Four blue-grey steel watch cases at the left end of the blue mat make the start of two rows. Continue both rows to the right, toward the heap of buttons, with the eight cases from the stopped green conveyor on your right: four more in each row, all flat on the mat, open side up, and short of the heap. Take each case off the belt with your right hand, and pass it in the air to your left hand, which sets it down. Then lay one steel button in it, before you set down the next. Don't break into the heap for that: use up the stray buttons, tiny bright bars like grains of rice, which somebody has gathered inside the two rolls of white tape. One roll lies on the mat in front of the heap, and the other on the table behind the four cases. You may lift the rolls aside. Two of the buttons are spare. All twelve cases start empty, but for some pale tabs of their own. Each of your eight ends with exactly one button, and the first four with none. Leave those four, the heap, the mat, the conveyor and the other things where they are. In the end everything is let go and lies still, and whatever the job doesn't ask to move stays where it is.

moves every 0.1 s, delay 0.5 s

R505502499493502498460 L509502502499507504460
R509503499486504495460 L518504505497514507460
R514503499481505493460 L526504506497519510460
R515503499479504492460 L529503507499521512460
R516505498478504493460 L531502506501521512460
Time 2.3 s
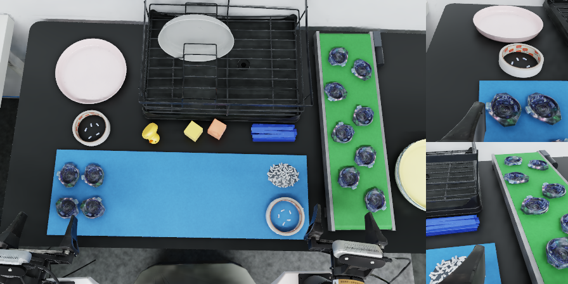C577 R572678255512533593599502486100 L420679251507537593600495495100

R518506497477504494475 L533502505501522512474
R521507497477504495491 L534503503502522511490
R523507497476503496500 L535504501502522510500
R523508496478501498500 L537503499503522508500
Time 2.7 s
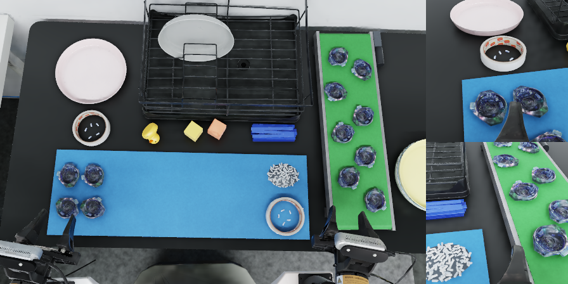C577 R575679255518546587598496482043 L425681252517542589598501481045

R517505498485498501500 L525501499503515505500
R517506499485496504500 L526501498503516504500
R520507501485495507500 L531504497500518504500
R525510499485495510500 L538506497497522505500
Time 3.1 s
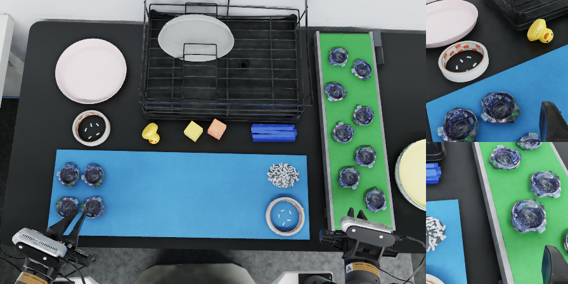C577 R581681254526565571597485479010 L436683253533547582589513457011

R528513499490494512500 L536500502498518502500
R517509500495494509500 L530499501495517499500
R517510502498493509500 L533501500493518497500
R516520505501494509500 L535505497489520497500
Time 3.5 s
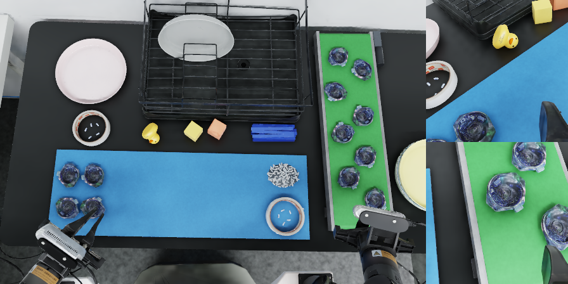C577 R588683252526579556597482481010 L445684253545549575578520440011

R517528508502494508500 L535504496489520497500
R513527509503495506500 L528502498491516497500
R509517506502498503500 L525502499491514497500
R504509502 L523502499491513497500
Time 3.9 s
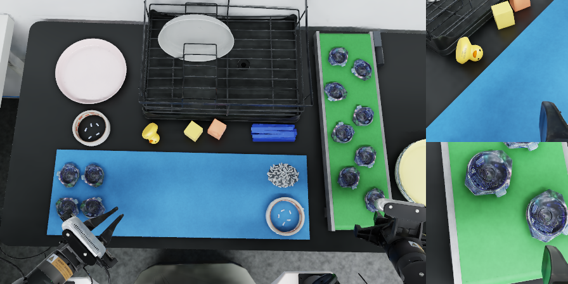C577 R597686252515587547599490488010 L455686253556553564564522426011

R501504500 L522502499492512497500
R500504499 L516502499493509498500
R499504499 L513501499494507498500
R499504499 L511501499495507498500
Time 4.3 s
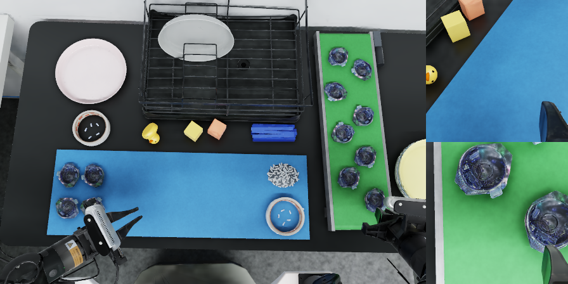C577 R601694254503587548600500494010 L465687253568558545547512413011

R499503499 L511501499495507498500
R499502499 L511500500495507498500
L511500500495506498500
L511501499495506498500
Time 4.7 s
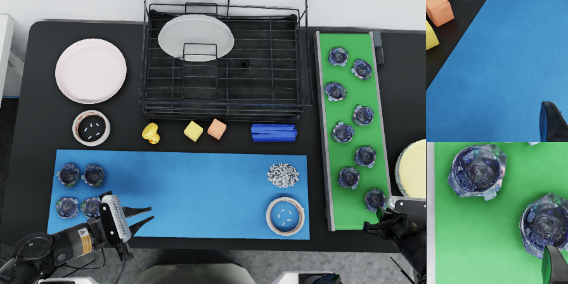C577 R602695254503587549600500494010 L471689253574560531536504407011

L508500499496505498500
L505500499497503498500
L503499499
L502499500
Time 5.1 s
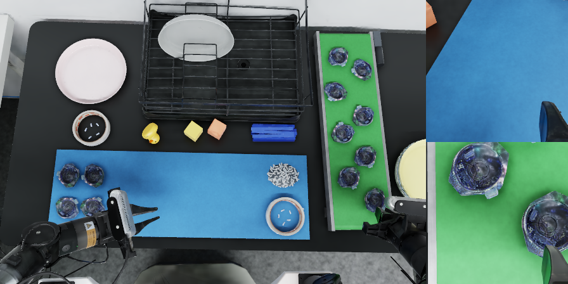C577 R602696254502587549600501494010 L474689253576561522529499404011

hold
L502499501
hold
hold
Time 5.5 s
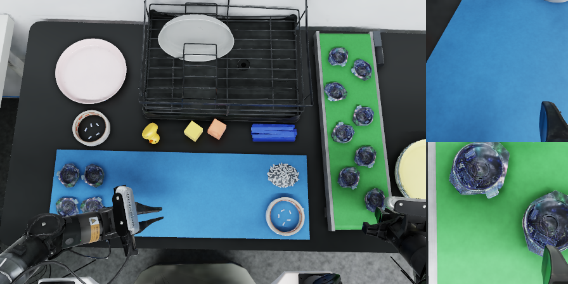C577 R602696254502587549600501494010 L476690253578561517524496403011

hold
hold
R500499500500500500540
R500500500500500500540
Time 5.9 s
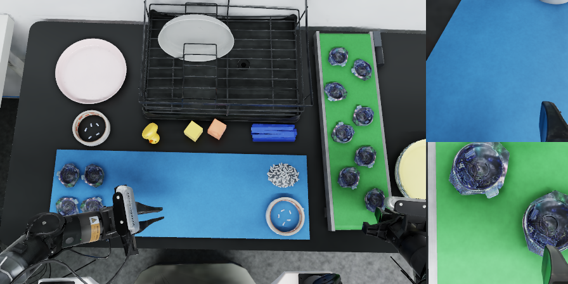C577 R602696254502587549600501494010 L476690253578560516524495403011

R500500500500500500540
R500500500500500500522
R500500500500500500509
hold
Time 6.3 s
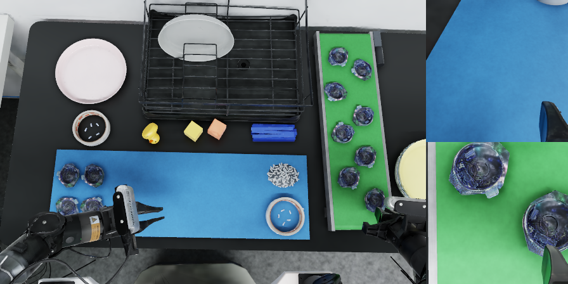C577 R602696254502587549600501494017 L476690253578560516524494403011

hold
hold
hold
hold
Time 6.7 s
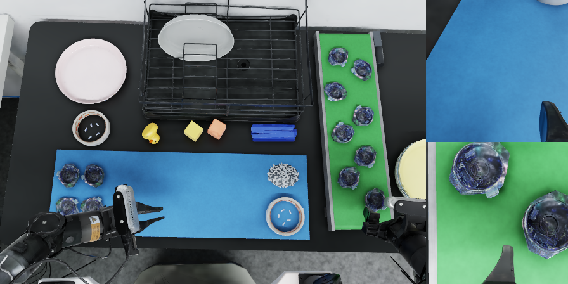C577 R602696254502587549600501494065 L476690253578560516524494403011

hold
R502506504
R504512509
R504516510
R504516510
R502514508
R501513507
R500511505
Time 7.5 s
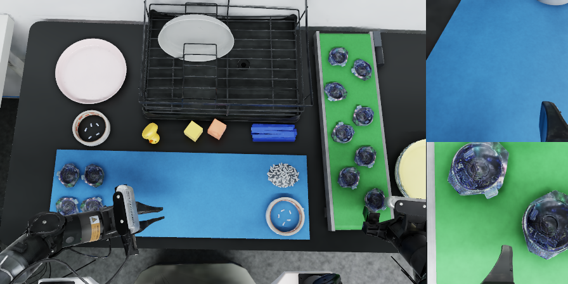C577 R602697255502587549600501493066 L476690253578560516524494403011

R499509504
R499505502
R498503501
R497502501
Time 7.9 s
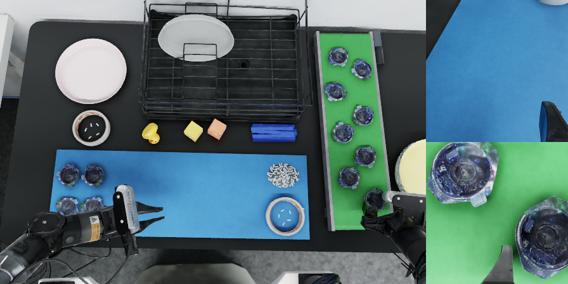C577 R604702257503587549600501492066 L476690253578560516524494403011

R497502501
R498502501
R498502501
R498502501
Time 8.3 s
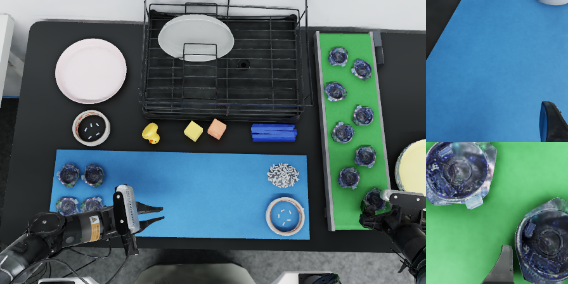C577 R605705258504587549600500492066 L476690253578560516524494403011

R498503501
R498503501500499500490
R498503501500499500490
R499503501500500500473
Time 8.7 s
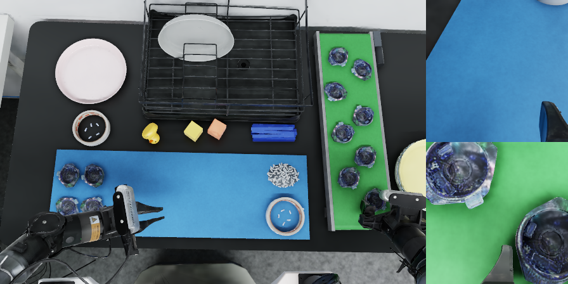C577 R605705258504587549600500492066 L476690253578560516524494403011

R499503500499500500477
R500503500499500500486
R500503500499500500486
R500503500499500500486
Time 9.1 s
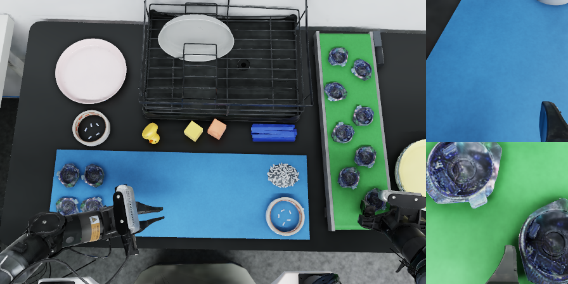C577 R604705258503587550600500494060 L476690253578560516524494403011

R500503500
R500503500
R499495500
R499488500500500501490
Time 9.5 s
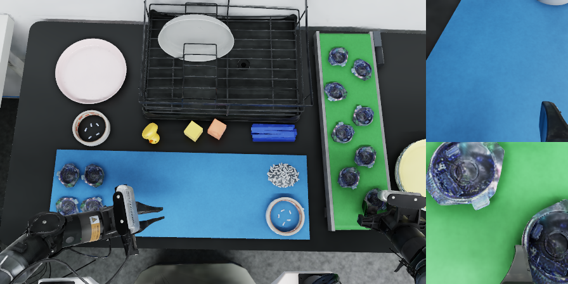C577 R604705258503587550600500494050 L476690253578560516524494403011

R494477500500499500490
R489467502501496498490
R475469503502491497490
R463476503502486497490
R461484502502486497490
R457491501502484498490
R455495500503483498490
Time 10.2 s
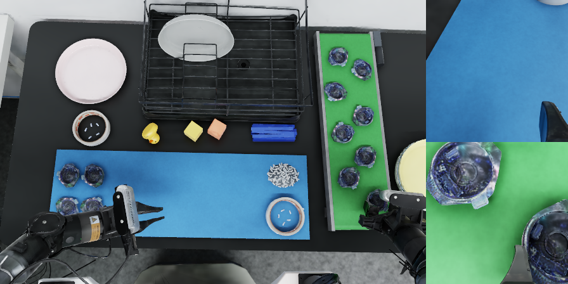C577 R604702258504587549600500492050 L476690253578560516524494403011

R458496500503483498490
R457497500503481497490
R455496501503479497490
R465497501502483498490
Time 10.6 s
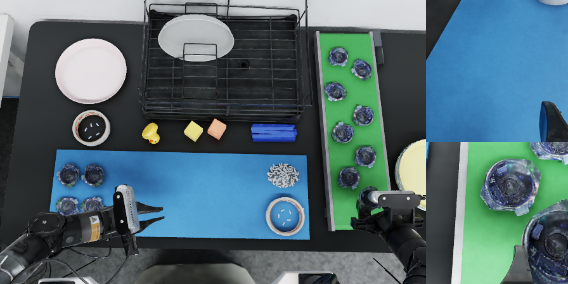C577 R594695259501586551600496504050 L476690253578560516524494403011

R465497500502481499490
R462498499501478500490
R457498499500475501490
R455498499500474501490
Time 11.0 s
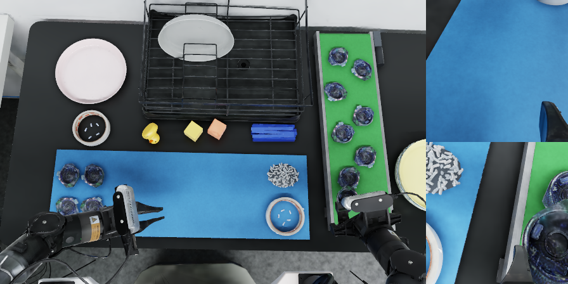C577 R581694259494584553597493522050 L476690253578560516524494403011

R457497498499474502490
R459497498498474502490
R460496499498474502490 L500500500500500500540
R461496500497474502490 L500500500500500500540
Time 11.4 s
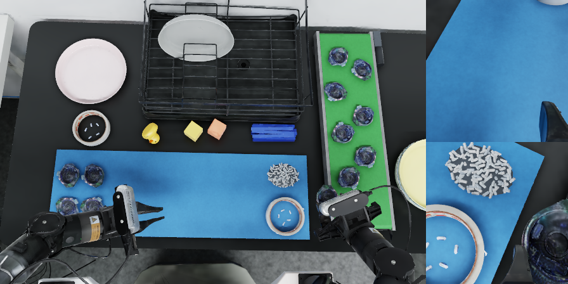C577 R570694259484584552590491542050 L476690253578560516524494403011

R462497500496474502490 L500500500500500500540
R462497499496474502490 L500500500500500500529
R461497498496474502490 L500500500500500500516
R460497498496474502490 L500500500500500500505
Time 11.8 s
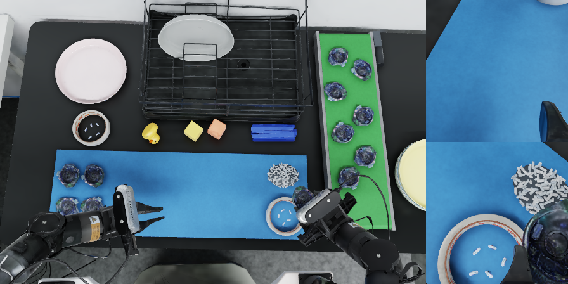C577 R556694259469584545576493565050 L476690253578560516524494403018

R458497498496474502490
R457497498496474501490
R456497497497474501490
R455497497498475501490
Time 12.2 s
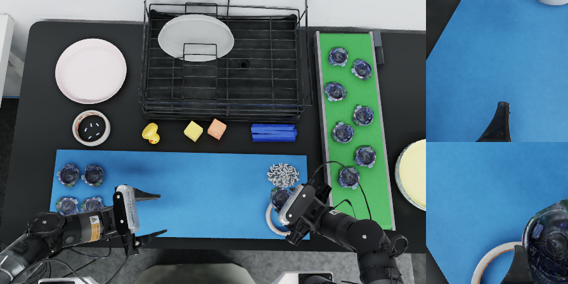C577 R544694259457585531555498583050 L476690253578560516524494403071

R468497496498482501490
R468497496499483501490
R463497496499481501490
R464497496500482501490
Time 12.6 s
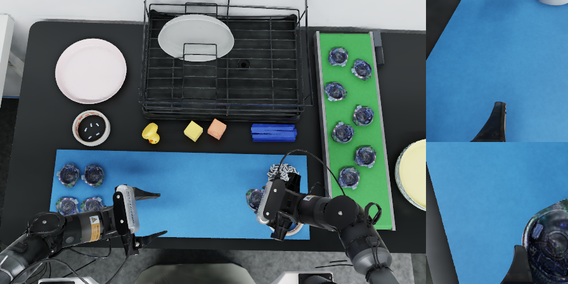C577 R531695259449585512530504595050 L476690253578560516524494403073

R463496496500483502490
R460496495500483502490
R459496495500483502490
R469496495500488502490
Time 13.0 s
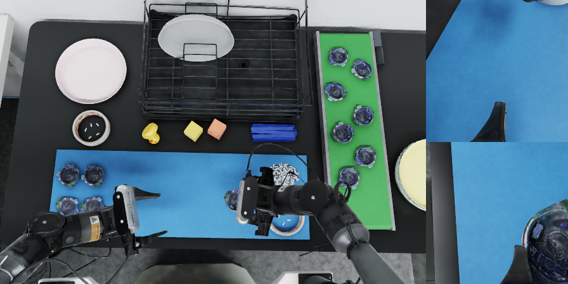C577 R519695259448585500510506599050 L476690253578560516524494403073

R474496494500491501490
R476496494500493501490
R476495495500494501490
R480495497500496501490
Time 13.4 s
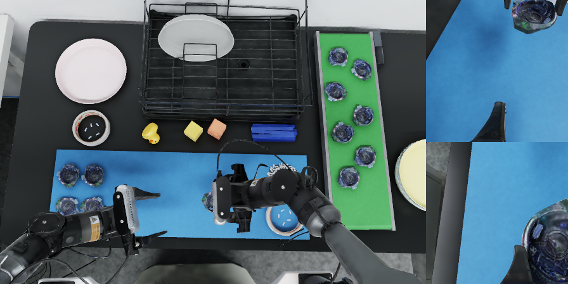C577 R506695259448585491492506600050 L476690253578560516524494403073

R483495498501497501490
R486496499501497501490
R488496499501497501490
R488496500
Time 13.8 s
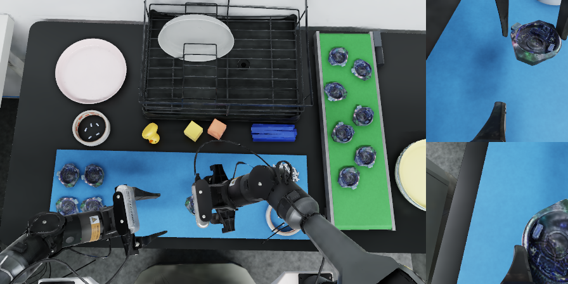C577 R498696258448584486482506598050 L476690253578560516524494403073

R488495500
R488495500501498501490
R491495500
R494495500
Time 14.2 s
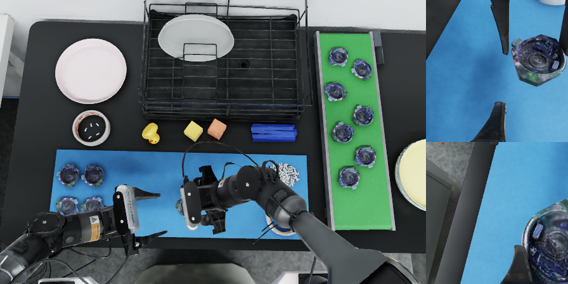C577 R493696257448584484479506598050 L476690253578560516524494403073

R496496500
R497496501
R497495501
R498496501
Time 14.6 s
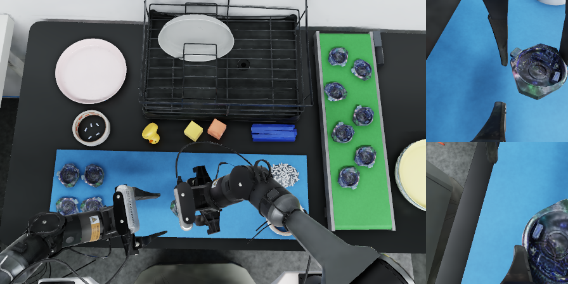C577 R490696256448584483478506597050 L476690253578560516524494403073

R499498499
hold
hold
hold
hold
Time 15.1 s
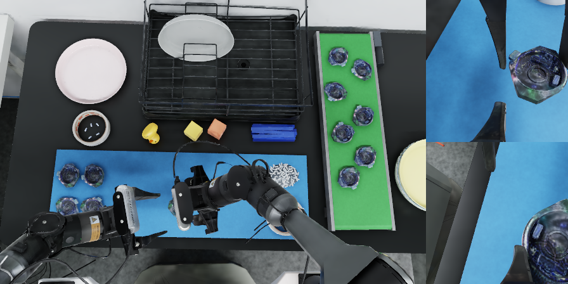C577 R489695257448584483477505597050 L476690253578560516524494403073

L504506501500499500492
L509511503500499499492
L507510503
L507510503
L508510502501499500500
L507509501
L506508502
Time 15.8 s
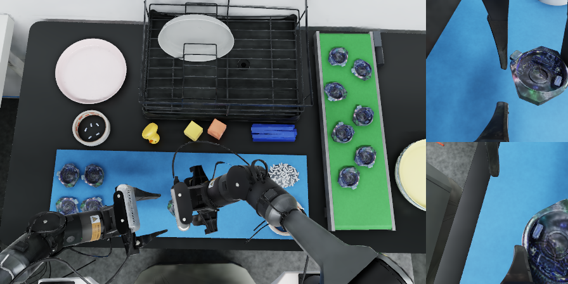C577 R489695257448584483477505597050 L477690253579560516524493403068

L506507502
L506507502
L505505502
L505504502501499501500
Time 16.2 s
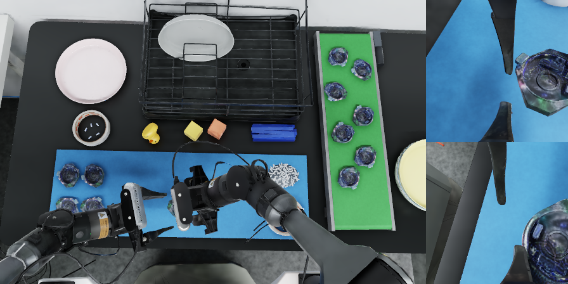C577 R489695257448584483477505597050 L480693254579559516525493404066

L506503502
L505503502
L503502502
hold
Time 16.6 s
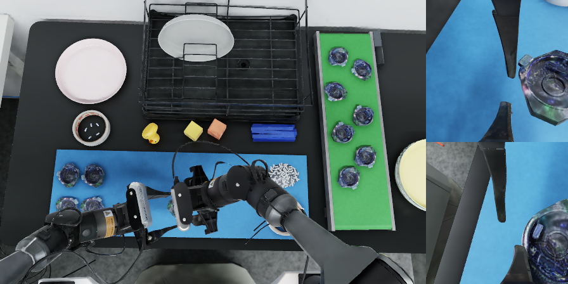C577 R489695257448584483477505597050 L482695255579558517526493404066

L500501500501500501467
L500501500501500501467
L500501500501500502482
L499501500501500502489
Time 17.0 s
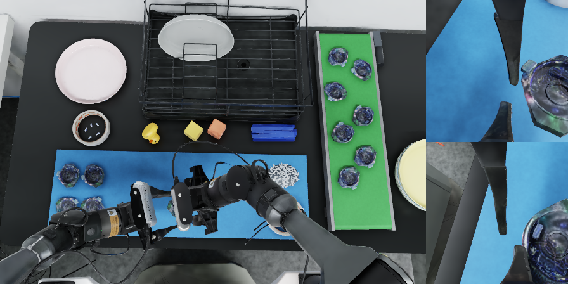C577 R489695256448584483477505597050 L483696255579558517527493404066

L499501500501500501489
L498501500501500501489
hold
hold
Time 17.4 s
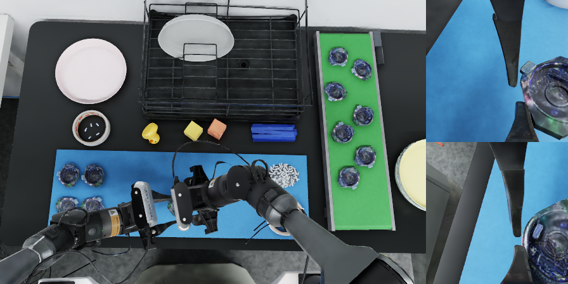C577 R489695257448584484477505597050 L484696255579558518527493404045

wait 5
R500500500499500500518
R500500500499500500518
R500500500500500500511
R500500503 L503497499
R500500503 L504496499498500497490
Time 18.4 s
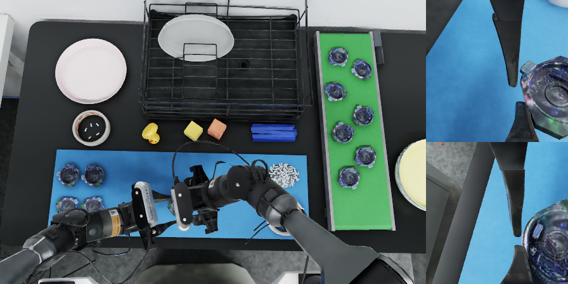C577 R489695257448584484476504597050 L484696255579559518527493404045

R500500503 L504496499499500497490
R514496507502502499500 L504496499
R528492510503503498500 L503497500
R540490512503503497500 L501499500
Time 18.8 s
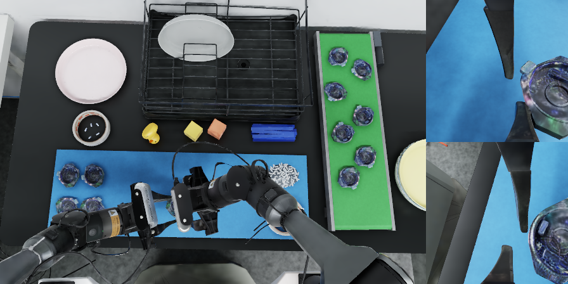C577 R489695256448584482476506597066 L483698255577561519526496404045

R532494506502501497500
R530497503503503495507 L485502500500499501490
R530498504505505493507 L470505500501498503490
R534498506507508491500 L460507498502498505490
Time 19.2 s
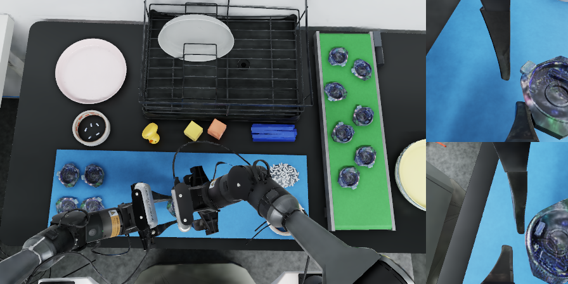C577 R490694257448584484477505597066 L483697255578560518526495404045

R526500507506507493500 L471505496503500504490
R524501508507508493500 L471504496503500503490
R525502509508510493500 L466505496503498503490
R526502510509512492500 L462506496502497504490
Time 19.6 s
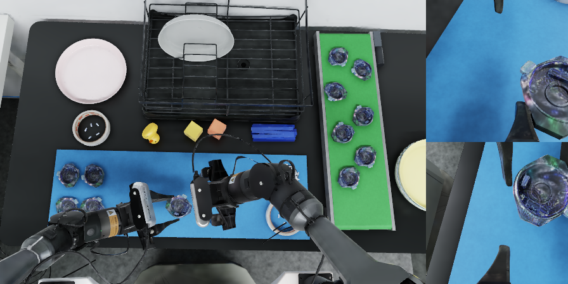C577 R499690260449585489481501598070 L481697256578559519528495404045

R529502511510513493500 L460507495502496504490
R531502512512514493500 L459507495501494504490
R526502510510512494500 L467506495501495504490
R529502512511514495500 L468509495499495503490
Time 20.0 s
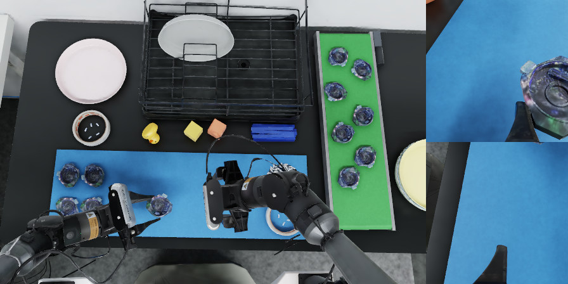C577 R507689261455589499488496599072 L470698256575562523533496406045

R534502514513516495500 L466512495498493502490
R538502515515519496500 L473515495497495501490
R541502517516520497500 L484519493496498500490
R541501517516520499500 L494519493
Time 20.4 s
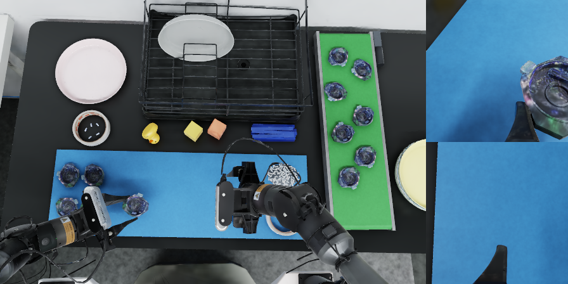C577 R515688263462591514502486599072 L456700256571564530541497409045

R541500517515520501500 L498518494499502501490
R540500516515520503500 L501515496500503502490
R539500515514520504500 L502514497501503502490
R538499513513520505500 L503512497500503502490
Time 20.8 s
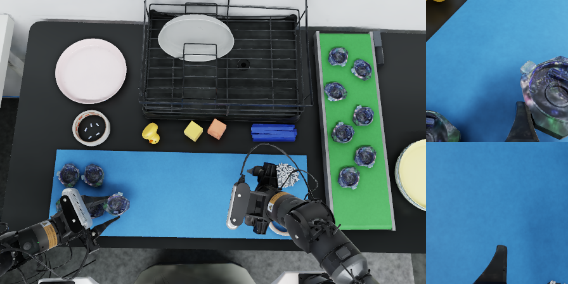C577 R526689267471590532519473594072 L446703256566566536550496413045

R538499511513520507500 L503511496500504502490
R536498508512519508500 L502509496500503502490
R534499506511518509500 L501508496
R532498503510518510500 L501507496
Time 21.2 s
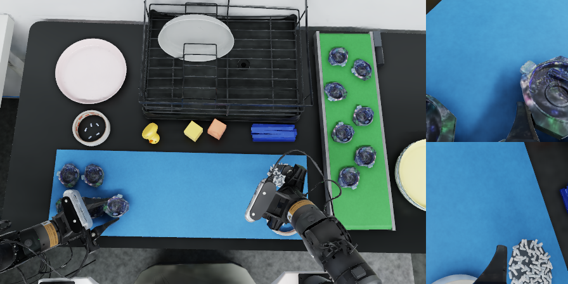C577 R539689271480583551540459582072 L445708255567566534549496413045

R531498501510518511500 L501507495
R529498497509518513500 L500506494498501501518
R527497494508517514500 L500506494497501501518
R525497491507517514500 L500506494497501501512
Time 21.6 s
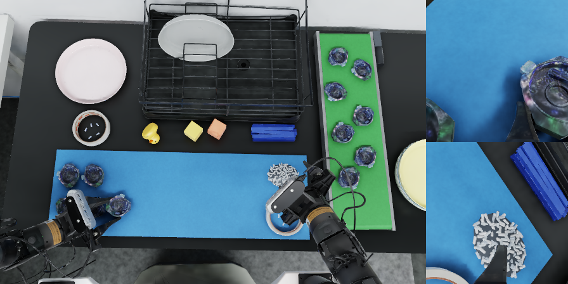C577 R552690274488575565562454564072 L445710255566566534547498412045

R522498489507516515500 L500505494497501501500
R520500488505515515500 L500500495
R518501488505515515500 L499496495
R517502488503516515500 L499490497500501503500
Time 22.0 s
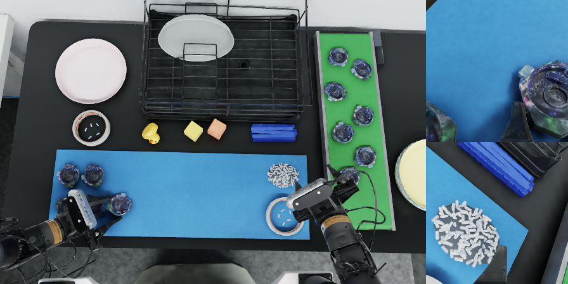C577 R563689274496567574580458542072 L445711256567566535547499412055

R517503488502516515500 L498485500503502504500
R517504488501516516500 L498482505508502508500
R516504488501515517500 L497481508511503512500
R516508490499514518500 L496483512513503515500
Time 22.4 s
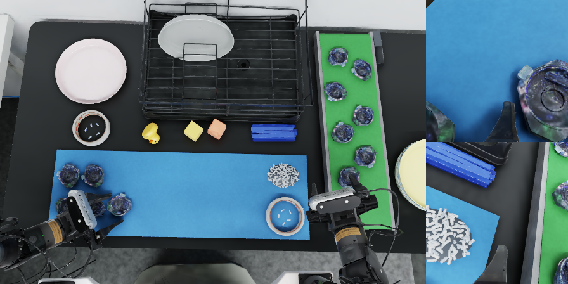C577 R573689270503561579593469520072 L445711255567566534547498412062

R516512491496513518500 L494485516515502517500
R513520500492504512500 L493488521516502518460
R512526508490496505500 L491489526516501519460
R507519508493494500500 L490490530516500520463
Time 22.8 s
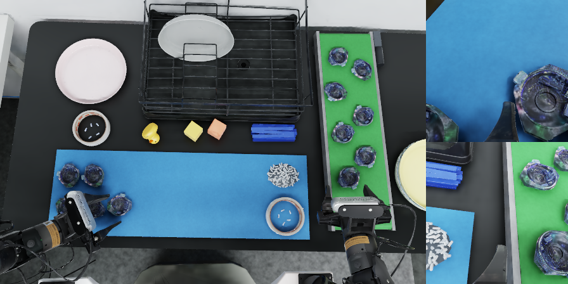C577 R581689267510559580599485498072 L445707255563569535545504411062

R503509505497496498500 L489490532515499521482
R500503502 L489490534512498522494
R500503501 L488490535509497522500
R500503500 L488490536504495522500
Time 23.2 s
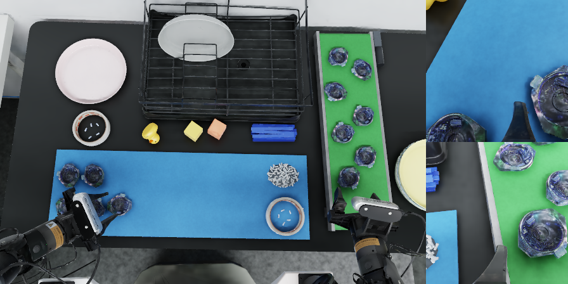C577 R586693265510565575599501486072 L443704259551575543539524411039

R500503500 L488492535500493522500
L488495534495490520500
L488496533493488518500
L489496530489487515500
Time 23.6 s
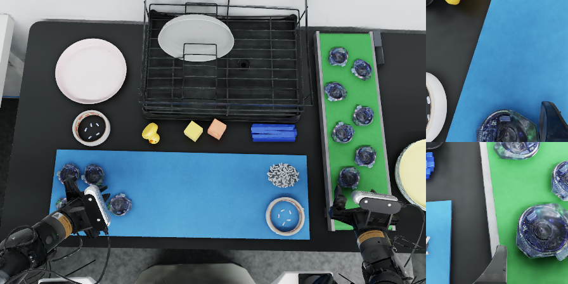C577 R587696266508568573599500489072 L440703267532579552529544415012

L490496528487486512500
L491496526484486508500
L493497524483486505500
L493498523483486500500
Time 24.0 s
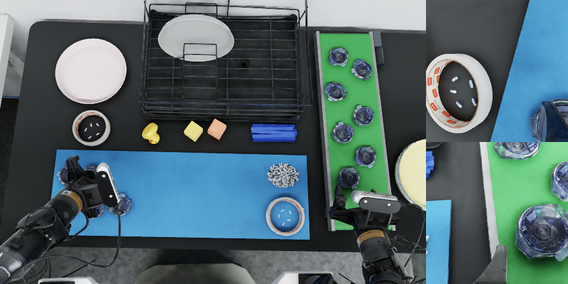C577 R587696266508568573599499490072 L436702278507585552524549416012

L492498522482486498500
L494497514488491497500
L496497512489493496500
L496498513490493494500
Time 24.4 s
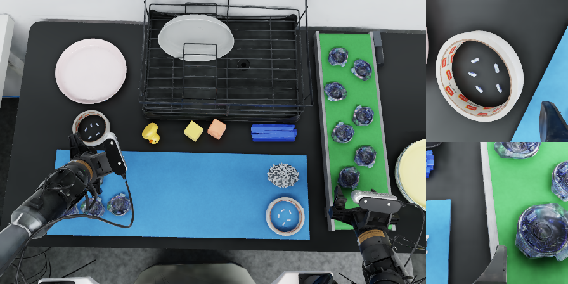C577 R587696267508568573599499490072 L433702288488592537531539413012

L496497515490493494500
L497498513492495494500
L498499510493496494500
L498499509494497494500
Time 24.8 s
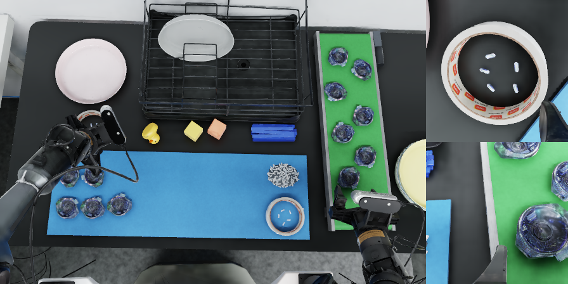C577 R587696267508568573599499490072 L431702294486597518544522413012

L498499509495497495500
L498499510496497495500
L498498509496498495500
L498496506498499497500
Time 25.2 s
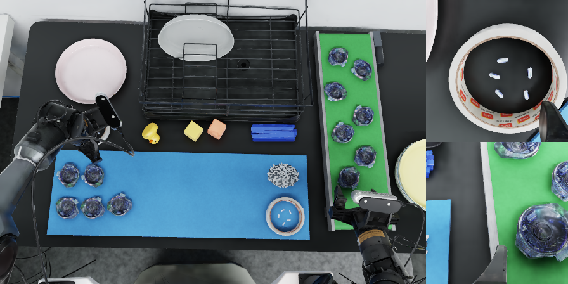C577 R587696267508568573599499490072 L430703298491599506552510415012

L499495504
L500495503
L500495503
L500494504
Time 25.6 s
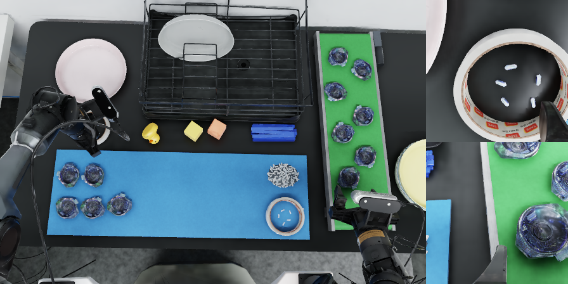C577 R587696267508568573599499490072 L429705300497600499555501417012

L499495503
L499496502
L499498501
hold
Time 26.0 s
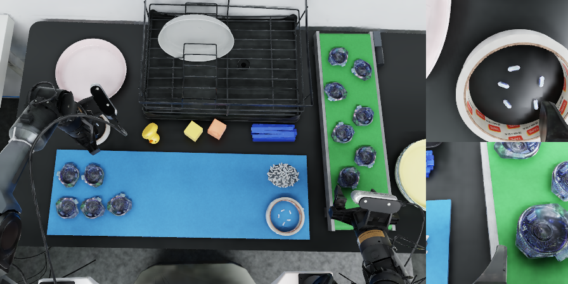C577 R587696267508568573599499490072 L429705300499600497556498417012

hold
hold
R501504505500500501496 L501499502501494500500
R501508510500500502500 L503499504501488500500
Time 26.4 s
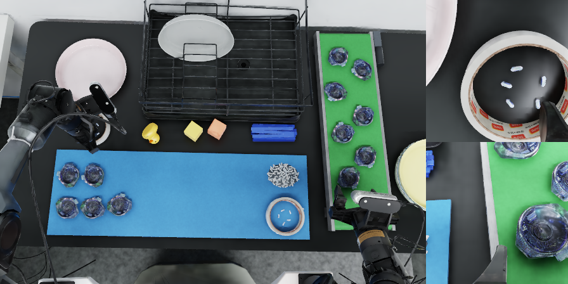C577 R587696267508568573599499490072 L429704301499600497556498417012

R502510513 L504499505501483500500
R502510513 L504499506500481500500
R501508512 L503508503499487500500
R500507511 L502517500499493500500
R500505510502499499500 L502522498
R500504508 L502524498
R500502506 L502520499
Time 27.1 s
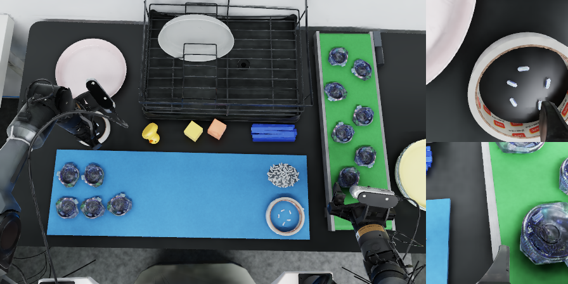C577 R587700269506570571599502490069 L429703303499600499565500424012

R500501505503499499500 L502516499
R499500504 L502511499
R498500502 L502509499
R498501501 L502507498
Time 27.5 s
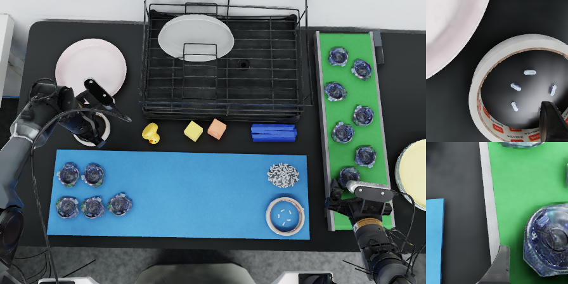C577 R588704271506571570599502490069 L429707303499600498571499430012

R498501500 L502507498
R497501500 L502508498
R497502499 L502509498
R498502499500500500495 L502509498
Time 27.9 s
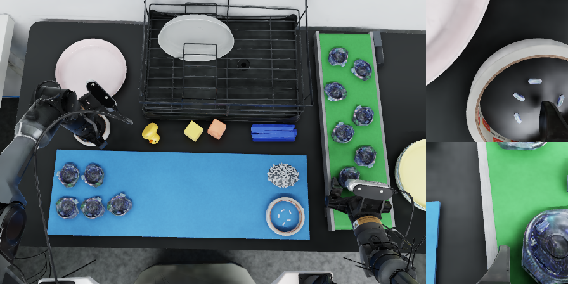C577 R588705272507570571600500490069 L429710303499600498571499430012

R498503499500500500495 L502509498
R498503499500500501491 L502509499
R499504498499501501493 L502508499
R500504498499501501474 L502507499499500500489
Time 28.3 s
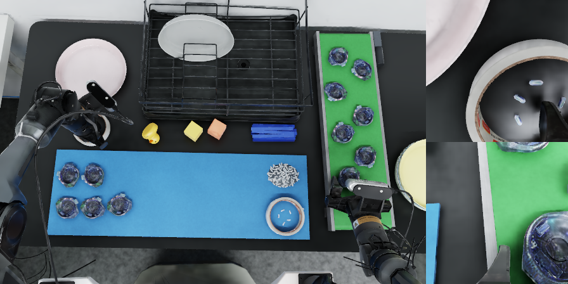C577 R588705273507569572600500490069 L429711303499600498571499430012

R500503498499501501477 L502506498499500500489
R501504497498501500486 L502505498
R501504497498501500486 L502506498
R500503497498501500486 L502506497
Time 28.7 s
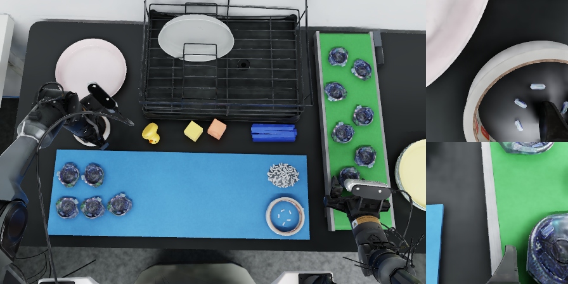C577 R587705273506569573600500491060 L429712303499600498571499430012

R501503497 L502505498
R501504497 L501505498
R501504497 L501505498
R501499497499501501490 L501500498
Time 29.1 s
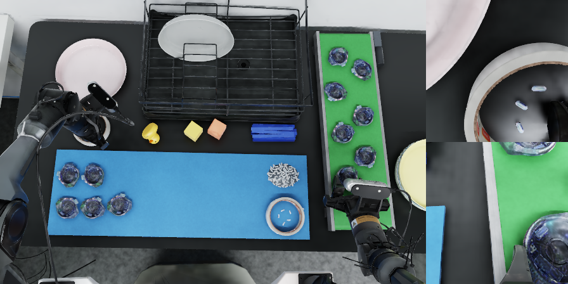C577 R587705274506568573600500491050 L429712303499600498571499430000

R501494497499501503490 L501496499
R499488497499500502490 L501491500
R498481497 L501486501
R493475498501496494490 L500478501
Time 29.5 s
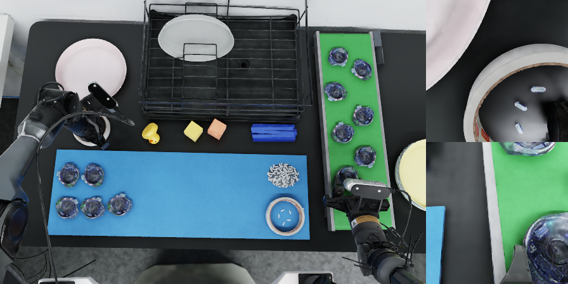C577 R587705274506568573600500491050 L429712303499600498572499430000

R489472498501493489490 L499470502
R482476498501489485490 L500463499
R478482497501486484490 L501457495503499500500
R475488496501484484490 L505460484503498500500
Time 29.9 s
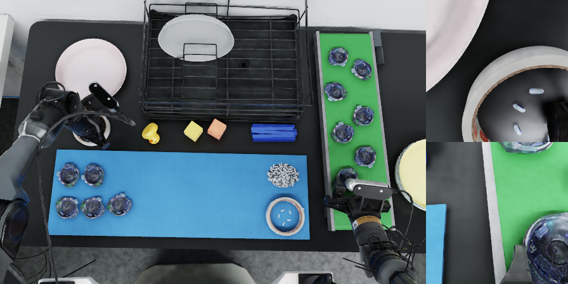C577 R587704273505570571600502491050 L430712303499600498571499430000

R473494494500483484490 L508467473503497500500
R474497494500484486490 L510478464502496500500
R477497494500486488490 L510484461502496500500
R481497495500488490490 L509487467503497500500
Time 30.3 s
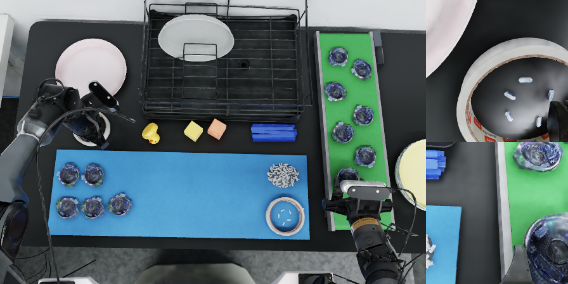C577 R583696272507569572600490499050 L430708301499600494571497430000

R482498495500488491490 L510489469504498500500
R482498495499488492490 L511490468504498500500
R481498495499487492490 L511491466504498500500
R487498496500491495490 L507491478504499500500
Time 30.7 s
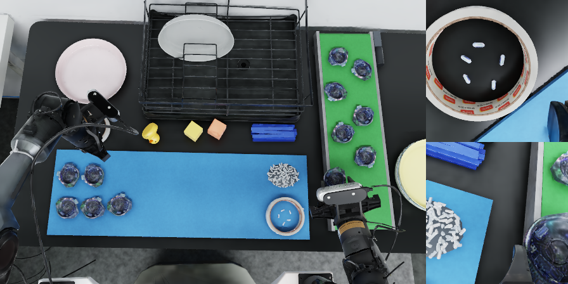C577 R575694271505568573595474518050 L434702291499600493573496432000

R487497498501491496490 L507492478505500500500
R484496498500490495490 L509493474505501500500
R481496497499488494490 L511495468505502500500
R487496499500491496490 L507494478505501499500
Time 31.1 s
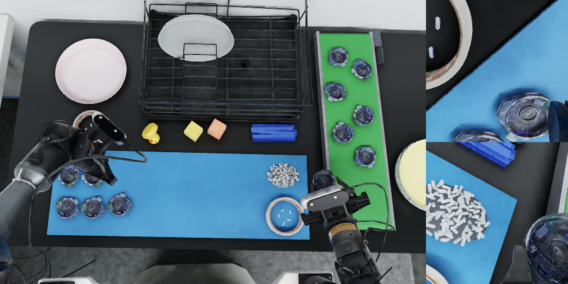C577 R569694269502570572588465532050 L438702278498600492575496434000

R486494500500491496490 L507498480505502499500
R482493500500489496490 L508503477506503498500
R479494499499486495490 L510507472506505498500
R476494498497484495490 L507502483505503499500
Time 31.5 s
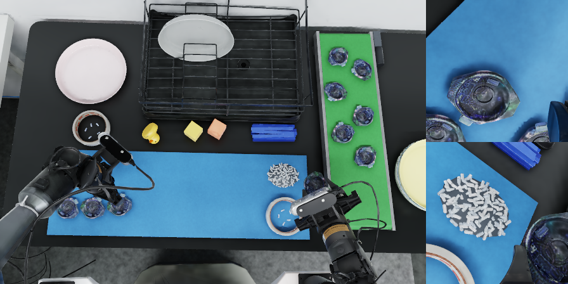C577 R564695268497572570581461543050 L442702267498600492575497434000

R472494497495482495490 L504496497505502499500
R469495496492480496490 L501492506505501499500
R467497494490479497490 L500491507505501498500
R465498494489479498490 L500492506504500498500
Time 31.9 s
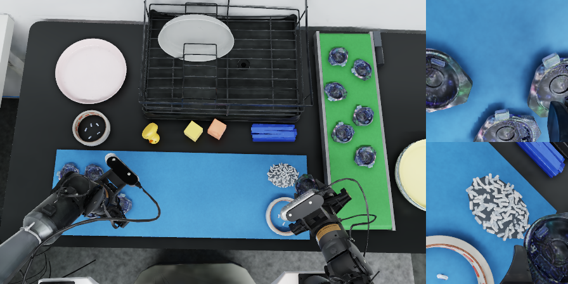C577 R559695267493575566573459554050 L445705256498600494573497432000

R465499493488480499490 L500492506504500499500
R468499494489482500490 L499494505503501499500
R472499495490485501490 L499496504
R477499496492487502490 L500497503
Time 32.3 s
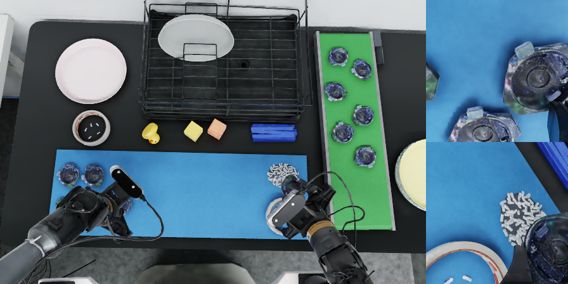C577 R550693266485579559558459570050 L447707252498600495572498431000

R485499497495492501490 L500498502
R488498498497493502490
R489498499497495502490
R489498499497494502490
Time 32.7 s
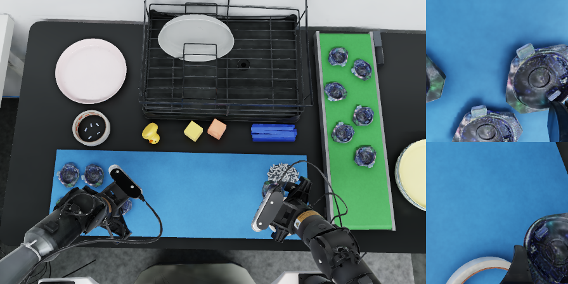C577 R539694263475587542540470587050 L447705253499600498572499430000

R490497499497495502490
R490498499497495502490
R490498499497496502490
R491498499497496502490
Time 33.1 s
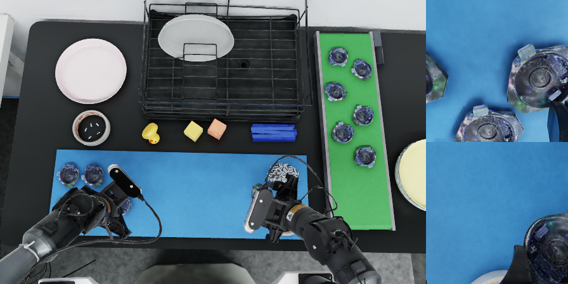C577 R534694262470590532531477592050 L446705253499600498572499430000

R494498500499497501490
R497498500
R499498501
R499498501
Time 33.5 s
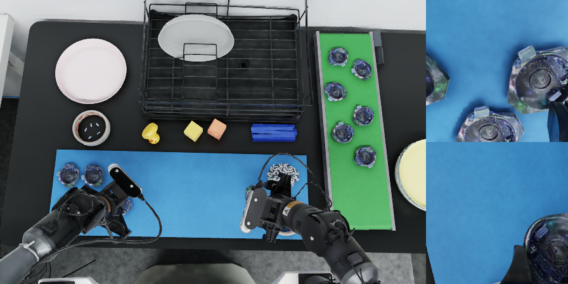C577 R530694261467591526526482595050 L447705254499600498571500430000

R499498501
R499498501
hold
hold
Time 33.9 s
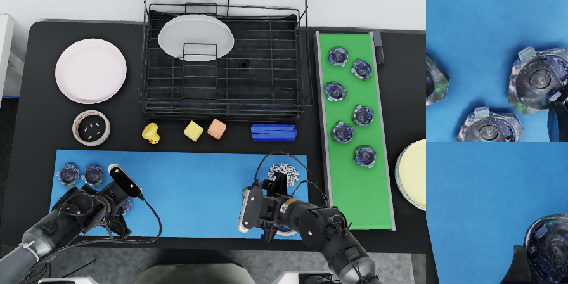C577 R529694261465591523523485596050 L447705254499600498571500430000

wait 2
L500494500
L499488501500499500500
L496481507499496501500
L492476513499493501500
L486482523498490501514
L482489530498487501510
L483496529498488501506
L483503530496489502500
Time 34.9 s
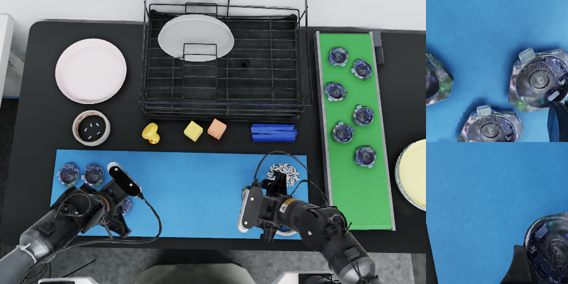C577 R529694261465591523523484596050 L447702255500600499572500431000

L482506531496489502500
L481506533496489501500
L481507534496490501500
L481507535496491501500
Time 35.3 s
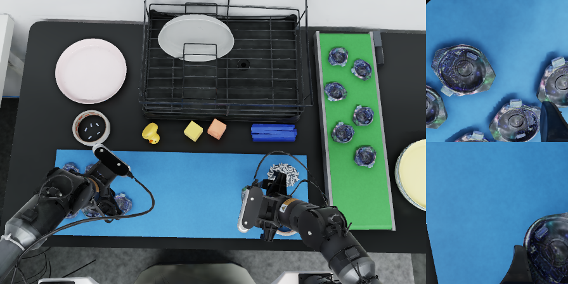C577 R529694261465591523523484596050 L443696264500600500580500440011

L482508534496492500500
L482509534497492500500
L482509533498493500500
L485509530498493500500
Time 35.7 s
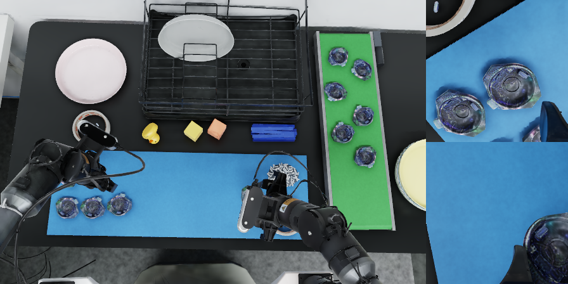C577 R529694261465591523523484596050 L437696276499600499587500451011

L490508520498495499500
L492510516498497499500
L493512513498497499500
L494512513498497499500
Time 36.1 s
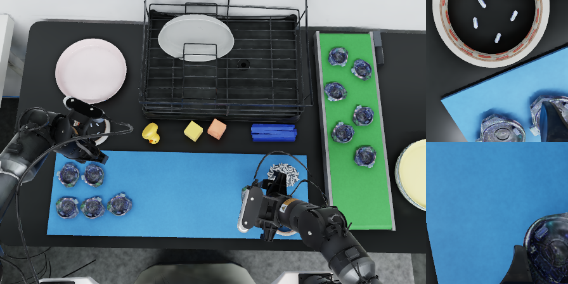C577 R529694261465591523523484596050 L430697289499600498591501459011

L495511510498498499500
L497510508
L498509506498498499500
L499509505498498499500
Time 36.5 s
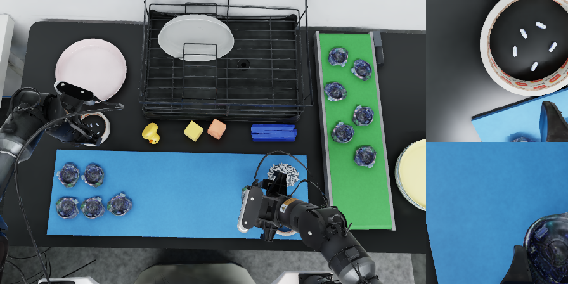C577 R529694261465591523523484596050 L425698298499600499593501464011

L499509505498498499500
L499509505498498499500
L499509504498498499500
L500507501497498499500
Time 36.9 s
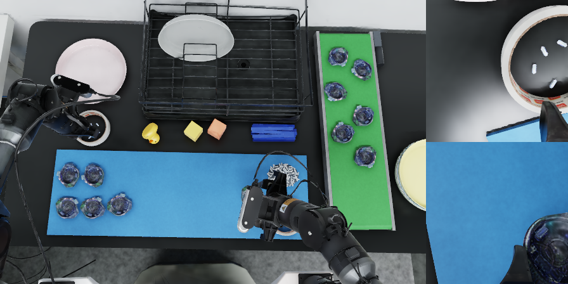C577 R529694261465591523523484596050 L423700302499600499594501466011

L501506498497499499500
L502506497497499499500
L502506497
L502506497
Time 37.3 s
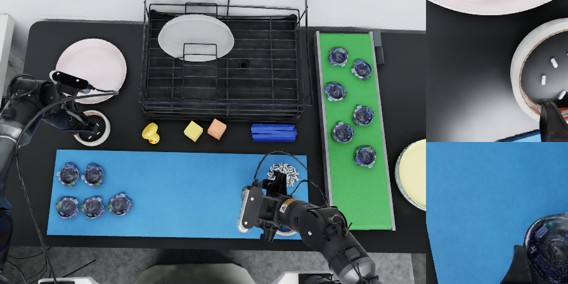C577 R529694261465591523523484596050 L422701305499600500594501467011

L502505498
L501503498
hold
hold
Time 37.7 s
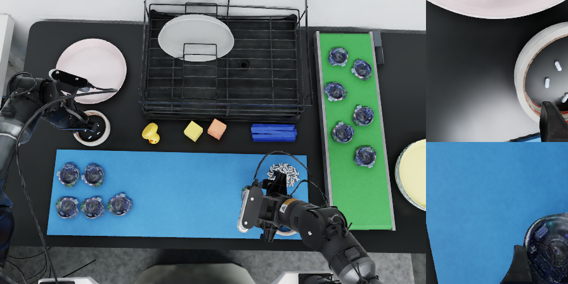C577 R529694261465591523523484596050 L422702305499600499595501467011

hold
L502510501
L503517503
L503519503500499500500
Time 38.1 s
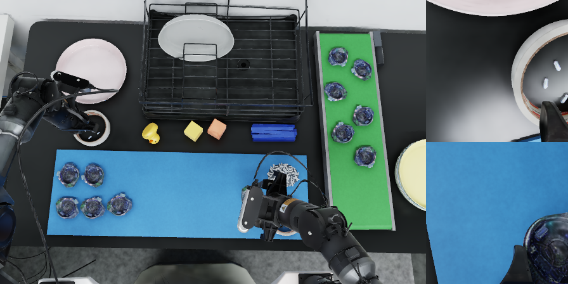C577 R529694261465591523523484596050 L422703305499600498595500468011

L502519502
L502516501
L502514501
L501511501
L501509500
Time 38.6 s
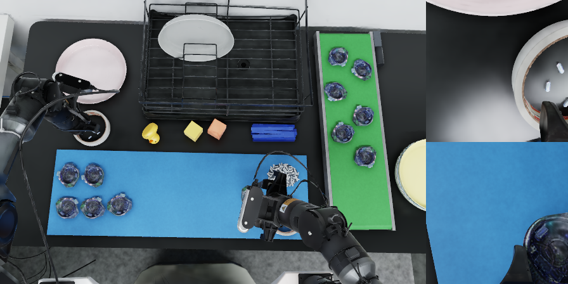C577 R529694261465591523523484596050 L422706305499600496595499468011

L501506500
L501505500
L501503500
L502503500
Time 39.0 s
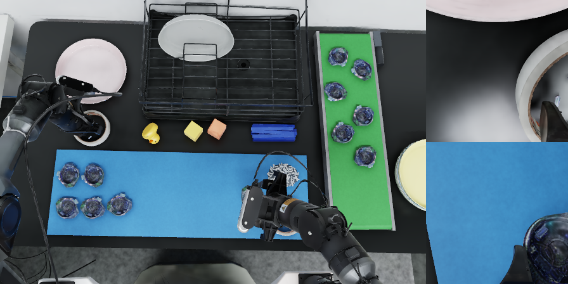C577 R529694261465591523523484596050 L422710305499600496595499469011

L502504500
L501505500
L501506500
L501506500
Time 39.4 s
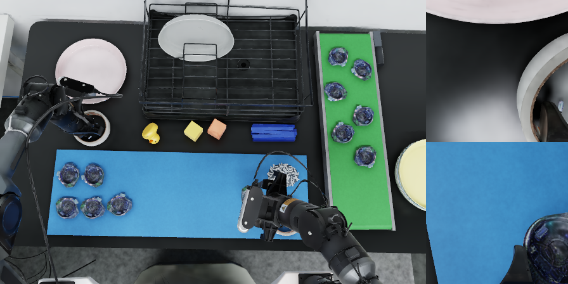C577 R529694261465591523523484596050 L422712305499600496595499469011

L501507500
L501508500
L501508500501500500490
L501508500501500500490
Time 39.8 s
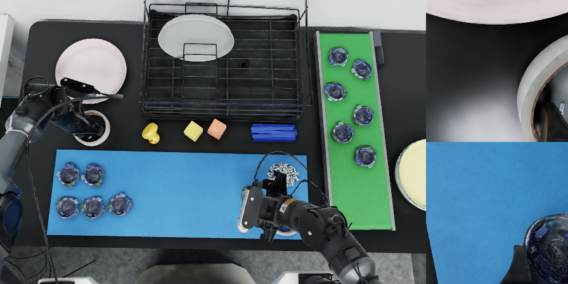C577 R529694261465591523523484596050 L422712305499600497595499469011

L502508498
L502507498
L502507498
L502508497
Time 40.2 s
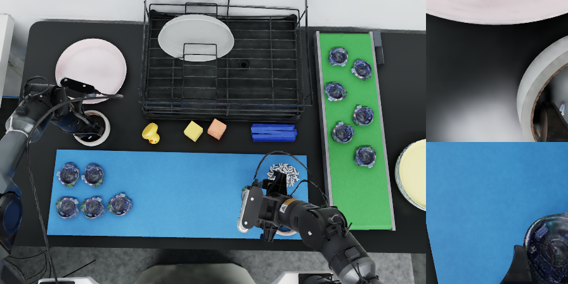C577 R529694261465591523523484596050 L422713305499600497595500469007

L502507498
L502507498
L502507497
L502507497
L502507497
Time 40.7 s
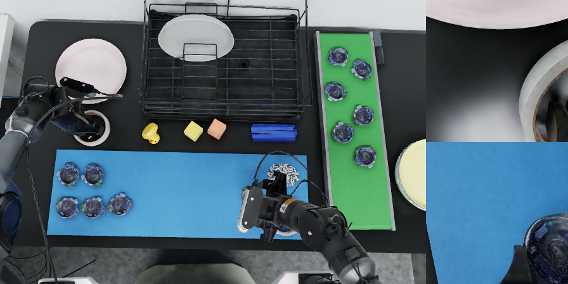C577 R529694261465591523523484596050 L422713305499600498595500469002

L502507497
L502507497
L502507497
L502507497
L502507497
L502507497
L502507497
L502507497
L502507497
L502505497
L503502496
L503497497
L503492498
L503484498
L503476499
L503469497
L504464496501501500499
L509467486500502500499
L513471477500504500499
L517480467500505500499
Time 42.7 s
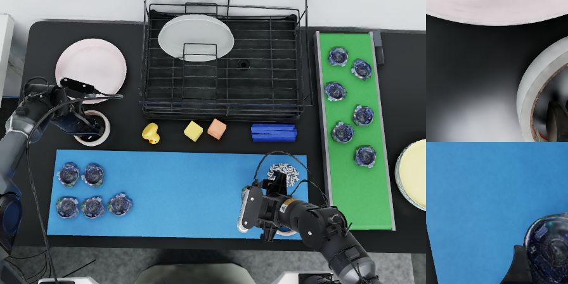C577 R529694261465591523523484596050 L422712305499600497595500469002

L518488461499506500499
L514492470500505500499
L515494472501505500499
L517494470502506500499
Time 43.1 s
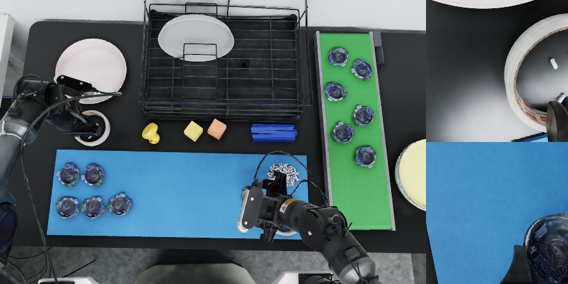C577 R529694261465591523523484596050 L424704302499600496595499468002

L518495467502507500499
L518496466503508500499
L518497465503509500499
L517497466503510499499
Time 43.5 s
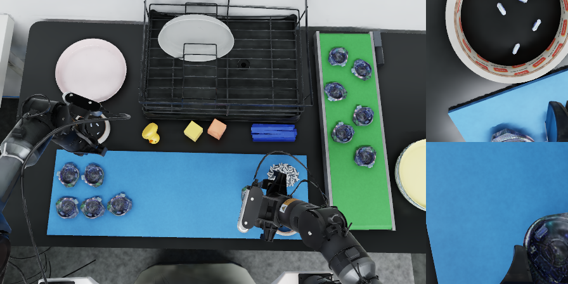C577 R529694261465591523523484596050 L429701290499600492592498462002

L517498466503511499499
L517499467503512499499
L517500470503512499499
L512499480503508499499
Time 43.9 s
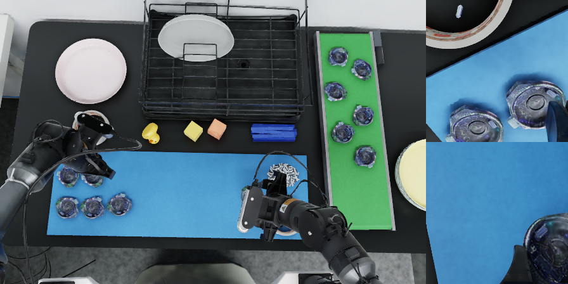C577 R529694261465591523523484596050 L435702278498600492589498454002

L510500484504507499499
L509501487504506499499
L508502488503506499499
L507502490503506499499
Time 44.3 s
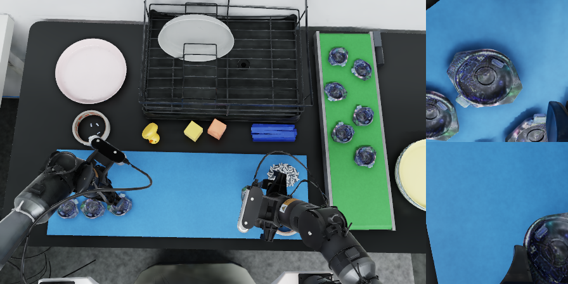C577 R529694261465591523523484596050 L440703265498600493583498444002

L506500492503505499499
L505499494503504499499
L504499495503504499499
L504499496503504499499
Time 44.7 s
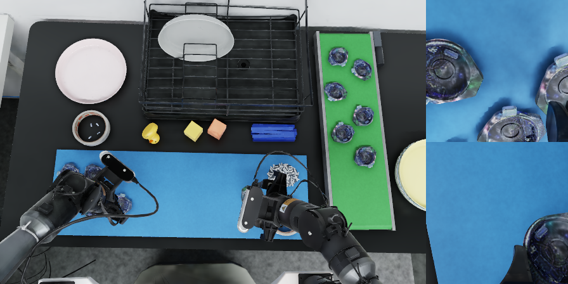C577 R529694261465591523523484596050 L444704258498600494578498437002

L504499496503504499499
L504499497503503499499
L503498499502502499499
L502496501
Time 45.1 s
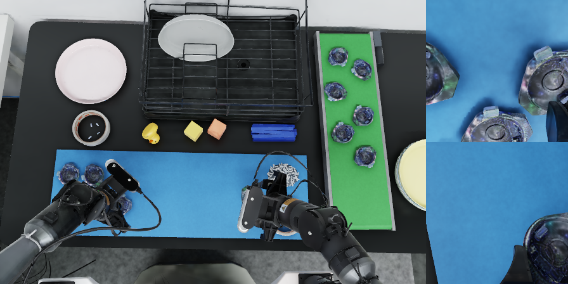C577 R529694261465591523523484596050 L445706255498600495575498433002

L501496502
L501496502
L501496502
L501496502
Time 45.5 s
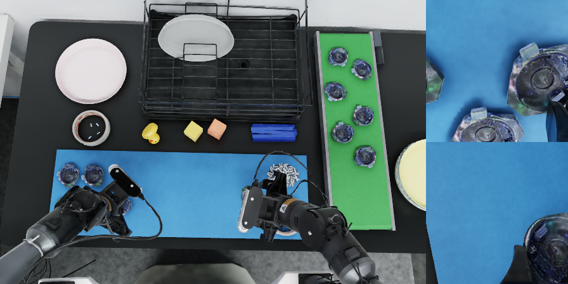C577 R529694261465591523523484596050 L446707253498600496573498431002

L501496502
L501497501
hold
hold
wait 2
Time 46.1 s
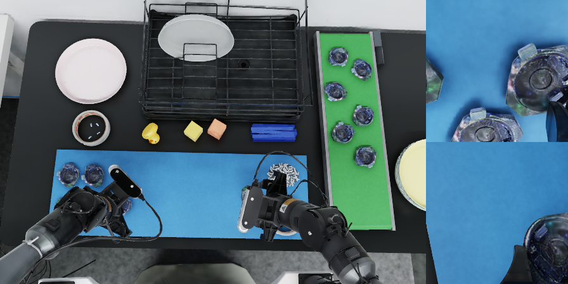C577 R529694261465591523523484596050 L446707253499600496572498431002

L500503509
L500505517
L501509515
L500512509
L500511505
L500510504
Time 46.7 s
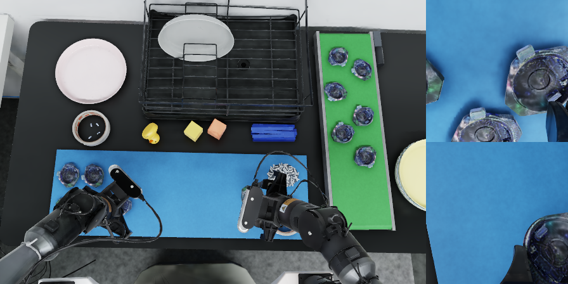C577 R529694261465591523523484596050 L447706253499600497572499431002

L499508502
L499506502
L498505501499500501514
L498504500499500501509
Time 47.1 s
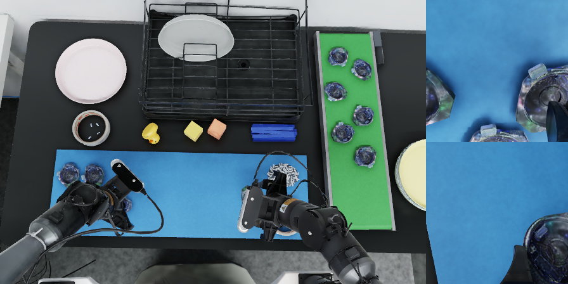C577 R529694261465591523523484596050 L447708256499600498572499430002

L498504501
L498504501
L499503501
hold
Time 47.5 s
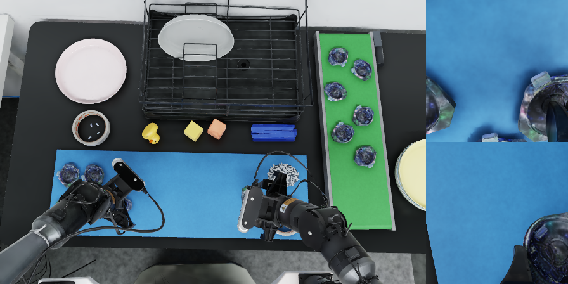C577 R529694261465591523523484596050 L448709257500600498572499430004

hold
L500499501
L500497501
L501495501
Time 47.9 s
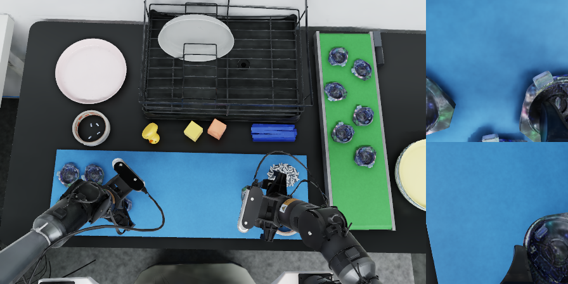C577 R529694261465591523523484596050 L447710257499600497572499431011

L501491501
L501488501
L501481499502501500500
L501476498504503500500
L504474498510507500500
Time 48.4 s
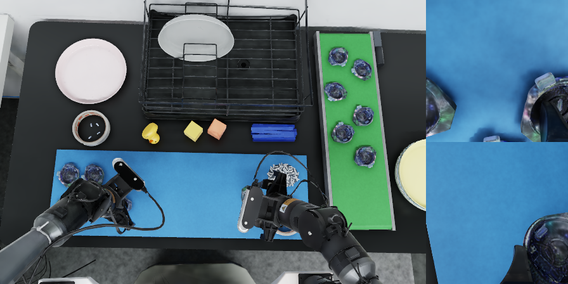C577 R529694261465591523523484596050 L447710257499600497572499431011

L508475498515510500500
L510480497518511498500
L509485496519512497500
L511488497520512494540
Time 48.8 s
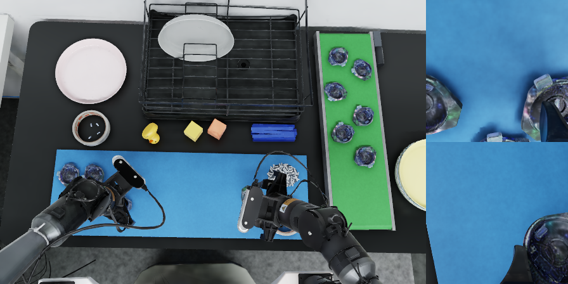C577 R529694261465591523523484596050 L448707258499600499571500430011

L512489498520512492540
L514490499519512490540
L516490499518512489529
L518490498517513486516
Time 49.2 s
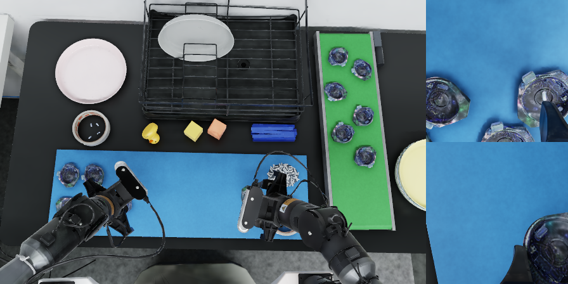C577 R529694261465591523523484596050 L450699258500599515562511422011

L519490497516513484505
R487499498496494503490 L521491496514513482500
R473499497493488505490 L523491495512513481500
R462499495491483507490 L525490494507512479500
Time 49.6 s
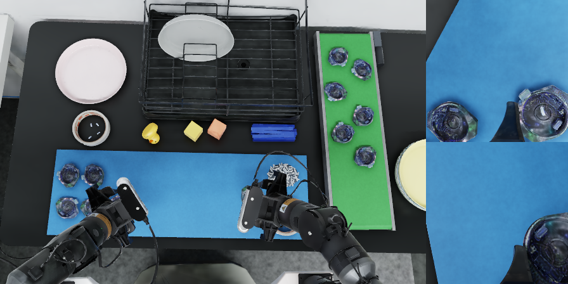C577 R529694261465591523523484596050 L453697258511593535551525418063

R458500493489482508490 L527490494503512477500
R456500492489482510490 L527490493497511477500
R455500492490482511490 L526492492493512478500
R454501491491483511490 L523496489488512482500
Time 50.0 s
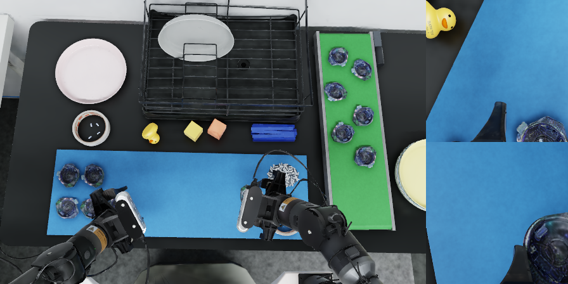C577 R527693262463590522520485597050 L459695258531583547543532416073

R456501491492485511490 L520497489486511485500
R464501492493489509490 L516496492488508488500
R470502493494493507490 L512496495490506491500
R475503493495495506490 L509497496492505494500
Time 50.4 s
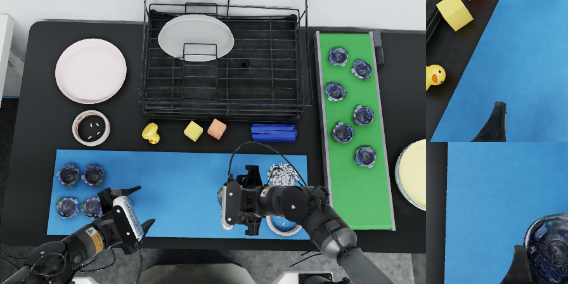C577 R513692261453588504501495600050 L467692258556570545538526412073

R478503493496496504490 L507497497493504495500
R482503494497497503490 L506498498494503496500
R485503495497498503490 L505498498495502496500
R488503496497499503490 L504498498495502497500
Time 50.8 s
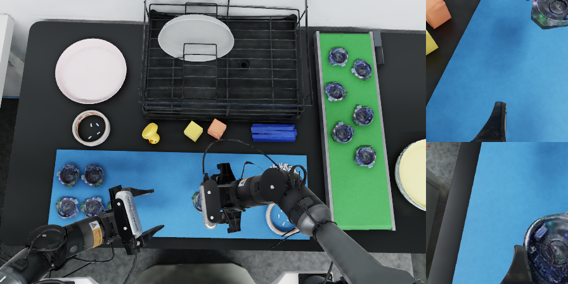C577 R500693259444582490485501599050 L473691255571565529530510405073

R489503497497499502490 L504498499496502497500
R489503497498499502490 L504498499496502497500
R489503497498499502490 L504498499496501497500
R490503498 L503498499496501498500
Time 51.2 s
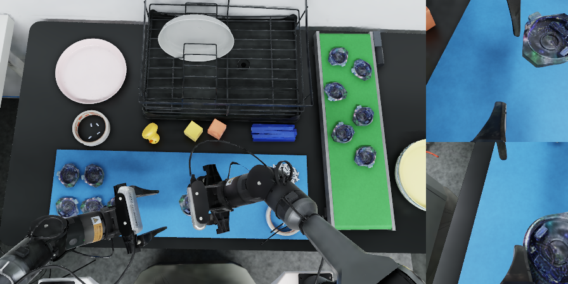C577 R493693257441580486480503598050 L475691255575563521526502403073

R493502499 L502499499497500498500
R496502500 L502499499
R498503500 L502499499
R498503500 L501499499
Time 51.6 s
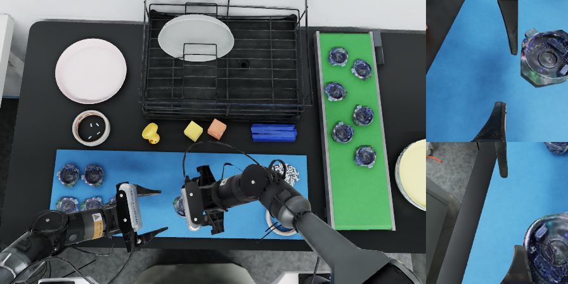C577 R490693256440578484478504598050 L476691254577562517523498403073

R498503500 L501499500
R499503500
R499502501
hold
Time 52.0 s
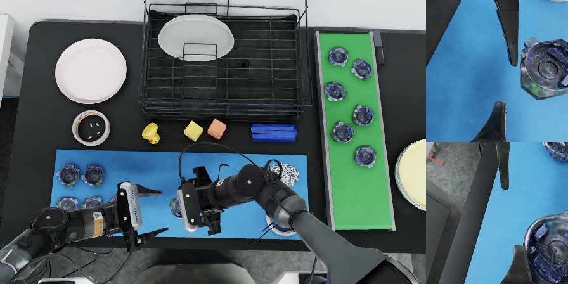C577 R488693256440578483477504597050 L477691254578561515522496403073

hold
hold
hold
L504506500500501501493
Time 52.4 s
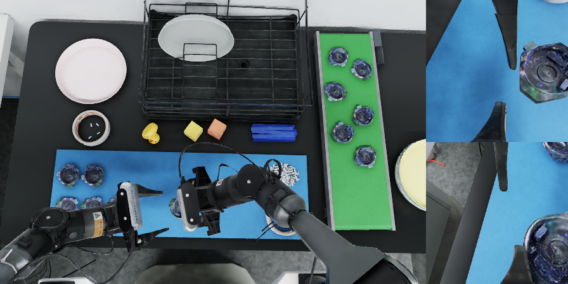C577 R488694256439577482478505597050 L477690254578561515522495403073

L507510500500502502493
L508511501501502503500
L508509503502502503500
L507507504502502503500
L507506504503502503500
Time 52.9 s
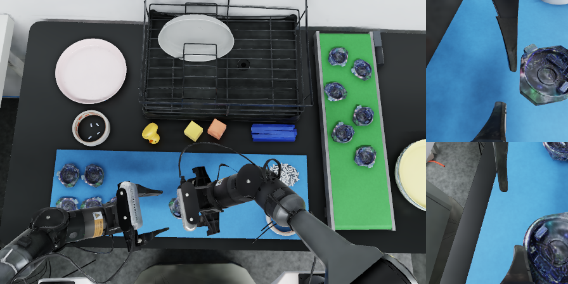C577 R488694256439577482478505597050 L477690254578560515523495403072

L506505503503502503500
L506505504503501502500
L507504505503500502500
L506503504503500502500
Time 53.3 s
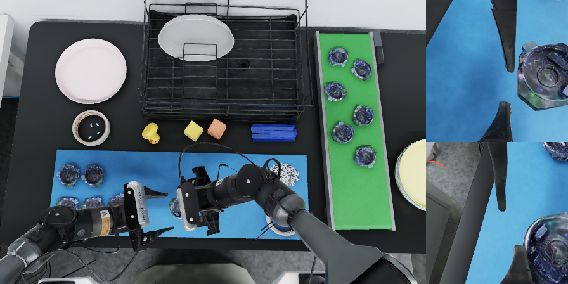C577 R488694256439577482478505597050 L480694254578562513522493403067

L504501504502501502500
L501501503
L500501502502501502467
L499502501502501502467
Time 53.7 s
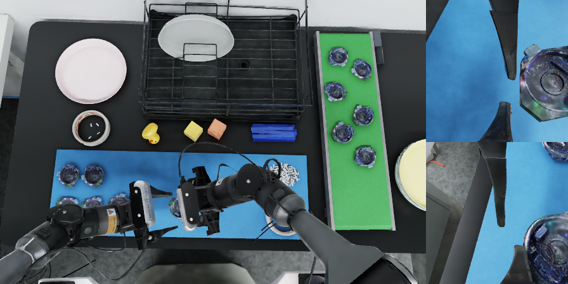C577 R488694256439577482478505597050 L482695254577563512521493402067

L499502500502501502482
L499501500502501501487
L499501500501501501487
L499501500501501501487
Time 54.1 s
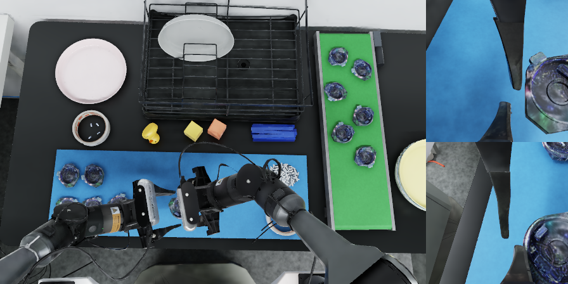C577 R488694256439577482478505597050 L483695255577563513521494402060

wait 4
R500500499499500500519
R500500499499500500519
R500500499499499500513
L502498500
L502497500
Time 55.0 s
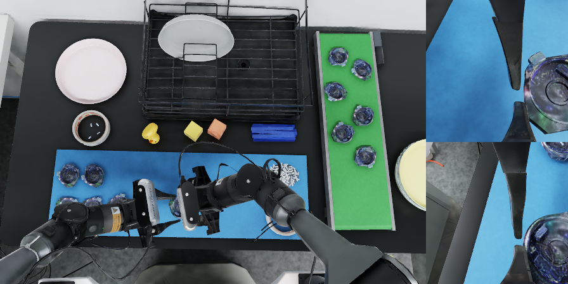C577 R488694256439578483478504597050 L483695256576563513521495402048

L502497500
L502498500
R515496503500502499500 L502498500
R529492506501503499500 L501498500
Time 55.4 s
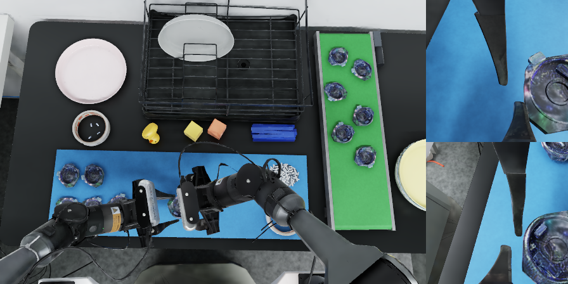C577 R488694256439577482478505597067 L483696256575565513520497402048

R540489508501504499500
R531491504
R528493502502505497505 L487502507500495501490
R528494502503508496505 L473504514500491503490
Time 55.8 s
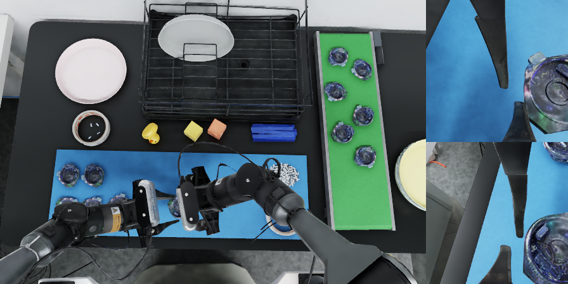C577 R488694256439577482477505597067 L483696255575564513519497402048

R533494503503512495500 L463505517500489504490
R526496504503510496500 L470504511500492504490
R523498505503511496500 L469504510500492504490
R523499505504513495500 L465505512500491505490
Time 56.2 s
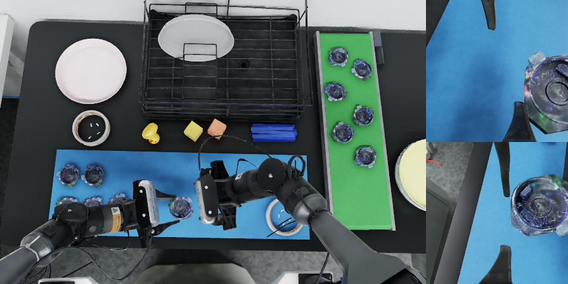C577 R498691259439578485482505598069 L483696256576564513519496402048

R525500506504515495500 L459506515500489505490
R520500505504512496500 L469504510500492504490
R521501506504513496500 L469505509499492504490
R523501506505515496500 L466505511499491505490
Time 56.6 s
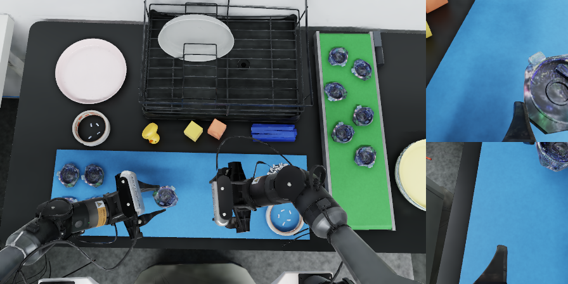C577 R506689259441580492492504600072 L473697261572566521531496405048

R525501506505516496500 L463506512499490505490
R530501507505519496500 L462508513498490505490
R533501508506521496500 L460511515498491505490
R526501507505516497500 L471510511498494505490
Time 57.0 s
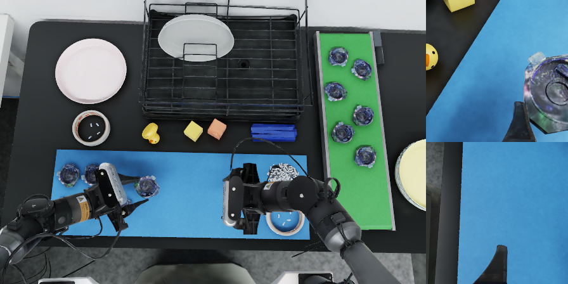C577 R512688260444583501505502600072 L462698267567569529542496409048

R527501507506518497500 L481515507499496504490
R531501508506520497500 L487520504499498503490
R536502509507524497500 L491523502499499504490
R538502509507525497500 L494522500500500504490
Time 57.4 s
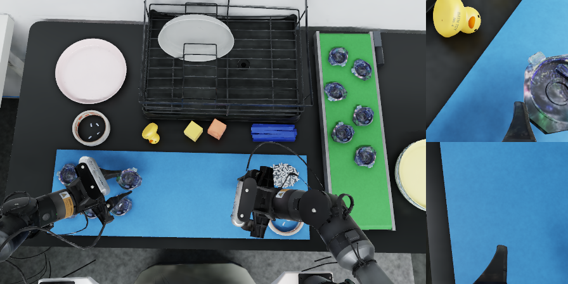C577 R519688261448584513521499598072 L451700271561571535553496415048

R539502509508525498500 L497518498500500504490
R539501509508525498500 L499515496500501503490
R538501510508525499500 L500512495499501503490
R538500510508526499500 L500509494
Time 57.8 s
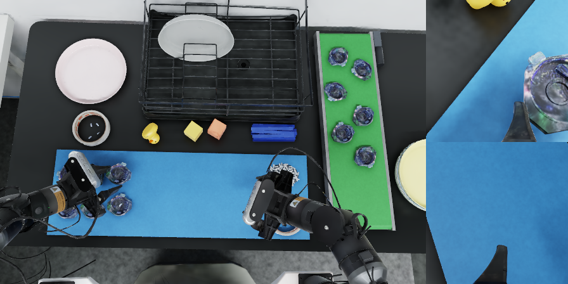C577 R528689262454585526540494591072 L445704274558573536557496418048

R538500510508525499500 L499508494
R539500510508525500500 L499507494
R539500511507525500500 L499506494499501502518
R539500511507525500500 L499505494499501502518
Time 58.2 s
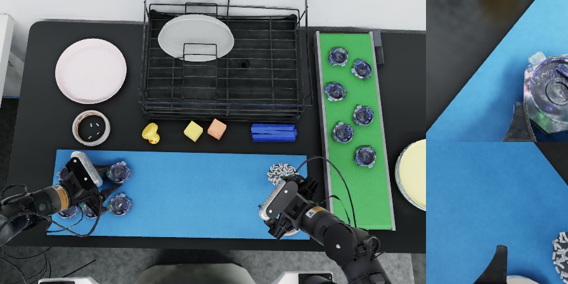C577 R539690264465584542563488577072 L444709275556574537558497418048

R539499511507526501500 L499505494499501502511
R540499511507525501500 L499505494
R540499512507525501500 L499498496
R540501512506525501500 L498490497499499502500
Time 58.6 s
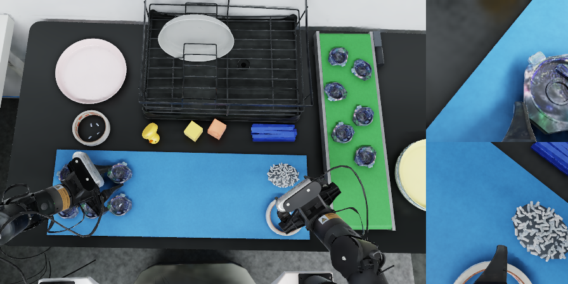C577 R551691266478581554582485556072 L444710275556574537558498418050

R540501512506525502500 L496481502502496505500
R541502512505525502500 L495475507505494507500
R542503512506524503500 L492476514507489510500
R542502513506524503500 L489479519508486513500
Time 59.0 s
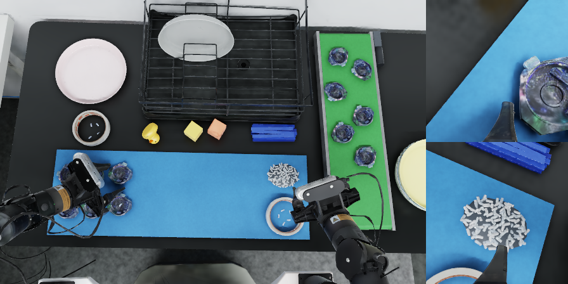C577 R562691269492578562594485530072 L444710274556574537557498418063

R544501514508524504500 L486484524508483514500
R545501515509524504500 L484486528507480515500
R545504516511523505500 L484488530505478514460
R543507518512521505500 L484488530503478514460
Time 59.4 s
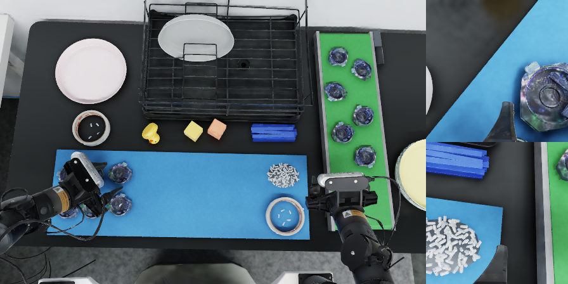C577 R574692273507576565599488503072 L443705275550577541560503420063

R528503514510513503500 L484489527499477512462
R514497510507506500500 L485493525496476510481
R506494507504502498500 L486496522494476507493
R504494505503500498500 L487496521492476505500
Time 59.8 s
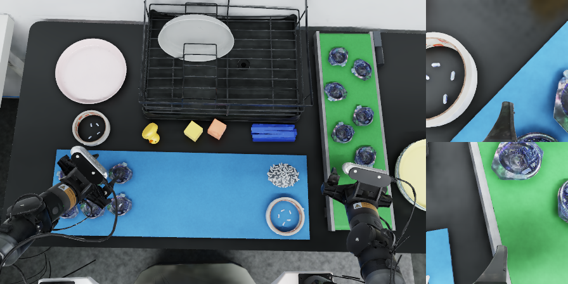C577 R587696276521575563597494475072 L440703281528581552572518433056

R503495505503500498500 L488496519491477504500
R502495504503499498500 L489497517489477502500
R502496504502499498500 L491497516488478500500
R501497502 L491497515488478499500
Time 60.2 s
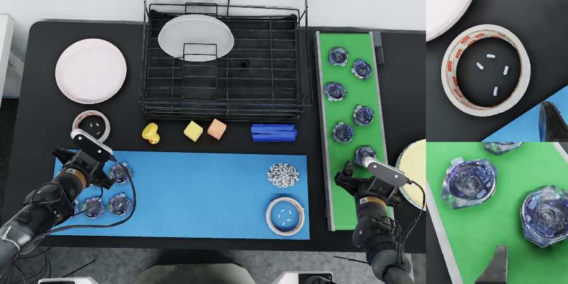C577 R595698279527572564592501460072 L435700289503584554582529451012

R501499501 L491498514488479497500
L490498514488478495500
L490498514487479493500
L491498513487480492500
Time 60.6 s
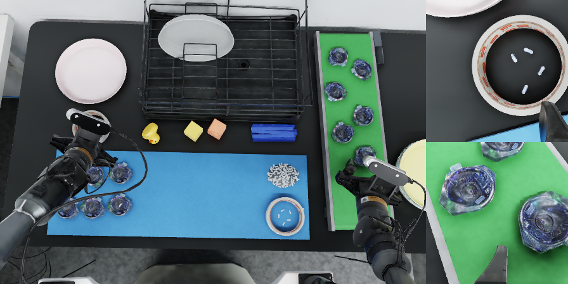C577 R596698279528571565592500460072 L431700296486589543591528471012

L492498512488482491500
L493499511489484490500
L494498509491488492500
L495499507493491493500
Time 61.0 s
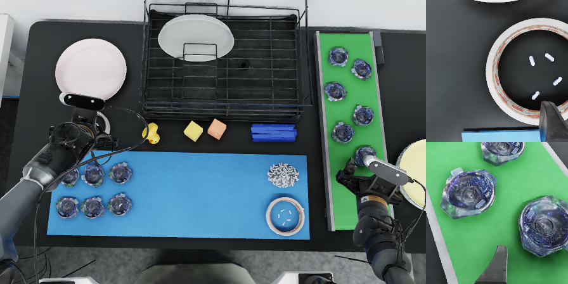C577 R596697280528570566592500460072 L429701300481595525597522491012

L496500506494493494500
L496501507495493493500
L496501508495493493500
L496500507496494495500
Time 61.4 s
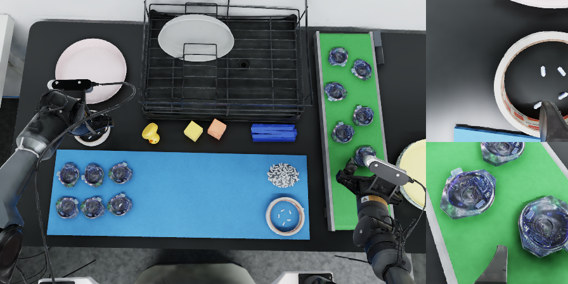C577 R596697280528570566592500460072 L427701305488599509599511509012

L496498504498497497500
L497497503
L498496503
L498496503
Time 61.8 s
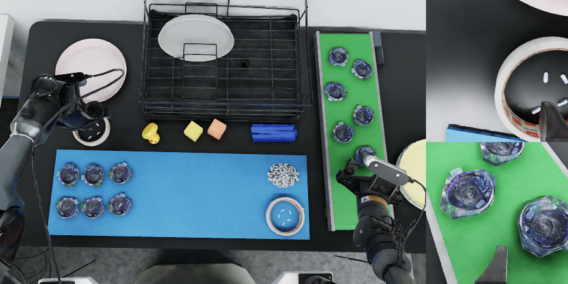C577 R596697280529570565592500460072 L427703306495600500598505517012

L498495502
L497495502
L498496502
L498497502
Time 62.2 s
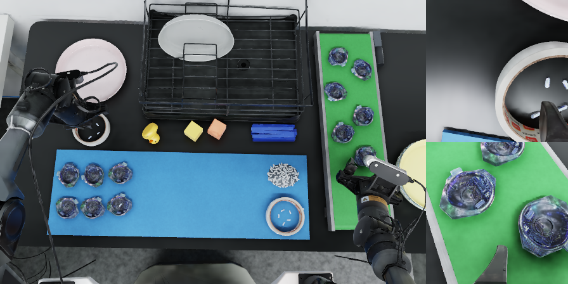C577 R596697280529570565592500460072 L426704307499600497598502521012

L499497501
L500498501
hold
hold
hold
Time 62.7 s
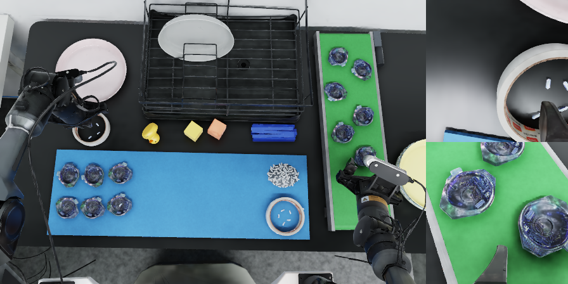C577 R596697280529570565592500460072 L426703307499600497598501521012

hold
R503504506500500500494 L501509502
R506509512500501500494 L501519504
R508510515 L501524503
R508510515 L501526501
R506509512 L501521499
R504509509 L500516499
R503508506 L500512499
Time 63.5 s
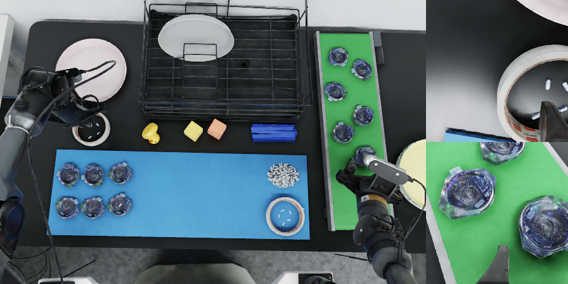C577 R596698281528571565592500460068 L426704308499600498598501521012

R502506504 L500510498
R500504502 L501508498
R500502501 L501507498
R499502500 L500508498
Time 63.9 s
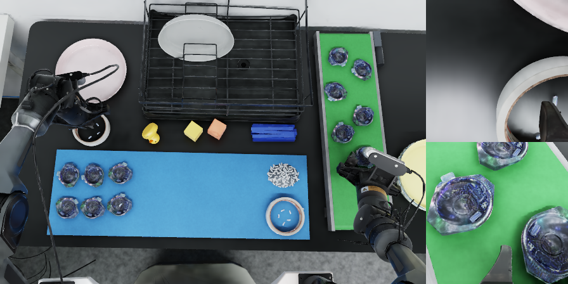C577 R599702285529571565592499460067 L426709308499600498598501521012

R499502500 L500510498
R499502499 L500510499
R499502499 L500509499
R499502499 L500509499
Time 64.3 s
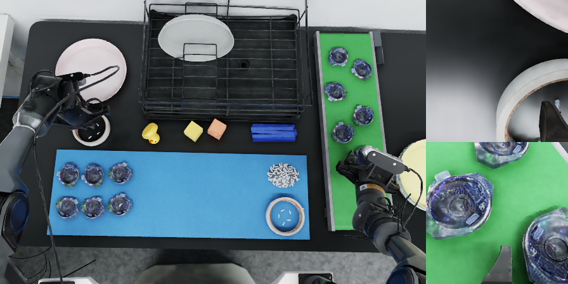C577 R599705286529570565591499460067 L426710308499600498598501521012

R498502498 L501509499
R498502498500500501489 L501508499500499500489
R498502498500500501489 L500506499500499500489
R499502498500500500495 L500505499
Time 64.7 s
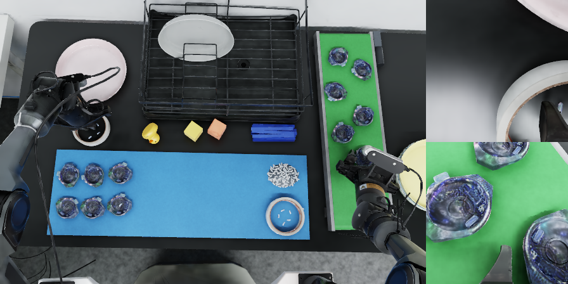C577 R600705287529570565591499460067 L426711308499600498598501521012

R499501498 L500505498
R499501498 L500505498
R499501498 L500505498
R499501498499500500477 L500505499
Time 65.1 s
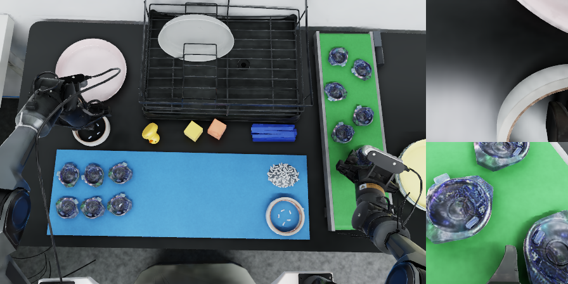C577 R599705287529570566591500460059 L426713308499600498598501521002

R500501498499500500477 L500505498
R500501498499500500486 L500504499
R500501498499500500486 L500504499
R500501499499500500486 L500504498
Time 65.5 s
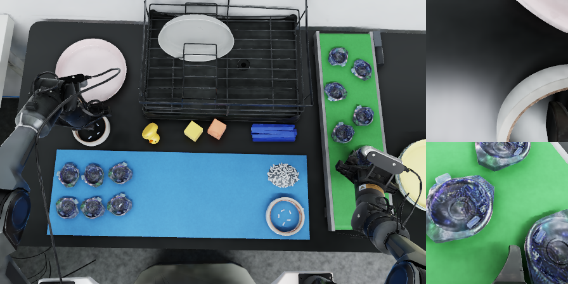C577 R599705287529569566591500460056 L426713308499600498598501521002

L500500499
L500496500
R500496499 L500491500
R500491499 L500486501
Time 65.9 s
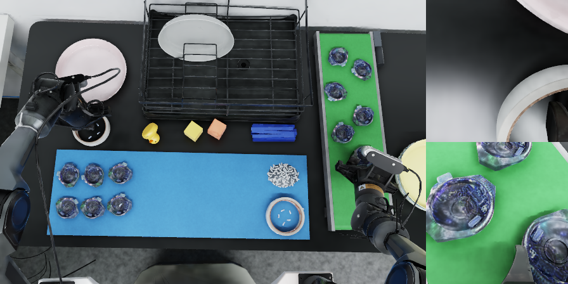C577 R599705287529569566592500460049 L426713309499600499598501521002

R498483499500499500490 L500478501
R497475501501498499490 L500470502
R489469500500494497490 L502464498500503500499
R482466500499489495490 L504458495501505500499
R473473499498484494490 L509461486502512500499
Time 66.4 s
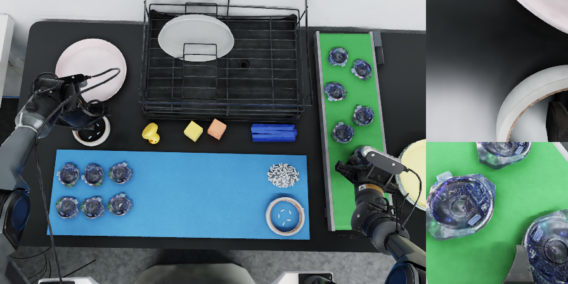C577 R599705286529570565592499460049 L426713308499600499598501521002

R467480497497481493490 L515467478502519499499
R464487496497479492490 L519477472501524500499
R462491493496477492490 L519484471501525500499
R463493493496477493490 L519488472502525499499
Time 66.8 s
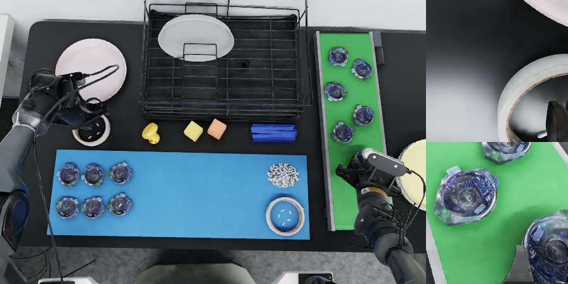C577 R596700283527573563593498463049 L426708307499600496598502521002

R464493493496478493490 L519489474503526499499
R465494493497477493490 L519490475503526499499
R465494493498477493490 L519491476502525499499
R466494493498476494490 L518492476502525499499
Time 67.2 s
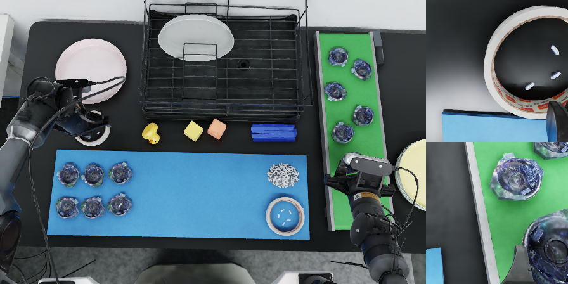C577 R586695280518575564598490484049 L430702299499600495600502503002

R466494494498476494490 L518492476503525499499
R466494494498476495490 L518494476503525499499
R467494494499477496490 L518495477503525498499
R467493495499477497490 L518502478503525498499
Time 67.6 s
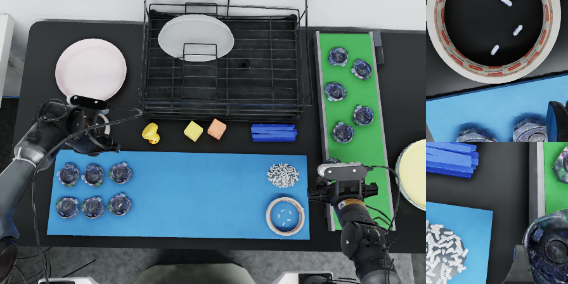C577 R574695276507579562598483510049 L435702289498600495597501476002

R467493496499477497490 L517507479503525498499
R467492497499477497490 L513503488503517498499
R468491498499478497490 L508496497503510498499
R468491498499478498490 L505491503503504499499
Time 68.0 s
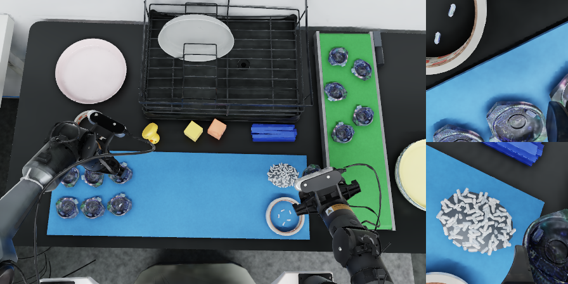C577 R563695272496582557590478538049 L441703280497600495587500451002

R468491498499478498490 L504490503503502499499
R468493497498477498490 L504490503503502499499
R468495496497478498490 L503490503503502499499
R478495499499485499490 L502492503
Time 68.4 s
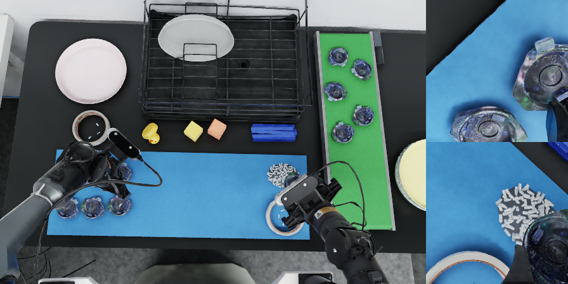C577 R552696268484585549576478562049 L444707273497600495574499432002

R480495500499487500490 L501495502
R480495501499487500490 L500497501
R479495501499486500490 L500498501
R485495502500491500490 L500498502
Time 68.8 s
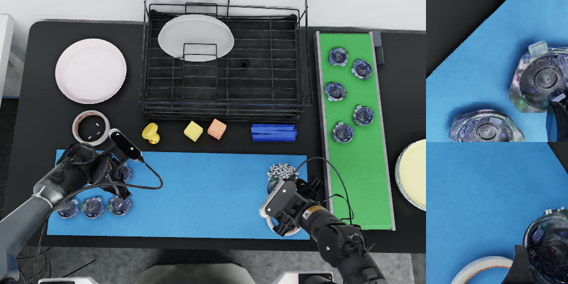C577 R543695265475588540556479580049 L445706273498600497573499431002

R487495502500493500490
R487495503500493500490
R487496503500493500490
R488496503500493500490
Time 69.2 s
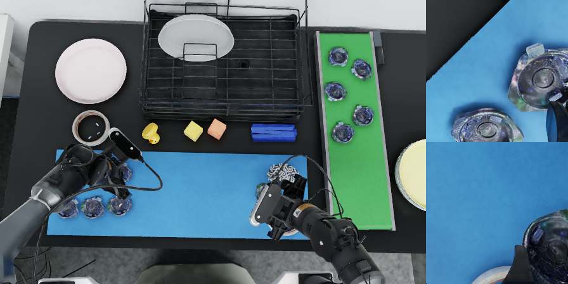C577 R536695262470590532542482589049 L446705273499600498572500431002

R488496503500494500490
R488495503500494501490
R489495504501495501490
R492495504501497501490
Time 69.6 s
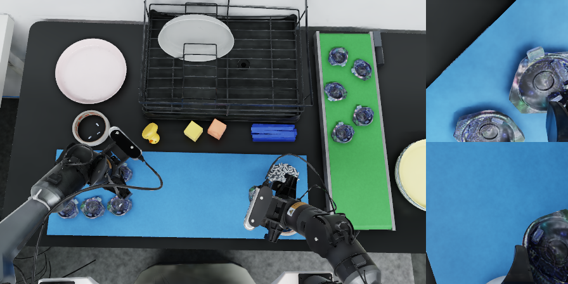C577 R533695261467590527533483593049 L446705274499600499572500431002

R494496505
R496496506
R496495506
R496495506
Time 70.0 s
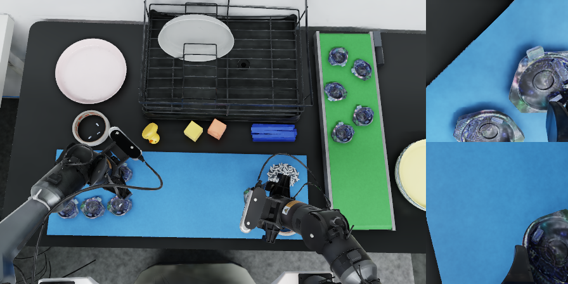C577 R530695260466591523525485596049 L446705274499600499572500431002

R496495506
R497497505
R499498503
R499499502
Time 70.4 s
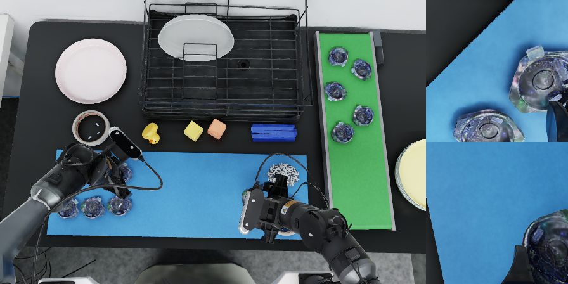C577 R529695260465591522523485596049 L446705274499600499572500431002

hold
hold
hold
hold
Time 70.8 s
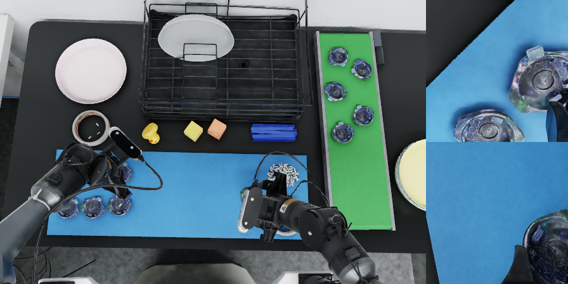C577 R528694261465591523523485596049 L446705274499600499572500431002

L501507505
L502512510
L502515509
L502516506
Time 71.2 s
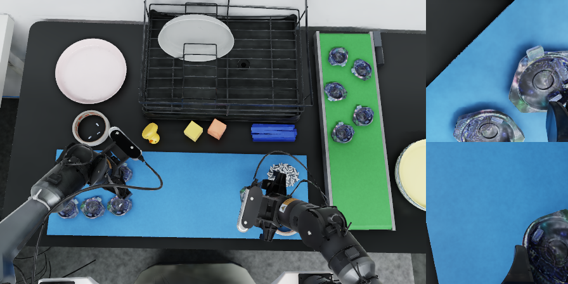C577 R528694261465591523523485596049 L446705274499600499572500431002

L501513504
L501511503
L500508502
L500507501
L500506501499500500514
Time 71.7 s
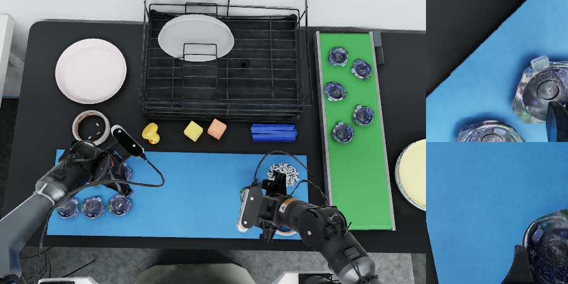C577 R528694261465591523524485596049 L446707275498600498572500430002

L500505501499500500509
L500505501
L499504500
L499504500
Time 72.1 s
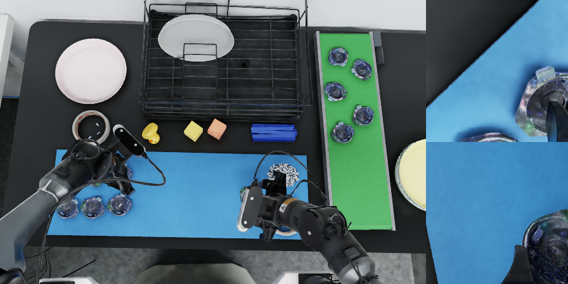C577 R528694261465591523524485596049 L447709276499600499572500430002

L500502501
hold
L500500500
L501497500
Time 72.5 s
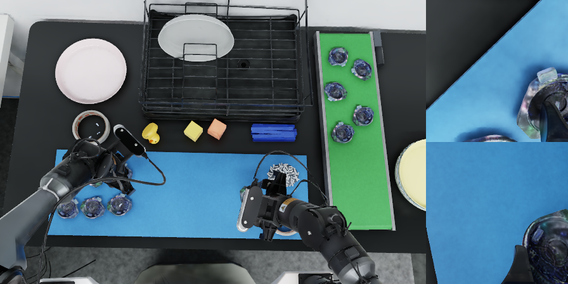C577 R528694261465591523524484596049 L447709276498600498571500430011

L501495501
L501491501
L501487501
L501481499501500500500
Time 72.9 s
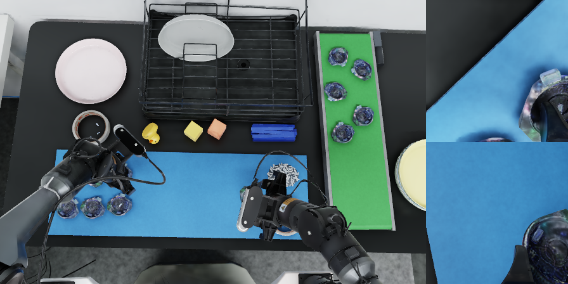C577 R528694261465591523524484596049 L446710276498600498571500430011

L502475498503501501500
L505472496509504501500
L508471494514508502500
L510476491518510502500
L511482491520511501500
L512487491521511498500
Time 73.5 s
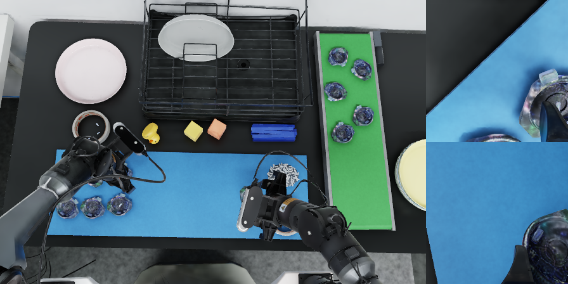C577 R528694261465591523524484596049 L447707277499600499571500430011

L513488492521512496500
L515489492520512494540
L516490492519512492540
L517490491518513489540
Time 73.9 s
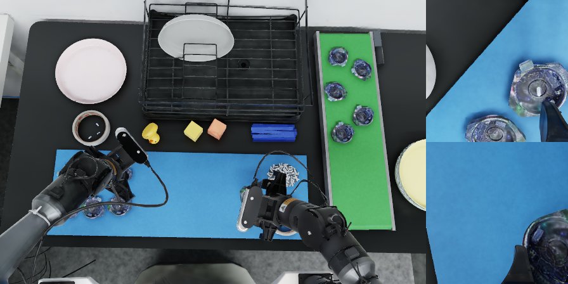C577 R528694261465591523524484596049 L449700275497599513564512424011

L518490489517513487529
L520490488515513484516
L522490487512513483505
R487499499497493502490 L524490485509514481500
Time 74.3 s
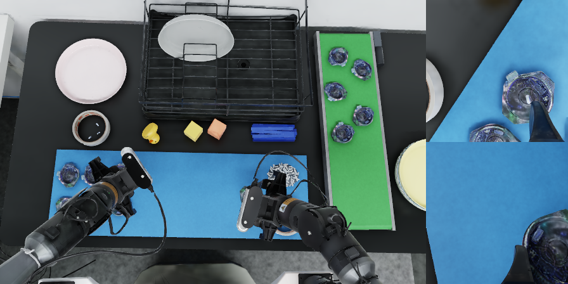C577 R528694261465591523524484596049 L453697272503594535554528420035

R474499497494487504490 L524491483506514479500
R463498495491482507490 L524491482502513478500
R458498491489481508490 L524490482500512478500
R456498489489481510490 L523490482495512479500
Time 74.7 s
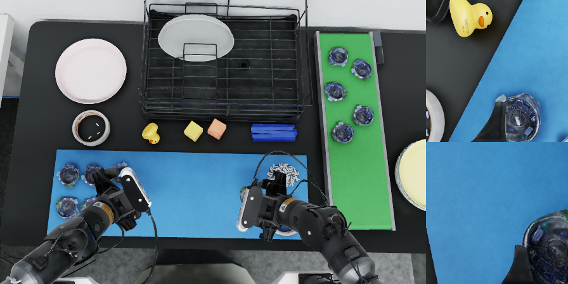C577 R528694261465591523524484596049 L458695269521585549546536419073

R455498489490481511490 L522491481492512480500
R454498488491482512490 L520494481488511483500
R456497488492484512490 L517498481487510486500
R464497489493487510490 L513499485488508489500
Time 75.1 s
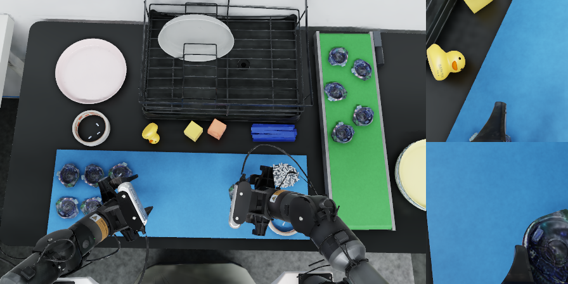C577 R520693263459590515512490599049 L465694264546575548540531414073

R470498490495491508490 L511498489490506492500
R475498490496493506490 L509497493492505494500
R479498491497495505490 L507497495494504495500
R482498492497496505490 L505498496495503496500
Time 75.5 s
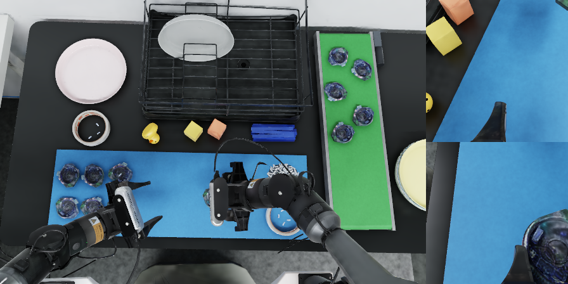C577 R506694261448586497493499600049 L472691259566566536534517407073

R485498493497497504490 L504498496495503497500
R487498493497497504490 L504498497496502497500
R488498494498497503490 L504498498496502497500
R489498494498497503490 L504498498496502498500
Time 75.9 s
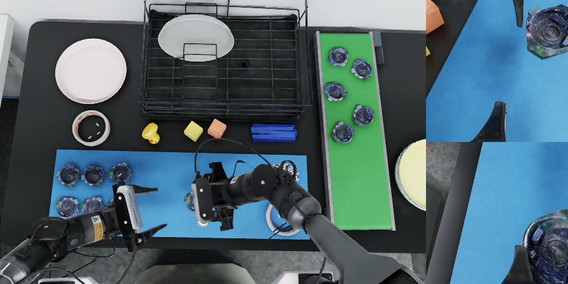C577 R496694259443582488484503599049 L475691256574563525528504404073

R489497494498497503490 L504498498496502498500
R491497495498498503490 L503498498497501498500
R494497495498498503490 L502499498
R496497495498498502490 L501499499
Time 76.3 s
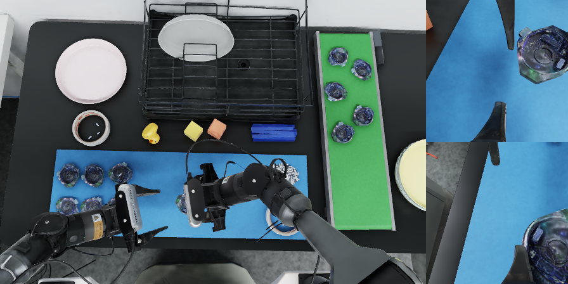C577 R492695258441580486481504598049 L476691255576561520525499403073

R497497495
R498497495
R498497495
R498497495
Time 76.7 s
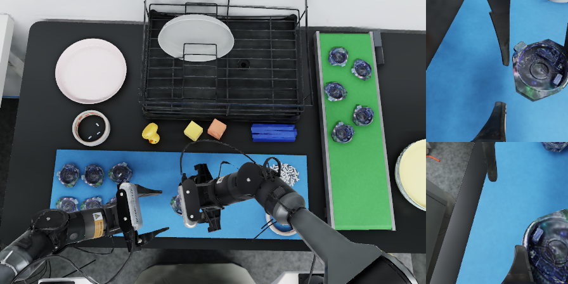C577 R489695258441579484479504598049 L477691254578561516523496403073

R499498496
R499499497
R499499498
hold
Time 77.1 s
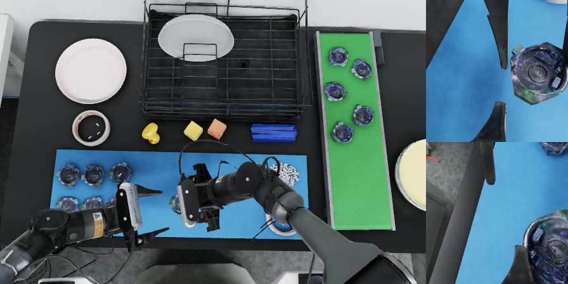C577 R488695258440579484479504598049 L477691254578560516523496403073

hold
hold
L503505501500501500492
L506511501500501500492
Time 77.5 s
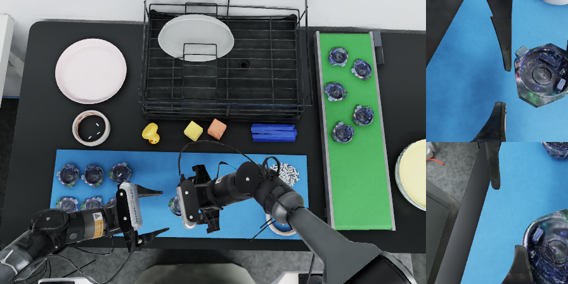C577 R488694257440578482478505597049 L477690254578560516523495403073

L506508502500501500495
L507507502
L508506502
L508505503
L508504504503501500500
L508503504503501500500
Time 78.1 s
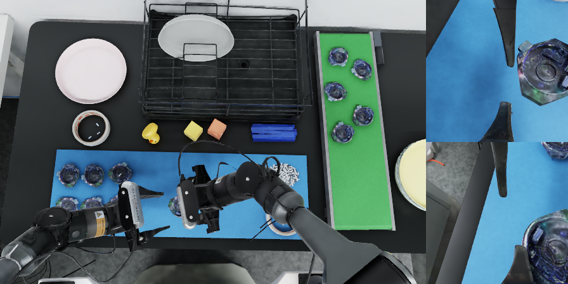C577 R488694257440578482478505597049 L478693254578561515524493403066

L508503503503501500500
L508503503
L508502504
L505501503
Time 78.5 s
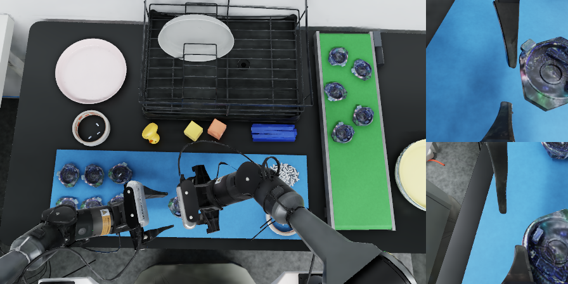C577 R488694257440578482478505597049 L480695255578561514523492403065

L503501503
L501501502502500501467
L501501502502500501467
L500501502502500501482
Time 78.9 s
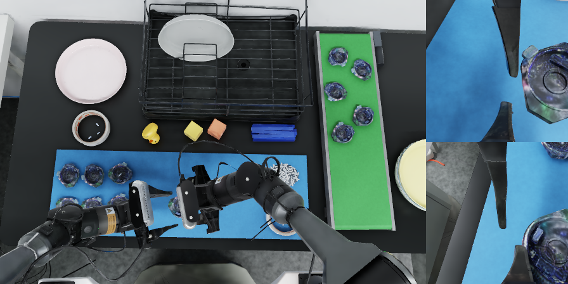C577 R488694257440578482478505597049 L482696255579560514523493403065

L500501501502500501489
L500501501502500501489
L500501501501500501489
hold
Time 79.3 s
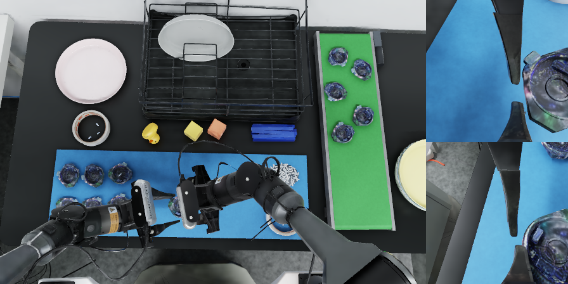C577 R488694257440578482478505597049 L483696256579559514523493403048

hold
hold
hold
R500500499499501500518
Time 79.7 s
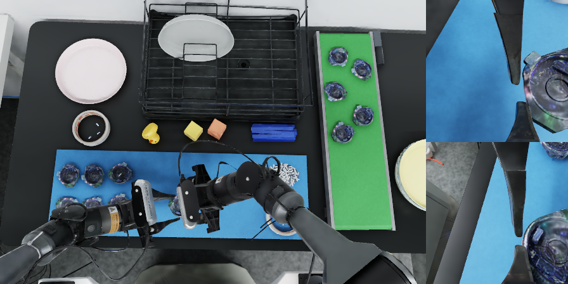C577 R488694257440578483477504597049 L483696256579560515523494403045

R500500499499501500518
R500500499500500500512
L501498499
R501500502 L501497499
R501500502 L501497499
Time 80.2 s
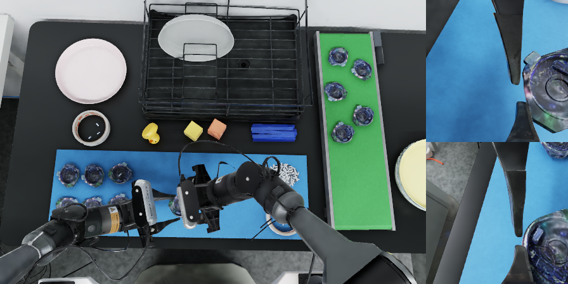C577 R488694257440578483477504597051 L483696256579560515523495403045

R515496505501502500500 L501498499
R529492508501504500500 L501498499
R540488509501505500500 L501498499
R531490507
R531492505502506499507 L486503499499500503490
R533493505503511498507 L471508498499499506490
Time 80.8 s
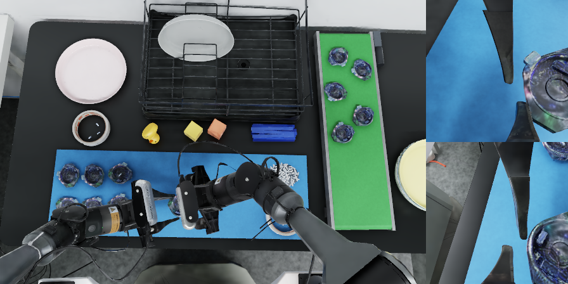C577 R488694256439577482478506597065 L483697256578561516523496403045

R532494505503513498500 L467509497499499506490
R530497506503516497500 L464513495499498507490
R530499508504519497500 L462515495498497508490
R524500508503516497500 L469512495498498506490
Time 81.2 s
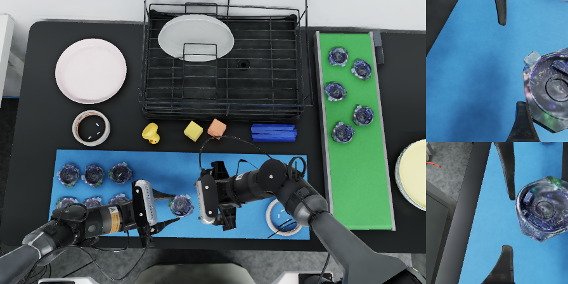C577 R498691259438577486484506599067 L483697256578560515523495403045

R526500509504518497500 L472516495498498506490
R530500509504521498500 L473519496499498507490
R534500510505524498500 L479521496499500506490
R535501510505525498500 L485523495499501506490
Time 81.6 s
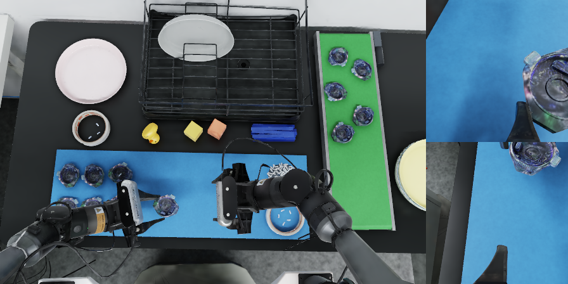C577 R507689259438578496498504600072 L472700256574566516525495403045

R535500511505526499500 L491521496500502505490
R535500511505527500500 L495518497500501504490
R535500511505527500500 L496513498500500503490
R535500510505527500500 L496510498
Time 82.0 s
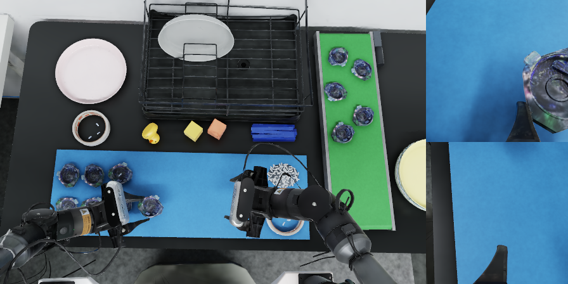C577 R515689260440579510519501598072 L464704255570570517528495404045

R536500510506527500500 L496508497
R536500510506527500500 L496508496
R537499511506527501500 L497507496498499502519
R538499511505527501500 L497506496498499502519
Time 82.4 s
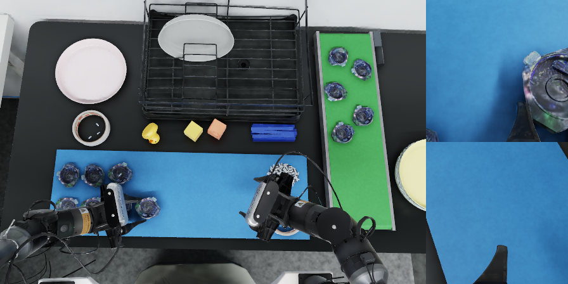C577 R526689262446579529544498590072 L462709255568572515526497403045

R538499512505526501500 L497506497498499502512
R539499512505527501500 L497506496
R540499512505527501500 L497499497
R541498512504527501500 L497492498
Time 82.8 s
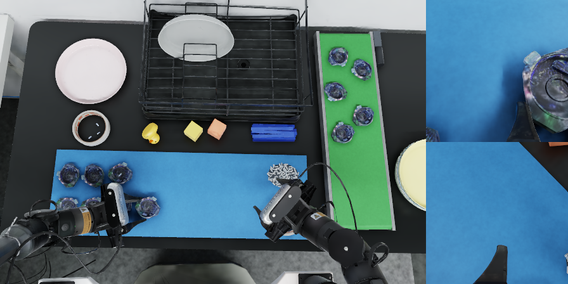C577 R536690263456577546567494574072 L462710255567572516526497403047

R542498513503527501500 L497483501502498502500
R543498513503527501500 L495477504505498502500
R544499514502527501500 L490475510510494505500
R545500515501527501500 L486476513513492507500
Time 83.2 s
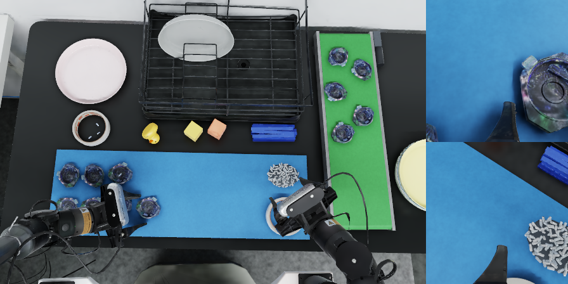C577 R547690266469574560585493552072 L461711255567573515526496404062

R547500517501527501500 L481482517516490510500
R548498520501527500500 L479486519516489511500
R549497523502527500500 L477489522515488512460
R549497524502526499500 L475490524515487513460
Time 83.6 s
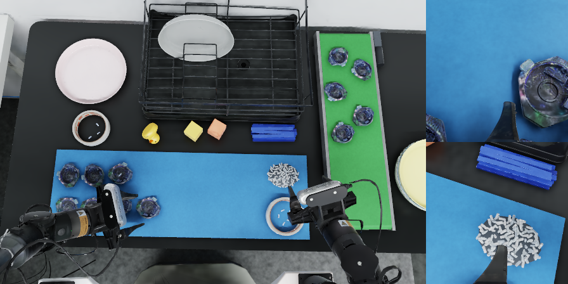C577 R559689270485571568596494526072 L460706255565574519529499404062

R537498518502519499500 L481493518511490509464
R531500523503518500500 L480494517508490510482
R528502531503517499500 L479493519507490511493
R525500531504515499500 L481493518506491510500
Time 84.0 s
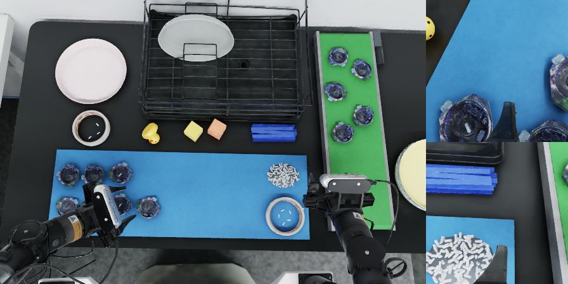C577 R571690275503572570600498498072 L454700260554576537538518409055

R512505533505510498500 L481491522505490511500
R499512535504506498500 L481491525503489512500
R495511532504504498500 L483492523502489511500
R499504522504502497500 L483495525499488512500
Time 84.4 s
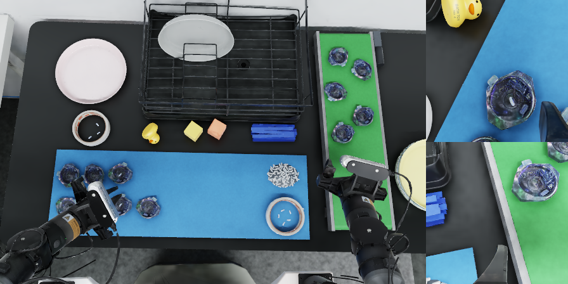C577 R582692281517573566597500475072 L447699265539577550544532416011

R503498512504501496500 L483497527496487513500
R504495507503500497500 L484498530492484513500
R504495506503500497500 L486498529489484513500
R504496505502500497500 L489499526487484510500
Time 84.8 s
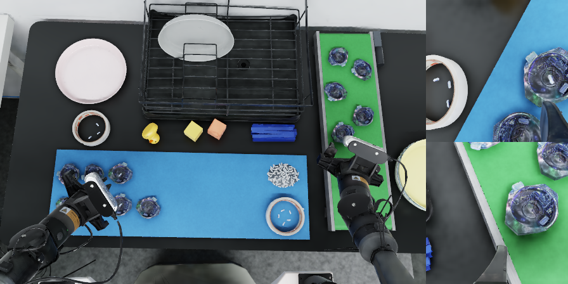C577 R584696290524573565593502464072 L441698271522580556548541422010

R504496505502500497500 L490500525485484508500
R503496505 L492501524484485505500
R502497504 L493501523483485502500
R501498502 L493501522482485499500
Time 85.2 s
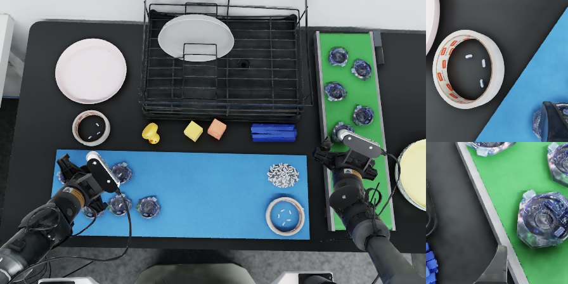C577 R583697293525571565593502462072 L436698280502585553553544427010

L494501521482485497500
L494501519483487494500
L495501517485490493500
L496500513488492493500
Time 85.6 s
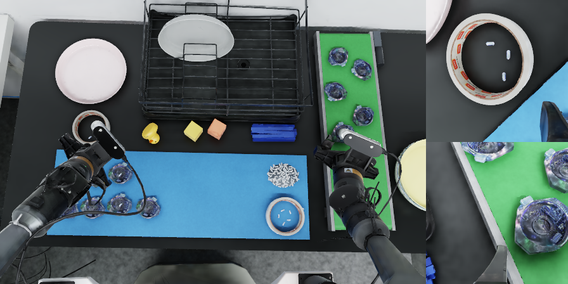C577 R584697294527570566592501462072 L433699289487592537561537430010

L497501510491495494500
L498502508493496494500
L498502508494497495500
L498501508495497495500
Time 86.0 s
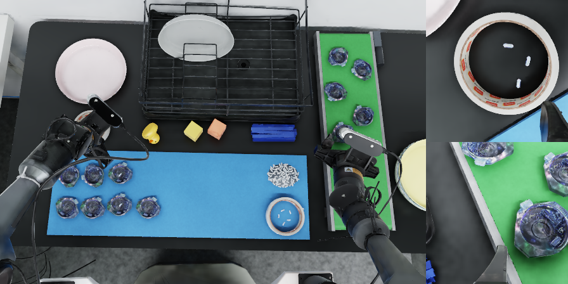C577 R584696294527570567592501462072 L432700296486598515574520436010

L498501508495497495500
L498501508496497495500
L498499505497498497500
L498498503
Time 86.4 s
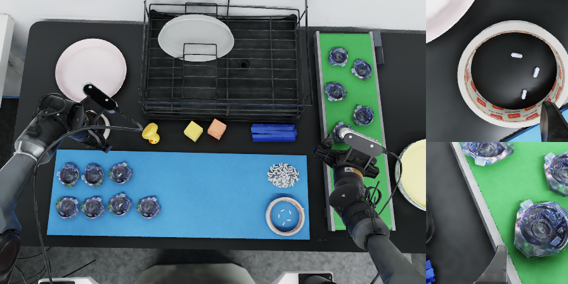C577 R584696294527570567593500462072 L431702299493600504579508440010

L499496502
L499496502
L498496502
L498496502
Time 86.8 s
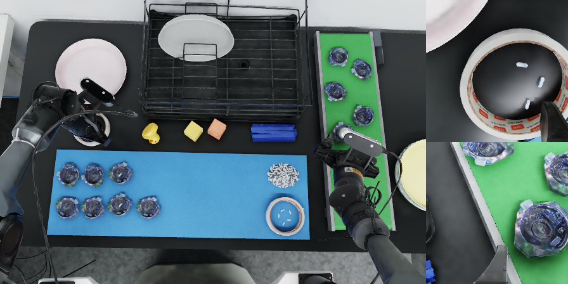C577 R584696294527570567593500462072 L431704302498600498582500442010

L499497502
L499498501
hold
hold
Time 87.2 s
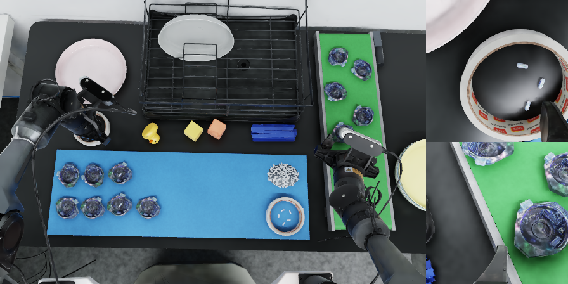C577 R584696294527570567593500462072 L431704302499600497582499442010

hold
hold
R502505506500500500495 L501509503500503500500
R504510513500500500495 L501519506500507500500
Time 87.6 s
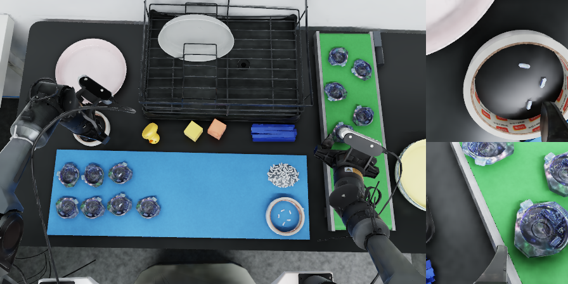C577 R584696294527570567593500462072 L430703302499600497582499443010

R505513516 L501523506501506500500
R506512515 L501523505501503500500
R507511512 L501517502
R507510509 L500513499
R506509506 L500509499
R505508504 L500506499
R504505502 L500505499
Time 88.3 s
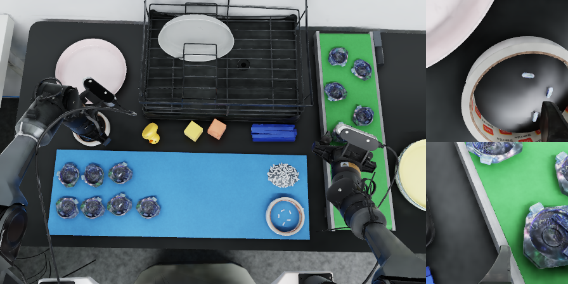C577 R584700298526570566593499464068 L430708303499600496579499438010

R503503501 L500505499
R503502501 L501506499
R503503500 L500507499
R503502500 L500508499
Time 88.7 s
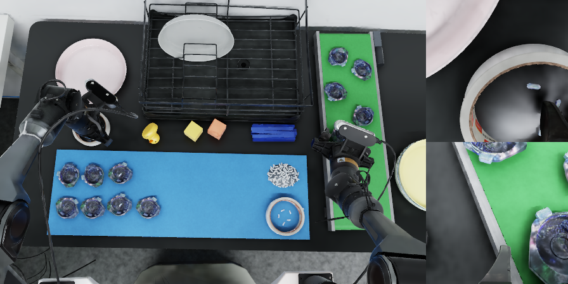C577 R585704301526570566593499464068 L430711303499600497579499438010

R503502500 L500507500
R503502499 L501507500
R503502499 L501507500
R503502499500501501489 L500506499500500500490
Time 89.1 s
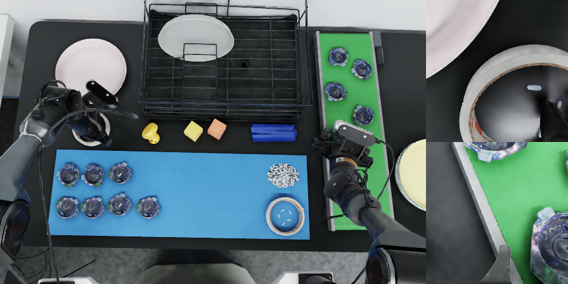C577 R585705301526570567593499464068 L430711303499600497579499438010

R503502499500501501489 L500506499500500500490
R501502499499500501495 L500505498
R503502498 L501505498
R503502498 L501506498
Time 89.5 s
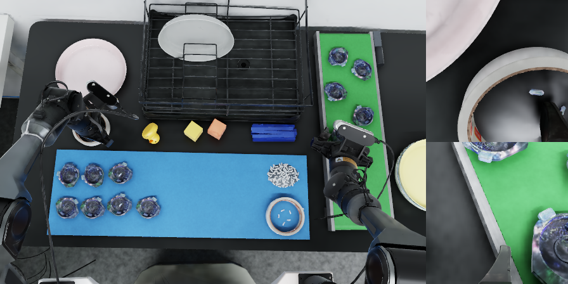C577 R585705301526569567593499464068 L430713303499600497579499438010

R503502498 L500505498
R503502498499501500477 L500505499
R503502498499501500478 L500505498
R505502497500503500486 L500505498
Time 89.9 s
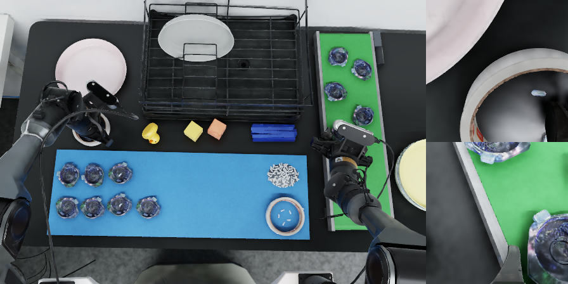C577 R585705302526569567594500465058 L430713303499600498579499438003

R506502497500503500486 L500505499
R505502497499503500486 L500505498
R505501497 L500500499
R505501497 L500496499
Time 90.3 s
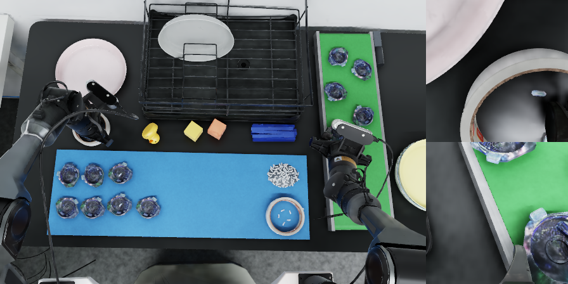C577 R584705302525569568594500466050 L430713303499600498579499438003

R505494496 L500491500
R505487496499502499490 L500486501
R506477491 L501478502
R500468489500498499490 L501471502
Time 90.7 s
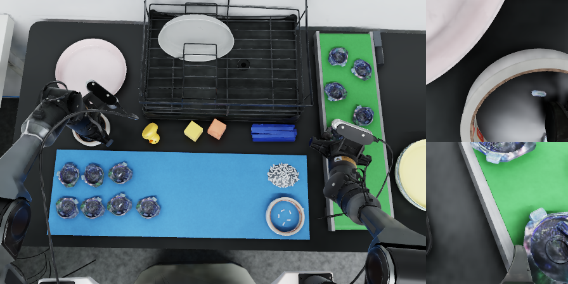C577 R584705302525569568594500466050 L430713303499600498579499438003

R496468480500495499490 L501467499
R496472470500494499490 L501463495
R495481472500494500490 L501467495
R483487473498487499490 L503471485502497500498
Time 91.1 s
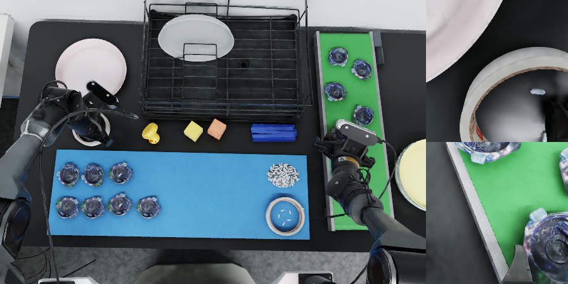C577 R587704300528571565592499462050 L430712303499600497579499438003

R471491473497481498490 L505475473501495500498
R472494480497482497490 L505480476500495500498
R472496485497482496490 L506485473500495500498
R471496487498481496490 L507487467501494501498
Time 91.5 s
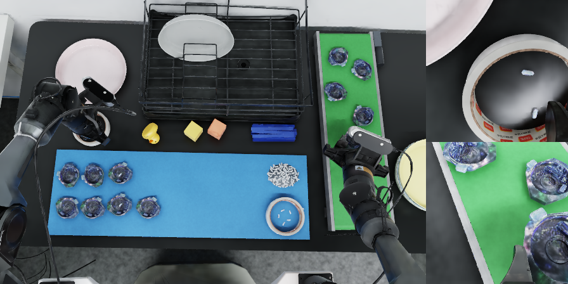C577 R589695293528570565593498462050 L430705302499600496579498438003

R470496488498481496490 L507489465501494501498
R468497489498480496490 L511491466502496501498
R468497490498480496490 L513493467502497501498
R468497490498479496490 L515495465
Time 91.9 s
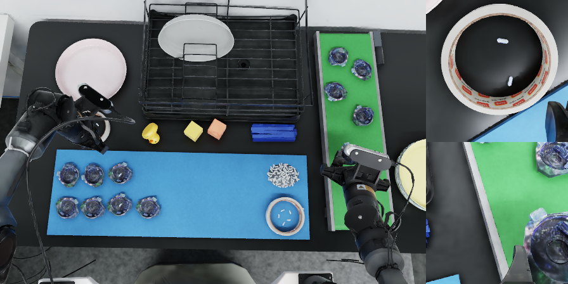C577 R584693285520572566597497474050 L431700295499600496581498441003

R476498493499484497490 L510495477
R476498493499484497490 L515495480503501500498
R474498492499483497490 L522496479503503500498
R471498491499481497490 L529496475503505500498
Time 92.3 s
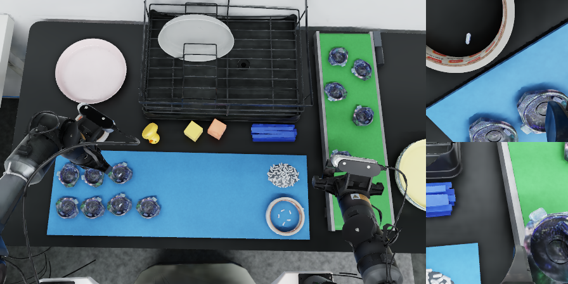C577 R578692280512574567599493489050 L434699282498600493584498446003

R476499492499484498490 L521496483503504500498
R476498493499484498490 L522496484504505500498
R474498492499483498490 L526497482504506500498
R472498491499482498490 L532498478504508499498
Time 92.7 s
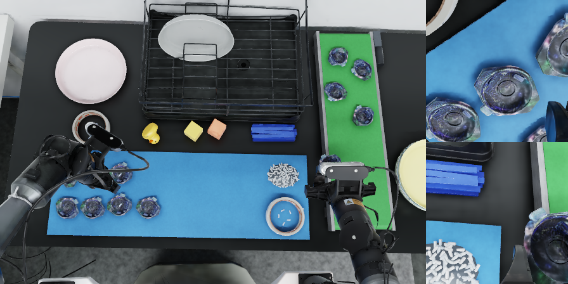C577 R572692278505575566599489504050 L439700272498600493584498446003

R477498492499486498490 L524496485504506499498
R476498492499485498490 L523501486504506499498
R475498491499483498490 L526506484504506499498
R472499490498481497490 L530510481504507498498
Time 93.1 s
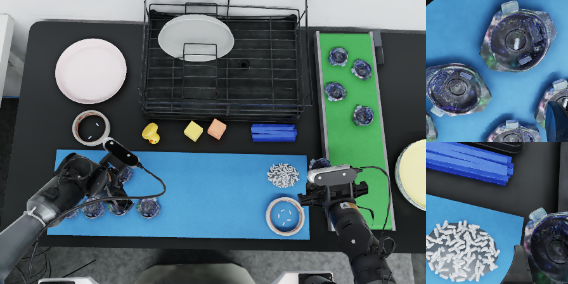C577 R567692276498576564597487519050 L448701264497600493580498441003

R468499489498477496490 L521507488503505499498
R465498488497476496490 L510502496
R464497488497473495490 L503499501
R464496489498472494490 L501498502
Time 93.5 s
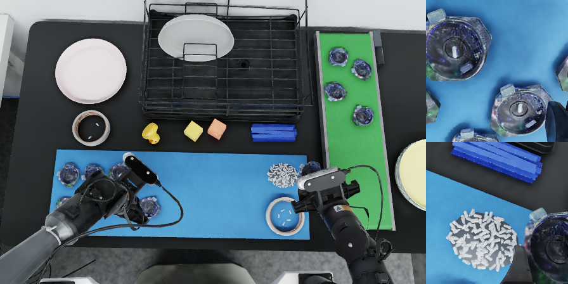C577 R561693274491578562594485532050 L456703257497600495575499434003

R465496489497472495490 L500498502
R466497488497472494490 L500498502
R466499488496472494490 L500498502
R467500487496472494490 L501498501
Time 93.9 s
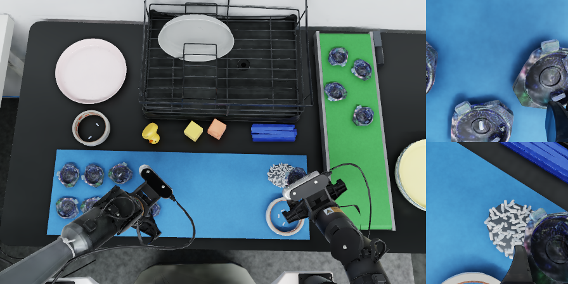C577 R553694270482581556584484551050 L463705253498600497572499430003

R476499491497480496490 L501498501
R479499491498481496490 L501498501
R479499491498482496490 L501498501
R479499491498481496490 L501498501
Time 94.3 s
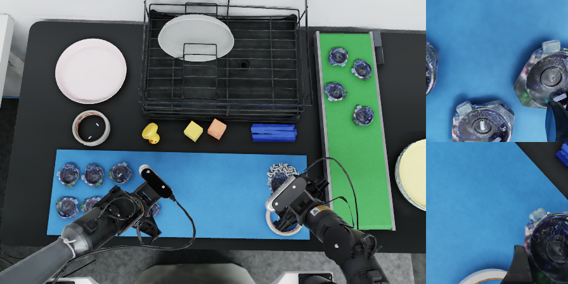C577 R544693267472584546567483572050 L462705253498600498572500430003

R484499492498485497490 L501498501
R486499493499487497490
R486499493499488497490
R485498493499487497490
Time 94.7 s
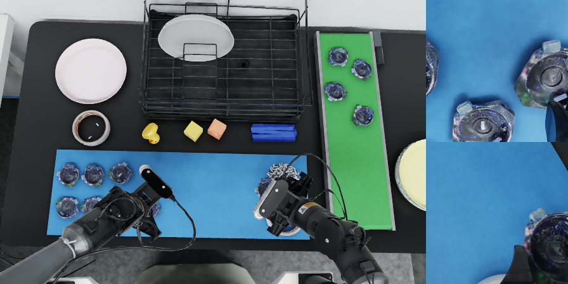C577 R537694265467587537551483584050 L463705253498600498572501430003

R486498493499487498490
R486498492498488498490
R486499492499488498490
R489498493499491498490
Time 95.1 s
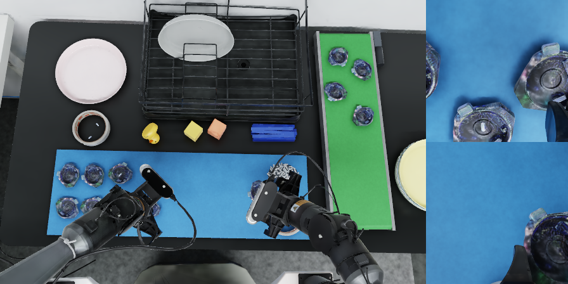C577 R533694264466589531540484590050 L463705254498600499572501430003

R492498495500493499490
R494498496500494499490
R494498496500495499490
R494498496500495500490
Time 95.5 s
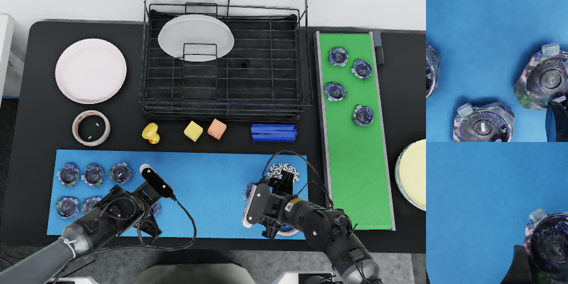C577 R531694263465590527531484594050 L463705254498600499572501430003

R494498496500496500490
R496498497500497500490
R497498498
R499499499
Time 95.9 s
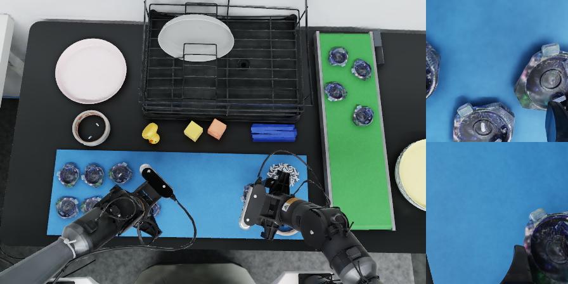C577 R530694262465590525527484595050 L463705254498600499572501430003

hold
hold
hold
L503506504
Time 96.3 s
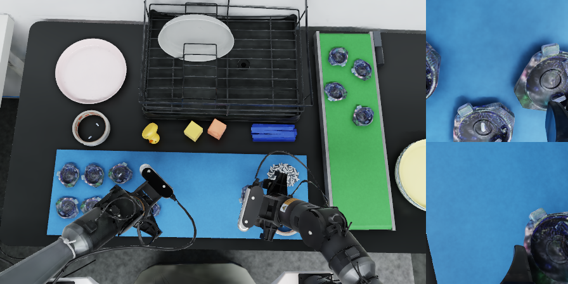C577 R529694261465590524525485596050 L463705254498600499572501430003

L506512507
L505515507
L503517505
L502514503
L501512503
L499509502
L499507501
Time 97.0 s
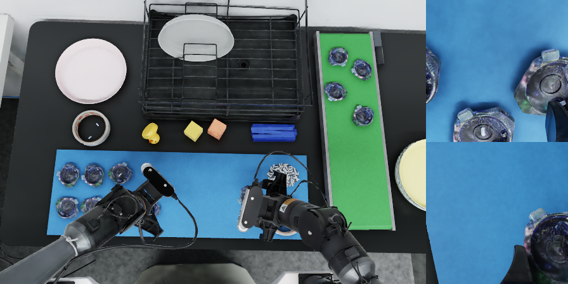C577 R528694261464590523524485596050 L464706254498600499571501430003

L498506500499500500514
L498506500499500501508
L498506500
L498505500
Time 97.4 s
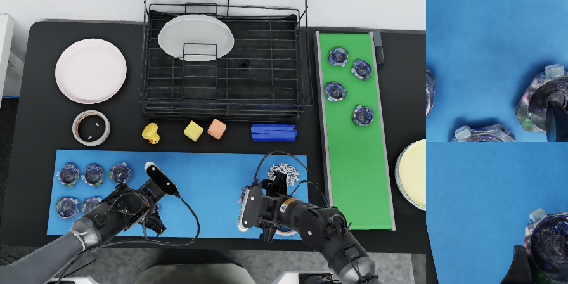C577 R528694261464590523524485596050 L465708255498600499571500430003

L499503500
L499502500
hold
hold
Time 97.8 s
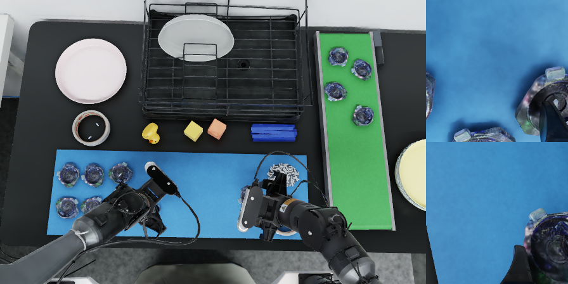C577 R528694261464590523524485596050 L465709256498600499571500430011

L499500499
L500498500
L500495500
L501491500
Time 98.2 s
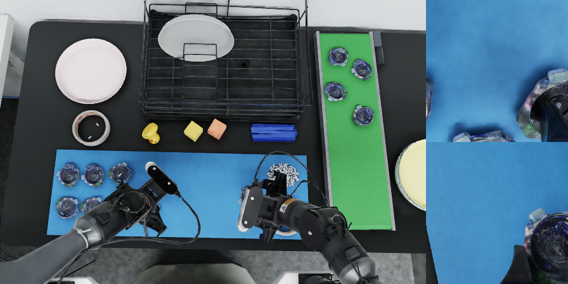C577 R528694261464590524524485596050 L465710256498600499572500430010

L502487501
L503482502504502498500
L504477502508505497500
L505477503514508496500
L505481501517511495500
L506484501519512493500
L508485502520513491500
L509485502519513489540
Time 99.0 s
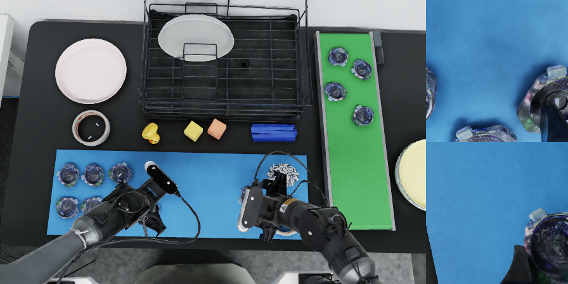C577 R528694261464590524524485596050 L465708256498600500571501429010

L510485502519513488540
L511485501518513486540
L512485501517513484530
R486499498497493502490 L513484500515514482517
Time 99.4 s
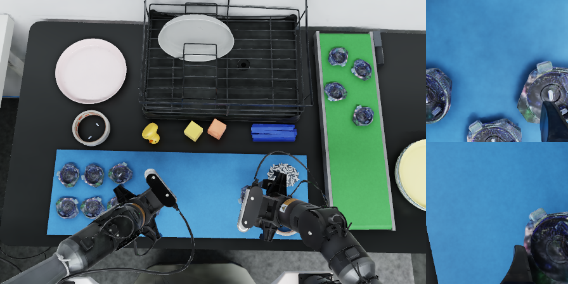C577 R528694261464590524524485596050 L465703256503599517561511422010

R473498497494487504490 L514484500513514481505
R461497496491483507490 L515483500510513479500
R456497495489482509490 L515483499507512478500
R453498494489482510490 L516483498503512477500
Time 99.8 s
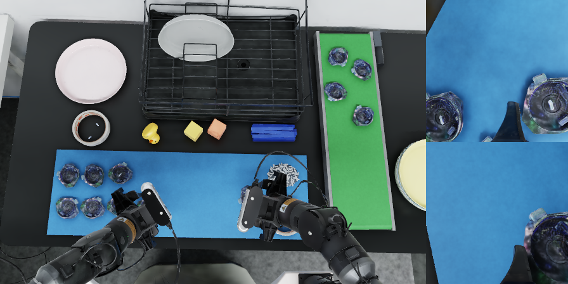C577 R528694261464590523524485596050 L466700256518592535551522417062

R452498493490482511490 L516483497500512477500
R451498492491483512490 L515484495496513479500
R454498492492485512490 L513487494493512482500
R461498494493488510490 L510492494492509486500
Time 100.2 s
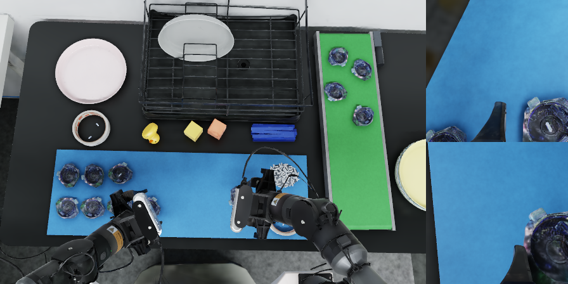C577 R521693261459590514511490599050 L469697256540582541542524412073

R467499494495492508490 L508494495493507490500
R472499494496494506490 L507494498494505492500
R475500494496496505490 L506493500495504494500
R479500496497497504490 L505493501496504495500
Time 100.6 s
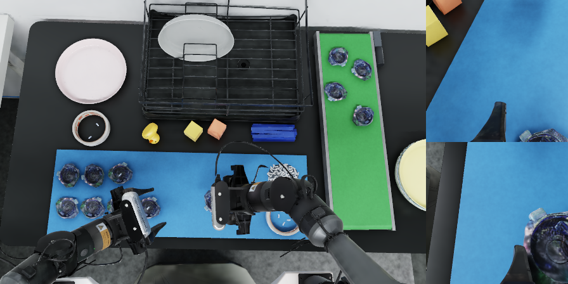C577 R506694259448585496492499600050 L473693256563569535535514408073

R482500496497498503490 L504494501497503496500
R484500497497498503490 L504495501497502496500
R486500498497498503490 L504495502497502496500
R486500498498499503490 L504495502498502497500
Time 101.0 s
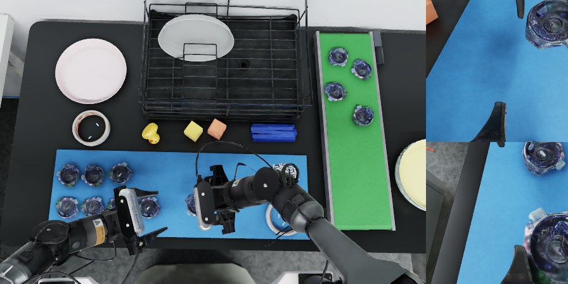C577 R497694258443581488482502598050 L475692254573564524529503404073

R486500498498499503490 L504495502498502497500
R487499498498499502490 L504495502498501497500
R491499500 L503496502
R493499500 L503496502
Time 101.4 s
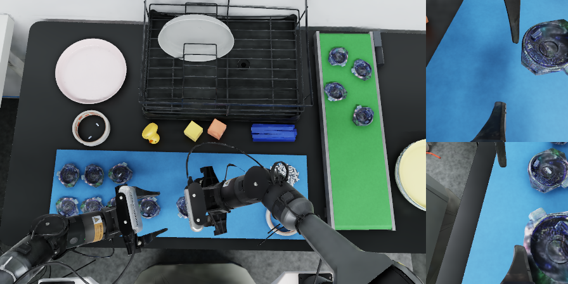C577 R492694256441580485479503598050 L476692254576562519525498403073

R495500500 L503496503
R495500500 L502496503
R496500501 L502497502
R496500501 L501498501
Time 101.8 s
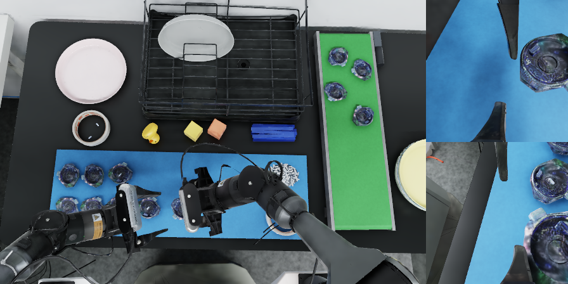C577 R489694256440578483478504597050 L476691254577561516524495403073

R496500500
R497500499
R499500499
R500500500
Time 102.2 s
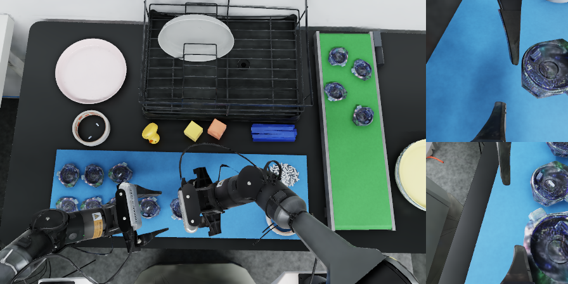C577 R489694256440578483477503597050 L477691254578560516524495403073

hold
hold
L504506500499499501493
L506510500498498502493
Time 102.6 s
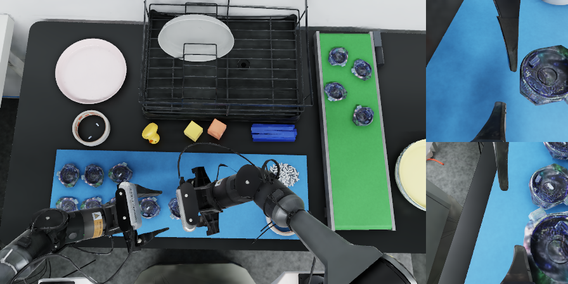C577 R488694256440578483478504597050 L477690254578560516524495403073

L507511501499497503500
L506510502500497503500
L506509503500497503500
L506508503500497503500
L505507503500498503500
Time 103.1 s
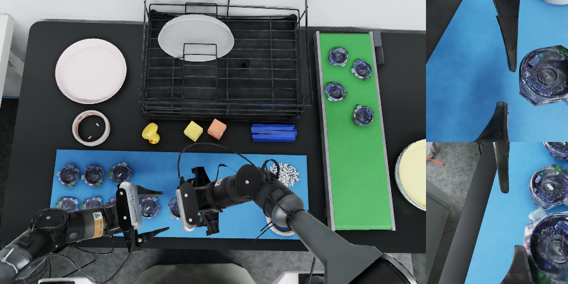C577 R488694256440578483478504597050 L477691254578560515524493403069

L505505504501498502500
L506504504
L505503504
L503502503
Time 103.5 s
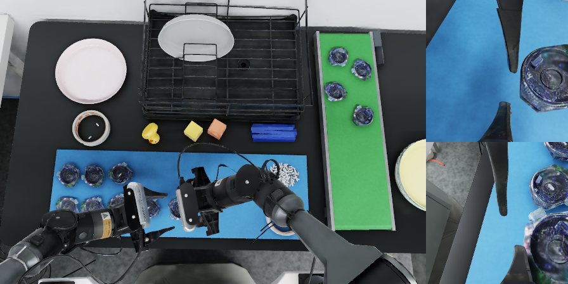C577 R488694256440578482478505597050 L480694254577562516526492404067

L501502502
L500502501501499502468
L499502501501499502468
L499502502501499502482
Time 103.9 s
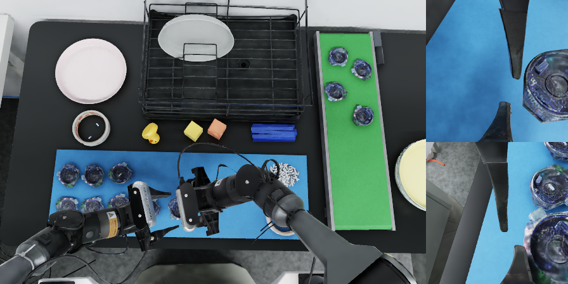C577 R488694256440578482477505597050 L482695255576563517528492404067

L499501502501499501487
L499501502501499501487
L499501501501500501487
L499501501
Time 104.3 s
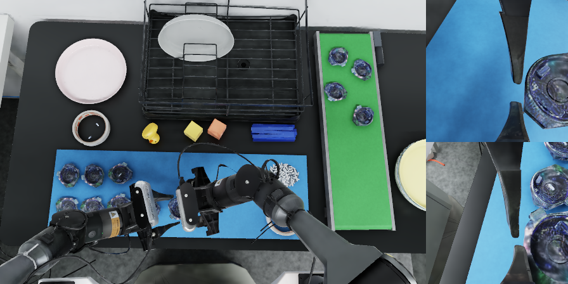C577 R488694256440578482477504597050 L483695255575563517528492404051

hold
hold
hold
hold
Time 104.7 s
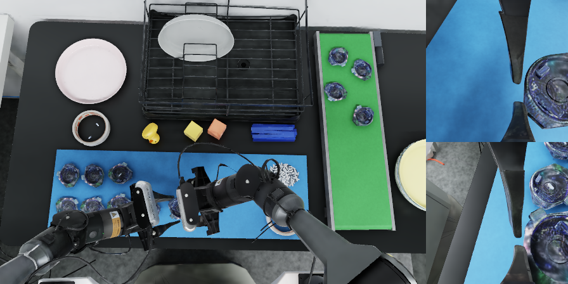C577 R488694256440578483477504597050 L483696255575564517529492405049

R500499500499500500518
R500499500499500500518
R500500500500500500512
R500501500 L503497498
L503497498
L503497498
R515497504502500499500 L502497498
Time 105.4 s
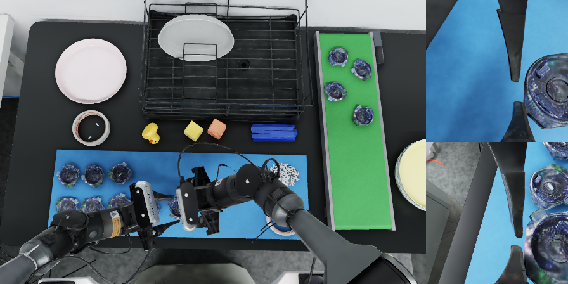C577 R488694256440578482478505597060 L482696255574565518529494405049

R529492507502501498500 L501499499
R540489508502502497500
R531491504
R529494501502504495506 L488503509500497502490
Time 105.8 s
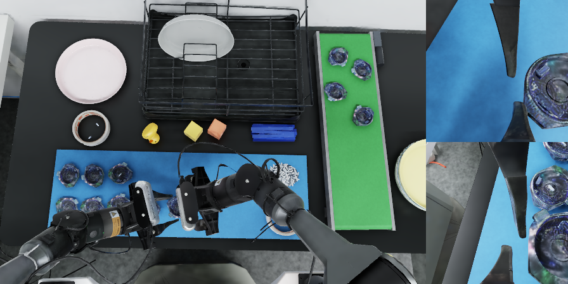C577 R488694256439577482478506597066 L482696256574565518529494404049

R531495501503507493506 L477505519500495504490
R535495503504510491500 L469507526500494506490
R526497504503508493500 L478505518500496504490
R524499505504510492500 L477507518500496505490
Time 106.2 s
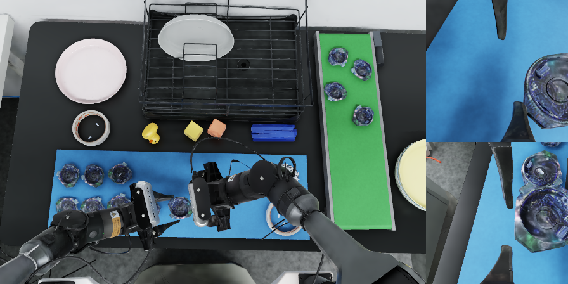C577 R495691259440579485480504598066 L483696255575564518528494404049

R526500505505512491500 L473508521500496505490
R527500506506513491500 L472508523500495506490
R531501507508516491500 L471511524499496506490
R535501508509519490500 L469513525499496507490
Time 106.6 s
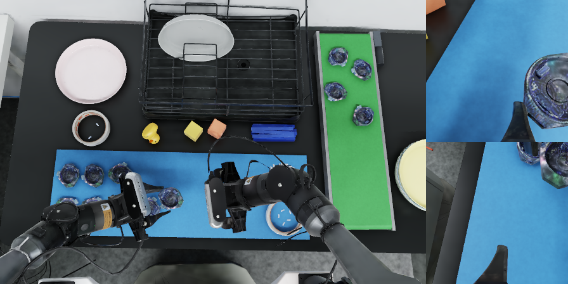C577 R504689259444583491487502599071 L476697261571567522533495406049

R527501507507515493500 L477511517499497505490
R529501508508516494500 L485515510499498504490
R533501509509517494500 L489520507499499504490
R538501510511521494500 L493522505500500504490
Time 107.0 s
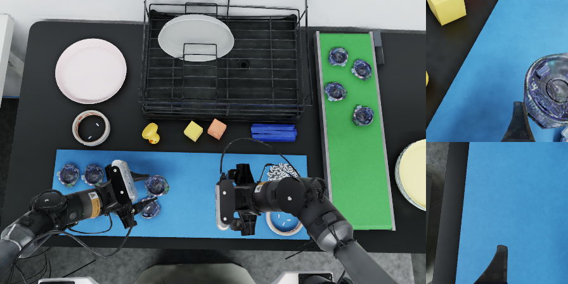C577 R511688259451587500498499600071 L467699268567570526538498408049

R540500510512523494500 L496521504501500503490
R540500511512524496500 L498517502
R541500511513524497500 L498514500
R540500511513523499500 L497511499
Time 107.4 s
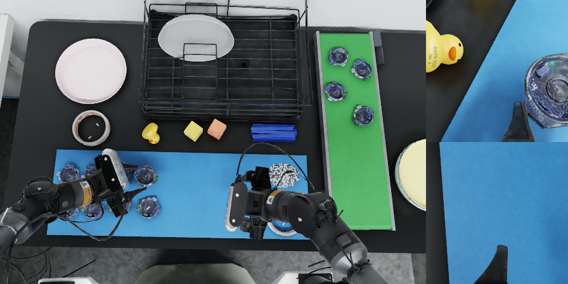C577 R520689261460590514514491599071 L461703273563573526541498409049

R540499512513523500500 L498509497
R539498512512523501500 L498507496
R538497512512523501500 L498506496
R538497512512523502500 L498506496499500502517
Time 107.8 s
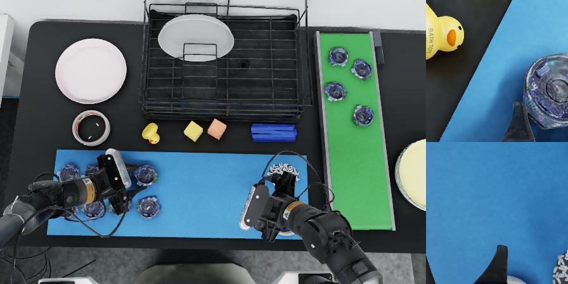C577 R533689263471590532537479591071 L460709275562574526540499408049

R538497513511523503500 L498505496499500502517
R538497513510523503500 L498505496499500502512
R538497513510523503500 L498504497
R539497513509523503500 L498496498
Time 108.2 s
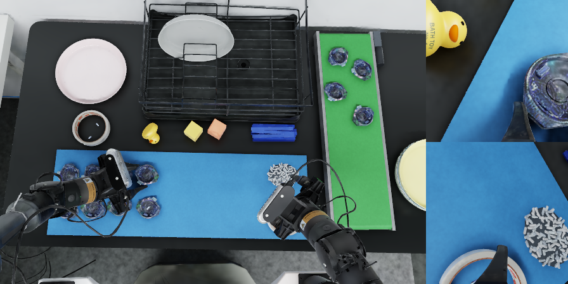C577 R546690265483586548558469575071 L460710275562574527540500409049

R539497514508523504500 L498488499499498501500
R540498514507522504500 L494479500501494502500
R540499515506522505500 L491472501503491503500
R540499516505521506500 L486474502504485504500
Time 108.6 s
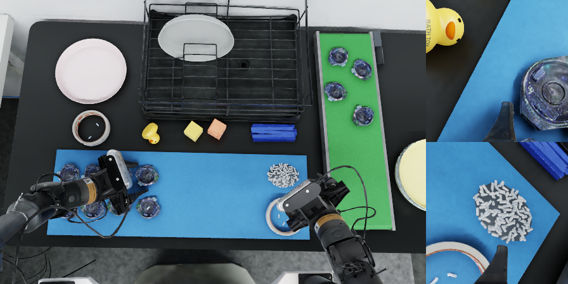C577 R559690268496581559577465553071 L460711274561575526540500408064

R540498518506521506500 L482478503504482505500
R529496515505514504500 L485486503503485504500
R528496517506513505500 L484488504503484503500
R532496520506514506500 L482489504504482503500
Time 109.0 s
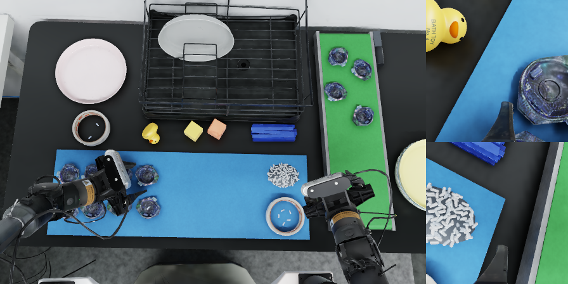C577 R573689272511576564590465527071 L459707274559576528543500410065

R528496519506512505500 L484490504503484503500
R527496524507510507500 L483491505503484503500
R528497529508510509500 L483491505503483503500
R526496530509509510500 L483492504502484502500
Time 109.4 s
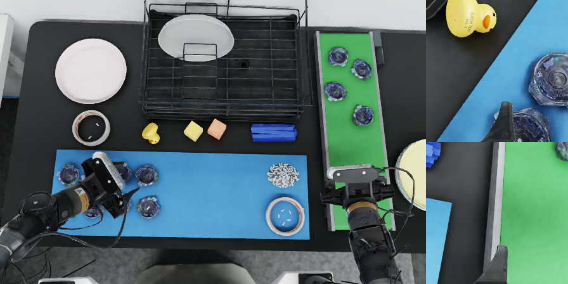C577 R585691276520576562595470505071 L454702274549578540557506418065

R515496536509505511500 L483492504501484502460
R505498541508500512500 L483493504501484502460
R500500546508498513500 L483493503500483502461
R498500532506498509500 L488494503501488501479
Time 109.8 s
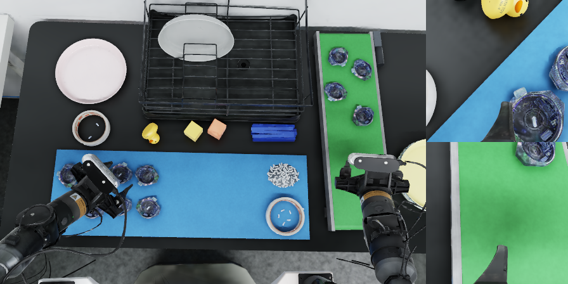C577 R594691281525575562597477489071 L449700275537579549570511430065

R498508529505497507500 L488494505500488502492
R499516531504497505500 L487493508500485502500
R499515529503498504500 L489492509500486502500
R498507519503498502500 L489492514499482501500
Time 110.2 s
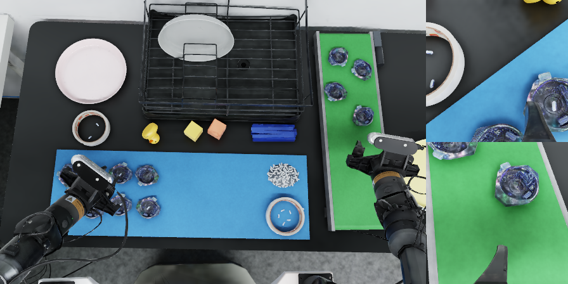C577 R600691293521572566598490481071 L443699275525580554581513443025

R497500510503499501500 L489493517497480502500
R497498506503498501500 L489495520495477501500
R497497505502498500500 L490498520493476501500
R497497505 L491499521493477500500
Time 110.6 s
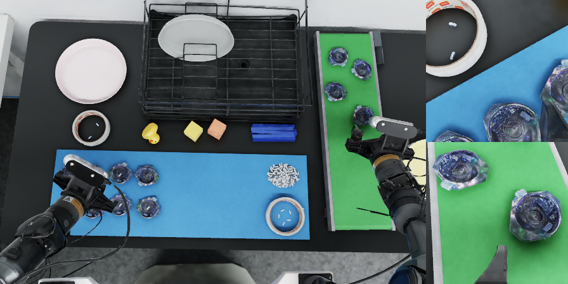C577 R600695303514572568598498482071 L439699275515583554589514456011

R497497504 L493498521492477500500
R498498504 L494498521492477499500
R498499502 L494498521492477499500
R498500502 L493499520492477498500
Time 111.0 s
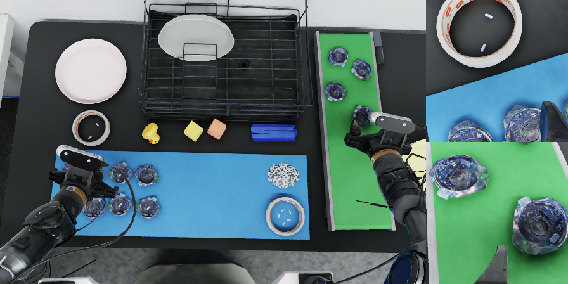C577 R600697305513571569598500481071 L436698280501585552596514476011

R499500501 L493499520492477497500
L493498520492477496500
L494498520492477495500
L495498520491477494500
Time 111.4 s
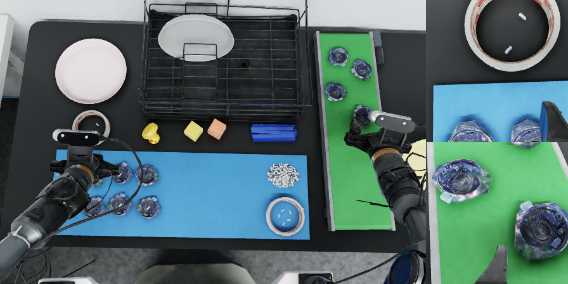C577 R600696306513570570598500482071 L434699287489590543599512500011

L495499520491477493500
L495499520491478493500
L495499520491479492500
L495500519492480491500
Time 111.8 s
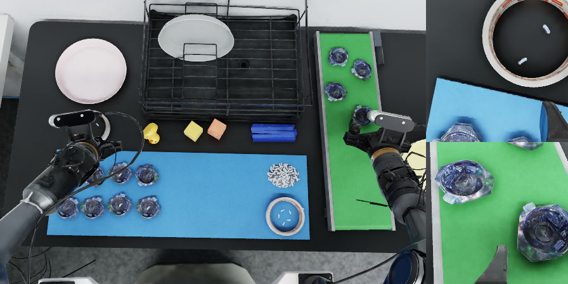C577 R599696306512570570599500483071 L433699293483594530597510523011

L495500517493482491500
L496499513494486493500
L496500511495489495500
L497500509496491496500
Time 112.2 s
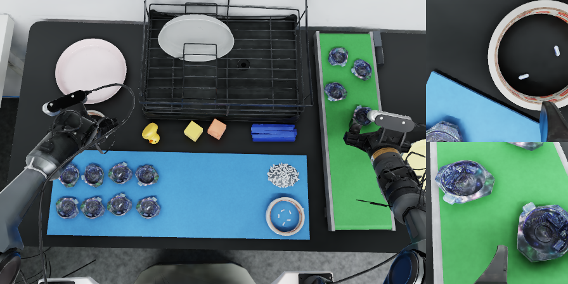C577 R599696306512570570599500483071 L432700300484598515588507546011

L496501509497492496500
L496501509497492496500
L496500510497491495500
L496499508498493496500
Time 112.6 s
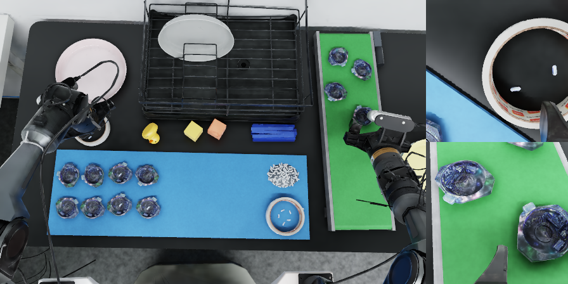C577 R599696306512570570599500483071 L431702304492600504579504561011

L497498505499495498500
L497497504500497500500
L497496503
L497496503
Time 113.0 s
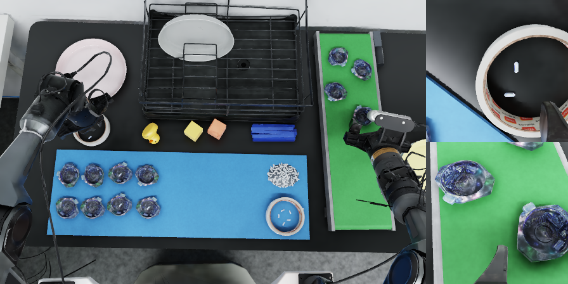C577 R599696306512570570599500483071 L431704307497600499574503567011

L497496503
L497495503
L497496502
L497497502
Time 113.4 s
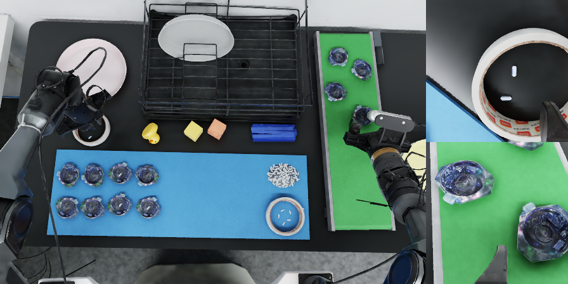C577 R599696306512570570599500483071 L431704308499600497572503570011

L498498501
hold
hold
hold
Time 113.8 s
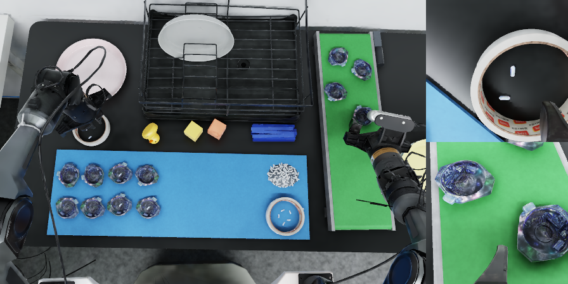C577 R599696306512570570599500483071 L431704308499600497571503571011

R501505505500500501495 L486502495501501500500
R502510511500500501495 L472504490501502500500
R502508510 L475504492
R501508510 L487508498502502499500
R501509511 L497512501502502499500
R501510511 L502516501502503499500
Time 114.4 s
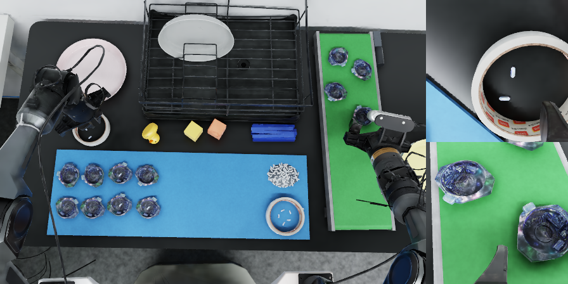C577 R599696307512570570599500483071 L430704308499600497570503571011

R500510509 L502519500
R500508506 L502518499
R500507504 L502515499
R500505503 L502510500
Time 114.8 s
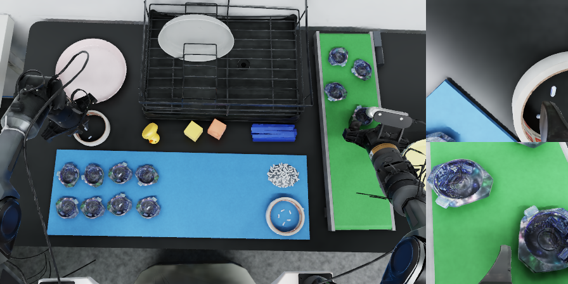C577 R600700309512571570599501483068 L423706305499600496569503572011

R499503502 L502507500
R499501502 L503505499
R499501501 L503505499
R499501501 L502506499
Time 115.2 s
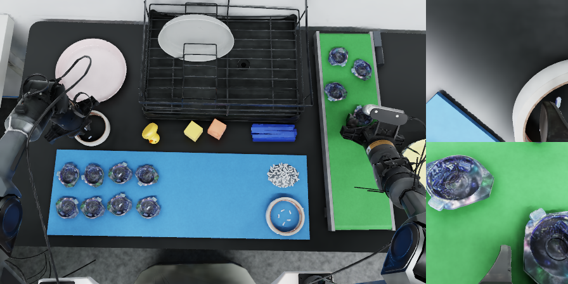C577 R600704312511571569599501483068 L423710305499600497570502571011

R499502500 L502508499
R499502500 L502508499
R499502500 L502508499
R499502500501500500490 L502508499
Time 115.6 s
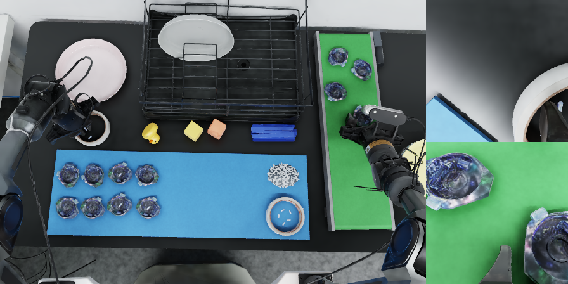C577 R601705312512571570599501483067 L423711305499600497570502571011

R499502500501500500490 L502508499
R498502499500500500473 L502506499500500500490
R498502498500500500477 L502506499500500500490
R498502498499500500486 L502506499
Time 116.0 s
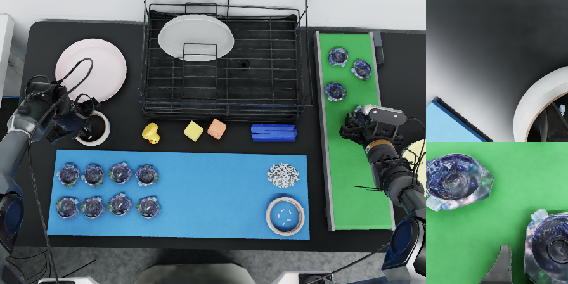C577 R601705312512570570599500483067 L423712305500600498571502571011

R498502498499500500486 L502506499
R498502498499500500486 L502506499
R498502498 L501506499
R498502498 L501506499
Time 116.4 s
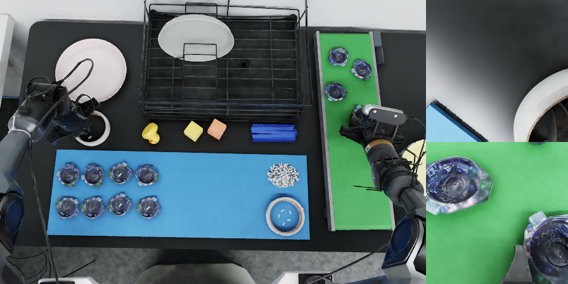C577 R601705313512569571599500483050 L422713305499600498571502571002

R498494498 L502501500
R499486497499500501490 L502497500
R500474492 L502492501
R503463488500501498490 L502487501
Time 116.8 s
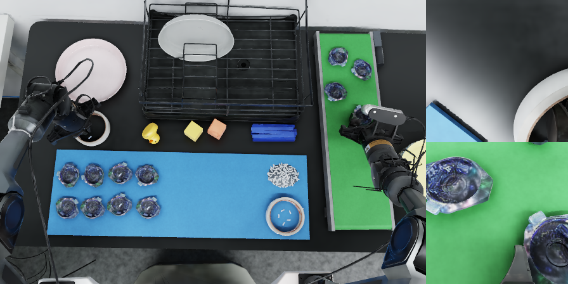C577 R601705313512569571599500483050 L422713305499600498571502571002

R506463478500503495490 L502481502
R508470468500504493490 L502477502
R509477464499505493490 L501475501
R508483461498504492490 L502472499501502500499
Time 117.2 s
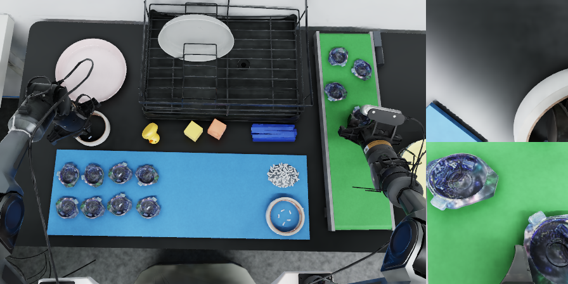C577 R599704312511571570599501483050 L422713306499600498571502571002

R508486459498504492490 L503471496501504500499
R506488457498503491490 L504470494501505500499
R507490471499503493490 L504476496501504500499
R495492479498498492490 L507479487500509500499
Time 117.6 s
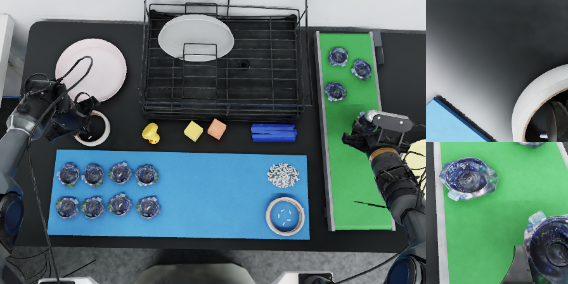C577 R598695304514571569598498483050 L423710306499600497571503571002

R483493481496492490490 L510480479499514500499
R481494484496491491490 L510482477499515500499
R476495485496488491490 L511485473498517500499
R472495486496486491490 L513488469498520500499
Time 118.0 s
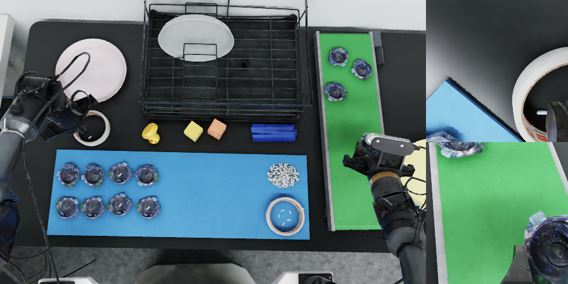C577 R598692290520573566598490481050 L423704304499600497572503569002

R479494490497489492490 L510490476499516500499
R478495490497487492490 L511492475499517499499
R473495489496483492490 L512493472499519499499
R467495488496479492490 L514494469499523499499
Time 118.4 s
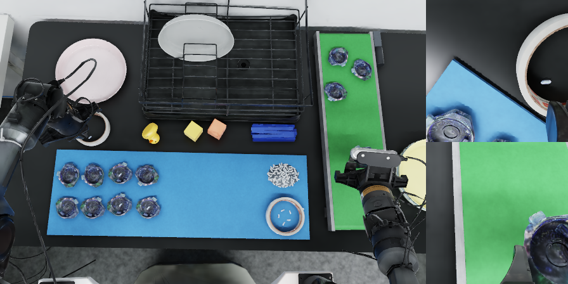C577 R592692283521574564598480491050 L426700299499600496580503559002

R466496487495479493490 L516495470499525499499
R466496488495478495490 L518496475500525499499
R465497488495478496490 L520496480501525498499
R464497489495477496490 L521497485502525498499
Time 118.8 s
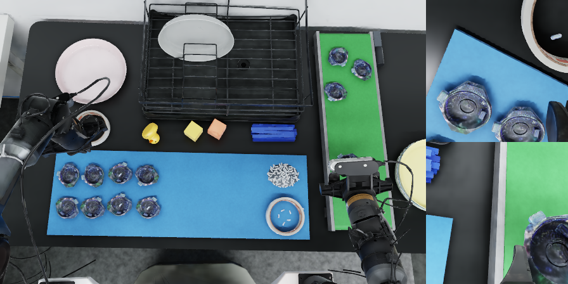C577 R582692279516576563596473508050 L429699289498600492590505543002

R464497490496478497490 L522497488502525498499
R465497490496478498490 L523497491502525498499
R465495492496478499490 L524497493502525498499
R465494493496477499490 L525497495502525498499
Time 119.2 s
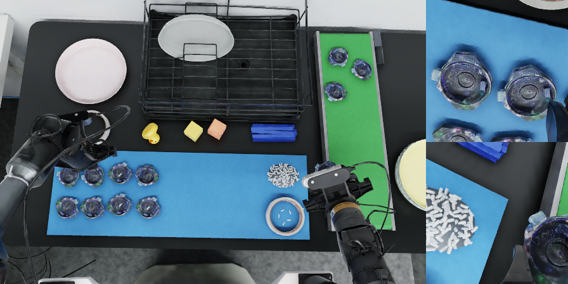C577 R570693274506580560588467534050 L434699279497599490598505517002

R464493495496477500490 L526497496503525498499
R464493495496478500490 L527498498503525498499
R463495495495478501490 L527499499503525498499
R466496495494480501490 L526500500503523498499
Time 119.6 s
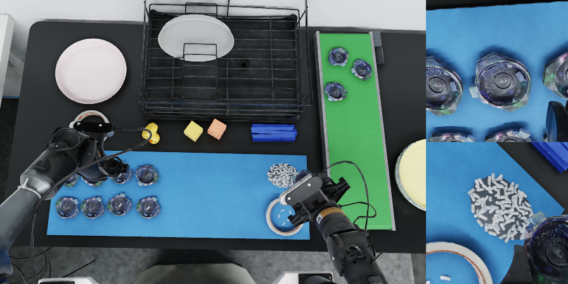C577 R558694269493584553574468559050 L441700275496599491599503489002

R470496496495482501490 L523501502502520498499
R475496497496485502490 L520501503502517498499
R484495501498491502490 L513499503502511499499
R486495502498493502490 L512501502502509499499
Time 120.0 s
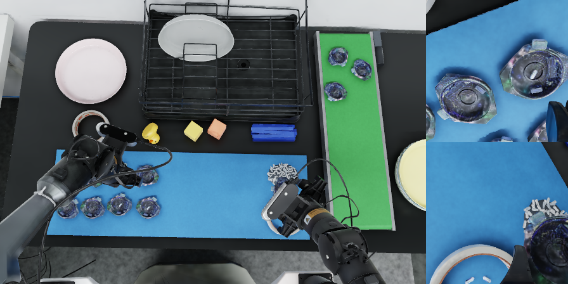C577 R546694265480587545554472579050 L449700273496600493593501463002

R487495502498494502490 L511502502502508499499
R487495502498494502490 L511503503502509499499
R488495502499494502490 L510503503501508499499
R489495502499495502490 L509503502501507499499
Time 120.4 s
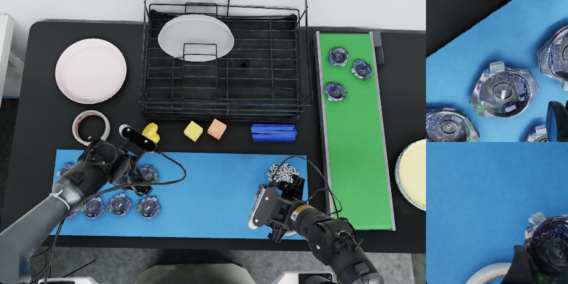C577 R536695262472590533537479590050 L456702273497600495583500444002

R489495503499495502490 L509502502501507499499
R489495503499495502490 L509502503502507499499
R491495503500496501490 L508501502502505499499
R494495504 L506499502501503499499
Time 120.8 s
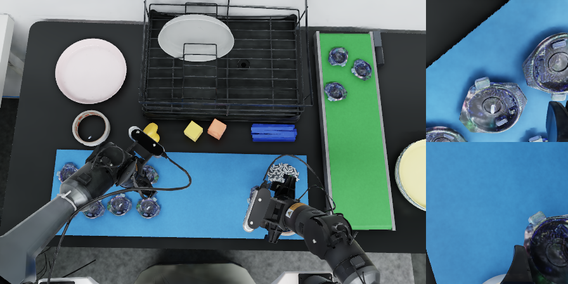C577 R533695261468591528530482594050 L459703273497600496578500437002

R497495505 L504498502
R498495505 L503498502
R498494505 L503498502
R498495505 L503497502
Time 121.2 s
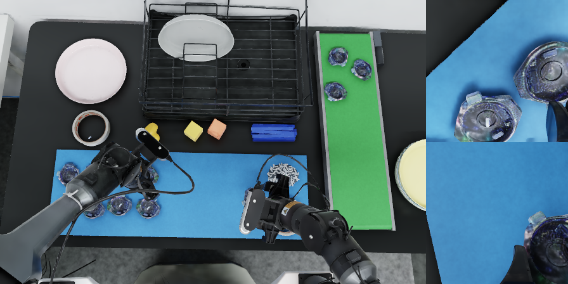C577 R530695260466591524524484596050 L461705273497600497574500432002

R499496504 L502497501
R500498503 L501498500
hold
hold
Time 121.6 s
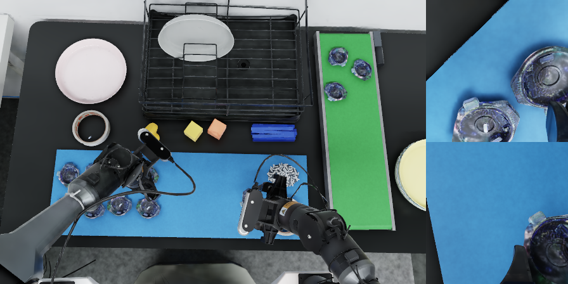C577 R529695260465591523523484596050 L461705273498600497573500431002

hold
hold
L503505503
L507511506
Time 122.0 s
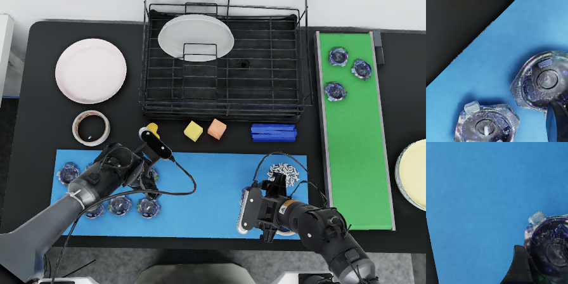C577 R528694261465591524523484596050 L462705274498600498572500431002

L506513505
L504513503
L503510503
L502508502
L501506501
L501504501
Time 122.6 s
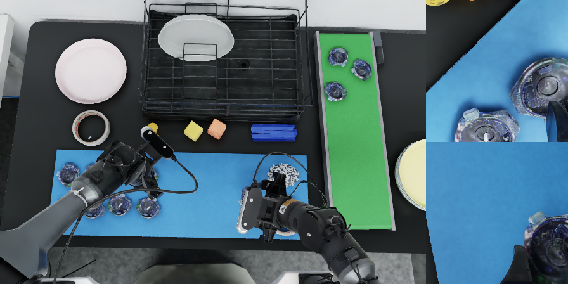C577 R528694261465591524522484596050 L463706274498600498572500430002

L500503501500500500514
L500503500500500500509
L500502500
L500502500
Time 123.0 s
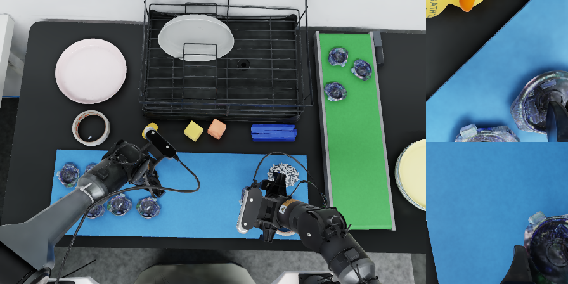C577 R528694261465591524523484596050 L463709275498600498572500430002

L500502500
hold
hold
L500500499
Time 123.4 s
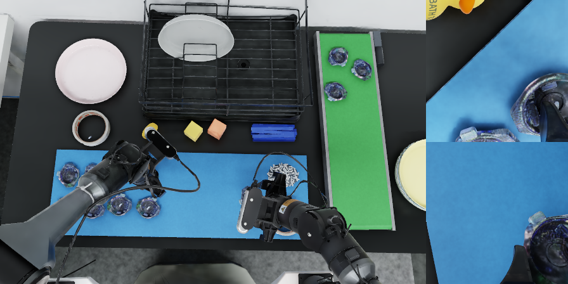C577 R528694261465591524523484596050 L464709275498600498572500430011

L500498500
L500496500
L500491501
L501487501
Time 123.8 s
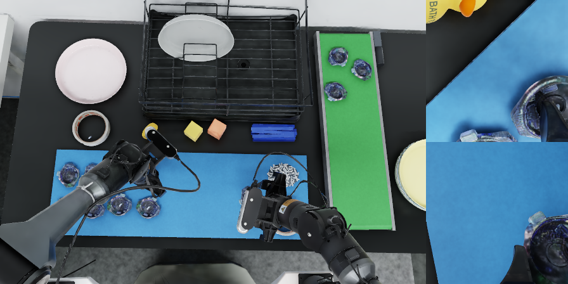C577 R528694261465591524523484596050 L464710275498600498572500430011

L501480501502501500500
L501475499505502500500
L502471497511505500500
L502471496517508500500
L502477494520510499500
L504481495522511497500
L505484495522512495540
L506485495521513493540
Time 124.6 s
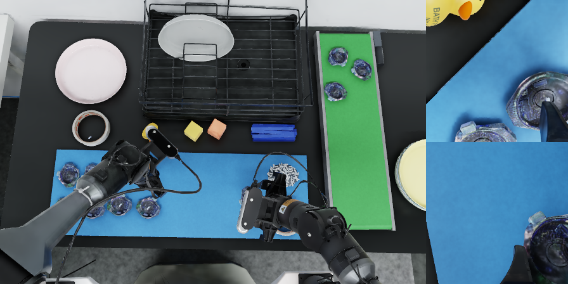C577 R528694261465591524523484596050 L465705275499600500570501429011

L507486495520513490540
L508487495519514488529
L509487493518514486516
L510487492516514485505
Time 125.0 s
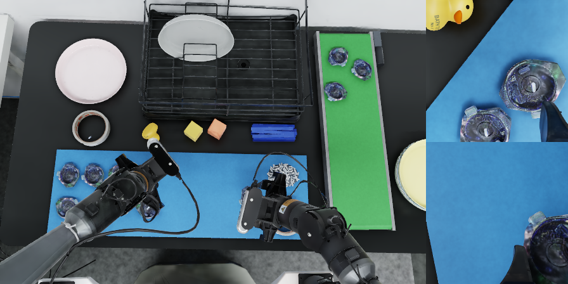C577 R528694261465591524523484596050 L466699272500598520561516423018

R487499498496494502490 L511487490513514482500
R473498497493487505490 L512487488511514481500
R462497495491482507490 L512488487507514479500
R456497492491481509490 L512488486504513478500
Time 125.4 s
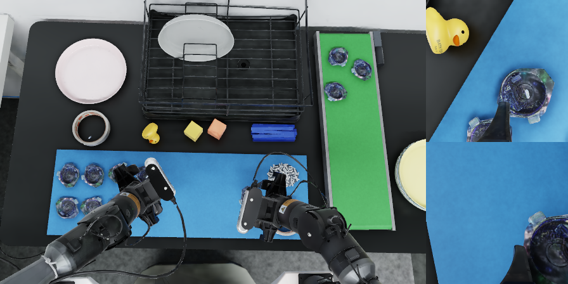C577 R528694261465591524523484596050 L467697269514591539551528418070

R454497491491481511490 L512488485499513478500
R452497490491481512490 L513488484496513478500
R451497490492482512490 L512489483492512481500
R454497490493484512490 L510491483490511484500
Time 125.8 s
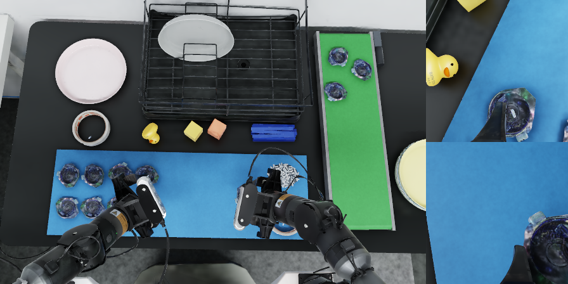C577 R524694262462591518517488598050 L470695265536581546542530414073

R462498490495487510490 L507495486490508488500
R468498491496491508490 L504499489491506491500
R473499491497493506490 L503500492492505494500
R476499492498495505490 L501500494493504495500
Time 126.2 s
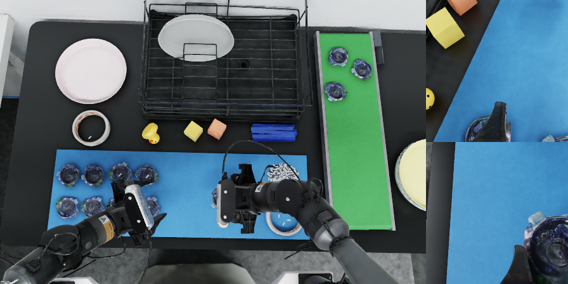C577 R510694260450587500497499600050 L474692261560570539536520409073

R480499492498496505490 L501499495494503496500
R483498493498497504490 L502498498496503497500
R485498494499497503490 L502498499497502497500
R486498494499497503490 L501498500497502498500
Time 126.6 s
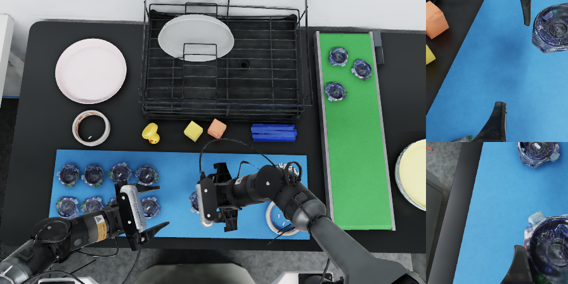C577 R498694259444582488485503599050 L476690257573563527529507405073

R487498494499497503490 L501497500497501498500
R487498495499498503490 L502497500498501498500
R489498495499498503490 L501498501498501498500
R492498496499498502490 L501498502
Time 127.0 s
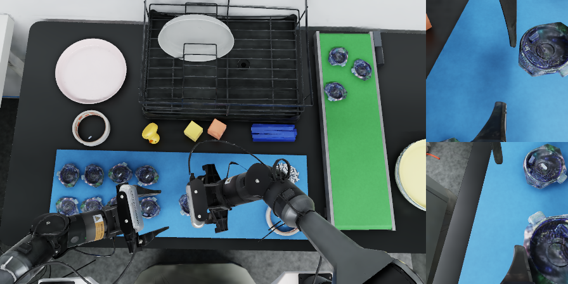C577 R493694258441580485481505598050 L477691255576562520525499403073

R494498496 L501498502
R495497496 L500498502
R496498495 L500499502
R497498495
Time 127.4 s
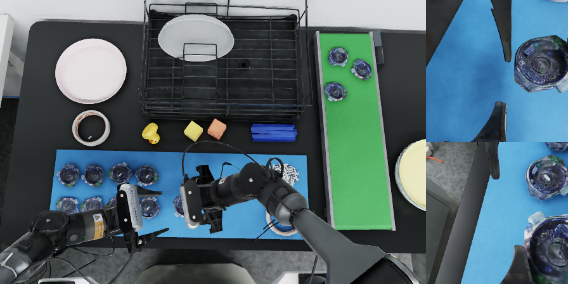C577 R490695257440578483479505598050 L477691254578561517524496403073

R497498495
R497498496
R498498497
R499499498
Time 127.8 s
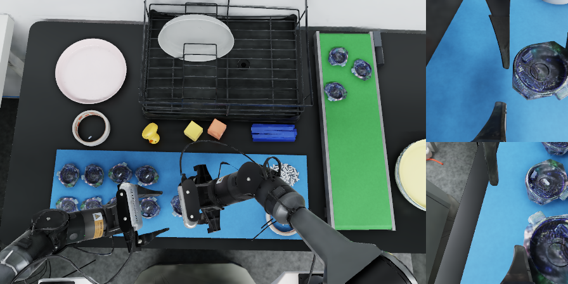C577 R489695257440578483479505598050 L477690254578560516523495403073

hold
hold
hold
hold
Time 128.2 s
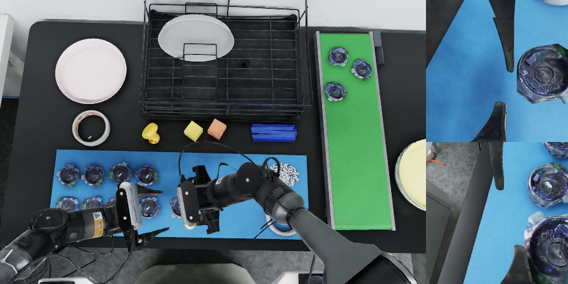C577 R488694256440578482478506597050 L477690254578560516523495403073

L503505500499499500493
L506510500499498499493
L505509501
L505509500
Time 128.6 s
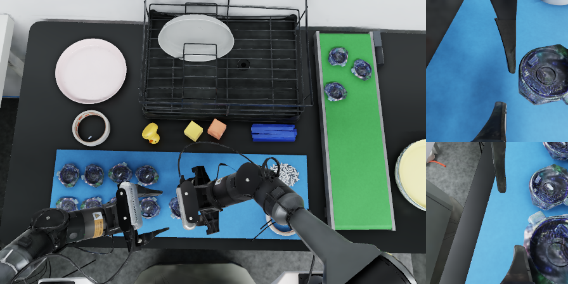C577 R488694256439577482478506597050 L477690254578560516523495403073

L505509499499499501500
L505509498
L505508499
L505507501500498501500
L505506501
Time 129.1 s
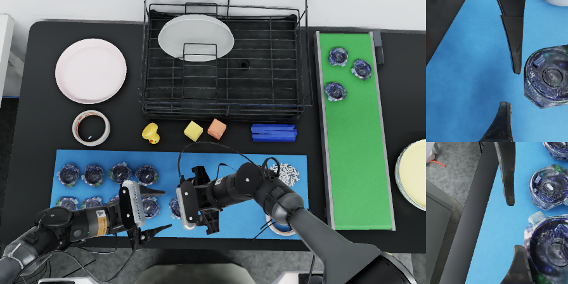C577 R488694256439577482478506597050 L479692255579559517525493403067

L505505502
L506504502
L504503502
L502502502
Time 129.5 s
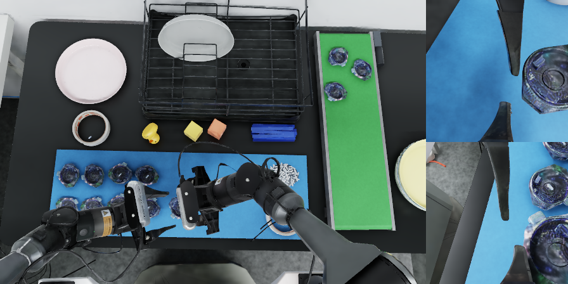C577 R488694256439577482478506597050 L481694255579560516525492404067

L500502501502499502468
L500502501502499502468
L499502501501500502482
L499501501501500501487
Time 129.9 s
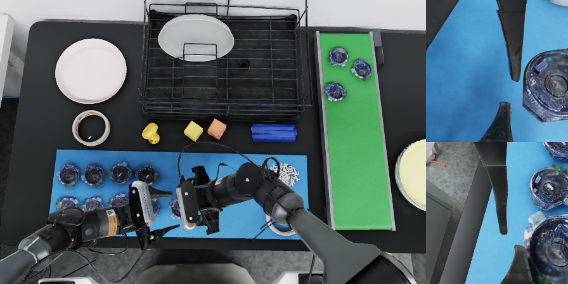C577 R488694256439577482478506597050 L483696255579559516526491404067

L499501501501500501487
L499501501501500501487
hold
hold
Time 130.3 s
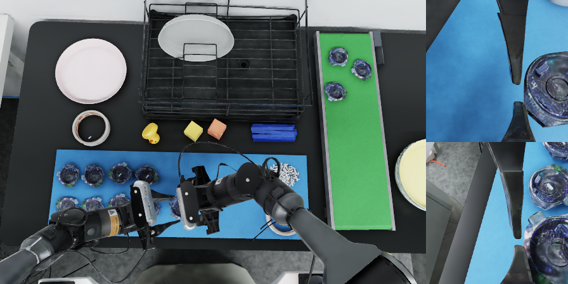C577 R488694256439577482478505597050 L483696255578560517527492404048

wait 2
R500500499500500500518
R500500499500500500518
R500500500500500500512
L502497499
L503497498
L503497498
R515495505500502500500 L502497498
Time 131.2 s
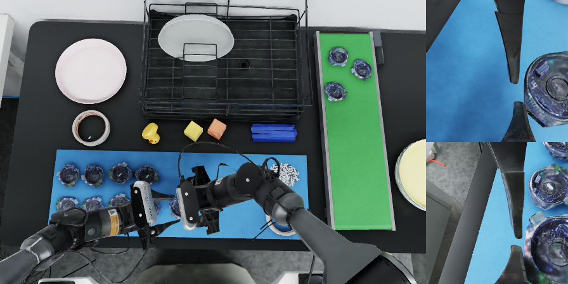C577 R488694256439577482477505597060 L483696256577561518527493404048

R529491507 L502497499
R539488509500502500500 L501498499
R530492506
R531494505501504499506
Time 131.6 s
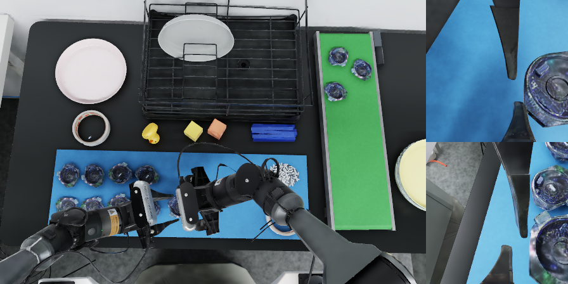C577 R488694256440577481477505597066 L482697256577562518527494404048

R536494505501508499506
R541494507501510499500
R544496507500513499500
R545498506499515498500
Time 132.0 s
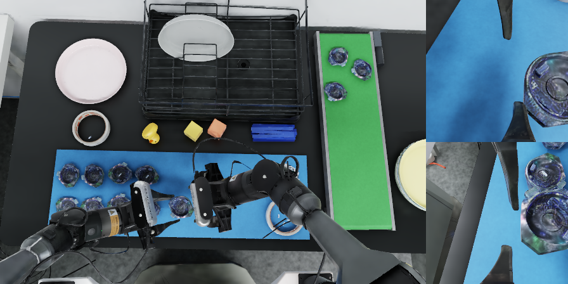C577 R495691258438577483481507598066 L483696255578561517527493404048

R535500504499513498500
R535501504498514498500 L494508498500502506490
R539502505498517499500 L488516497499504512490
R531502503498514499500 L488516498500503512490
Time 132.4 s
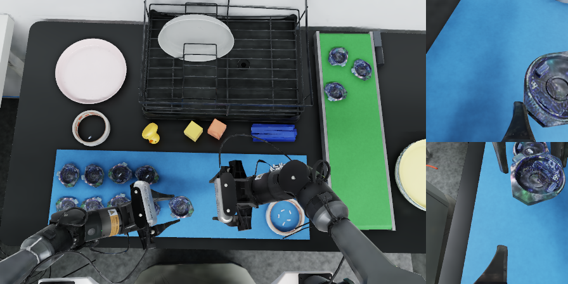C577 R507689260437577489492507599071 L483696255578560517527493404048

R532502503498515499500 L488521500501503513490
R536502504498518499500 L488526501501503513490
R542503505498521499500 L490528501501503511490
R543503504497522499500 L492529500501503509490
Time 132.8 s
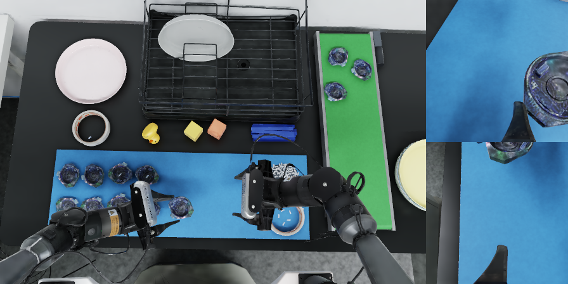C577 R519688262436577499509509599071 L482697255577562516526493404048

R544503505497522499500 L496523500502503506490
R544503506497522500500 L497518501502501504490
R544503507497522500500 L497513500501500503490
R544503508497521500500 L497511499500500503490
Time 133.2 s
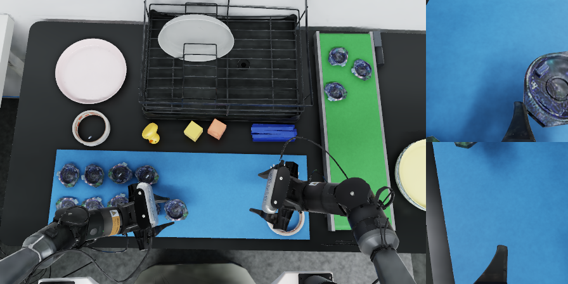C577 R530688264437577511530511595071 L479703254569571513524495403048

R532502505497515500500 L497509497499501503490
R532503506497513500500 L497509497499501503490
R536503509497514501500 L497508497
R539503511497514501500 L497508497
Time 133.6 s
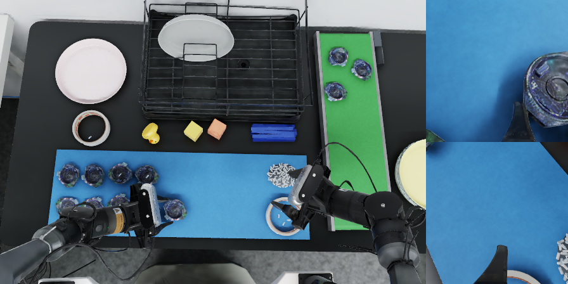C577 R545689266442577525554514583071 L478709254566574513522498402048

R541502514497512501500 L497507498499501502517
R541502516497511501500 L497507498499500502517
R543502517497511501500 L497505498500500502511
R531502511498507500500 L498504499
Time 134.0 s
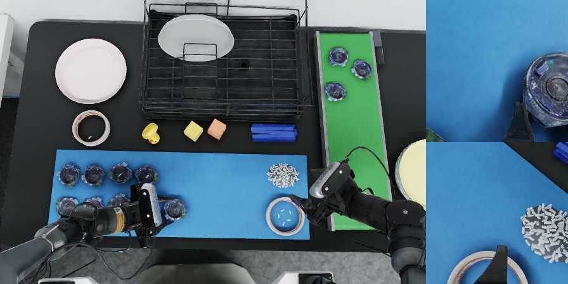C577 R556689269447577535569516570072 L478710255566574513522498402048

R529502514499504500500 L498503499
R531502519499503499500 L499502499
R536501524500503499500 L499502499
R527501517 L499502499
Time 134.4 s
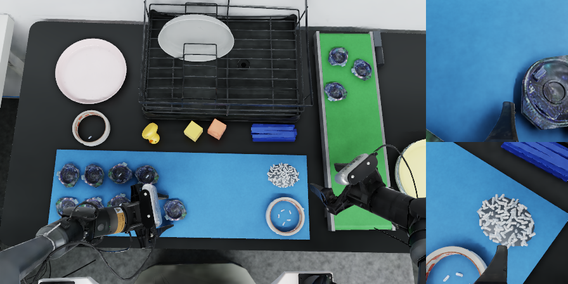C577 R569689274452577541579519558072 L478711254565575512521498402063

R522501521501499498500 L498497499
R520501528501496498500 L498491500
R521500536502495497500 L498487500
R514501525501496498500 L499488501
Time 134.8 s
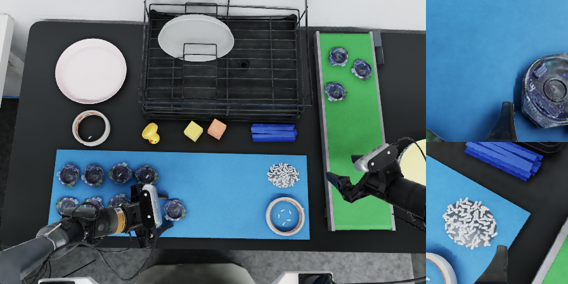C577 R579689280454577543583519553072 L477711254565575513521498402063

R508501527502494497500 L497484504502498500500
R505500532503492496500 L496479508504496500500
R504499540504491496500 L494475509505496500500
R503501529502493497500 L495481507504497500500
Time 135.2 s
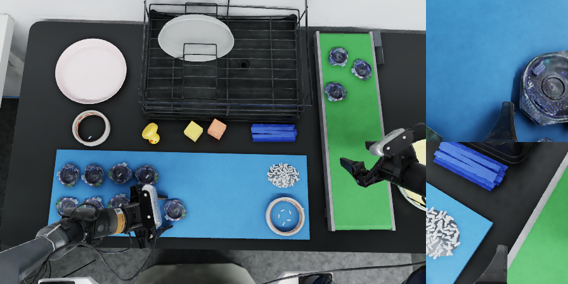C577 R586689289455577545583517553072 L477711254564576512521498402063

R503502529502494497500 L490484510507495501500
R503503534503494496500 L484485514509492502500
R504503541504493495500 L478484517511489503500
R503503530503495496500 L484487513509491502500
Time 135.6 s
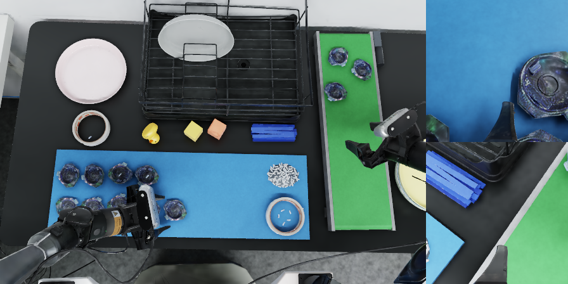C577 R589688299455577545580512559072 L476707254562577514523499403063

R500512527502496497500 L482489514508491503500
R497522528502496497500 L478490517509489504500
R496528532502497497500 L474490519510488505500
R498520524503498497500 L468490522510486508460
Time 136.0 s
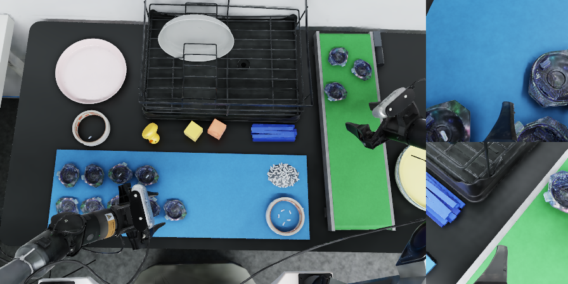C577 R590688311454576546576507565072 L472703256559577522529506404063

R502509515503500497500 L464490524509483509460
R504502508502500498500 L471491520507486507462
R505500506 L470492520506486508481
R505501505 L467492522505485509493
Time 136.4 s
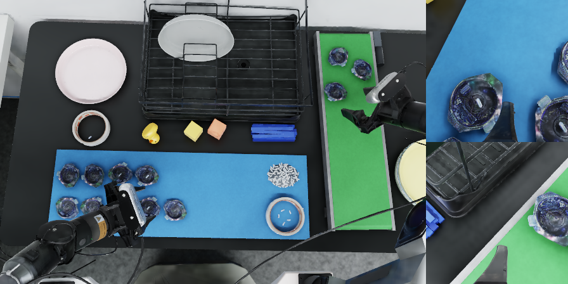C577 R589692320453576544572505569072 L465701260552578535538515409063

R504502504 L472492519504487508500
R503502503 L473490524503486509500
R503501502 L471489528502484510500
R502501502 L469490532498481512500
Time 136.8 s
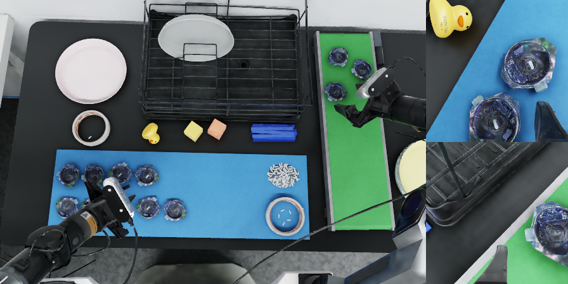C577 R587695324453576544571503570072 L455700266537580548550527417015

L469494532494480512500
L474497530490481511500
L477498529487481510500
L481498529485482507500
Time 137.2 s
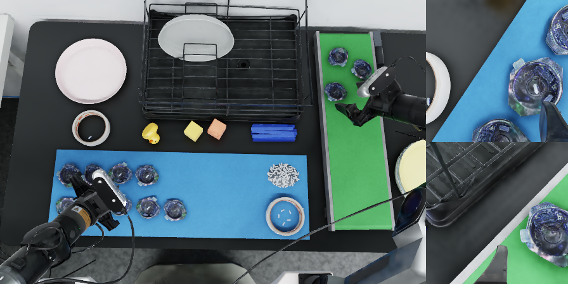C577 R588696324453576545572503570072 L445700271519583553557534425012

L483498528484483504500
L486499526483484500500
L488499526482484497500
L490500524483486494500
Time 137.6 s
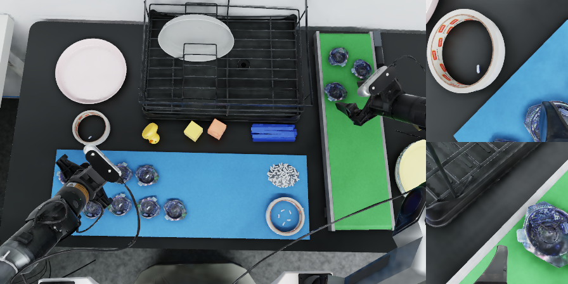C577 R588696325454576545572502570072 L435699280496588547567538436012

L492500521485488493500
L494499517488491493500
L495500514492494493500
L496500512494496494500
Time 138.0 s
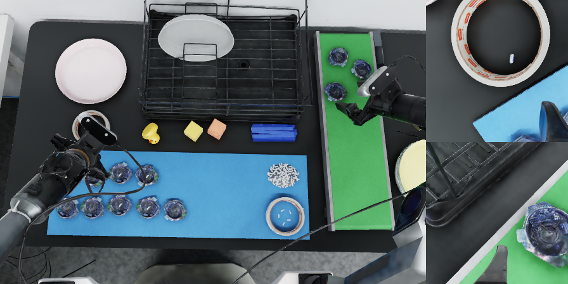C577 R588696325454576545572502570072 L430700289484595527577529443012

L496501511496497494500
L496500511496497495500
L496500511497497495500
L496499511497497495500
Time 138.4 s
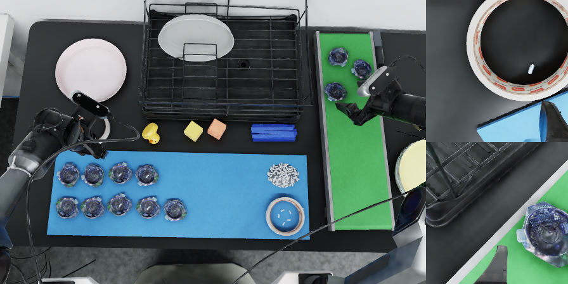C577 R588696325454576545572502570072 L427701295489599508586514451012

L497499509498497496500
L498497507499498498500
L499496505
L498495505
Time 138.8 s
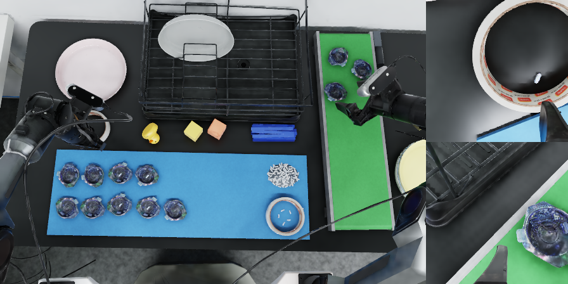C577 R588696325454576545572502570072 L426703298495600501589505454012

L498495505
L498495505
L499496504
L499497502
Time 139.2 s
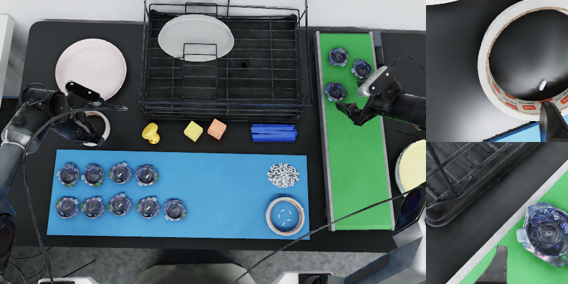C577 R588696325454576545572502570072 L426704299499600496590500456012

L500498501
hold
hold
hold
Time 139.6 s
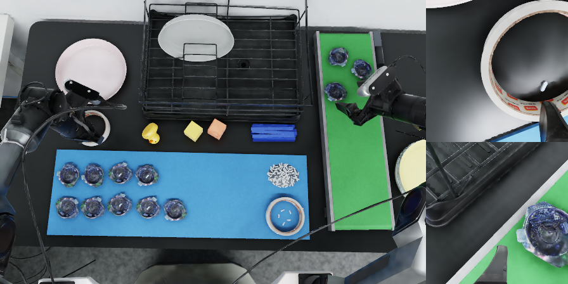C577 R588696325454576545572502570072 L426704300499600497590500456012

hold
R496508505 L500508503501498500500
R492516509 L501518505501497499500
R492520511 L501523504501497499500
R492519510501500500500 L500525502
R495514507 L500520499
R498510505 L499515499
R498507502 L500510498
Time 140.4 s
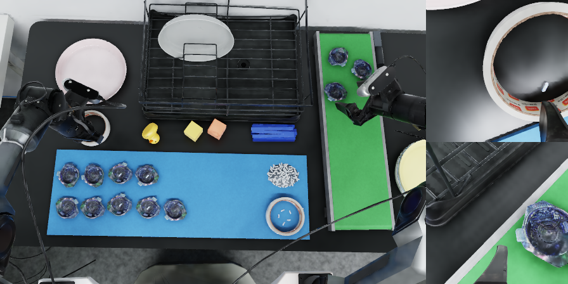C577 R588697325454576545572502570072 L426704300499600497590500457012

R498506500 L500508498
R498504500 L500507498
R498504499 L500506499
R498503498 L500507498
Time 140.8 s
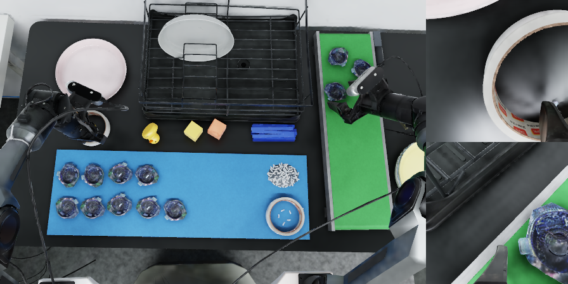C577 R586703328454577545571501570072 L426709301500600498590499457012

R498503499 L500509499
R498503498499501501496 L500509499
R498502498 L500507499
R498502498499501501490 L500506500
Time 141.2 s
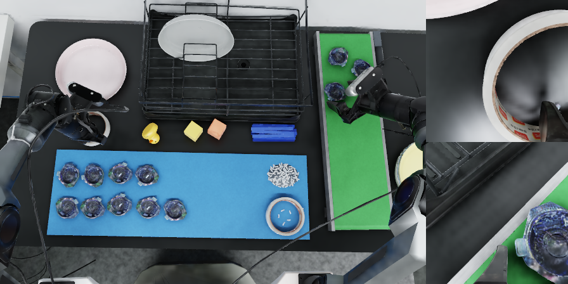C577 R586705329455576546571500570072 L426710301500600498591500458012

R498503498499501501492 L500506500
R498503498499501501474 L500505500500500500489
R498502498499500501477 L500505500500500500489
R498502498499500501485 L500505499
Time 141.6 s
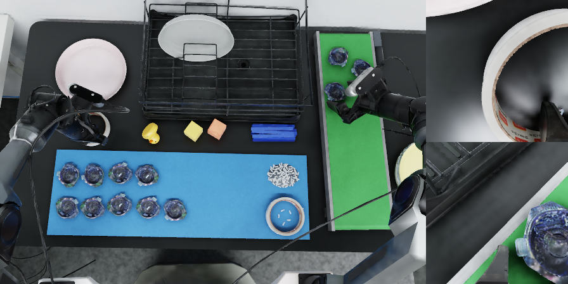C577 R586705329455576546571500570070 L426712301500600498591499458012

R498502498499500501485 L500505498
R498502498499500500486 L501505498
R498502498 L501505498
R498502498 L500505498
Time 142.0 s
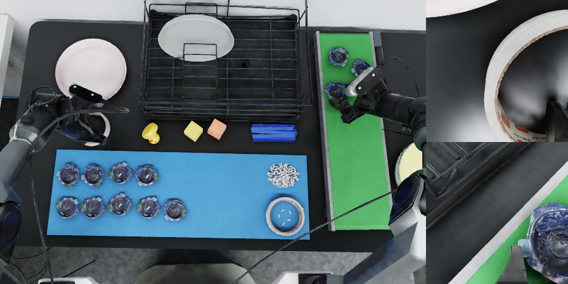C577 R586705329455576547572500569054 L425713301500600498591500459004

R498495498 L500500499
R498488497 L500496500
R499476492499500501490 L500491500
R500464488499500501490 L500486501
R502462478498502500490 L500479501
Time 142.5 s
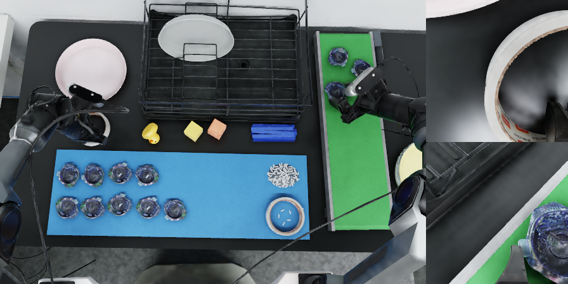C577 R586705329455576547572500569054 L425713301500600499591500459004

R505464470498505500490 L500472502
R507475475499505499490 L500474502
R508481472499506499490 L501471500
R508484467498507499490 L502470497501499500497
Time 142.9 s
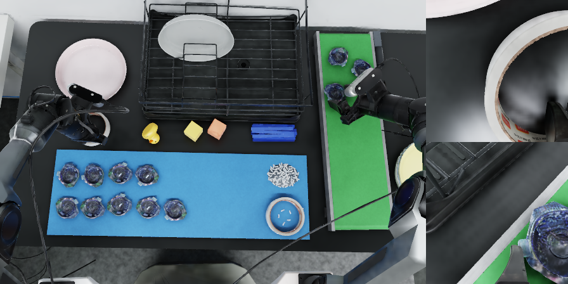C577 R585703327454577545572503569054 L425712301500600498591500459004

R509485464498507499490 L502469495
R511486463498509499490 L505471487501498500497
R511488463499510498490 L509473480501498501497
R511488462499510498490 L511477474500498501497
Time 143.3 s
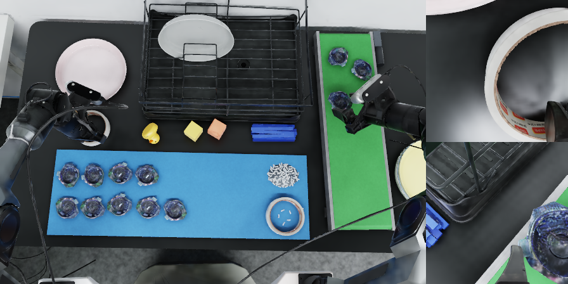C577 R584696318455578543575507566054 L425709301500600497591499459004

R503490464499508496490 L512483466499497501498
R495491465498506494490 L512487461499497501498
R490492467498504493490 L513489460499497502498
R484493471499501492490 L519491464500500502498
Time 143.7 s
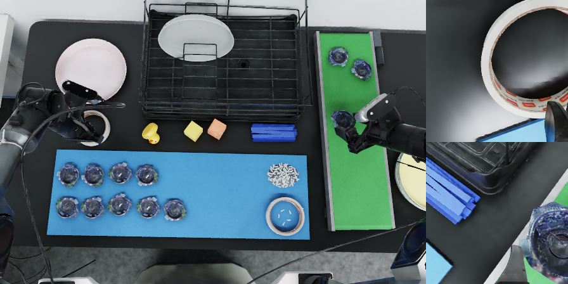C577 R584694304457580541579512560054 L426702298500600497592499461004

R479495475500497491490 L523493468501503502498
R475495478500495490490 L526495470501505501498
R485494488501497492490 L518494481502504501498
R484494490503495492490 L521494484503506501498
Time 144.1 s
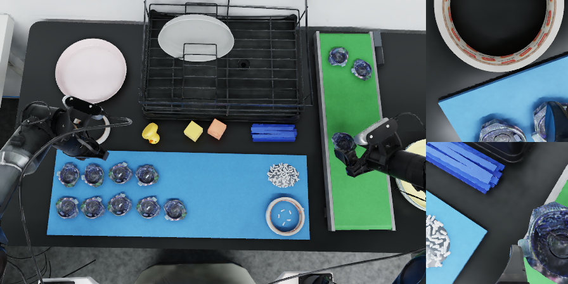C577 R582693290461583540584513553054 L431699286499600493593498464004

R480495489504493491490 L527494484503508500498
R473496486504490490490 L534495481503510500498
R483495492504493493490 L524494487503508500498
R484495494504493493490 L525494488503508500498
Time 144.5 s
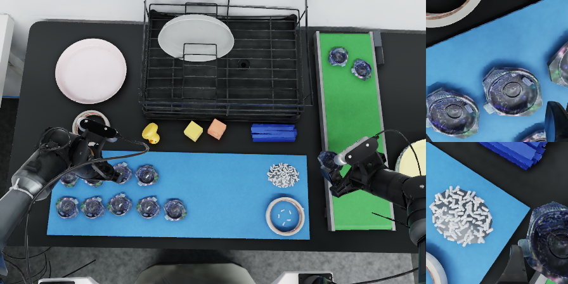C577 R573693280466587536583509556054 L439700275498600491592499462004

R482494495505491493490 L530494487503509500498
R477495493506489492490 L536495484503511500498
R485494497506492494490 L526495489503508500498
R486494498506492495490 L527496490504508499498
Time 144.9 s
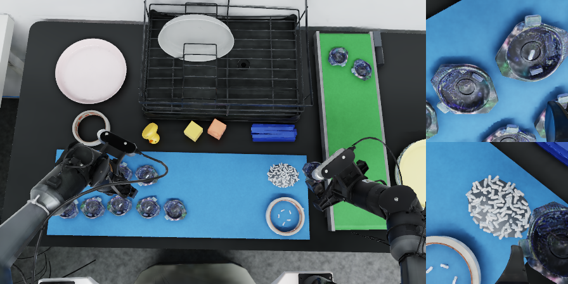C577 R564693273468589533577504564054 L448700268497600491589499454004

R484494498506490495490 L531498489504509499498
R479494497507488494490 L538499486504510499498
R486494500506492496490 L528498491503508499498
R486494501506492496490 L528502493503507499498
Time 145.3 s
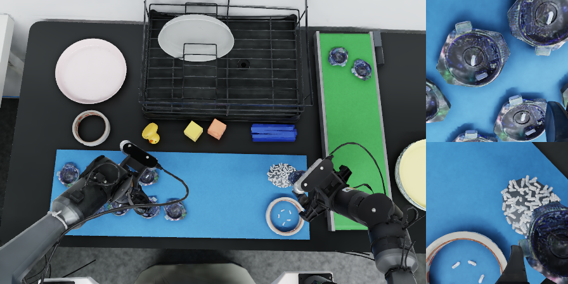C577 R556694269470590530569499572054 L458700263496600493584499445004

R485494501507491496490 L528505493503507498498
R484493501507491497490 L529506492503507498498
R486493502507492497490 L527504493503506498498
R492492505506495498490 L519500497503504498498
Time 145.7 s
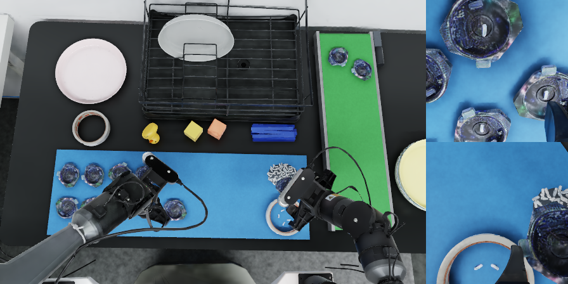C577 R550695265470591529559494581054 L468702257496600495578500438004

R492493505506495498490 L511497501503502499498
R491493505506495499490 L506495503
R490493505506494499490 L504495504
R491492505506495499490 L503495504
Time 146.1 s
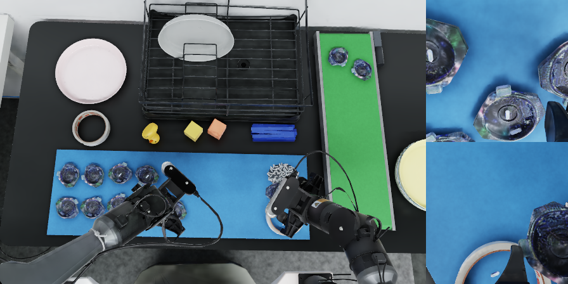C577 R544695262469591527549491587054 L476705254497600496573500432004

R492492506506496499490 L503494504
R492492506506496499490 L503495504
R493492507506496499490 L502496502
R493492507505497499490 L500498500
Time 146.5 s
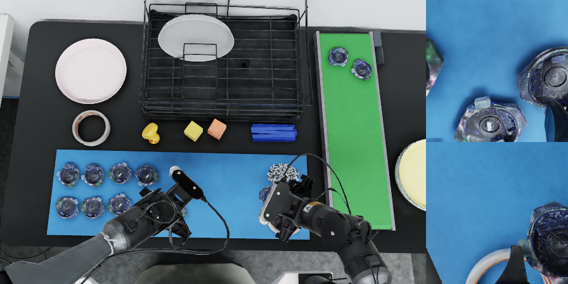C577 R540696261469591526542489590054 L478706252497600497572500431004

R495492507505498500490
R498492509505500500490
R499491510505501501490
R500492510505501501490
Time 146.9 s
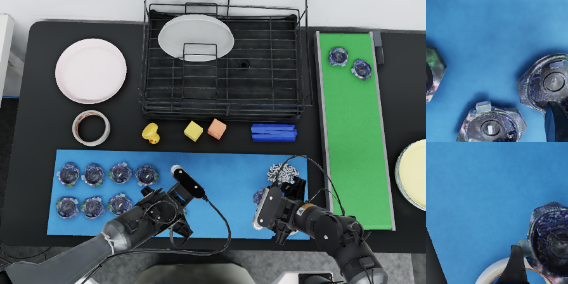C577 R537696259468591526537487592054 L479705254498600499572501430004

R500492510505501501490
R500491510505501501490
R499492508504500501490
R499494507
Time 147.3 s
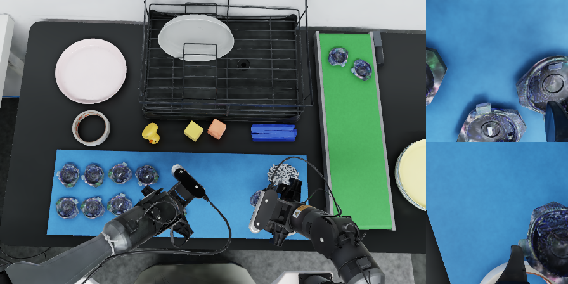C577 R536696259468591525534486593054 L480705254498600499572501430004

R499495505
R500497504
R500498502
hold
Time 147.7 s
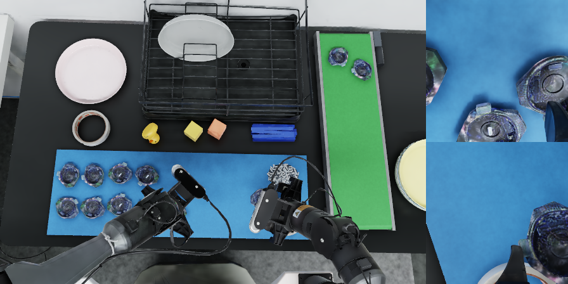C577 R536695260468591527534485593054 L480705254498600499572501430004

hold
hold
hold
L503506500
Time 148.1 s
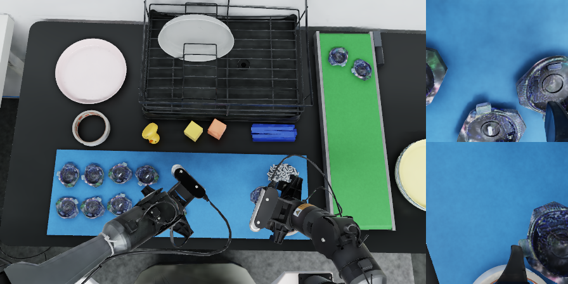C577 R536694261467590528534483593054 L480705254498600499572501430004

L507512501
L506515501
L505516502
L504513502
L502511501
L501509501
L501507501
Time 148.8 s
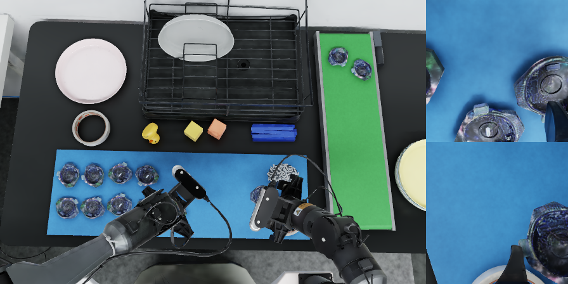C577 R536694261467590529534483592054 L480706253498600499572501430004

L500506501499500501514
L500506501499500500508
L501505501
L501504501
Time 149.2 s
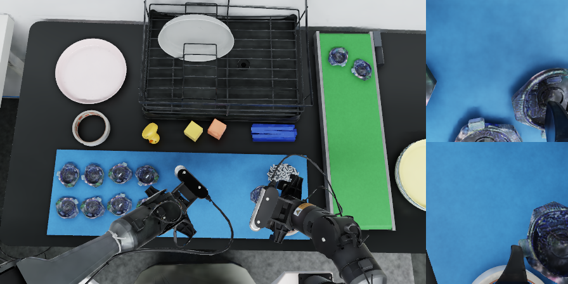C577 R536694261467590529534483592054 L481708254498600499572501430004

L500502501
hold
hold
hold
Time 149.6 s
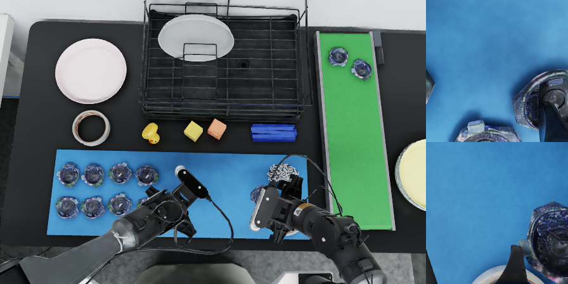C577 R536694261467590529534483592054 L481709254498600499572501430012

L501497500
L502495500
L502491501
L502487501
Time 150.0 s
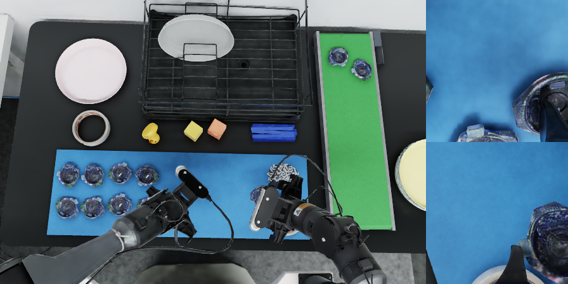C577 R536694261467590529534483592054 L481710254498600499572501430012

L501483500503502499500
L499479500507504498500
L498478502513507496500
L497480501516510495500
L498484502518512493500
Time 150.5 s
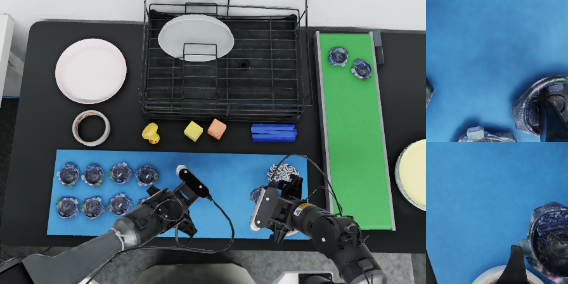C577 R536694261467590529534483592054 L482710254498600499571501430012

L499485503519513491500
L500485503518513489540
L500485503518513488540
L501486502517514486540
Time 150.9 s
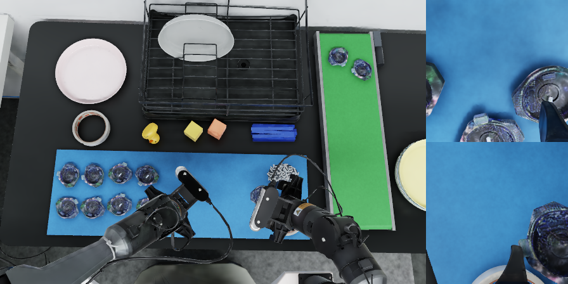C577 R536694261467590529534483592054 L481705254500600506568505427012

L501486501516514485529
R485500498497493501490 L502486501514514484515
R470499497494486502490 L502485501512514483500
R473500496494487502490 L502488502508509487500
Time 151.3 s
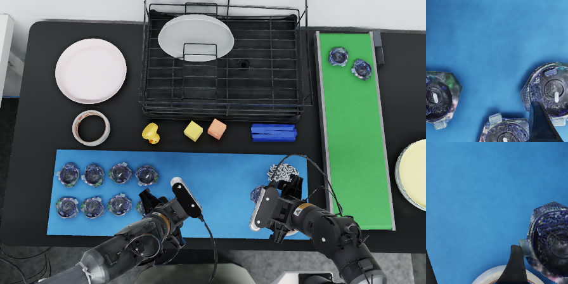C577 R536694261467590529534483592054 L480701255511596525557514419035

R469502494493485503490 L501488501506509487500
R463503493491483503490 L500488500505509485500
R468503493492485503490 L500489500504508487500
R466503492492485503490 L501489498503509486500
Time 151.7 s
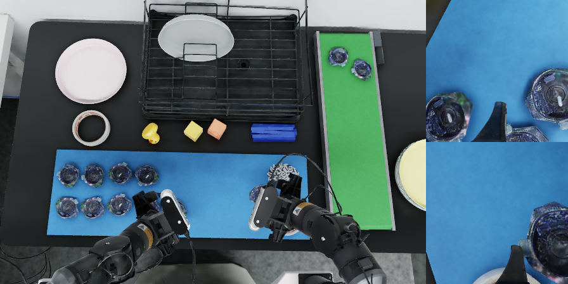C577 R534693262466590527531483593054 L479699255530588537546520414073

R463503491492483504490 L500488499502510485500
R465503491493485504490 L500489497501509486500
R463503491493485504490 L501489496498508486500
R460504490493485504490 L500489496496508486500
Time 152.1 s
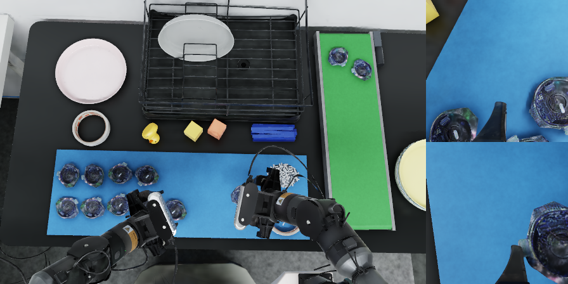C577 R523692262459590516516490598054 L478697256545581538541519411073

R459504490493485505490 L499490496494508487500
R472504491495489503490 L500494495495506492500
R476505491496492502490 L500497494494505494500
R478505491497494502490 L500499495494504495500
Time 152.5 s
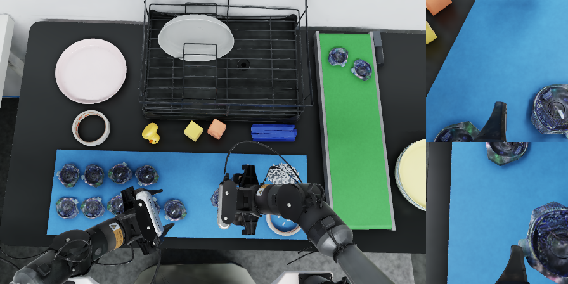C577 R512692260453588503501497600054 L478695256560572534535515408073

R478506491497494502490 L499498497495504495500
R481505492497495501490 L500498498496504496500
R484505493497496501490 L501497498496503496500
R487505494497497500490 L501497499497502497500
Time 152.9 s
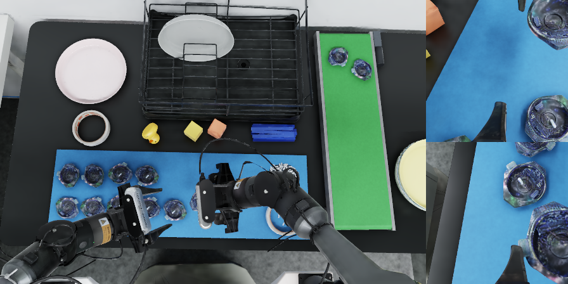C577 R500692259450586493487501599054 L477692256571565527530507405073

R488505494498497500490 L501497499497502497500
R489505494498497500490 L501498500497502497500
R490505494497497500490 L501498500497502497500
R490505494497498500490 L501497500498502498500
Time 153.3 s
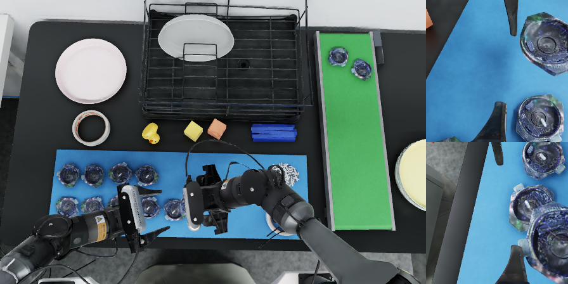C577 R494693258448585489482502598054 L477692255575563521526501404073

R492505494498498500490 L501497500
R495505494 L502498500
R497505495 L502498500
R498504496
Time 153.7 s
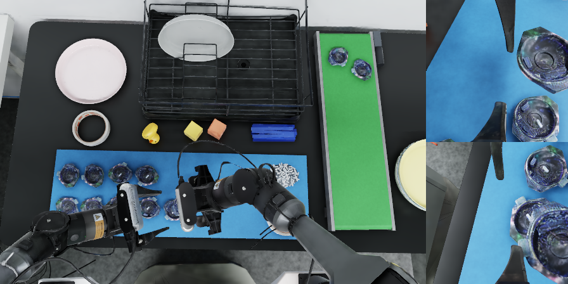C577 R490693257448584487480503598054 L477691255577561518525497403073

R498504496
R499504496
R499504497
R499502498
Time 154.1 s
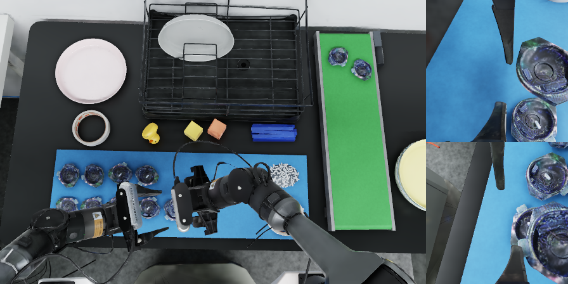C577 R489693257447584486479504598054 L477691255578561516523496403073

R500501498
hold
hold
hold
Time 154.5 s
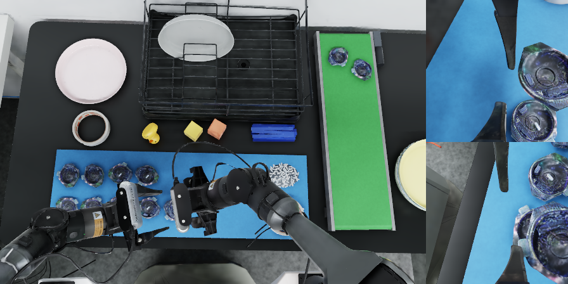C577 R488694256448584485478504598054 L477691255578560516523495403073

L502506500
L505511499501501499500
L505510499
L506509498502501499500
L506509498
L505509497501501500500
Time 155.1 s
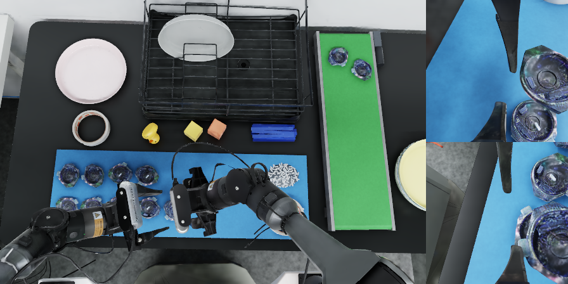C577 R488694256448584484478505597054 L477691255578560516524495403073

L505508498
L506507498502501501500
L506506498
L506504499
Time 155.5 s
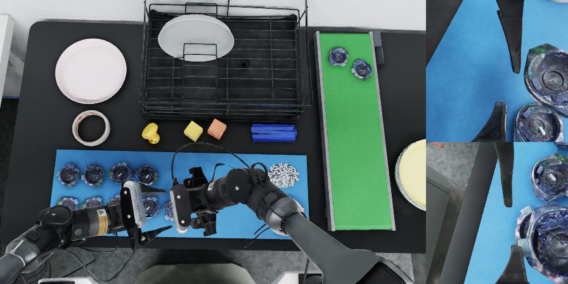C577 R488694256448584484478505597054 L479693255579560516523496403073

L506504501
L504504501
L501503502
L500503502501499501460
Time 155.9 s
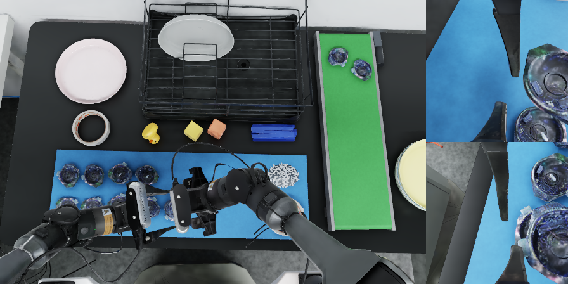C577 R488694256448584484478505597054 L481695255579559516521497402073

L499503501501499501460
L499502501501499501474
L499502500500499501487
L499502500500500501488
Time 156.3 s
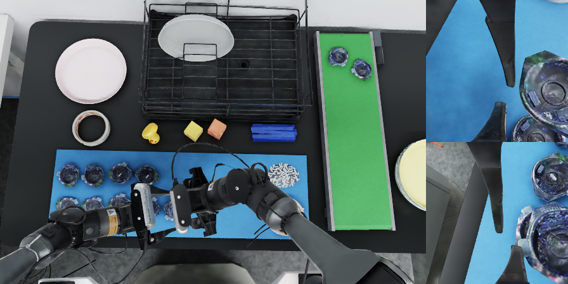C577 R488694256448584484478505597054 L483696255579559515521497402073

L499502500500500501488
L499502501
hold
hold
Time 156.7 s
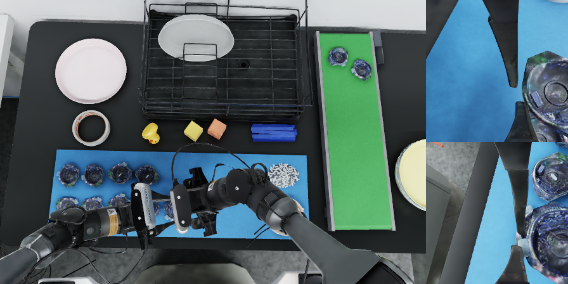C577 R488694256448584484478505597054 L483696255579559516521498402046

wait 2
R500500501500500500518
R500500501500500500518
R500500501500500500512
L502496500
L502496499
L502496499
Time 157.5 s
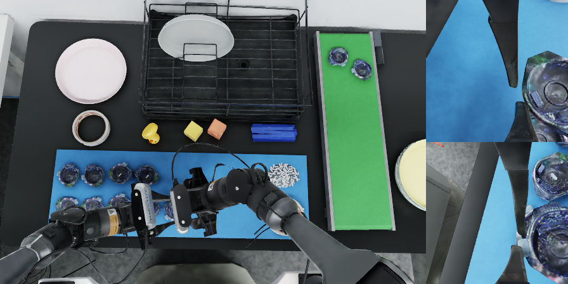C577 R488694256448584484478505597056 L483696255579559516521498402046

R514496503 L502496499
R528492505501499499500 L502496499
R538490506 L501497500
R544494503504497495500 L501497500
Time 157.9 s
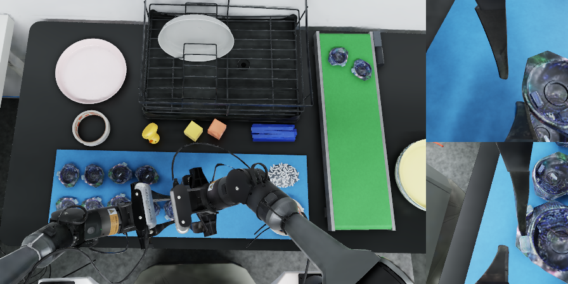C577 R488694256448584484478505597070 L482698255578561516522498402046

R547498500505497492500 L501498500
R546500499506497491500
R546504498507496489460
R547508496508496487460
R545510496507496486460
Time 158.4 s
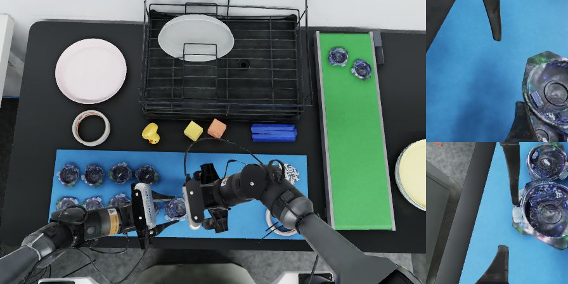C577 R496691258448584485479504598070 L483697255578560516521498402046

R546511496506496485473 L497502510499498502490
R547512497506497485487 L494506520497497505490
R546512496505497485500 L491509526495496507490
R546513496504497485500 L489516526494495509490
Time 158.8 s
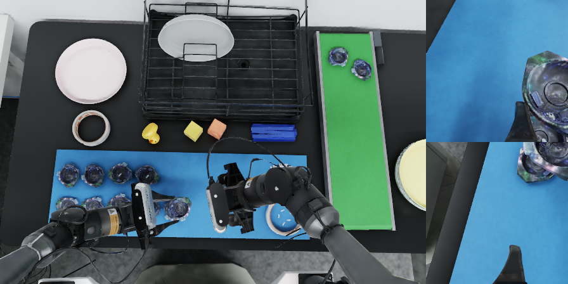C577 R510691258456589490476499597046 L483697255578560516521498402046

R546514497504497484500 L488520524494495510490
R545514497504497484500 L489520522495495510490
R544517497503498485500 L489521522496495509490
R544520498503498485500 L489523521496495509490
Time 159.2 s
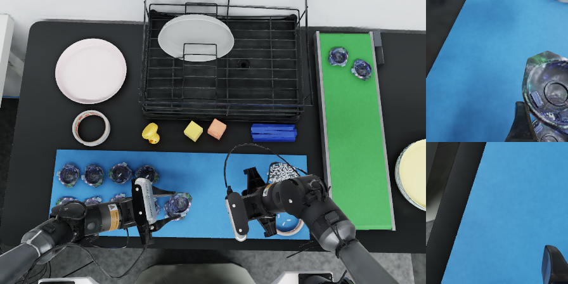C577 R524693257470595495471496596010 L483696259578560517522498402046

R541520499502498486500 L489523519496495509490
R527514501502498491500 L491525514497496508490
R515508502501499495500 L492527511497496507490
R507505501 L494525505498497506490
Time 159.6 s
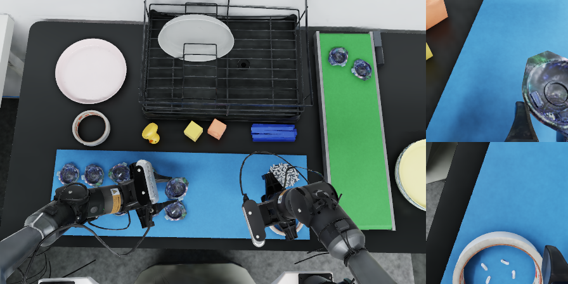C577 R538697256486599497467498594010 L480699267572567517526496404046

R504505501 L495521503499497504490
R504504500 L496516502499498503490
R504504500 L496513500499499503490
R503503500 L496512498499499503490
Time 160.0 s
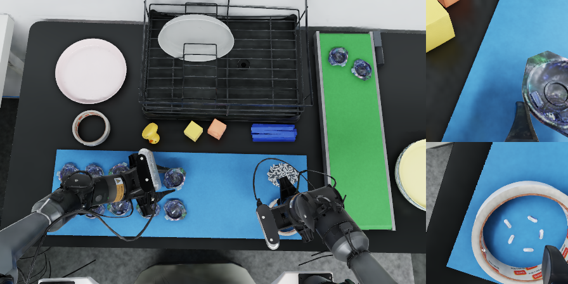C577 R548702255499600499465501594010 L478705273567572518530496405046

R502502500 L496511498499499503490
L496511498498499503520
L496510497498499503520
L496510497498499502513
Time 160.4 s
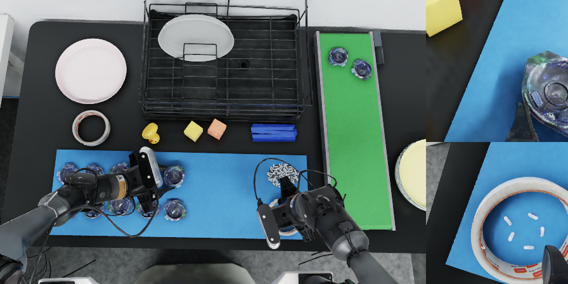C577 R549702255500600499465501594010 L478709274565574519532496405046

L496510497498499502500
L496510497498499503500
L497508497498499502500
L497506497
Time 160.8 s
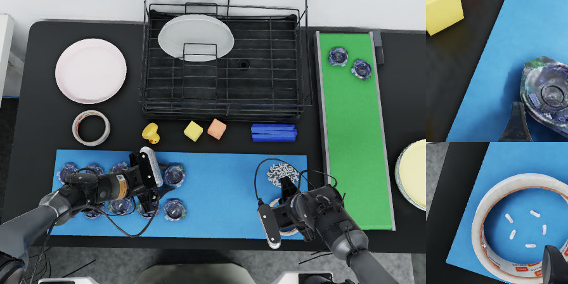C577 R550703255500600499465501594010 L478709275565574519532497405057

L499503498
L499502498
L499495498
L498487498
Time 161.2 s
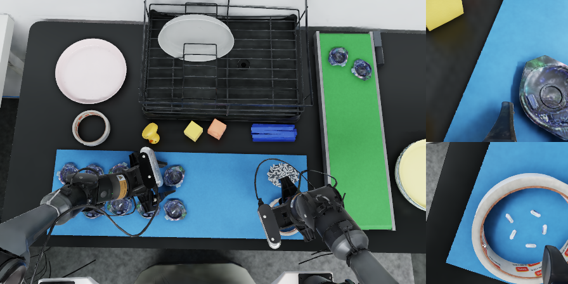C577 R550703255500600499465501594010 L477710274564574519533496406064

L494477494499499500510
L491468493500498499510
L483469486501496498505
L475474480501493497500
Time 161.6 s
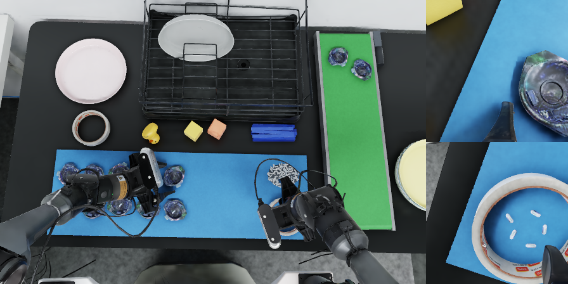C577 R550703255500600499465501594010 L477711274563575519533496406064

L477480481501494497500
L476484480501492496500
L474485478502491495500
L471486475502489494500
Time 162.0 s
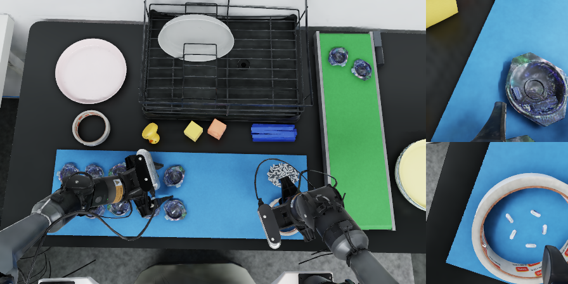C577 R550703255500600499465501594010 L475705271563575519534494406073

L473486477504488494500
L477487481505488494500
L481489485506490495500
L485490488506492496500
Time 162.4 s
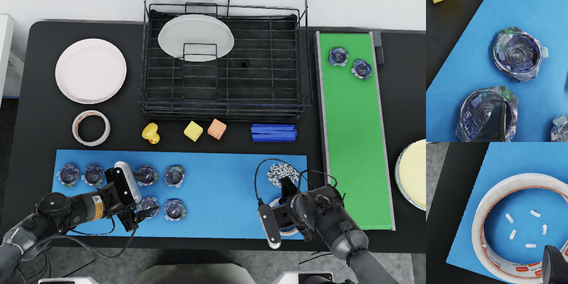C577 R550703255500600499465501594010 L466700264562574524543493410073

L492491494505495497500
L494492495505495497500
L494492496506495497500
L493492496506495497500
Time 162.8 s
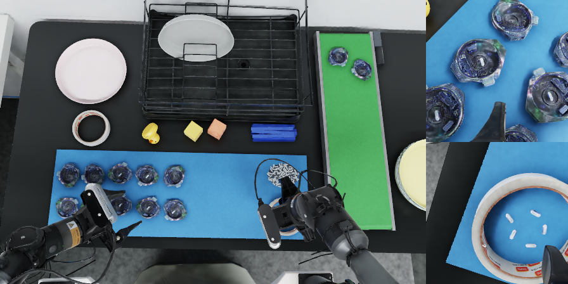C577 R550703255500600499465501594010 L457698255561571534555492417073

L494492497506495498500
L496492497506496498500
L495493497506496498500
L494494498506495498500
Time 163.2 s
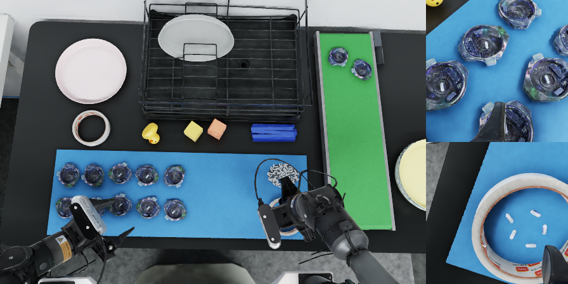C577 R550703255500600499465501594010 L453697252560569541561494421073

L496494499505497498500
L499494501504499498500
L501493502503500499500
L502494501503501499500
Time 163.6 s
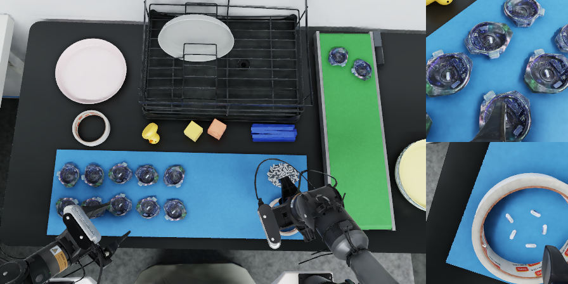C577 R550703255500600499465501594010 L450696249558566547565497424073

L502495502
L502496501
L502496501
L501496501
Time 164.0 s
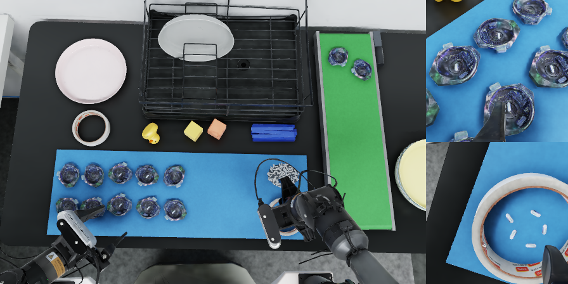C577 R550703255500600499465501594010 L449696249556564552569498428073

L501497501
hold
hold
hold
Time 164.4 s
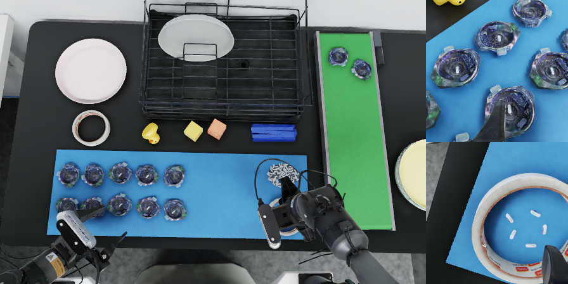C577 R550703255500600499465501594010 L449696249556564552569499427073

R498509497501497500500
R497516495501494500500
R497520496501494500500
R498519500501496500500
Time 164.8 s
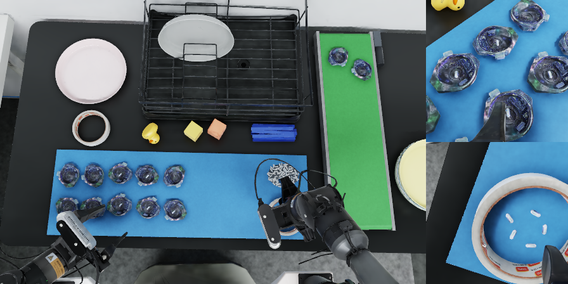C577 R550703255500600499465501594010 L449695249557563553568499427073

R498514502501497500500
R498509502
R499505501
R499502501
hold
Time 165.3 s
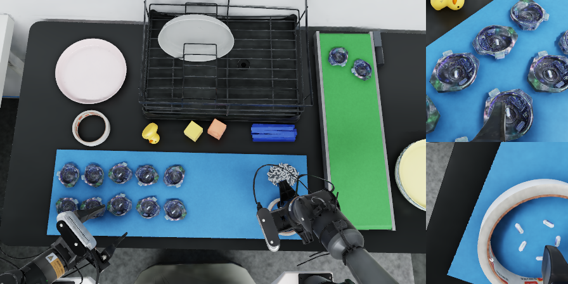C577 R550708254501600499463501593010 L449695249557563553568499427073

hold
R499502500
R499503500
R499504500
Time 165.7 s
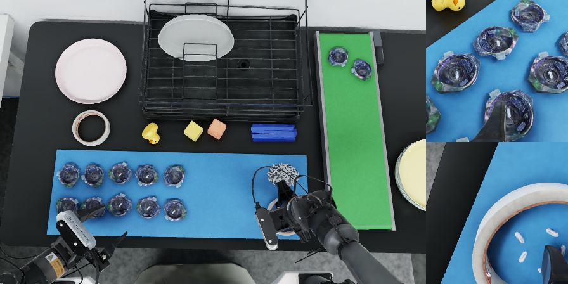C577 R550711254501600499463501593010 L449695249557563553568499427073

R499504500
R499504500
R499504500
R499503500500498500489
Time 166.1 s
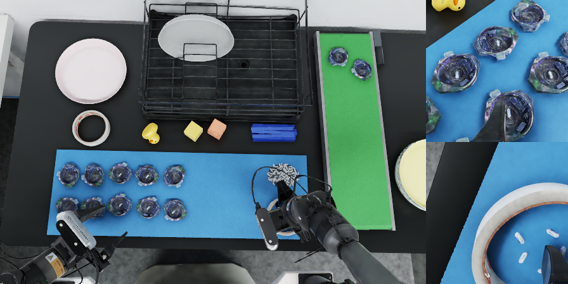C577 R550711254501600499462501593010 L449695249557563553568499427073

R499503500500498500489
R499502500
R498502500
R499502500
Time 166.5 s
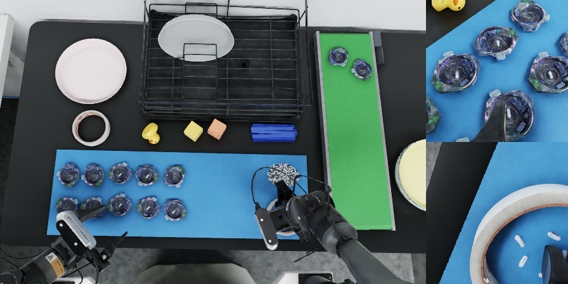C577 R550712254500600500462501593010 L449695249557563553568499427073

R499499501
R498495501
R498490502
R498485503
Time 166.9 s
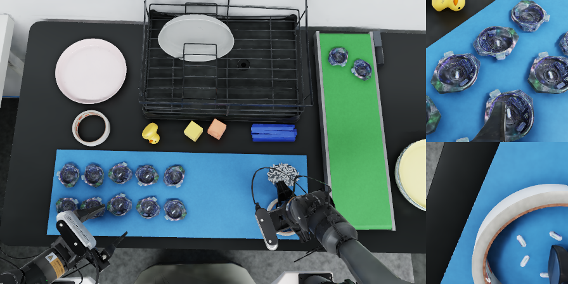C577 R550712254501600499462501593002 L449695249557563553568499427073

R498478503
R498473503
R497473502
R497475501
R486475503500501500499
R475474505499504500499
R465480509499508499498
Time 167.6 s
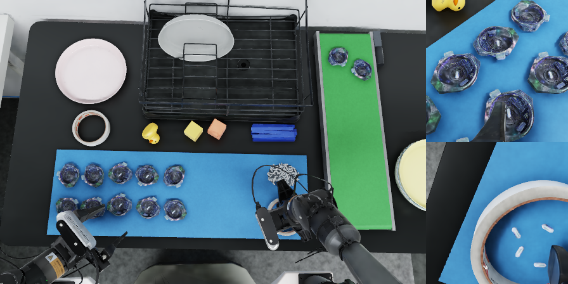C577 R550708255501600499462501592002 L449695249557563553568499427073

R461488510498510499499
R461494510497511498499
R460497510497513498499
R459498511498514497499
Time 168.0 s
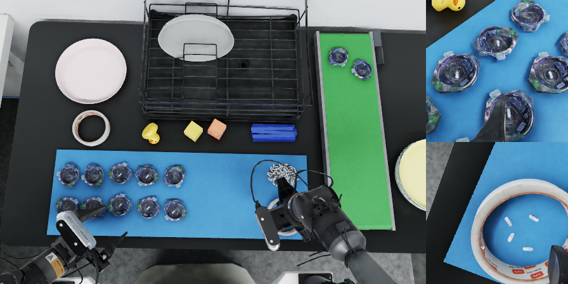C577 R547701256501600499461501592002 L449695249557563553568499427073

R459499511498515497499
R458499511499516497498
R458499511500517498499
R463498509500516498498
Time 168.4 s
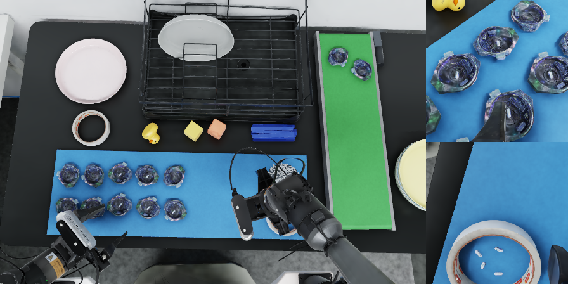C577 R534698259502600497471503596002 L449695249557563553568499427073

R463499509501517499499
R461499510501518499498
R468499508501515499498
R467499509502516499498
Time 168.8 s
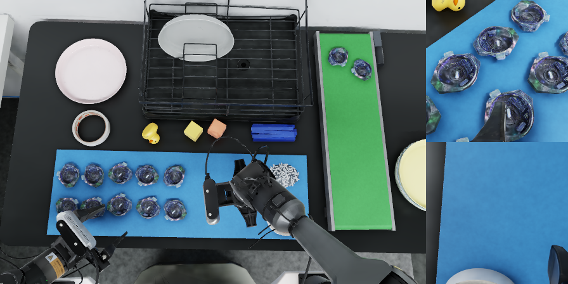C577 R521699263504600495487506599002 L449695249557563553568499427073

R464499509502518499498
R470498507502515500498
R471499507502515501499
R472499507502514501498
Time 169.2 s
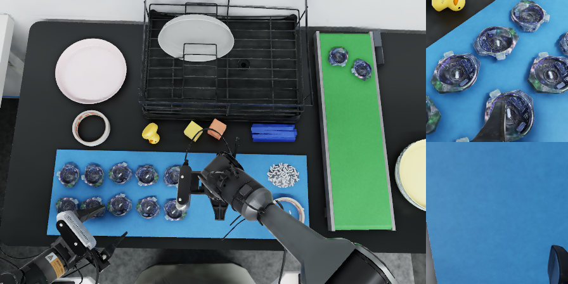C577 R508700266504600495507505600002 L449695249557563553568499427073

R471499507502514501498
R480498504501510500498
R484499503501508500498
R486501503501507500498
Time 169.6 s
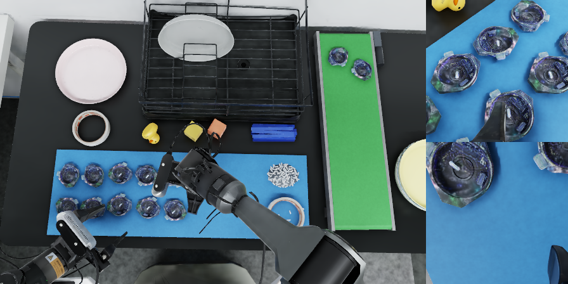C577 R498701269504600496524503597002 L449695249557563553568499427073

R486501503502507501498
R487500502502506501498
R488499502502505501498
R488499503501504501498
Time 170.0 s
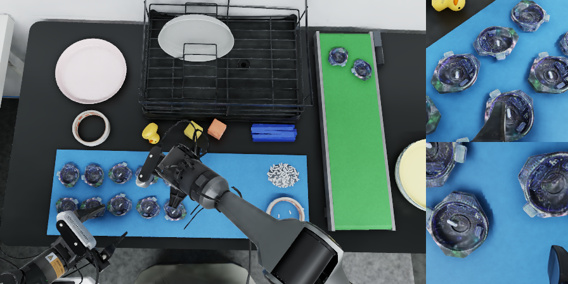C577 R490702271503600497538501593002 L449695249557563553568499427073

R488499503501504502498
R488499503502504502498
R490497501502503502498
R492496500
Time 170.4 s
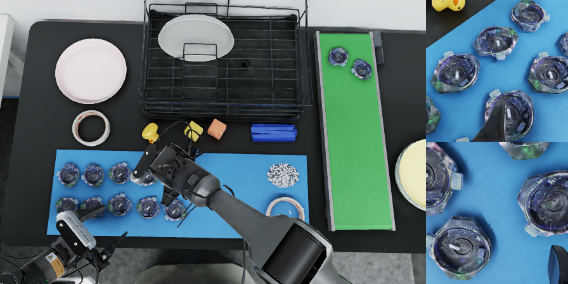C577 R487704272503600498544501590002 L449695249557563553568499427073

R493495501
R494495501
R494495501
R496496501
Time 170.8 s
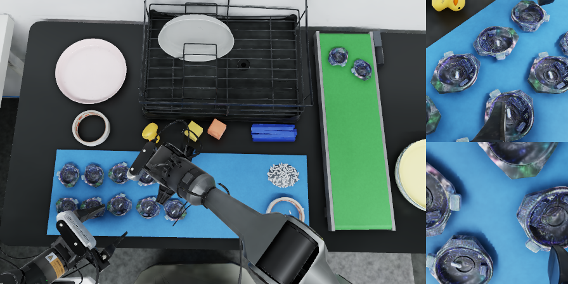C577 R485706272503600498549500587002 L449695249557563553568499427073

R497496501
R498497501
R499498500
hold
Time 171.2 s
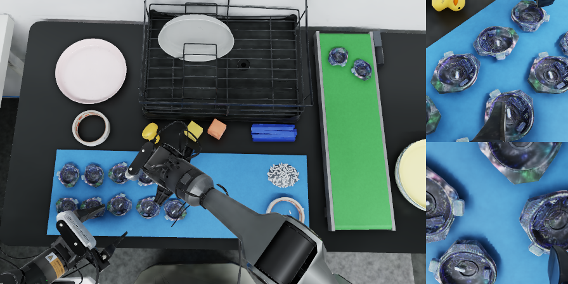C577 R484706272503600498549500587002 L449695249557563553568499427073

hold
hold
R499504505
R497508509
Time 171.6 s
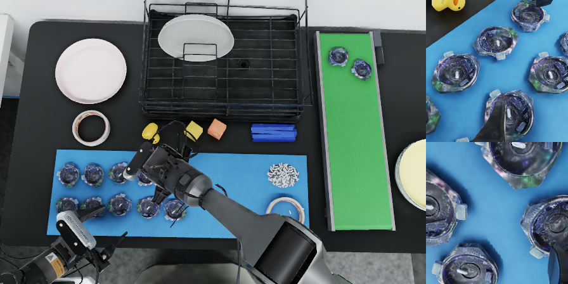C577 R483705273502600499549500587002 L449695249557563553568499427073

R497511509
R498514506
R500513504
R501511504
R501507504
R502506504
R502505503499500499514
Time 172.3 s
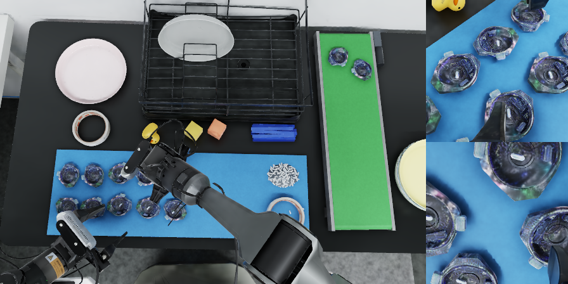C577 R481706274502600499549500587002 L449695249557563553568499427073

R502504503499500499508
R503504503
R504504502
R503503501
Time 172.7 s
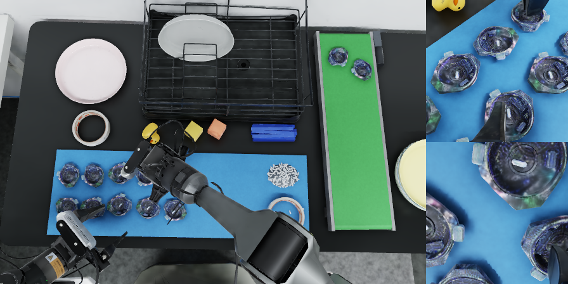C577 R481708274501600500549500587002 L449695249557563553568499427073

R502502500
hold
hold
R500499500
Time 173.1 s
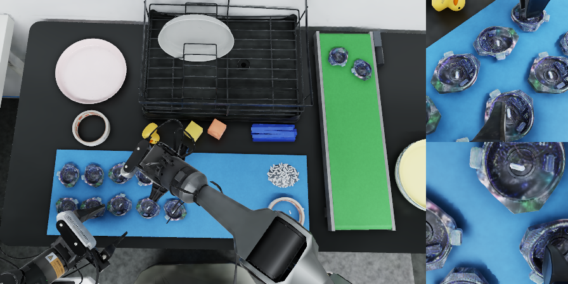C577 R481709275501600500549500587009 L449695249557563553568499427073

R499497501
R499495501
R499492500
R500489499
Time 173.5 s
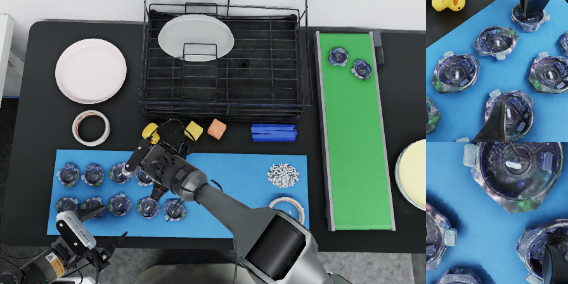C577 R481709275502600499549500587009 L449695249557563553568499427073

R502483499500500500500
R503477498500500501500
R514470497499500503500
R524465496497501504500
R535472493495501505500
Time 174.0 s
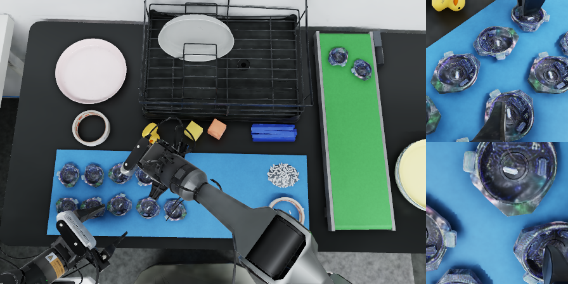C577 R481708276501600500549500587009 L449695249557563553568499427073

R541482490492502504500
R541490488492502504500
R541492489492503505500
R540493489493504506500
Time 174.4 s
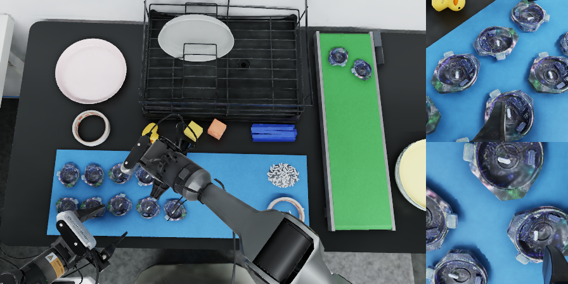C577 R483702276500600500549500587009 L449695249557563553568499427073

R540493490493505506500
R528494493496504505500
R527495493497505506540
R532495492497507507540
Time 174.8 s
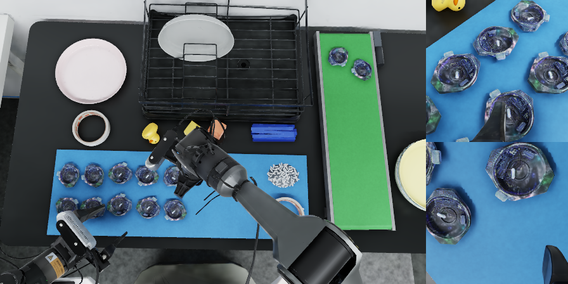C577 R497696274497600492551509586009 L449695249557563553568499427073

R538494491496508508540
R528495494498506507529
R527495494499508507516
R531496493499511508505
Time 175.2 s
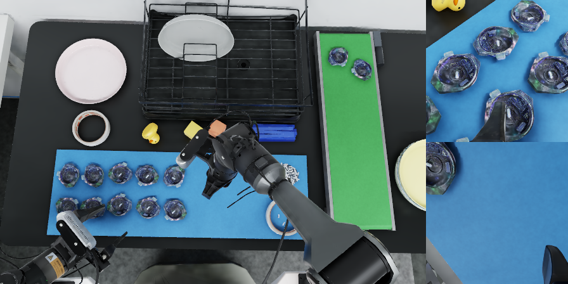C577 R510694272492598485555517582016 L449695249557563553568499427073

R537495492499513509500
R525496495500509507500
R525496496502511507500
R529496496503514508500
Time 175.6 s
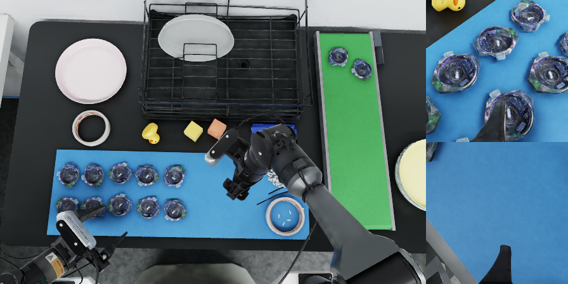C577 R522693270484597481560524576069 L449695249557563553568499427073

R530497496502514507500
R532497498503515507500
R534497499505517508500
R526497499504514506500
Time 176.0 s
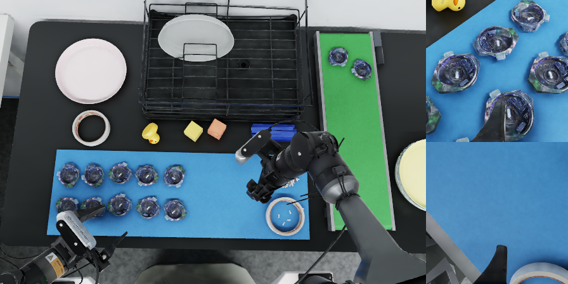C577 R533692269475595483567530568072 L449695249557563553568499427073

R527497500505515506500
R532497502506518506500
R525498501505515505500
R527498503506515504500
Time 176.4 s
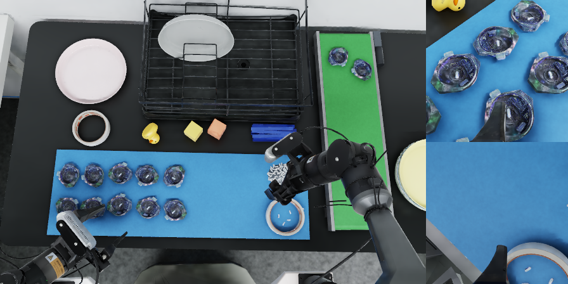C577 R544691268466593489575534557072 L449695249557563553568499427073

R531498504507516504500
R527498504506514503500
R529498506507514503500
R532498508508514503500
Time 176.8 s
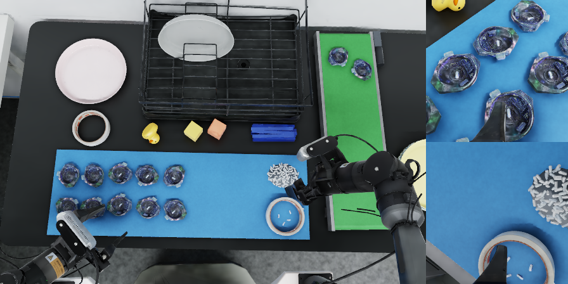C577 R555690268459591501583536543072 L449695249557563553568499427073

R534499509508514503500
R535500511508513502500
R537501514508511502500
R540500517508511501500
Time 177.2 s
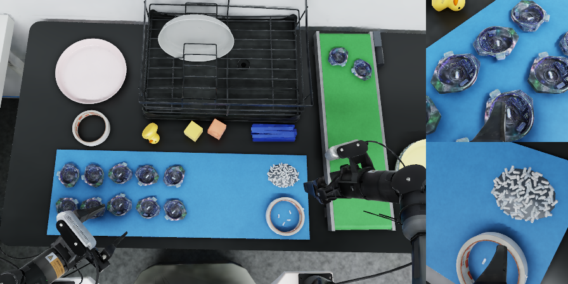C577 R565690270458590514588537531072 L449695249557563553568499427073

R530499514507508501500
R528499517507505500500
R530499522508503499500
R534499526509503498500
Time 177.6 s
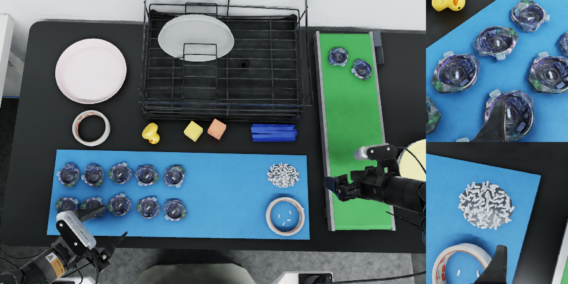C577 R577690273459587527591537521072 L449695249557563553568499427073

R526499520508503499500
R523498524508501498500
R522498530509498497500
R524497537510497496500
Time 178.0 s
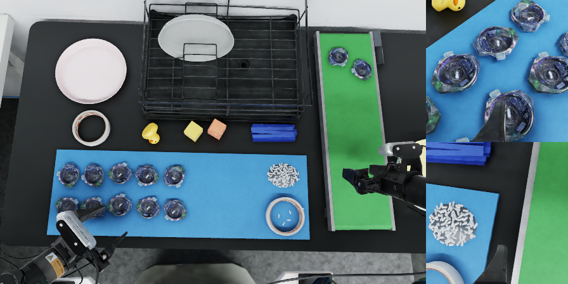C577 R588690277461584537592536516072 L449695249557563553568499427073

R517498529508498497500
R511498532507496497500
R507498537508494497500
R507497544509492496500
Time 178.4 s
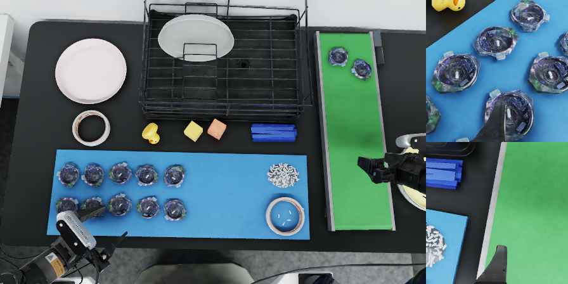C577 R597690285463582544593532518072 L449695249557563553568499427073

R504497534507494497500
R502497535507494497500
R501497539508494496500
R502497545509492496500
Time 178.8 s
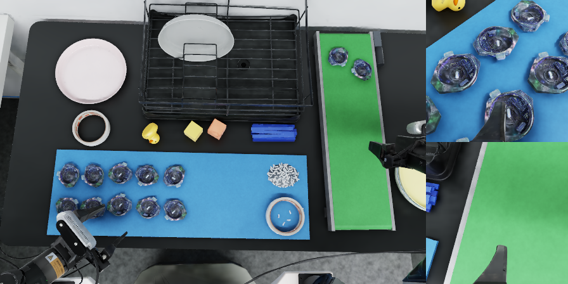C577 R604689295465579549593526525072 L449695249557563553568499427073

R500497535507494497500
R500498535507495497500
R500498539508494497500
R501499543509494496500
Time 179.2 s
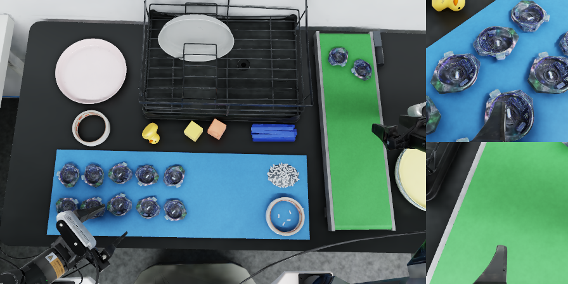C577 R607689307464577553592520534072 L449695249557563553568499427073

R499498535508495497500
R496503528506497498500
R494507524505498499500
R494509522504499499500
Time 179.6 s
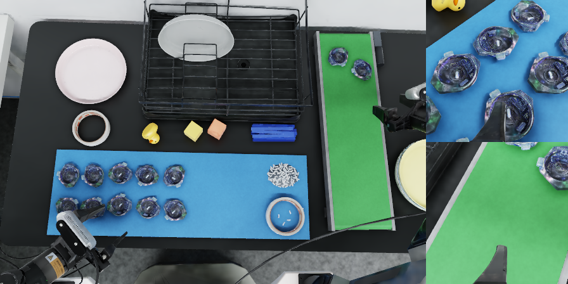C577 R609689319464575556590512542072 L449695249557563553568499427073

R495508519503499499500
R495505516
R495503514503500500500
R495502512
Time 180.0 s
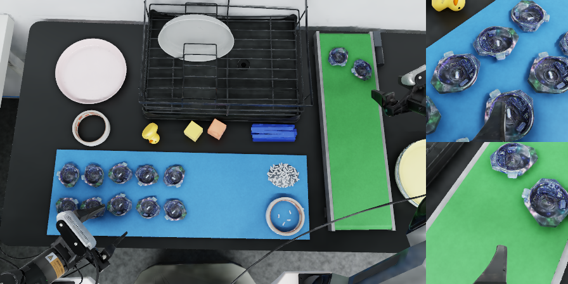C577 R609690329463572559587506548072 L449695249557563553568499427073

R495502512503500500500
R495502512
R495503512502499500500
R495501510
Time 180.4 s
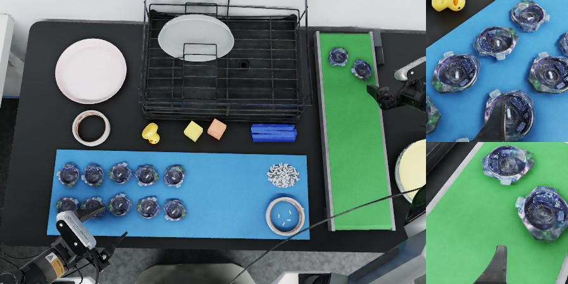C577 R609694334464571560587503549072 L449695249557563553568499427073

R496499507
R496498505
R496497504
R496498504
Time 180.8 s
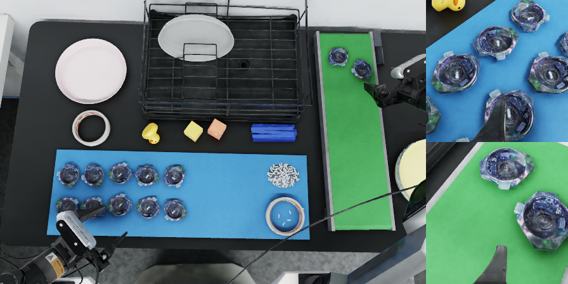C577 R608696336463571561587502550072 L449695249557563553568499427073

R496498503
R496498503
R497499502
hold
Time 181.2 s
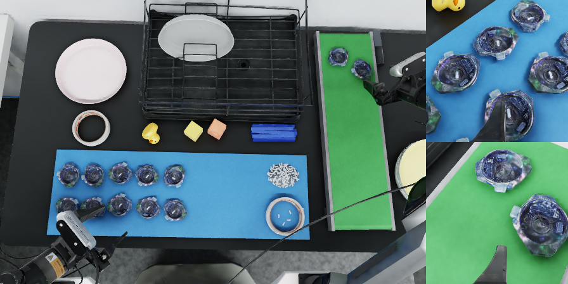C577 R608696338464570561586501550072 L449695249557563553568499427073

hold
hold
hold
R496508507 L512499502498507500500
R492516514 L523497504497514499500
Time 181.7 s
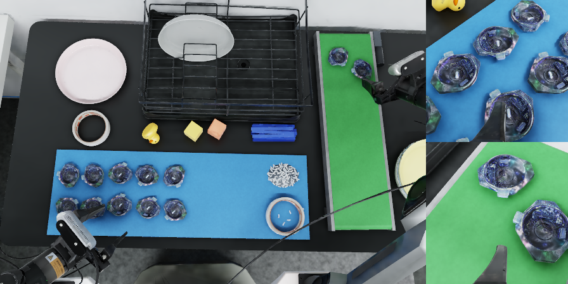C577 R607696339463570561586502551072 L449695249557563553568499427073

R492521516 L532495506496519499500
R493521515 L536496507497521498500
R497516510 L541495506498522498500
R500511506 L543496505499522498500
R502506503 L530498503499515498500
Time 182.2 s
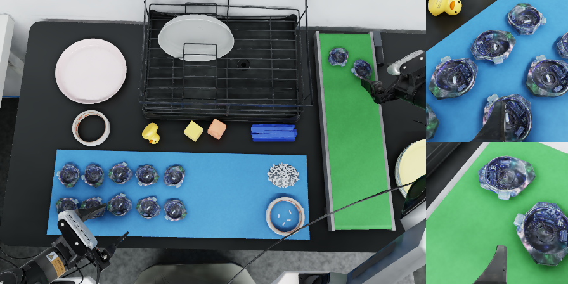C577 R606697340463570561586502551072 L451694249560563550565499424073

R502503502 L530498503500514498500
R502502502 L535497503500516498500
R501503501 L532497502501514498500
R501503501 L519499500500509499500
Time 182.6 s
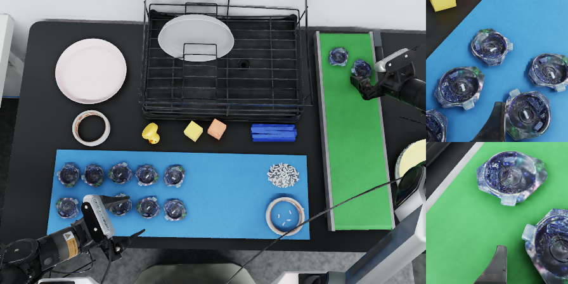C577 R603704344463570561586502551072 L463692252571563533545495411073

R501504500 L508503497499505500500
R501505500 L503504497
R501505500 L502504497
R500505500 L502503497
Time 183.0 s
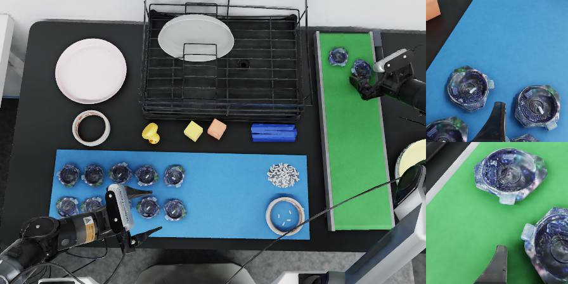C577 R603705344463570561586502551072 L474690255577561521530495405073

R500505499 L502503497
R500505499500500500491 L501503498
R501505499500500500491 L501502499
R500505499499500501488
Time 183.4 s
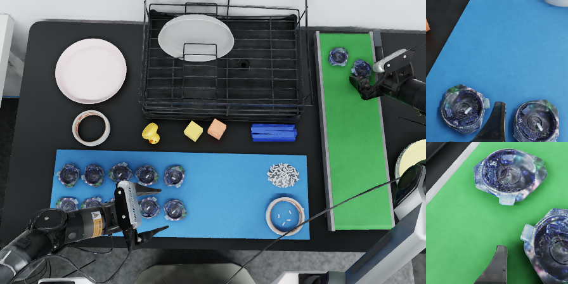C577 R603705344463569561586501551072 L477690255578560517525495403073

R500505498499500501492
R499505498
R499504498
R499504498
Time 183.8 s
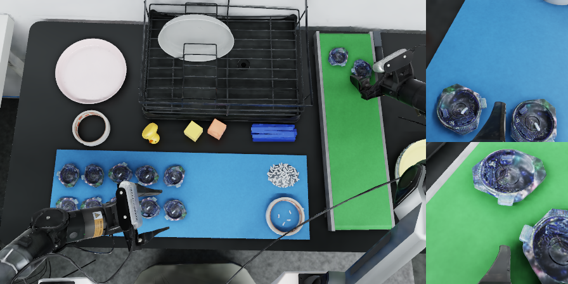C577 R604705345463569562586501551066 L477691255578560516524494403073

R499504498
R499504498499500501477
R499504498499500500477
R499503498499500500485
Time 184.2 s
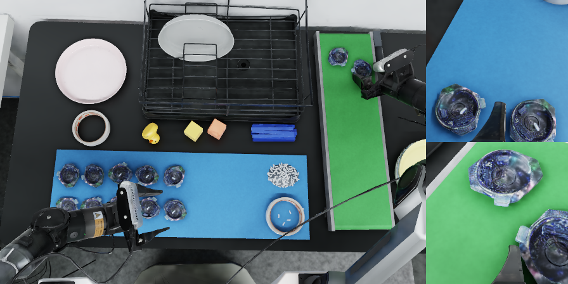C577 R604705345463569563586500550057 L477691255578560516524494403073

R499504498499500500485
R499503498499500500485
R499503498
R499503498
R499495498
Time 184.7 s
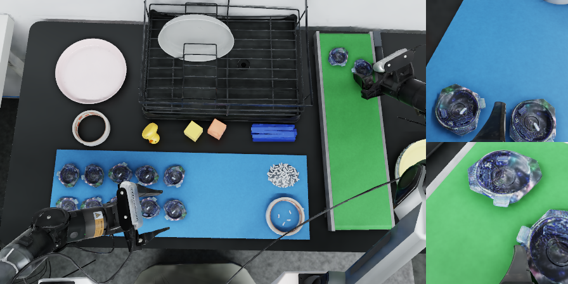C577 R604705345463569563587500550050 L477691255578560516524494403073

R499488497
R499475491498501501490
R499462486497501501490
R499460475497502502490
R502460468498503502490
R505465477501503500490
R506470476501504500490
R505473471501505500490
R505473467500505501490
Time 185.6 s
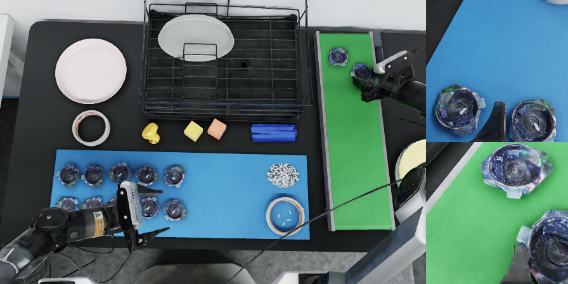C577 R603703340462572558587506549050 L477691255578560516524494403073

R507473465501506500490
R507474465501507500490
R506476463501507500490
R507477477502505499490
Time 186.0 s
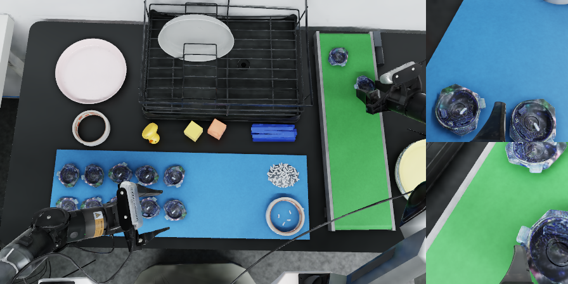C577 R602699329462574555588512545050 L477691255578560516524494403073

R506478477503505498490
R505478473503506498490
R504479466502507499490
R507479478503506498490
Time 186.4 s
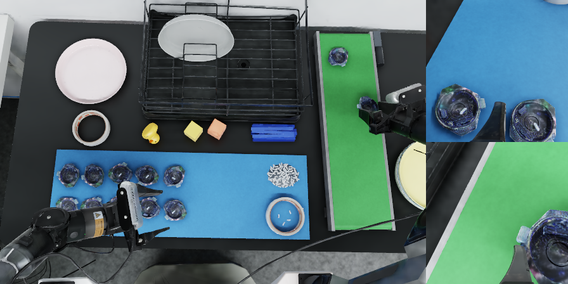C577 R601697315462576553591519538050 L477691255578560516524494403073

R502480479503506497490
R496480475503505497490
R493482469502506498490
R499483480503504497490
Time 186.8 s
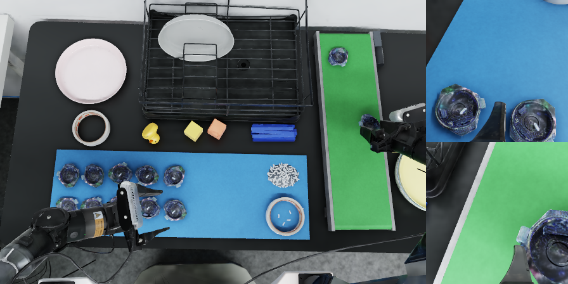C577 R601696303463577552592523532050 L477691255578560516524494403073

R494483483504502496490
R486483482504501496490
R480484477504500496490
R488485486504500496490
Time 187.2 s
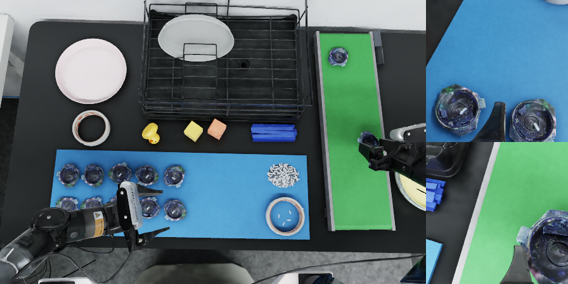C577 R598695292465577552593526525050 L477691255578560516524494403073

R485486490505498495490
R479486491505495494490
R471487489505493494490
R480487495505495494490
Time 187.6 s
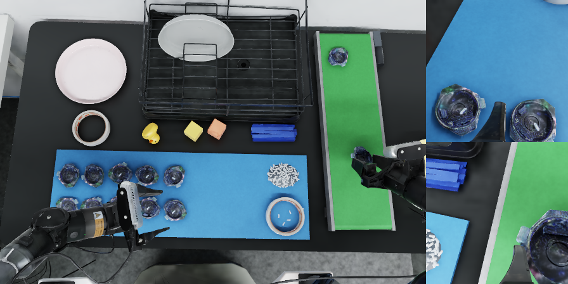C577 R591694282465578552593527523050 L477691255578560516524494403073

R479488497506492494490
R474489498506489494490
R467489496506487494490
R478489499506491494490
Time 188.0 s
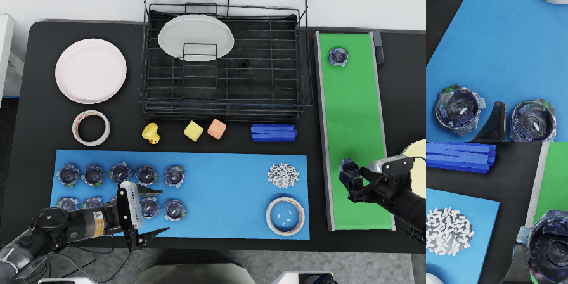C577 R583693275463578551593527525050 L477691255578560516524494403073

R478489500507489494490
R474489500507486494490
R473490500507485495490
R470490500507483495490
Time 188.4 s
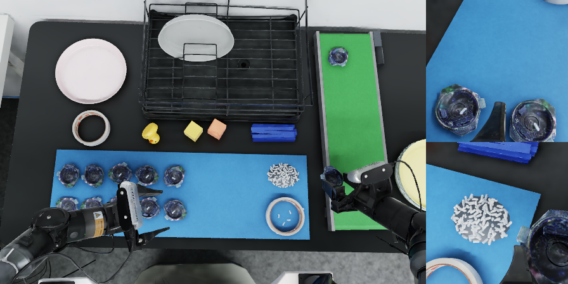C577 R572692271460578548590525535050 L477691255578560516524494403073

R467490500507480495490
R477490502507485496490
R476490502507484497490
R472491502507481497490
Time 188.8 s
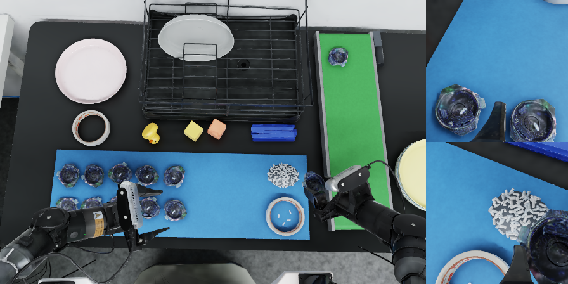C577 R562692268455578543585523548050 L477691255578560516524494403073

R465491501507478497490
R464491502507477498490
R465491505507477498490
R465491507507476499490
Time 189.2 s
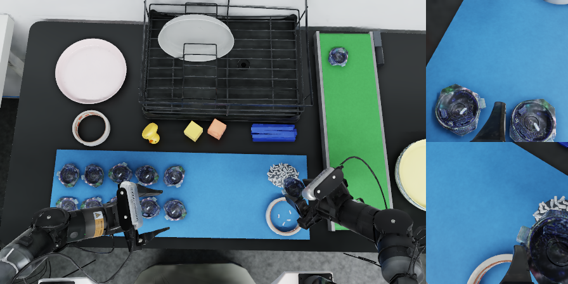C577 R551692265448578535574521565050 L477691255578560516524494403073

R464491507507476499490
R462491507508476499490
R460491507508476500490
R459491507508476500490
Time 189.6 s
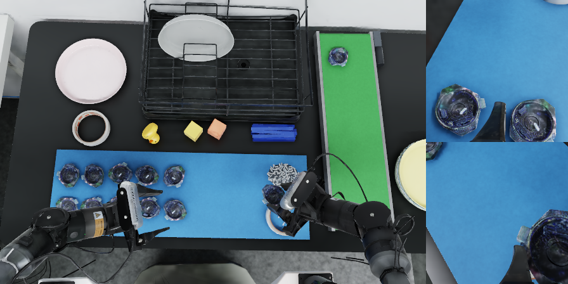C577 R539693261441578521555519581050 L477691255578560516524494403073

R457492507508477501490
R456492506509478502490
R467492508508485502490
R465491508508487502490
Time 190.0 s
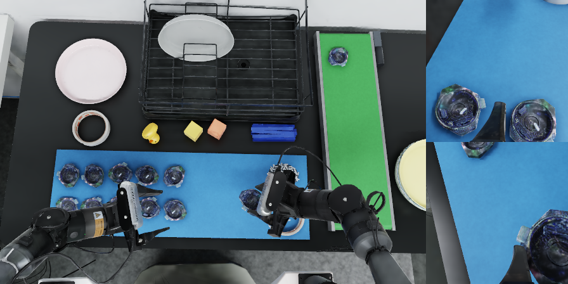C577 R526693259438578505530518594050 L477691255578560516524494403073

R460491508508486503490
R457491507509486503490
R470490509508491503490
R473489509507495504490
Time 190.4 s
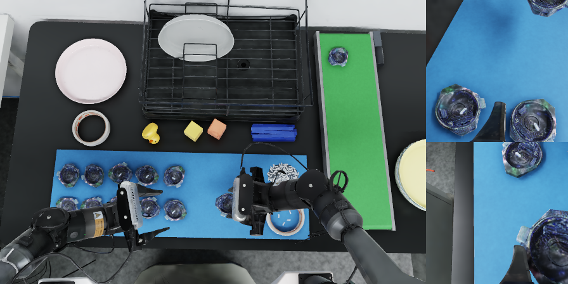C577 R513694257439578490504516599050 L477691255578560516524494403073

R473490509506497504490
R472490509506497504490
R474489510506498504490
R477488510505499504490
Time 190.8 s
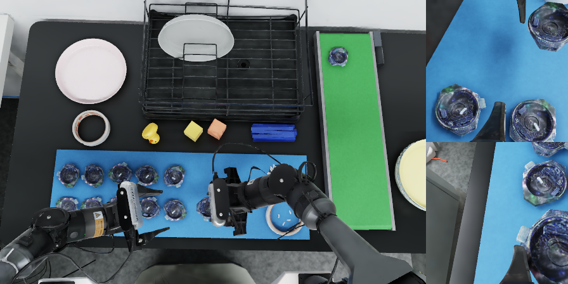C577 R503695255441579482487513598050 L477691255578560516524494403073

R479487510505500504490
R481487510505500505490
R481487511505500505490
R482487511504500505490
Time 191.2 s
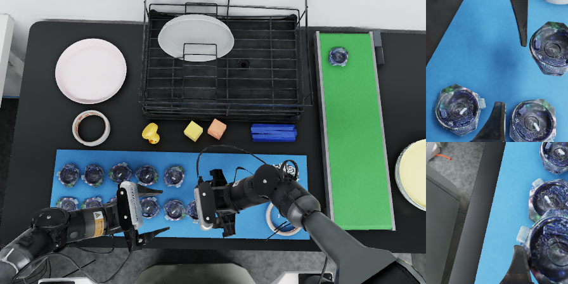C577 R497697254442579480481511598050 L477691255578560516524494403073

R482487511505500504490
R484487511505500504490
R487486511504501504490
R489486511504501504490
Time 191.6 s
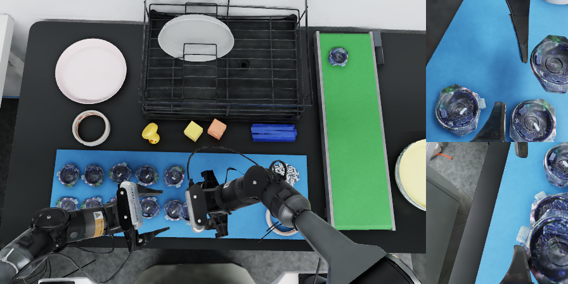C577 R493697254442579479479510597050 L477691255578560516524494403073

R490486511504502504490
R490486511504502504490
R491486511504502504490
R492488510503501504490
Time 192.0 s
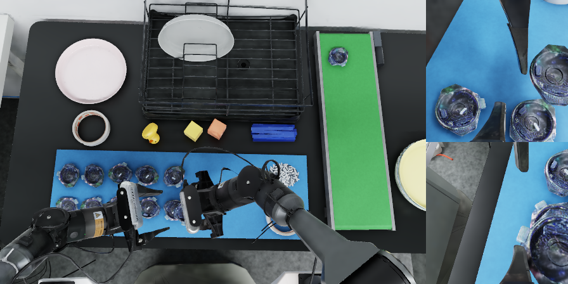C577 R490698253442579479477509597050 L477691255578560516524494403073

R495490506502501503490
R497493503
R499496501
R500498501
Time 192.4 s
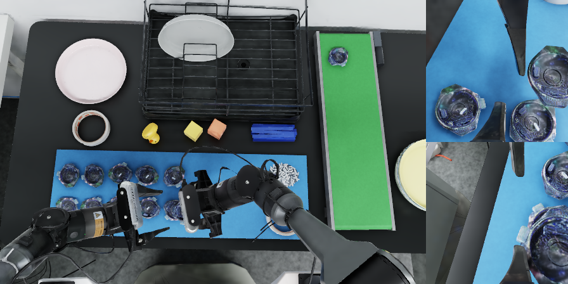C577 R489697254442579480477508597050 L477691255578560516524494403073

hold
hold
hold
L503505499501500499494
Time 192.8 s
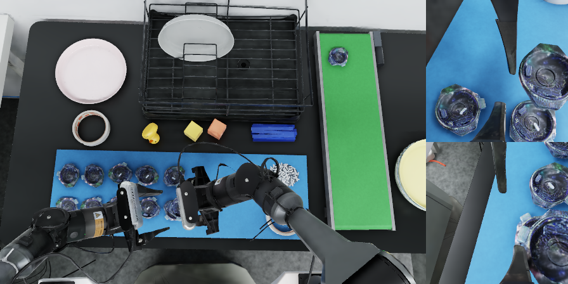C577 R488695256440578482478506597050 L477691255578560516524494403073

L505511498501501499494
L504510498
L505510497
L506509497500500499500
L505508496
L505507497501500499500
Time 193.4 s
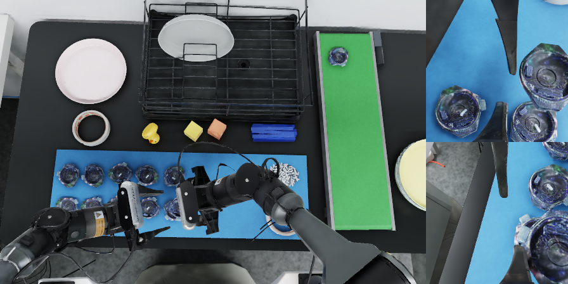C577 R488695256439577482478505597050 L478691255578560516523495403070

L506506497
L506505497
L506504498
L506503498
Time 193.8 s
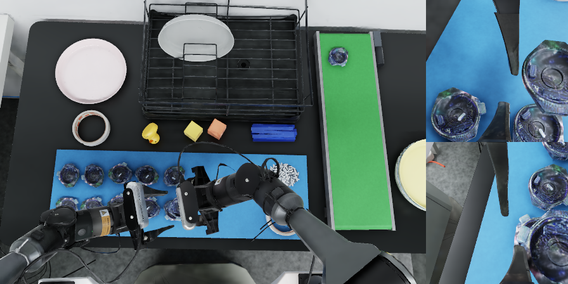C577 R488695256439577482478505597050 L480695255579560516523496403069

L505502499
L503500500
L501500501501500500468
L500500501501500500468
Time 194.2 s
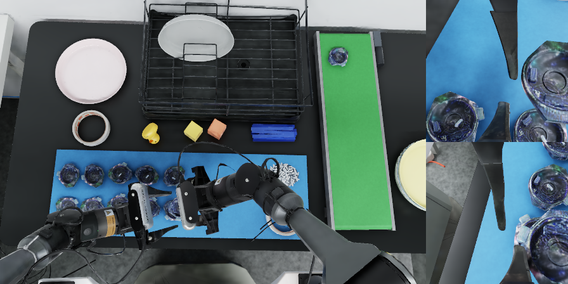C577 R488695256439577482478505597050 L482696255579559517523497403069

L500500501500500500482
L500500500500500500490
L500500500500500500490
L500500500500500500490
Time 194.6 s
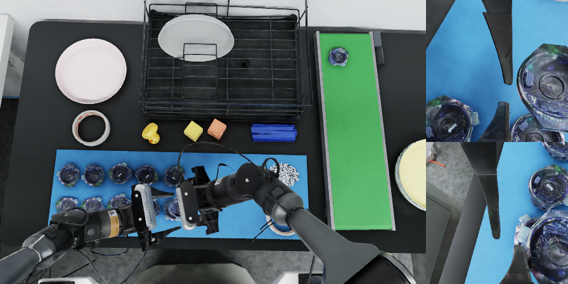C577 R488695256439577482478505597050 L483697254579559516523496403062

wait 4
R500500500500500500519
R500500500500500500519
R500500500500500500513
hold
hold
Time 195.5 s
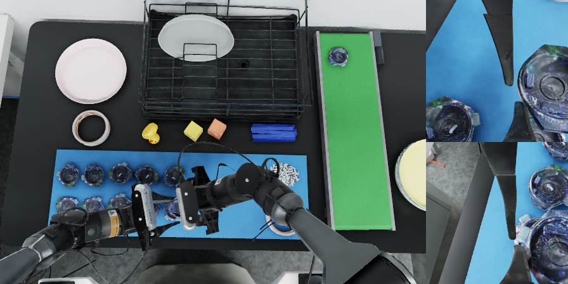C577 R488695256439577482478505597050 L483697254579559516522497403047

hold
hold
R514496502500500499500
R529492505
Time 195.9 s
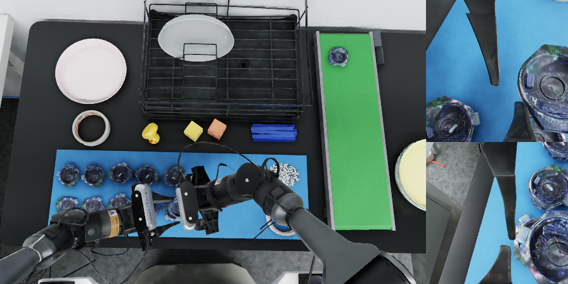C577 R488695256439577482478505597068 L483697254579559516522497403047

R537491505500500498500
R544496500501500494500
R546500495502500490500
R545502493501501489500
R545506491501502487460
R547510490501503485460
R543511489501504485460
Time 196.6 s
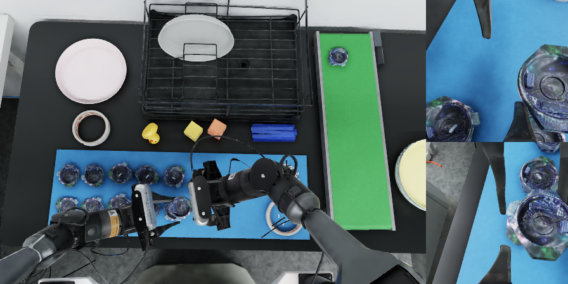C577 R495690259439577484480504598068 L483697254579559516522497403047

R544512489501505484476 L505503499499501503490
R545513489501505483489 L511505498497502506490
R541513491501505484500 L512507498497502507490
R543514491501505484500 L511510497496502508490
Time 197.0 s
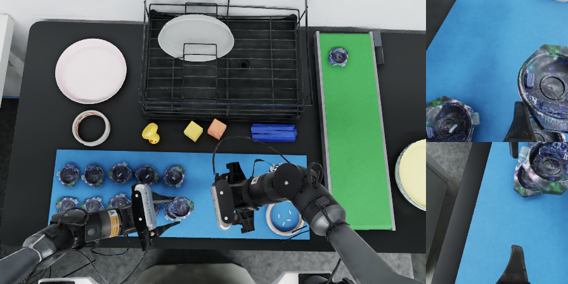C577 R509689258447584488481501598044 L483697254579559516522497403047

R545514491501505483500 L511512496497502509490
R540513492501505485500 L509511497497501508490
R541513492501505485500 L508511498498500508490
R544514491501506484500 L508512498498500508490
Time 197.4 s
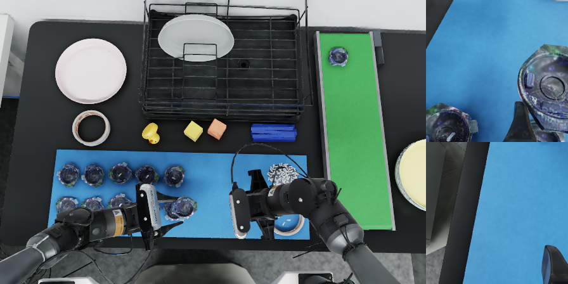C577 R522691255460592493485501599010 L486697254578561515521497402047

R540513492501505485500 L507512498498500507490
R540517492501505485500 L507514498499500507490
R541520493501506484500 L507515498499500507490
R536520494502505486500 L506514499499499506490
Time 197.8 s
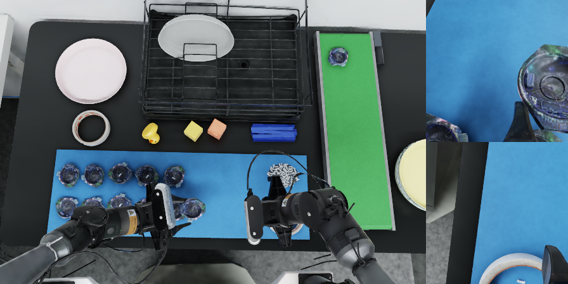C577 R534694253475597497490501599010 L490700254573568512519496402047

R524513498502503491500 L504515500499498504490
R512507501502502495500 L502516500500498504490
R506504502 L500515501501499503490
R504503501 L498513502
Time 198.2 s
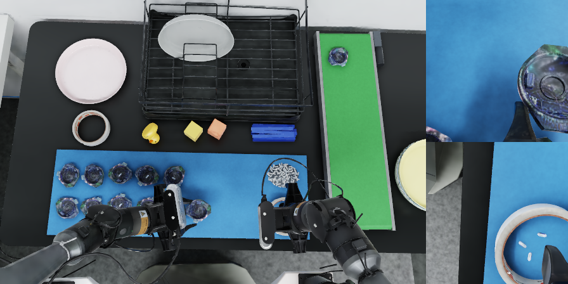C577 R547698250490600498495502600010 L493703253568573510519496402047

R503503500 L498509502
R503503500 L499506500
R503503500 L499504499
R502502501 L499504499
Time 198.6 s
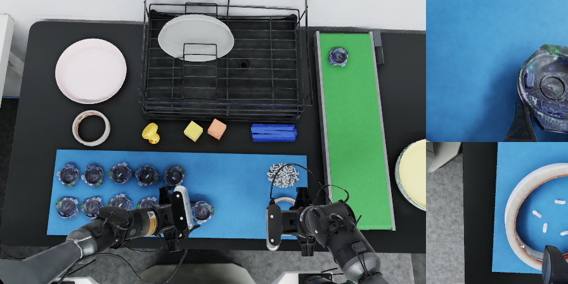C577 R553701249500600499499501600010 L494708252564576510520496402047

L499503498499501500521
L499502498499501500521
L499501498499500500514
L499502498
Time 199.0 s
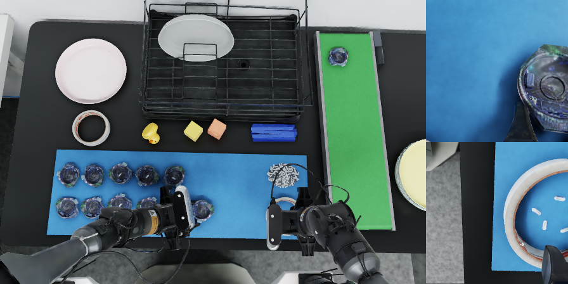C577 R554701249501600499500501600010 L494711253563577511521497402047

L499502499
L499502499
hold
hold
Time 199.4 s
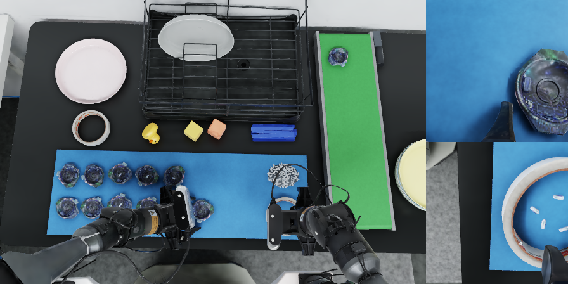C577 R554702249501600500499500600010 L494711253563577511520497402066

hold
L498494499
L498487499
L492477499500499500500
L487468501501498499500
L475471501501495498507
L464477500501492498507
L464483500501492498500
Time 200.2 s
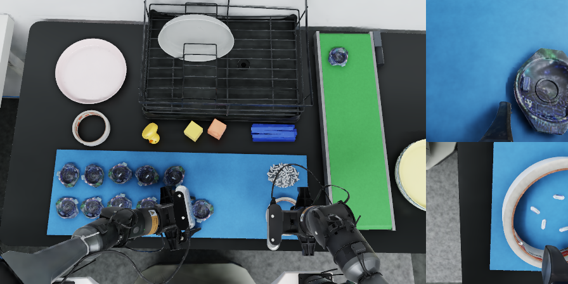C577 R554702249501600500499500600010 L494711252563577510520496402067

L464486499501491496500
L462488499500490495500
L460489498501489495500
L459490498503487495500
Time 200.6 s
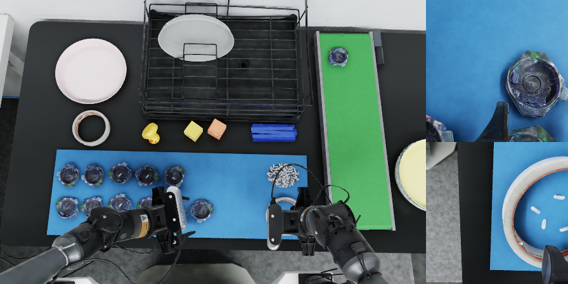C577 R554702249501600500499500600010 L489703252564576511522495403072

L459490498504486495500
L465492499504487496500
L470492500505487496500
L474493500505488497500
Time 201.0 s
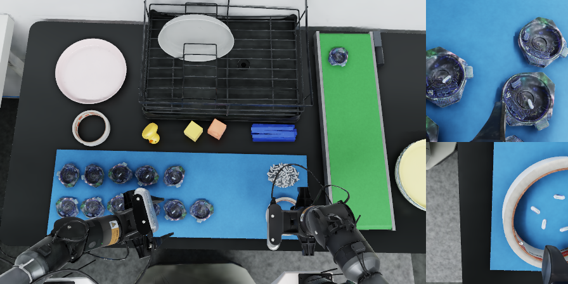C577 R554702249501600500499500600010 L476699251565574517533493406073

L477494500505489498500
L482495500505491498500
L485496500505492499500
L488496500505493499500
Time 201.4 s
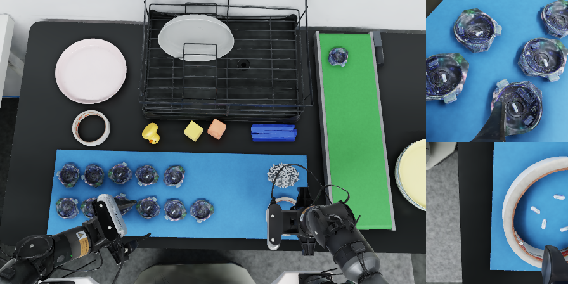C577 R554702249501600500499500600010 L463697250565570530548493412073

L489496501505493499500
L490496501505494499500
L491496502504494499500
L491496502504494499500
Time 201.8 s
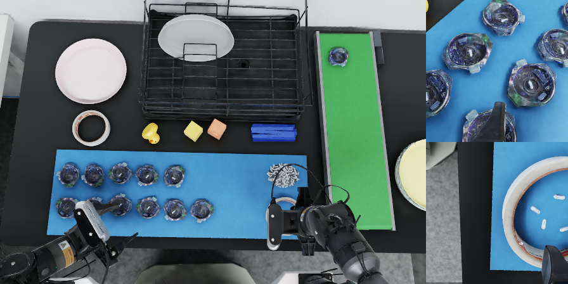C577 R554702249501600500499500600010 L455696249562567540558494419073

L491496502504494499500
L494497501503496500500
L498497501503498500500
L499498501
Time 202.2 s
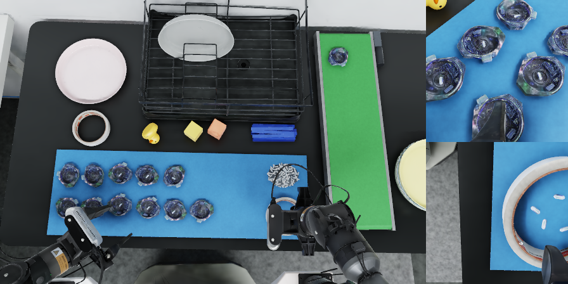C577 R554702249501600500499500600010 L452696249560565547564497423073

L499498501
L498498502
L498498502
L499499502
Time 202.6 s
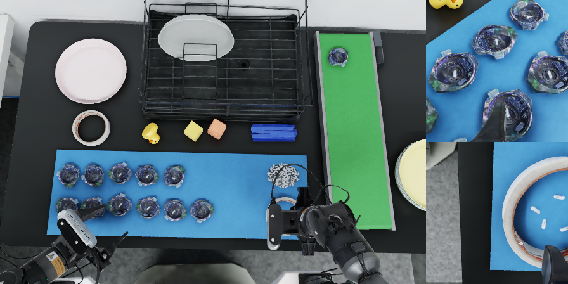C577 R554702249501600500499500600010 L449695249558564552568498427073

hold
hold
hold
hold
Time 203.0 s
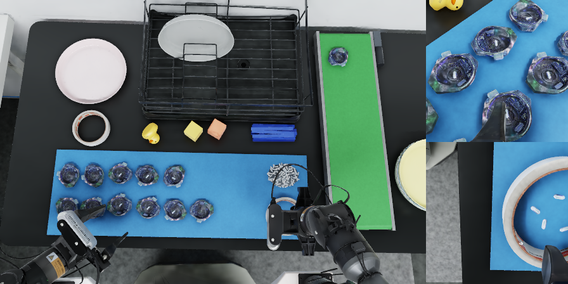C577 R554702249501600500499500600010 L450695249558563552568499427073

hold
hold
R497510499
R493519498
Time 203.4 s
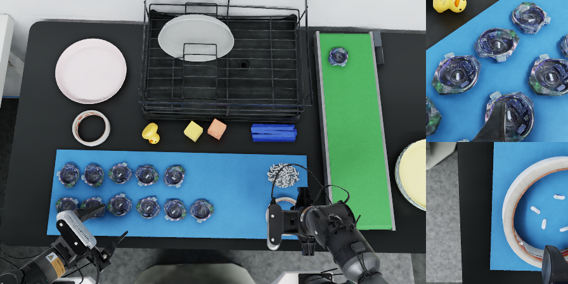C577 R554702249501600500499500600010 L449695249557562553569499427073

R494522498
R497520500
R499514501
R499510502
R499505501
R500502501
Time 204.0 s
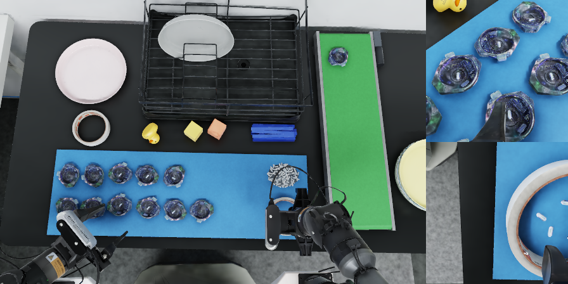C577 R554706248501600499500501600010 L449695249557563553569500427073

hold
hold
R499502500
R499503499
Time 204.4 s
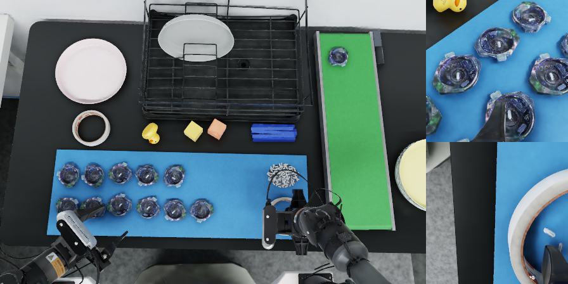C577 R553710248501600500501500600010 L449695249557563553569500427073

R500504500
R500504500
R500504500
R500504500
R499502500500500501490
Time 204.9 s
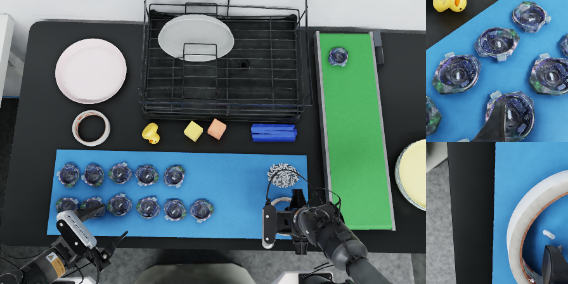C577 R553711249501600500500500600010 L449695249557563553569500427073

R499502500500500501490
R499502500
R500502500
R500502500
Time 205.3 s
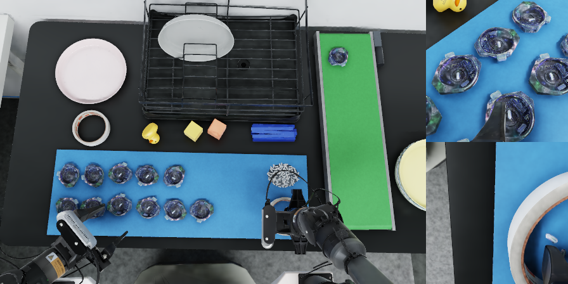C577 R553712249501600500500500600010 L449695249557563553569500427073

R499499501
R499495501
R499490502
R499485503
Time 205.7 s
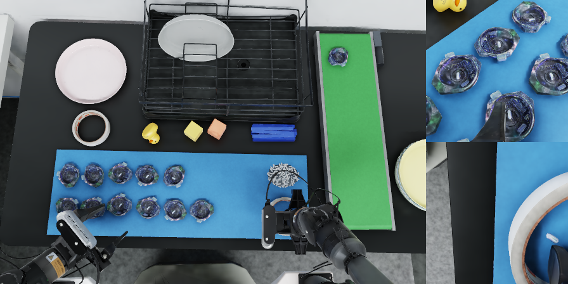C577 R553712248501600499500501600002 L449695249557563553569500427073

R499478503
R499473502
R498474501
R497477500
R487477501
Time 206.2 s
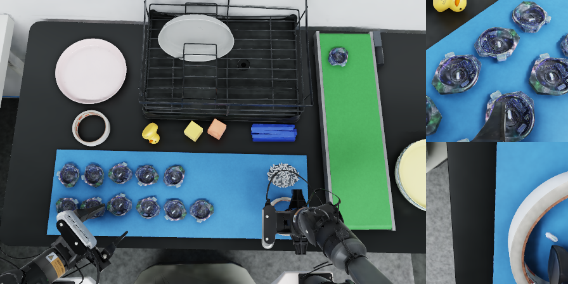C577 R553711249501600500500500600002 L449695249557563553569500427073

R478475501
R467480502500503500499
R460487503499505500499
R462492503499506500499
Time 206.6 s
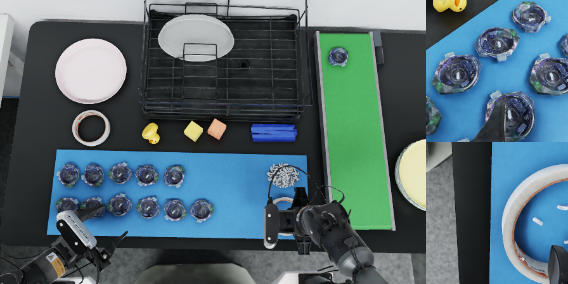C577 R553704249501600500500500600002 L449695249557563553569500427073

R462497503499508499499
R460499503498509498499
R459499504498511498499
R458499504499513499499
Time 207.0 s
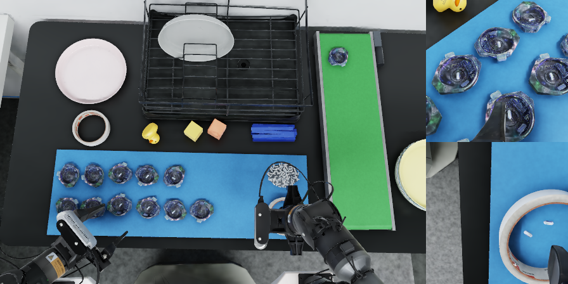C577 R545699250500600500501500600002 L449695249557563553569500427073

R457500503500514499498
R459501503500514499499
R459501503501515499499
R462501503501515499499
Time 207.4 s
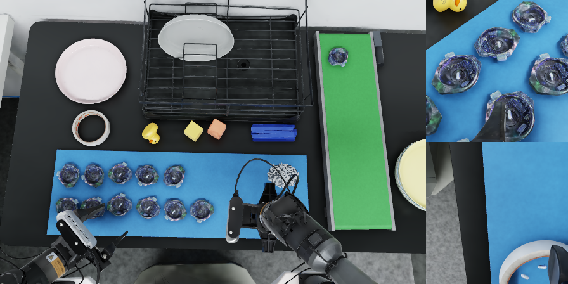C577 R532698251501600498509502600002 L449695249557563553569500427073

R467501503501514500499
R478500502501510500498
R482502501501508500499
R483503501501506500499
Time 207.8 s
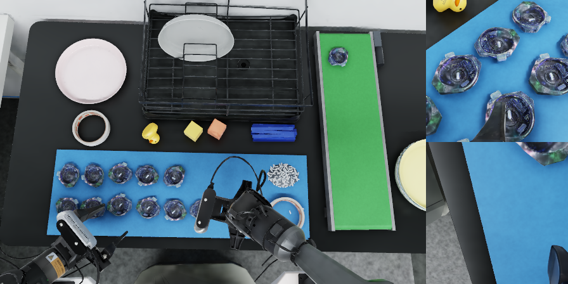C577 R518700252502600497524502597002 L449695249557563553569500427073

R483503502501506501499
R485502502501505501499
R486501502502504501498
R486500502502504502498
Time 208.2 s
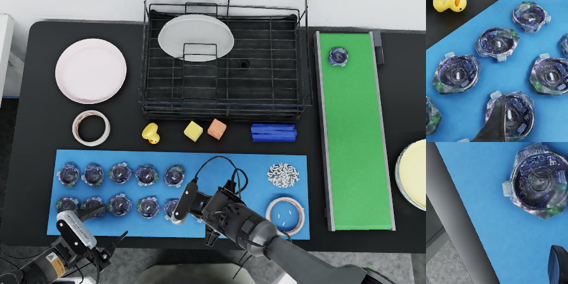C577 R509701252502600498538501592002 L449695249557563553569500427073

R487500503502504502498
R487500503502503502498
R487500503502503502498
R489499502
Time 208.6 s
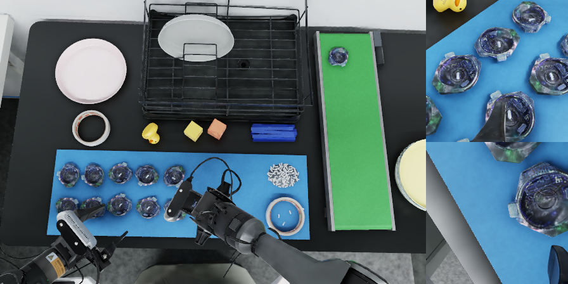C577 R505703252504600497544501590002 L449695249557563553569500427073

R492497502
R494496502
R494496502
R494496502
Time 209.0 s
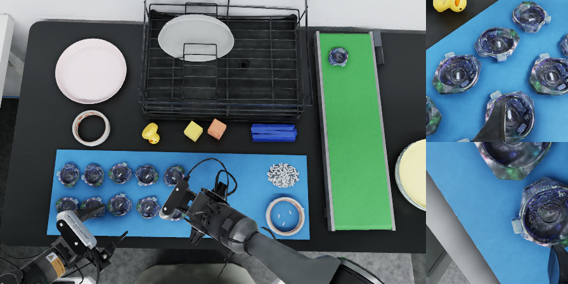C577 R503705252503600498549500587002 L449695249557563553569500427073

R494496502
R495497501
R497498501
R499499501
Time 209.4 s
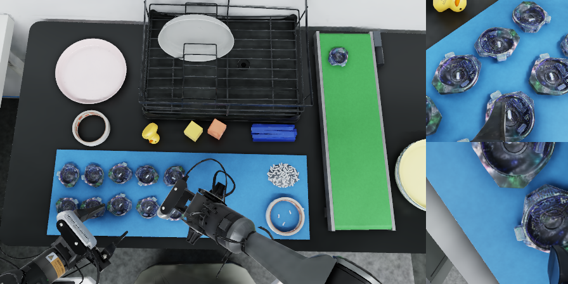C577 R502705252503600498550500587002 L449695249557563553569500427073

R499499501
hold
R498505502
R496510504
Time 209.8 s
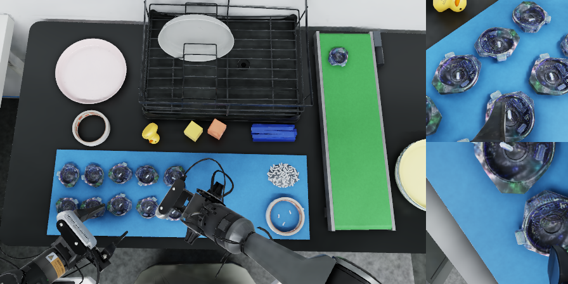C577 R501705253502600499550500587002 L449695249557563553569500427073

R496513504
R498513503
R499510502
R500508501
R501506500
R502504500
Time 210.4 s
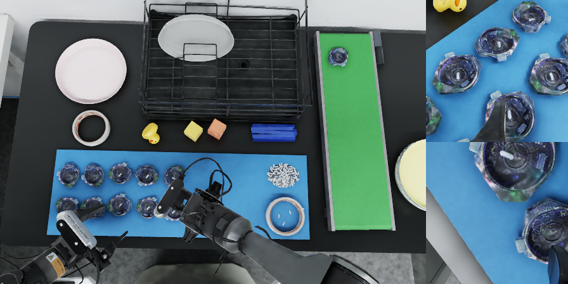C577 R500706253501600500549500587002 L449695249557563553569500427073

R502503500499500499514
R503502500499500499508
R503502500
R502502499
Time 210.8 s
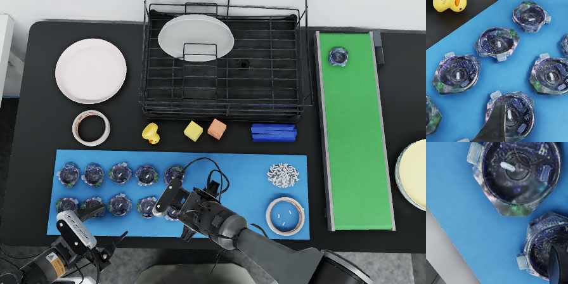C577 R498709254501600500549500587002 L449695249557563553569500427073

R502502499
R502501499
hold
hold
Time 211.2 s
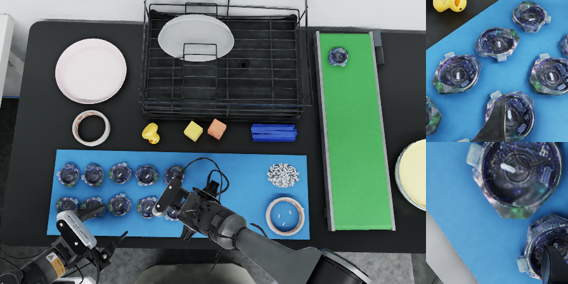C577 R498709254501600500549500587010 L449695249557563553569500427073

hold
R501498500
R500496500
R499491501
R499487501
R500480501
R501475501
R511468503501504503500
R521465505502507504500
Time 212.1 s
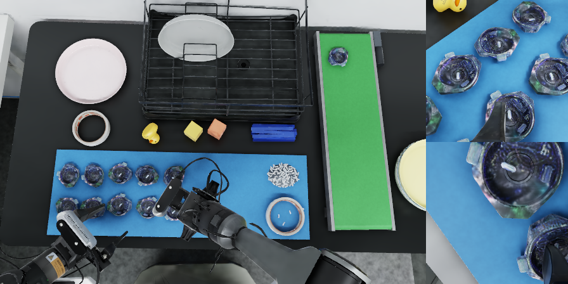C577 R498709254502600500549500587009 L449695249557563553569500427073

R532472506503510505500
R539481505502512505500
R541488505502513506500
R540490506504514507500
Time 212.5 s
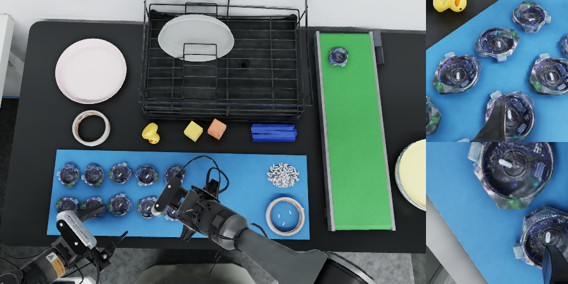C577 R499704254502600500549499587009 L449695249557563553569500427073

R539491508506515508500
R534492508506514507500
R534492509506515507540
R536492509507517508540
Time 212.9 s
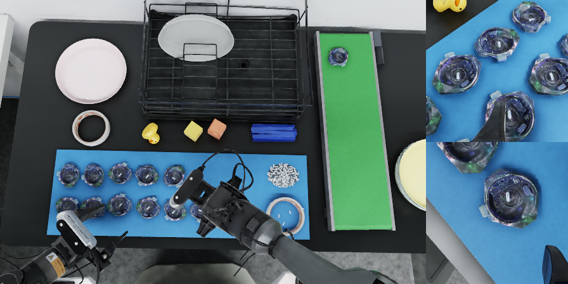C577 R510696257498600502559499581009 L449695249557563553569500427073

R529494508506514507540
R529494508507515506529
R533494509508517506516
R525494507507513505505
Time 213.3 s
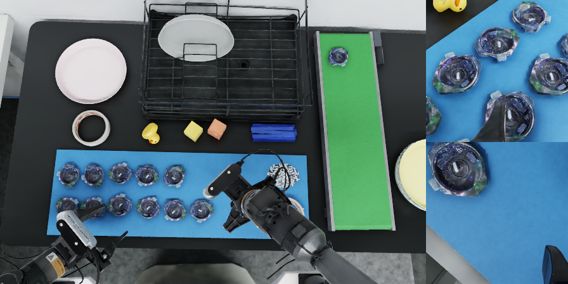C577 R523694259493599507571500570017 L449695249557563553569500427073

R527495508508515504500
R531494510509517504500
R524495509507514504500
R526495510507515503500
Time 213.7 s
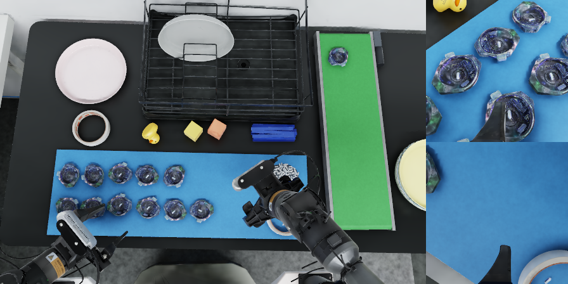C577 R535693261489598515583501556070 L449695249557563553569500427073

R531495511508518503500
R524496509507514503500
R526496511507515502500
R531495513507517502500
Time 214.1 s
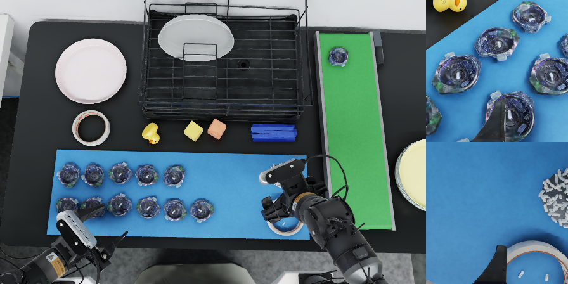C577 R545692263489597524591500541072 L449695249557563553569500427073

R526495511507514501500
R528496513506514501500
R533496515506516501500
R531496515506515501500
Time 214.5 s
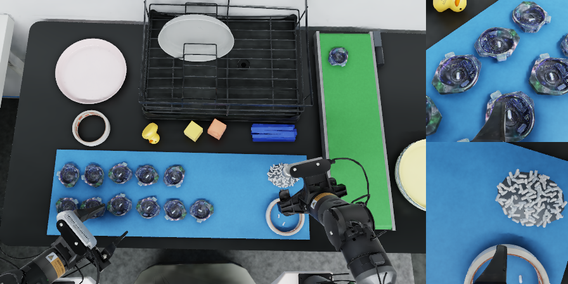C577 R554691266492595531597501524072 L449695249557563553569500427073

R531497520505513500500
R533497525505513500500
R536496528505514500500
R531496534506511500500
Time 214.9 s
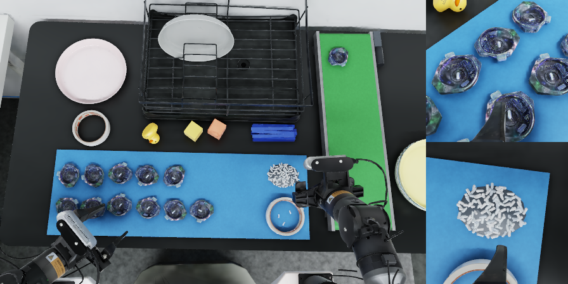C577 R564691269497593536600500507072 L449695249557563553569500427073

R527496539506507499500
R524496543505505499500
R517496532504504500500
R512497533505502500500
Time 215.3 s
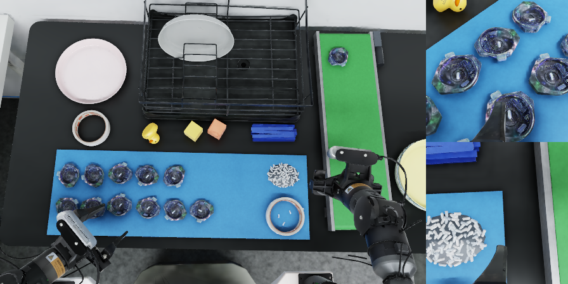C577 R575691275503592539600501491072 L449695249557563553569500427073

R510497538505501499500
R510497545506500499500
R507496535505500499500
R504496536505499499500
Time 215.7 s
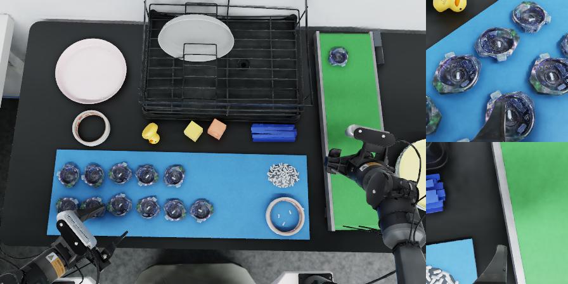C577 R583691286507591541598501482072 L449695249557563553569500427073

R502496540506498499500
R501496547506498499500
R500496536506498499500
R498496536506498499500
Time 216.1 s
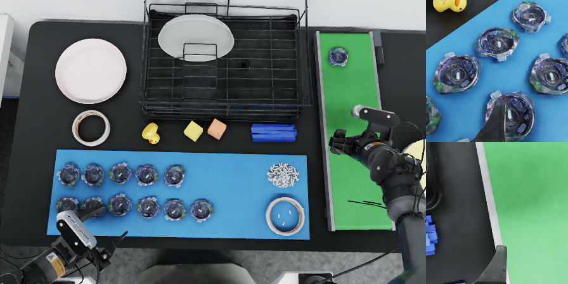C577 R587691297508590544598501481072 L449695249557563553569500427073

R498496540506498499500
R497496547507497499500
R497495536506498499500
R497496536507498499500
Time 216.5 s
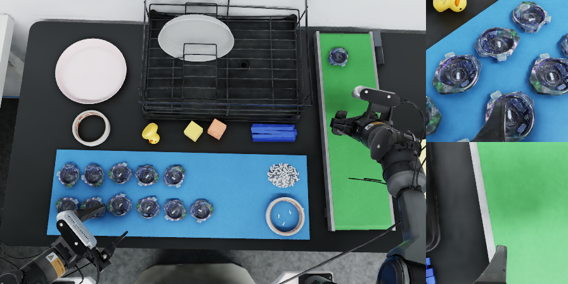C577 R588692309508588547599500483072 L449695249557563553569500427073

R497496541508498500500
R497496545508498499500
R496496536507498499500
R496497531506498499500
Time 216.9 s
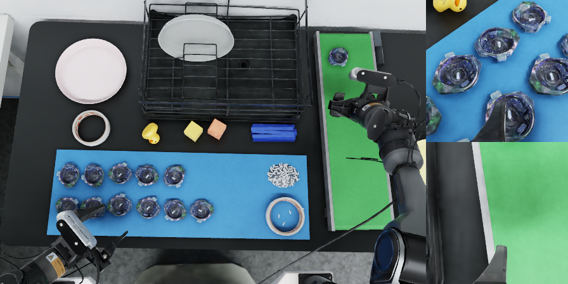C577 R588692320507586551599500486072 L449695249557563553569500427073

R497498528506499499500
R497498526506499500500
R497497523506499500500
R497496520506499499500
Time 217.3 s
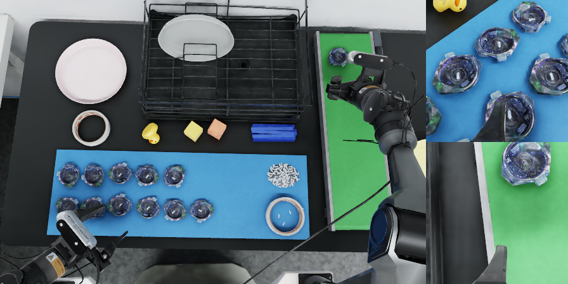C577 R588693332507583555599500488072 L449695249557563553569500427073

R497495517505499499500
R497495516505499500500
R497495515504499500500
R497495515504499499500
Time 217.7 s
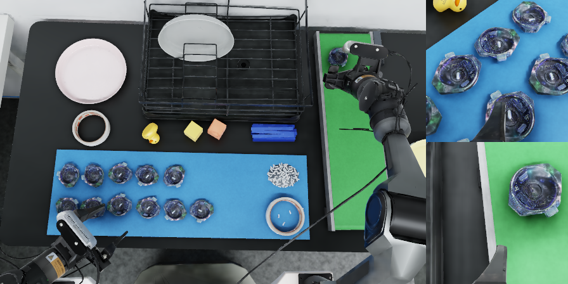C577 R587695339506581558599500489072 L449695249557563553569500427073

R497495514504500499500
R496495511504500500500
R497494508504500500500
R498493507504500500500
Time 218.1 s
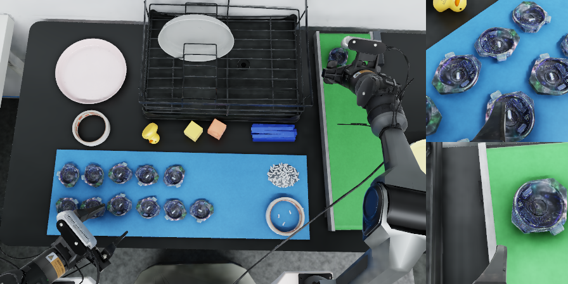C577 R587696343506580560599500490072 L449695249557563553569500427073

R498493506503500500500
R498493506
R498493506
R498495504
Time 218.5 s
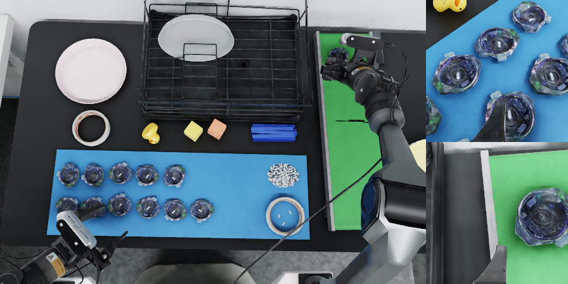C577 R587697346506579561599500490072 L449695249557563553569500427073

R498497503
R499498502
R499498501
hold
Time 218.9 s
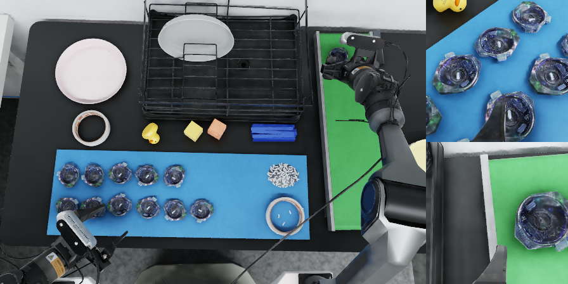C577 R587696346506579562599500490072 L449695249557563553569500427073

hold
hold
R501505506501500500495 L511498501498508500500
R502511512501500500495 L523496503496515499500
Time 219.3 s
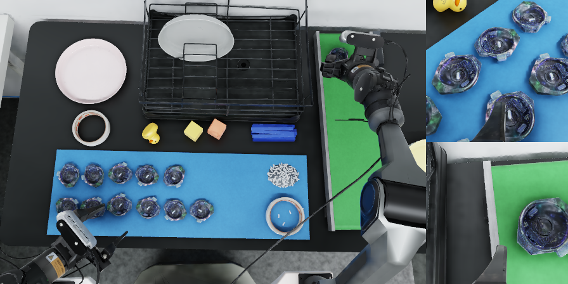C577 R586695347506578563600500490072 L449695249557563553569500427073

R502516514 L534494506497520498500
R501519512 L539493507497522498500
R501518509 L543492507499523497500
R500516508 L545491508500522496500
R500510505 L531494504500516497500
R500508502 L531494504501515497500
R500507501 L536494504501517497500
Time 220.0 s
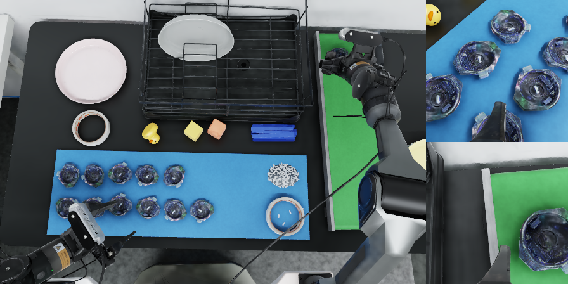C577 R587698351506577564599501490068 L456694250564564542557497418073

R500506501 L532494503502515497500
R500506500 L519496501501510498500
R500506499 L508498499501505499500
R500505499 L504499498500503499500
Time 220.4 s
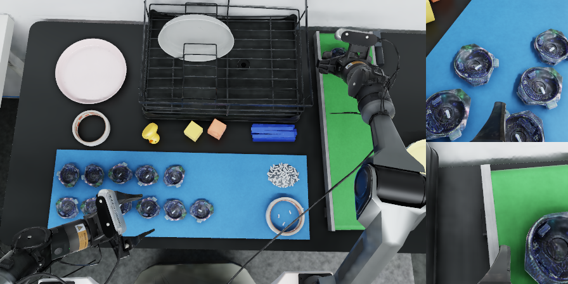C577 R587703353506577563599501490068 L468692253573563526538494408073

R500505499 L503499499
R500506498 L503499499
R500506498 L503499499
R500506498 L502499499
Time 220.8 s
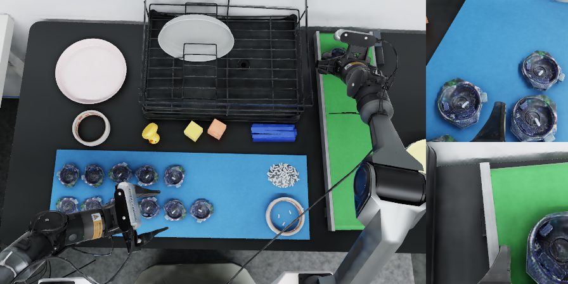C577 R587704354506577564599501489068 L476691254577561517526494404073

R500506498
R500506497
R500506497
R500506497498499499489
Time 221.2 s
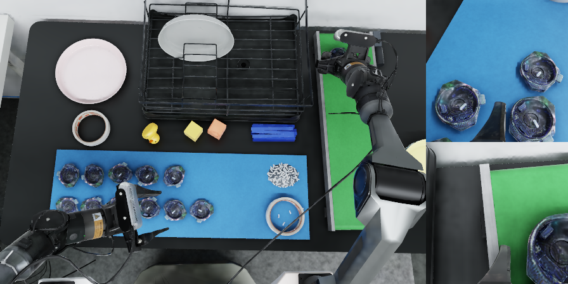C577 R587705354506577564599501489068 L477691254578561516525494403073

R500505497498499499489
R499505497498499500494
R499505497
R499505497
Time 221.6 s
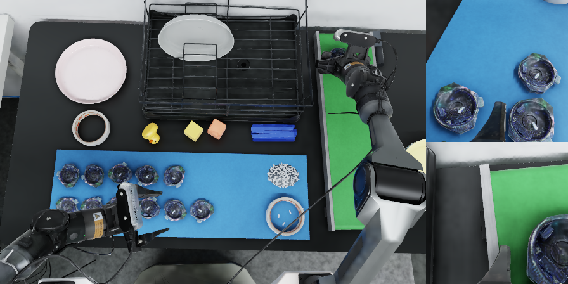C577 R587705354506576564599501489068 L477691254578560516524494403073

R499504497
R499504497499500500478
R499504498499500500478
R500504497498500500486
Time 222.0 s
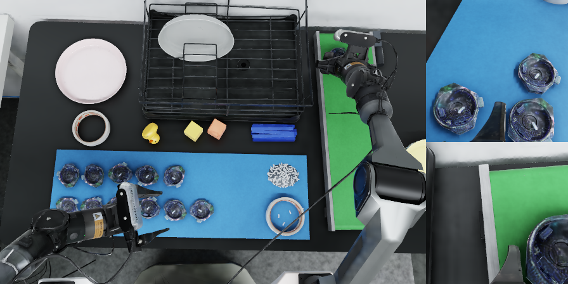C577 R587705354506576564600500490057 L477691254578560516524494403073

R501504498499501500486
R500504498499501500486
R500503498
R501503498
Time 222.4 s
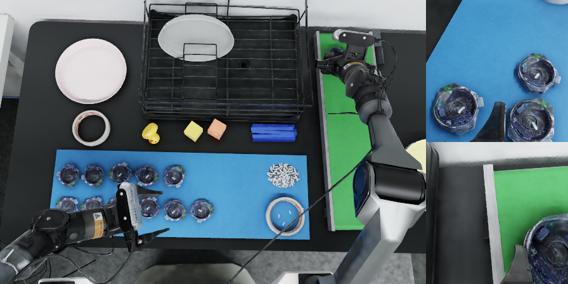C577 R587705354506576565600500491050 L477691254578560516524494403073

R500495498
R500487497
R500475490498499500490
R500462484497499500490
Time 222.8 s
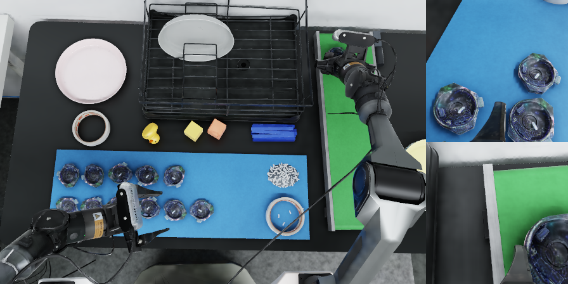C577 R587705354506576564600500490050 L477691254578560516524494403073

R501464489
R504465483501500499490
R506468475501501499490
R507469472
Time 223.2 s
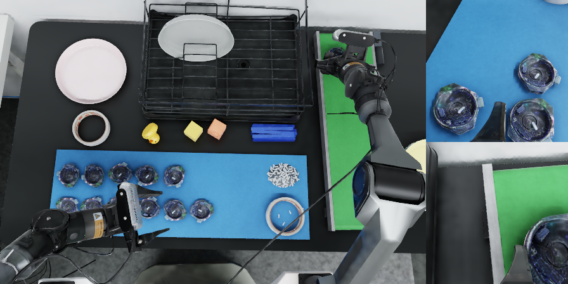C577 R586705353506577563599500490050 L477691254578560516524494403073

R507471471502500498490
R506473469501500498490
R506474467501500499490
R506475478
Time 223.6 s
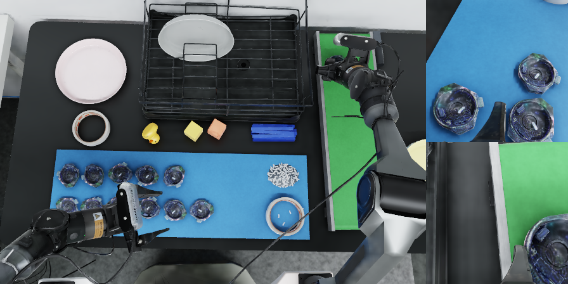C577 R585701345504583556600501491050 L477691254578560516524494403073

R506476477503501499490
R505477474503502499490
R505478468502502500490
R505479478503501499490
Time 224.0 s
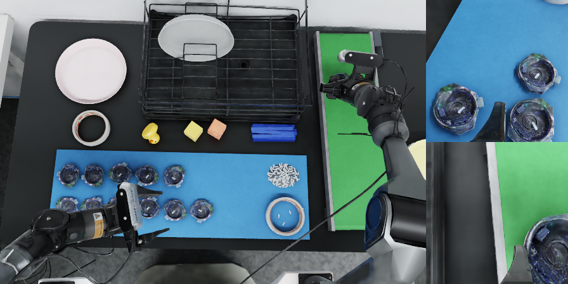C577 R586699331505586551600500491050 L477691254578560516524494403073

R505479477503501499490
R504479473503501499490
R504480467503502499490
R504481478504502499490
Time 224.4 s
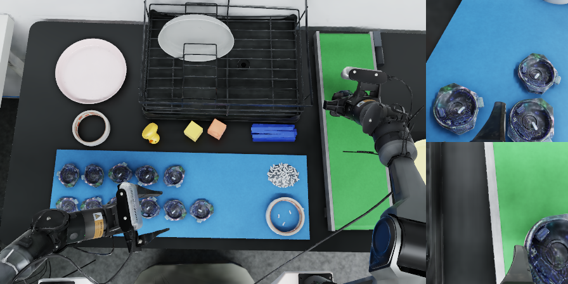C577 R586697319505588547600499491050 L477691254578560516524494403073

R501482478504501499490
R499482474504500499490
R498483468503499499490
R499484478504500500490
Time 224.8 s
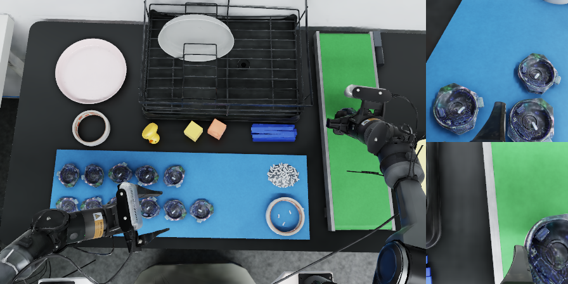C577 R587696307505590544600499491050 L477691254578560516524494403073

R495484479505498499490
R490484477505495499490
R486484471505494498490
R490485481505495499490
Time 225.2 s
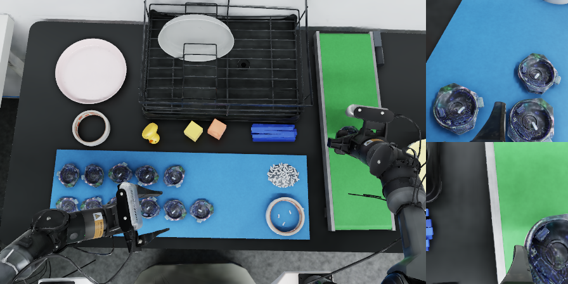C577 R586695295505591542600499491050 L477691254578560516524494403073

R484486484505492499490
R477486486506488499490
R474486485506486498490
R468487488506482499490
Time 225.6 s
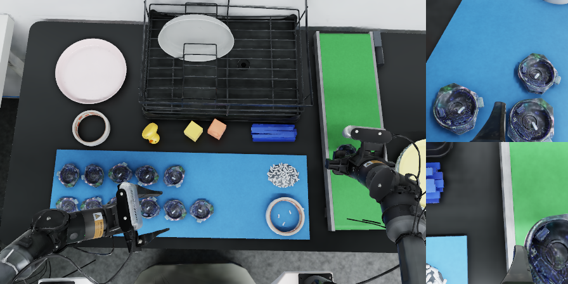C577 R583694284503591541600499495050 L477691254578560516524494403073

R464487490506479499490
R474488497506485499490
R474488499505484500490
R470488499505481500490
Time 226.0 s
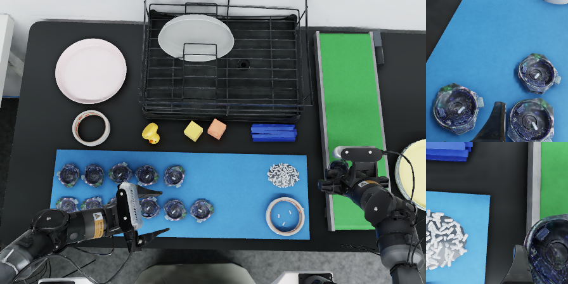C577 R577693275499591541600499506050 L477691254578560516524494403073

R464488497505477500490
R462489496505476501490
R462489498505476502490
R462489499505476502490
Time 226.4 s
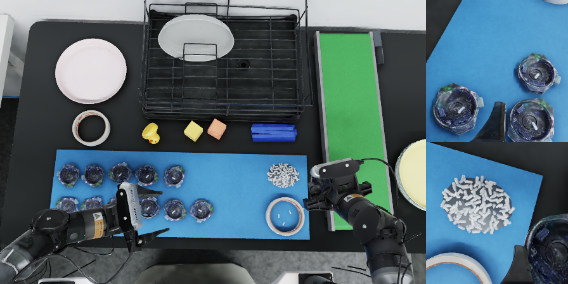C577 R567693269491591540596498526050 L477691254578560516524494403073

R462489499504476502490
R462490500503476502490
R462490502502476503490
R461490504503476503490
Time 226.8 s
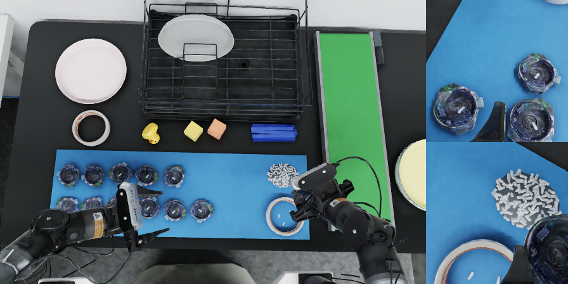C577 R556693266480591536587499550050 L477691254578560516524494403073

R461489504503476504490
R460490504503476504490
R459490504502476505490
R458490504502476505490
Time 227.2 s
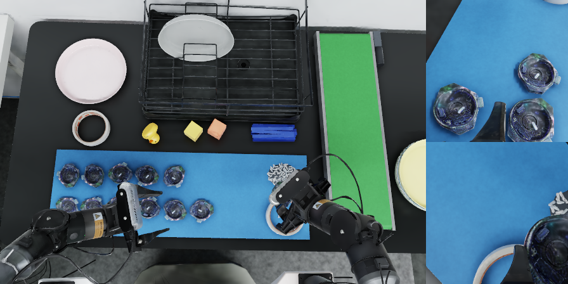C577 R544693262470591527569502572050 L477691254578560516524494403073

R457490503502476506490
R455491503503476506490
R453491502503476507490
R451491502503476508490
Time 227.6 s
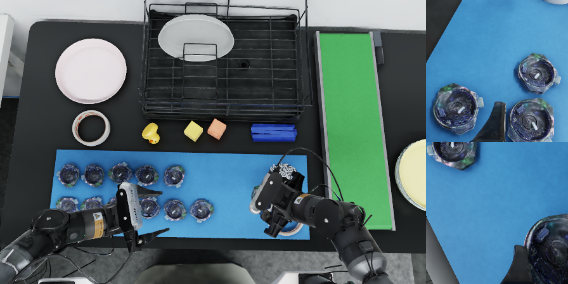C577 R532694261462591515546504589050 L477691254578560516524494403073

R465490504503484506490
R464490503503486507490
R461491502504486507490
R461491502504485507490
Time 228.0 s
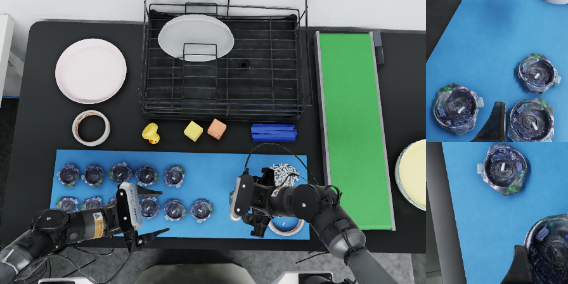C577 R520694259456590501519508598050 L477691254578560516524494403073

R463491503504489507490
R467492503503493506490
R470492503503495506490
R474491505504496505490
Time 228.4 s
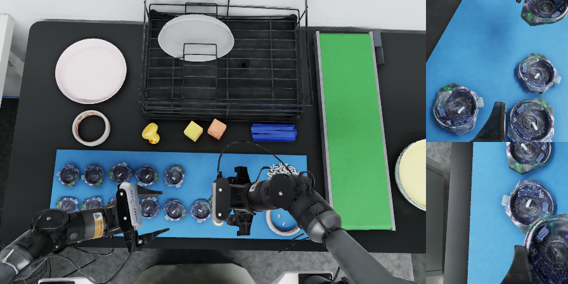C577 R508695257453588491498509600050 L477691254578560516524494403073

R477490508504497505490
R479490509505499505490
R481490509504499505490
R482490509504499505490
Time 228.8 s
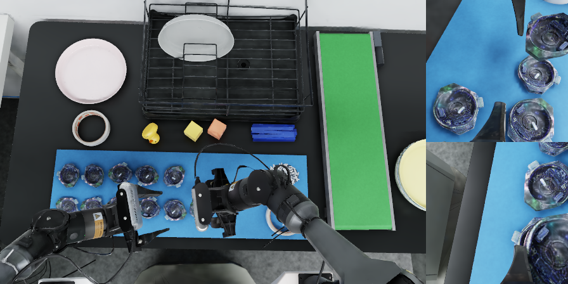C577 R499696255452586484484509598050 L477691254578560516524494403073

R482490509505499505490
R482490508504499505490
R484489509504500505490
R487489510504501504490
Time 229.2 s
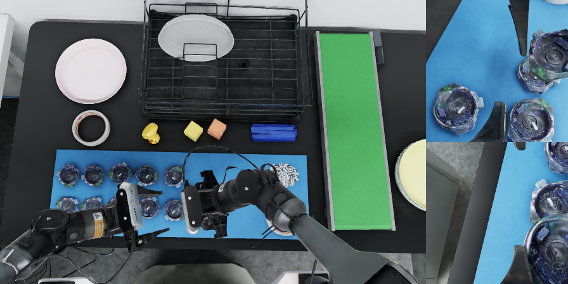C577 R494697254451585481479509597050 L477691254578560516524494403073

R489488510504502504490
R490489510504502504490
R490489511504502504490
R491489511504502504490
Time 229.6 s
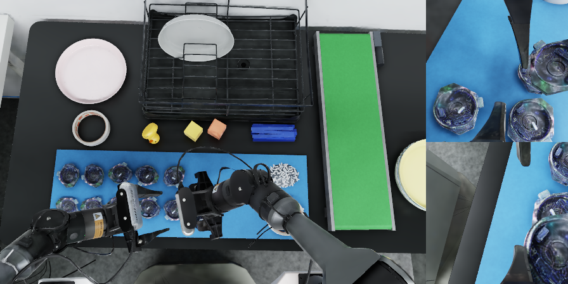C577 R492697253451585480477509597050 L477691254578560516524494403073

R492490509504501503490
R495493505503501502490
R497495503
R499497501
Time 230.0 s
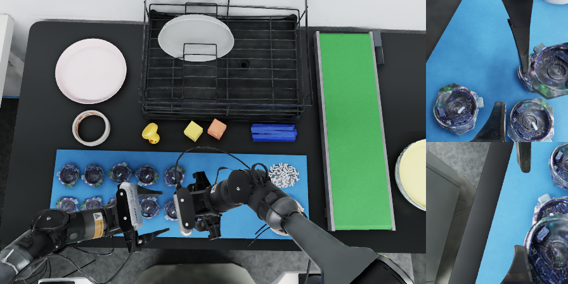C577 R491697253451585480476509597050 L477691254578560516524494403073

R500497501
R500498500
hold
hold
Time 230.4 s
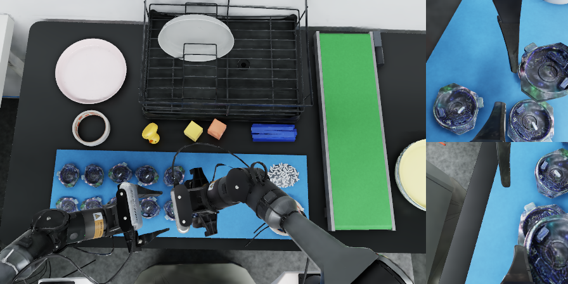C577 R489695255449584483477506597050 L477691254578560516524494403073

hold
hold
L505506500499499501492
L508510501498498502492
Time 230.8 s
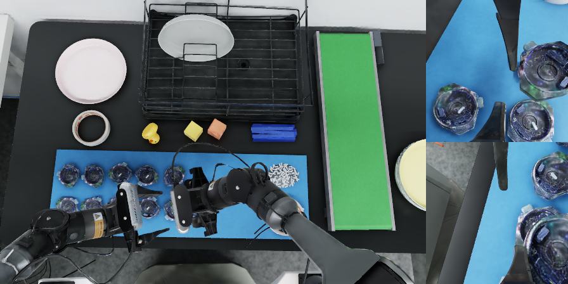C577 R488695256448584484477505597050 L477691254578560516524494403073

L508511502497497502500
L507509505498496502500
L507506506499497502500
L507505506499497502500
L506504506499497502500
L506503506500497501500
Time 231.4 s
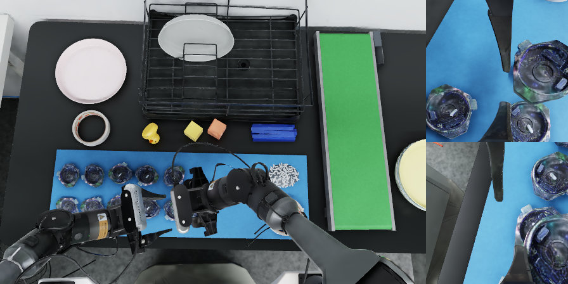C577 R488694256448584484477504597050 L479693253578561514523493403067

L507503506
L505502506
L502501505
L500500504
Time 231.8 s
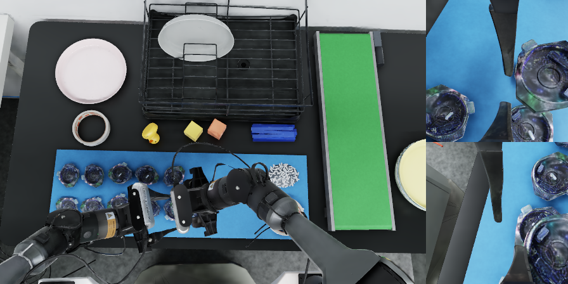C577 R488694256448584484477504597050 L482695253576563514525491403066

L499500504500498501468
L499500503500498501468
L499500503500498500482
L500499502500499500490
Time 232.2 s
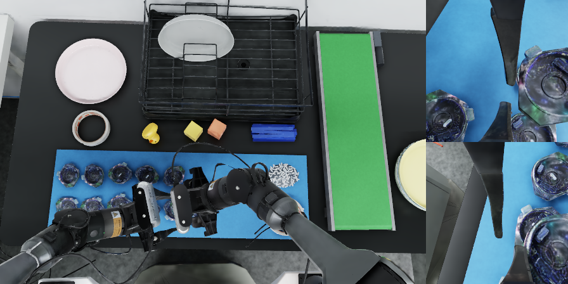C577 R488694256448584484477504597050 L484696254576563514526491404066

L500499502500499500490
L500499502499499500490
L500499502
hold
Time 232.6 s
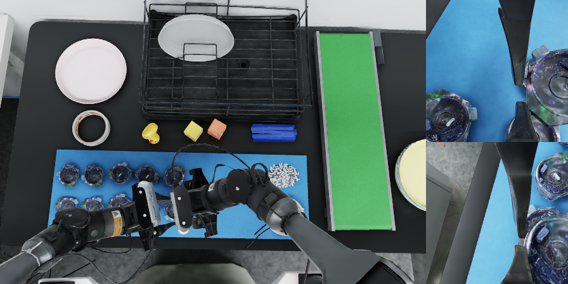C577 R488695255448584483477505597050 L483696254575564515526492404045

hold
hold
R500500501500500500519
R500500501500500500519
R499500500500500500513
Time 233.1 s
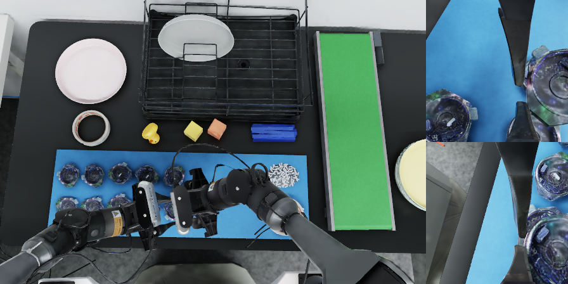C577 R488695255448584483477505597050 L483696254575564515526492404045

R499500500
hold
hold
hold
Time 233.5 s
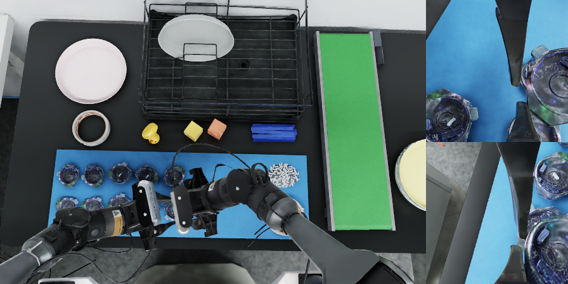C577 R488695255448584484477504597060 L484696255575564515527491404044

R514496503498502499500
R529492505497504498500
R540489505496505497500
R543493499493509494500
R541497495490514491500
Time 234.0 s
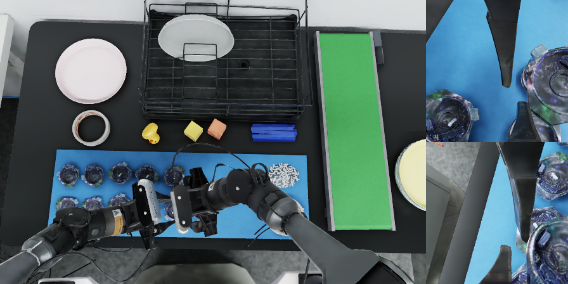C577 R488695256448584484477504597067 L484696255575564515528491404043

R535501492489517490500
R531503491489519489500
R527504490489519490500 L506504510500501502490
R526505490489519490500 L512507523500503504490
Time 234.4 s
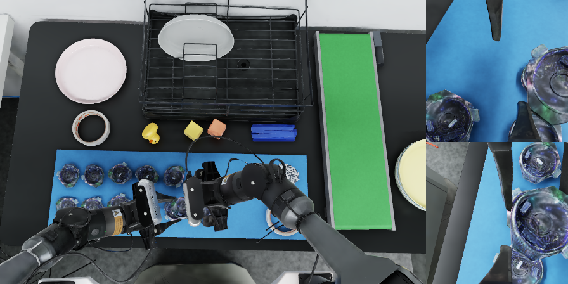C577 R496691259447584486484506599067 L484696255575564515527491404043

R525506490490520490500 L516510531501503506490
R525507491490520489500 L516512533501503507490
R524507491491520489460 L514514530501503507490
R525507492491520490460 L514515527502504507490
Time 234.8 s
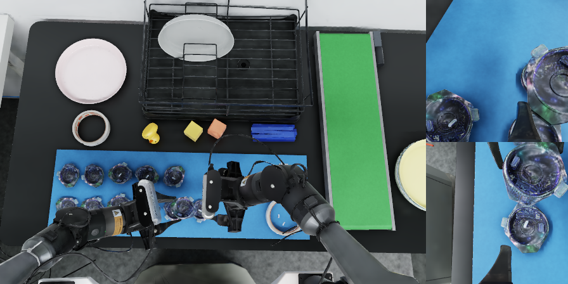C577 R506690259453587489505516599067 L484696255575564515527491404043

R525508491491521490460 L513516523502504506490
R525508491492521490476 L512517520503504506490
R525508491492521490490 L509518515503503505490
R525508492493521490500 L507519511503503505490
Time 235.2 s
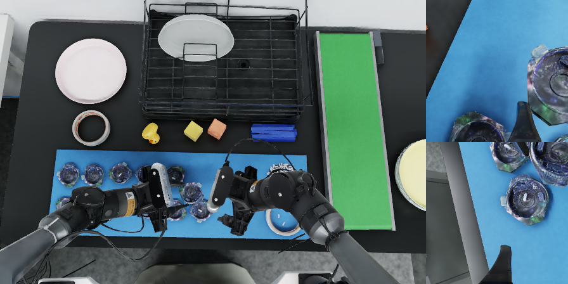C577 R512691257459591491530523593060 L488699265572568514524494403043

R525508492493521490500 L504517506502503504490
R525508492493521490500 L503515503503502502490
R525508492494522490500 L502509502
R525508491494522490500 L502506502
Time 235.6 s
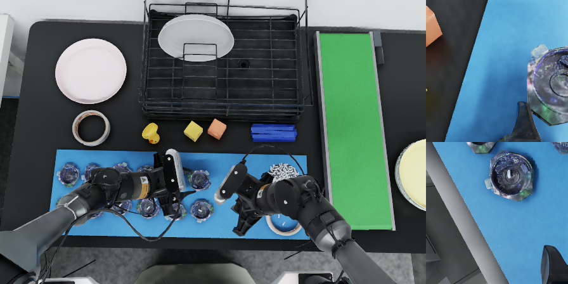C577 R519692256466594493553526580011 L492704272568572512520497402043

R526508491495522489500 L501505501
R526508492495522489500 L500505499
R526508492496522490500 L500504499499500501523
R525509491496522490500 L500504499499500501523
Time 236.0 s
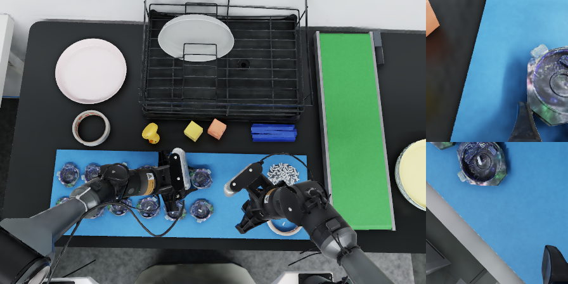C577 R525694255472596495574525563010 L493710274566574512517500402043

R525509492497522490500 L500504499499500501515
R526509493497522490500 L500503499
R526509493498522490500 L500495499
R526510493498522490500 L499486499
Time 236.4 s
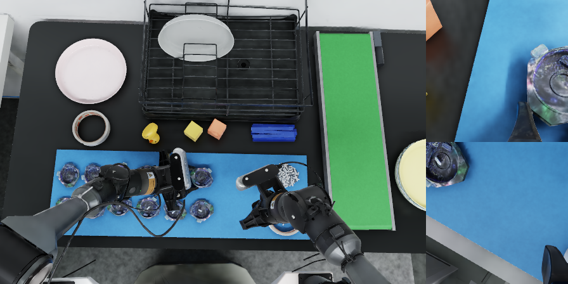C577 R531695253480598497589519540010 L493710274566574513517501402047

R525514493499522490500 L494475499501496500500
R525517493499522490500 L490465499503493500500
R518513495500515493500 L478467495504488500500
R512508497500507496500 L468473491505484501500
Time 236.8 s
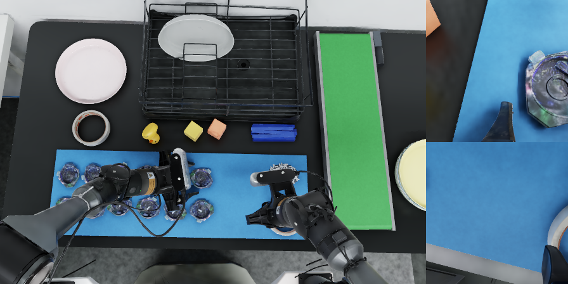C577 R538697252489599498598511516010 L493711274566574512517501402065

R507505498499501497500 L472482492504487501500
R506504498 L470485494505485502535
R506504498 L467486493506484502535
R506504497 L468487493506485502520
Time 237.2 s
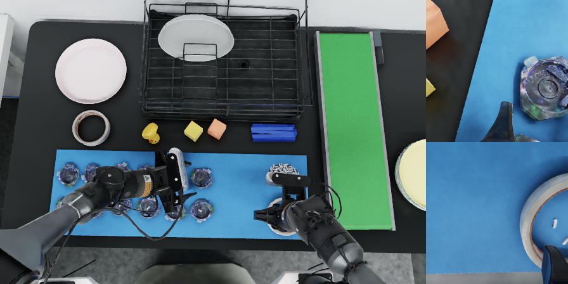C577 R544700250498600499600502490010 L491704273565574516522502402065

R505504497 L465488492506484502500
R503503498 L463486491506484502500
R501501499 L464487491506485502500
L463488490505484501500
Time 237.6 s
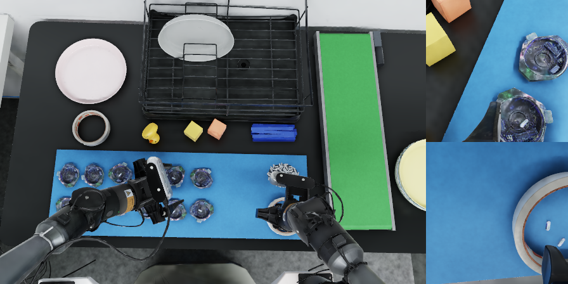C577 R545701250499600499599501486010 L481698270560575529537506407088

L461488489505483500500
L463489489504484500500
L462489489504483499500
L461489488504482497500
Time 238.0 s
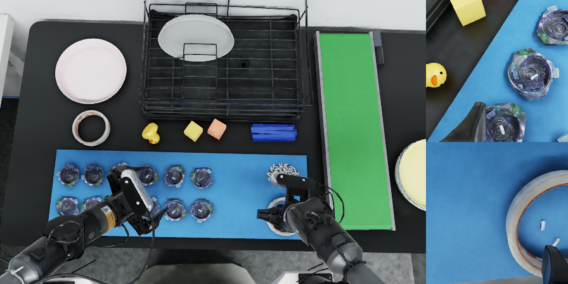C577 R546702249501600498599499487010 L469695266551574543552513416099

L465490489503484497500
L464491489503482494500
L461490489503480492500
L471493491502484493500
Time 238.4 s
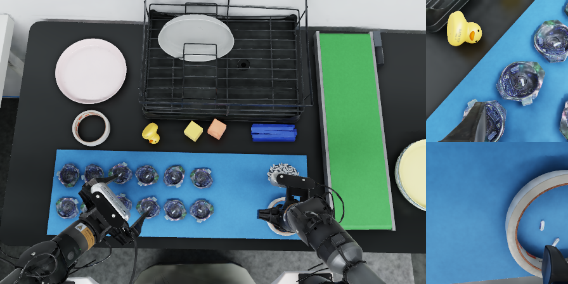C577 R546702249501600498599499487010 L457691262541572555566518427099

L470493491502483492500
L470492491504483491500
L475494493503486492500
L477495494503486492500
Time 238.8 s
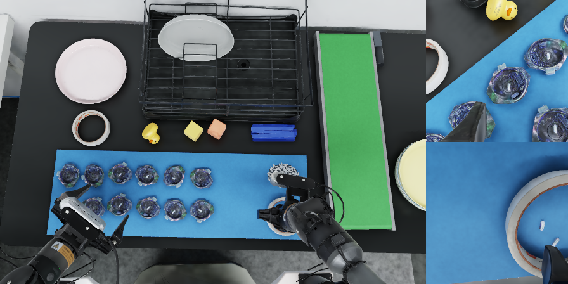C577 R546702249501600498599499487010 L445687258533568565579519441099

L480495494503487492500
L480495494503487492500
L485497496502489494500
L488497496503491495500
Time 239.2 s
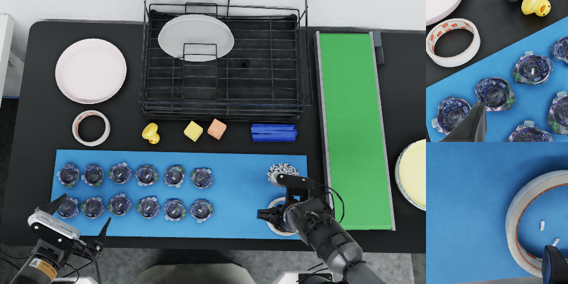C577 R546702249501600498599499487010 L436684255526562574589514457099

L490497497503491495500
L490497496503492495500
L491497496503492497500
L492497496504493497500
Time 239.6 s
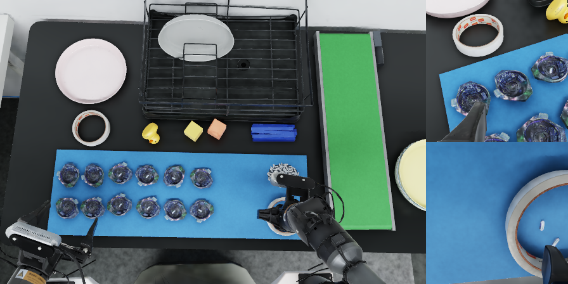C577 R546702249501600498599499487010 L429683253521558579595508469099

L493497497504493497500
L497496498504495498500
L500495500504498499500
L502495501503499499500
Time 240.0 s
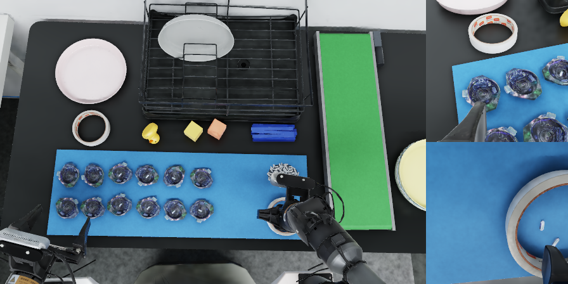C577 R546702249501600498599499487010 L426682252518555582597502478099

L502495501503500499500
L502495501503500499500
L501495502503500500500
L500496502
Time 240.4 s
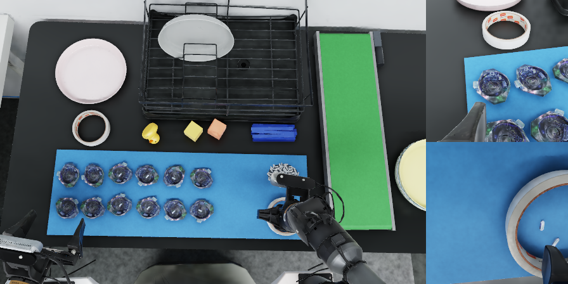C577 R546702249501600498599499487010 L423683251513554583599500485099

L500498501
hold
hold
hold
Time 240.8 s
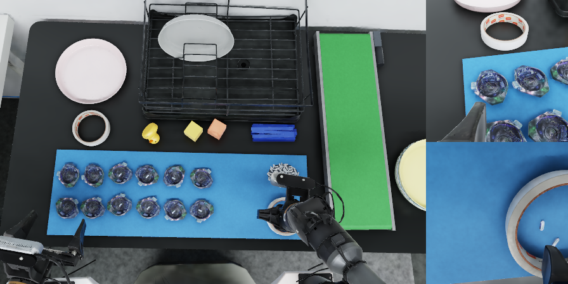C577 R546702249501600498599499487010 L424682250514553584599499484099

hold
hold
hold
hold
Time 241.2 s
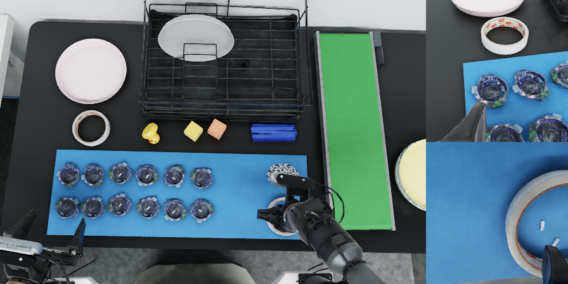C577 R546702249501600498599499487010 L424682251514552585599500484099

hold
hold
hold
R499510503
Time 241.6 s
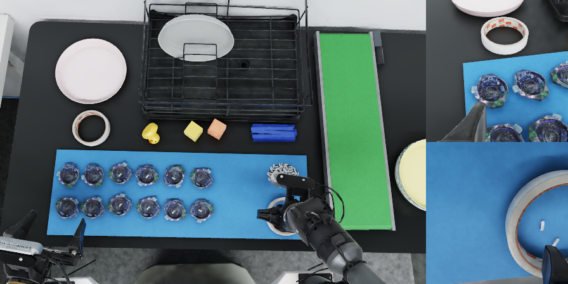C577 R546702249501600498599499487010 L424682251514552585599500484099

R499519507501498500500
R499523505
R500522502
R501516500
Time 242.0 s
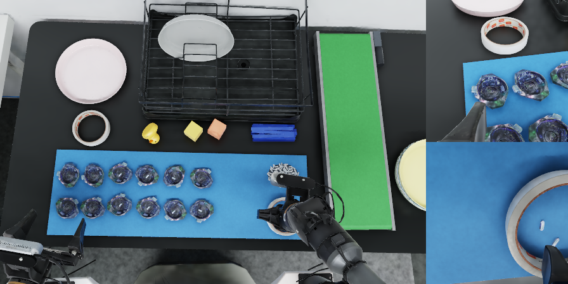C577 R546702249501600498599499487010 L424682251514552585599500484099

R501511499
R501507499
R501505498
R501503498
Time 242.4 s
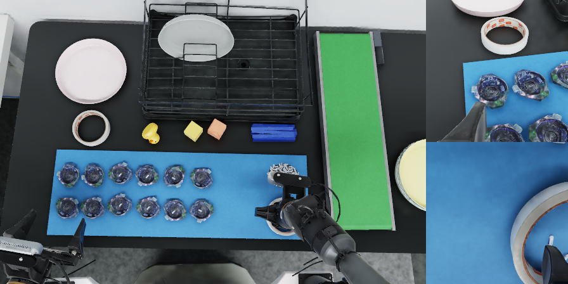C577 R546707251501600498599499488010 L424682251514552585599500484099

R501502498
R501503498
R502505498
R501505499
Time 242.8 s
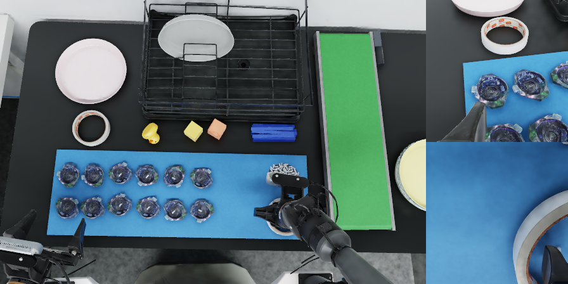C577 R546710251501600499599499488010 L424682251514551585599500484099

R500505500
R500504500
R500504500
R501503499500500500490
R501503499500500500490
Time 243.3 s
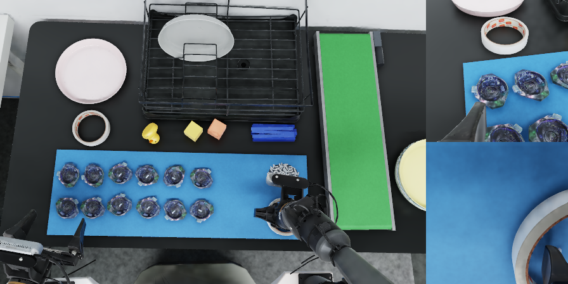C577 R546711250501600499599499489010 L424682251514551585599500484099

R502503499
R503503499
R503503499
R502499499
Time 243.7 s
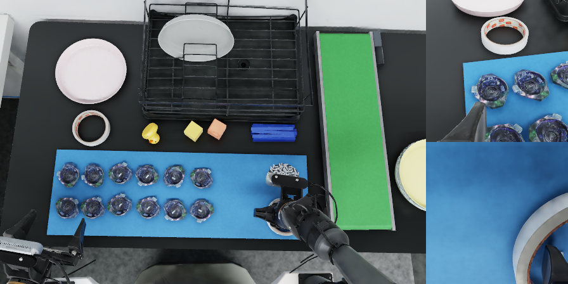C577 R546712251501600499599499489006 L424682251514551585599500484099

R502496500
R502491500
R501486501
R501478502
R500472503
R498472503
R497473502500499501499
R485474506500494501499
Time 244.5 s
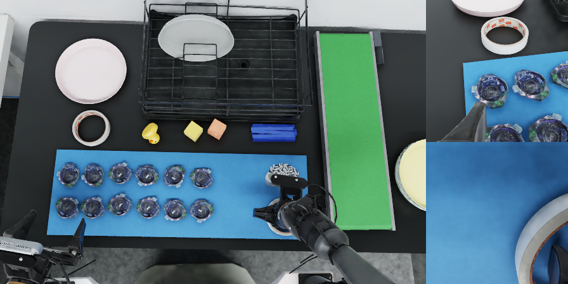C577 R546712250501600499599499489002 L424682251514551585599500484099

R473474510499489500499
R463480514499487500499
R459489515498487500499
R459495515497488500499
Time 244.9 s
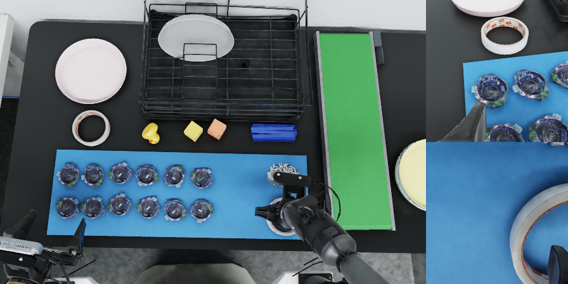C577 R546705251501600499599499488002 L424682251514551585599500484099

R471497509498492500499
R471498509498493500499
R467498510498492500499
R460498514498491500499
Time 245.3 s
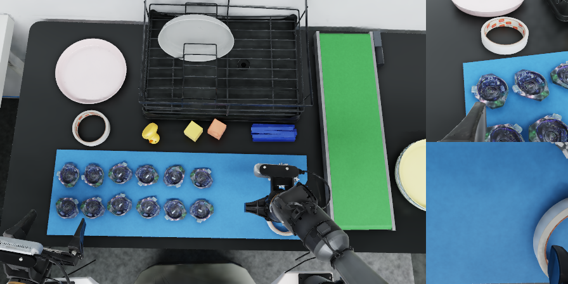C577 R538698255502600499600498499002 L424682251514551585599500484099

R469498510499493500498
R469499509499494500499
R466500511499494500498
R462500513500494501498
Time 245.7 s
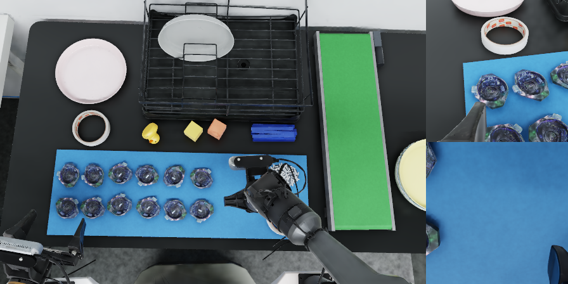C577 R527699260503600498600498509002 L424682251514551585599500484099

R470498510500495501498
R475500507500496501498
R479502506500497501499
R480503505
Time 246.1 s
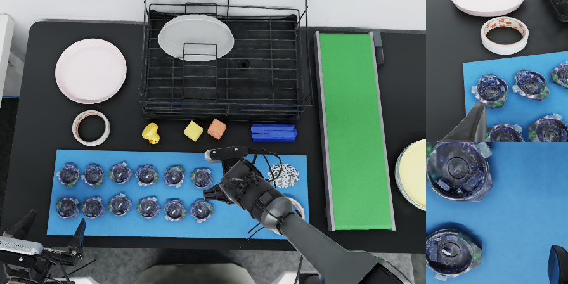C577 R516700264503600497598497517002 L424682251514551585599500484099

R482502505500498501498
R484500504
R486499503501498501498
R488498503
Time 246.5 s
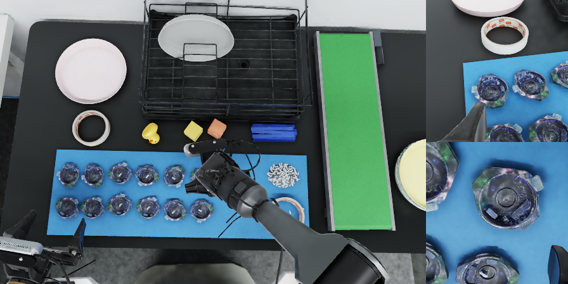C577 R507702268503600498597498522002 L424682251514551585599500484099

R488498503
R488498504501499502498
R489498503
R491497502
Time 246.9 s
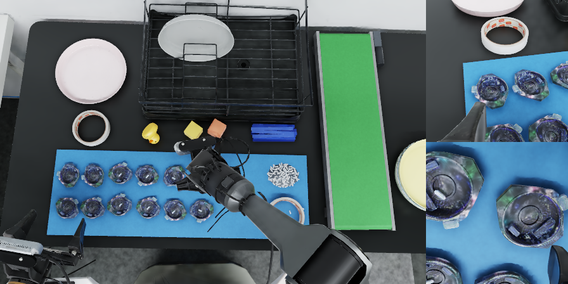C577 R502704270503600498597498524002 L424682251514551585599500484099

R493496501
R494495500
R495494500
R495495500
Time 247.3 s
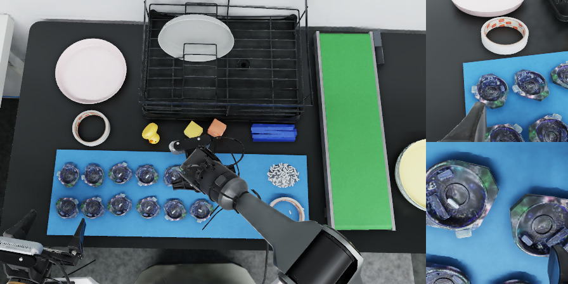C577 R500705271503600498597498525002 L424682251514551585599500484099

R496495500
R497496500
R498497500
R499498499
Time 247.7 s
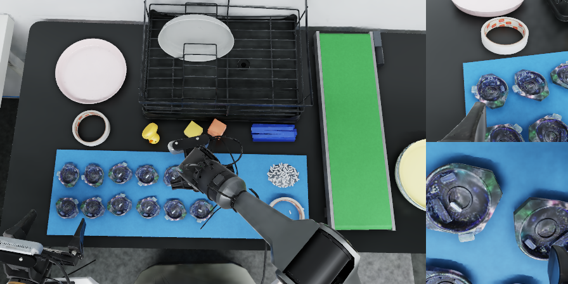C577 R499706271503600498597498525002 L424682251514551585599500484099

hold
hold
R501504502
R501509506
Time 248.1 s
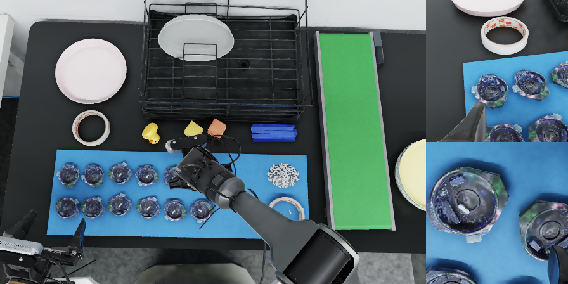C577 R498705272502600499597499526002 L424682251514551585599500484099

R501512506
R501515504
R500513504
R501511504
R502509503
R502507502
R502506502500500499514
R503506502500500499508
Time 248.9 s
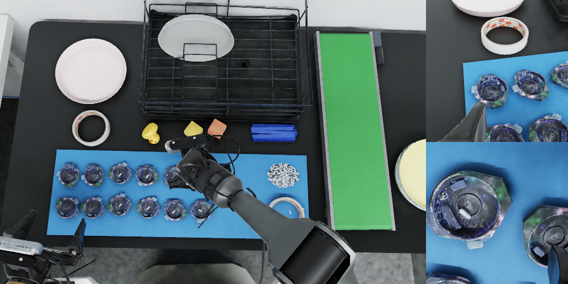C577 R498707272502600499597499526002 L424682251514551585599500484099

R502505502
R502503501
R502502501
hold
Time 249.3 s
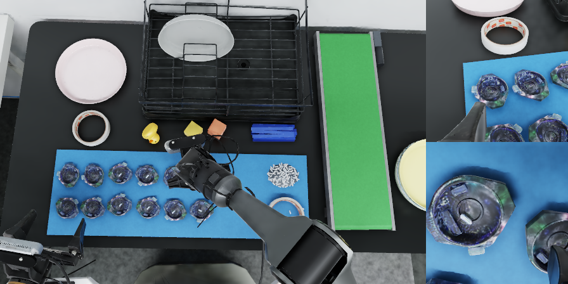C577 R497708272502600499597499526004 L424682251514551585599500484099

hold
R501500499
hold
R500497500
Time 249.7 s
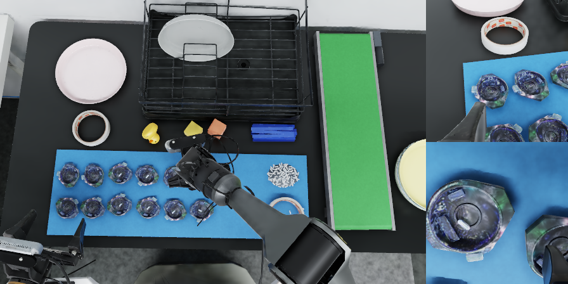C577 R497709273502600499597499526009 L424682251514551585599500484099

R499495501
R499491501
R498487502
R499480502
R500474500500499501500
R507467497501497502500
R512463494502495503500
R521468488503493504540
R529475482503491504540
R534481480504490505540
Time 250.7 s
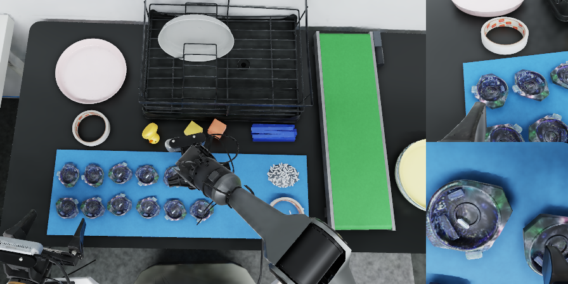C577 R498707273502600498597498526009 L424682251514551585599500484099

R534484481506489506540
R525487486506491506540
R524488486508491506525
R527488484509491507509
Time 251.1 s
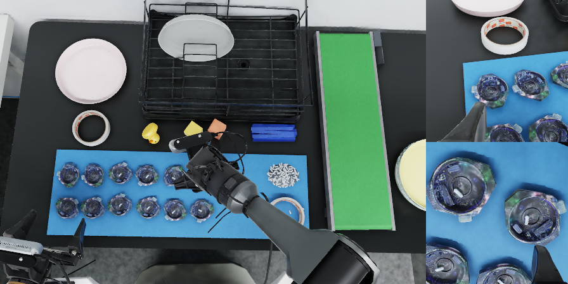C577 R503698271500600501595500532034 L424682251514551585599500484099

R528488484509492507500
R527488485511493507500
R524489487512494507500
R521490489511495507500
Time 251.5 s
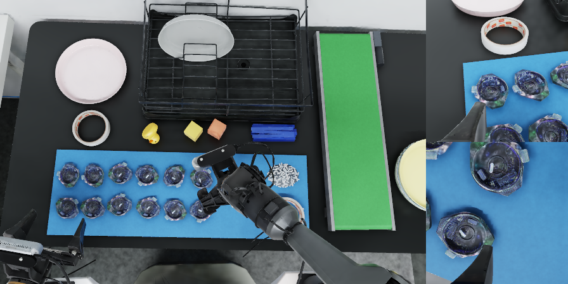C577 R515694264496600505590502543093 L424682251514551585599500484099

R515492492509496506500
R512493494508497505500
R509493495508498505500
R508493496508498505500
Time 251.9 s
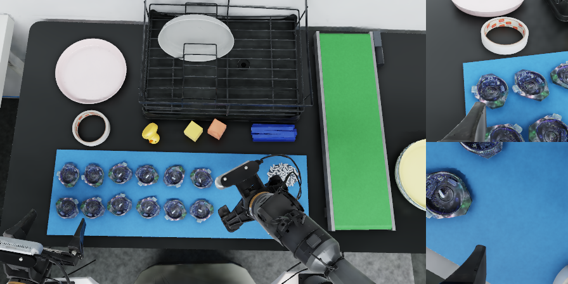C577 R525691259488598514586503551098 L424682251514551585599500484099

R506494497507499504500
R505494497506499504500
R505495497506500504500
R505494498506499504500
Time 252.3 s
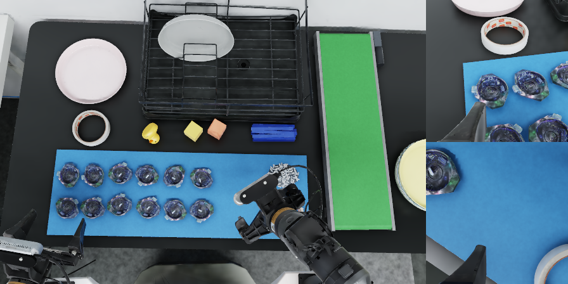C577 R532690256483596523583501556098 L424682251514551585599500484099

R504494498505499503500
R501495499504500503500
R499496500502500503500
R498496501
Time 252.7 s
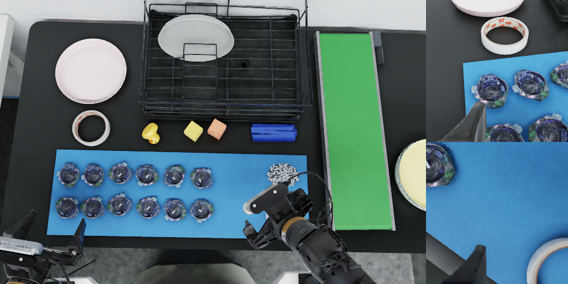C577 R535689254480594528582500557098 L424682251514551585599500484099

R497496501
R497496501
R497496501
R497497501
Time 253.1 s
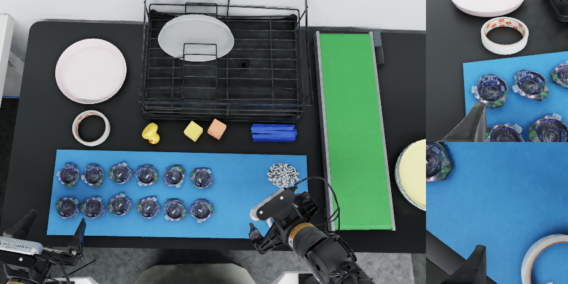C577 R537689253478592532581499558098 L424682251514551585599500484099

R498498501
R499498501
hold
hold
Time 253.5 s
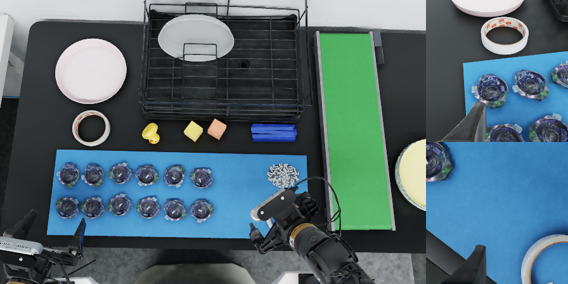C577 R537688253477592532581499559098 L424682251514551585599500484099

hold
hold
hold
hold
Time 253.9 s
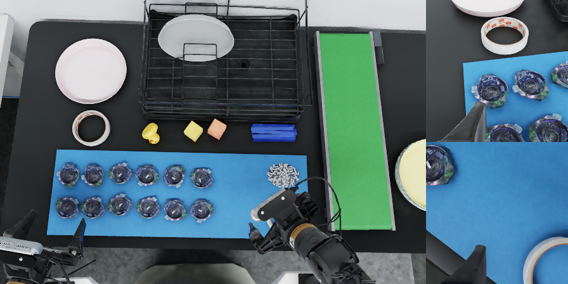C577 R536688253476592533581500558098 L424682251514551585599500484099

hold
hold
hold
hold
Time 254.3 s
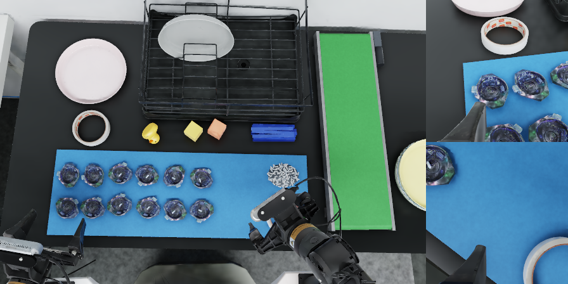C577 R536688253476592533581500558098 L424682251514551585599500484099

hold
hold
hold
hold
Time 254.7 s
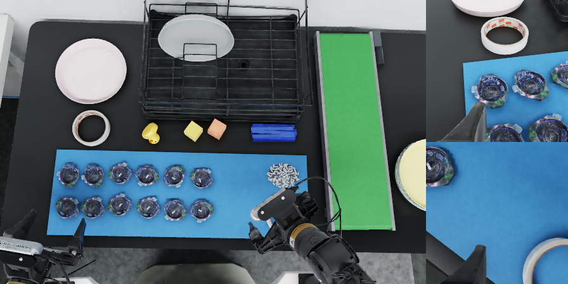C577 R536688253476591533581500558098 L424682251514551585599500484099

done
